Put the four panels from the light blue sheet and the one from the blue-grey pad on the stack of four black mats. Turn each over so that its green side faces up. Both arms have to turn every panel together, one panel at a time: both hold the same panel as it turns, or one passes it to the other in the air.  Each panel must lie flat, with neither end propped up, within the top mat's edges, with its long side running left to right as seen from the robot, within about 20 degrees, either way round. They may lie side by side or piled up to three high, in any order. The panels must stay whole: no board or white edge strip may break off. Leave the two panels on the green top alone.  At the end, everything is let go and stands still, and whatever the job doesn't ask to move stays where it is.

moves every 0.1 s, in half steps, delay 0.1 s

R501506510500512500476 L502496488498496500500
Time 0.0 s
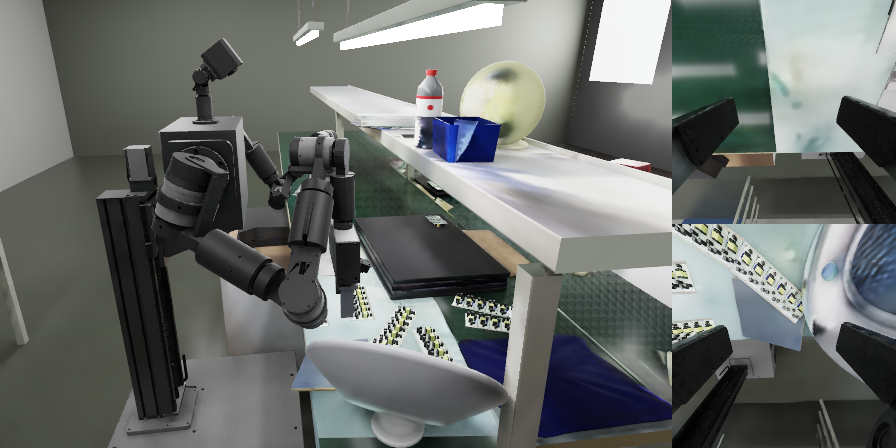C520 R504617448502600501510501400086e485591408 L491644653496600498513499401086e449613666

R499516520500522502476 L503492476494492499500
R501522520500526502490 L506492473492490499500
R501524520502526502500e495500495 L506492473492490499500e503492510
R502526516502524500500e493502493 L504492472492492499500e501490518
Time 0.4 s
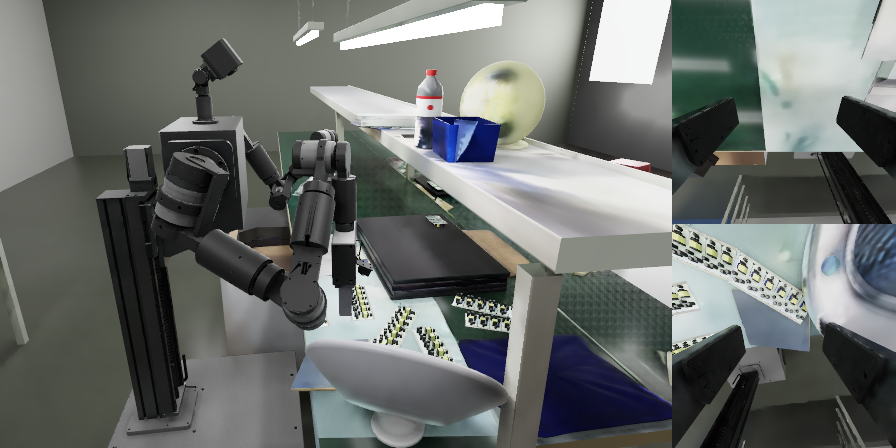C520 R505621453502600501490501400063e485592409 L492643648496600493522494403086e449613664

R502526512500526500500 L504492474492492499500
R500528512500526502500 L506492473492492499500
R503528510500526502500 L504494472494492499500
R503528508500526502500 L504494472494490499500e500494512
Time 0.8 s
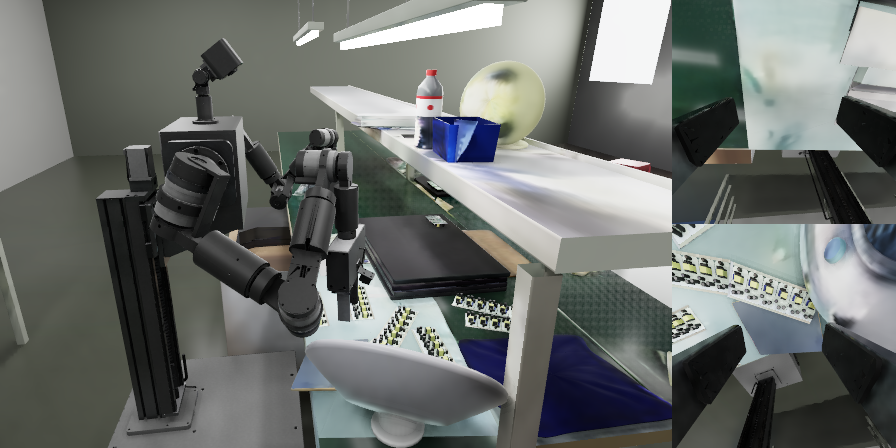C520 R506626454503600500469501405063e484593408 L493642643496599488528490404086e450613665

R503530508502526502500 L504494472492490499500e499490520
R503530508502526502500 L504492474492492499500
R501528506500526502500 L506492473492492499500
R501528504500526502500 L506494473492492499500
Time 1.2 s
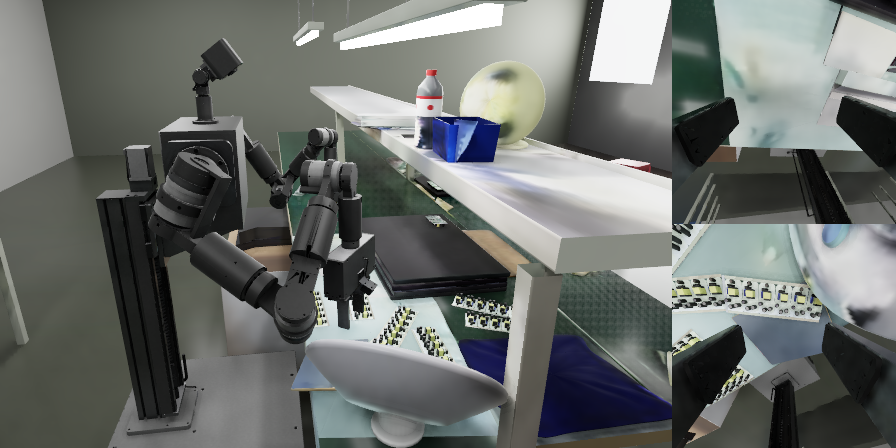C520 R508631455502600499450501414063e482596409 L494641637498598483535485408086e450612665

R503530505502526502500 L504494472494490501500e501494510
R503530505502526500500 L504494472494490501500e502490516
R502530502500526500500 L506494475492492499500
R502530502500524502500 L506494473492492499500
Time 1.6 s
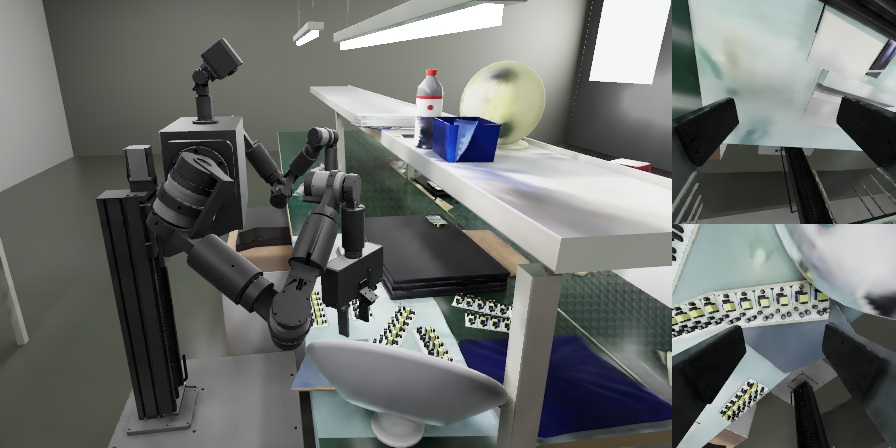C520 R510636455503600500435502424063e480599409 L495640632498598478542481411086e451612665

R504528503500526502500 L504494474494492501500
R504526503502526502500e490524511 L503496476494494501500e501496506
R502524502502526502500e488524511 L503496478494494499500e498494512
R499524504502526502500 L502496482496494499500
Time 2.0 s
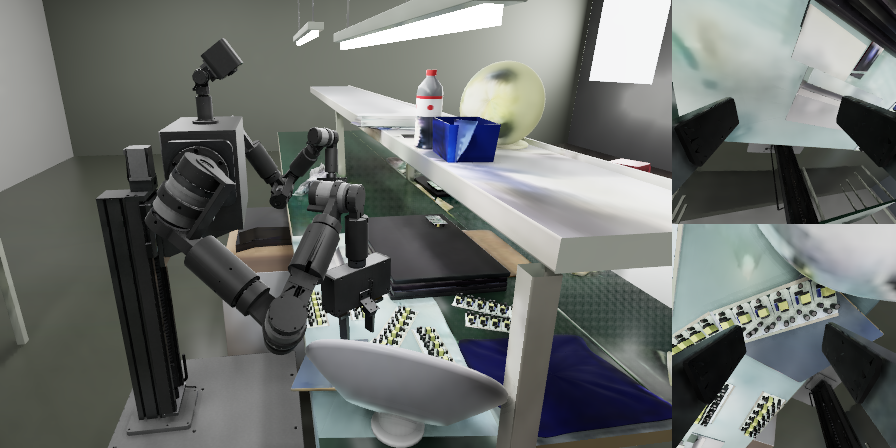C520 R511642455502600499419501441063e478602410 L496640627499596473549476416086e451612664

R499522504500526502500 L502494482494494499500
R499518504500526502500 L502494484494496499500
R502516502502526500500 L502496484496496501500
R500516502502526500500 L504496486
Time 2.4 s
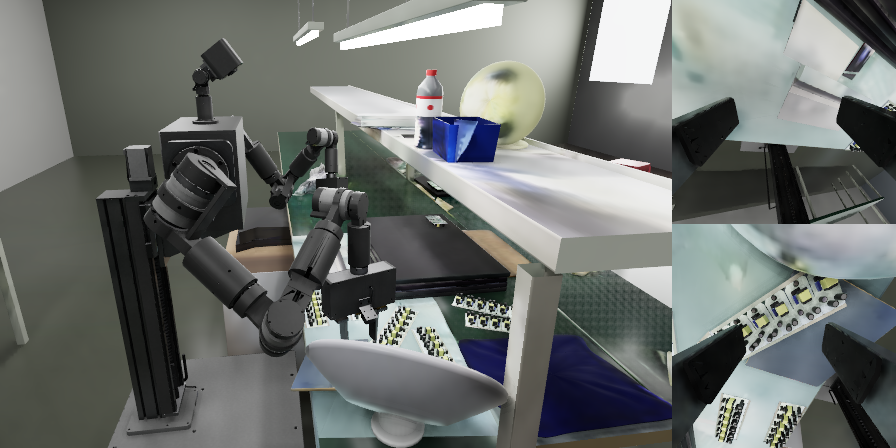C520 R513645455502600499409502459063e477605411 L496639623500595470552475419086e451612664

R500516502500526502500 L504496486496498499500e501496506
R499514504500526502500 L502496488496496499500e499496510
R497512504502526502500 L501496490
R497510504502526502500 L501496490498498500500
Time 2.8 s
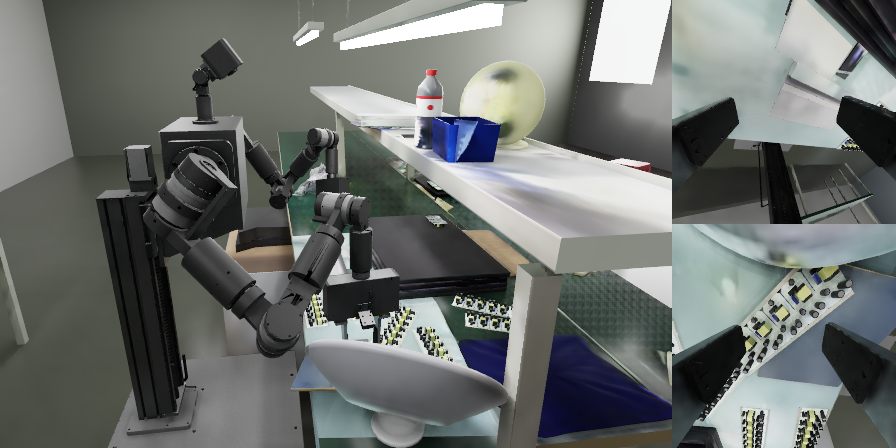C520 R513648454502600498402501480063e476607412 L496639621500595468555473421086e451612664

R497510504502526502500 L501496492
R497510504502526500500 L501498492498498500500
R497510504500526500500e494518515 L501498492
R497510504500524502500e496518518 L501496492496498499500
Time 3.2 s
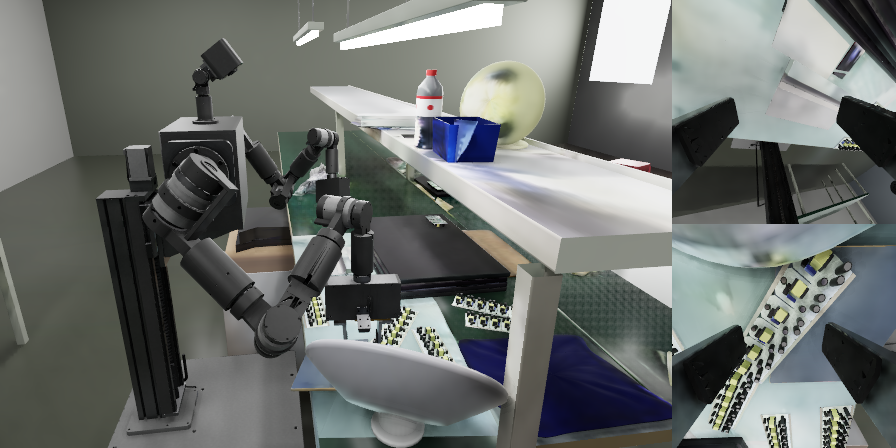C520 R514649455502600499400502501063e475608413 L497639620500594467556472422086e451612663

R497508504502524502500 L501496492
R497504504502514502500 L501496494
R497506504502514502500 L501496496
R497506504502524500500 L501498496498498500500
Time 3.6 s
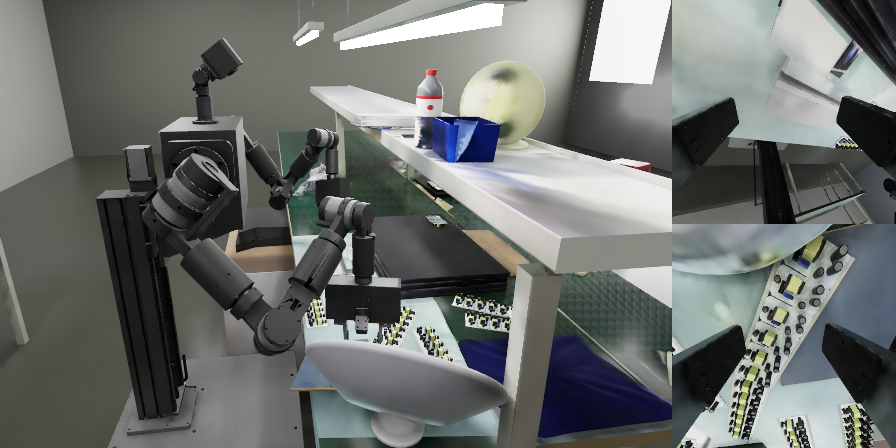C520 R515650455501600499401501516063e475610416 L497639618500594466557472423086e451613663

R495506503500526500500 L503498494
R495506503500526502500 L501496494
R497508504502526502500 L501496496
R497508504502526502500 L501496496498498500500
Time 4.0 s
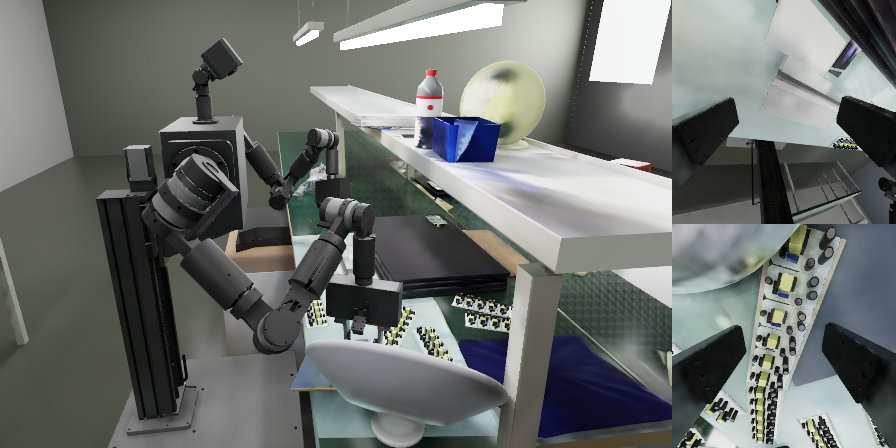C520 R515651455501600499407502536063e474612417 L497639618500594465558471424086e451613662

R497506504502526500500 L501496494
R497506504502526500500 L501498494
R497506504500516502500 L503498494
R497506504500508502500 L503496494498498498500
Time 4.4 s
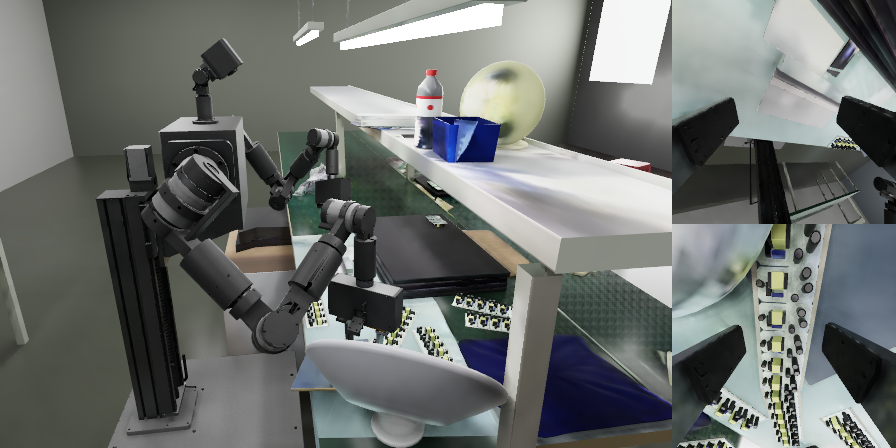C520 R515652455501600499415501552063e473613418 L497639617501593464559471425086e451613661

R497506506502506500500 L501496496
R497508504502504500500 L501498496
R495506503 L501498496
R495502503
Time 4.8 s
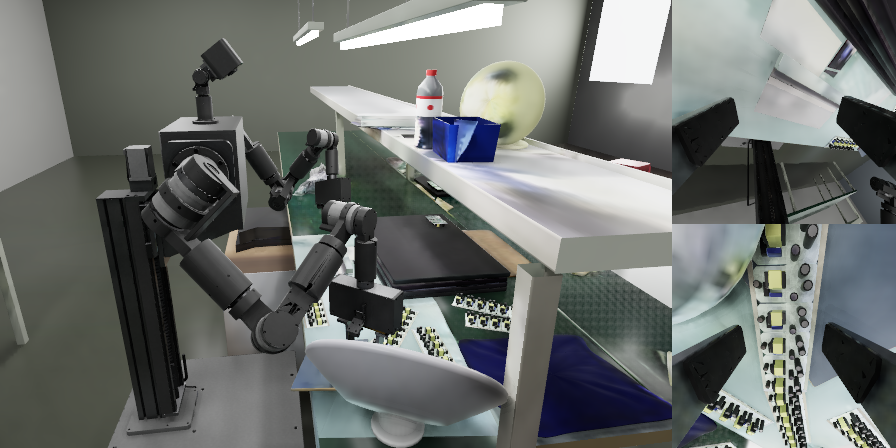C520 R515653455501600499417502555063e473614419 L497638616501593463560470426086e451613661

R495502503
R495502503
R495502503
R497502504
R503502508
R508500515500500502500
R512500518
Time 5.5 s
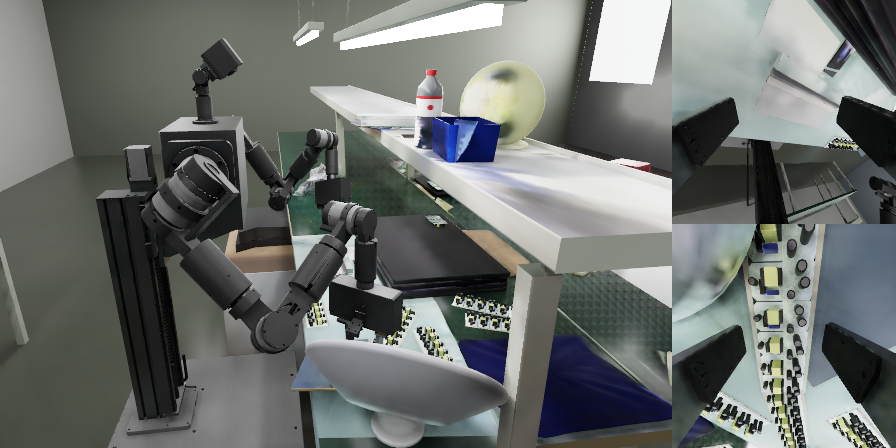C520 R516653456500600499417501555063e474614420 L497638616502593463560470426086e451613661

R510500517
R508500515502500502500
R508500513
R509500511
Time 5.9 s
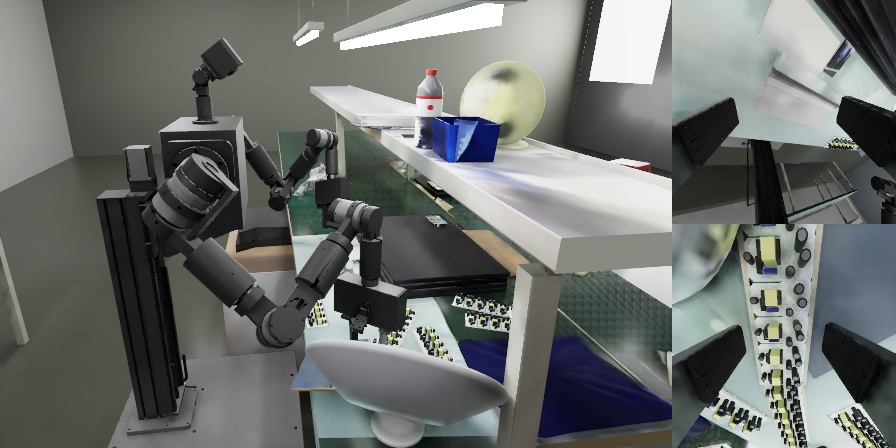C520 R518653459499600500417499556063e476613422 L497638616502593463560470426086e451613661

R507502511
R505502509
R505502509
R505504509
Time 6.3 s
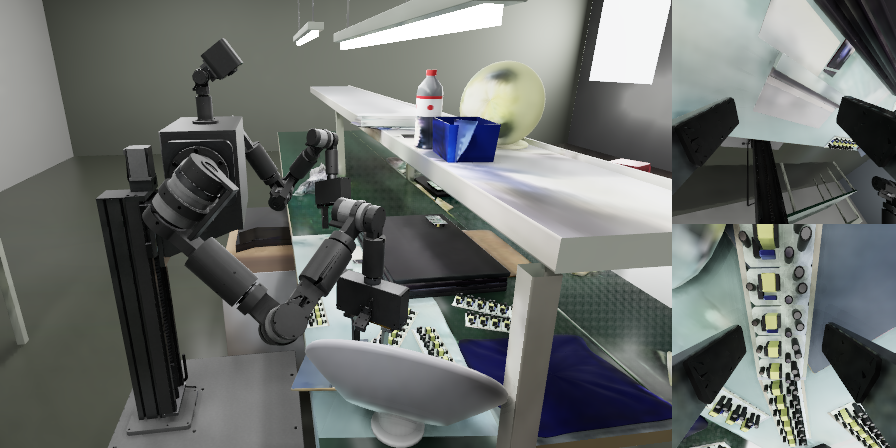C520 R519654461499600500417499556063e477613424 L497638616502593463560470426086e451613661

R505504507502502500500
R503504505
R501506504
R502506502
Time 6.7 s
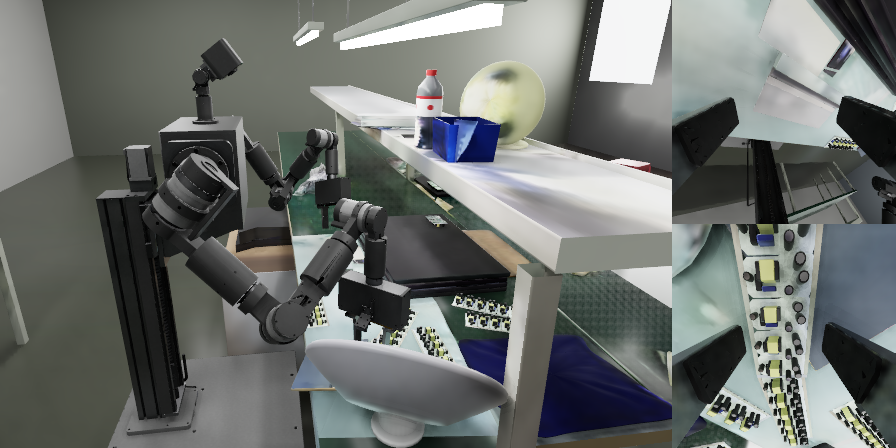C520 R520654462499600501417499556063e477613424 L497638616502593463560470426086e451613661

R500506500
R500506500
R500506500
R500504502
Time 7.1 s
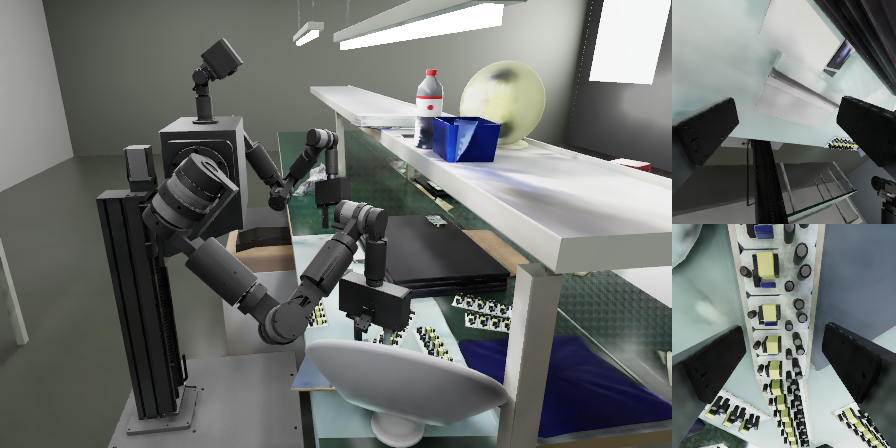C520 R520656463499600501417499556063e477613425 L497638616502593463560470426086e451613661

R500504502
R500506500
R498506500
R498504500
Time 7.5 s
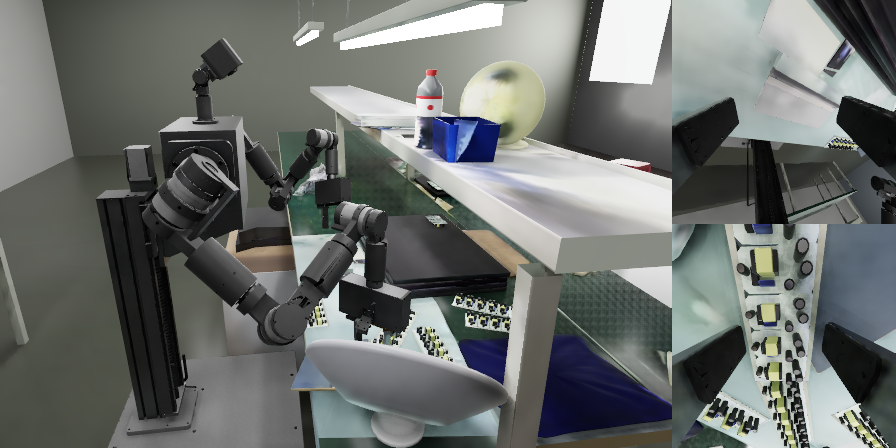C520 R520657463499600501417499556063e477613425 L497638616502593463560470426086e451613661

R500504500
R500506500
R500506500
R500504500
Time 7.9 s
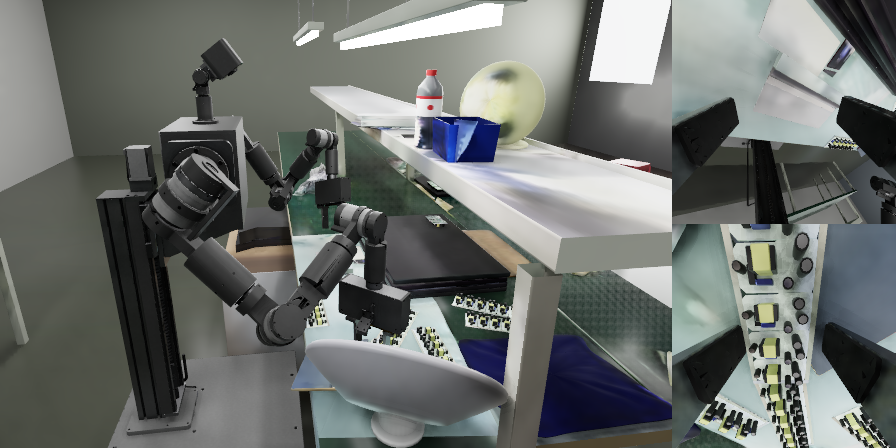C520 R520657463499600501417499556063e476614424 L497638616502593463560470426086e451613661

R500504500
hold
hold
hold
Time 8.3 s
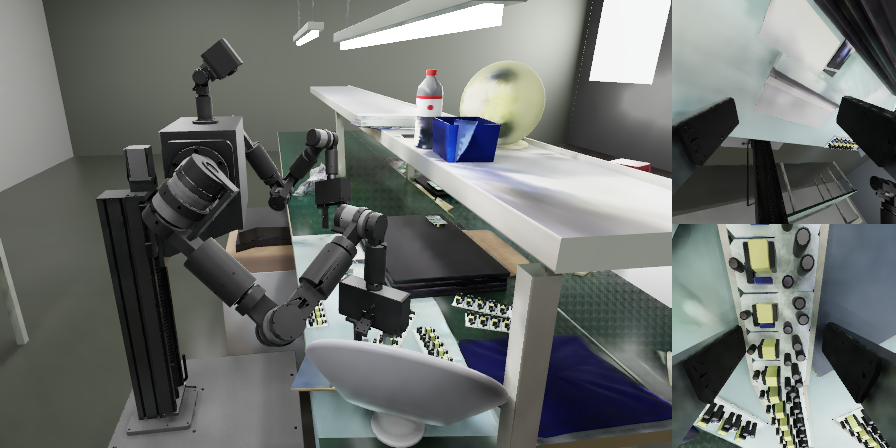C520 R520658463499600501417498556063e476614424 L497638616502593463560470426086e451613661

hold
R500500500500500502471 L503496492495496503500
R500502500500500502471 L504492484493492505500
R500500500500500500489 L505492480494492503500
R500500500500500500492 L505492478494492503500
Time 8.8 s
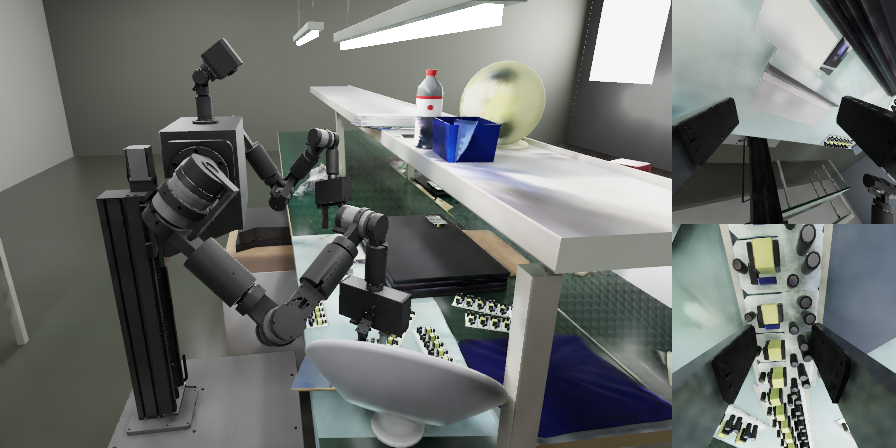C520 R520658463498600501417498556042e476614425 L498637613501592460563469429086e452614659

R491496505500500500492 L505494478494492503500
R481490509500500500492 L505494478494492503500
R476490511 L505496478494492503500
R476490513 L505496478494494503500
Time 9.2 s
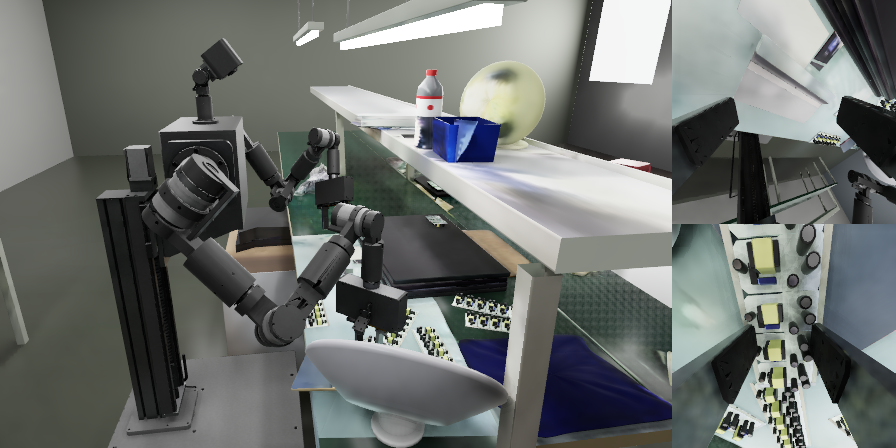C520 R517657464499600500417499556042e476614425 L499636608501590456568467435086e453614656

R478488511 L505496478494492503500
R478488511 L505496478494492503500
R480488513 L505496478494492503500
R482486516 L505496478493492505500
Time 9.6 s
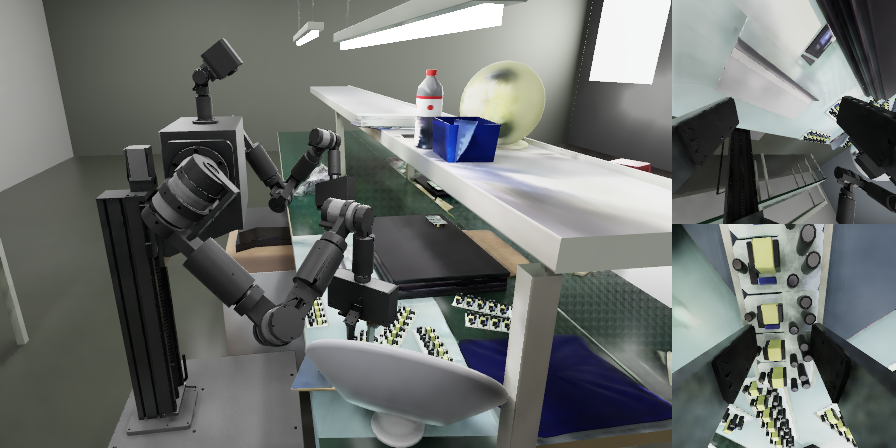C520 R513654467499600500417499556042e475615427 L500635604502588452573466440086e453615654

R487486520502498500490 L505498478493492505500
R491486523504496499490 L505498478492492503500
R493486523506494497490 L505498478492494503500
R495488523508492497490e503494494 L505498478493494505500
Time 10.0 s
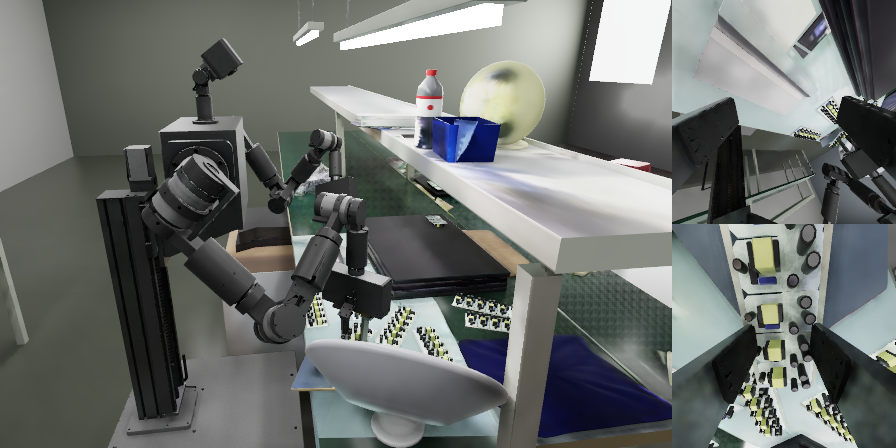C520 R510651471500600503416498554042e476616429 L501635599502585447577465446086e453616651

R494490525510492499490e503494492 L505498477493492505500e501506476
R496488526510492499490 L505498478494492503500e497508477
R498488526510492497490 L505500478493492505500
R500490526510492497490 L505500478493492505500
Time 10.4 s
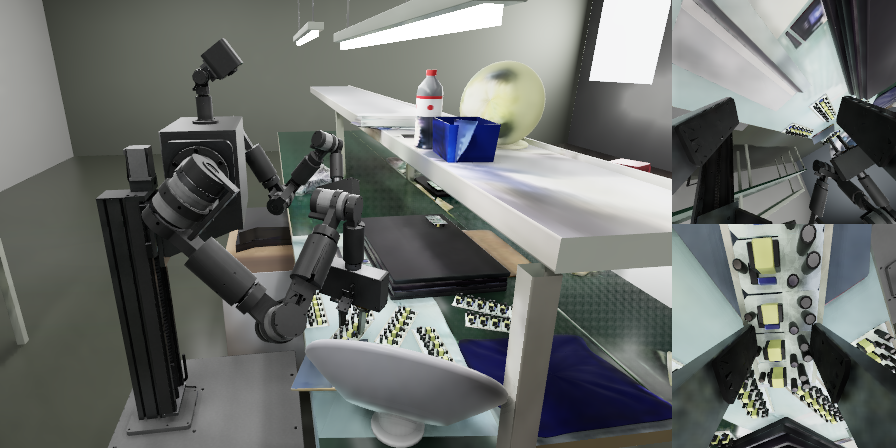C520 R509649476501599511413495549042e476615429 L502634595502582443581465453086e453617647

R500490526510492497490 L505498477493494505500
R498490526510492497490 L505498478493494505500
R500490526510492497490 L505498478494492503500
R500490526510492497490 L503500478494492503500
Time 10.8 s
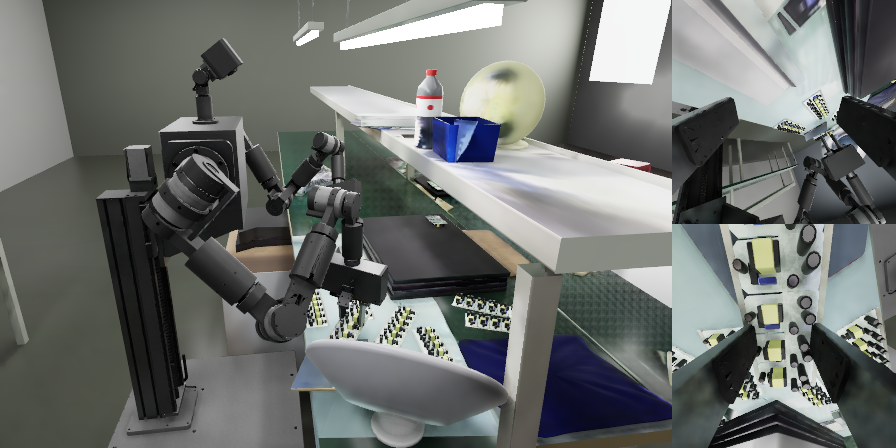C520 R509647482502598518410494543042e476616429 L503634590503580439585466459086e452618645

R500490526510494497490 L503500478493492505500e495502503
R502492529510494497490 L505500478493492505500e497502508
R502492529508492497490 L505500478493494505500
R502492527508492499490 L503500478493494505500
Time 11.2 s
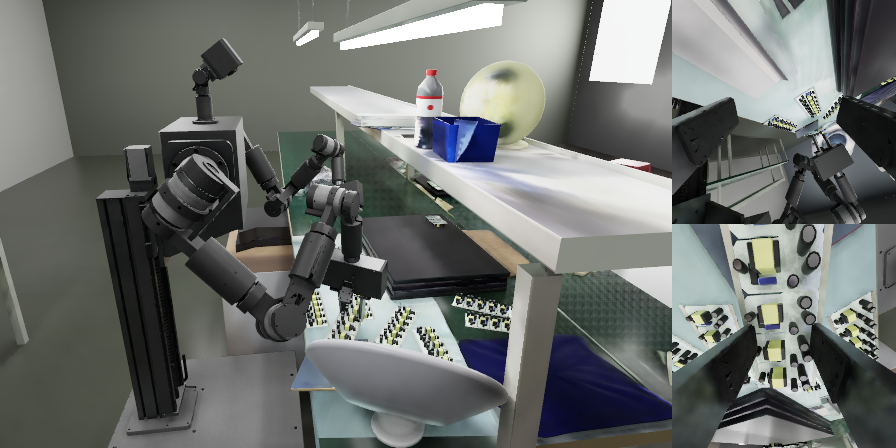C520 R510645488503597525408493537042e476616430 L505634586504576436588467466086e451619644

R500492526510492499490 L505498478493494505500
R502490527510492497490 L505500478493494505500
R502490527510492497490 L505500478493492505500e495504507
R502492527510492497490 L503500476493492505500e496502512
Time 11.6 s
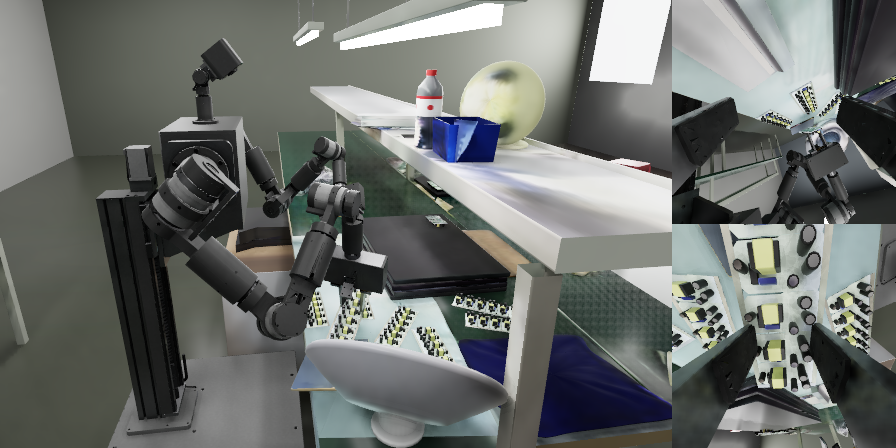C520 R510643493502595532405492531042e476616432 L506633581504573432591469472086e451619642

R502492529510492497490 L503500478493494505500
R502492529510494497490e496508516 L505500478493494505500
R502492527510494497490e498508518 L505500478493494505500
R502492527510492499490 L503500478493494505500
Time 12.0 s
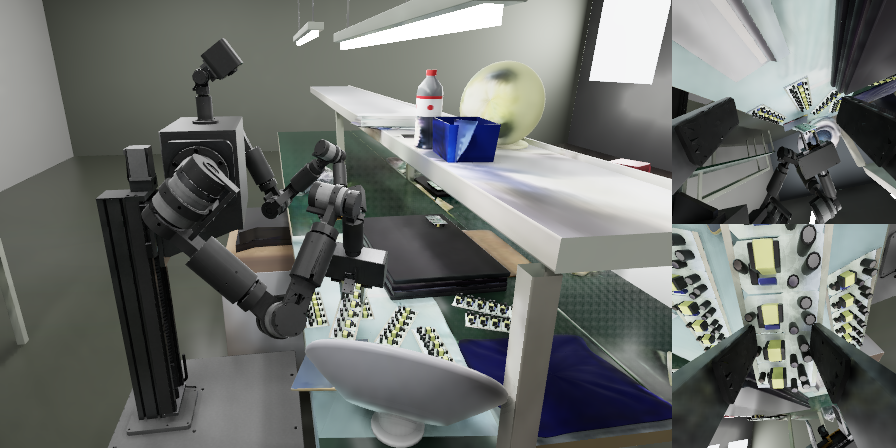C520 R511641499502592540403492525042e476617434 L506634576505570429593471478086e450620642

R504490527510492499490 L503500478493494505500e497502510
R504490527510492497490 L505498478493492505500e496502514
R502492527510492497490 L505500480493494505500
R502492529510492497490 L503500478493494505500
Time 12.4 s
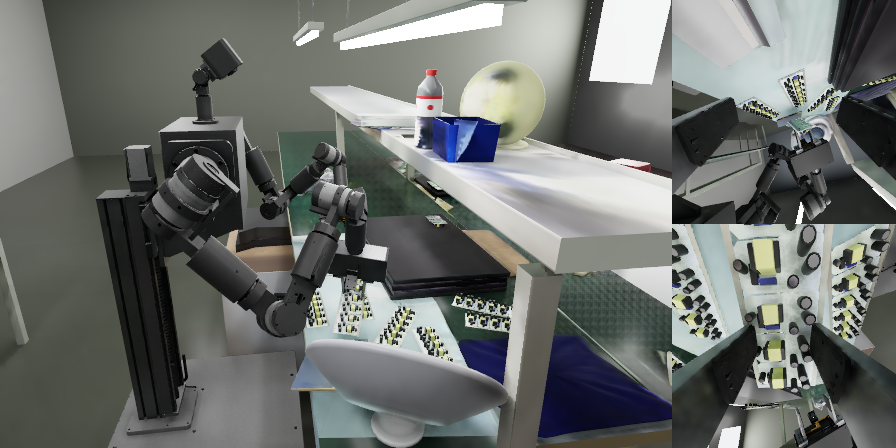C520 R511640504501589546402492519042e475618435 L507633573506567426595473483086e449621642

R502492529510492497490 L503498478493494505500
R502492527510494497490 L505498478493494505500e497502508
R502490527510494499490 L505500478493494507500e498500512
R504490527510492499490 L503500480493494507500
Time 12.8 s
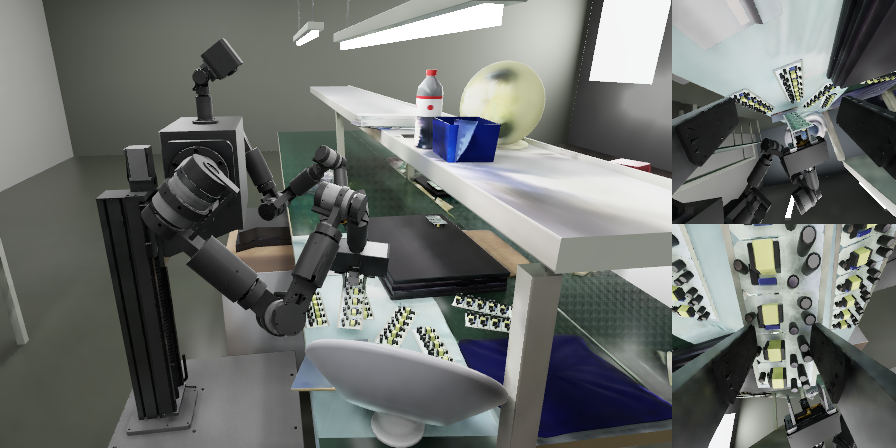C520 R512638510500585552401492513042e475618436 L508633568507563423597477489086e448621641

R504492527508492497490 L503498478493494505500
R502492527508492497490 L505498477493494505500
R502490527510492497490 L505498478493494505500e497502508
R502490527510492497490 L503498478493494505500e498500514
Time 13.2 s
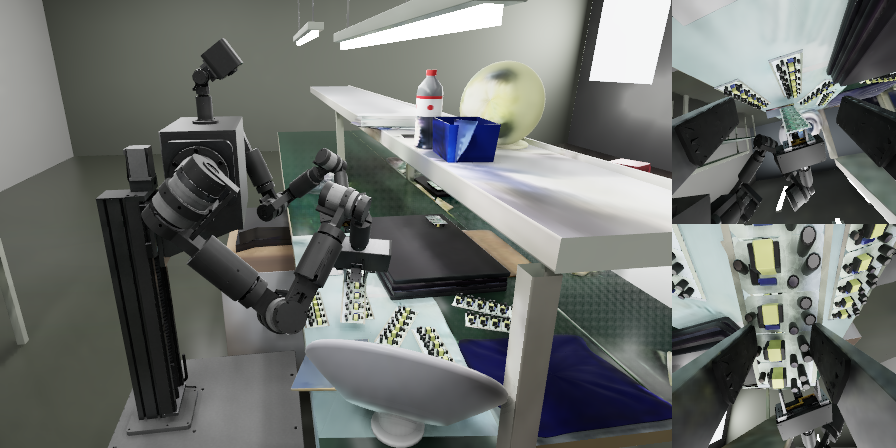C520 R513636516498581559400494506042e475618438 L509632562508559419598481495086e448622640

R502492527510492497490 L503498480493494507500
R502492529510492499490 L503498478493494507500
R502490529510494499490 L505496478493494505500
R502490527510494497490 L505496478493494505500e499500508
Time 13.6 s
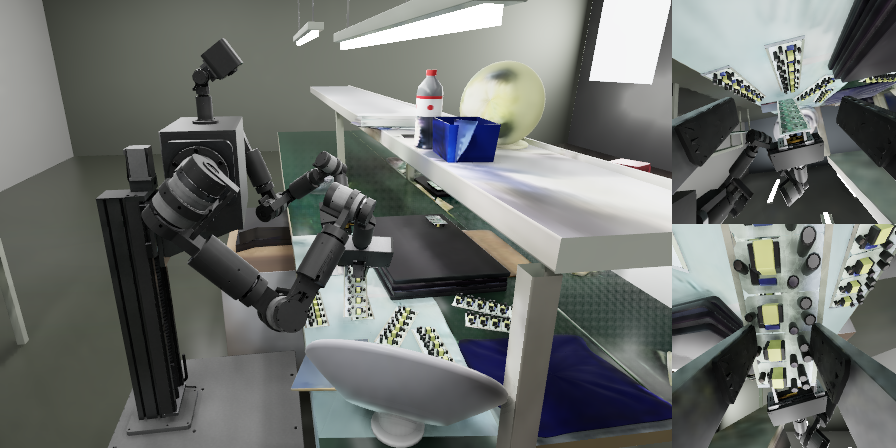C520 R513634522496576565400495500042e476618440 L510632558509555417599485500086e447622641

R503490525510492497490 L503494478491494507500e500500512
R503490525510492497490 L503496480493494507500
R501492522510492497490 L503494480493494505500
R499492520510492499490 L503494480493496505500
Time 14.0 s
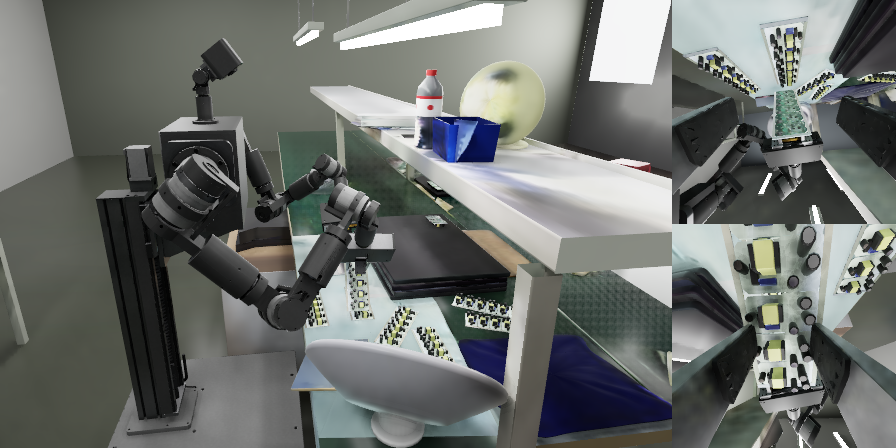C520 R514632527494571570400498493042e476619442 L511631554510551415599490506086e447623641

R499492520510492499490 L503494480493494507500e501500508
R501494518510492497490 L504492482491494507500e500500514
R500494516508494497490 L502494484491494507500
R500494514506496499490 L502492484491494509500
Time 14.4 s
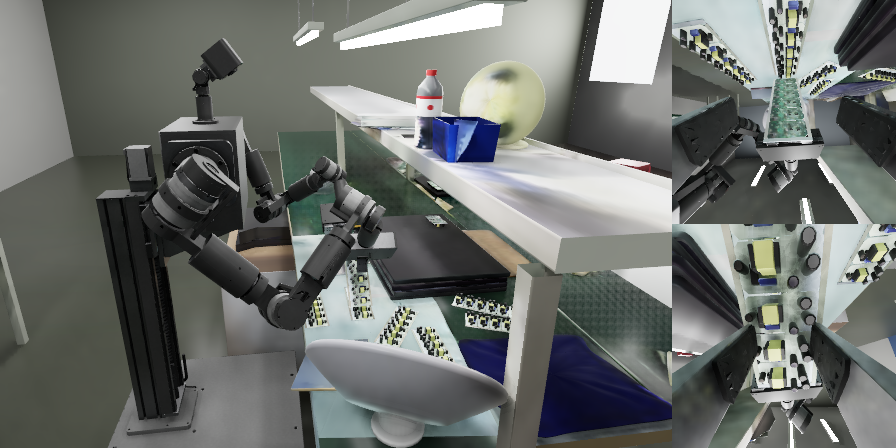C520 R514631530491566574401500488042e475619443 L512630550511546412599496511086e446623641

R501496510 L502490484493496507500
R499496508 L502490486495496503500e505496511
R499496506 L502490488e506496517
R501498506 L501494490498498502500
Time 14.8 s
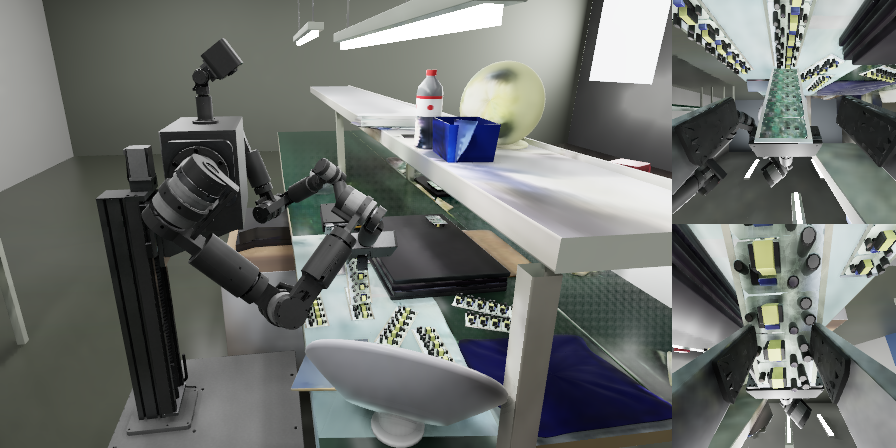C520 R513630532490565575401500486042e476619444 L512628547513543411599500514086e446623640

R500492512 L502488486
R498484518 L503484480
R497480520 L503482478e518486504
R497478520 L503482478e521484511
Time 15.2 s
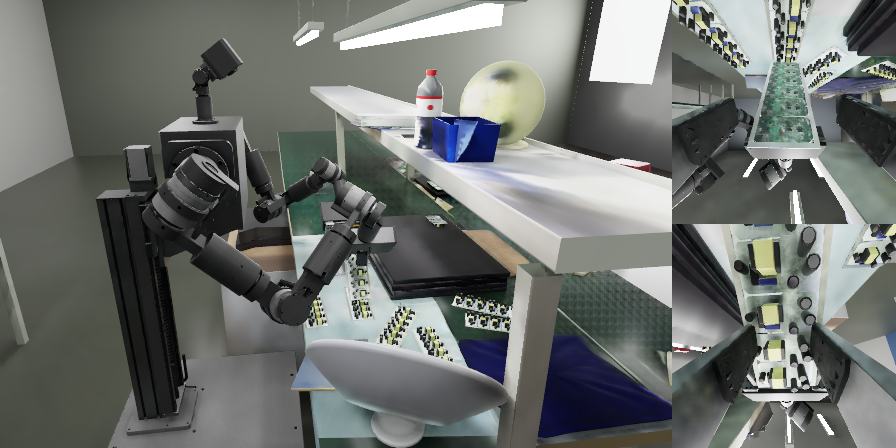C520 R513627535490565575401500487042e477618446 L512624543513542410599500514086e448622640

R499488510 L501490490
R500496502
hold
hold
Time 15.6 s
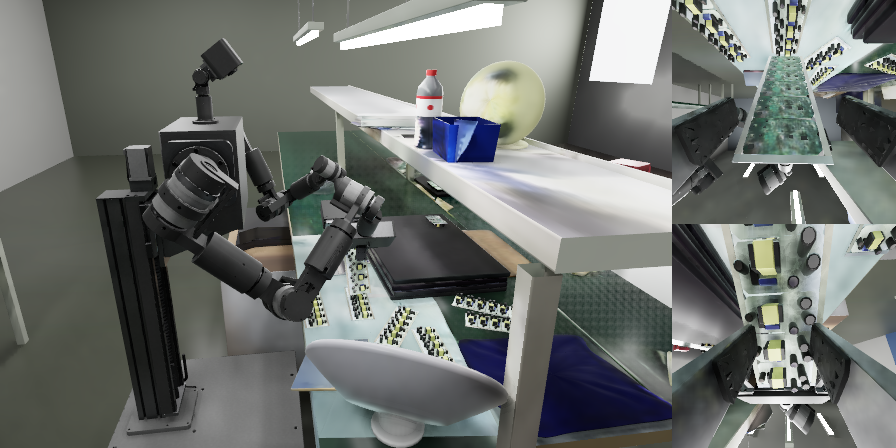C520 R513625537490565575401500486042e478617447 L513623542513542410599500514086e450621641

L497498495500500500469
L495494491500500500469
L497494494500500500488
L498498498500500502493
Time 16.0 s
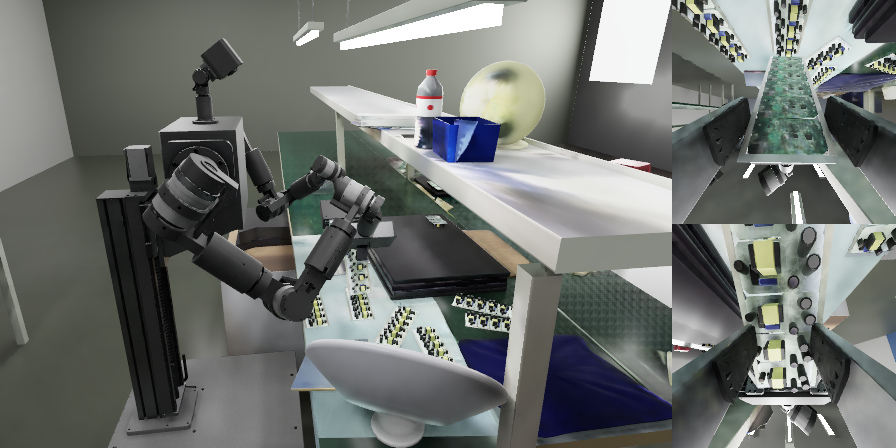C520 R513625537490565575401500487042e478617447 L512623541513543411599500514063e450621641

L500500500500500502493
L500500500500500500493
hold
hold
R500500500500500500521
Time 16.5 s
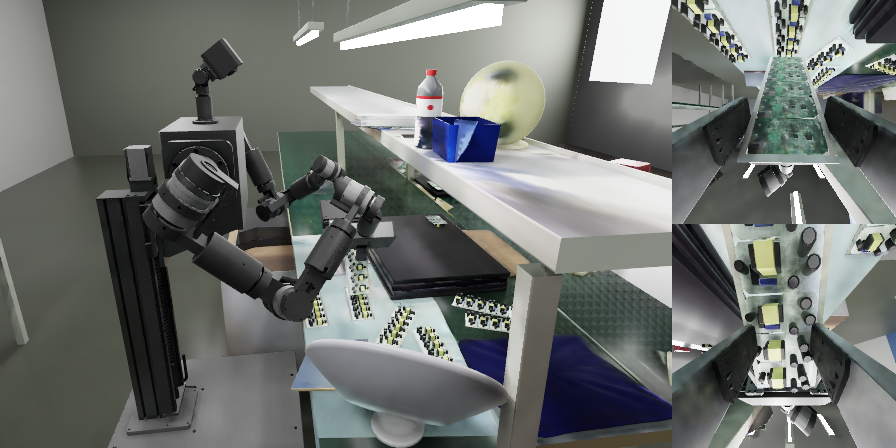C520 R513626536490565575401500487042e478617447 L512623541513543411599500514063e450621641

R500500500500500500521
R500500500500500500508
hold
hold
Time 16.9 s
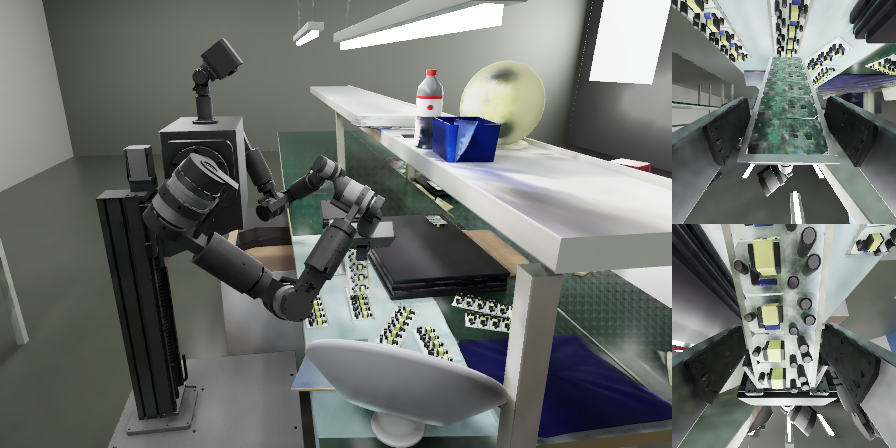C520 R513626536490565575401500487062e478617447 L512623541513543411599501514063e450620641

hold
R503494492 L499496510
R504488482 L499494522
R505492477498502502500 L503492525501502494490
R508498475 L505490523502506488490
R510502475494504501500 L507488523503510478490
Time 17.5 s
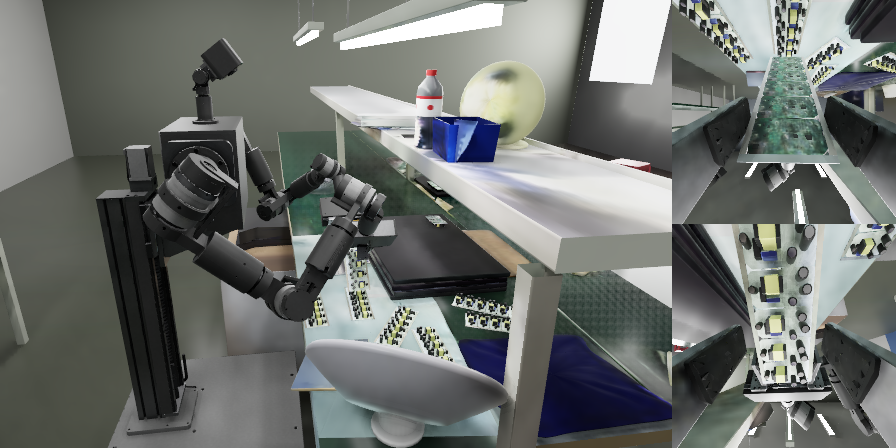C520 R514624533490565575401499487062e479616446 L512621545512543410599496512063e451620644

R512504475492504501500 L509488525504512470490e508488531
R512506475492504501500 L509490525504514468490e508488531
R512508475492506501500 L511492526504514468490
R511510477492506501500 L511494524504514470490
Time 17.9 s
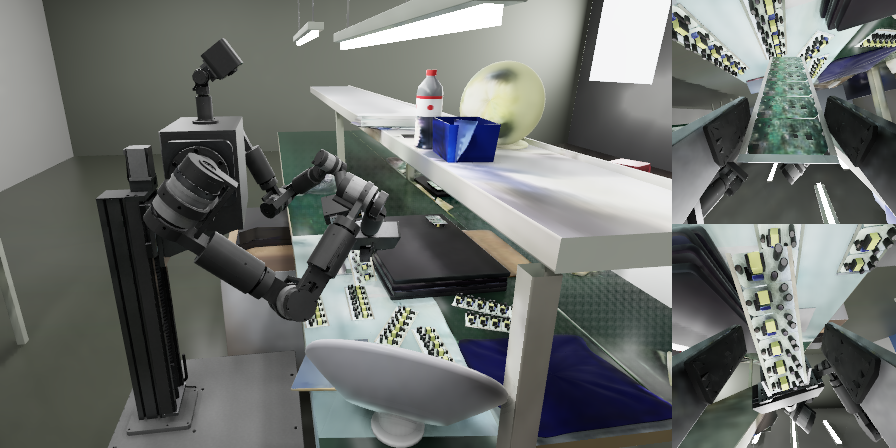C520 R516625528492570571400498491062e480615444 L514619550513543410596473501063e452618649

R511512477492504501500 L513494524504514470490
R511512477490504501500 L515496524504514468490
R511512477490506501500 L515498522504514468490
R509512479492506501500 L515498522504514470490
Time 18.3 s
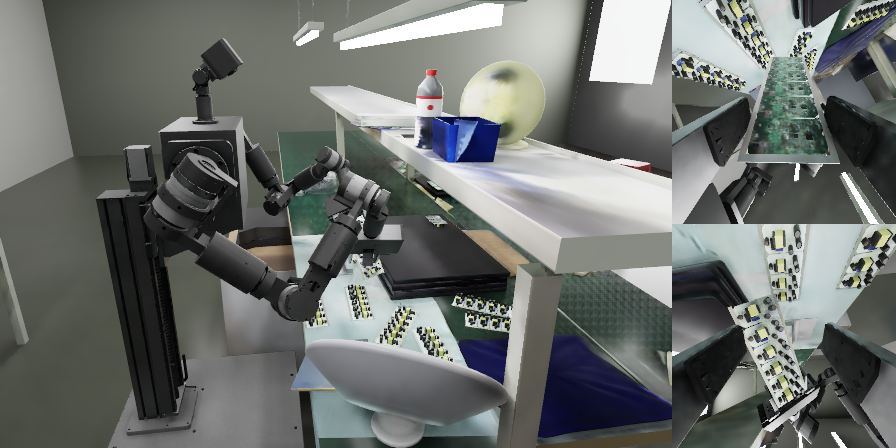C520 R518627523494574567400497495062e481613442 L516618555513542410586451489063e453615653

R511514479492504501500 L515498522504514470490
R511514479492504501500 L517500523504514468490
R511514479492506501500 L517502521506514469490
R511516479492506501500 L518504519506514469490
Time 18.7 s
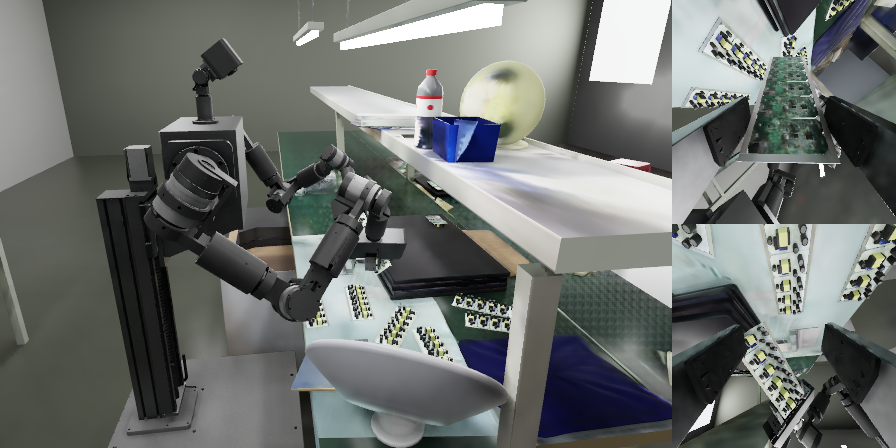C520 R520630519496578562400496498062e482613440 L520618560513543411570432478063e454613655

R511516479492504501500 L520504519504514468490
R511516479492504501500 L520506519504514470490
R511516479492506501500 L520506519504514470490
R511516481492506501500 L520508519504514468490
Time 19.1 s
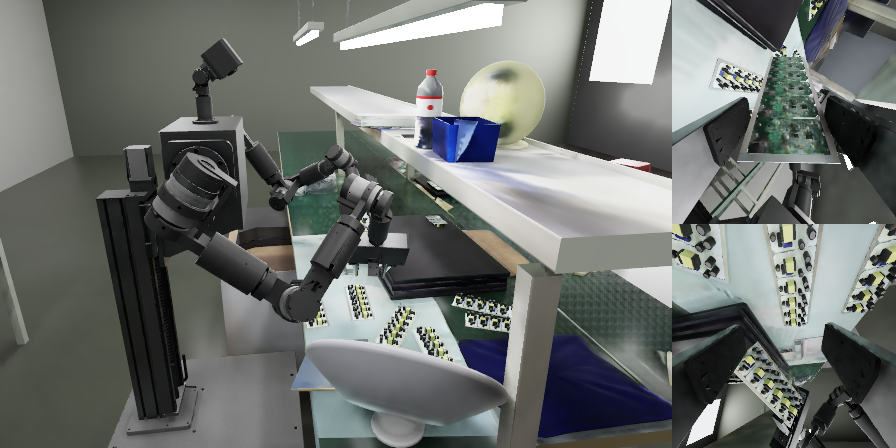C520 R523633515497582558400495502062e482612439 L524619563514543411549419469063e456611657

R511516481492504501500 L520508517504514468490
R509516481492504503500 L518510515504514470490
R509518481492506503500 L518510515504512470490
R511518481490506501500 L518512515506512469490
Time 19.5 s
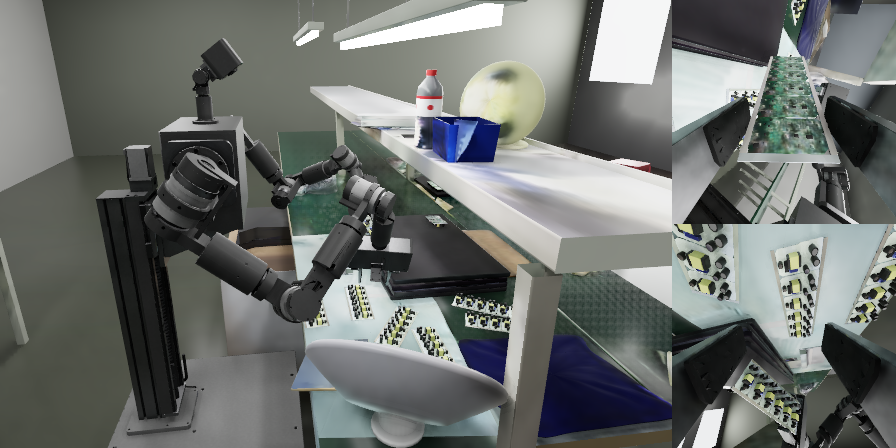C520 R525637511498585553400494506062e483612438 L528622567514542411526411462063e457610658

R511516479490504501500 L520514515506514469490
R511516481492504501500 L520512515504514470490
R511518481492506501500 L518512513504514470490
R511518481492506501500 L518514513504514468490
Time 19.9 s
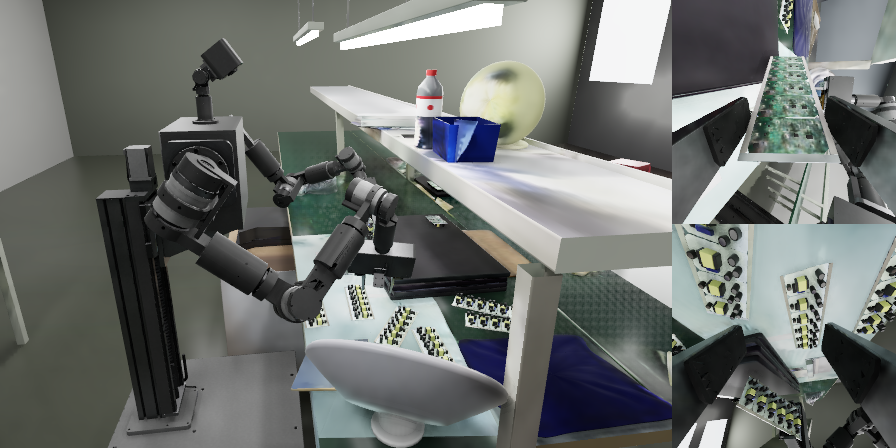C520 R527641507500588547401494510062e483611438 L532625570515543411499410456063e458608658

R511518481492504501500 L518514513504514468490
R509518481492504501500 L517516510506514471490
R509518481492506501500 L517516510506514471490
R510518483492506501500 L519516511504514468490
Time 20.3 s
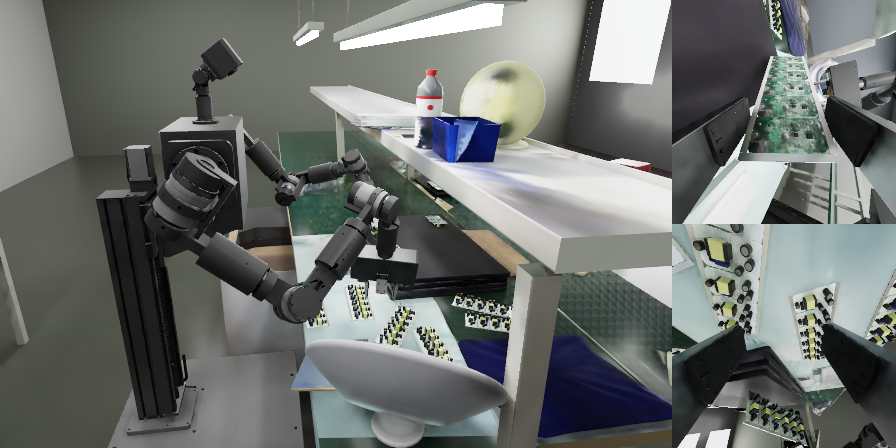C520 R529644503500591542401494514062e483611437 L535628573515543411476414454063e459607657

R510518483492506501500 L517516510504514468490e506496487
R508516483492504501500 L515516510506514471490
R508514483492504501500 L515516508506514471490
R508514485492506503500 L513516508504514468490
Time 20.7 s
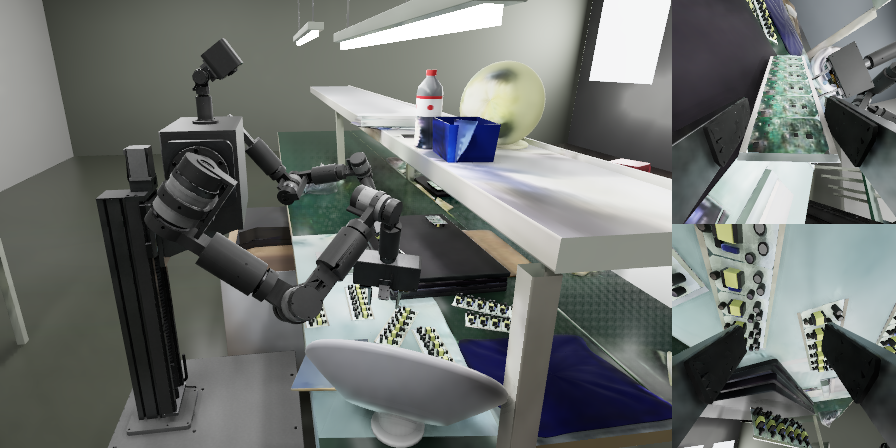C520 R531648500501593536402494518062e484610437 L539632575516543411449427455063e461606655

R506514487492506503500 L511514508504514468490
R506512489492504501500 L511514508506514471490
R508510489492504501500 L509512505506514471490
R506510489490506501500 L507510505504514468490
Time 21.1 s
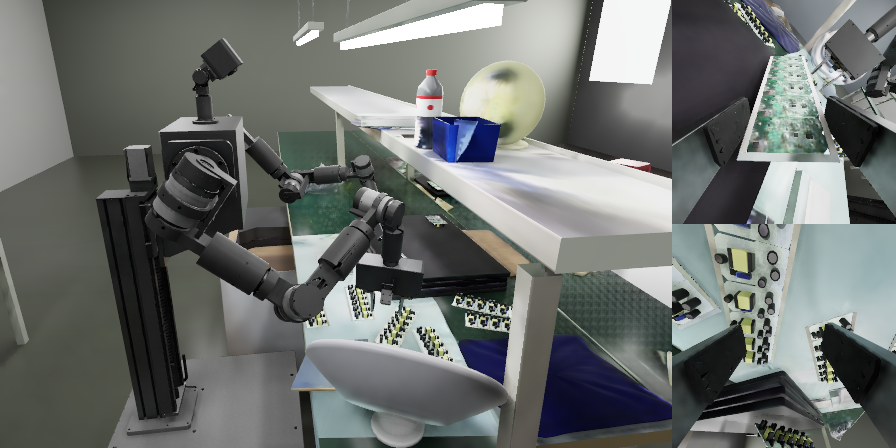C520 R533651496501595530403494523062e484609437 L541636577516543411429443459063e462604654

R505508491490506501500 L507512505504514468490
R505508493492504501500 L506510503506514471490
R503506492492504501500 L506508503506514471490
R503506492492504501500 L503508505506514469490
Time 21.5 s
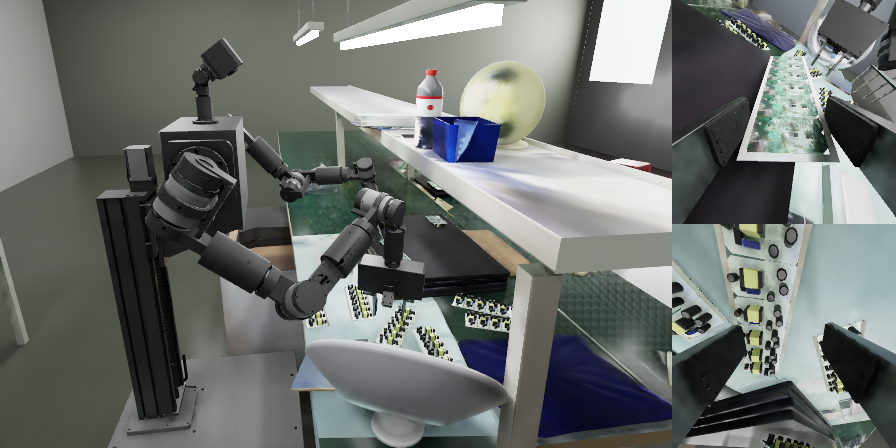C520 R533652494502597523404495527062e485608439 L543638578516543411413464466063e463604653

R503506492492506501500 L504508503504514468490
R503506494492506501500 L504508503504512472490
R503504494492504501500 L504506503506510475490
R503504494492504501500 L504506503505510477490
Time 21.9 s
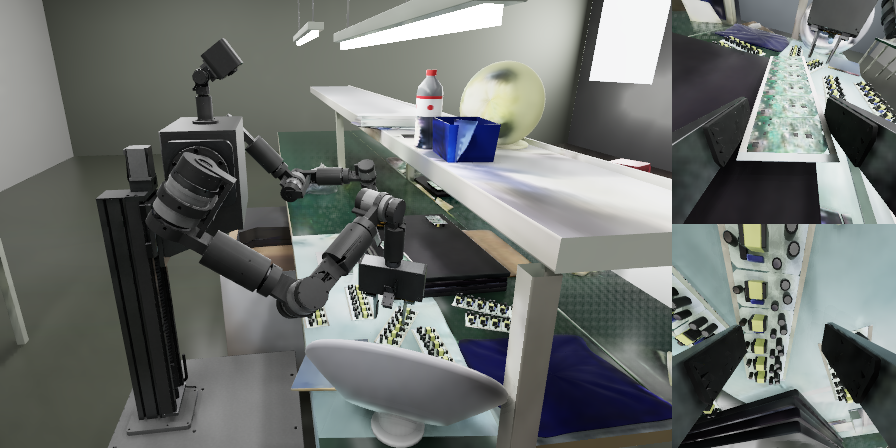C520 R534654493502598517405496531062e486607441 L544639578518543411405485474063e463603653

R503504496492504501500 L502506502503510480490
R503504496492506501500 L502506502502508484490
R503504496492506501500e501500520 L502504500504506486490
R503504496492504501500e501500522 L502504500501504492490
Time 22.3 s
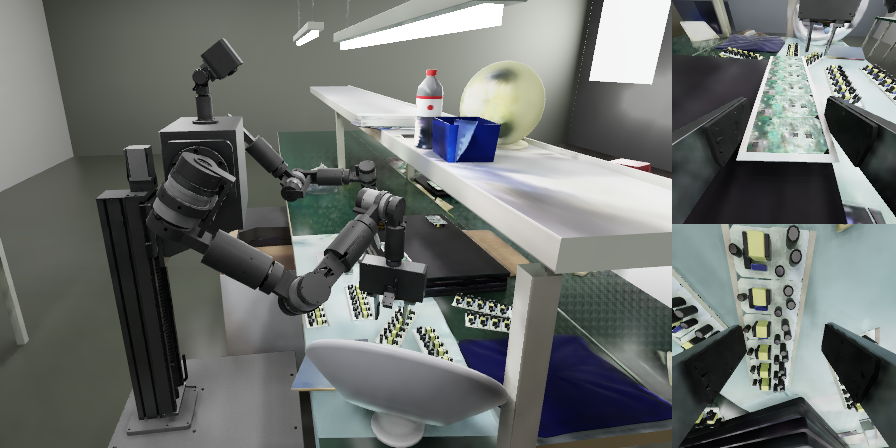C520 R535654492502599511406498535062e487606443 L544640579518543411402498480063e464603652

R501502496492504501500 L500504502
R501502496492506503500 L500504502
R503502496492506503500 L502504500
R503502496492504501500 L502504500
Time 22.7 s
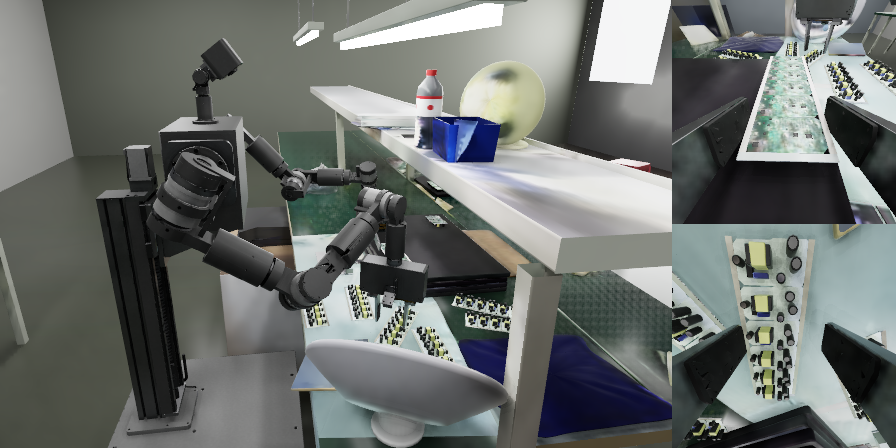C520 R535655491500600505408498538062e488605446 L544642579517543411402499480063e464603652

R501502496492504501500 L500502500
R501502496 L500504500
R502502498 L500504500
R503502496498502500500 L500504500
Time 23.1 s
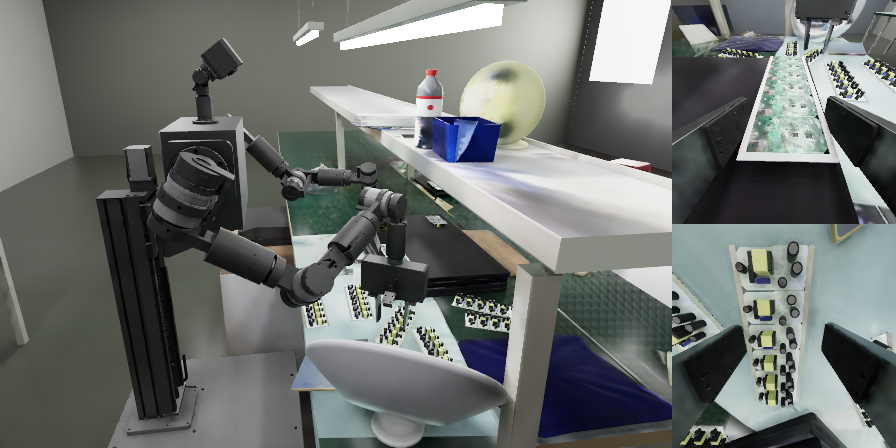C520 R535656490500600501408499540062e489604448 L544642579517542411402499481063e464602652

R503502496e496506512 L500506500
R502502498498500500500e496506512 L500506500
R500504498498500500500
hold
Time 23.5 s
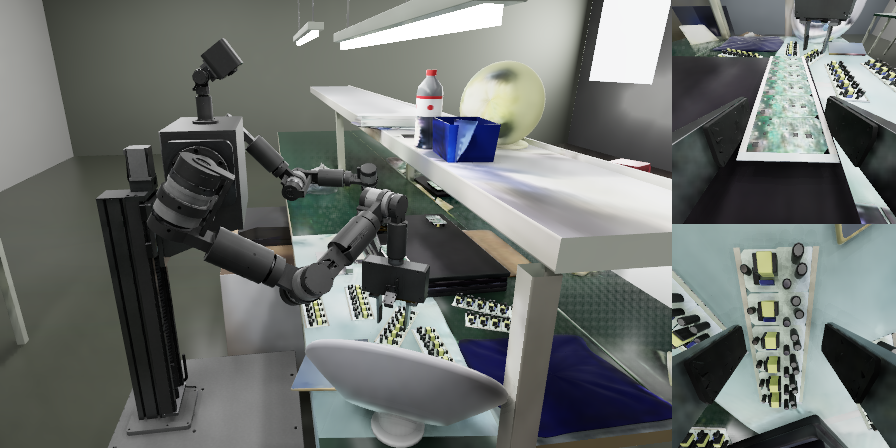C520 R536656490500600500409500541062e488605450 L544643579517542411402499480063e464602652

hold
hold
hold
R500502498 L500502500502500500523
R502504498 L500502500502500500523
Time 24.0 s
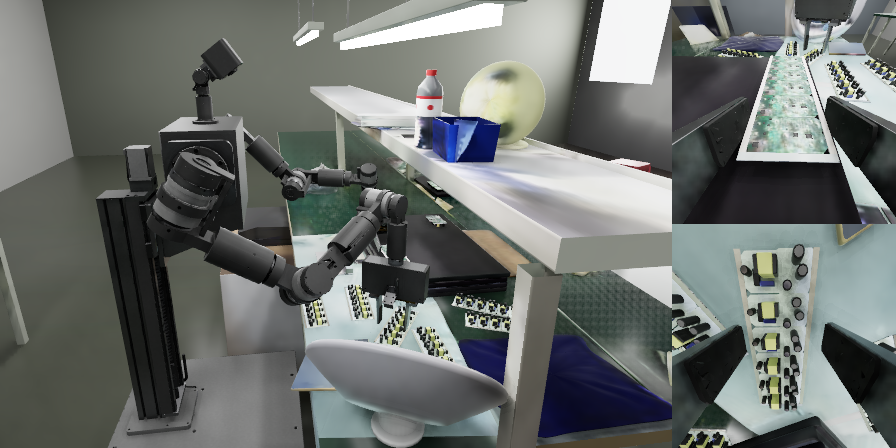C520 R535656490500600500409500541062e488605450 L544643579518542411402499480075e464602652

R503504496500502502500 L500498500500500500510
R503504496
R502504498 L500498500
R502504498 L500496500
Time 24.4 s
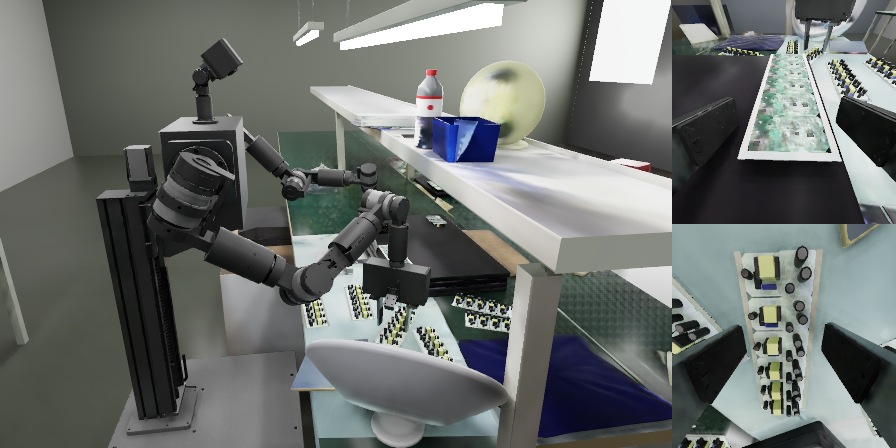C520 R536657489499600499409500541062e488605450 L544643579518542411402499480085e464602652

R502504498 L500494500
L500494500
R500504500 L500496500
R500504498 L500496500
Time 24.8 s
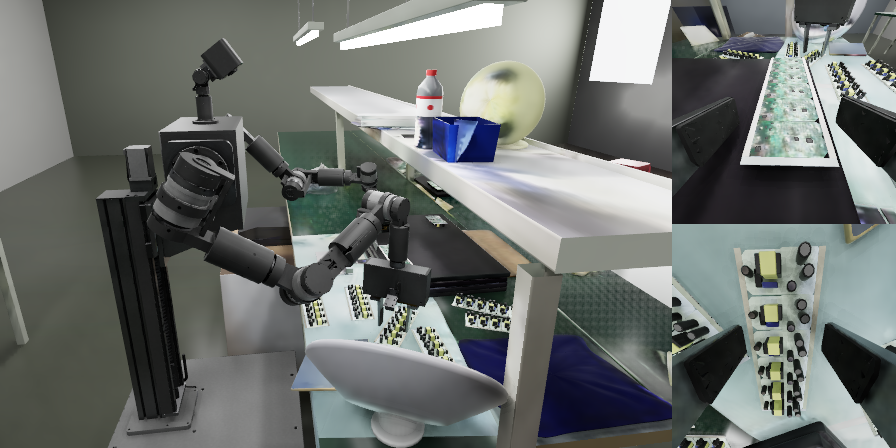C520 R536658489499600500409500541062e488605450 L545642579518542411402500480085e464602652

R500504498 L500496500
R500504500e495506507 L500494500
R500504500e495508509 L500494500
R500504500 L500496500
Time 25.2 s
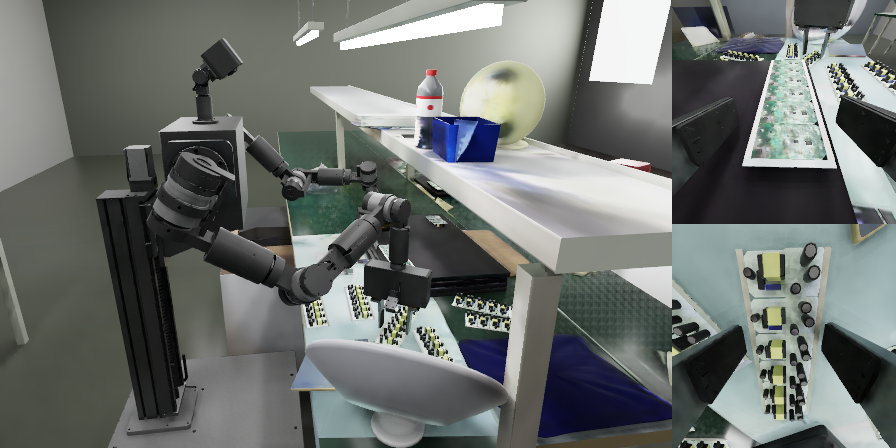C520 R536658489500600500409500541062e488606450 L545640579518542411402500480085e464602652

R500506500 L500496500
R500506500 L500496500
R500504500 L500494500
R500504500 L500494500
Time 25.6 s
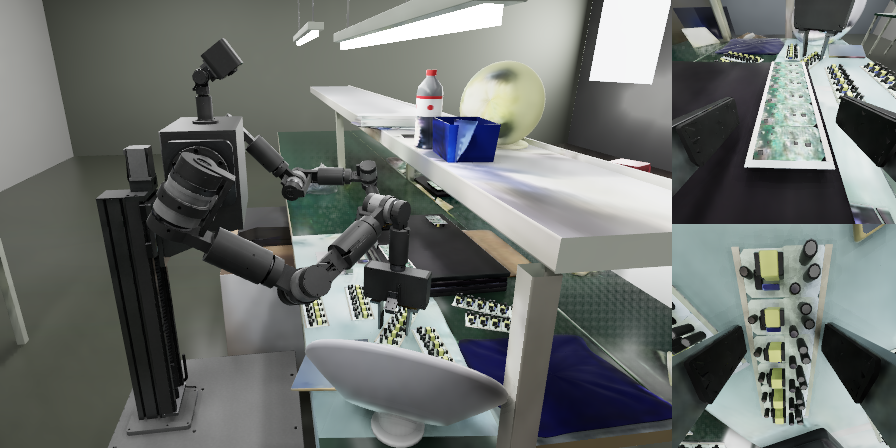C520 R536659488499600499409500542062e487606450 L545639579518542411402500480085e464602652

hold
hold
hold
hold
R500500500500502500472 L498488500
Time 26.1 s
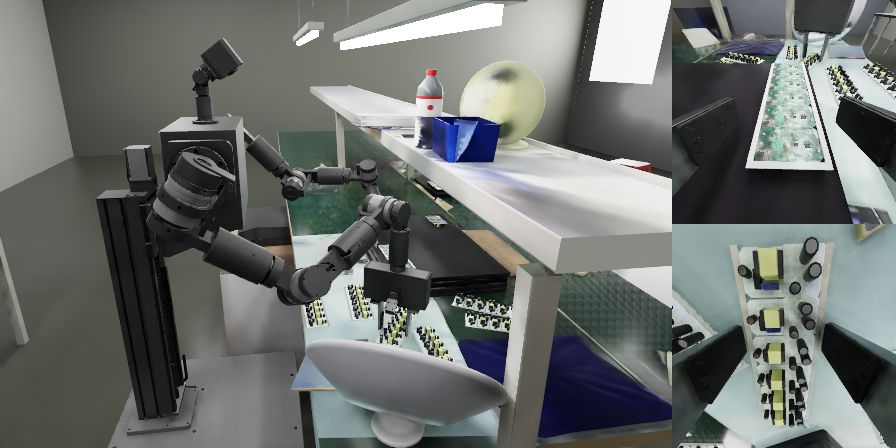C520 R536660488499600499409500542062e487606450 L545639579518542411402500480085e464602652

R500500500500502500472 L496478497
R500500500500500500490 L495474495496494514500
R500500500500500500493 L493474495494488525500
R500494500500500500493 L489478490494486529500
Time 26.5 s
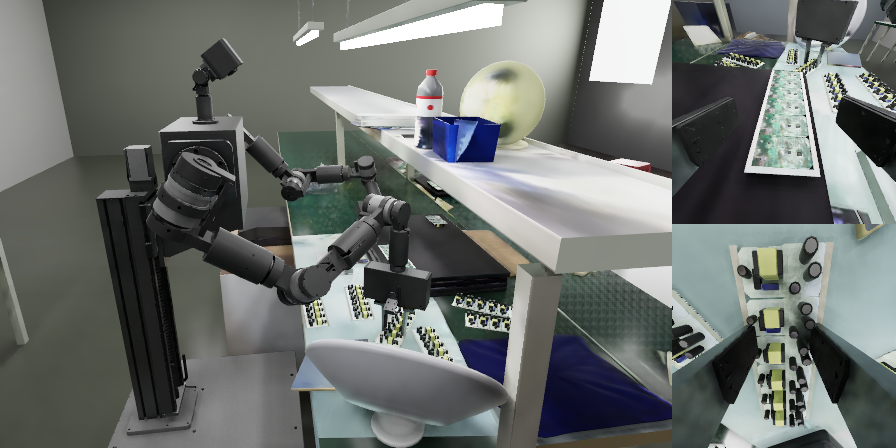C520 R536660488499600499409500542042e487606450 L544634578518542411404489476085e463603653

R500486500500500500493 L488480488496486532500
R500484500 L488482486495486534500
R500484502 L486484484493484533500
R497486504 L484488482493484533500
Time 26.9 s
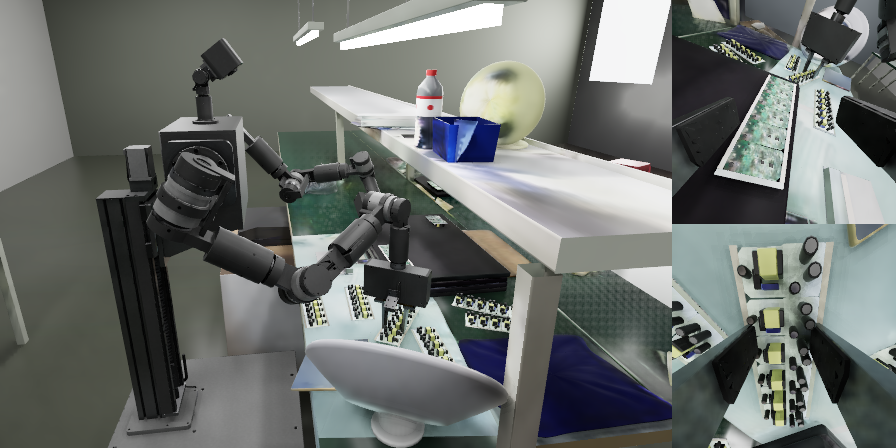C520 R536658488499600499409500542042e488606451 L541630575517542411411467467085e462604654

R495486505 L484490482494486531500
R493488505 L483492479494486531500
R493488507 L483494479493484533500
R493490509506496499490 L483498479495484534500
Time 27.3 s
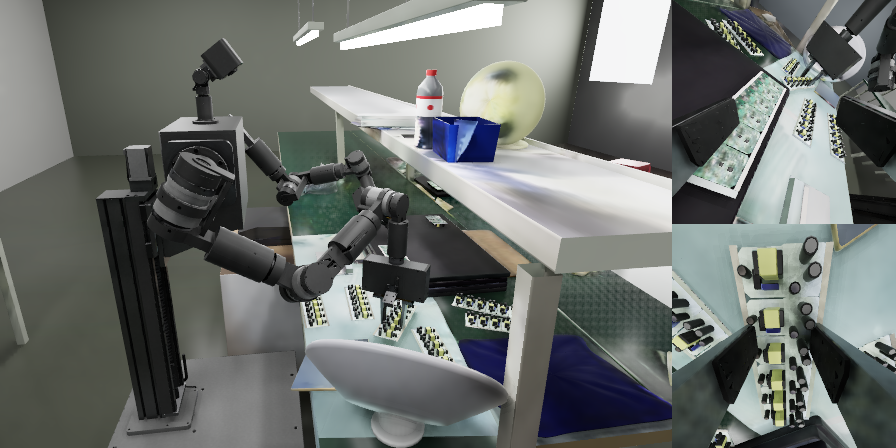C520 R535655489499600499409500542042e488605451 L538628571517542411427444460085e460607654

R491490509510494497490 L483498477496486532500
R489492509514492498490 L483500477494486531500e492516483
R490492511518490499490 L485500478493486533500e491518481
R491494509518490499490 L483502475493484533500
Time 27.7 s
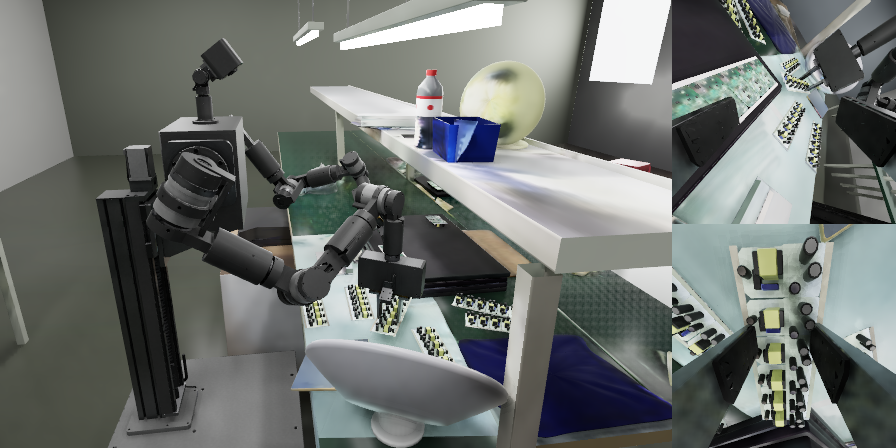C520 R533652492501600510407497535042e486608448 L534629566516543411452425455085e458611652

R488494511519490497490 L483502477493484533500
R488494511519490497490 L485504478495486534500
R490494511518490499490 L485502478495486534500
R490494511516490498490 L485502478493484533500
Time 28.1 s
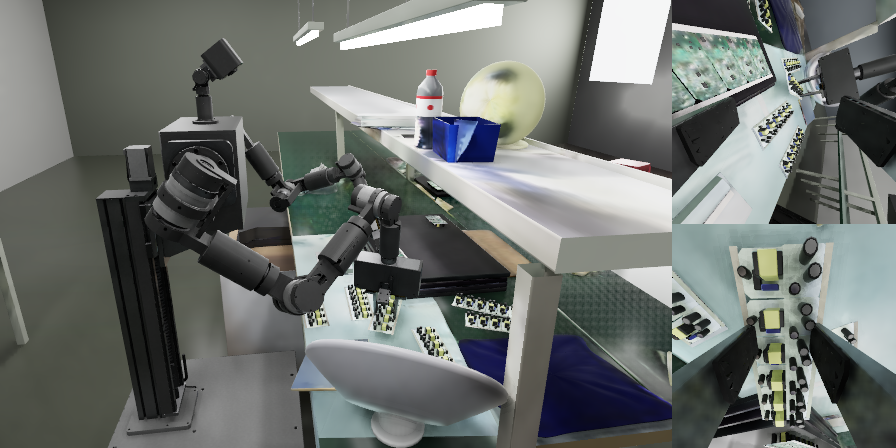C520 R531651495501597523404495527042e483612444 L531629562516543411479413455085e456613649

R490494511517490496490 L485504478494484531500
R488496511519490497490 L485506476496486532500
R488496511518490499490 L485506476495486534500
R490496511518490499490 L485504476493484533500
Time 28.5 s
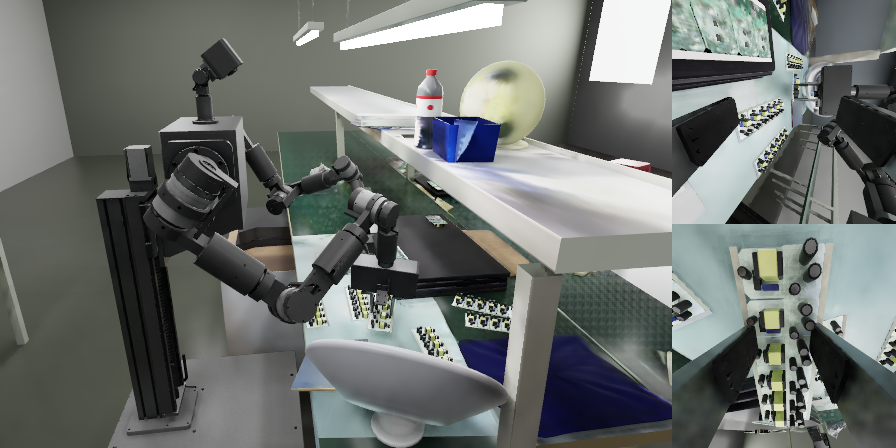C520 R529650497501593536402494518042e480615440 L528630557515543411507410458085e454616646

R490494513518490499490 L485504476493484533500
R488494512518490499490 L485504476493486533500
R490494513519490497490 L485504476495486534500
R490494511519490497490 L487504476495486534500
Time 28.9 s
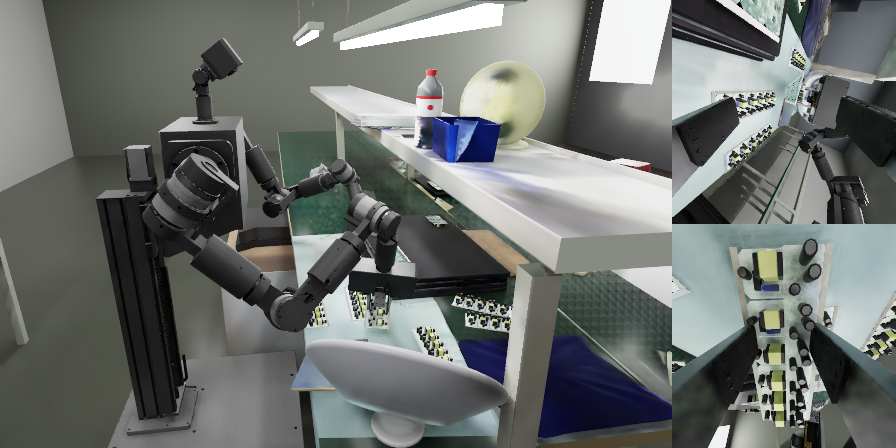C520 R527649500499587548401494509042e477617437 L525631552515543411535413464085e453618643

R490494511518490499490 L487504476494486531500e496504499
R490494513518490499490 L487504476493484533500e496504501
R492494513518490499490 L487506476495484534500
R492494513518490499490 L487504476496486532500
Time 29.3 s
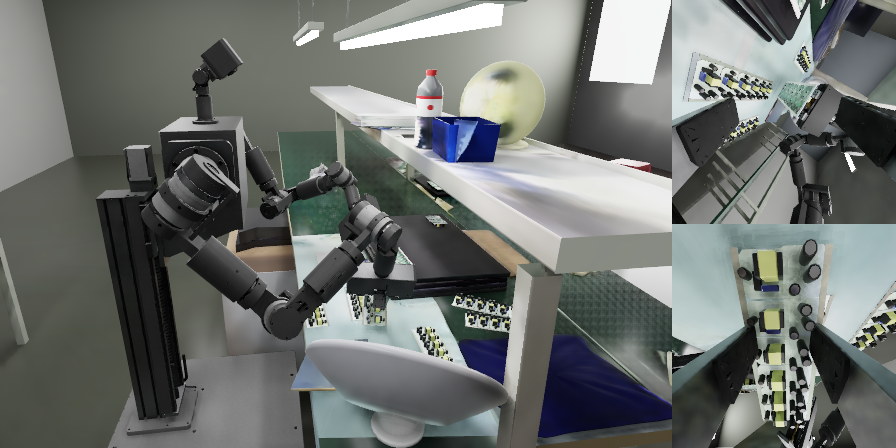C520 R525647503496580560400495500042e474620436 L522632547514543411560424474085e452619641

R492492513518490499490 L487502474495486534500
R492492511516490498490 L489502474495484534500
R492492511517490496490 L489502474495484534500e500500500
R492494511518490499490 L489502474493486533500e505498507
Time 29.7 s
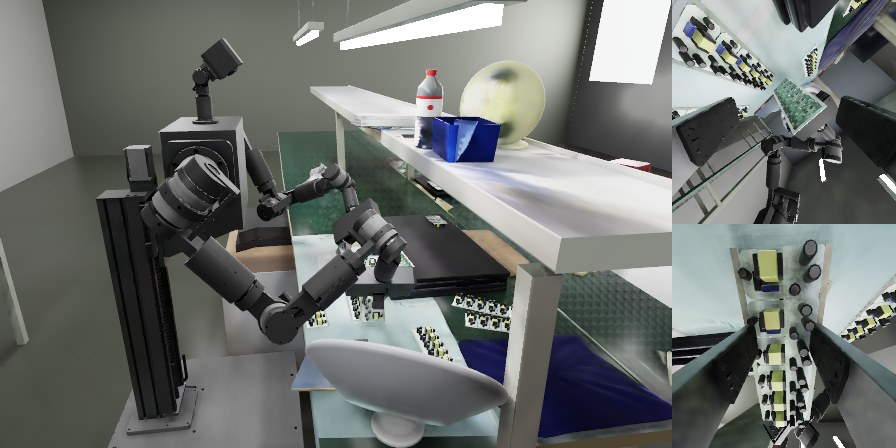C520 R523646505493572569400498492042e472621435 L519632541514543411580442484085e451620637

R492494511516492498490 L491502477494486531500
R494492511510494499490 L493498477495484534500
R495492509506496499490 L493498477495484534500
R497492510 L495496479495486534500e508494501
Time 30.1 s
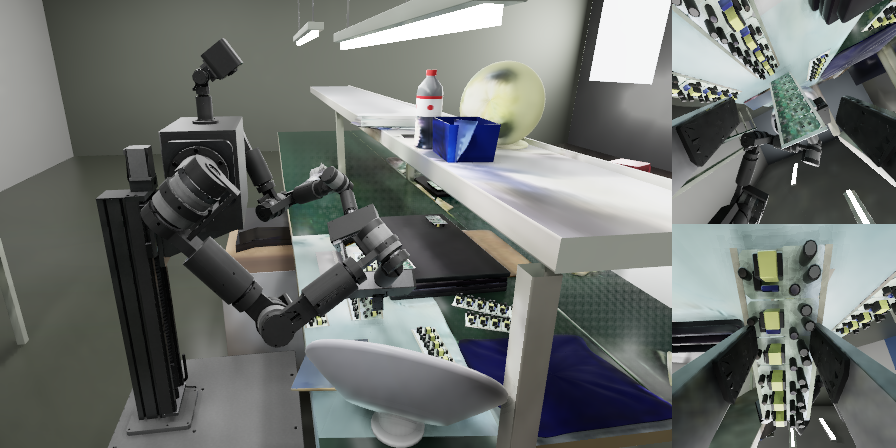C520 R522645507490566574401499487042e470622434 L518632537514542410592461495085e451620636

R496494512 L497496481495486534500e513490508
R496492512 L500496484496484532500
R496490512 L498496484495484534500
R496490512 L498494486496488526500
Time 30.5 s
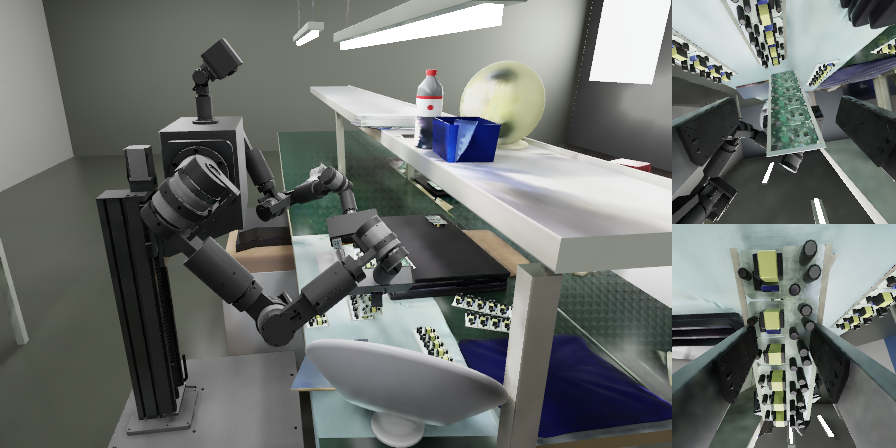C520 R521643509490566575401500487042e471622435 L518632533513543410599486508085e452619636

R496492512 L500494488498492518500e514488514
R496492512 L501494490498494516500e517486521
R497494506 L503496496499496508500
R499490510 L501490490
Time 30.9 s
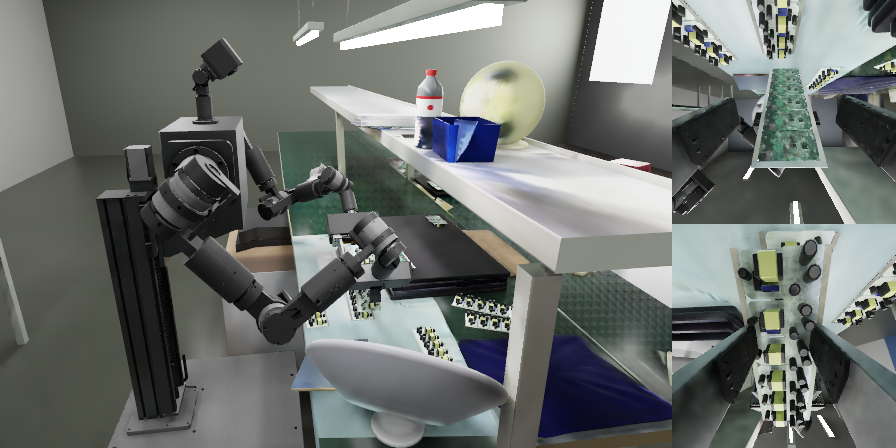C520 R520641511490565575401500487042e471622437 L518631531513543410599500514085e454617636

R498482516 L500486482
R497478520 L501482478e523478507
R498478518 L503480478e527474512
R499488510 L504490488
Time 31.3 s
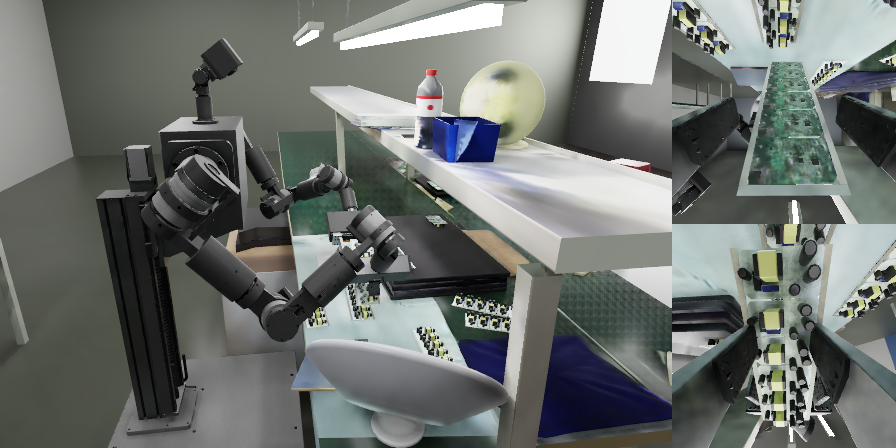C520 R520637515490565575401500487042e472621438 L518627527513542410599500514085e457615636

R499496504 L501496496
hold
hold
hold
L501496496500500500470
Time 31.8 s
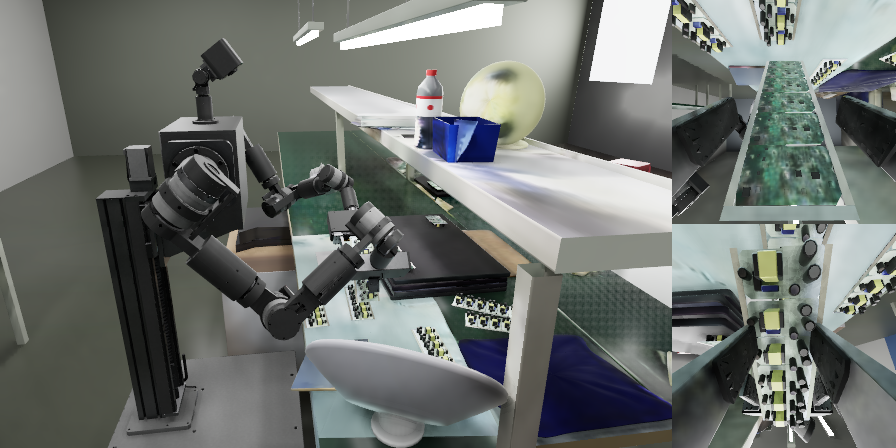C520 R520637515490565575401500487042e473621439 L518627526513543410599500514085e458614636

L501494492500500500470
L501496494500500500489
L500498498500500500493e507494509
L500498500500500500493e507494509
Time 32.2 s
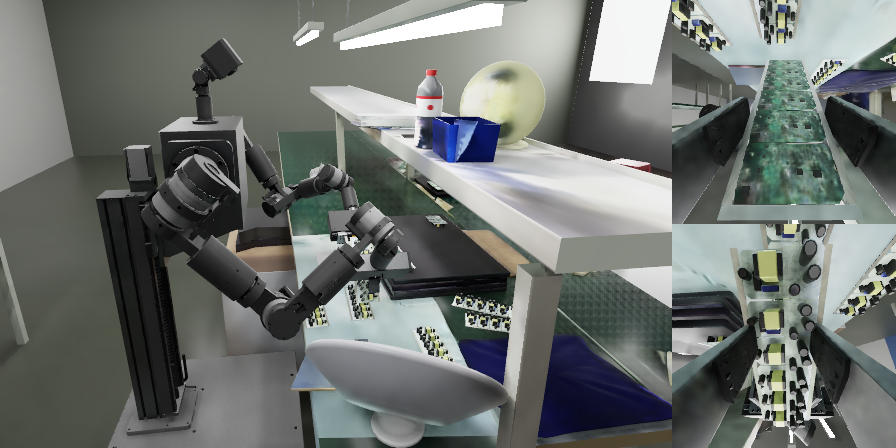C520 R520637515490566575401500487042e473621439 L518627526513543411599500515063e458614636

L500498500500500500493
hold
hold
R500500500500500502521
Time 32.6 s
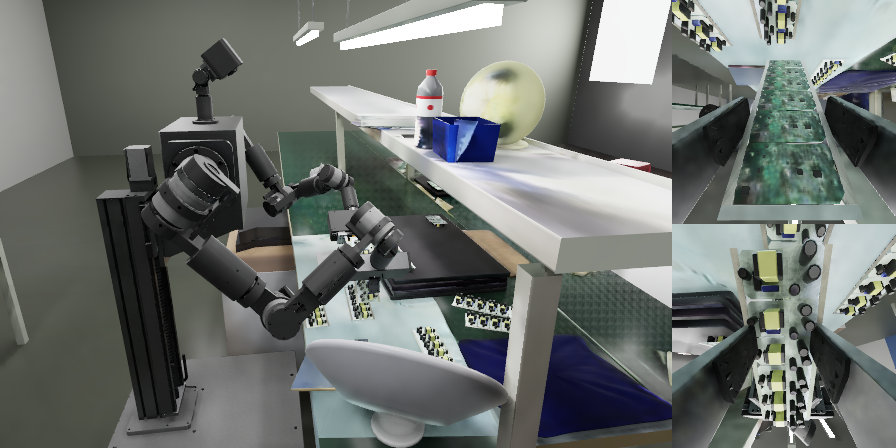C520 R520637515490566575401500487042e473621439 L518627526513543411599501515063e459613637

R500500500500500502521
R500500500500500500508
hold
hold
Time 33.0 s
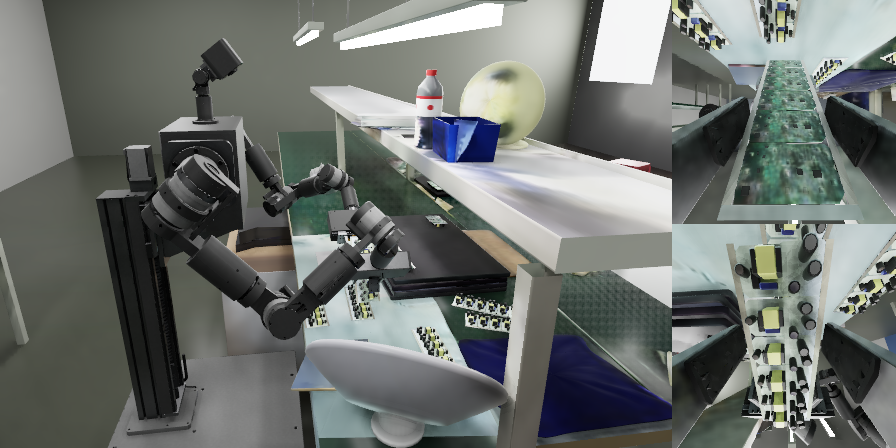C520 R520637515490566575401500487062e473621439 L518626525513543411599500515063e459613637

hold
R503494490 L501498510
R505488480 L499496522
R509490477 L502494527501504494490
R513496478498500500500 L509492525502506486490
R515498478494502497500 L511492526503510476490e510486532
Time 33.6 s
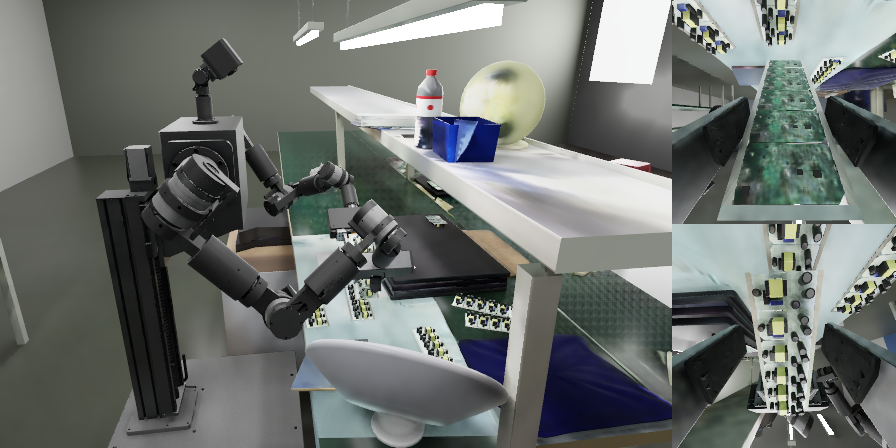C520 R521635511490566575401499487062e475619437 L518625529512543410599496512063e459612640

R515500478492502497500 L511494526504514470490e510484532
R515502478492500499500 L513494526504514468490
R517504478492500499500 L511492524505514466490
R517504478492500497500 L513494524505514466490
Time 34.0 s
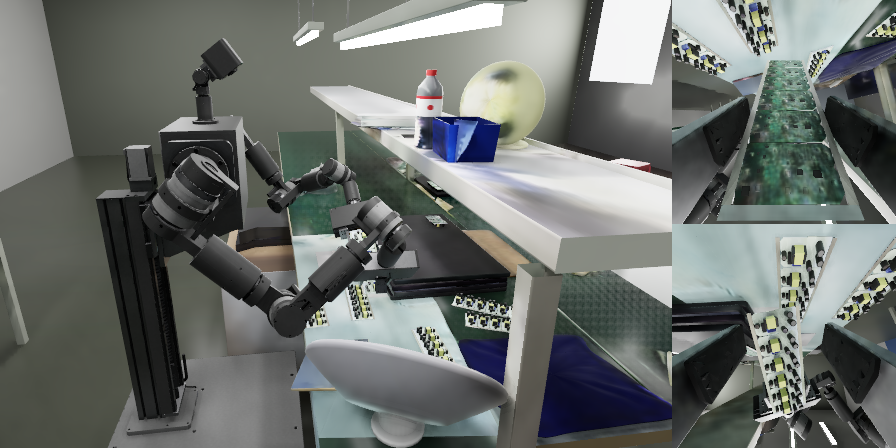C520 R525635507491570571401500487062e477617436 L521624535513543411596471500063e461610645

R517504478492500497500 L513496524504516468490
R517506480492500499500 L513496524504516468490
R517506480492500499500 L515496524504514468490
R517508480490502497500 L515498524505514466490
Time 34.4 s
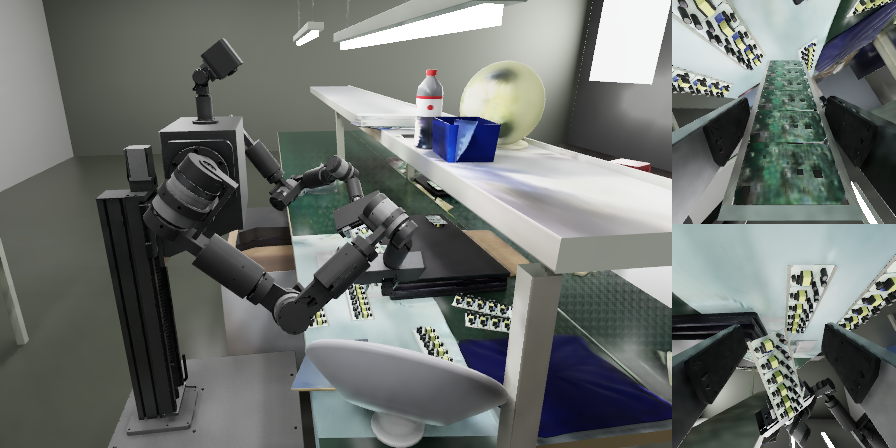C520 R528636503492574567401501487062e479615435 L523622540513542410585448488063e462608649

R517508480490502497500 L513498522505514466490
R517508480492500499500 L515498522506514469490
R519508480492500499500 L515498524506514469490
R519508480492500499500 L515498524504514468490
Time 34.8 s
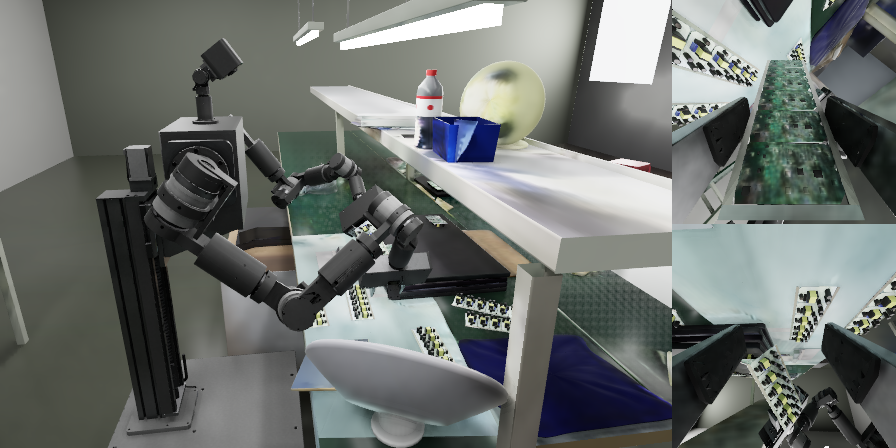C520 R532638499494578562401502488062e481612434 L526622544514543411567430477063e462606651

R517510480492500497500 L515500522505516466490
R517510482492500497500 L517502523505516466490
R519510482492500499500 L517500523504514468490
R519510480492500499500 L515502522504514468490
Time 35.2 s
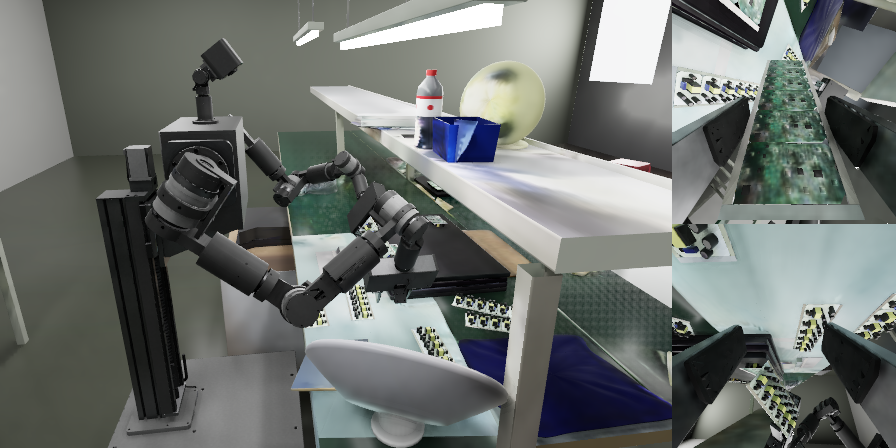C520 R535640495494582557401502487062e483610433 L530622549514542411544416467063e463605653

R517510480492502497500 L515504522506514469490
R517510482492502497500 L515504522506514469490
R519510482492500499500 L517502523505514466490e498502498
R519510482492500499500 L517504523505514466490e499502496
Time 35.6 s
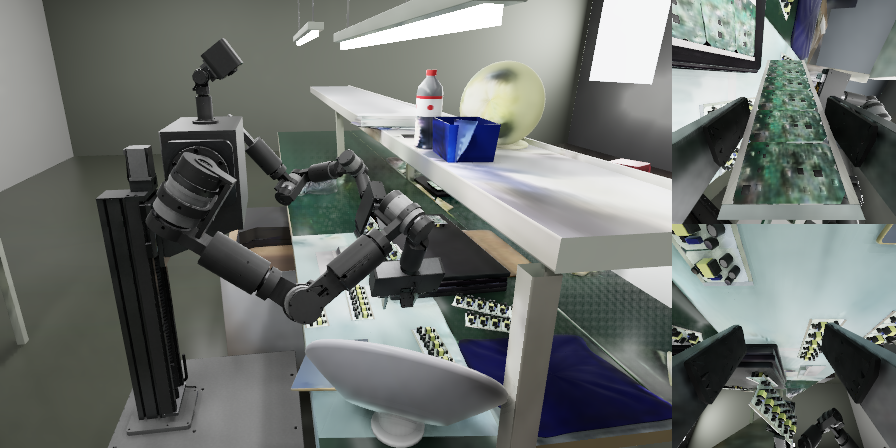C520 R539643491496585553401503488062e485608432 L533623554515543411517410460063e463604653

R519510482492500497500 L515504520506514469490
R519510482492500497500 L515508522506516469490
R519510482492502499500 L517506523505516466490
R517512482492502499500 L515506520504514468490
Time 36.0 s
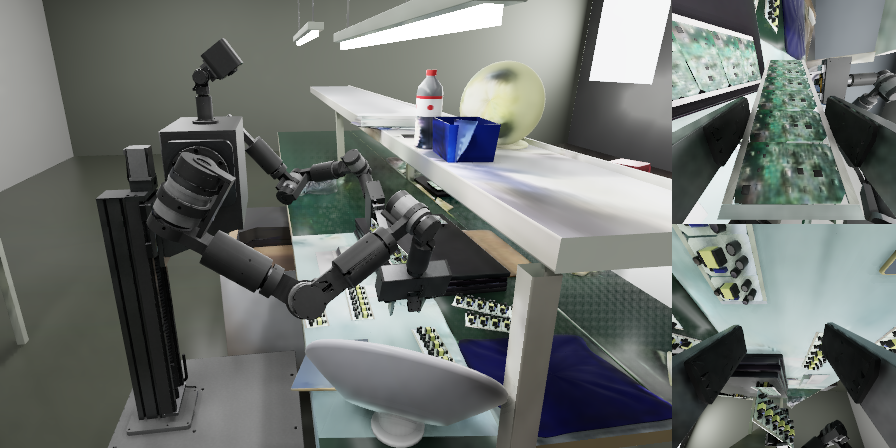C520 R543645487497588548401504488062e487606433 L536625559515543411490411455063e464603654

R517512482490500499500 L513508520504514468490
R517512482490500499500 L515510520507514467490
R519510482492500497500 L515510520506514469490
R519510482492500497500 L513512520504516468490
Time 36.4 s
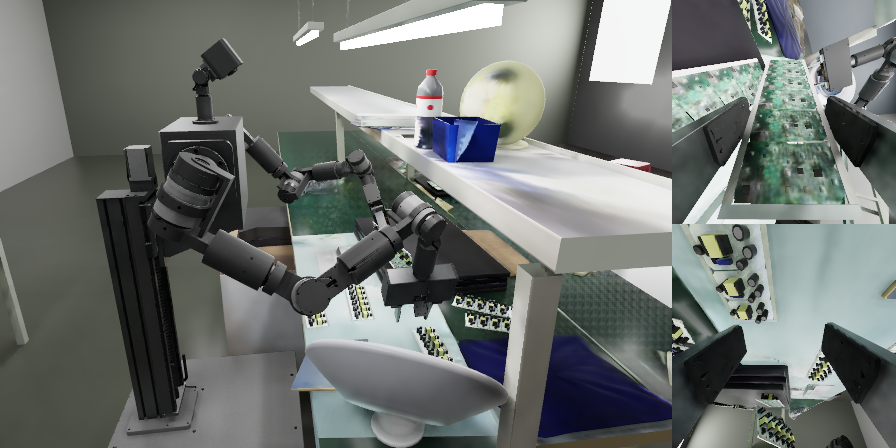C520 R546647483499591542401504488062e488604433 L540627563516543411463419454063e464602654

R518510484492500497500 L513512520505516466490
R516510484492500499500 L512512518507514467490
R514510484492500499500 L512514518506514469490
R514510486492502497500 L510514516506514469490
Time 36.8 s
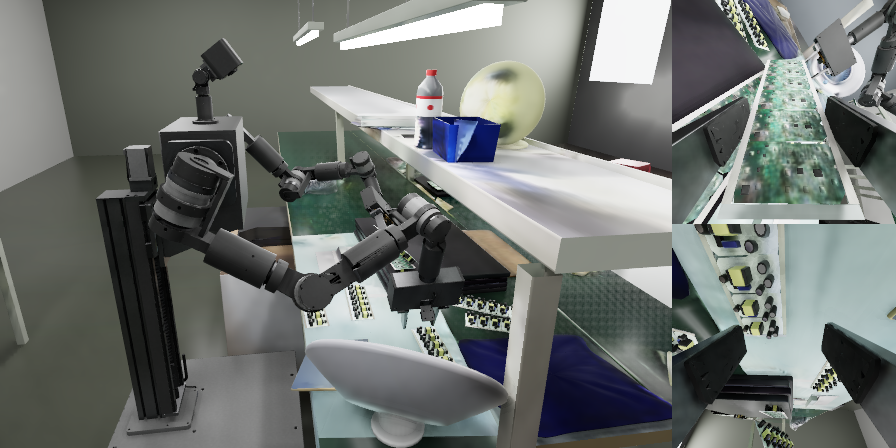C520 R550650479500593536401505488062e490602433 L542630567516543411439434457063e465601653

R514508488492502497500 L508512513504514468490
R512508489492500499500 L506512513505516466490
R512506489492500499500 L507512511506514469490
R509506491492500499500 L507510509506514469490
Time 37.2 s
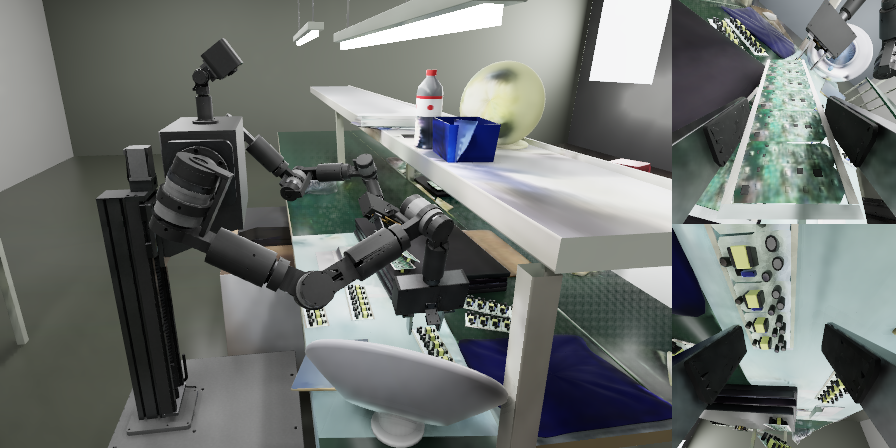C520 R553651476502595531401506489062e490601434 L544632570517543411420453462063e465601653

R507506491492500497500 L505510509507516467490
R507506491492500497500 L503510506507514467490
R509504491492500499500 L503510506506514469490
R507504493492500499500 L503510506506516469490
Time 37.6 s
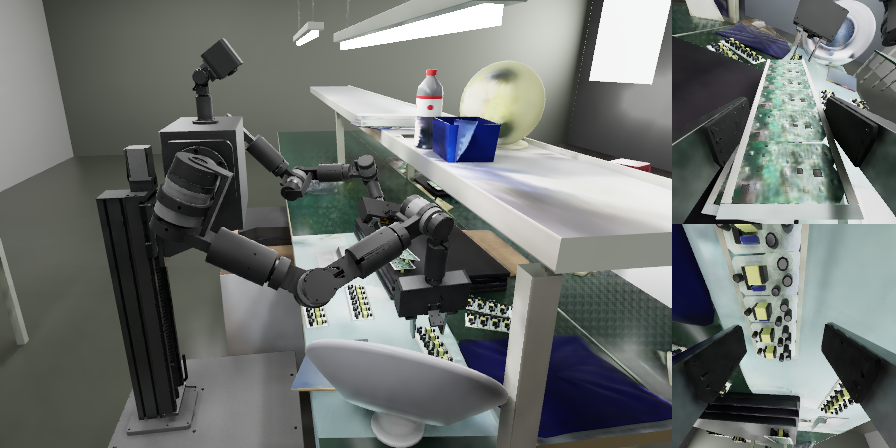C520 R554653474503597525401506488062e491600435 L544634571517543411407477471063e465601652

R507504495492500497500e500504514 L503506506506516469490
R505504495492500497500e500504516 L501506504504512474490e497508492
R505504495492500499500 L501506504503508480490e495510493
R505502495492502499500 L500506502502504488490
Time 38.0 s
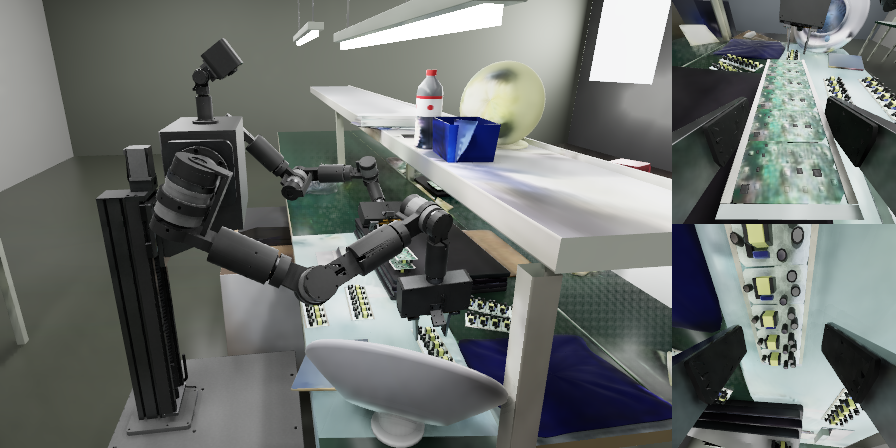C520 R556653473505598520401507488062e492600437 L545636573517543411402497479063e465601651

R505502497492502497500 L501506504
R503502496492500497500 L501506504
R503504494490500499500 L500506502
R503502496492500499500 L500506502
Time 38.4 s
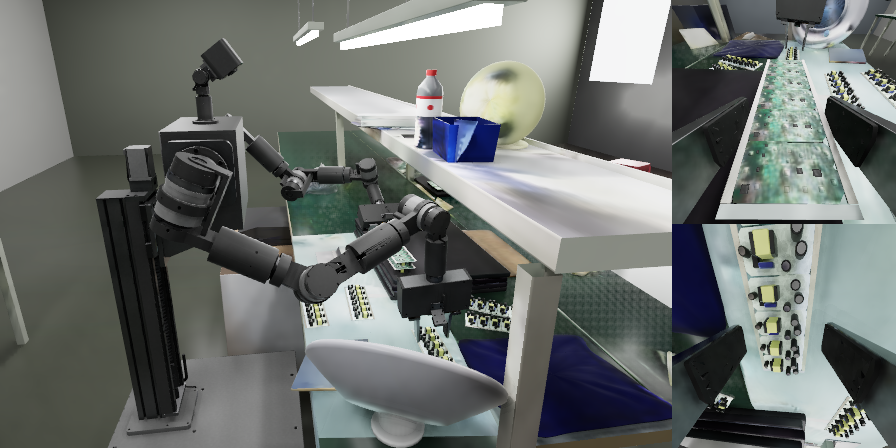C520 R556654472507599515401508488062e492599438 L545637573518543411402499480063e465602651

R503502496492500499500 L502504502
R503502496492500499500 L500504502
R505502497492500497500 L500504502
R505502497492500497500 L500504502
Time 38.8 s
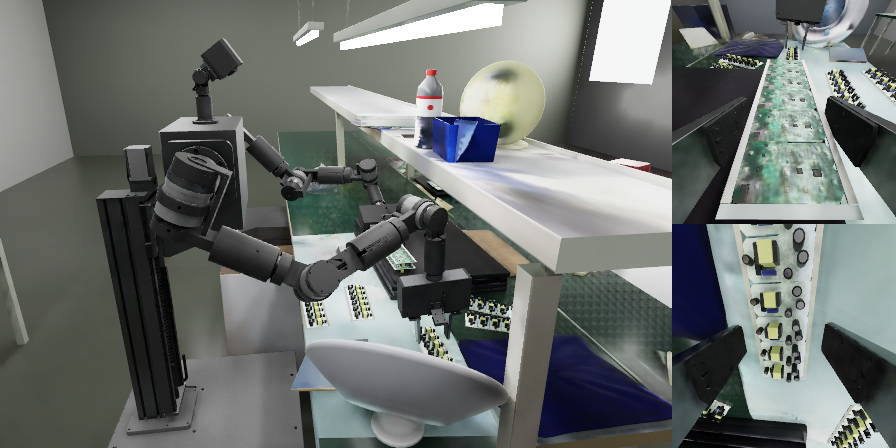C520 R557654471508599508401509488062e492599440 L545638573518543411402499480063e465601651

R503502496492500499500 L500504500
R502500498494500499500 L500506500
R502500498496500499500 L502504500
R503502496496500499500e498506514 L500504500
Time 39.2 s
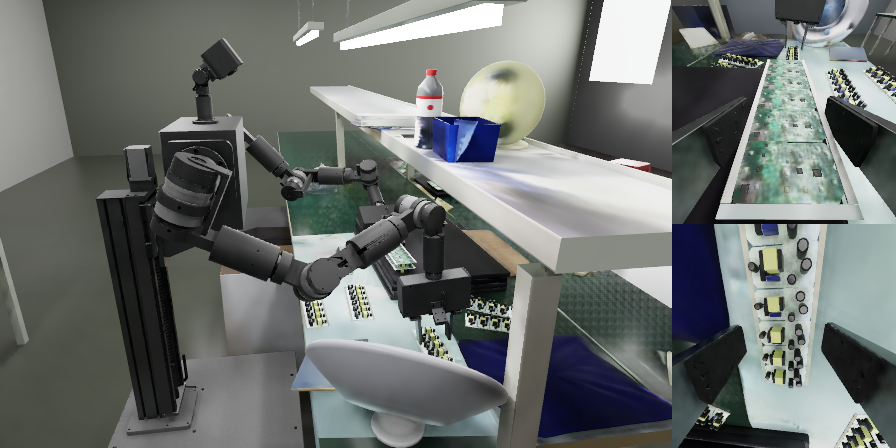C520 R558654471509600504401509487062e493599442 L545639573518542411402499480063e465601651

R503502496496500499500e498506514 L500506500
R502502498496500497500 L500506502
R503502496496500497500 L500504500
hold
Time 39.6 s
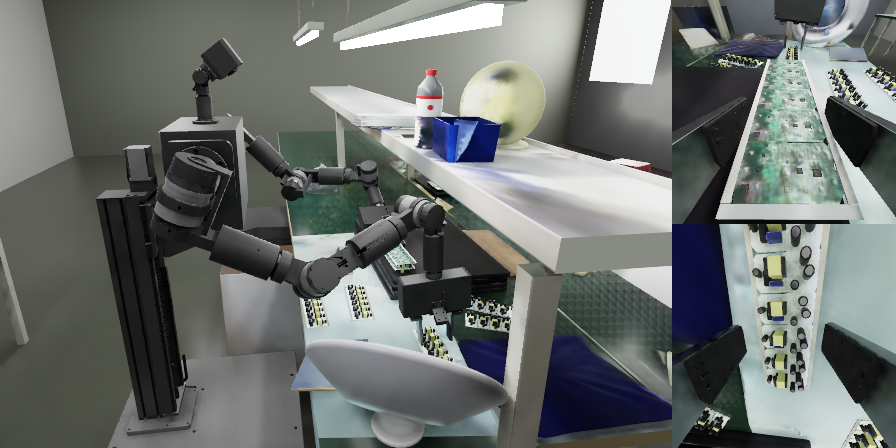C520 R558655470510599501401510487062e492599443 L545639573518542411402499480063e465601651

hold
hold
hold
R500504500 L500502502502500498523
R500508500500500502500 L500502502500500498523
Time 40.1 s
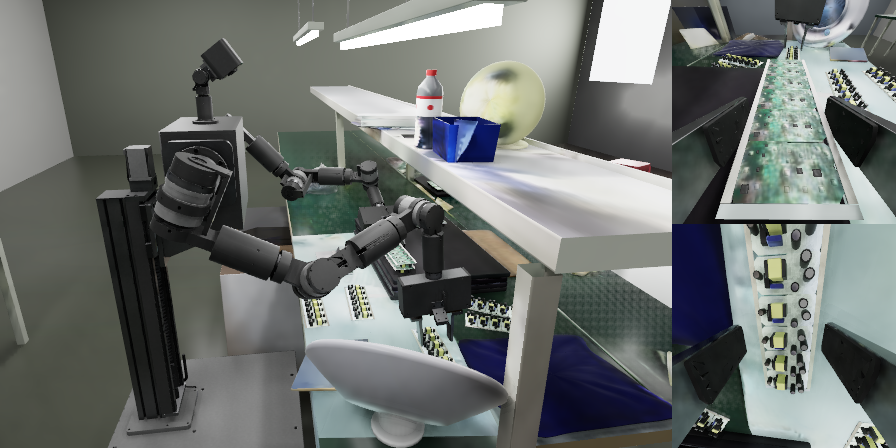C520 R558655470510599500401510487062e492599443 L546639573518542411402500480075e465601651

R500508500 L500498500500500500510
R500506500499500504500
R500506500 L500498500
R502506500499500504500 L500496500
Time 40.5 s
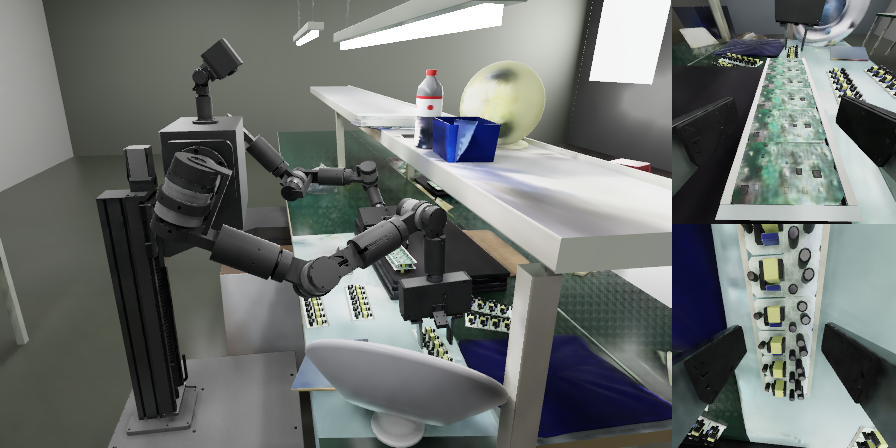C520 R558657470508600500401508487062e493598444 L545639573518542411402499480085e465602651

R500506500 L500496500
R500504500499500504500 L500496500
R500504500 L500496500
R502504502500498502500 L500496500
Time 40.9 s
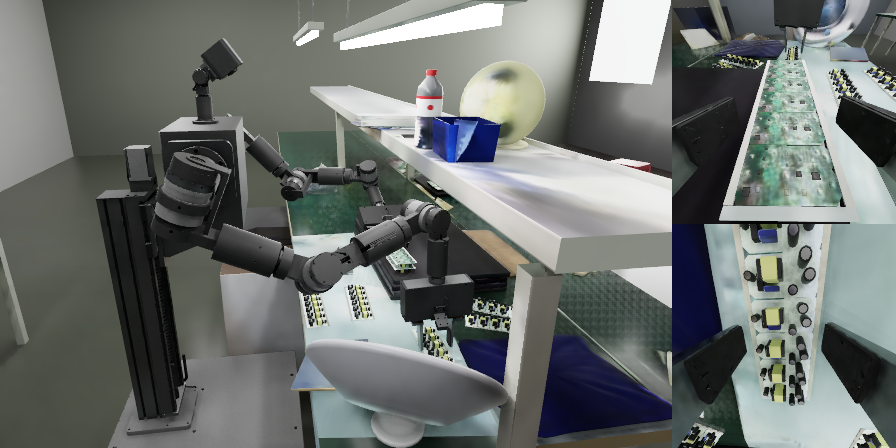C520 R558658469505600499401505488062e494597445 L545638573518542411402500480085e465602651

R500504502500498502500 L500496500
R500504500499500504500 L500496500
R500504500 L500494500
R500504500 L500494500
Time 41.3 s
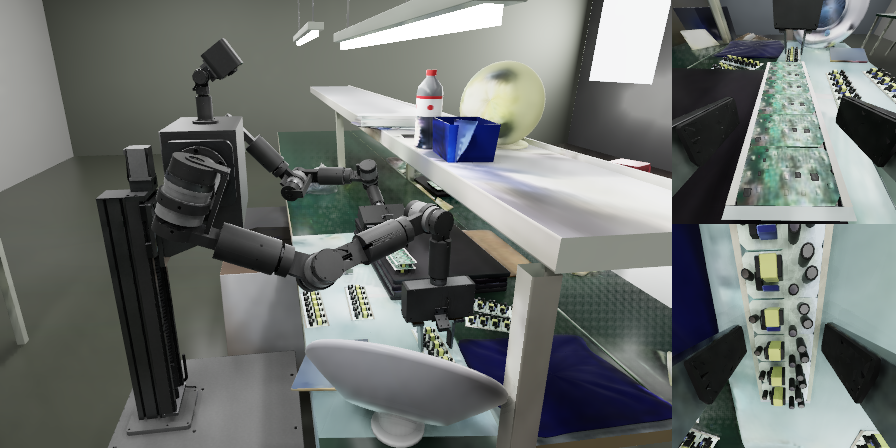C520 R558659469503600499401503487062e494596447 L545638573518542411402499480085e465602651

R500504500500500502500 L500496502
R500504500 L500496502
R500502502499500504500 L500496500
R500504502e503492519 L500496500
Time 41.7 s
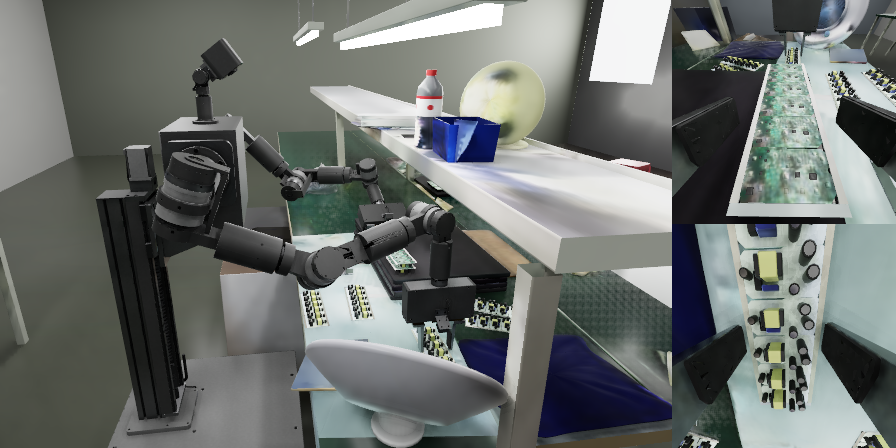C520 R558660469501600499401501487062e495595448 L545637573518542411402499480085e465602651

R502504502
R500504502 L500496500
hold
hold
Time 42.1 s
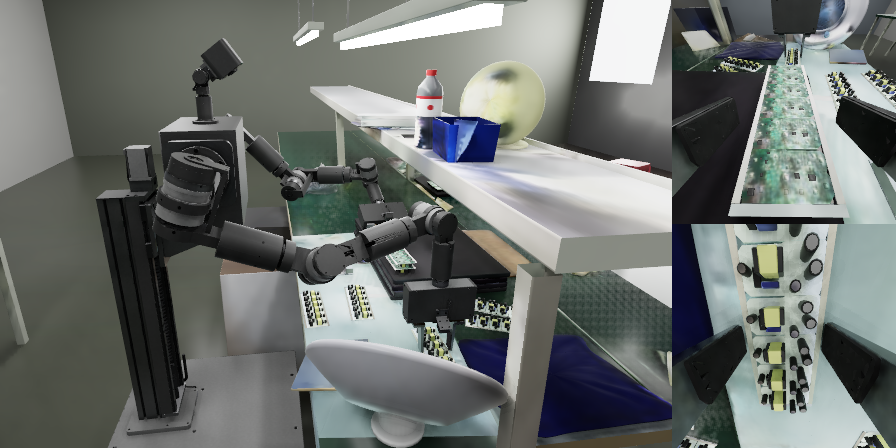C520 R558660470501600499401500487062e495594450 L545636573518542411402499480085e465601651

hold
hold
R500500500500500502472 L500490498
R500500500500500502472 L500478498
R502498500500500500489 L500476498497496510500
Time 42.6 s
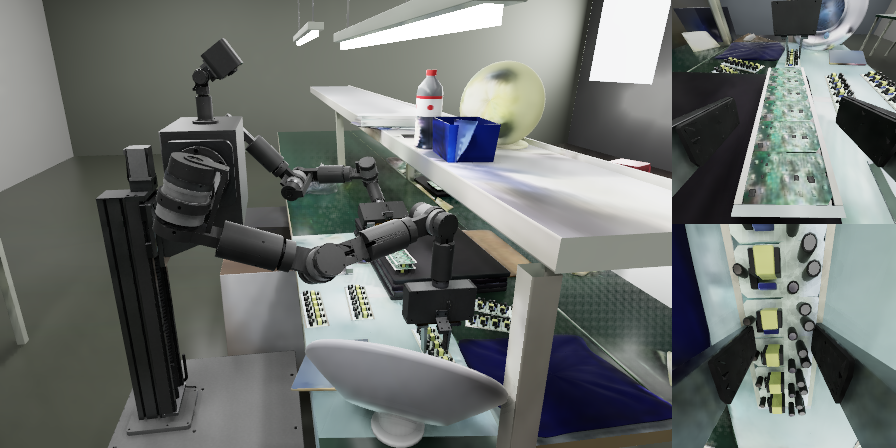C520 R558660470500600498401500487043e495594450 L545634573518542411402499480085e465601651

R500500500500500500493 L499476496496492518500
R488498498500500500493 L497476494495490523500
R478494497500500500493 L499478492496488528500
R472494496 L497480490496488530500
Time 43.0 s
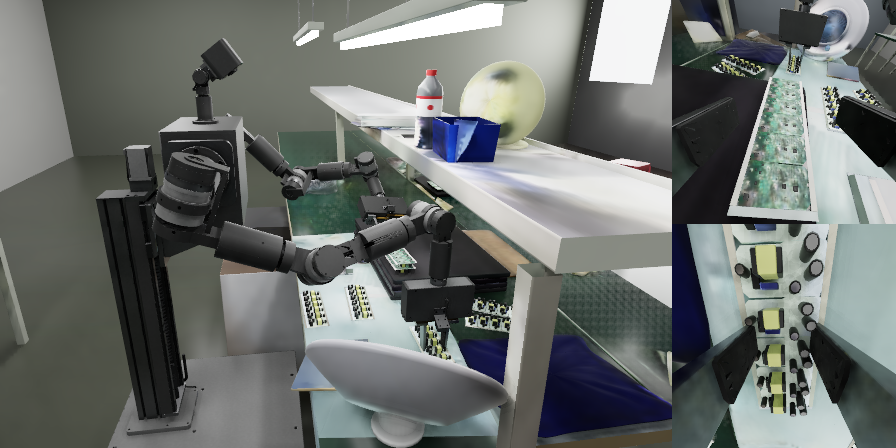C520 R556659471500600499401500486042e494596449 L545629572517542411406481472085e465600652

R473496494 L497478490494488527500
R474496500 L496480487494486527500
R475494505 L494482485494486529500
R475494509 L494486483494488529500
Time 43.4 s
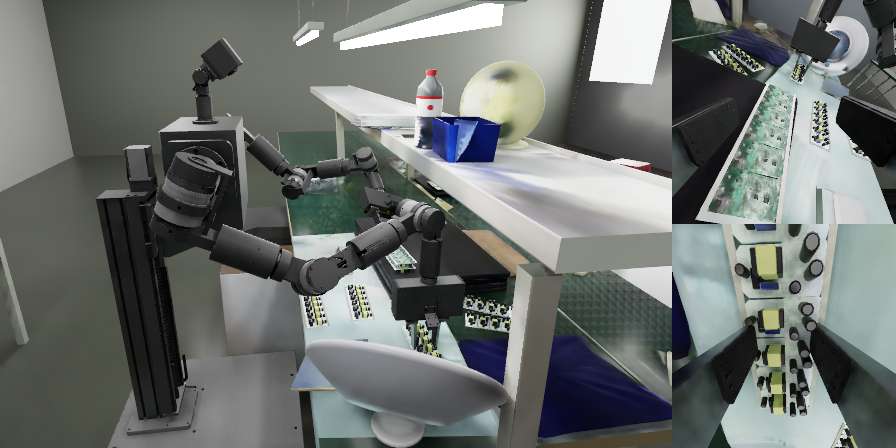C520 R551658471500600499401500486042e491601446 L544624569517542411416460465085e466600652

R477494509 L493486481496488530500
R478494513 L493488479496486528500
R478494515 L493492479494486527500
R478494515 L491494479494488529500
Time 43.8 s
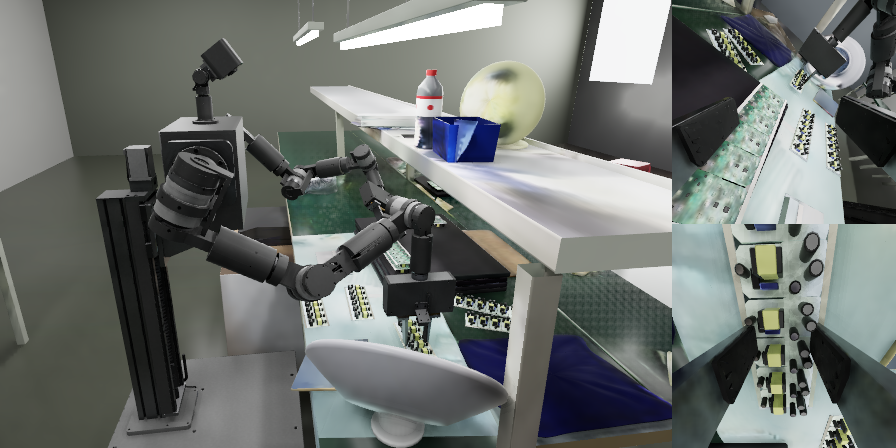C520 R546657473500600499401500487042e490604446 L543622565517542411431441459085e466600651

R480492515 L491494479496488530500
R481492518 L491496479496486528500e496512485
R481492518 L491498479494486527500e494514485
R481492520506500501490 L489500476494488529500
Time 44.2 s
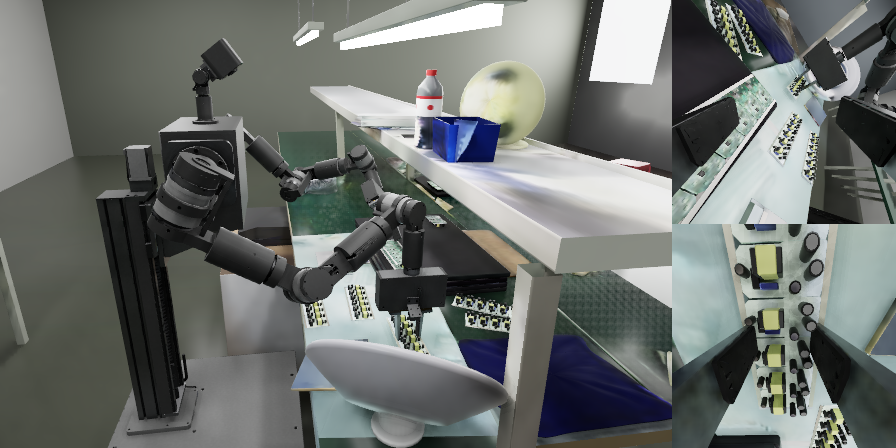C520 R542655476500600499401500487042e488606446 L541622561516543411450426455085e466602649

R483492520512500502490 L489500476494488529500
R483492520514500504490 L489502478496486530500
R483492522516500504490e489514505 L489502478496486530500
R483492522516500502490e487516504 L489502478494488527500
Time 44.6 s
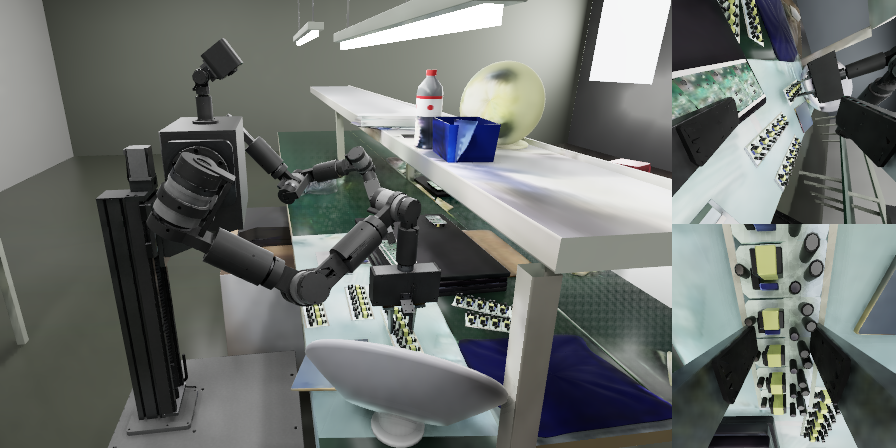C520 R539653480499600507401500487042e487608447 L539622557516543411471416454085e465603647

R483492522516500502490 L489504478494488527500
R483492522516500502490 L489504478496486530500
R485492522518500502490 L489504478496486530500
R485492522518500502490 L489506478494488527500
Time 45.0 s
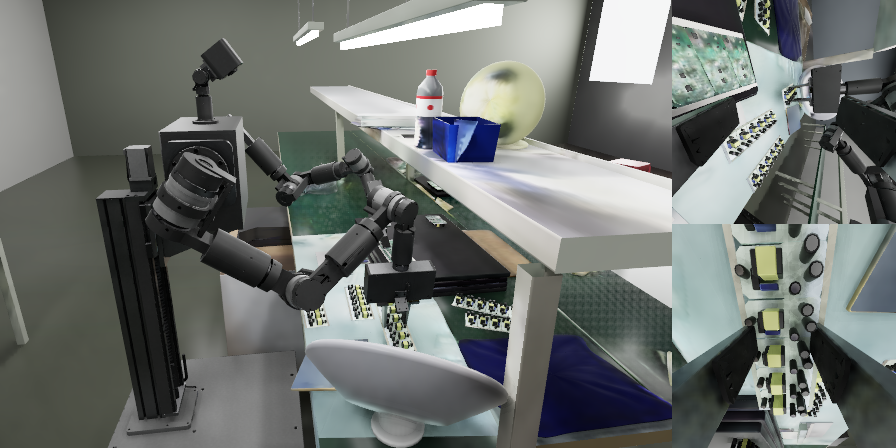C520 R535651485498598519401500487042e484611446 L537622552516543411495410456085e464605646

R485492522516500504490 L489506478494488527500
R485492524516500504490 L489506480496486530500
R487490524516500502490 L489506478496486530500e500502502
R487490524516500502490 L489506478496488530500e499500504
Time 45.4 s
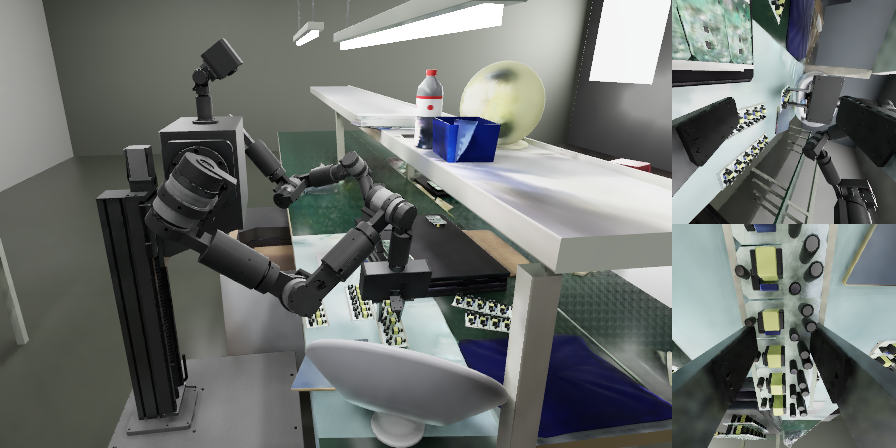C520 R532650489496595531401500487042e482613446 L535623547515542411519410461085e463607644

R487490524516500502490 L489506480496488530500
R487490524516500502490 L487506480494486527500
R487490524518500502490 L487508480494486527500
R487490524518500502490 L486508482496488530500
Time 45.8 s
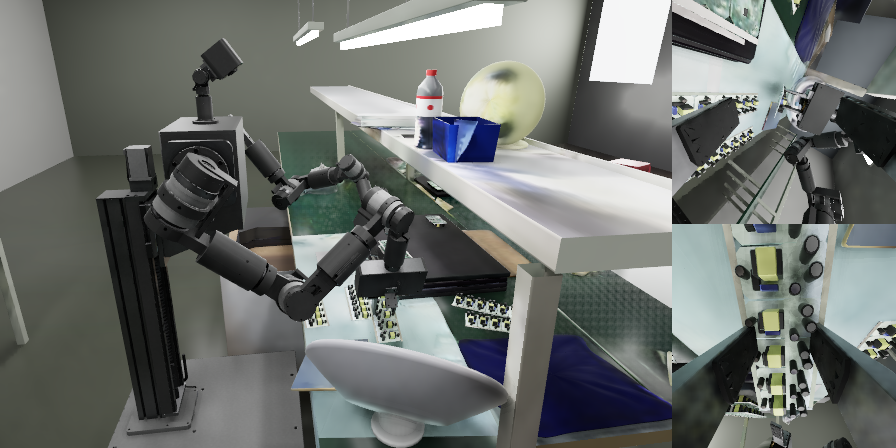C520 R529647494495591542401500487042e480615446 L532625543515542411543416467085e463608643

R487490524516498504490 L486506482496488530500
R488490525516498504490 L486506482496486530500
R488490525516500502490 L487508480496486530500e499502504
R488490525516500502490 L487508480496488528500e499500506
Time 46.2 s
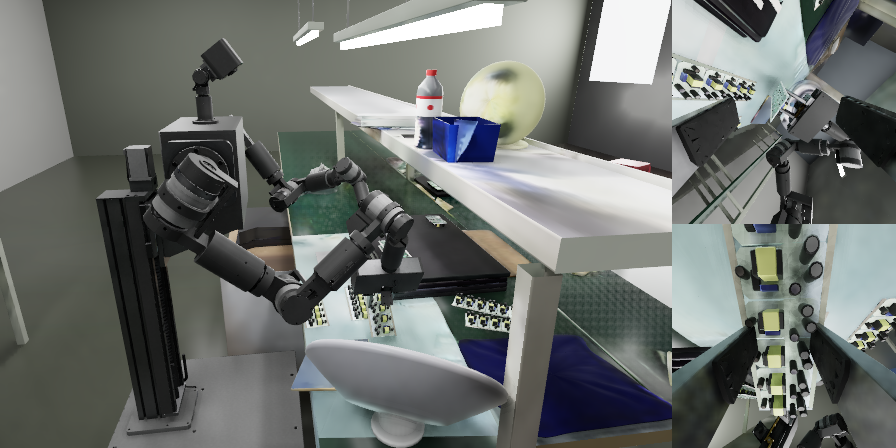C520 R526645499493584553401500487042e478618447 L529627538514543411566429477085e461610641

R488488525518500502490 L486508484496488528500
R488488525518500502490 L484508484494486529500
R488488525516500502490 L484508484494486529500
R490488525516500502490 L484508484496486530500
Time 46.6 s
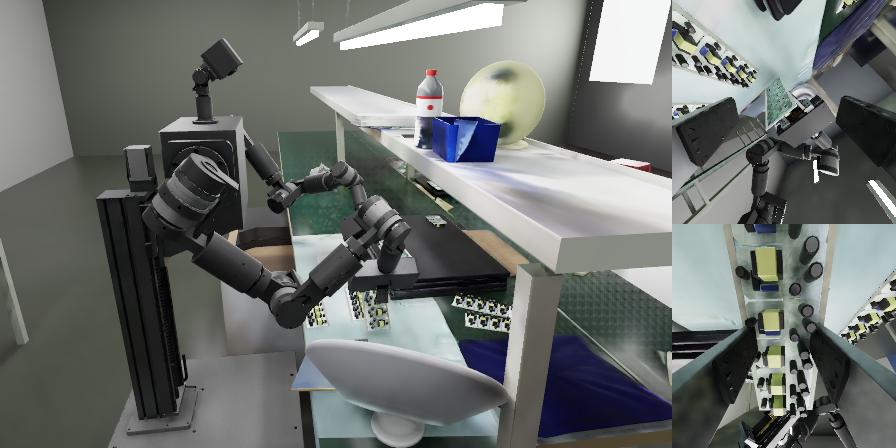C520 R524643504492577563401500487042e475620448 L526628535514542410582445487085e460611641

R490488527516500502490 L484508484496488530500e499502504
R490488525516500504490e491508493 L486506488496488528500e501500508
R491488523518500504490e491506491 L487504490496486528500
R493488519514500502490 L485504490496486530500
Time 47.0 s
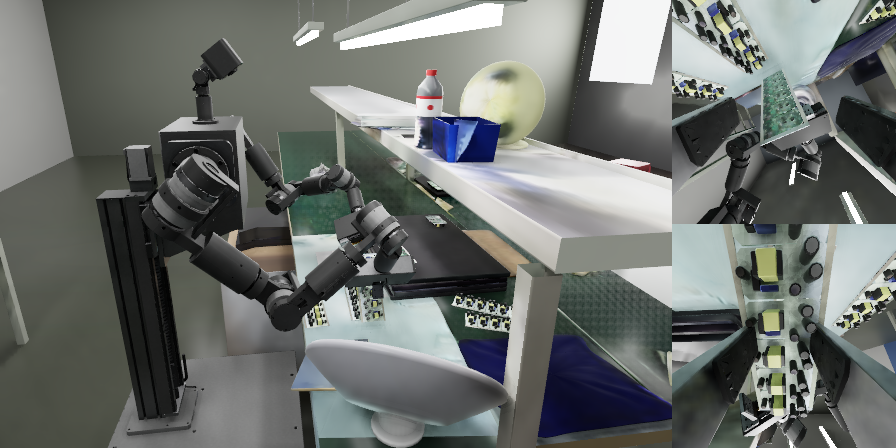C520 R521640510490568572401499487042e473622448 L523629532514542410593464497085e459612640

R493488519510500501490 L483506492496486532500
R495490520 L485502494496486532500
R495490520 L487502494496486532500e499502508
R496494512 L492502497498492518500e503496510
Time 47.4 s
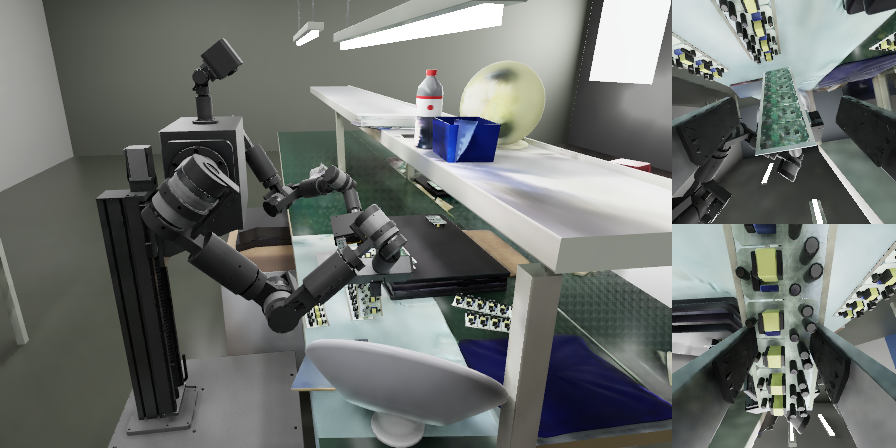C520 R520638513490565575401499487042e472623448 L520630530513542410599488509085e458614640

R497494510e505496493 L494500499498496512500
R496492512e505496491 L494498497498494514500
R498492512 L494500497498494514500
R499494510 L494500499498494512500
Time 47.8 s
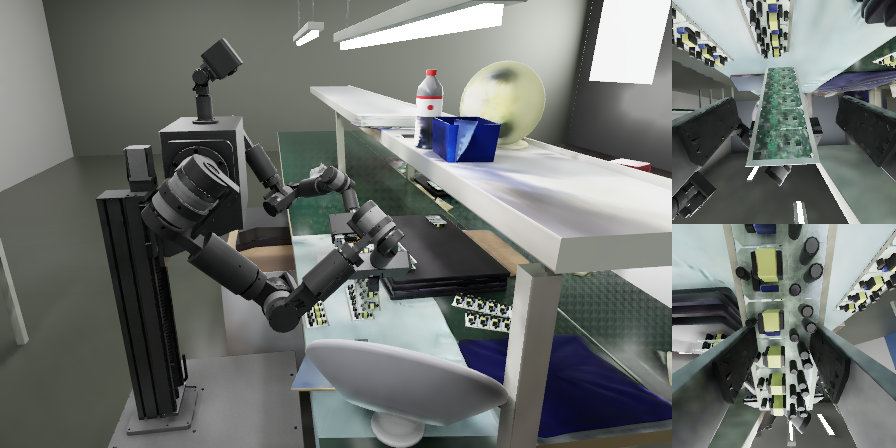C520 R520636515490565575401499487042e472622448 L519630530513543410599497512085e458614641

R498488514 L495492491499496506500
R497482520 L497484481e510488499
R497480522 L499482478e514484498
R497480520e512490498 L503482480
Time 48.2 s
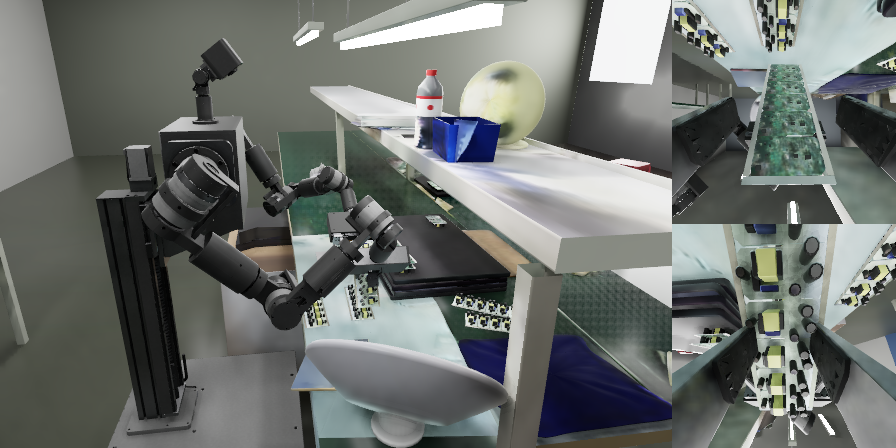C520 R519633519490565575401499487042e473621449 L518628527513543410599501515085e459613640

R498488512e511492491 L502490488
R502496502 L501496496
hold
hold
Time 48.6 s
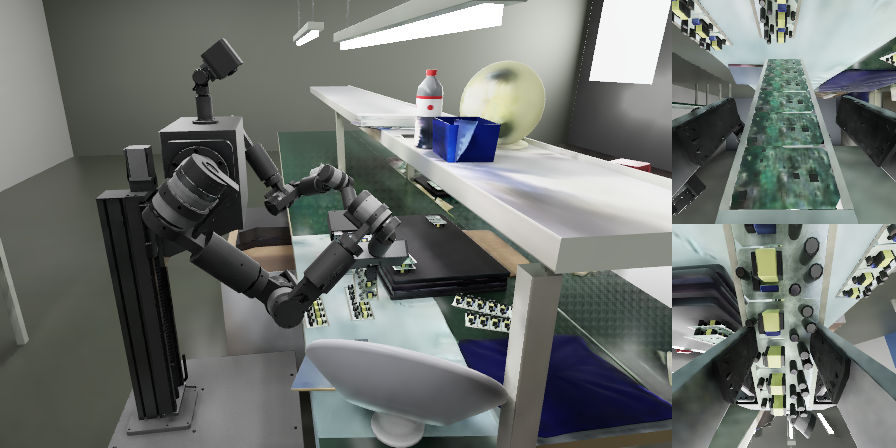C520 R519632520490565575401500487042e474621449 L518627526513543410599501515085e460612639

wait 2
L500500500500500500470
L500500500500500500470
L500500500500500500489
L500500500500500500493
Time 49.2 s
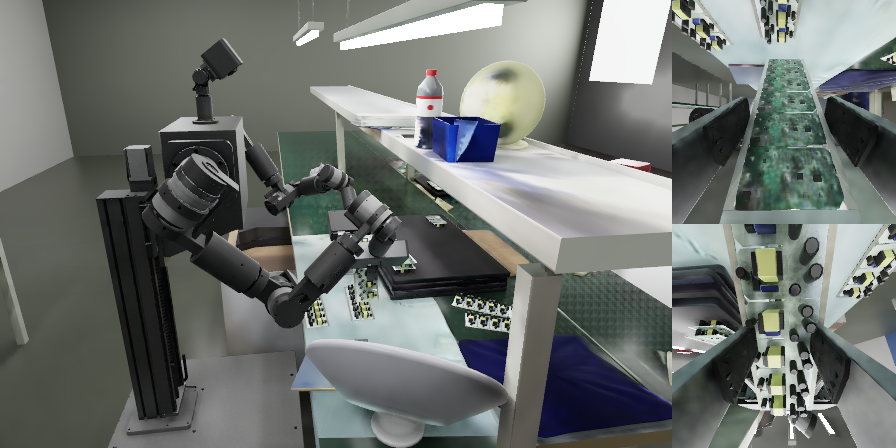C520 R519632520490565575401499487042e474621449 L518627526513543410599501515063e460612639

L500500500500500500493
L500500500500500500493
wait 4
R500500500500500500521
R500500500500500500521
R500500500498500500508
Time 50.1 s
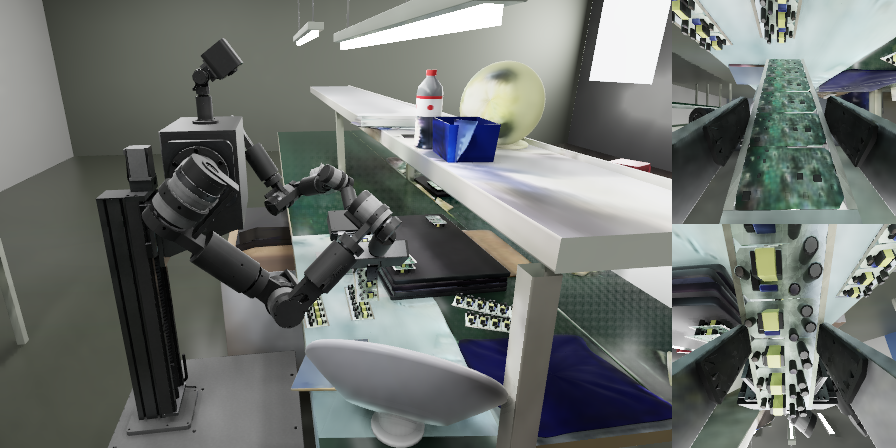C520 R519631520490565575401499487062e474621449 L518627526513543410599501515063e460612639

hold
hold
hold
R501494492 L499498510
R500488486 L499494522
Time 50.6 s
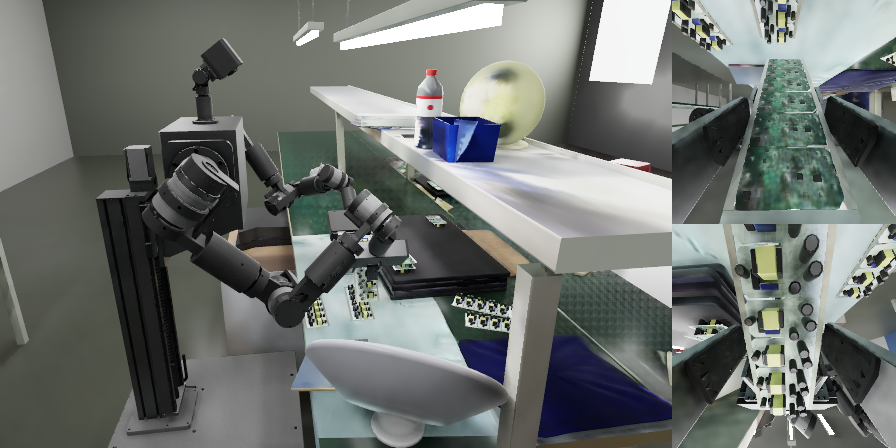C520 R519631520489565575401499487062e474620449 L518627526513543410599501514063e460611640

R494488483 L505490525501504492490
R490492483 L509488523502506486490
R486498484496500499500 L511488524503510478490
R482502485492500499500 L511490524504514468490
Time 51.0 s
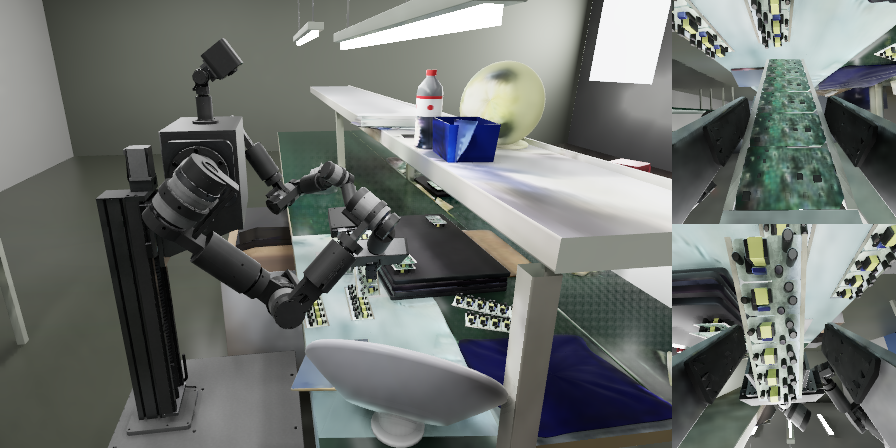C520 R518629517490566575401500487062e474620448 L519625531513543411599493510063e461611643

R479506491490498499500 L511488522505516466490
R479508493492498499500 L511490522504516468490
R480510495492500499500e493504489 L513490522504514468490
R480512497490500499500e493504489 L513490522505514466490
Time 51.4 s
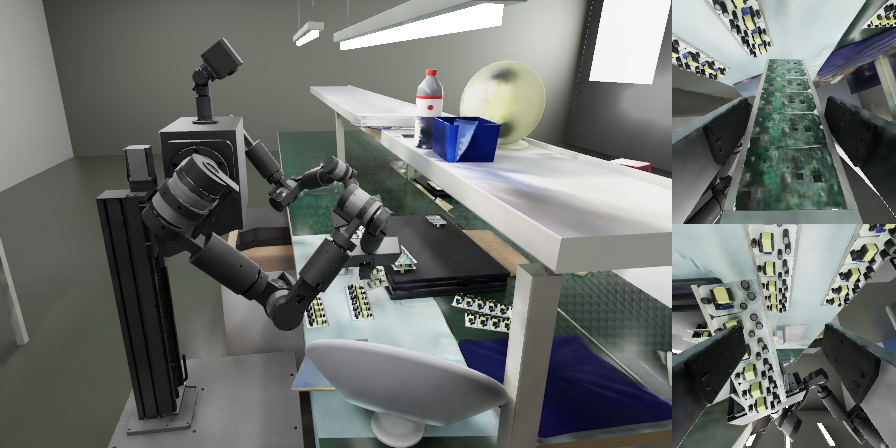C520 R513631515490571570401500486062e473621447 L522622536513543411594465497063e462608647

R480514497490500499500 L513490524505514466490
R480514497492500499500 L513492524504514468490
R480514499492498499500 L513494522504516468490
R482514500492498499500 L513494522504516468490
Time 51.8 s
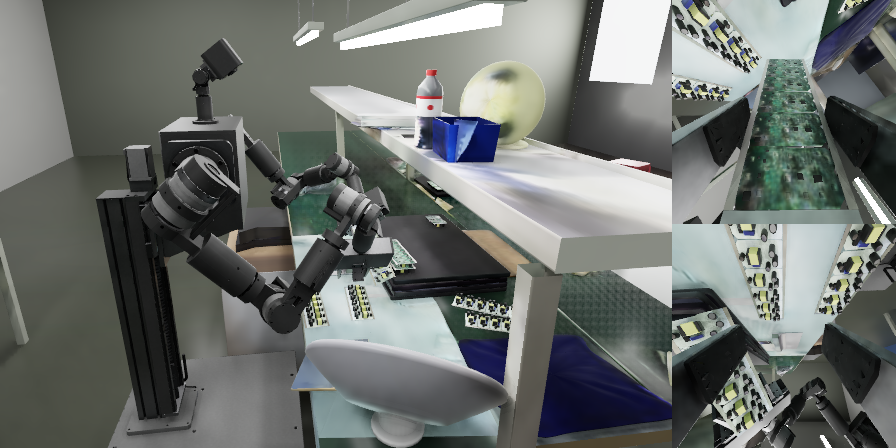C520 R509633514490575565401500486062e471622446 L524620541513542410581443485063e463606650

R482514501492500497500 L515492522504514468490
R482514501490500497500 L515494522505514466490
R480514501490500499500 L515496522505514466490
R482514501492500499500 L515496522504514468490
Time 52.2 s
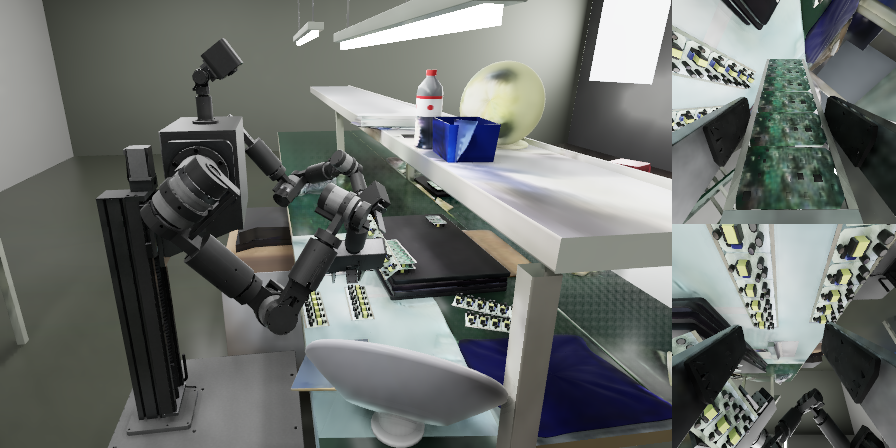C520 R505636514492579560401500486062e470623447 L527619545514542410561425474063e463605652

R482516501492500499500 L515496522506514469490
R482516501492500499500 L515496522507516467490
R482514501492498499500 L517498523505516466490
R482514501490498499500 L517498523504514468490e501500496
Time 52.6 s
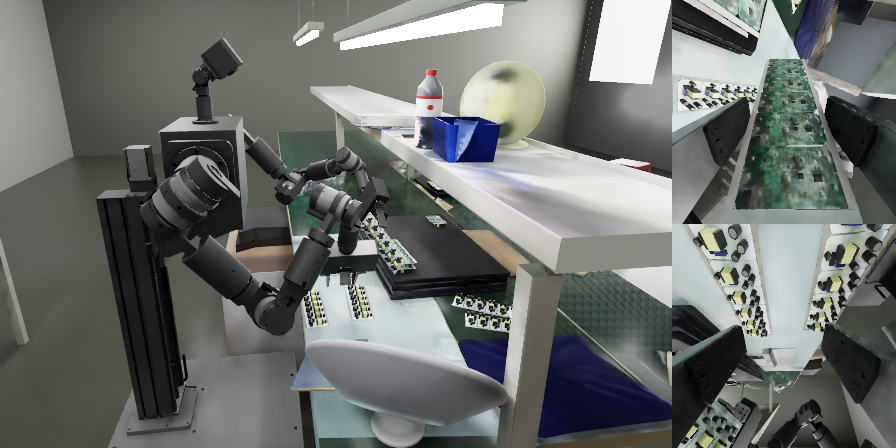C520 R501640515492583556401500486062e468624447 L531619550514543411537414465063e464603653

R484516502490500499500 L515500520504514468490e501500496
R483516504492500499500e497502494 L515502520505514466490
R481514503492500499500e497500494 L515502522506516469490
R482516501492500499500 L515502520506516469490
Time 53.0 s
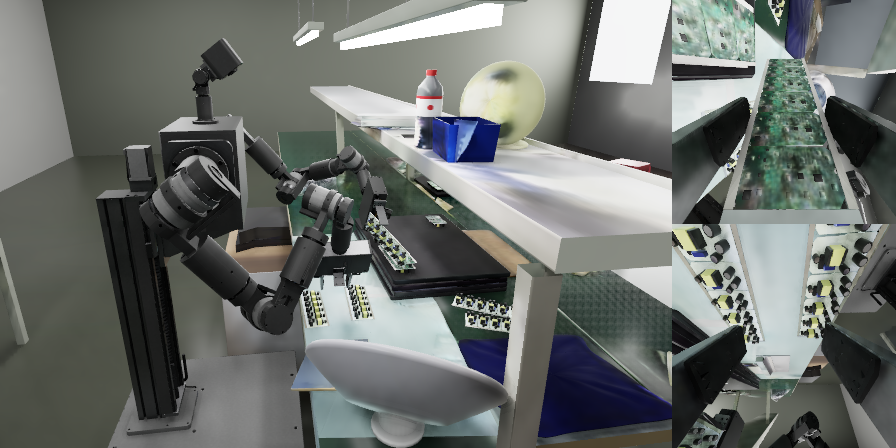C520 R498642516493586551401500485062e467625448 L534619555515543411510410458063e464603654

R483516504492500499500 L515502520505514466490
R483516504490500499500 L515504520505514466490
R484514502490498499500 L515506522504514468490
R484514502492498499500 L515506522504516468490
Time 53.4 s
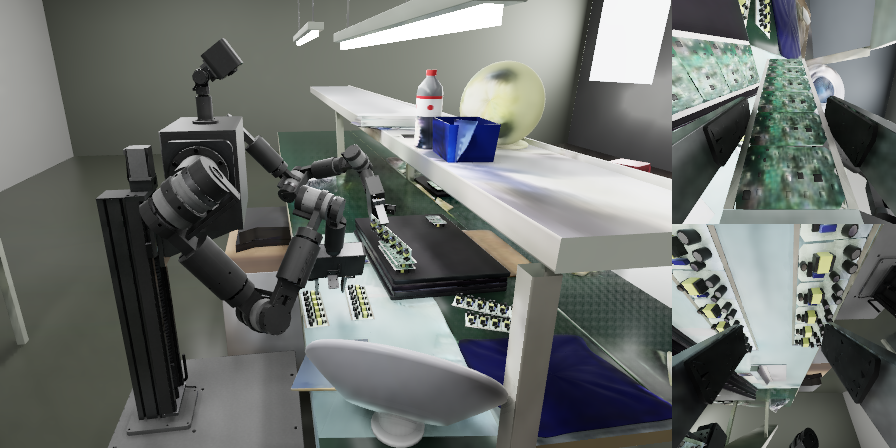C520 R495646516493589545401500486062e466625448 L537620559515543411486412455063e465601654

R485514504492500499500 L515508520506516469490
R486514502492500499500 L516508518506514469490
R488512502492500497500 L513510520505514466490
R488512502490500497500 L513512520505514466490
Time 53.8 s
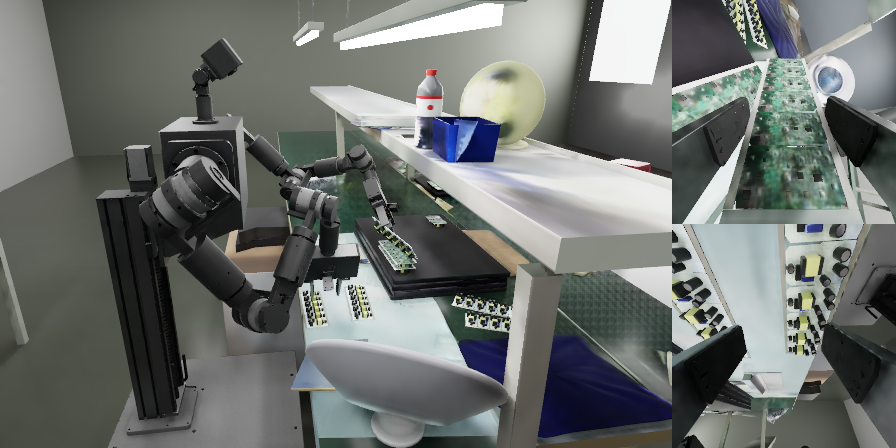C520 R491649516495592539401500485062e465625450 L541623564516543411456423455063e466600654

R488510502490500499500 L512514518506516469490
R490508503492498499500e508494499 L510512517506516469490
R492508501492498499500e510494497 L508510513505514466490e499504492
R492508501492500499500 L508512513505514466490
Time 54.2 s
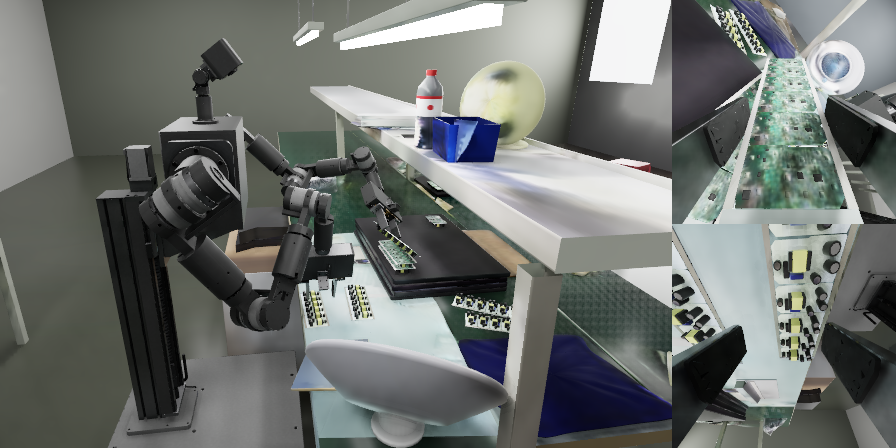C520 R489651517495594534401500484062e465625452 L543625568517543411433439458063e466599654

R492508501492500499500 L507514511506514469490
R494508501490500499500 L505512511506514469490
R494506501490500499500 L505512511507516467490
R494504501492500497500 L505512509504516468490
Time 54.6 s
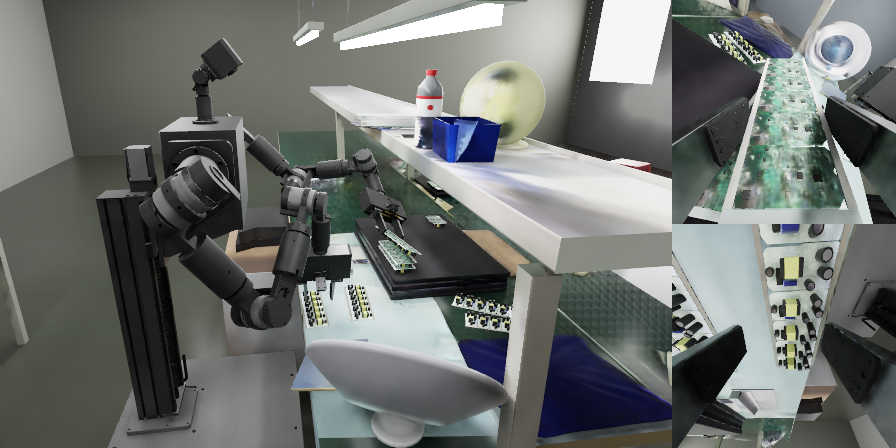C520 R487653517496596527401500485062e466624453 L544629571517543412415460464063e465600653

R494506501492500497500 L503508506504514468490
R496506499492498499500e514490502 L501506504507514467490
R496504499492498499500e518488500 L501508504507516467490
R496504499492500499500 L501508504506516469490
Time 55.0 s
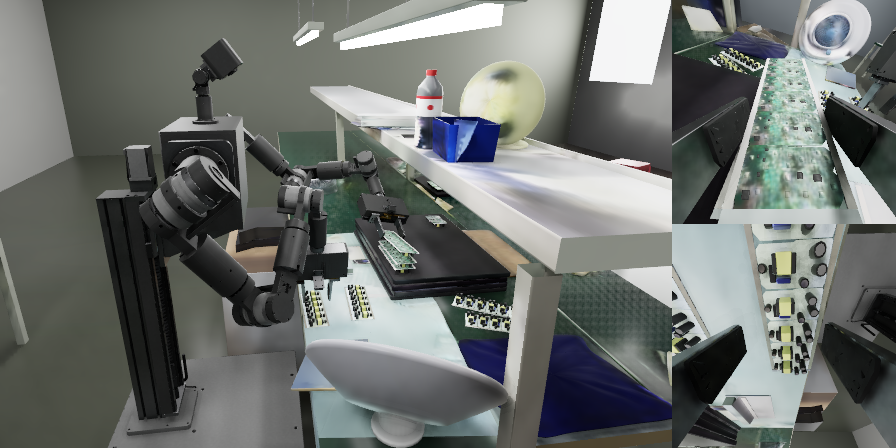C520 R486653518497597523401500484062e467623455 L545630571517543411406481473063e465600653

R496504501490500499500 L501508506506512475490
R496504501490500499500 L501506504503508480490
R498502502492500499500 L501506504501504490490
R498502500492500497500e516488502 L501506504
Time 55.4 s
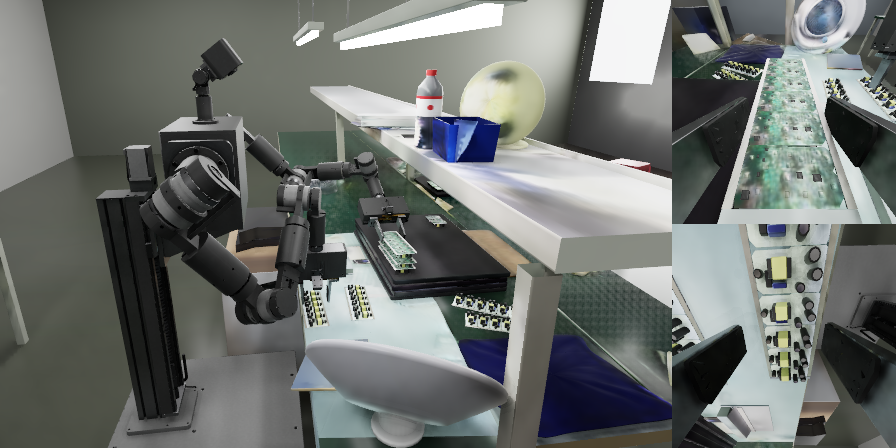C520 R485654517497599516401500484062e469622457 L545631572518543411402499480063e465600653

R498502500492498497500e518486502 L502506502
R498502500492498499500 L500504502
R498502500490500499500 L500504502
R498502500490500499500 L500504500
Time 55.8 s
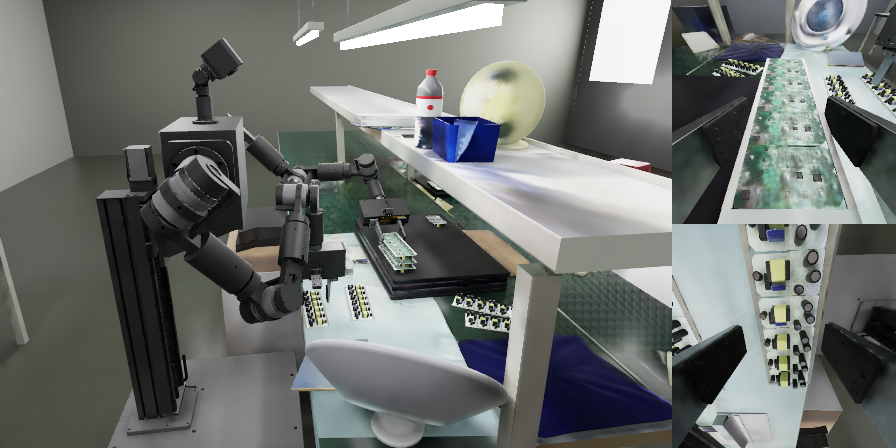C520 R485655517499599510401500484062e472620458 L545633573518543411402499480063e465600653

R498502500492500499500e518486504 L500504500
R498502500492500499500e520484501 L500504502
R498502500492498497500 L500504502
R498502500492498497500 L500504500
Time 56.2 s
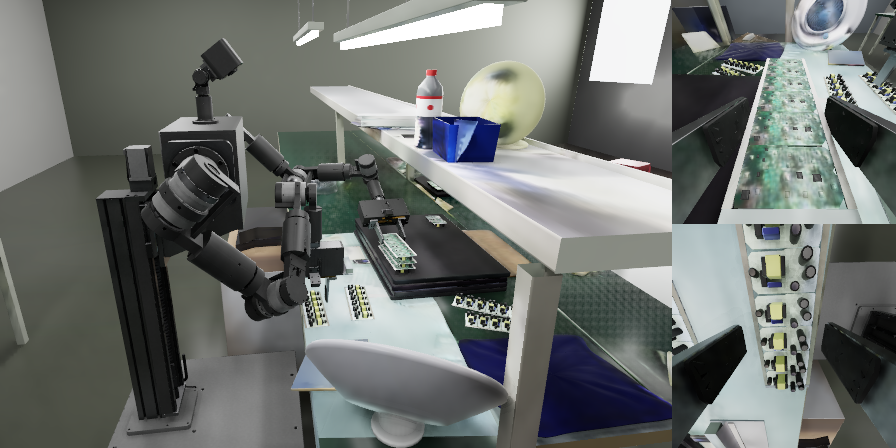C520 R484656517500600504401500484062e474617461 L545633574518543411402500480063e465600653

R498502500494500499500 L500504500
R498502500 L500504500
R498502500496500499500e517486494 L500504500
R498502500e521484493 L500504500
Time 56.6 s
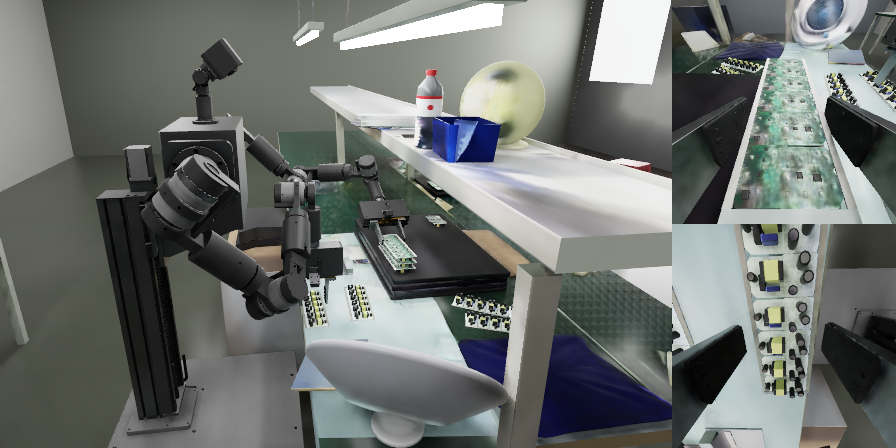C520 R483656518500600500401500484062e475616462 L545634574518543411402500480063e465600653

R498502500
L500504500
hold
hold
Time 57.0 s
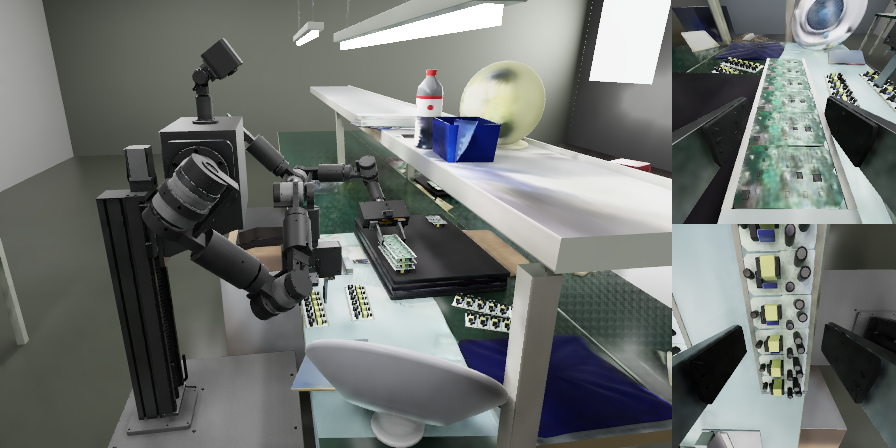C520 R483656518500600500401500483062e477615461 L545635574518543411402499480063e465600653

hold
hold
R500502500 L500500500500500500523
R502504500 L500500500500500500523
R502506500498498502500 L500498500500500500510
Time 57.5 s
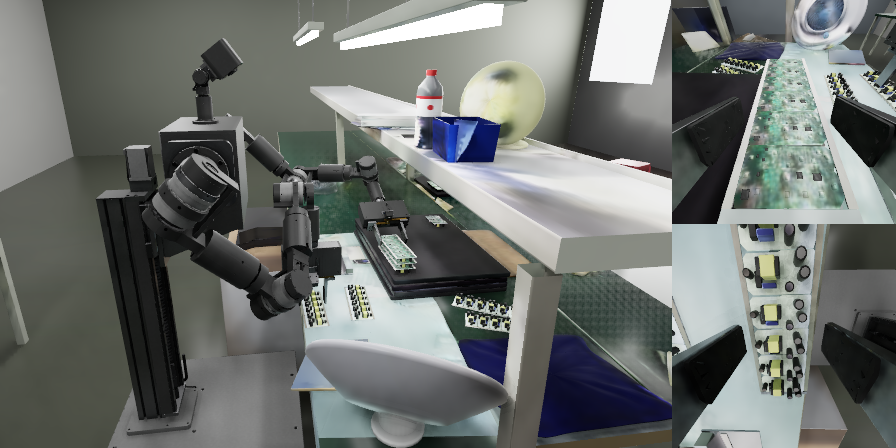C520 R483656518500600500401500483062e477614461 L545635574518543411402500480085e465601652

R502506500
R500504500e514490490 L500498500
R500504500e516488486 L500496500
R502504498 L500496500
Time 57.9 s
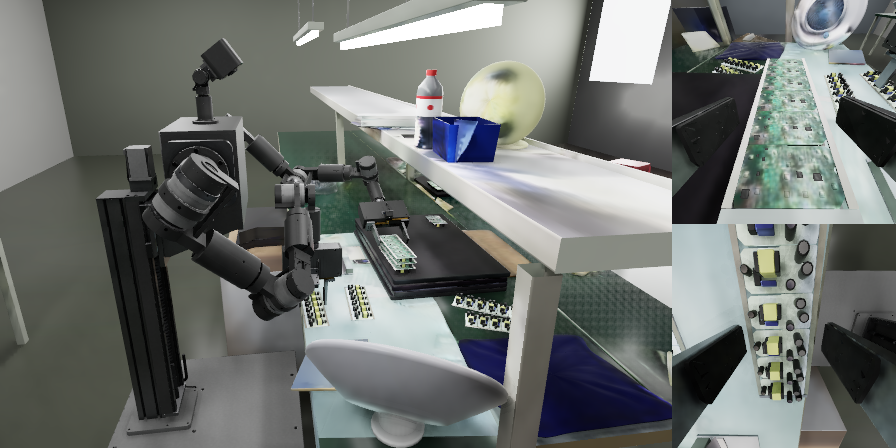C520 R483658518499600499402499483062e478614460 L545634574518542411402500480085e465601652

R502504498502500502500 L500494500
R500504500 L500494500
R500504500 L500496500
R500504500 L500496500
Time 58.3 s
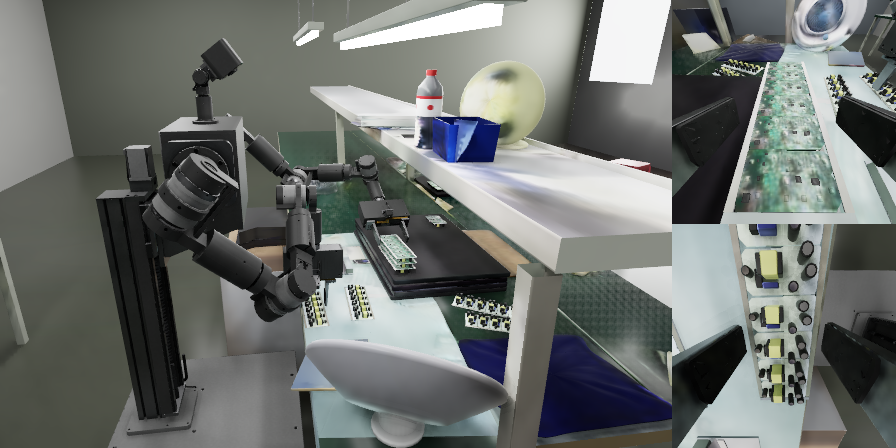C520 R484658518499600500402499483062e479613459 L545634573518542411402500480085e465600653

R500504500e511492493 L500496500
R500504500e513490494 L500494500
R502504498 L500494500
R500504500 L500496500
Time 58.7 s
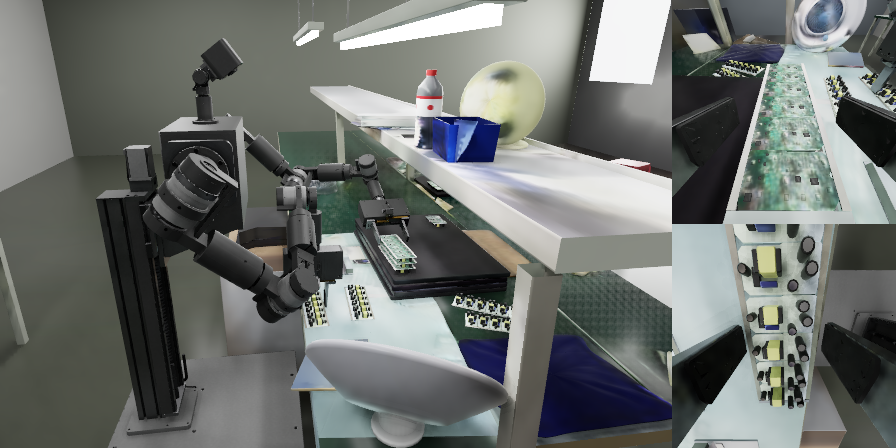C520 R484659518498600499402498483062e480612458 L545633573518542411402499480085e465600653

R500504500 L500496498
hold
hold
hold
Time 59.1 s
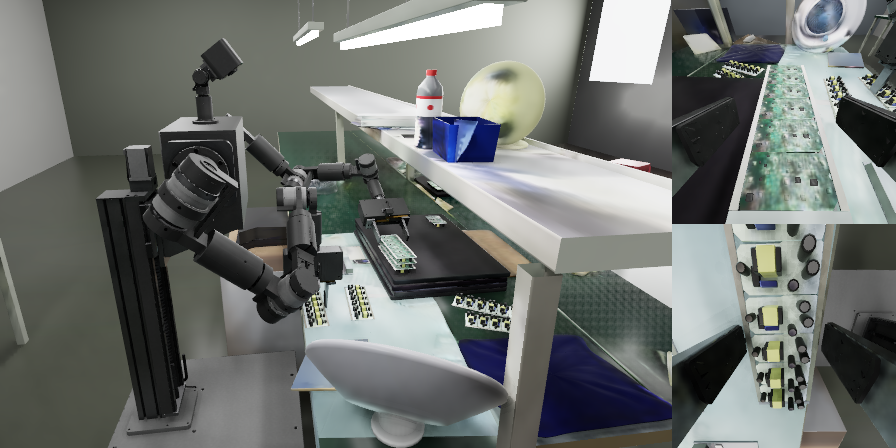C520 R484659518498600500402498483062e480612458 L545632573518542411402499480085e465600653

hold
R500500500500500500472 L498490498
R500500500500500500472 L497480495
R500502500500500500490 L495478493499498506500
R500500500500500500493 L493480491498494514500
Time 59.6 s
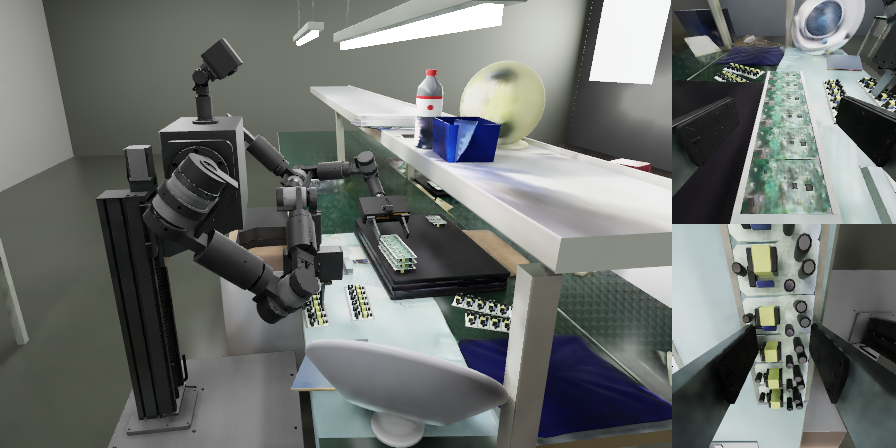C520 R484660518498600500402498483041e480612458 L545629572518542411402497479085e465600653

R500488500500500500493 L493482493495490522500
R500478500500500500493 L493482495494488525500
R503474506e519478509 L493484495494488527500
R507476511e521474511 L491484495494486529500
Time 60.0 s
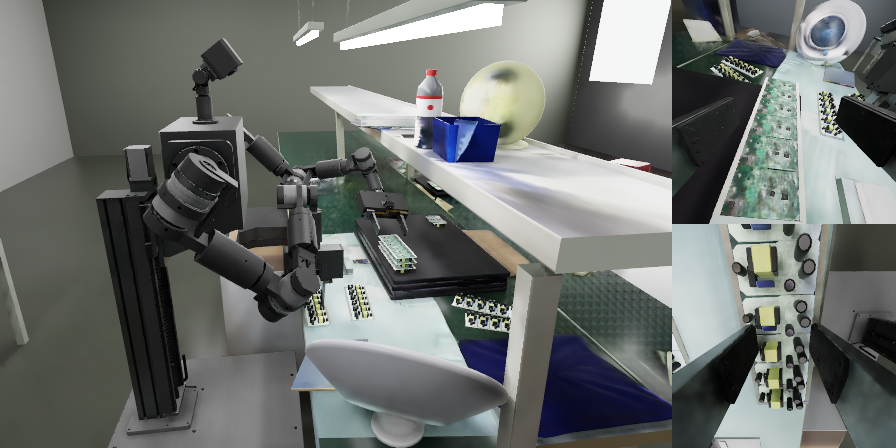C520 R484656517498600499401498483041e482611459 L544625571517542411406479472085e465600654

R510478514 L491484495496486530500
R510482517 L488484496496488528500
R511484520504500501490 L488486498494488527500
R513484520506500501490 L486488500494486529500
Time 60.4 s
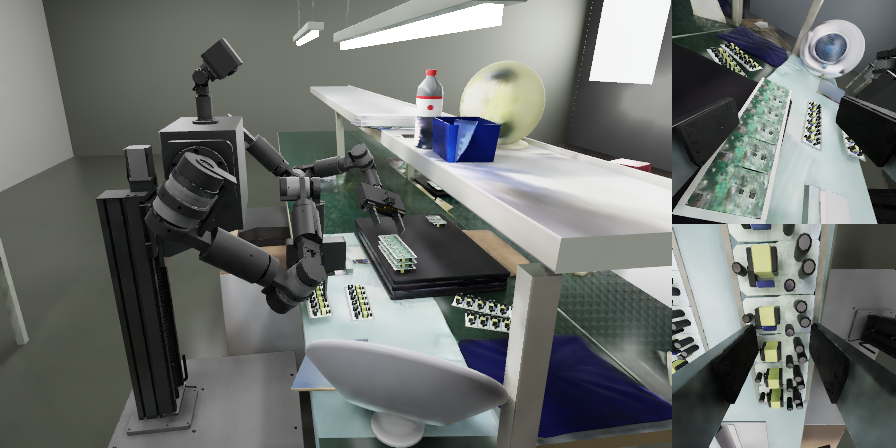C520 R486653521498600500401498483041e484607461 L541621570517542411417457464085e464601656

R513486520510500501504 L484488502494486529500
R513486522512500502500 L483490504494488529500
R513488522512502502490 L483494506496488530500
R513490522512502502490 L483494506496486528500
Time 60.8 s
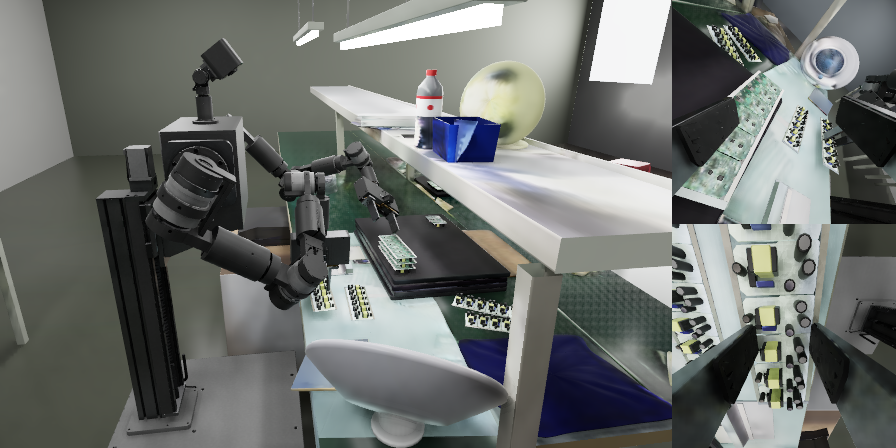C520 R489650526497600508402499483041e485606461 L538619571516542411434438458085e462603658

R513490522512500502504 L483498508496486528500e485518504
R515490522510500501500 L481500509494488529500e486518502
R515490522510502501490 L483502510494486529500
R513490522512502502490 L483502510496486530500
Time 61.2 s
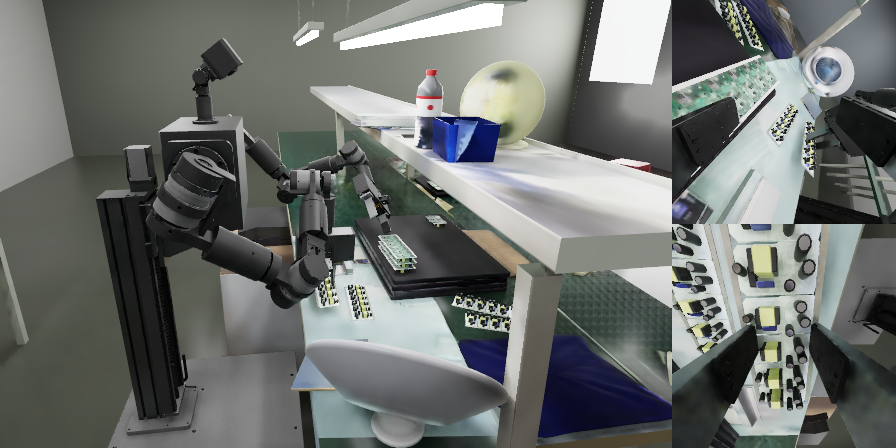C520 R492648530496599516401499483041e486605460 L534619572516542411453423455085e460605660

R513492522512500502504 L483504510496488530500
R515492522512500502500 L484504510494488529500
R515492524512502502490 L484506512494486529500
R513492524512502502490 L484506512496486530500
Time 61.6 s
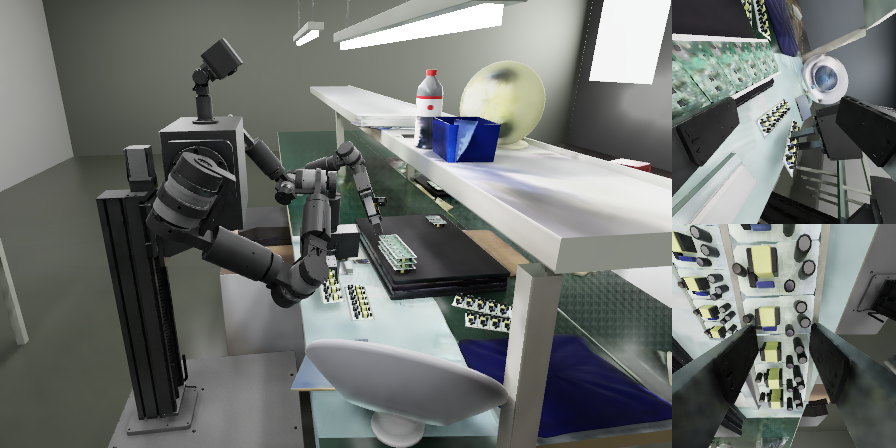C520 R494646535495597525401499483041e486605460 L530620574515542411477414455085e457607662

R513492522512500502504 L484506510496488528500
R515492522512500502500 L484506510494488527500
R515494524512502502490 L484508512494486529500
R513494524512502502490 L484508512496486530500
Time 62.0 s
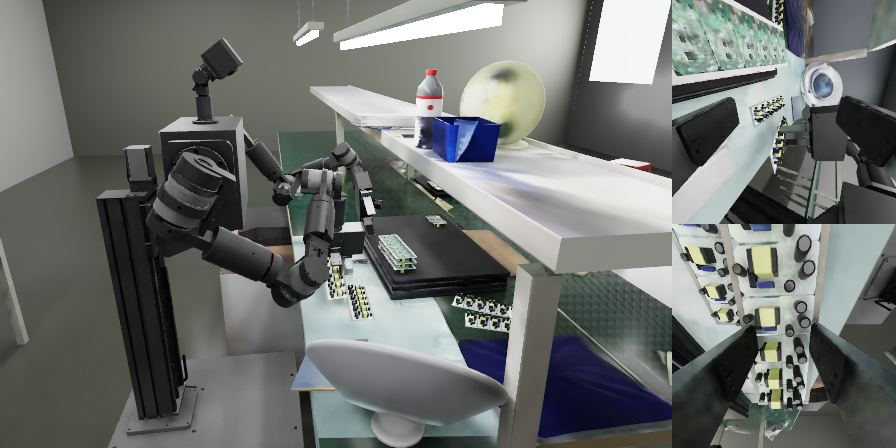C520 R497644540494594533401500484041e486606459 L527621576515542411501410457085e454609665

R513494522510500501504 L484508510496486530500
R515494522510500501500 L486510510496486530500
R515492524512502502490 L486510510494488529500
R513492524512502502490 L484508510494488529500e486514500
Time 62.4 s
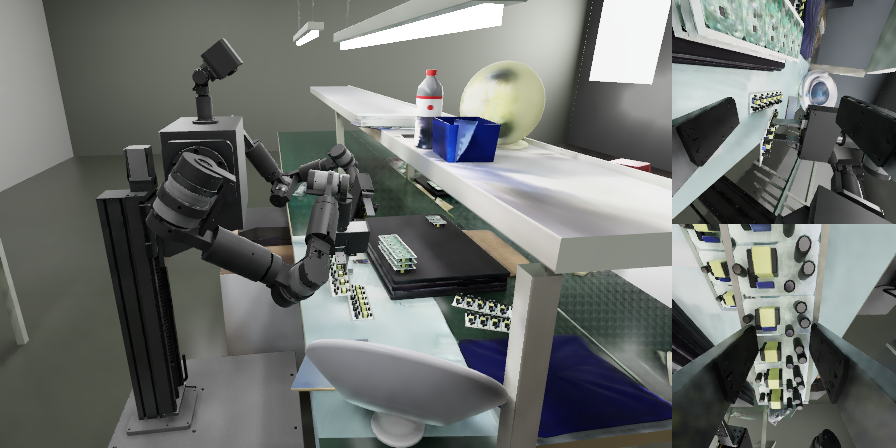C520 R501643545494591541401500484041e486606458 L524623579515542411525411462085e451611666

R513494524512500502504e503496492 L484508510496486530500e484514500
R513494524512500502500e505496491 L486510512496486530500
R515492522512502502490 L484510510496488528500
R513492522512502502490 L484510510496486530500
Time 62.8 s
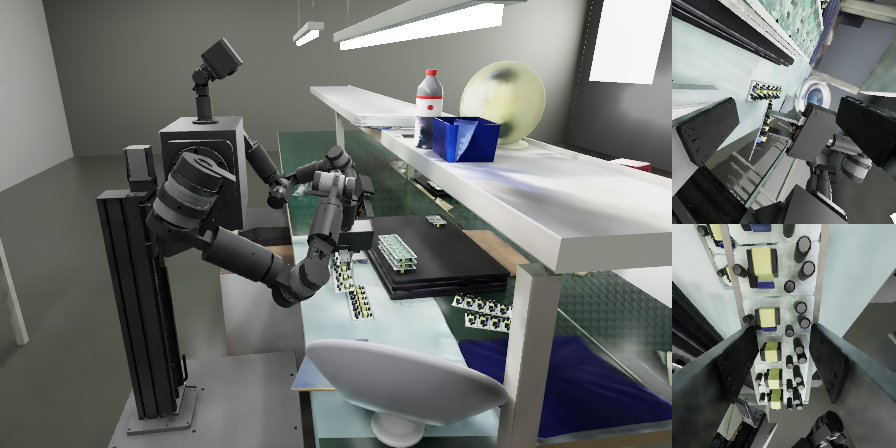C520 R503642550493587549401500485041e486606458 L521625581514543411548418469085e448613667

R513494524512500502504 L485510508496486530500
R513494524512500502500 L485510508496488530500
R513492524512502502490 L485510508494488529500
R513492524512502502490 L485510508494486529500
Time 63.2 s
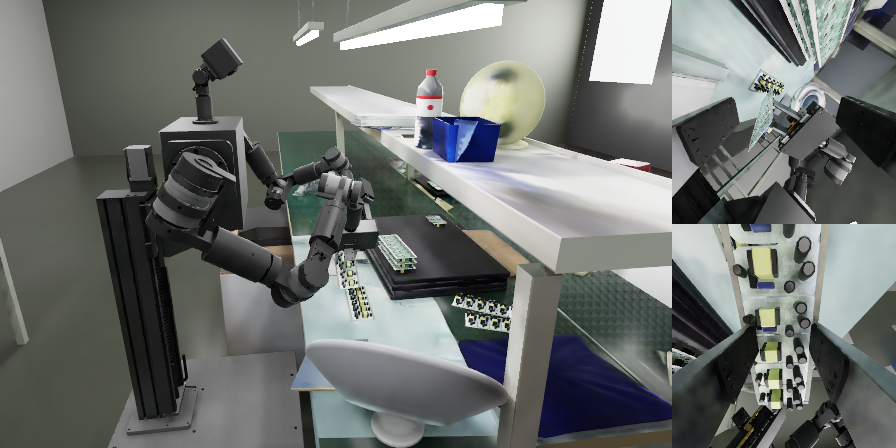C520 R507641554493583556401501486041e486607458 L518627583513542410569431477085e445614669

R513494524510500501504 L485510506496486530500
R511492524510500501500 L487510506496486528500
R511492524512500502490 L487508504496486528500
R511492524512502502490 L486508502496488530500
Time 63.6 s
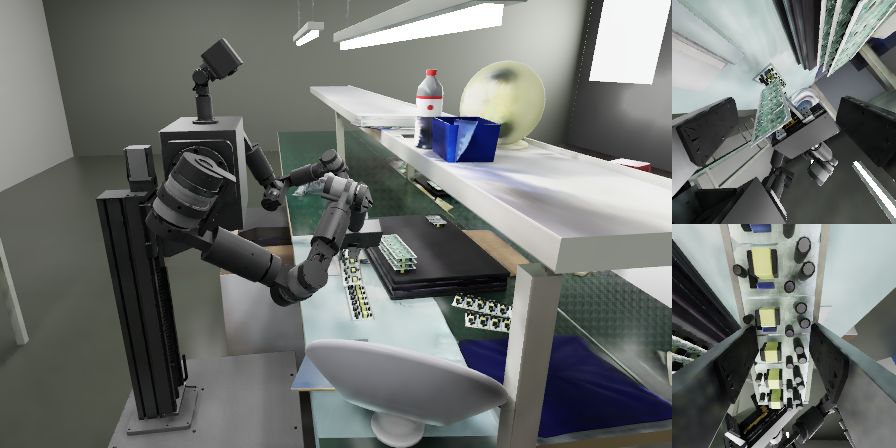C520 R510639559492578562401501486041e485607458 L515629584514542410584448488085e442616670

R509492521512502502504e503498492 L488506500496488530500
R509492519512500502500e503498490 L488504500496486530500e489510492
R508492517512500502490 L488504498496486530500e489512492
R506492515512502502490 L489504494496486532500
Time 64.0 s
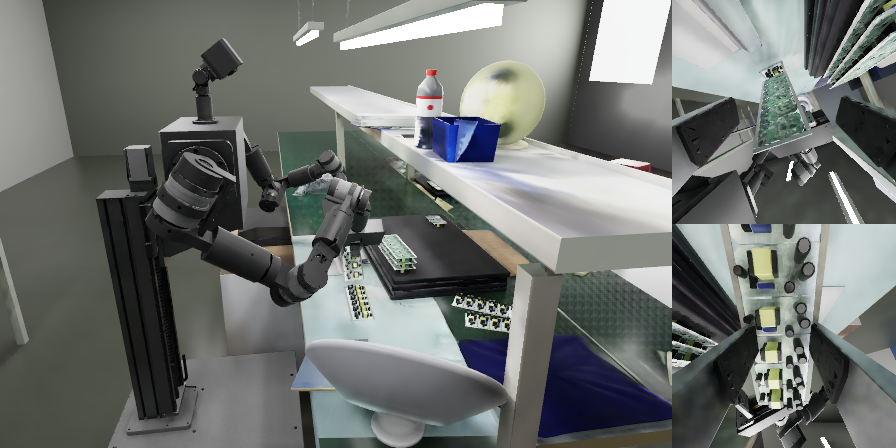C520 R511637564491572569401501486041e485607458 L512630584513543411595468499085e440617671

R506494515510502501504 L491502495495486534500
R506494513510500503500 L491500493495486534500
R504492513508500503490 L493498491496486528500
R502492512506500501490 L497498492497488524500
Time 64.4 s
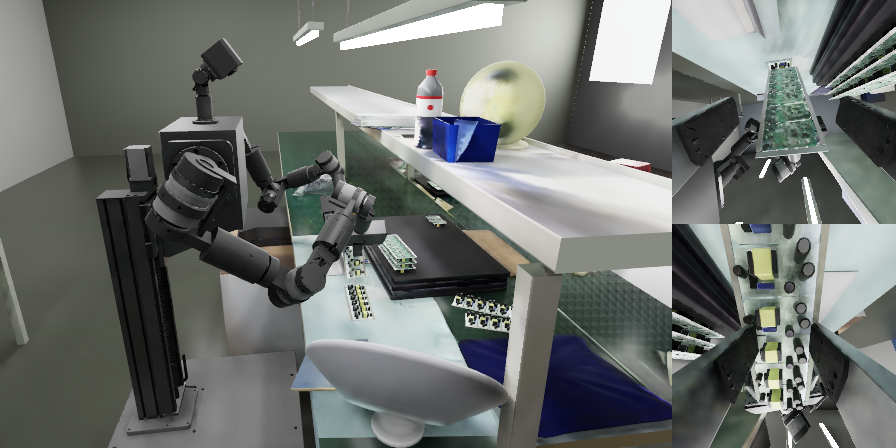C520 R513637566491567574401500487041e484608457 L511630583513543410599492510085e440618670

R501494510504500501504e507492493 L499498496498492516500
R500490512e512486498 L499492490499498508500
R500482518500500500490 L500486482
R500478518 L503482480
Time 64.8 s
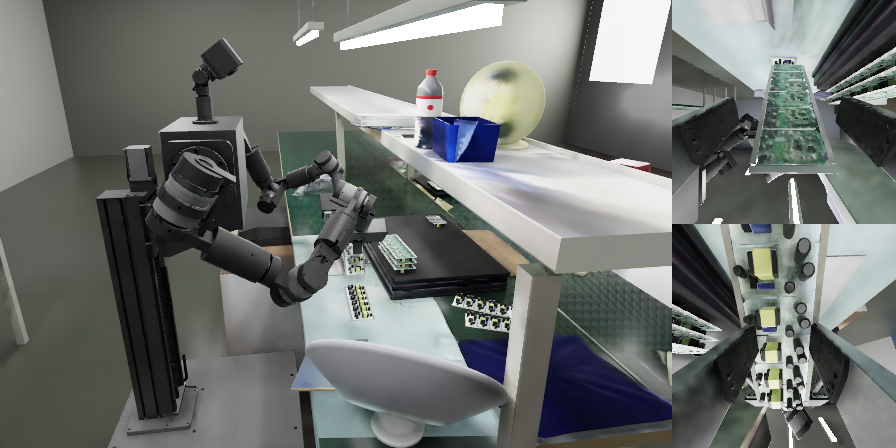C520 R513634569491566575401500487041e485607458 L510629580512543410599501514085e440618670

R497476520500500498504 L503482480
R498488512 L502490488
R499496504500500500490 L501496496
hold
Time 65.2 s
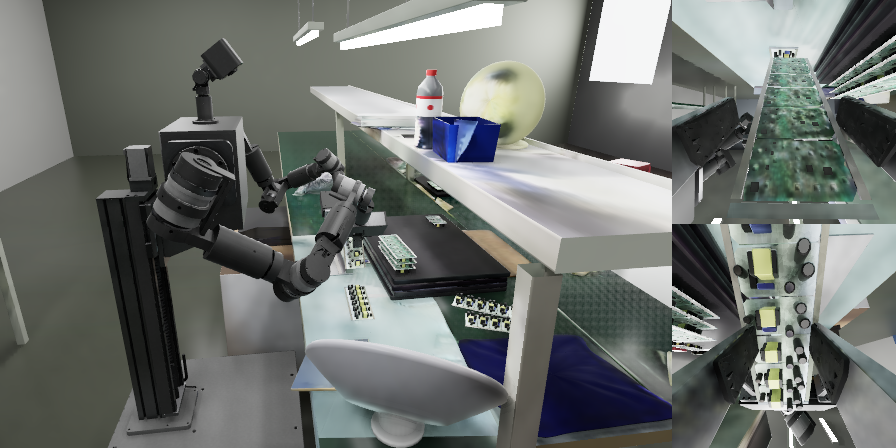C520 R512631572491566575401501487041e486605460 L511626578512543410599500514085e442617668

R500500500500500500504
hold
R500500500500500500490
L502500500
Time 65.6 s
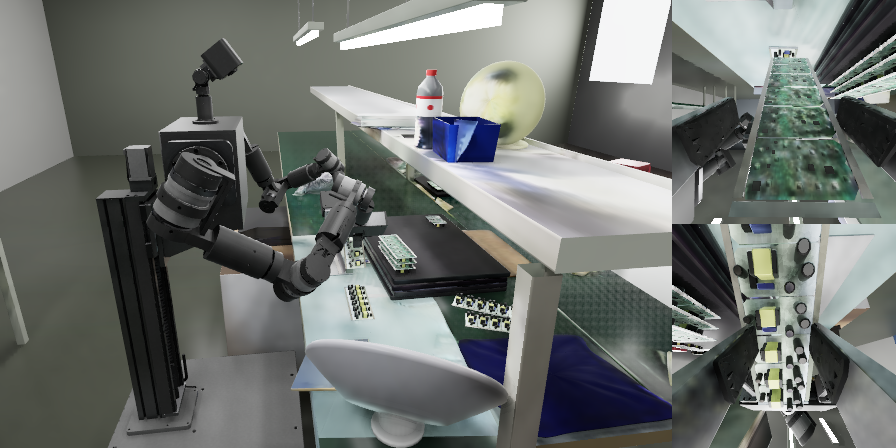C520 R513631572491566575401501487041e487605460 L511626578512543410599500514085e442617668

R500500500500500500504 L504500501
L504500501
R500500500500500500490 L506500501
L506500501
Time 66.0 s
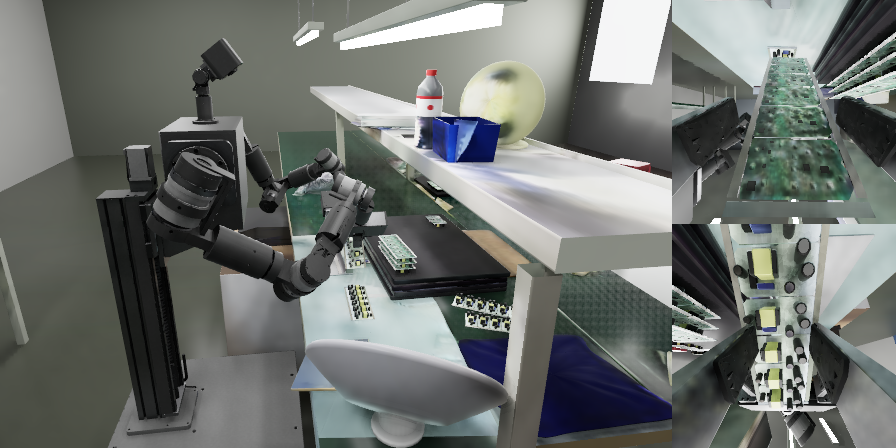C520 R513631572491566575401501487041e487605460 L512626578512543410599500514085e443617668

R500500498500500500504 L504500501
hold
R500500500500500500490
hold
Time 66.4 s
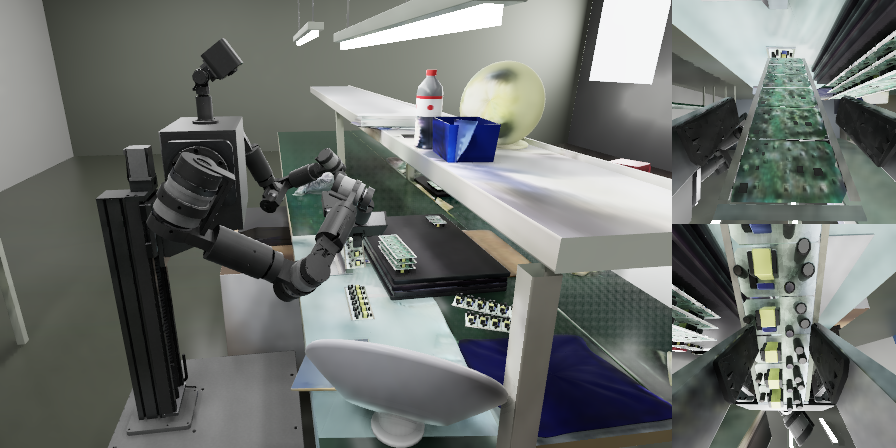C520 R512631572491566575401501487041e487605460 L512626578512543410599500514085e443617668

R500500500500500500504
hold
R500500500500500500490 L502500500500498500470
L502500500500498500470
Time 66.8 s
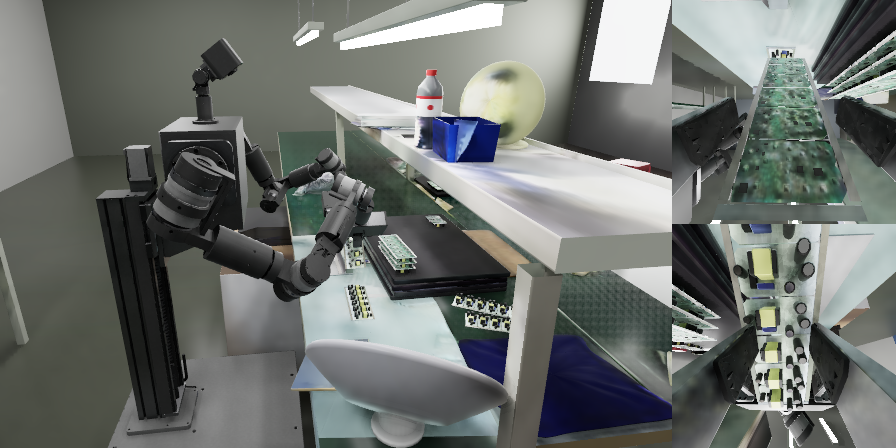C520 R512631572491566575401501487041e487605460 L512626578513543410599500514067e443617668

R500500500500500500504 L500500500500500500489
L500500500500500500494
R500500500500500500490 L500500500500500500494
L500500500500500500494
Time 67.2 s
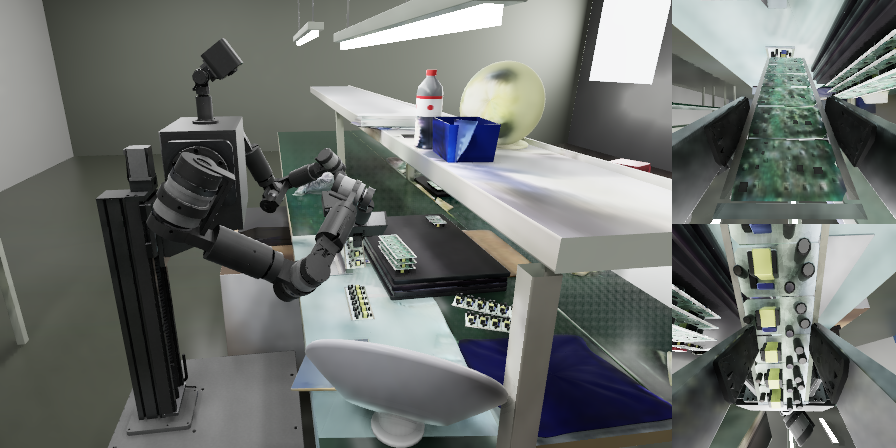C520 R513631572491566575401501487041e487605460 L512626578513543410599500514062e443617668

R500500500500500500504 L500500500500500500504
hold
R500500500500500500490
hold
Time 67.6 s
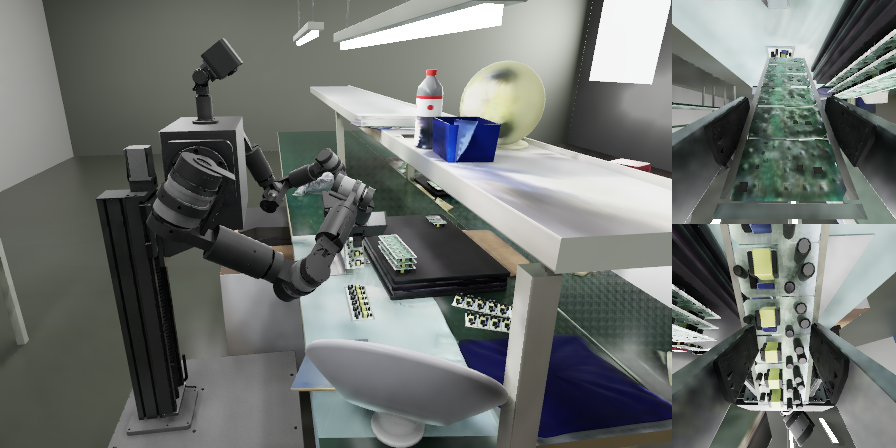C520 R513631572491566575401501487041e487605460 L512626578513543410599500514062e443617668

R500500500500500500522
R500500500500500500522
R500500500500500500508
hold
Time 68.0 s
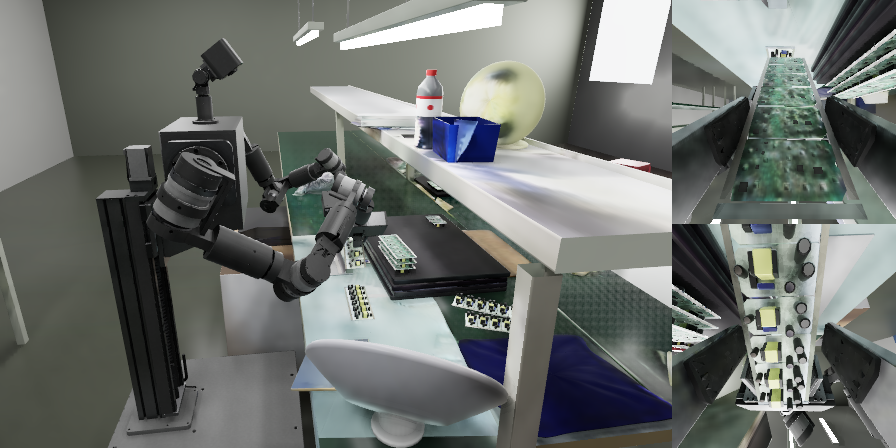C520 R512631572491566575401501487062e487605460 L512626578513543410599500514062e443617668

hold
hold
R501494494 L499498510
R502488486 L495496522
R502490482 L492494525501502496500
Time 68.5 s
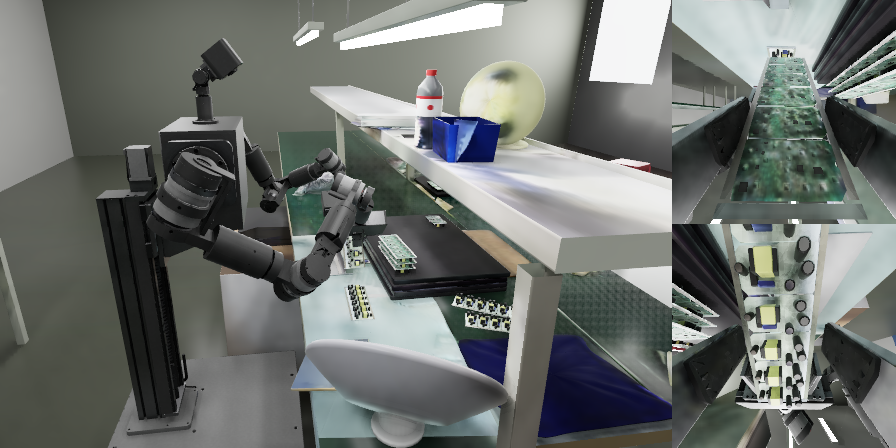C520 R512630571491565575401501487062e487605459 L512626580512543410599500514062e442616669

R503494480 L492492525501504490500
R503498478498500500500 L492492525503508480500
R503502478494500499500 L492492525504510474500
R503504478492500499500 L492494525504510474500
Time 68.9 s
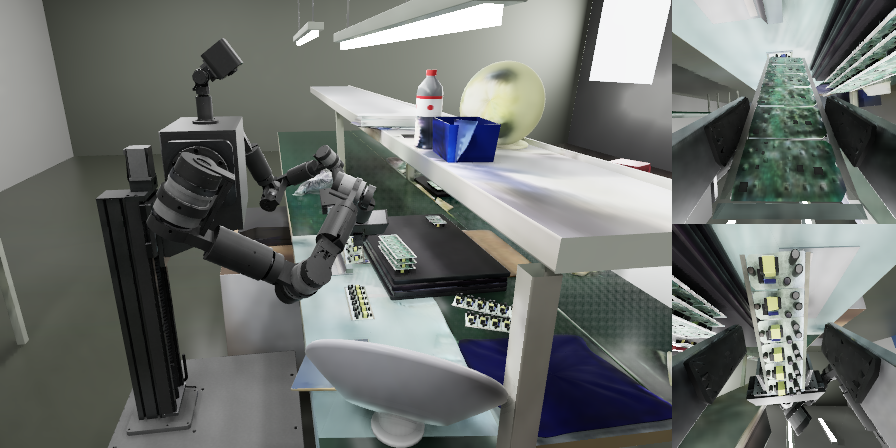C520 R513629567491566574401501487062e487605457 L510624584513543411599489509062e440616672

R503504478492500499500 L494494527504512474500
R501506480494500499500 L494494527504512472500
R501506480494500499500 L494492525504510472500
R503508478492502501500 L496494526504510474500
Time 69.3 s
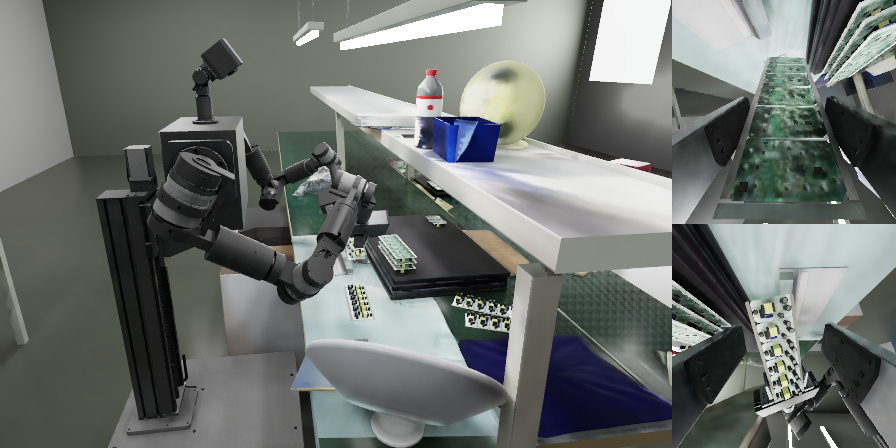C520 R513630562491570570401501487062e488604455 L509623590514543411594466499062e438615675

R503510480492502499500 L498494528504512474500
R503510480492500499500 L498494526504512474500
R503510480492500499500 L498496526504510474500
R502510482492500499500 L500496528506510473500
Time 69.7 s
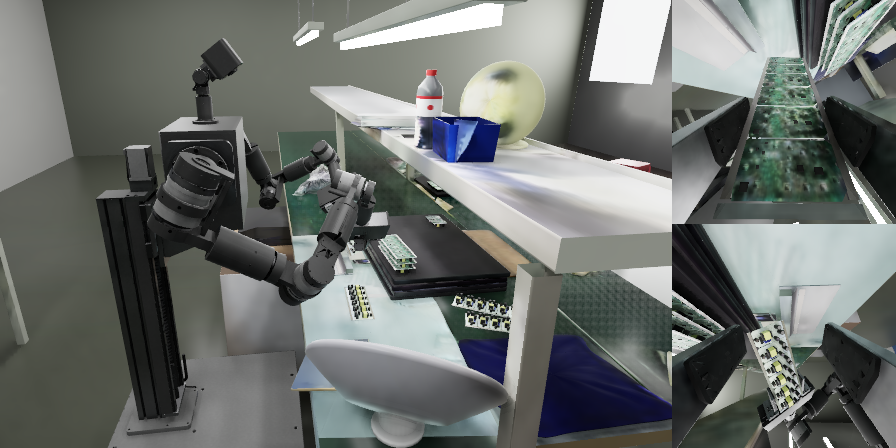C520 R513632558492574566401500487062e489603454 L509622596515542411585448490062e436615677

R500512482492500499500 L502496529506510473500
R500512482494500499500e494508501 L502496527504512474500
R503512480494500499500e494510503 L504498527504512474500
R500514482492500499500 L506498527506510475500
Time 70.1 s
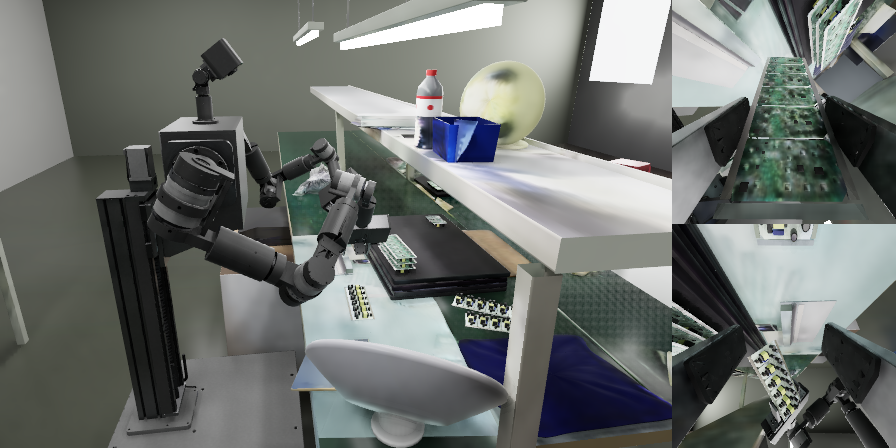C520 R514635554493578562401500488062e489603453 L509621602516542411571433481062e435614679

R500512482492500499500 L506498527506510473500
R500512482492500499500 L507500525504512472500
R502514482492500499500 L509502525504512474500
R502514482492500499500 L511502526506510475500
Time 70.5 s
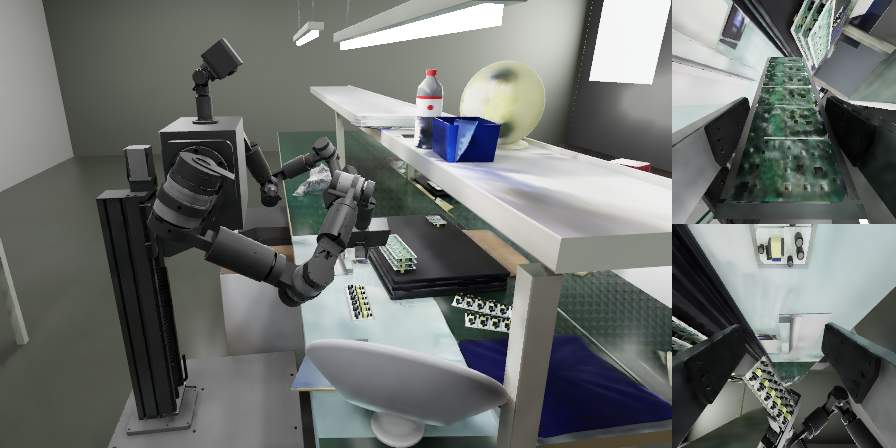C520 R513637551493581558401500487062e489604453 L510621607517542411554420472062e435613680

R502514482494502499500 L513502526506510475500
R500514484494502499500e494510503 L513502524506510475500
R500514484492500499500e493508507 L513502522506510473500
R502514482492500499500 L515504520506512473500
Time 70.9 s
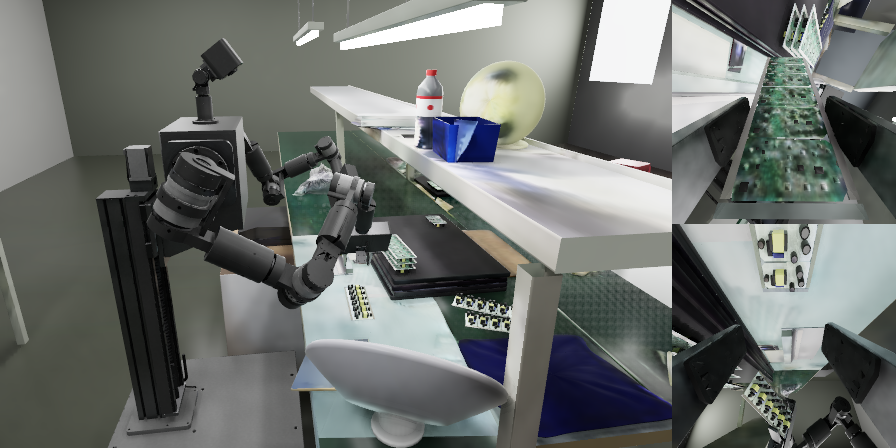C520 R514640546494584553401501488062e488604452 L513622613519543412534413465062e436612680

R502514482492500499500 L517506521506512475500
R500514484492500499500 L517506521504510474500
R500514484492500499500 L518508519506510475500
R502514482494500499500 L518510519506512475500
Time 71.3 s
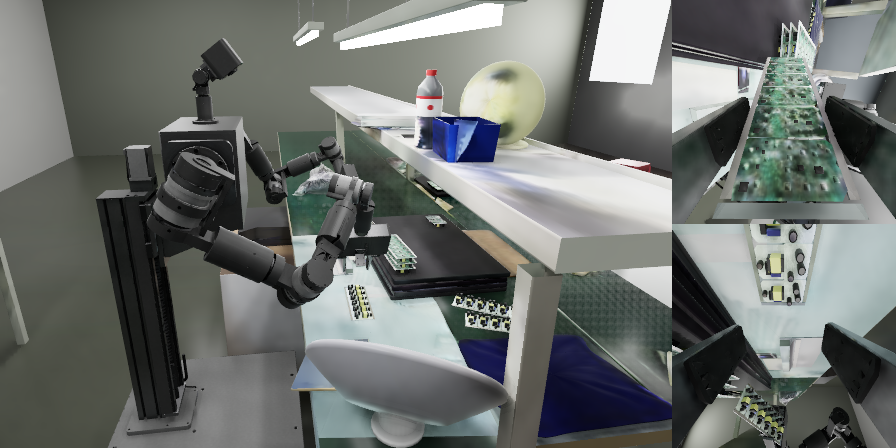C520 R514643544494587549401500488062e488604453 L516624617519543412516410460062e437611680

R502514482494500499500 L520508517506512473500
R500516484492502499500e493508505 L520508515506510473500
R500516484492502499500e493508507 L520510515506510475500
R500514484492500499500 L520512513506512475500
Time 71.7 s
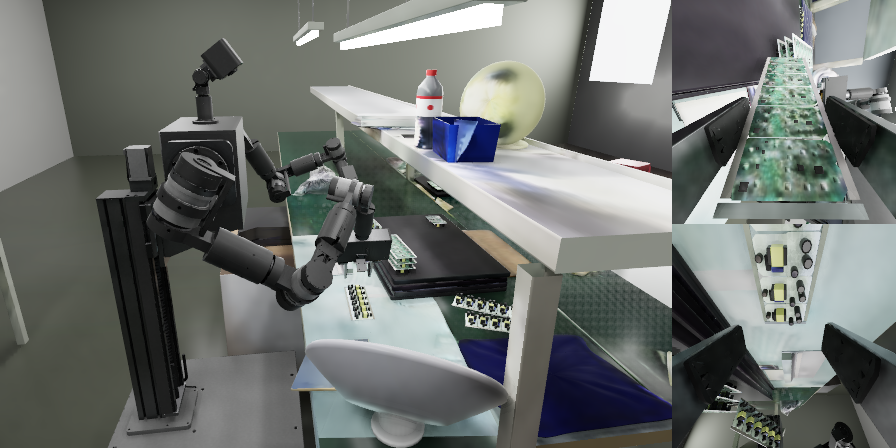C520 R515647539496590544401501489062e488605452 L521626621521543412491411455062e441609679

R502512484492500499500 L522512513506512473500e518496486
R502512486494500499500 L521512511506510475500
R500512488494500499500 L521512509506510475500
R500510488492500499500 L521514509508512473500
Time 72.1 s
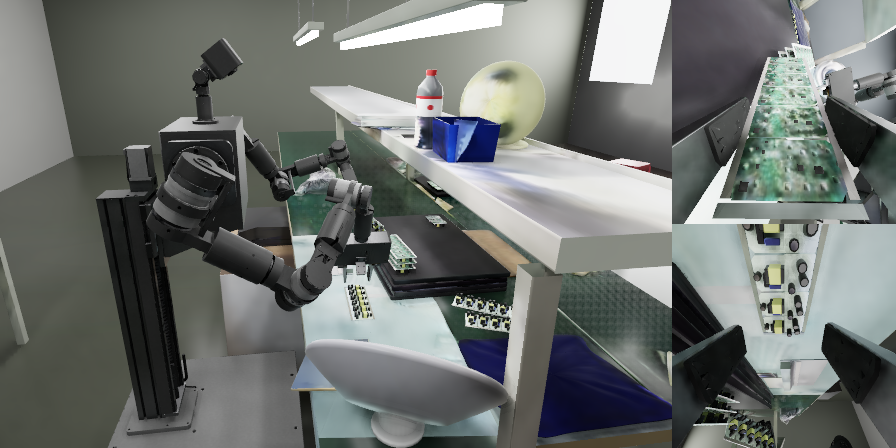C520 R515649537496592540401501488062e487605453 L525629623521543412470417453062e444608678

R502510488492500499500 L521514507508510475500
R502510488492500499500 L521514507506510475500
R501508490492502499500 L521516507506512473500
R501508490492500499500e496502512 L522516505506512475500
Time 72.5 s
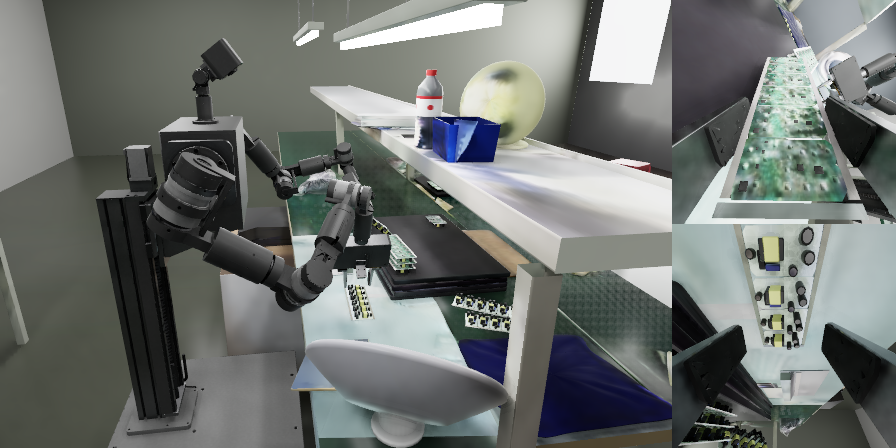C520 R515651534497594534401501490062e488605453 L530632625523542412449428452062e447606676

R501508490492500499500e496504514 L520516503508510475500
R499506492494500501500 L518514500508510475500
R499506494494500499500 L516514502506512475500
R501506494492500499500 L514512502506512473500
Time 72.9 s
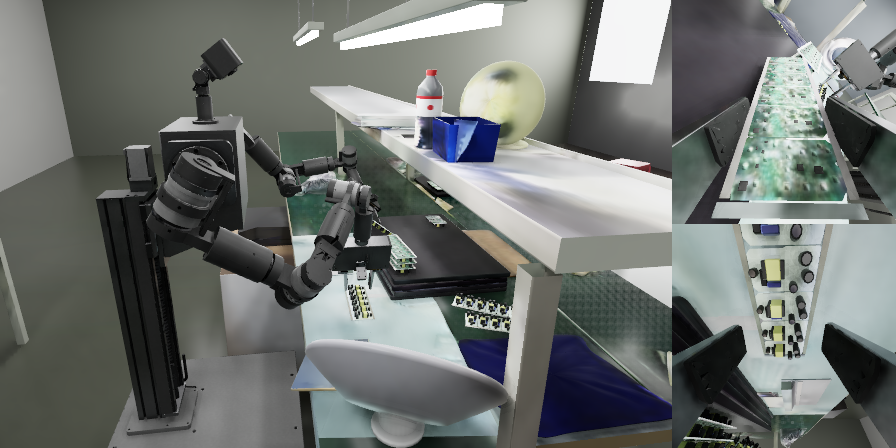C520 R515653532497596529401500489062e488604455 L533636626524542413433442454062e450604675

R501506492492500499500 L514510500508510473500
R501504494492500499500 L512510500508510475500
R501504494492502499500 L510510499508510475500
R501504494494502499500 L508510499508510475500
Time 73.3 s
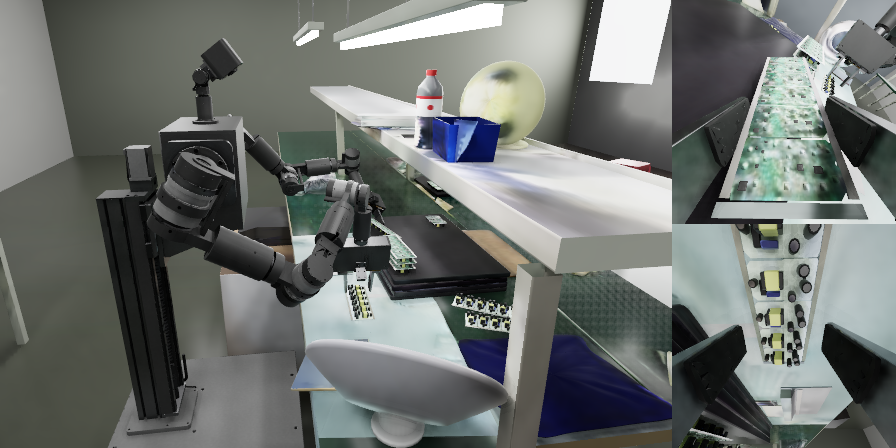C520 R515654531498597523401500490062e488603457 L536638626525543413419460457062e453603674

R501504494494500499500 L508508499508512473500
R501504494492500499500 L508508499508512475500
R501502496492500499500 L508506499508510475500
R501502496492500499500 L506506499508510473500
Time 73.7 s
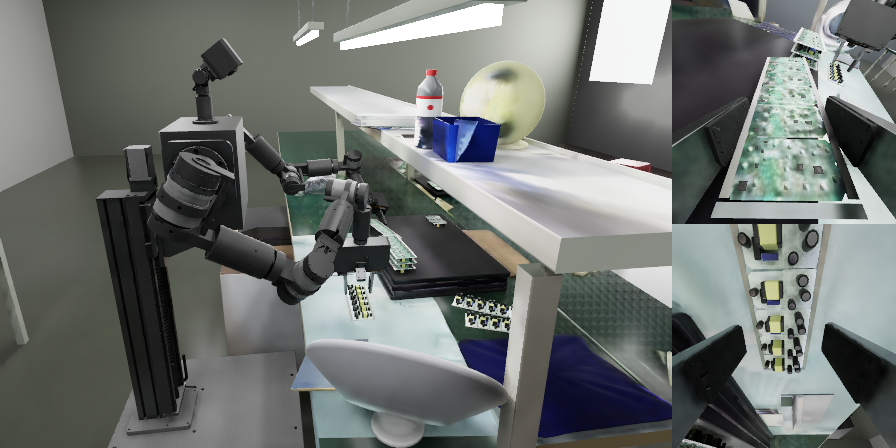C520 R515654530499598518401500490062e488602459 L538640626526543414410480462062e454602673

R501502496492500499500 L504506499508512475500
R501502496492500499500 L504506499505510477500
R501502496494500499500 L506504499505508480500
L502504498503506490500
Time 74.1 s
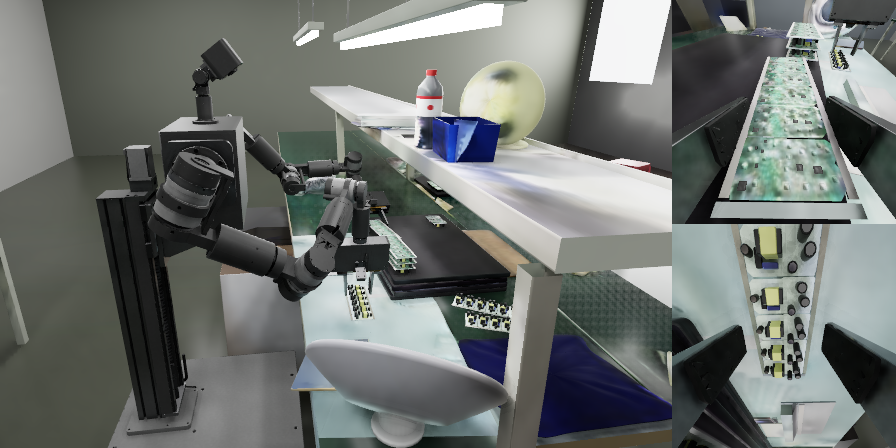C520 R515655529499599513401500490062e489601461 L538642626527543414405498469062e454602672

R500502498496500499500 L502502500
R500502498492500499500 L502502500
R500502498492500499500 L502504498
R501502496494500499500 L504504499
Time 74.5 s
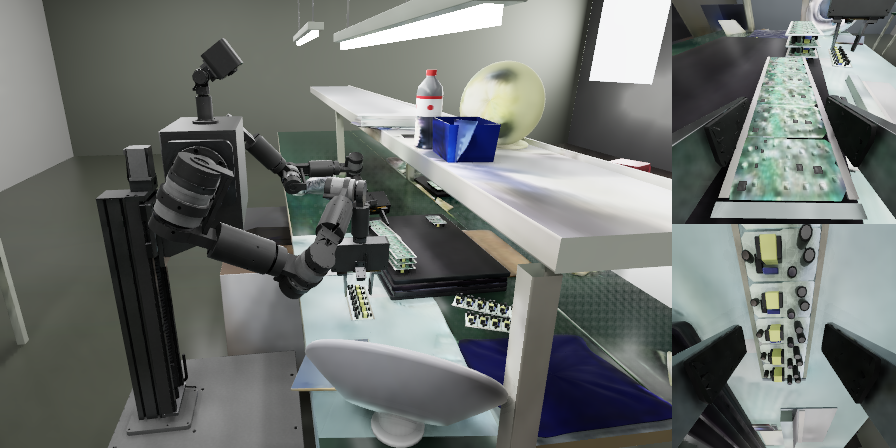C520 R515655528500600509401500490062e489600463 L539642626527543414405499470062e455601672

R501502496492502499500 L504504499
R503502496492502499500 L502504500
R500500500
R500500498496500499500 L500502500
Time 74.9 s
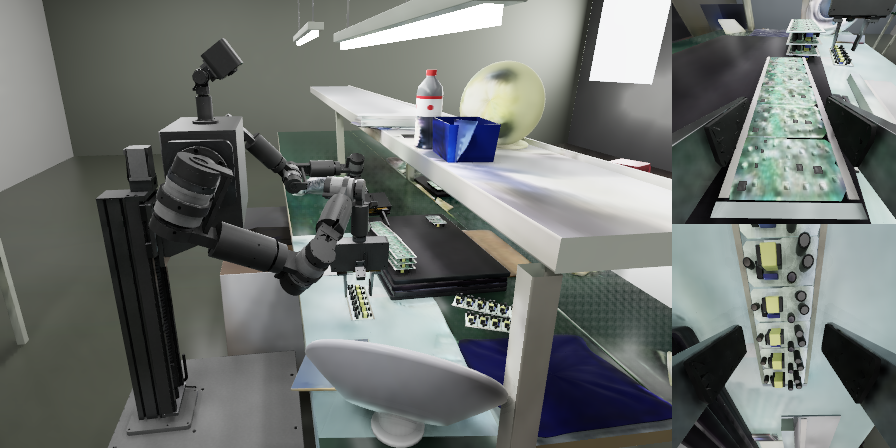C520 R515656528500600505400500491062e489598465 L539643626527543414405499470062e456600671

L500502498
R500502498496500499500 L502504498
R501502496 L502504500
R501502496496500499500 L500504500
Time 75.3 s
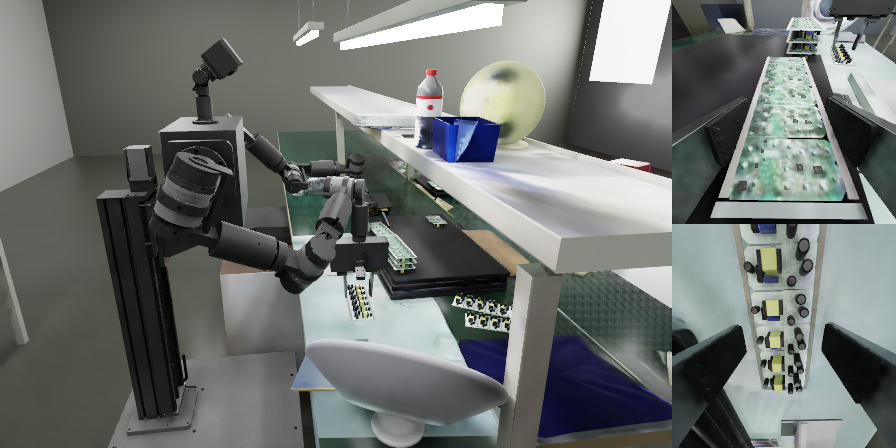C520 R515656527500600502400500491062e489598467 L539643625527543413405499470062e456600671

L500504500
R500502498496500499500 L500504500
R501502496 L500504500
hold
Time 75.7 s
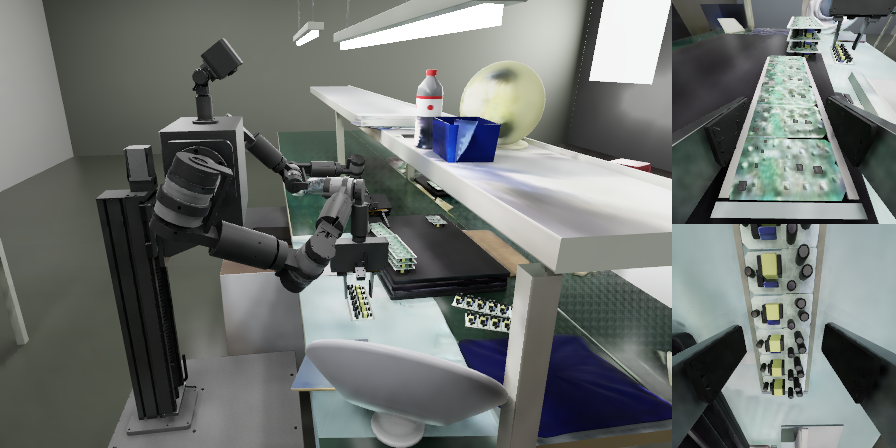C520 R515656527500600499400500491062e489597467 L539644625527542413405499470062e456600671

hold
hold
hold
R500502500 L500500500500500500524
R502504498 L500500500500500500524
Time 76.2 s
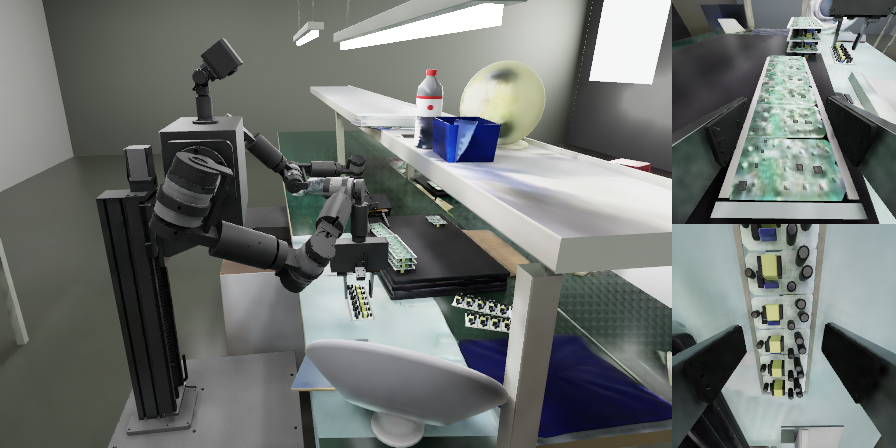C520 R515656526501600499400501491062e489597468 L540644625527542413405499470076e456600671

R502504498 L500500500500500500509
R500504500
R500506500500498502500 L500498500
R500506500
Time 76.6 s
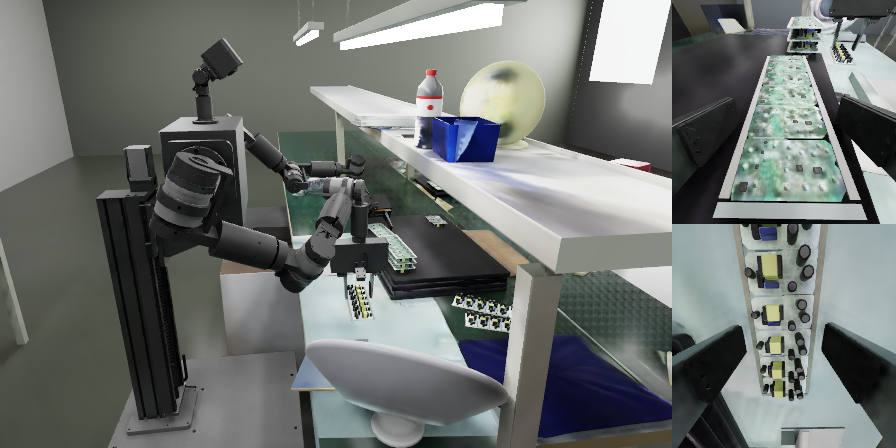C520 R516657526500600499400500490062e489597468 L540644625527542413405499470085e456600671

R500504500 L500498500
R500504500 L500496500
R500504500 L500496500
R500506500 L500496500
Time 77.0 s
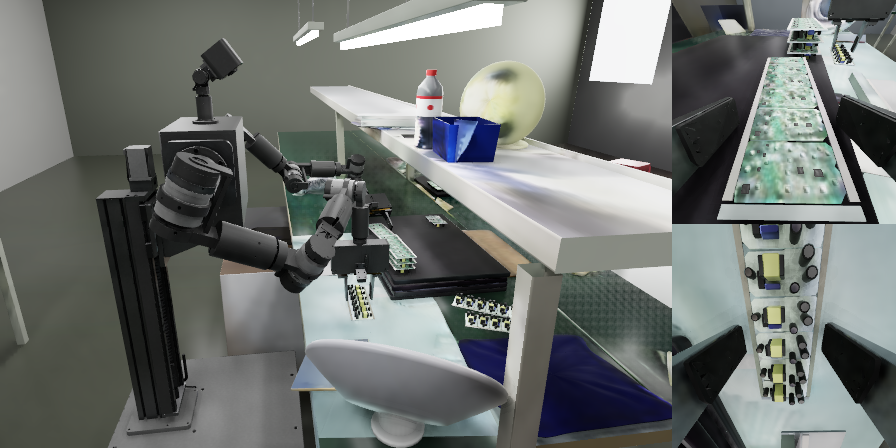C520 R516658526500600499400500490062e489598468 L540643625527542413405500470085e456600671

R500506500
R500504500 L500496500
R500504500 L500496500
R500506500 L500496500
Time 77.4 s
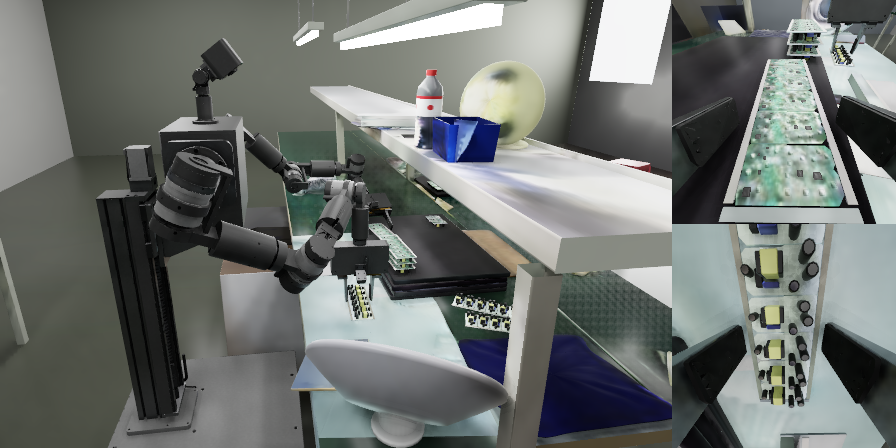C520 R516659526500600499401500490062e489598468 L540643625527542413404500470085e456600671

hold
hold
hold
hold
R500500500500500500472 L500488500
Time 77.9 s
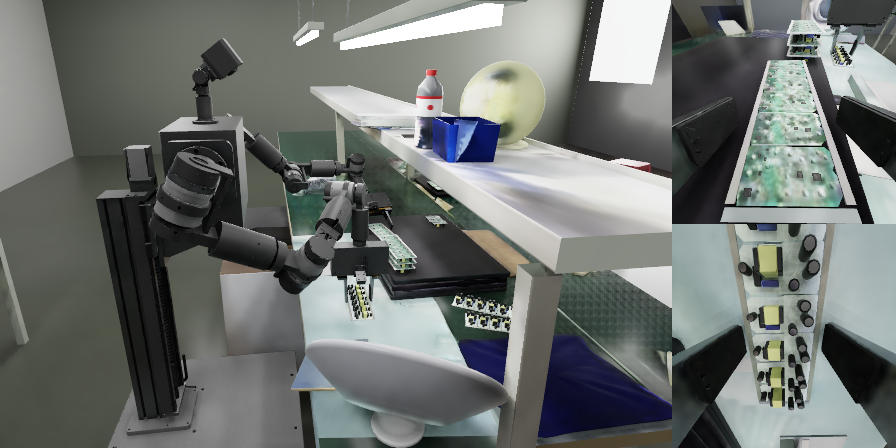C520 R516659526500600499401500490062e489598468 L540642625527542413404500470085e456600671

R500500500500500500472 L500478500
R500500500500500500489 L498474498500498502500
R500500500500500500493 L498474498497496506500
R500490500500500500493 L497476495493492519500
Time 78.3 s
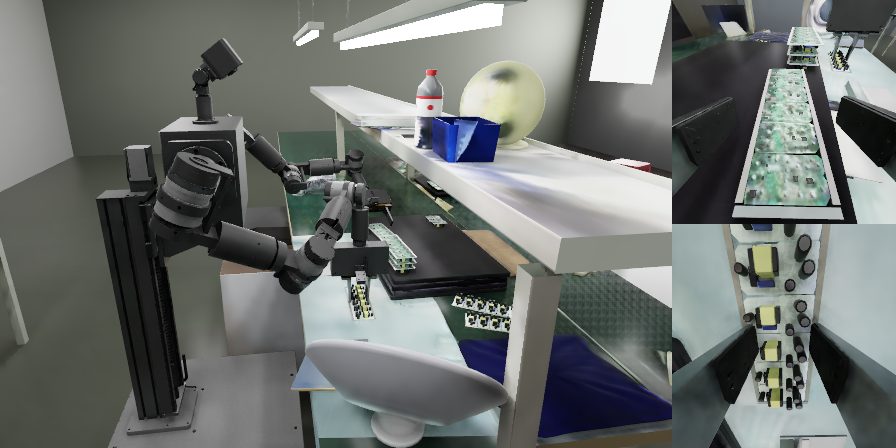C520 R516659526500600499401500490041e489598468 L540638625527542413405497469085e455601672

R500482500500500500493 L497474494492488529500
R499480504 L495476491492486531500
R499480506 L491478491492486531500
R501482510 L489482488492488531500
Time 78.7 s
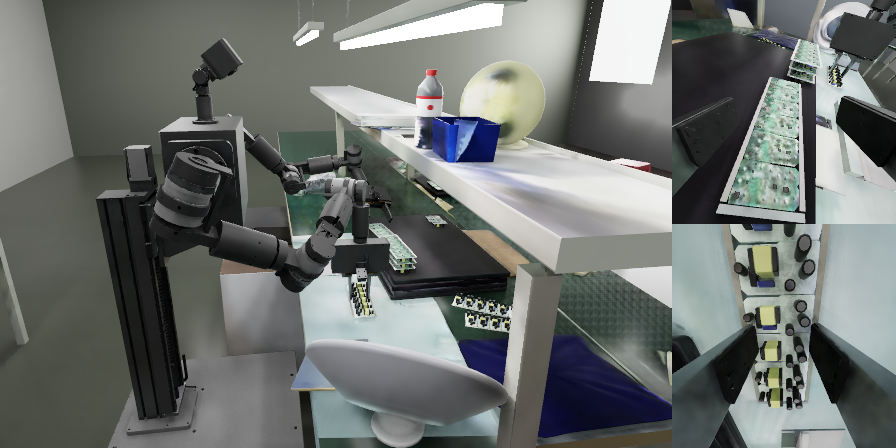C520 R516657526500600499400500490041e489597468 L539633623526542413411476461085e454602673

R500484514 L488482486490488531500
R500484518506500501490 L486484484490486531500
R500486518510500501490 L486488482492486531500
R500488518512500502504 L484492482491488533500
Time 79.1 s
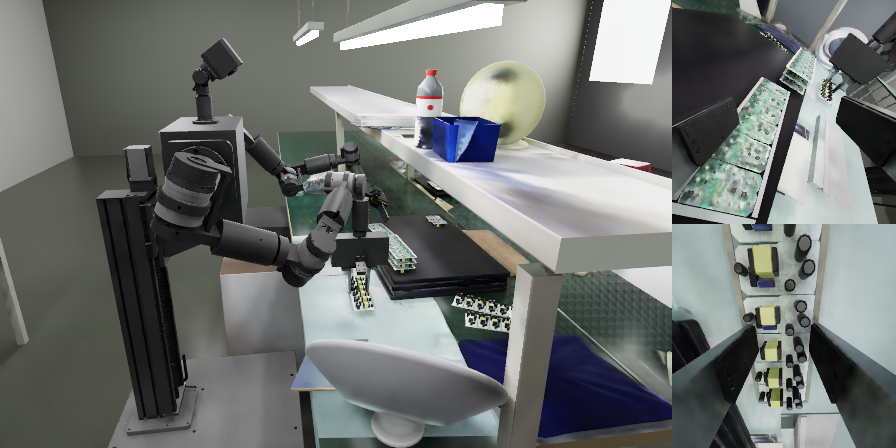C520 R515653530499600502401500490041e490595469 L536629620525542413426450455085e452604673

R500488518514500502500 L482494481491488533500
R500490518514500502490 L483496479492486531500
R499492520514500502490 L485498480492486531500
R499492520516500502504 L484500482492486531500
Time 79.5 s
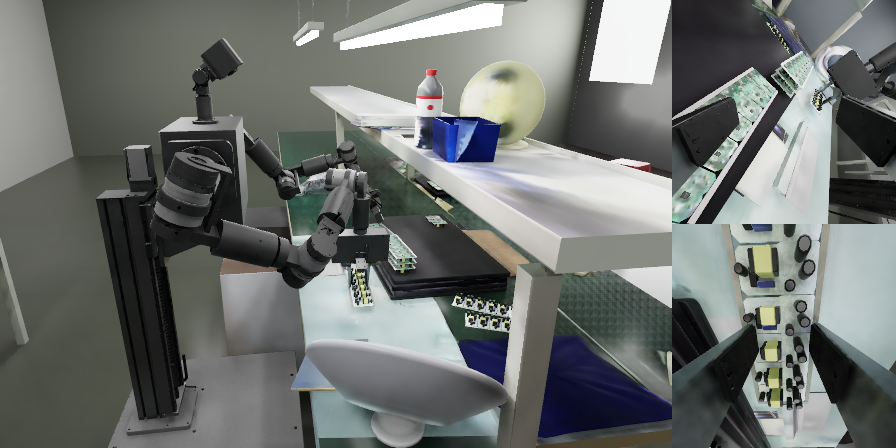C520 R515650534498599513401500490041e490596467 L532628616523542412446430452085e450607672

R499490520516500500500 L482500481492486531500
R499492520516500500490 L483500479493488533500e492518487
R499492520514498502490 L483502479493488533500e494516485
R499492520514500502504 L483502479492486531500
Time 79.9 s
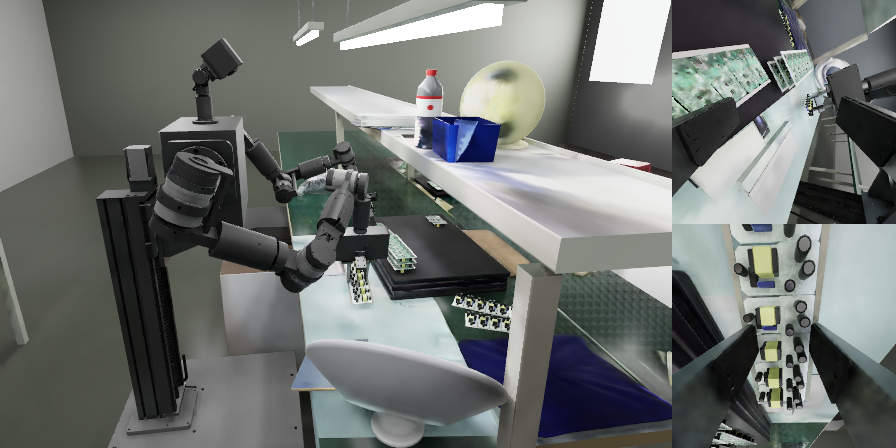C520 R515649539497597524401500489041e489599464 L529628611521543412471417453085e447610671

R499492522516500502500 L483504479492486531500
R499494520516500502500 L485504480494486531500
R499494520514500502490 L485504480494486531500
R497494520514500502504 L483506479492488531500
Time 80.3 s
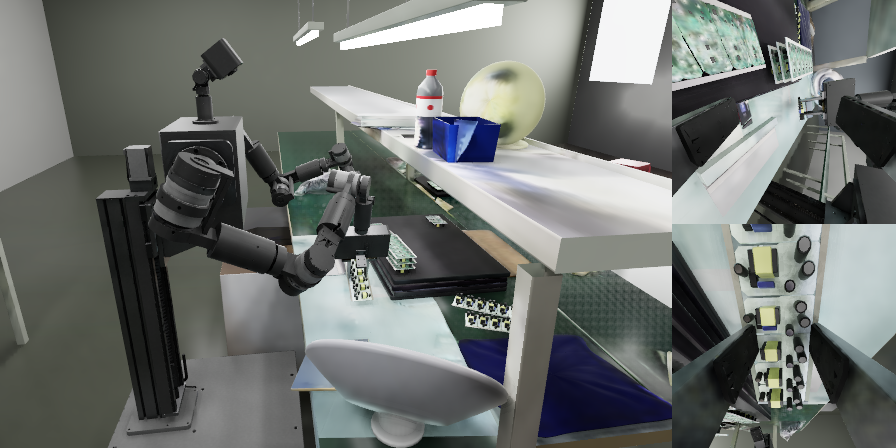C520 R515647543496594534401500489041e488601462 L526628608521543412497410456085e445613670

R499492520516500502500 L483506479491488533500
R499492520516500502490 L485504480493486533500
R499492522516500502490 L485504480494486531500
R497492522514500502504 L485506480494486531500
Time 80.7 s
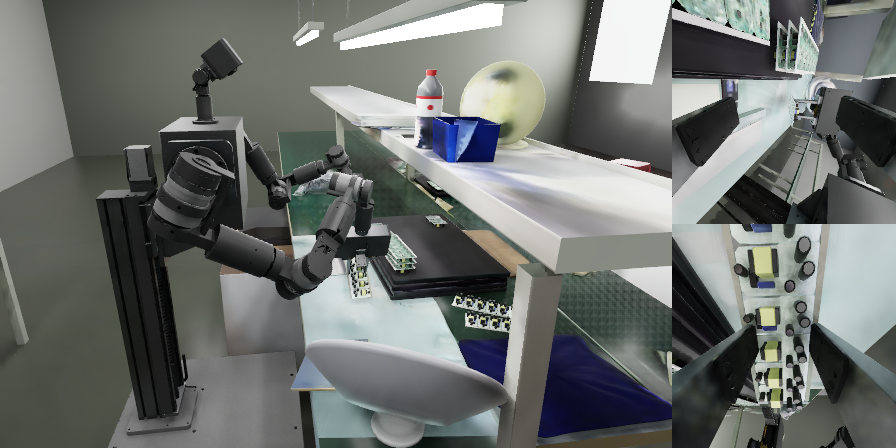C520 R515646548495589545401500488041e487604460 L522629603520542412524411462085e443616668

R499492520514500502500 L485506480493486533500
R499492520516498502490 L485506480493488533500
R499492520516500502504 L485506480494488531500
R497492520514500502500 L485504480494486531500
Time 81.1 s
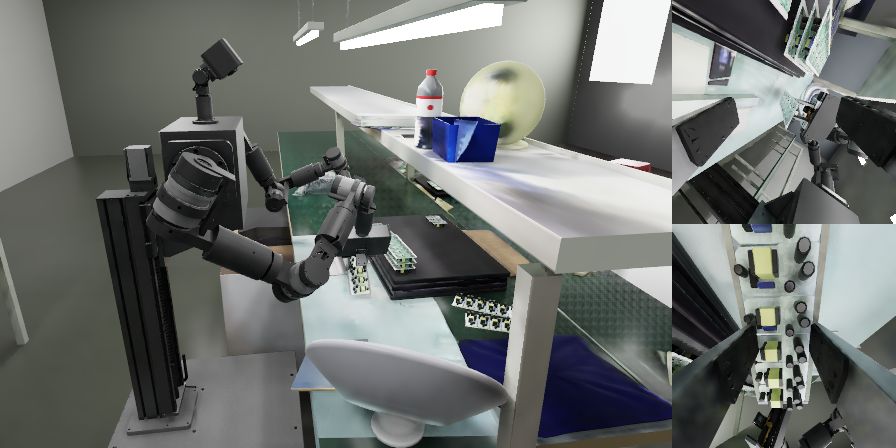C520 R515644552493584554401500488041e486606459 L519630599518543411549418471085e441618667

R497492520514500502490e498506486 L485504480494486531500
R499492520516500502490e498506484 L485506478493486533500e493514479
R499492520516500502504 L485506478493486533500e495514479
R497492520516500502500 L485504478494488531500
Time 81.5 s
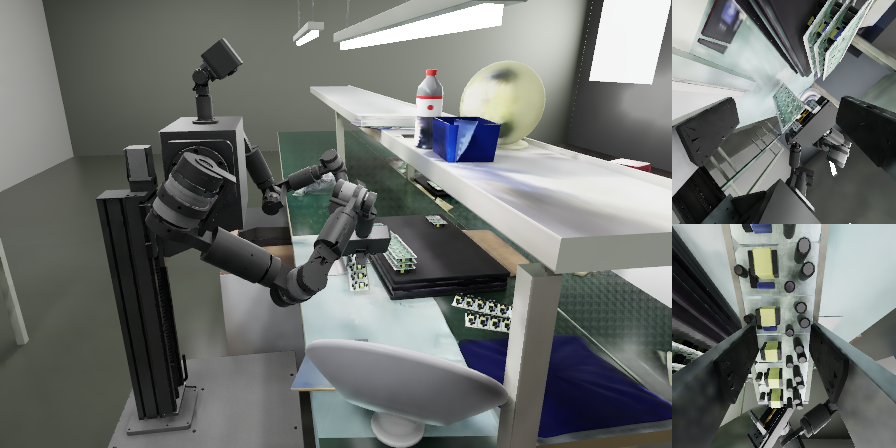C520 R514642556492577563401500487041e484608457 L516631594516542411571432481085e439620664

R497490520514500502500 L487502478494488531500
R497490520514500502500 L487502478495486534500
R497490520516500502490 L487502478495486534500
R498490518514500502490 L489500478494486531500
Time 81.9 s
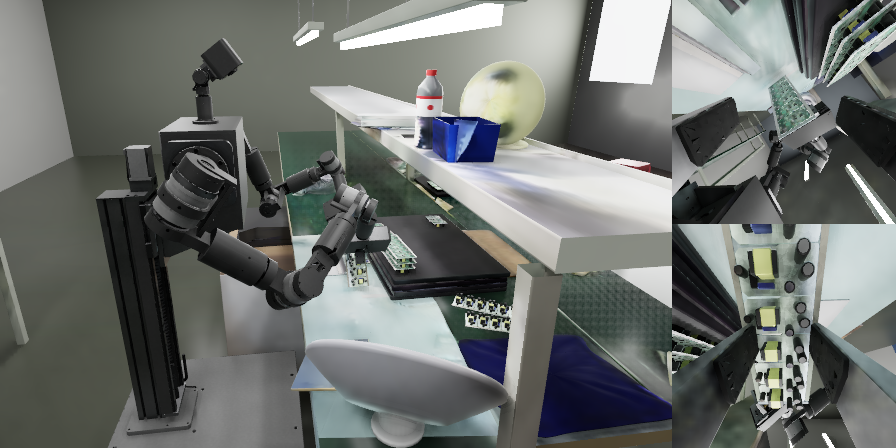C520 R514640561491570571401501487041e483611455 L513632590515543411587452492085e438622662

R498490516512500502504e500502488 L491500481494486531500
R498490516508500501500e507494493 L491500481495488534500
R500490514502500500490 L492498483495488534500
R498488516 L494496485495486534500
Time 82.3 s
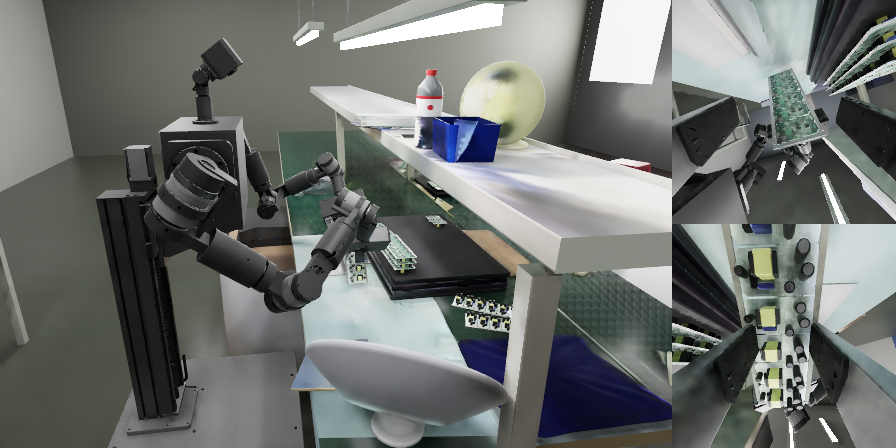C520 R514639563491566575401501487041e482611455 L511632586514542410597476503085e438624659

R498488518500500500504 L496494485496486532500
R498492512 L497496490498492518500
R499492510500500500490 L499496492498494512500
R499490510 L499494492498494516500
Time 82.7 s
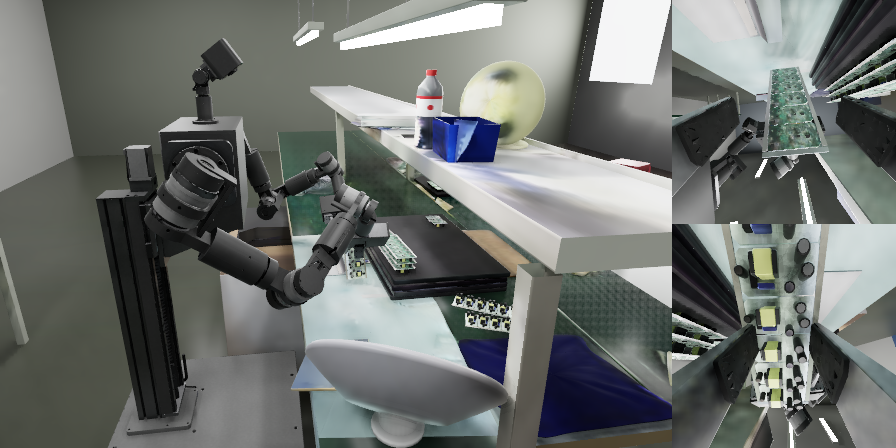C520 R513637566491566575401500487041e484609457 L511631584514543411599493511085e438624658

R497490510500500500504e510486497 L499492490498494516500
R499492508e511488493 L499494492499496510500e504502484
R499488510500500500490 L500492488e504502482
R498482516 L502484482
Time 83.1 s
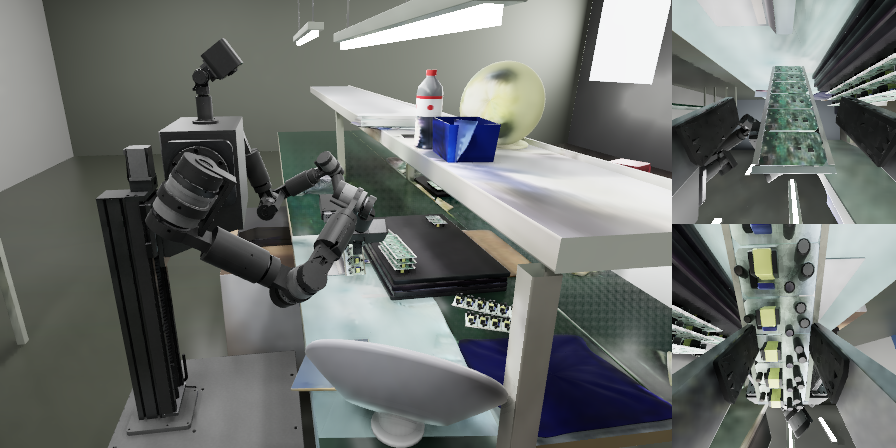C520 R513635568491566575401500487041e485607458 L510630581512543410599501514085e440624655

R498478518500500500504 L503482478
R498478518 L503482478
R498486512500500498490 L502488488
R499496504 L501496496
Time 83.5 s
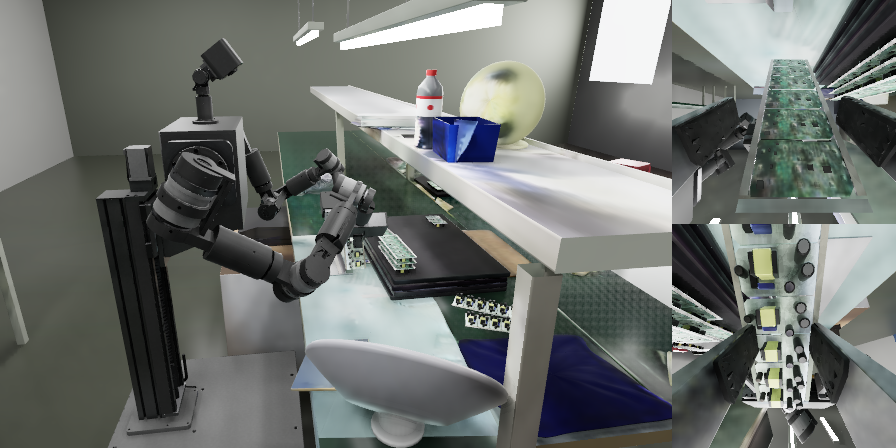C520 R513631571491566575401501488041e486605460 L511626578513543410599501514085e441624654

R500500500500500500504
hold
R500498500500500500490
L502500500
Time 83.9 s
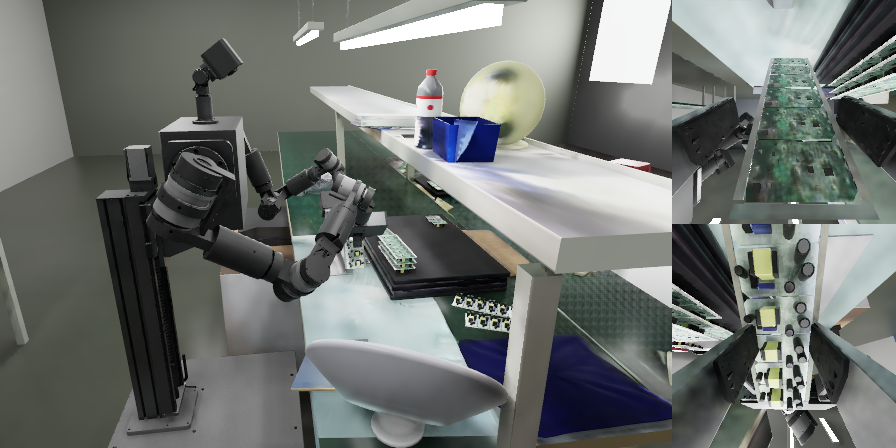C520 R513631571491566575401501488041e486605460 L511626578513543410599501514085e441623653

R500500500500500500504 L504500501
L506500501
R500500500500500500490 L506500501
L504500501
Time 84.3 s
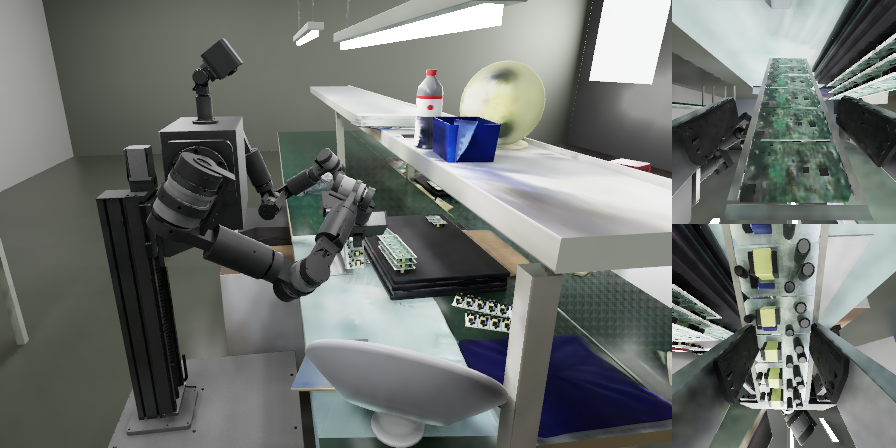C520 R513631571491566575401501488041e486605460 L512626578513543410599501514085e442623653

R500500500500500500504 L504500501
hold
R500500500500500500490
hold
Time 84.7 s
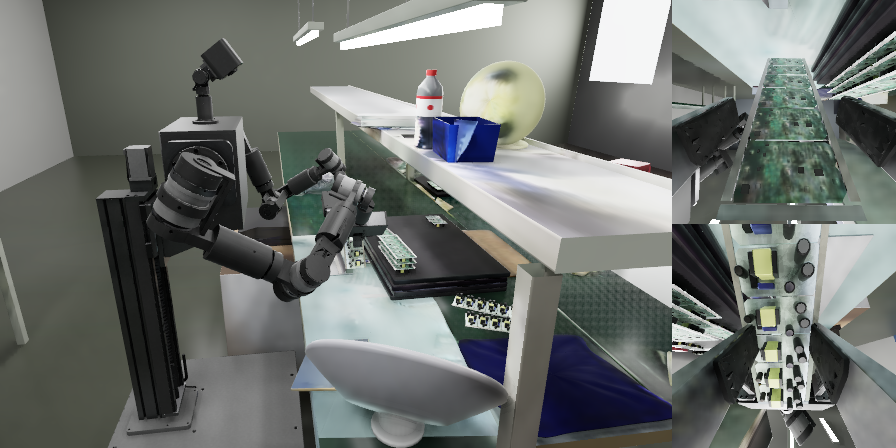C520 R513631571491566575401501488041e486605460 L512626578513543410599501514085e442623653

R500500500500500500504
hold
R500500500500500500490 L500500500500500500470
L500500500500500500470
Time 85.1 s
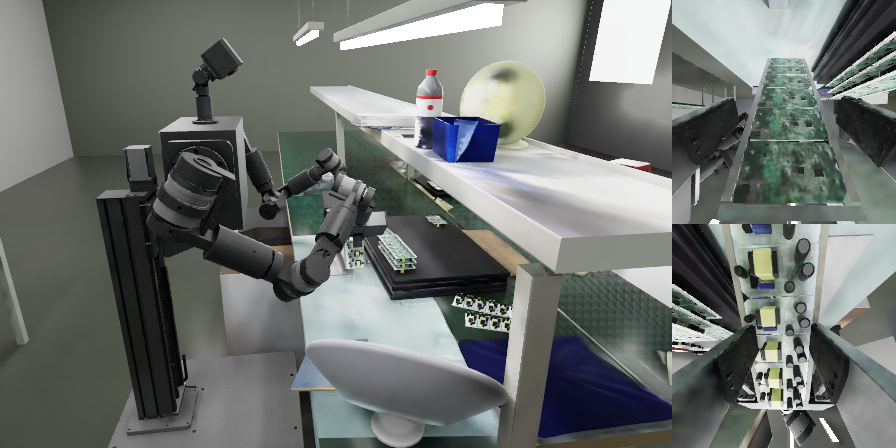C520 R513631571491566575401501488041e486605460 L512626578513543410599501514067e442623653

R500500500500500500504 L500500500500500500489
L500500500500500500494
R500500500500500500490 L500500500500500500494
L500500500500500500494
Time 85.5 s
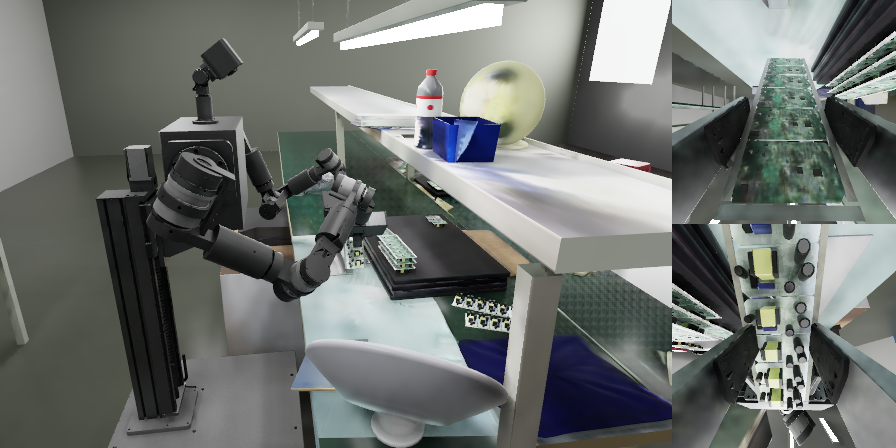C520 R513631571491566575401501487041e486605460 L512626578513543410599501514062e442623653

R500500500500500500504 L500500500500500500504
hold
R500500500500500500490
hold
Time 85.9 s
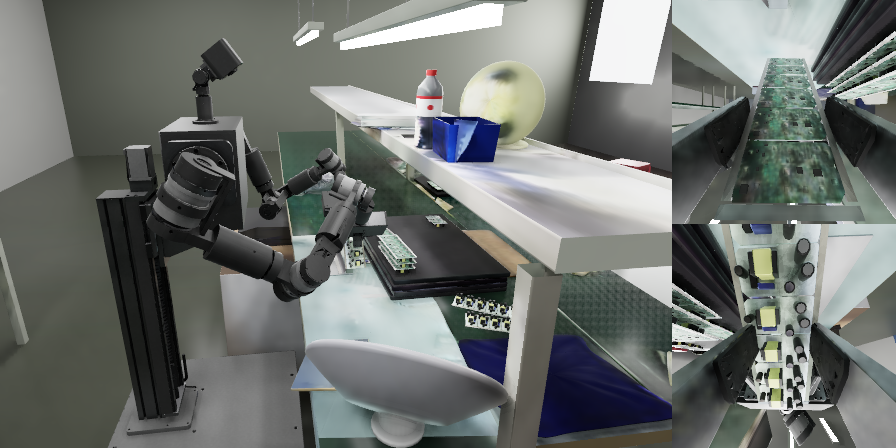C520 R513631571491566575401501487041e486605460 L512626578513543410599501514062e442623653

R500500500500500500540
R500500500500500500540
R500500500500500500526
R500500500500500500506
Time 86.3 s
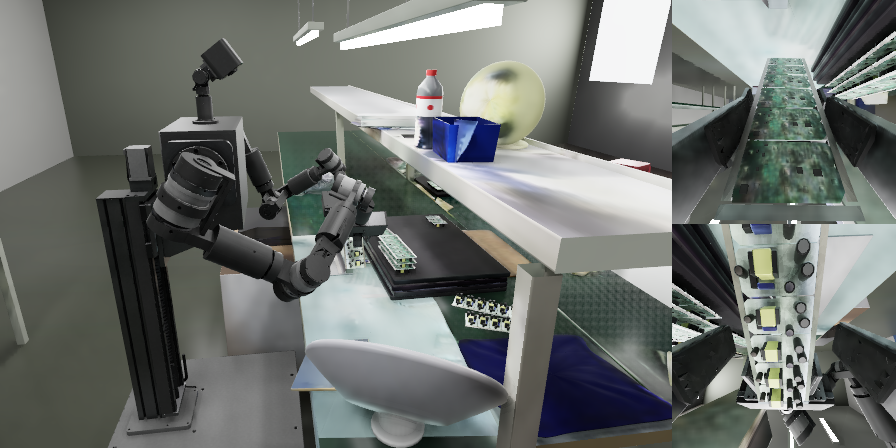C520 R513631571491566575401501487084e486605460 L512626578513543410599501514062e442623653

hold
hold
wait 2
R501496494 L498498512
R502490488 L495496523
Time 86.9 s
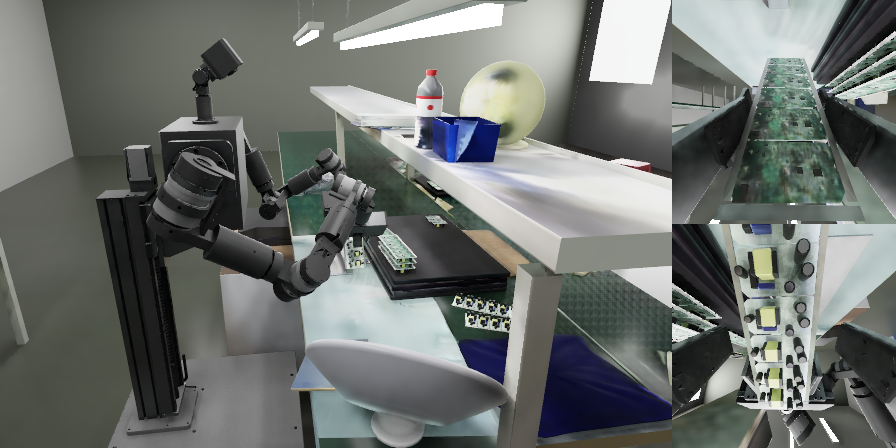C520 R512631572491565575401501487085e487605460 L512626578512542410599501514062e442623654

R502486484 L494494527501502494500
R502488484 L492492525502506488500
R502488484 L492494525503508480500
R502488484 L492494525504510472500
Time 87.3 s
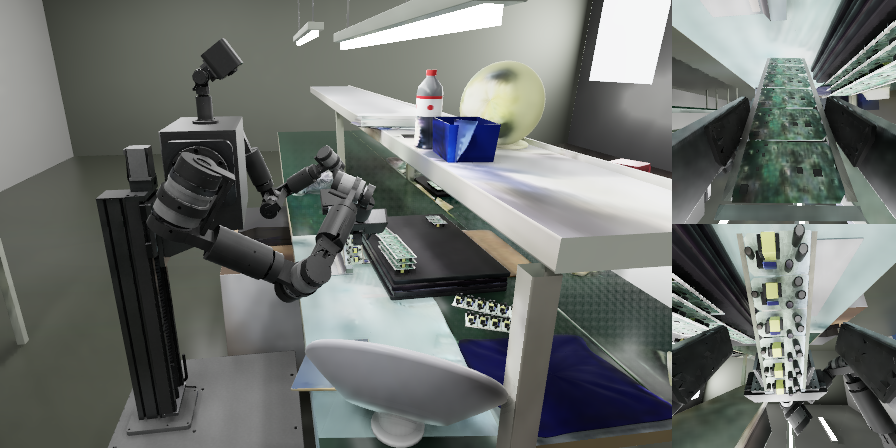C520 R512628569491565575401501487085e487605458 L511625584513543410599491510062e441622657

R502488486 L492494525504512470500
R504488486 L494494525504512472500
R502486484 L496492528504512472500
R502488484 L496492528504512470500
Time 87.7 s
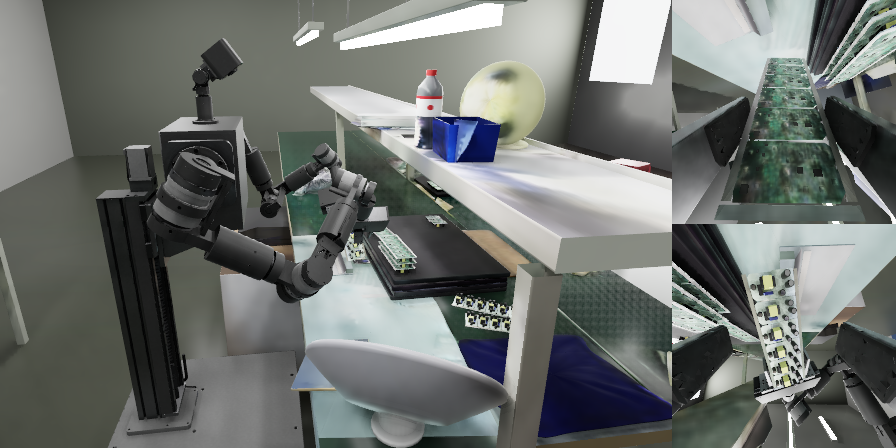C520 R513625565491565575401501487085e488604456 L509623589514542410595470500062e439622661

R502488484 L496494528504512470500
R502488484 L496494526506512473500
R504486486 L498496526506512473500
R504486486 L500496528504512472500
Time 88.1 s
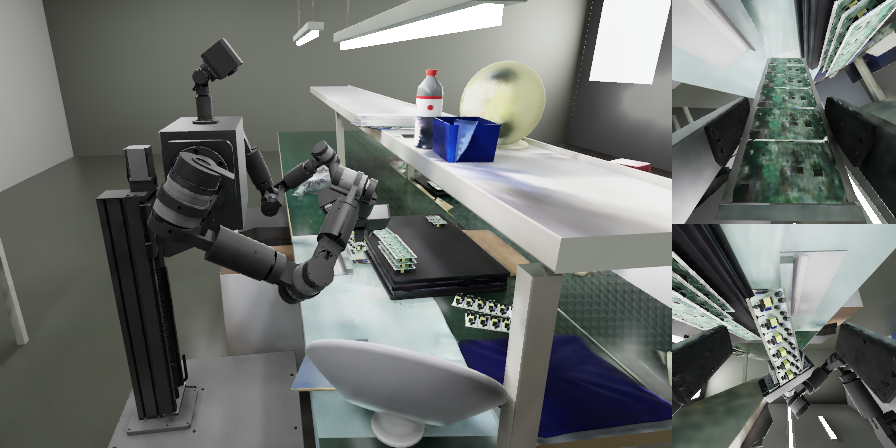C520 R513622562491565575401501487085e489604454 L508622595514543411586449490062e438621664

R501492490 L502494529504510472500
R501496494 L502496527506510471500
L502496527506512471500
L504496527504512472500
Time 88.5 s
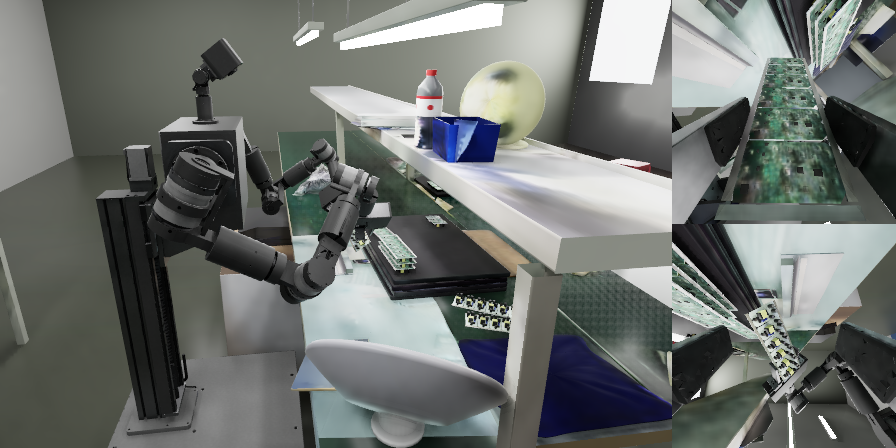C520 R514621561491565575401501487085e489603453 L509621600516543411571432480062e437620667

Re493508507 L506498527504512472500
Re493508509 L508498527506512473500
L508498527506512471500
L511498526506512471500e506496501
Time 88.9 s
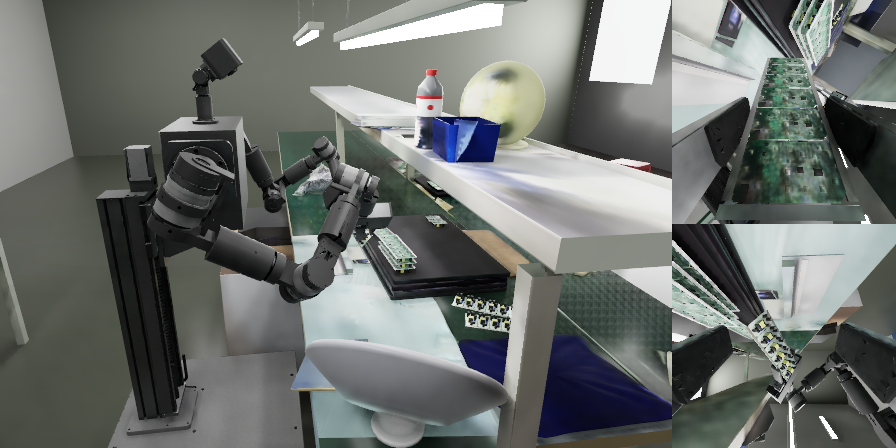C520 R514621560491566575401501488085e489604453 L510621606517542411552420472062e438618669

L513500526506512473500e508494499
L513500524506510473500
L513502524506510473500
L515502524506512471500
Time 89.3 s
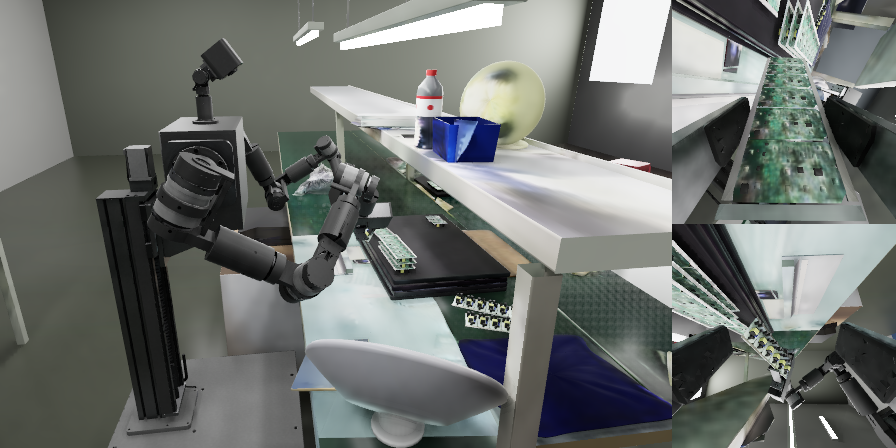C520 R514621560491565575401501488085e489604453 L513621611518543412531412464062e439617670

L517502523506512471500
L517504521506512473500
L517506521506512473500
L520506519506512473500
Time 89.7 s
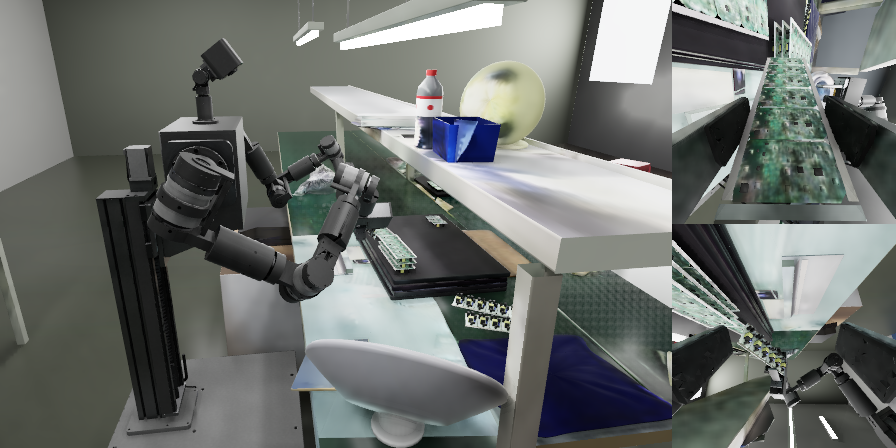C520 R514621560491565575401501488085e489604453 L517622616519543412507410458062e441615671

L520506517506512473500
L520506517506512473500
L522508517506512473500
L522508515506510471500
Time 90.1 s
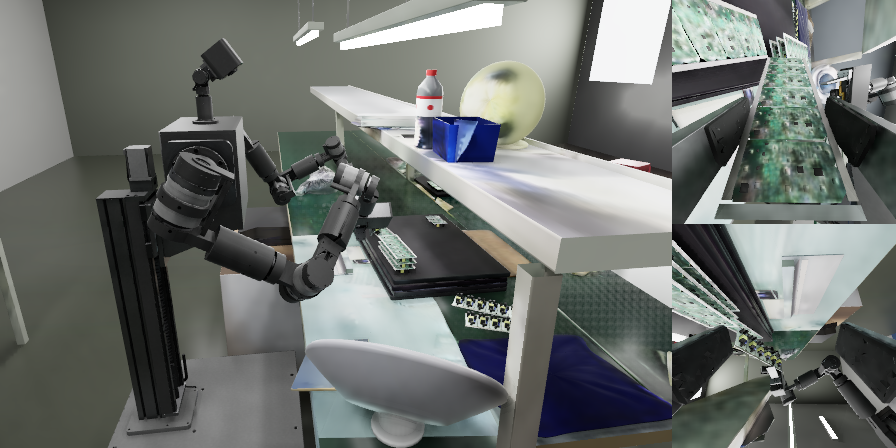C520 R514621560491565575401501488085e488604453 L521624620520542412484412454062e444612672

L522510513508510471500
L522512513508512473500
L523512511506512473500
L523512509506512473500
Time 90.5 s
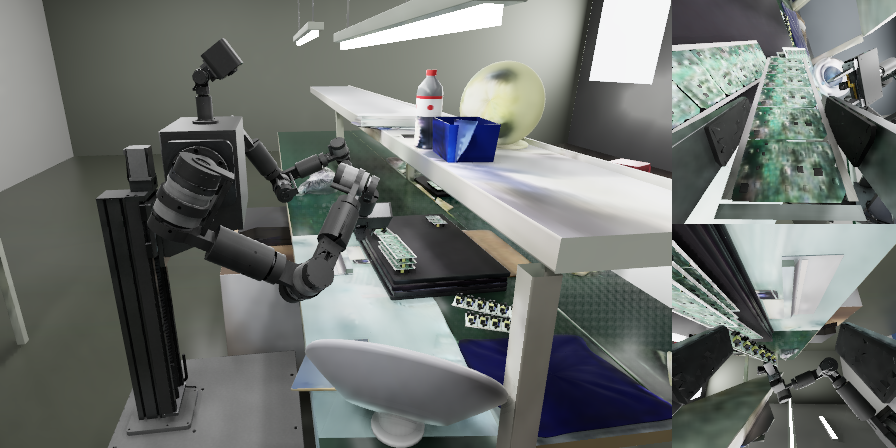C520 R514621560491565575401501488085e488604453 L525626622522542412464420452062e446610673

L521514509508512473500
L523512509508512473500
L521514507508512473500
L520514505506510471500
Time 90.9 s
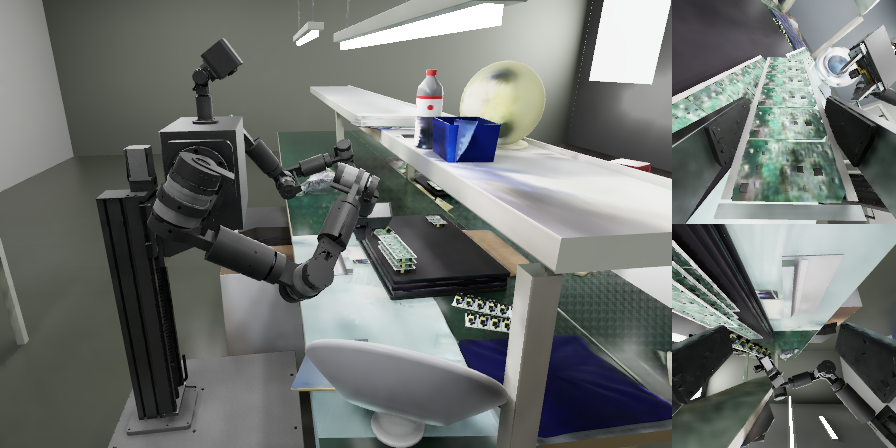C520 R514621560491565575401501488085e488604453 L530629625523543413441434452062e449607672

L518514502506510471500
L518514502508512473500
L516512504508512473500
L514510502508512473500
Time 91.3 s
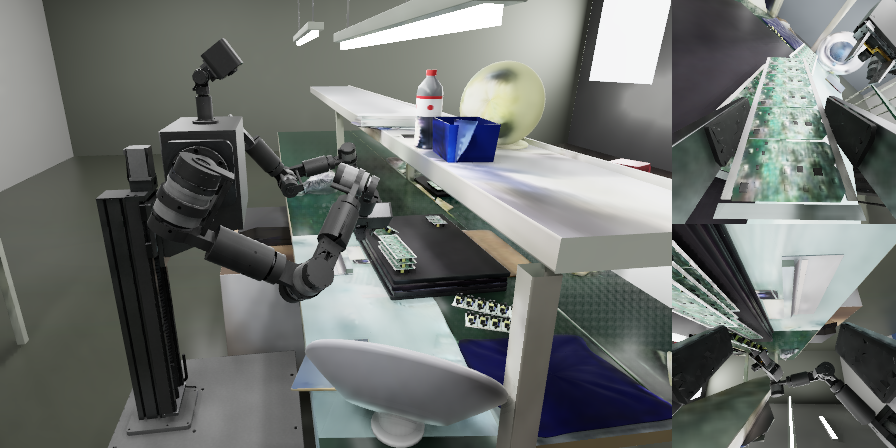C520 R514621560491565575401501488085e488604453 L534632626525542413425452455062e451605672

L512510500508512473500
L512508500508512473500
L510508501508512473500
L510508501508512471500
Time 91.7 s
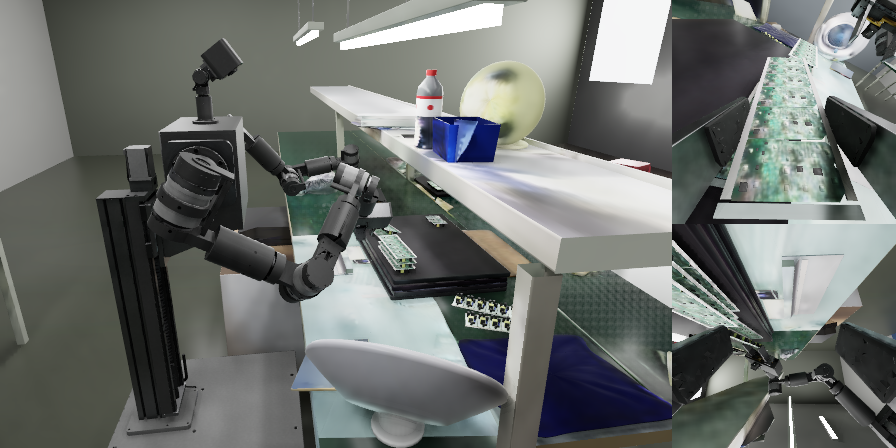C520 R514621560491565575401501488085e488604454 L536634626525542413412472461062e453604671

L508508499508510473500
Re495506505 L506508499508510475500
Re495506505 L506508501507508481500
L506506501504506486500
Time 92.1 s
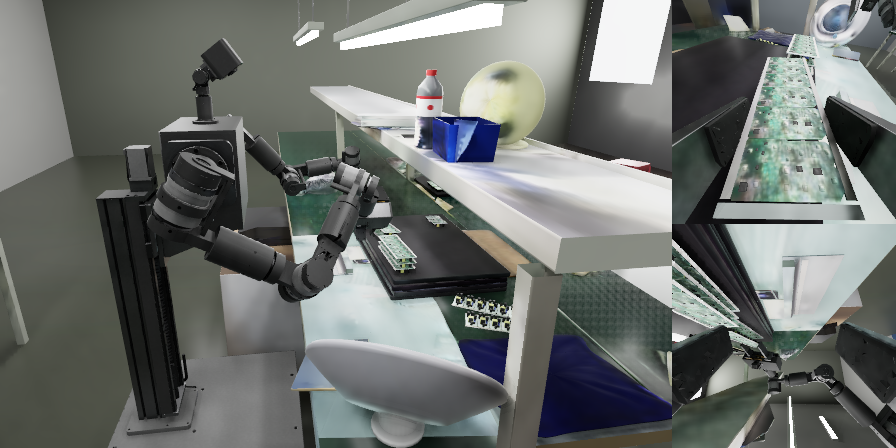C520 R514621560491566575401501488085e488604454 L537635626527543414407489466062e453604671

L506506499504506486500
L504506499504506486500
L502502500501504492500
L502502500
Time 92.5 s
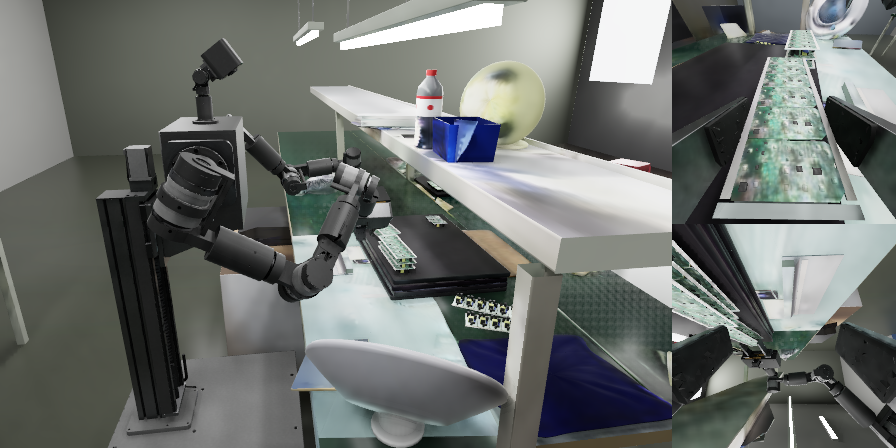C520 R514621560491565575401501488086e488604454 L538637626527542414405500470062e454603671

L504502499
L502504498
L502504500
L502504500
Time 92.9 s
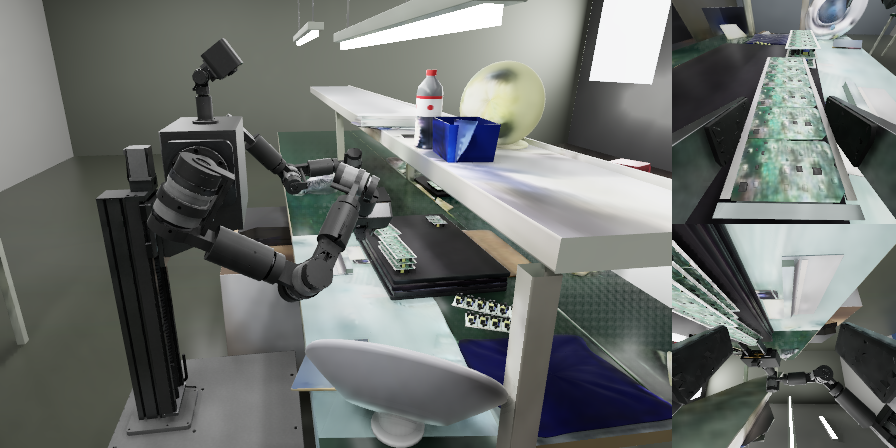C520 R514621560491565575401501488086e488604454 L539637625527542413405500470062e455602670

L504504501
L502504498
L502502498
L500504500
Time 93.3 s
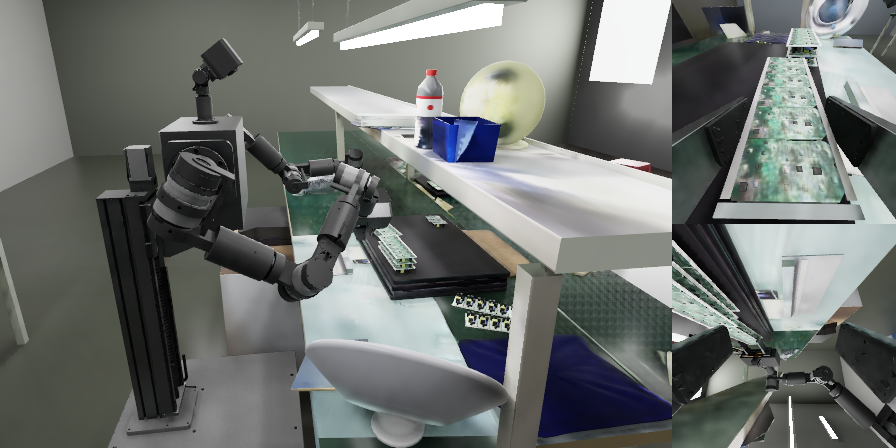C520 R514621560491565575401501488086e488605454 L539638625527542413405500470062e456602670

L500506500
L500506500
L500504500
L500504500
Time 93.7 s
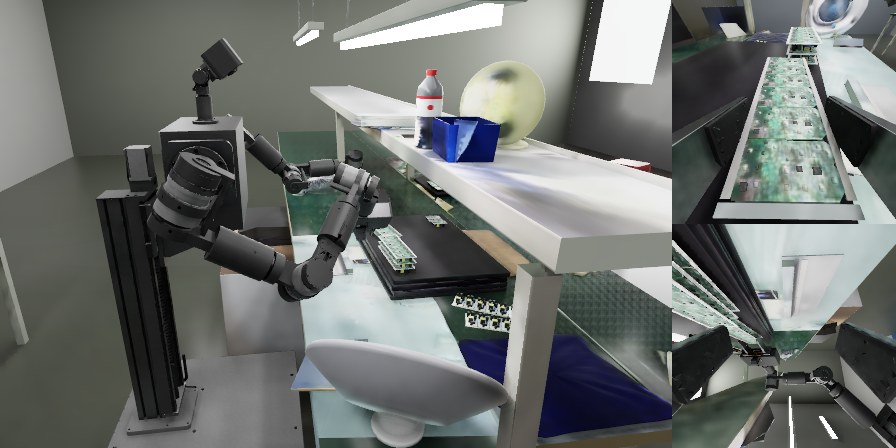C520 R514621560491565575401501488086e488605454 L539639625527542413405500470062e456602670

L500504500
hold
hold
hold
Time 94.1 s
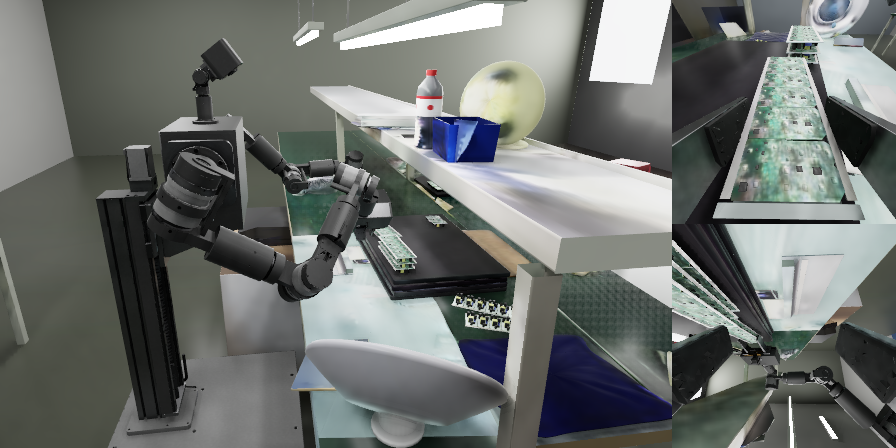C520 R514621560491565575401501488086e488605454 L539640625527542413405500470062e456602670

hold
L500502500500500500524
L500500500500500500524
L500500500500498500509
hold
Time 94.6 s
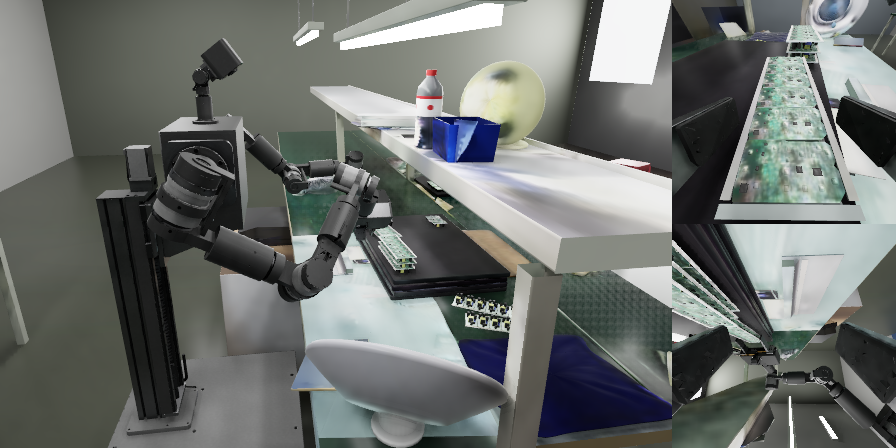C520 R514621560491565575401501488086e488605454 L540639625527542413405500470085e456602670

hold
hold
L500490500
L500480500
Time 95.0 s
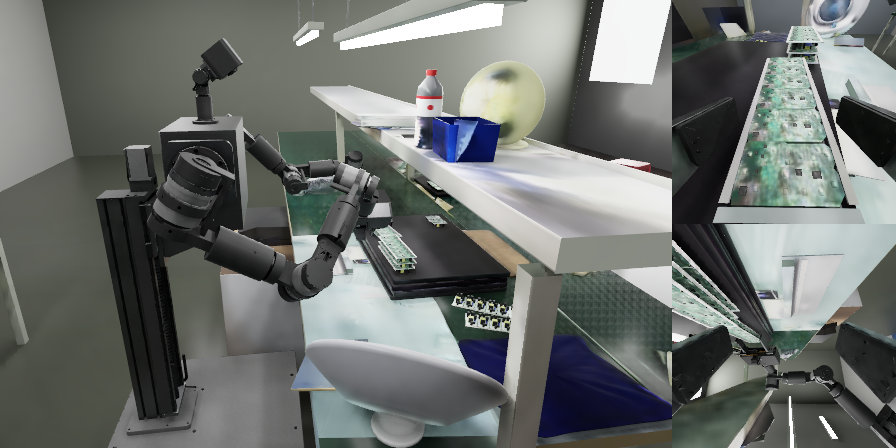C520 R514621560491565575401501488086e488605454 L539639625527542413405500470085e455602670

L500478500
L500478502
L495478503
L491478505
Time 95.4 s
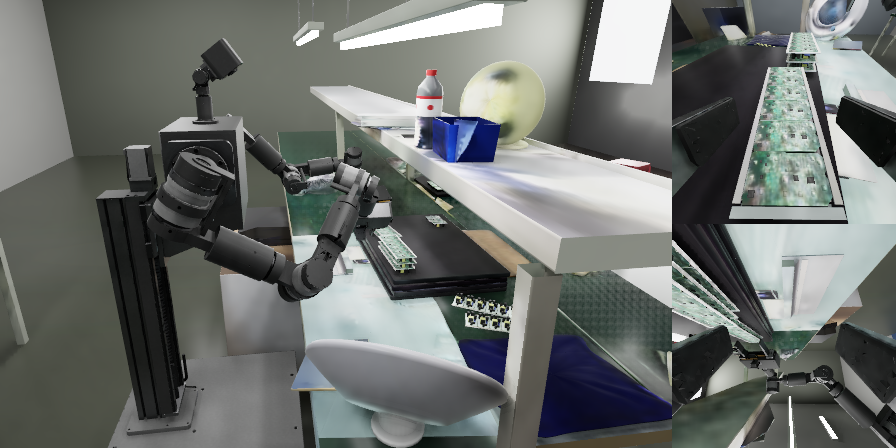C520 R514621560491565575401501488086e488605454 L539634625527542413405500470085e454603671

L487482504
L485484506
L485484506
L485484506
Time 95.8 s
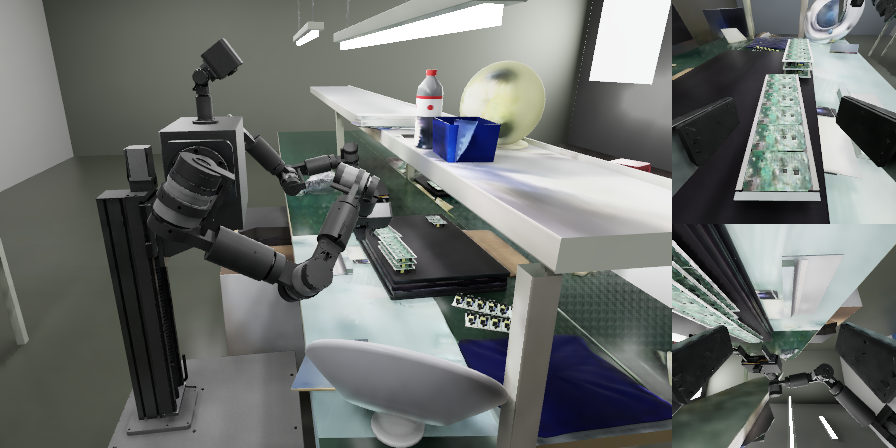C520 R514621560491565575401501488086e488605454 L536630626527542413405500470085e452604672

L492492503
hold
hold
hold
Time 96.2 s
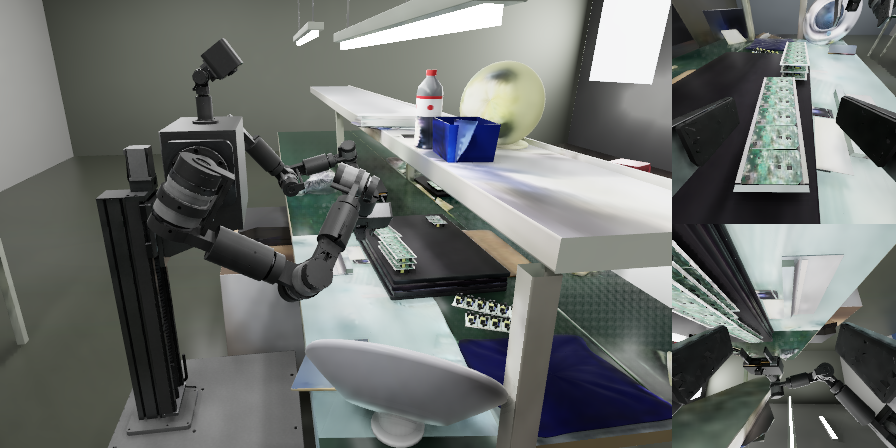C520 R514621560491565575401501488086e488605454 L535629627527542413405500470085e451605672

hold
hold
hold
hold
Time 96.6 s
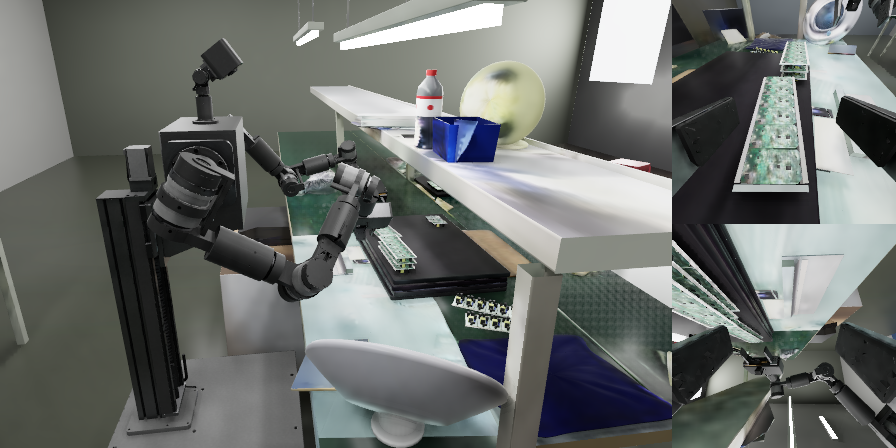C520 R514621560491565575401501488086e488605454 L535629627527542413405500470085e451605672

hold
hold
hold
hold
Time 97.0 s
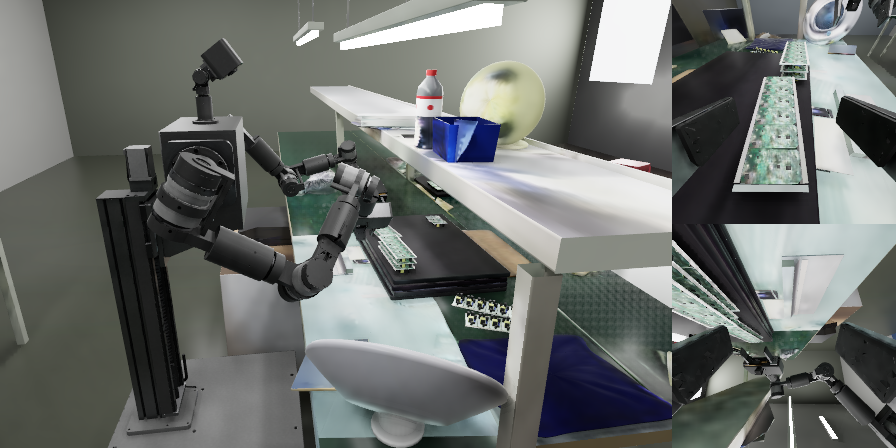C520 R514621560491565575401501488086e488605454 L535629627527542413405500470085e451605672

hold
hold
hold
hold
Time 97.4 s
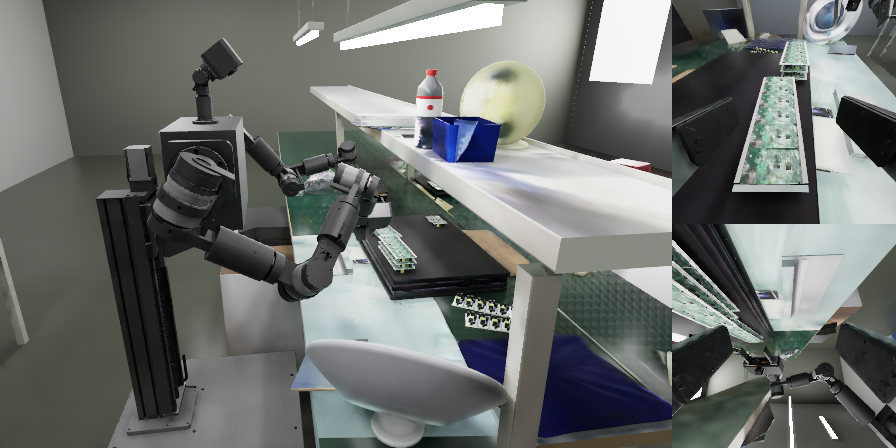C520 R514621560491565575401501488086e488605454 L535629627527542413405500470085e451605672

done
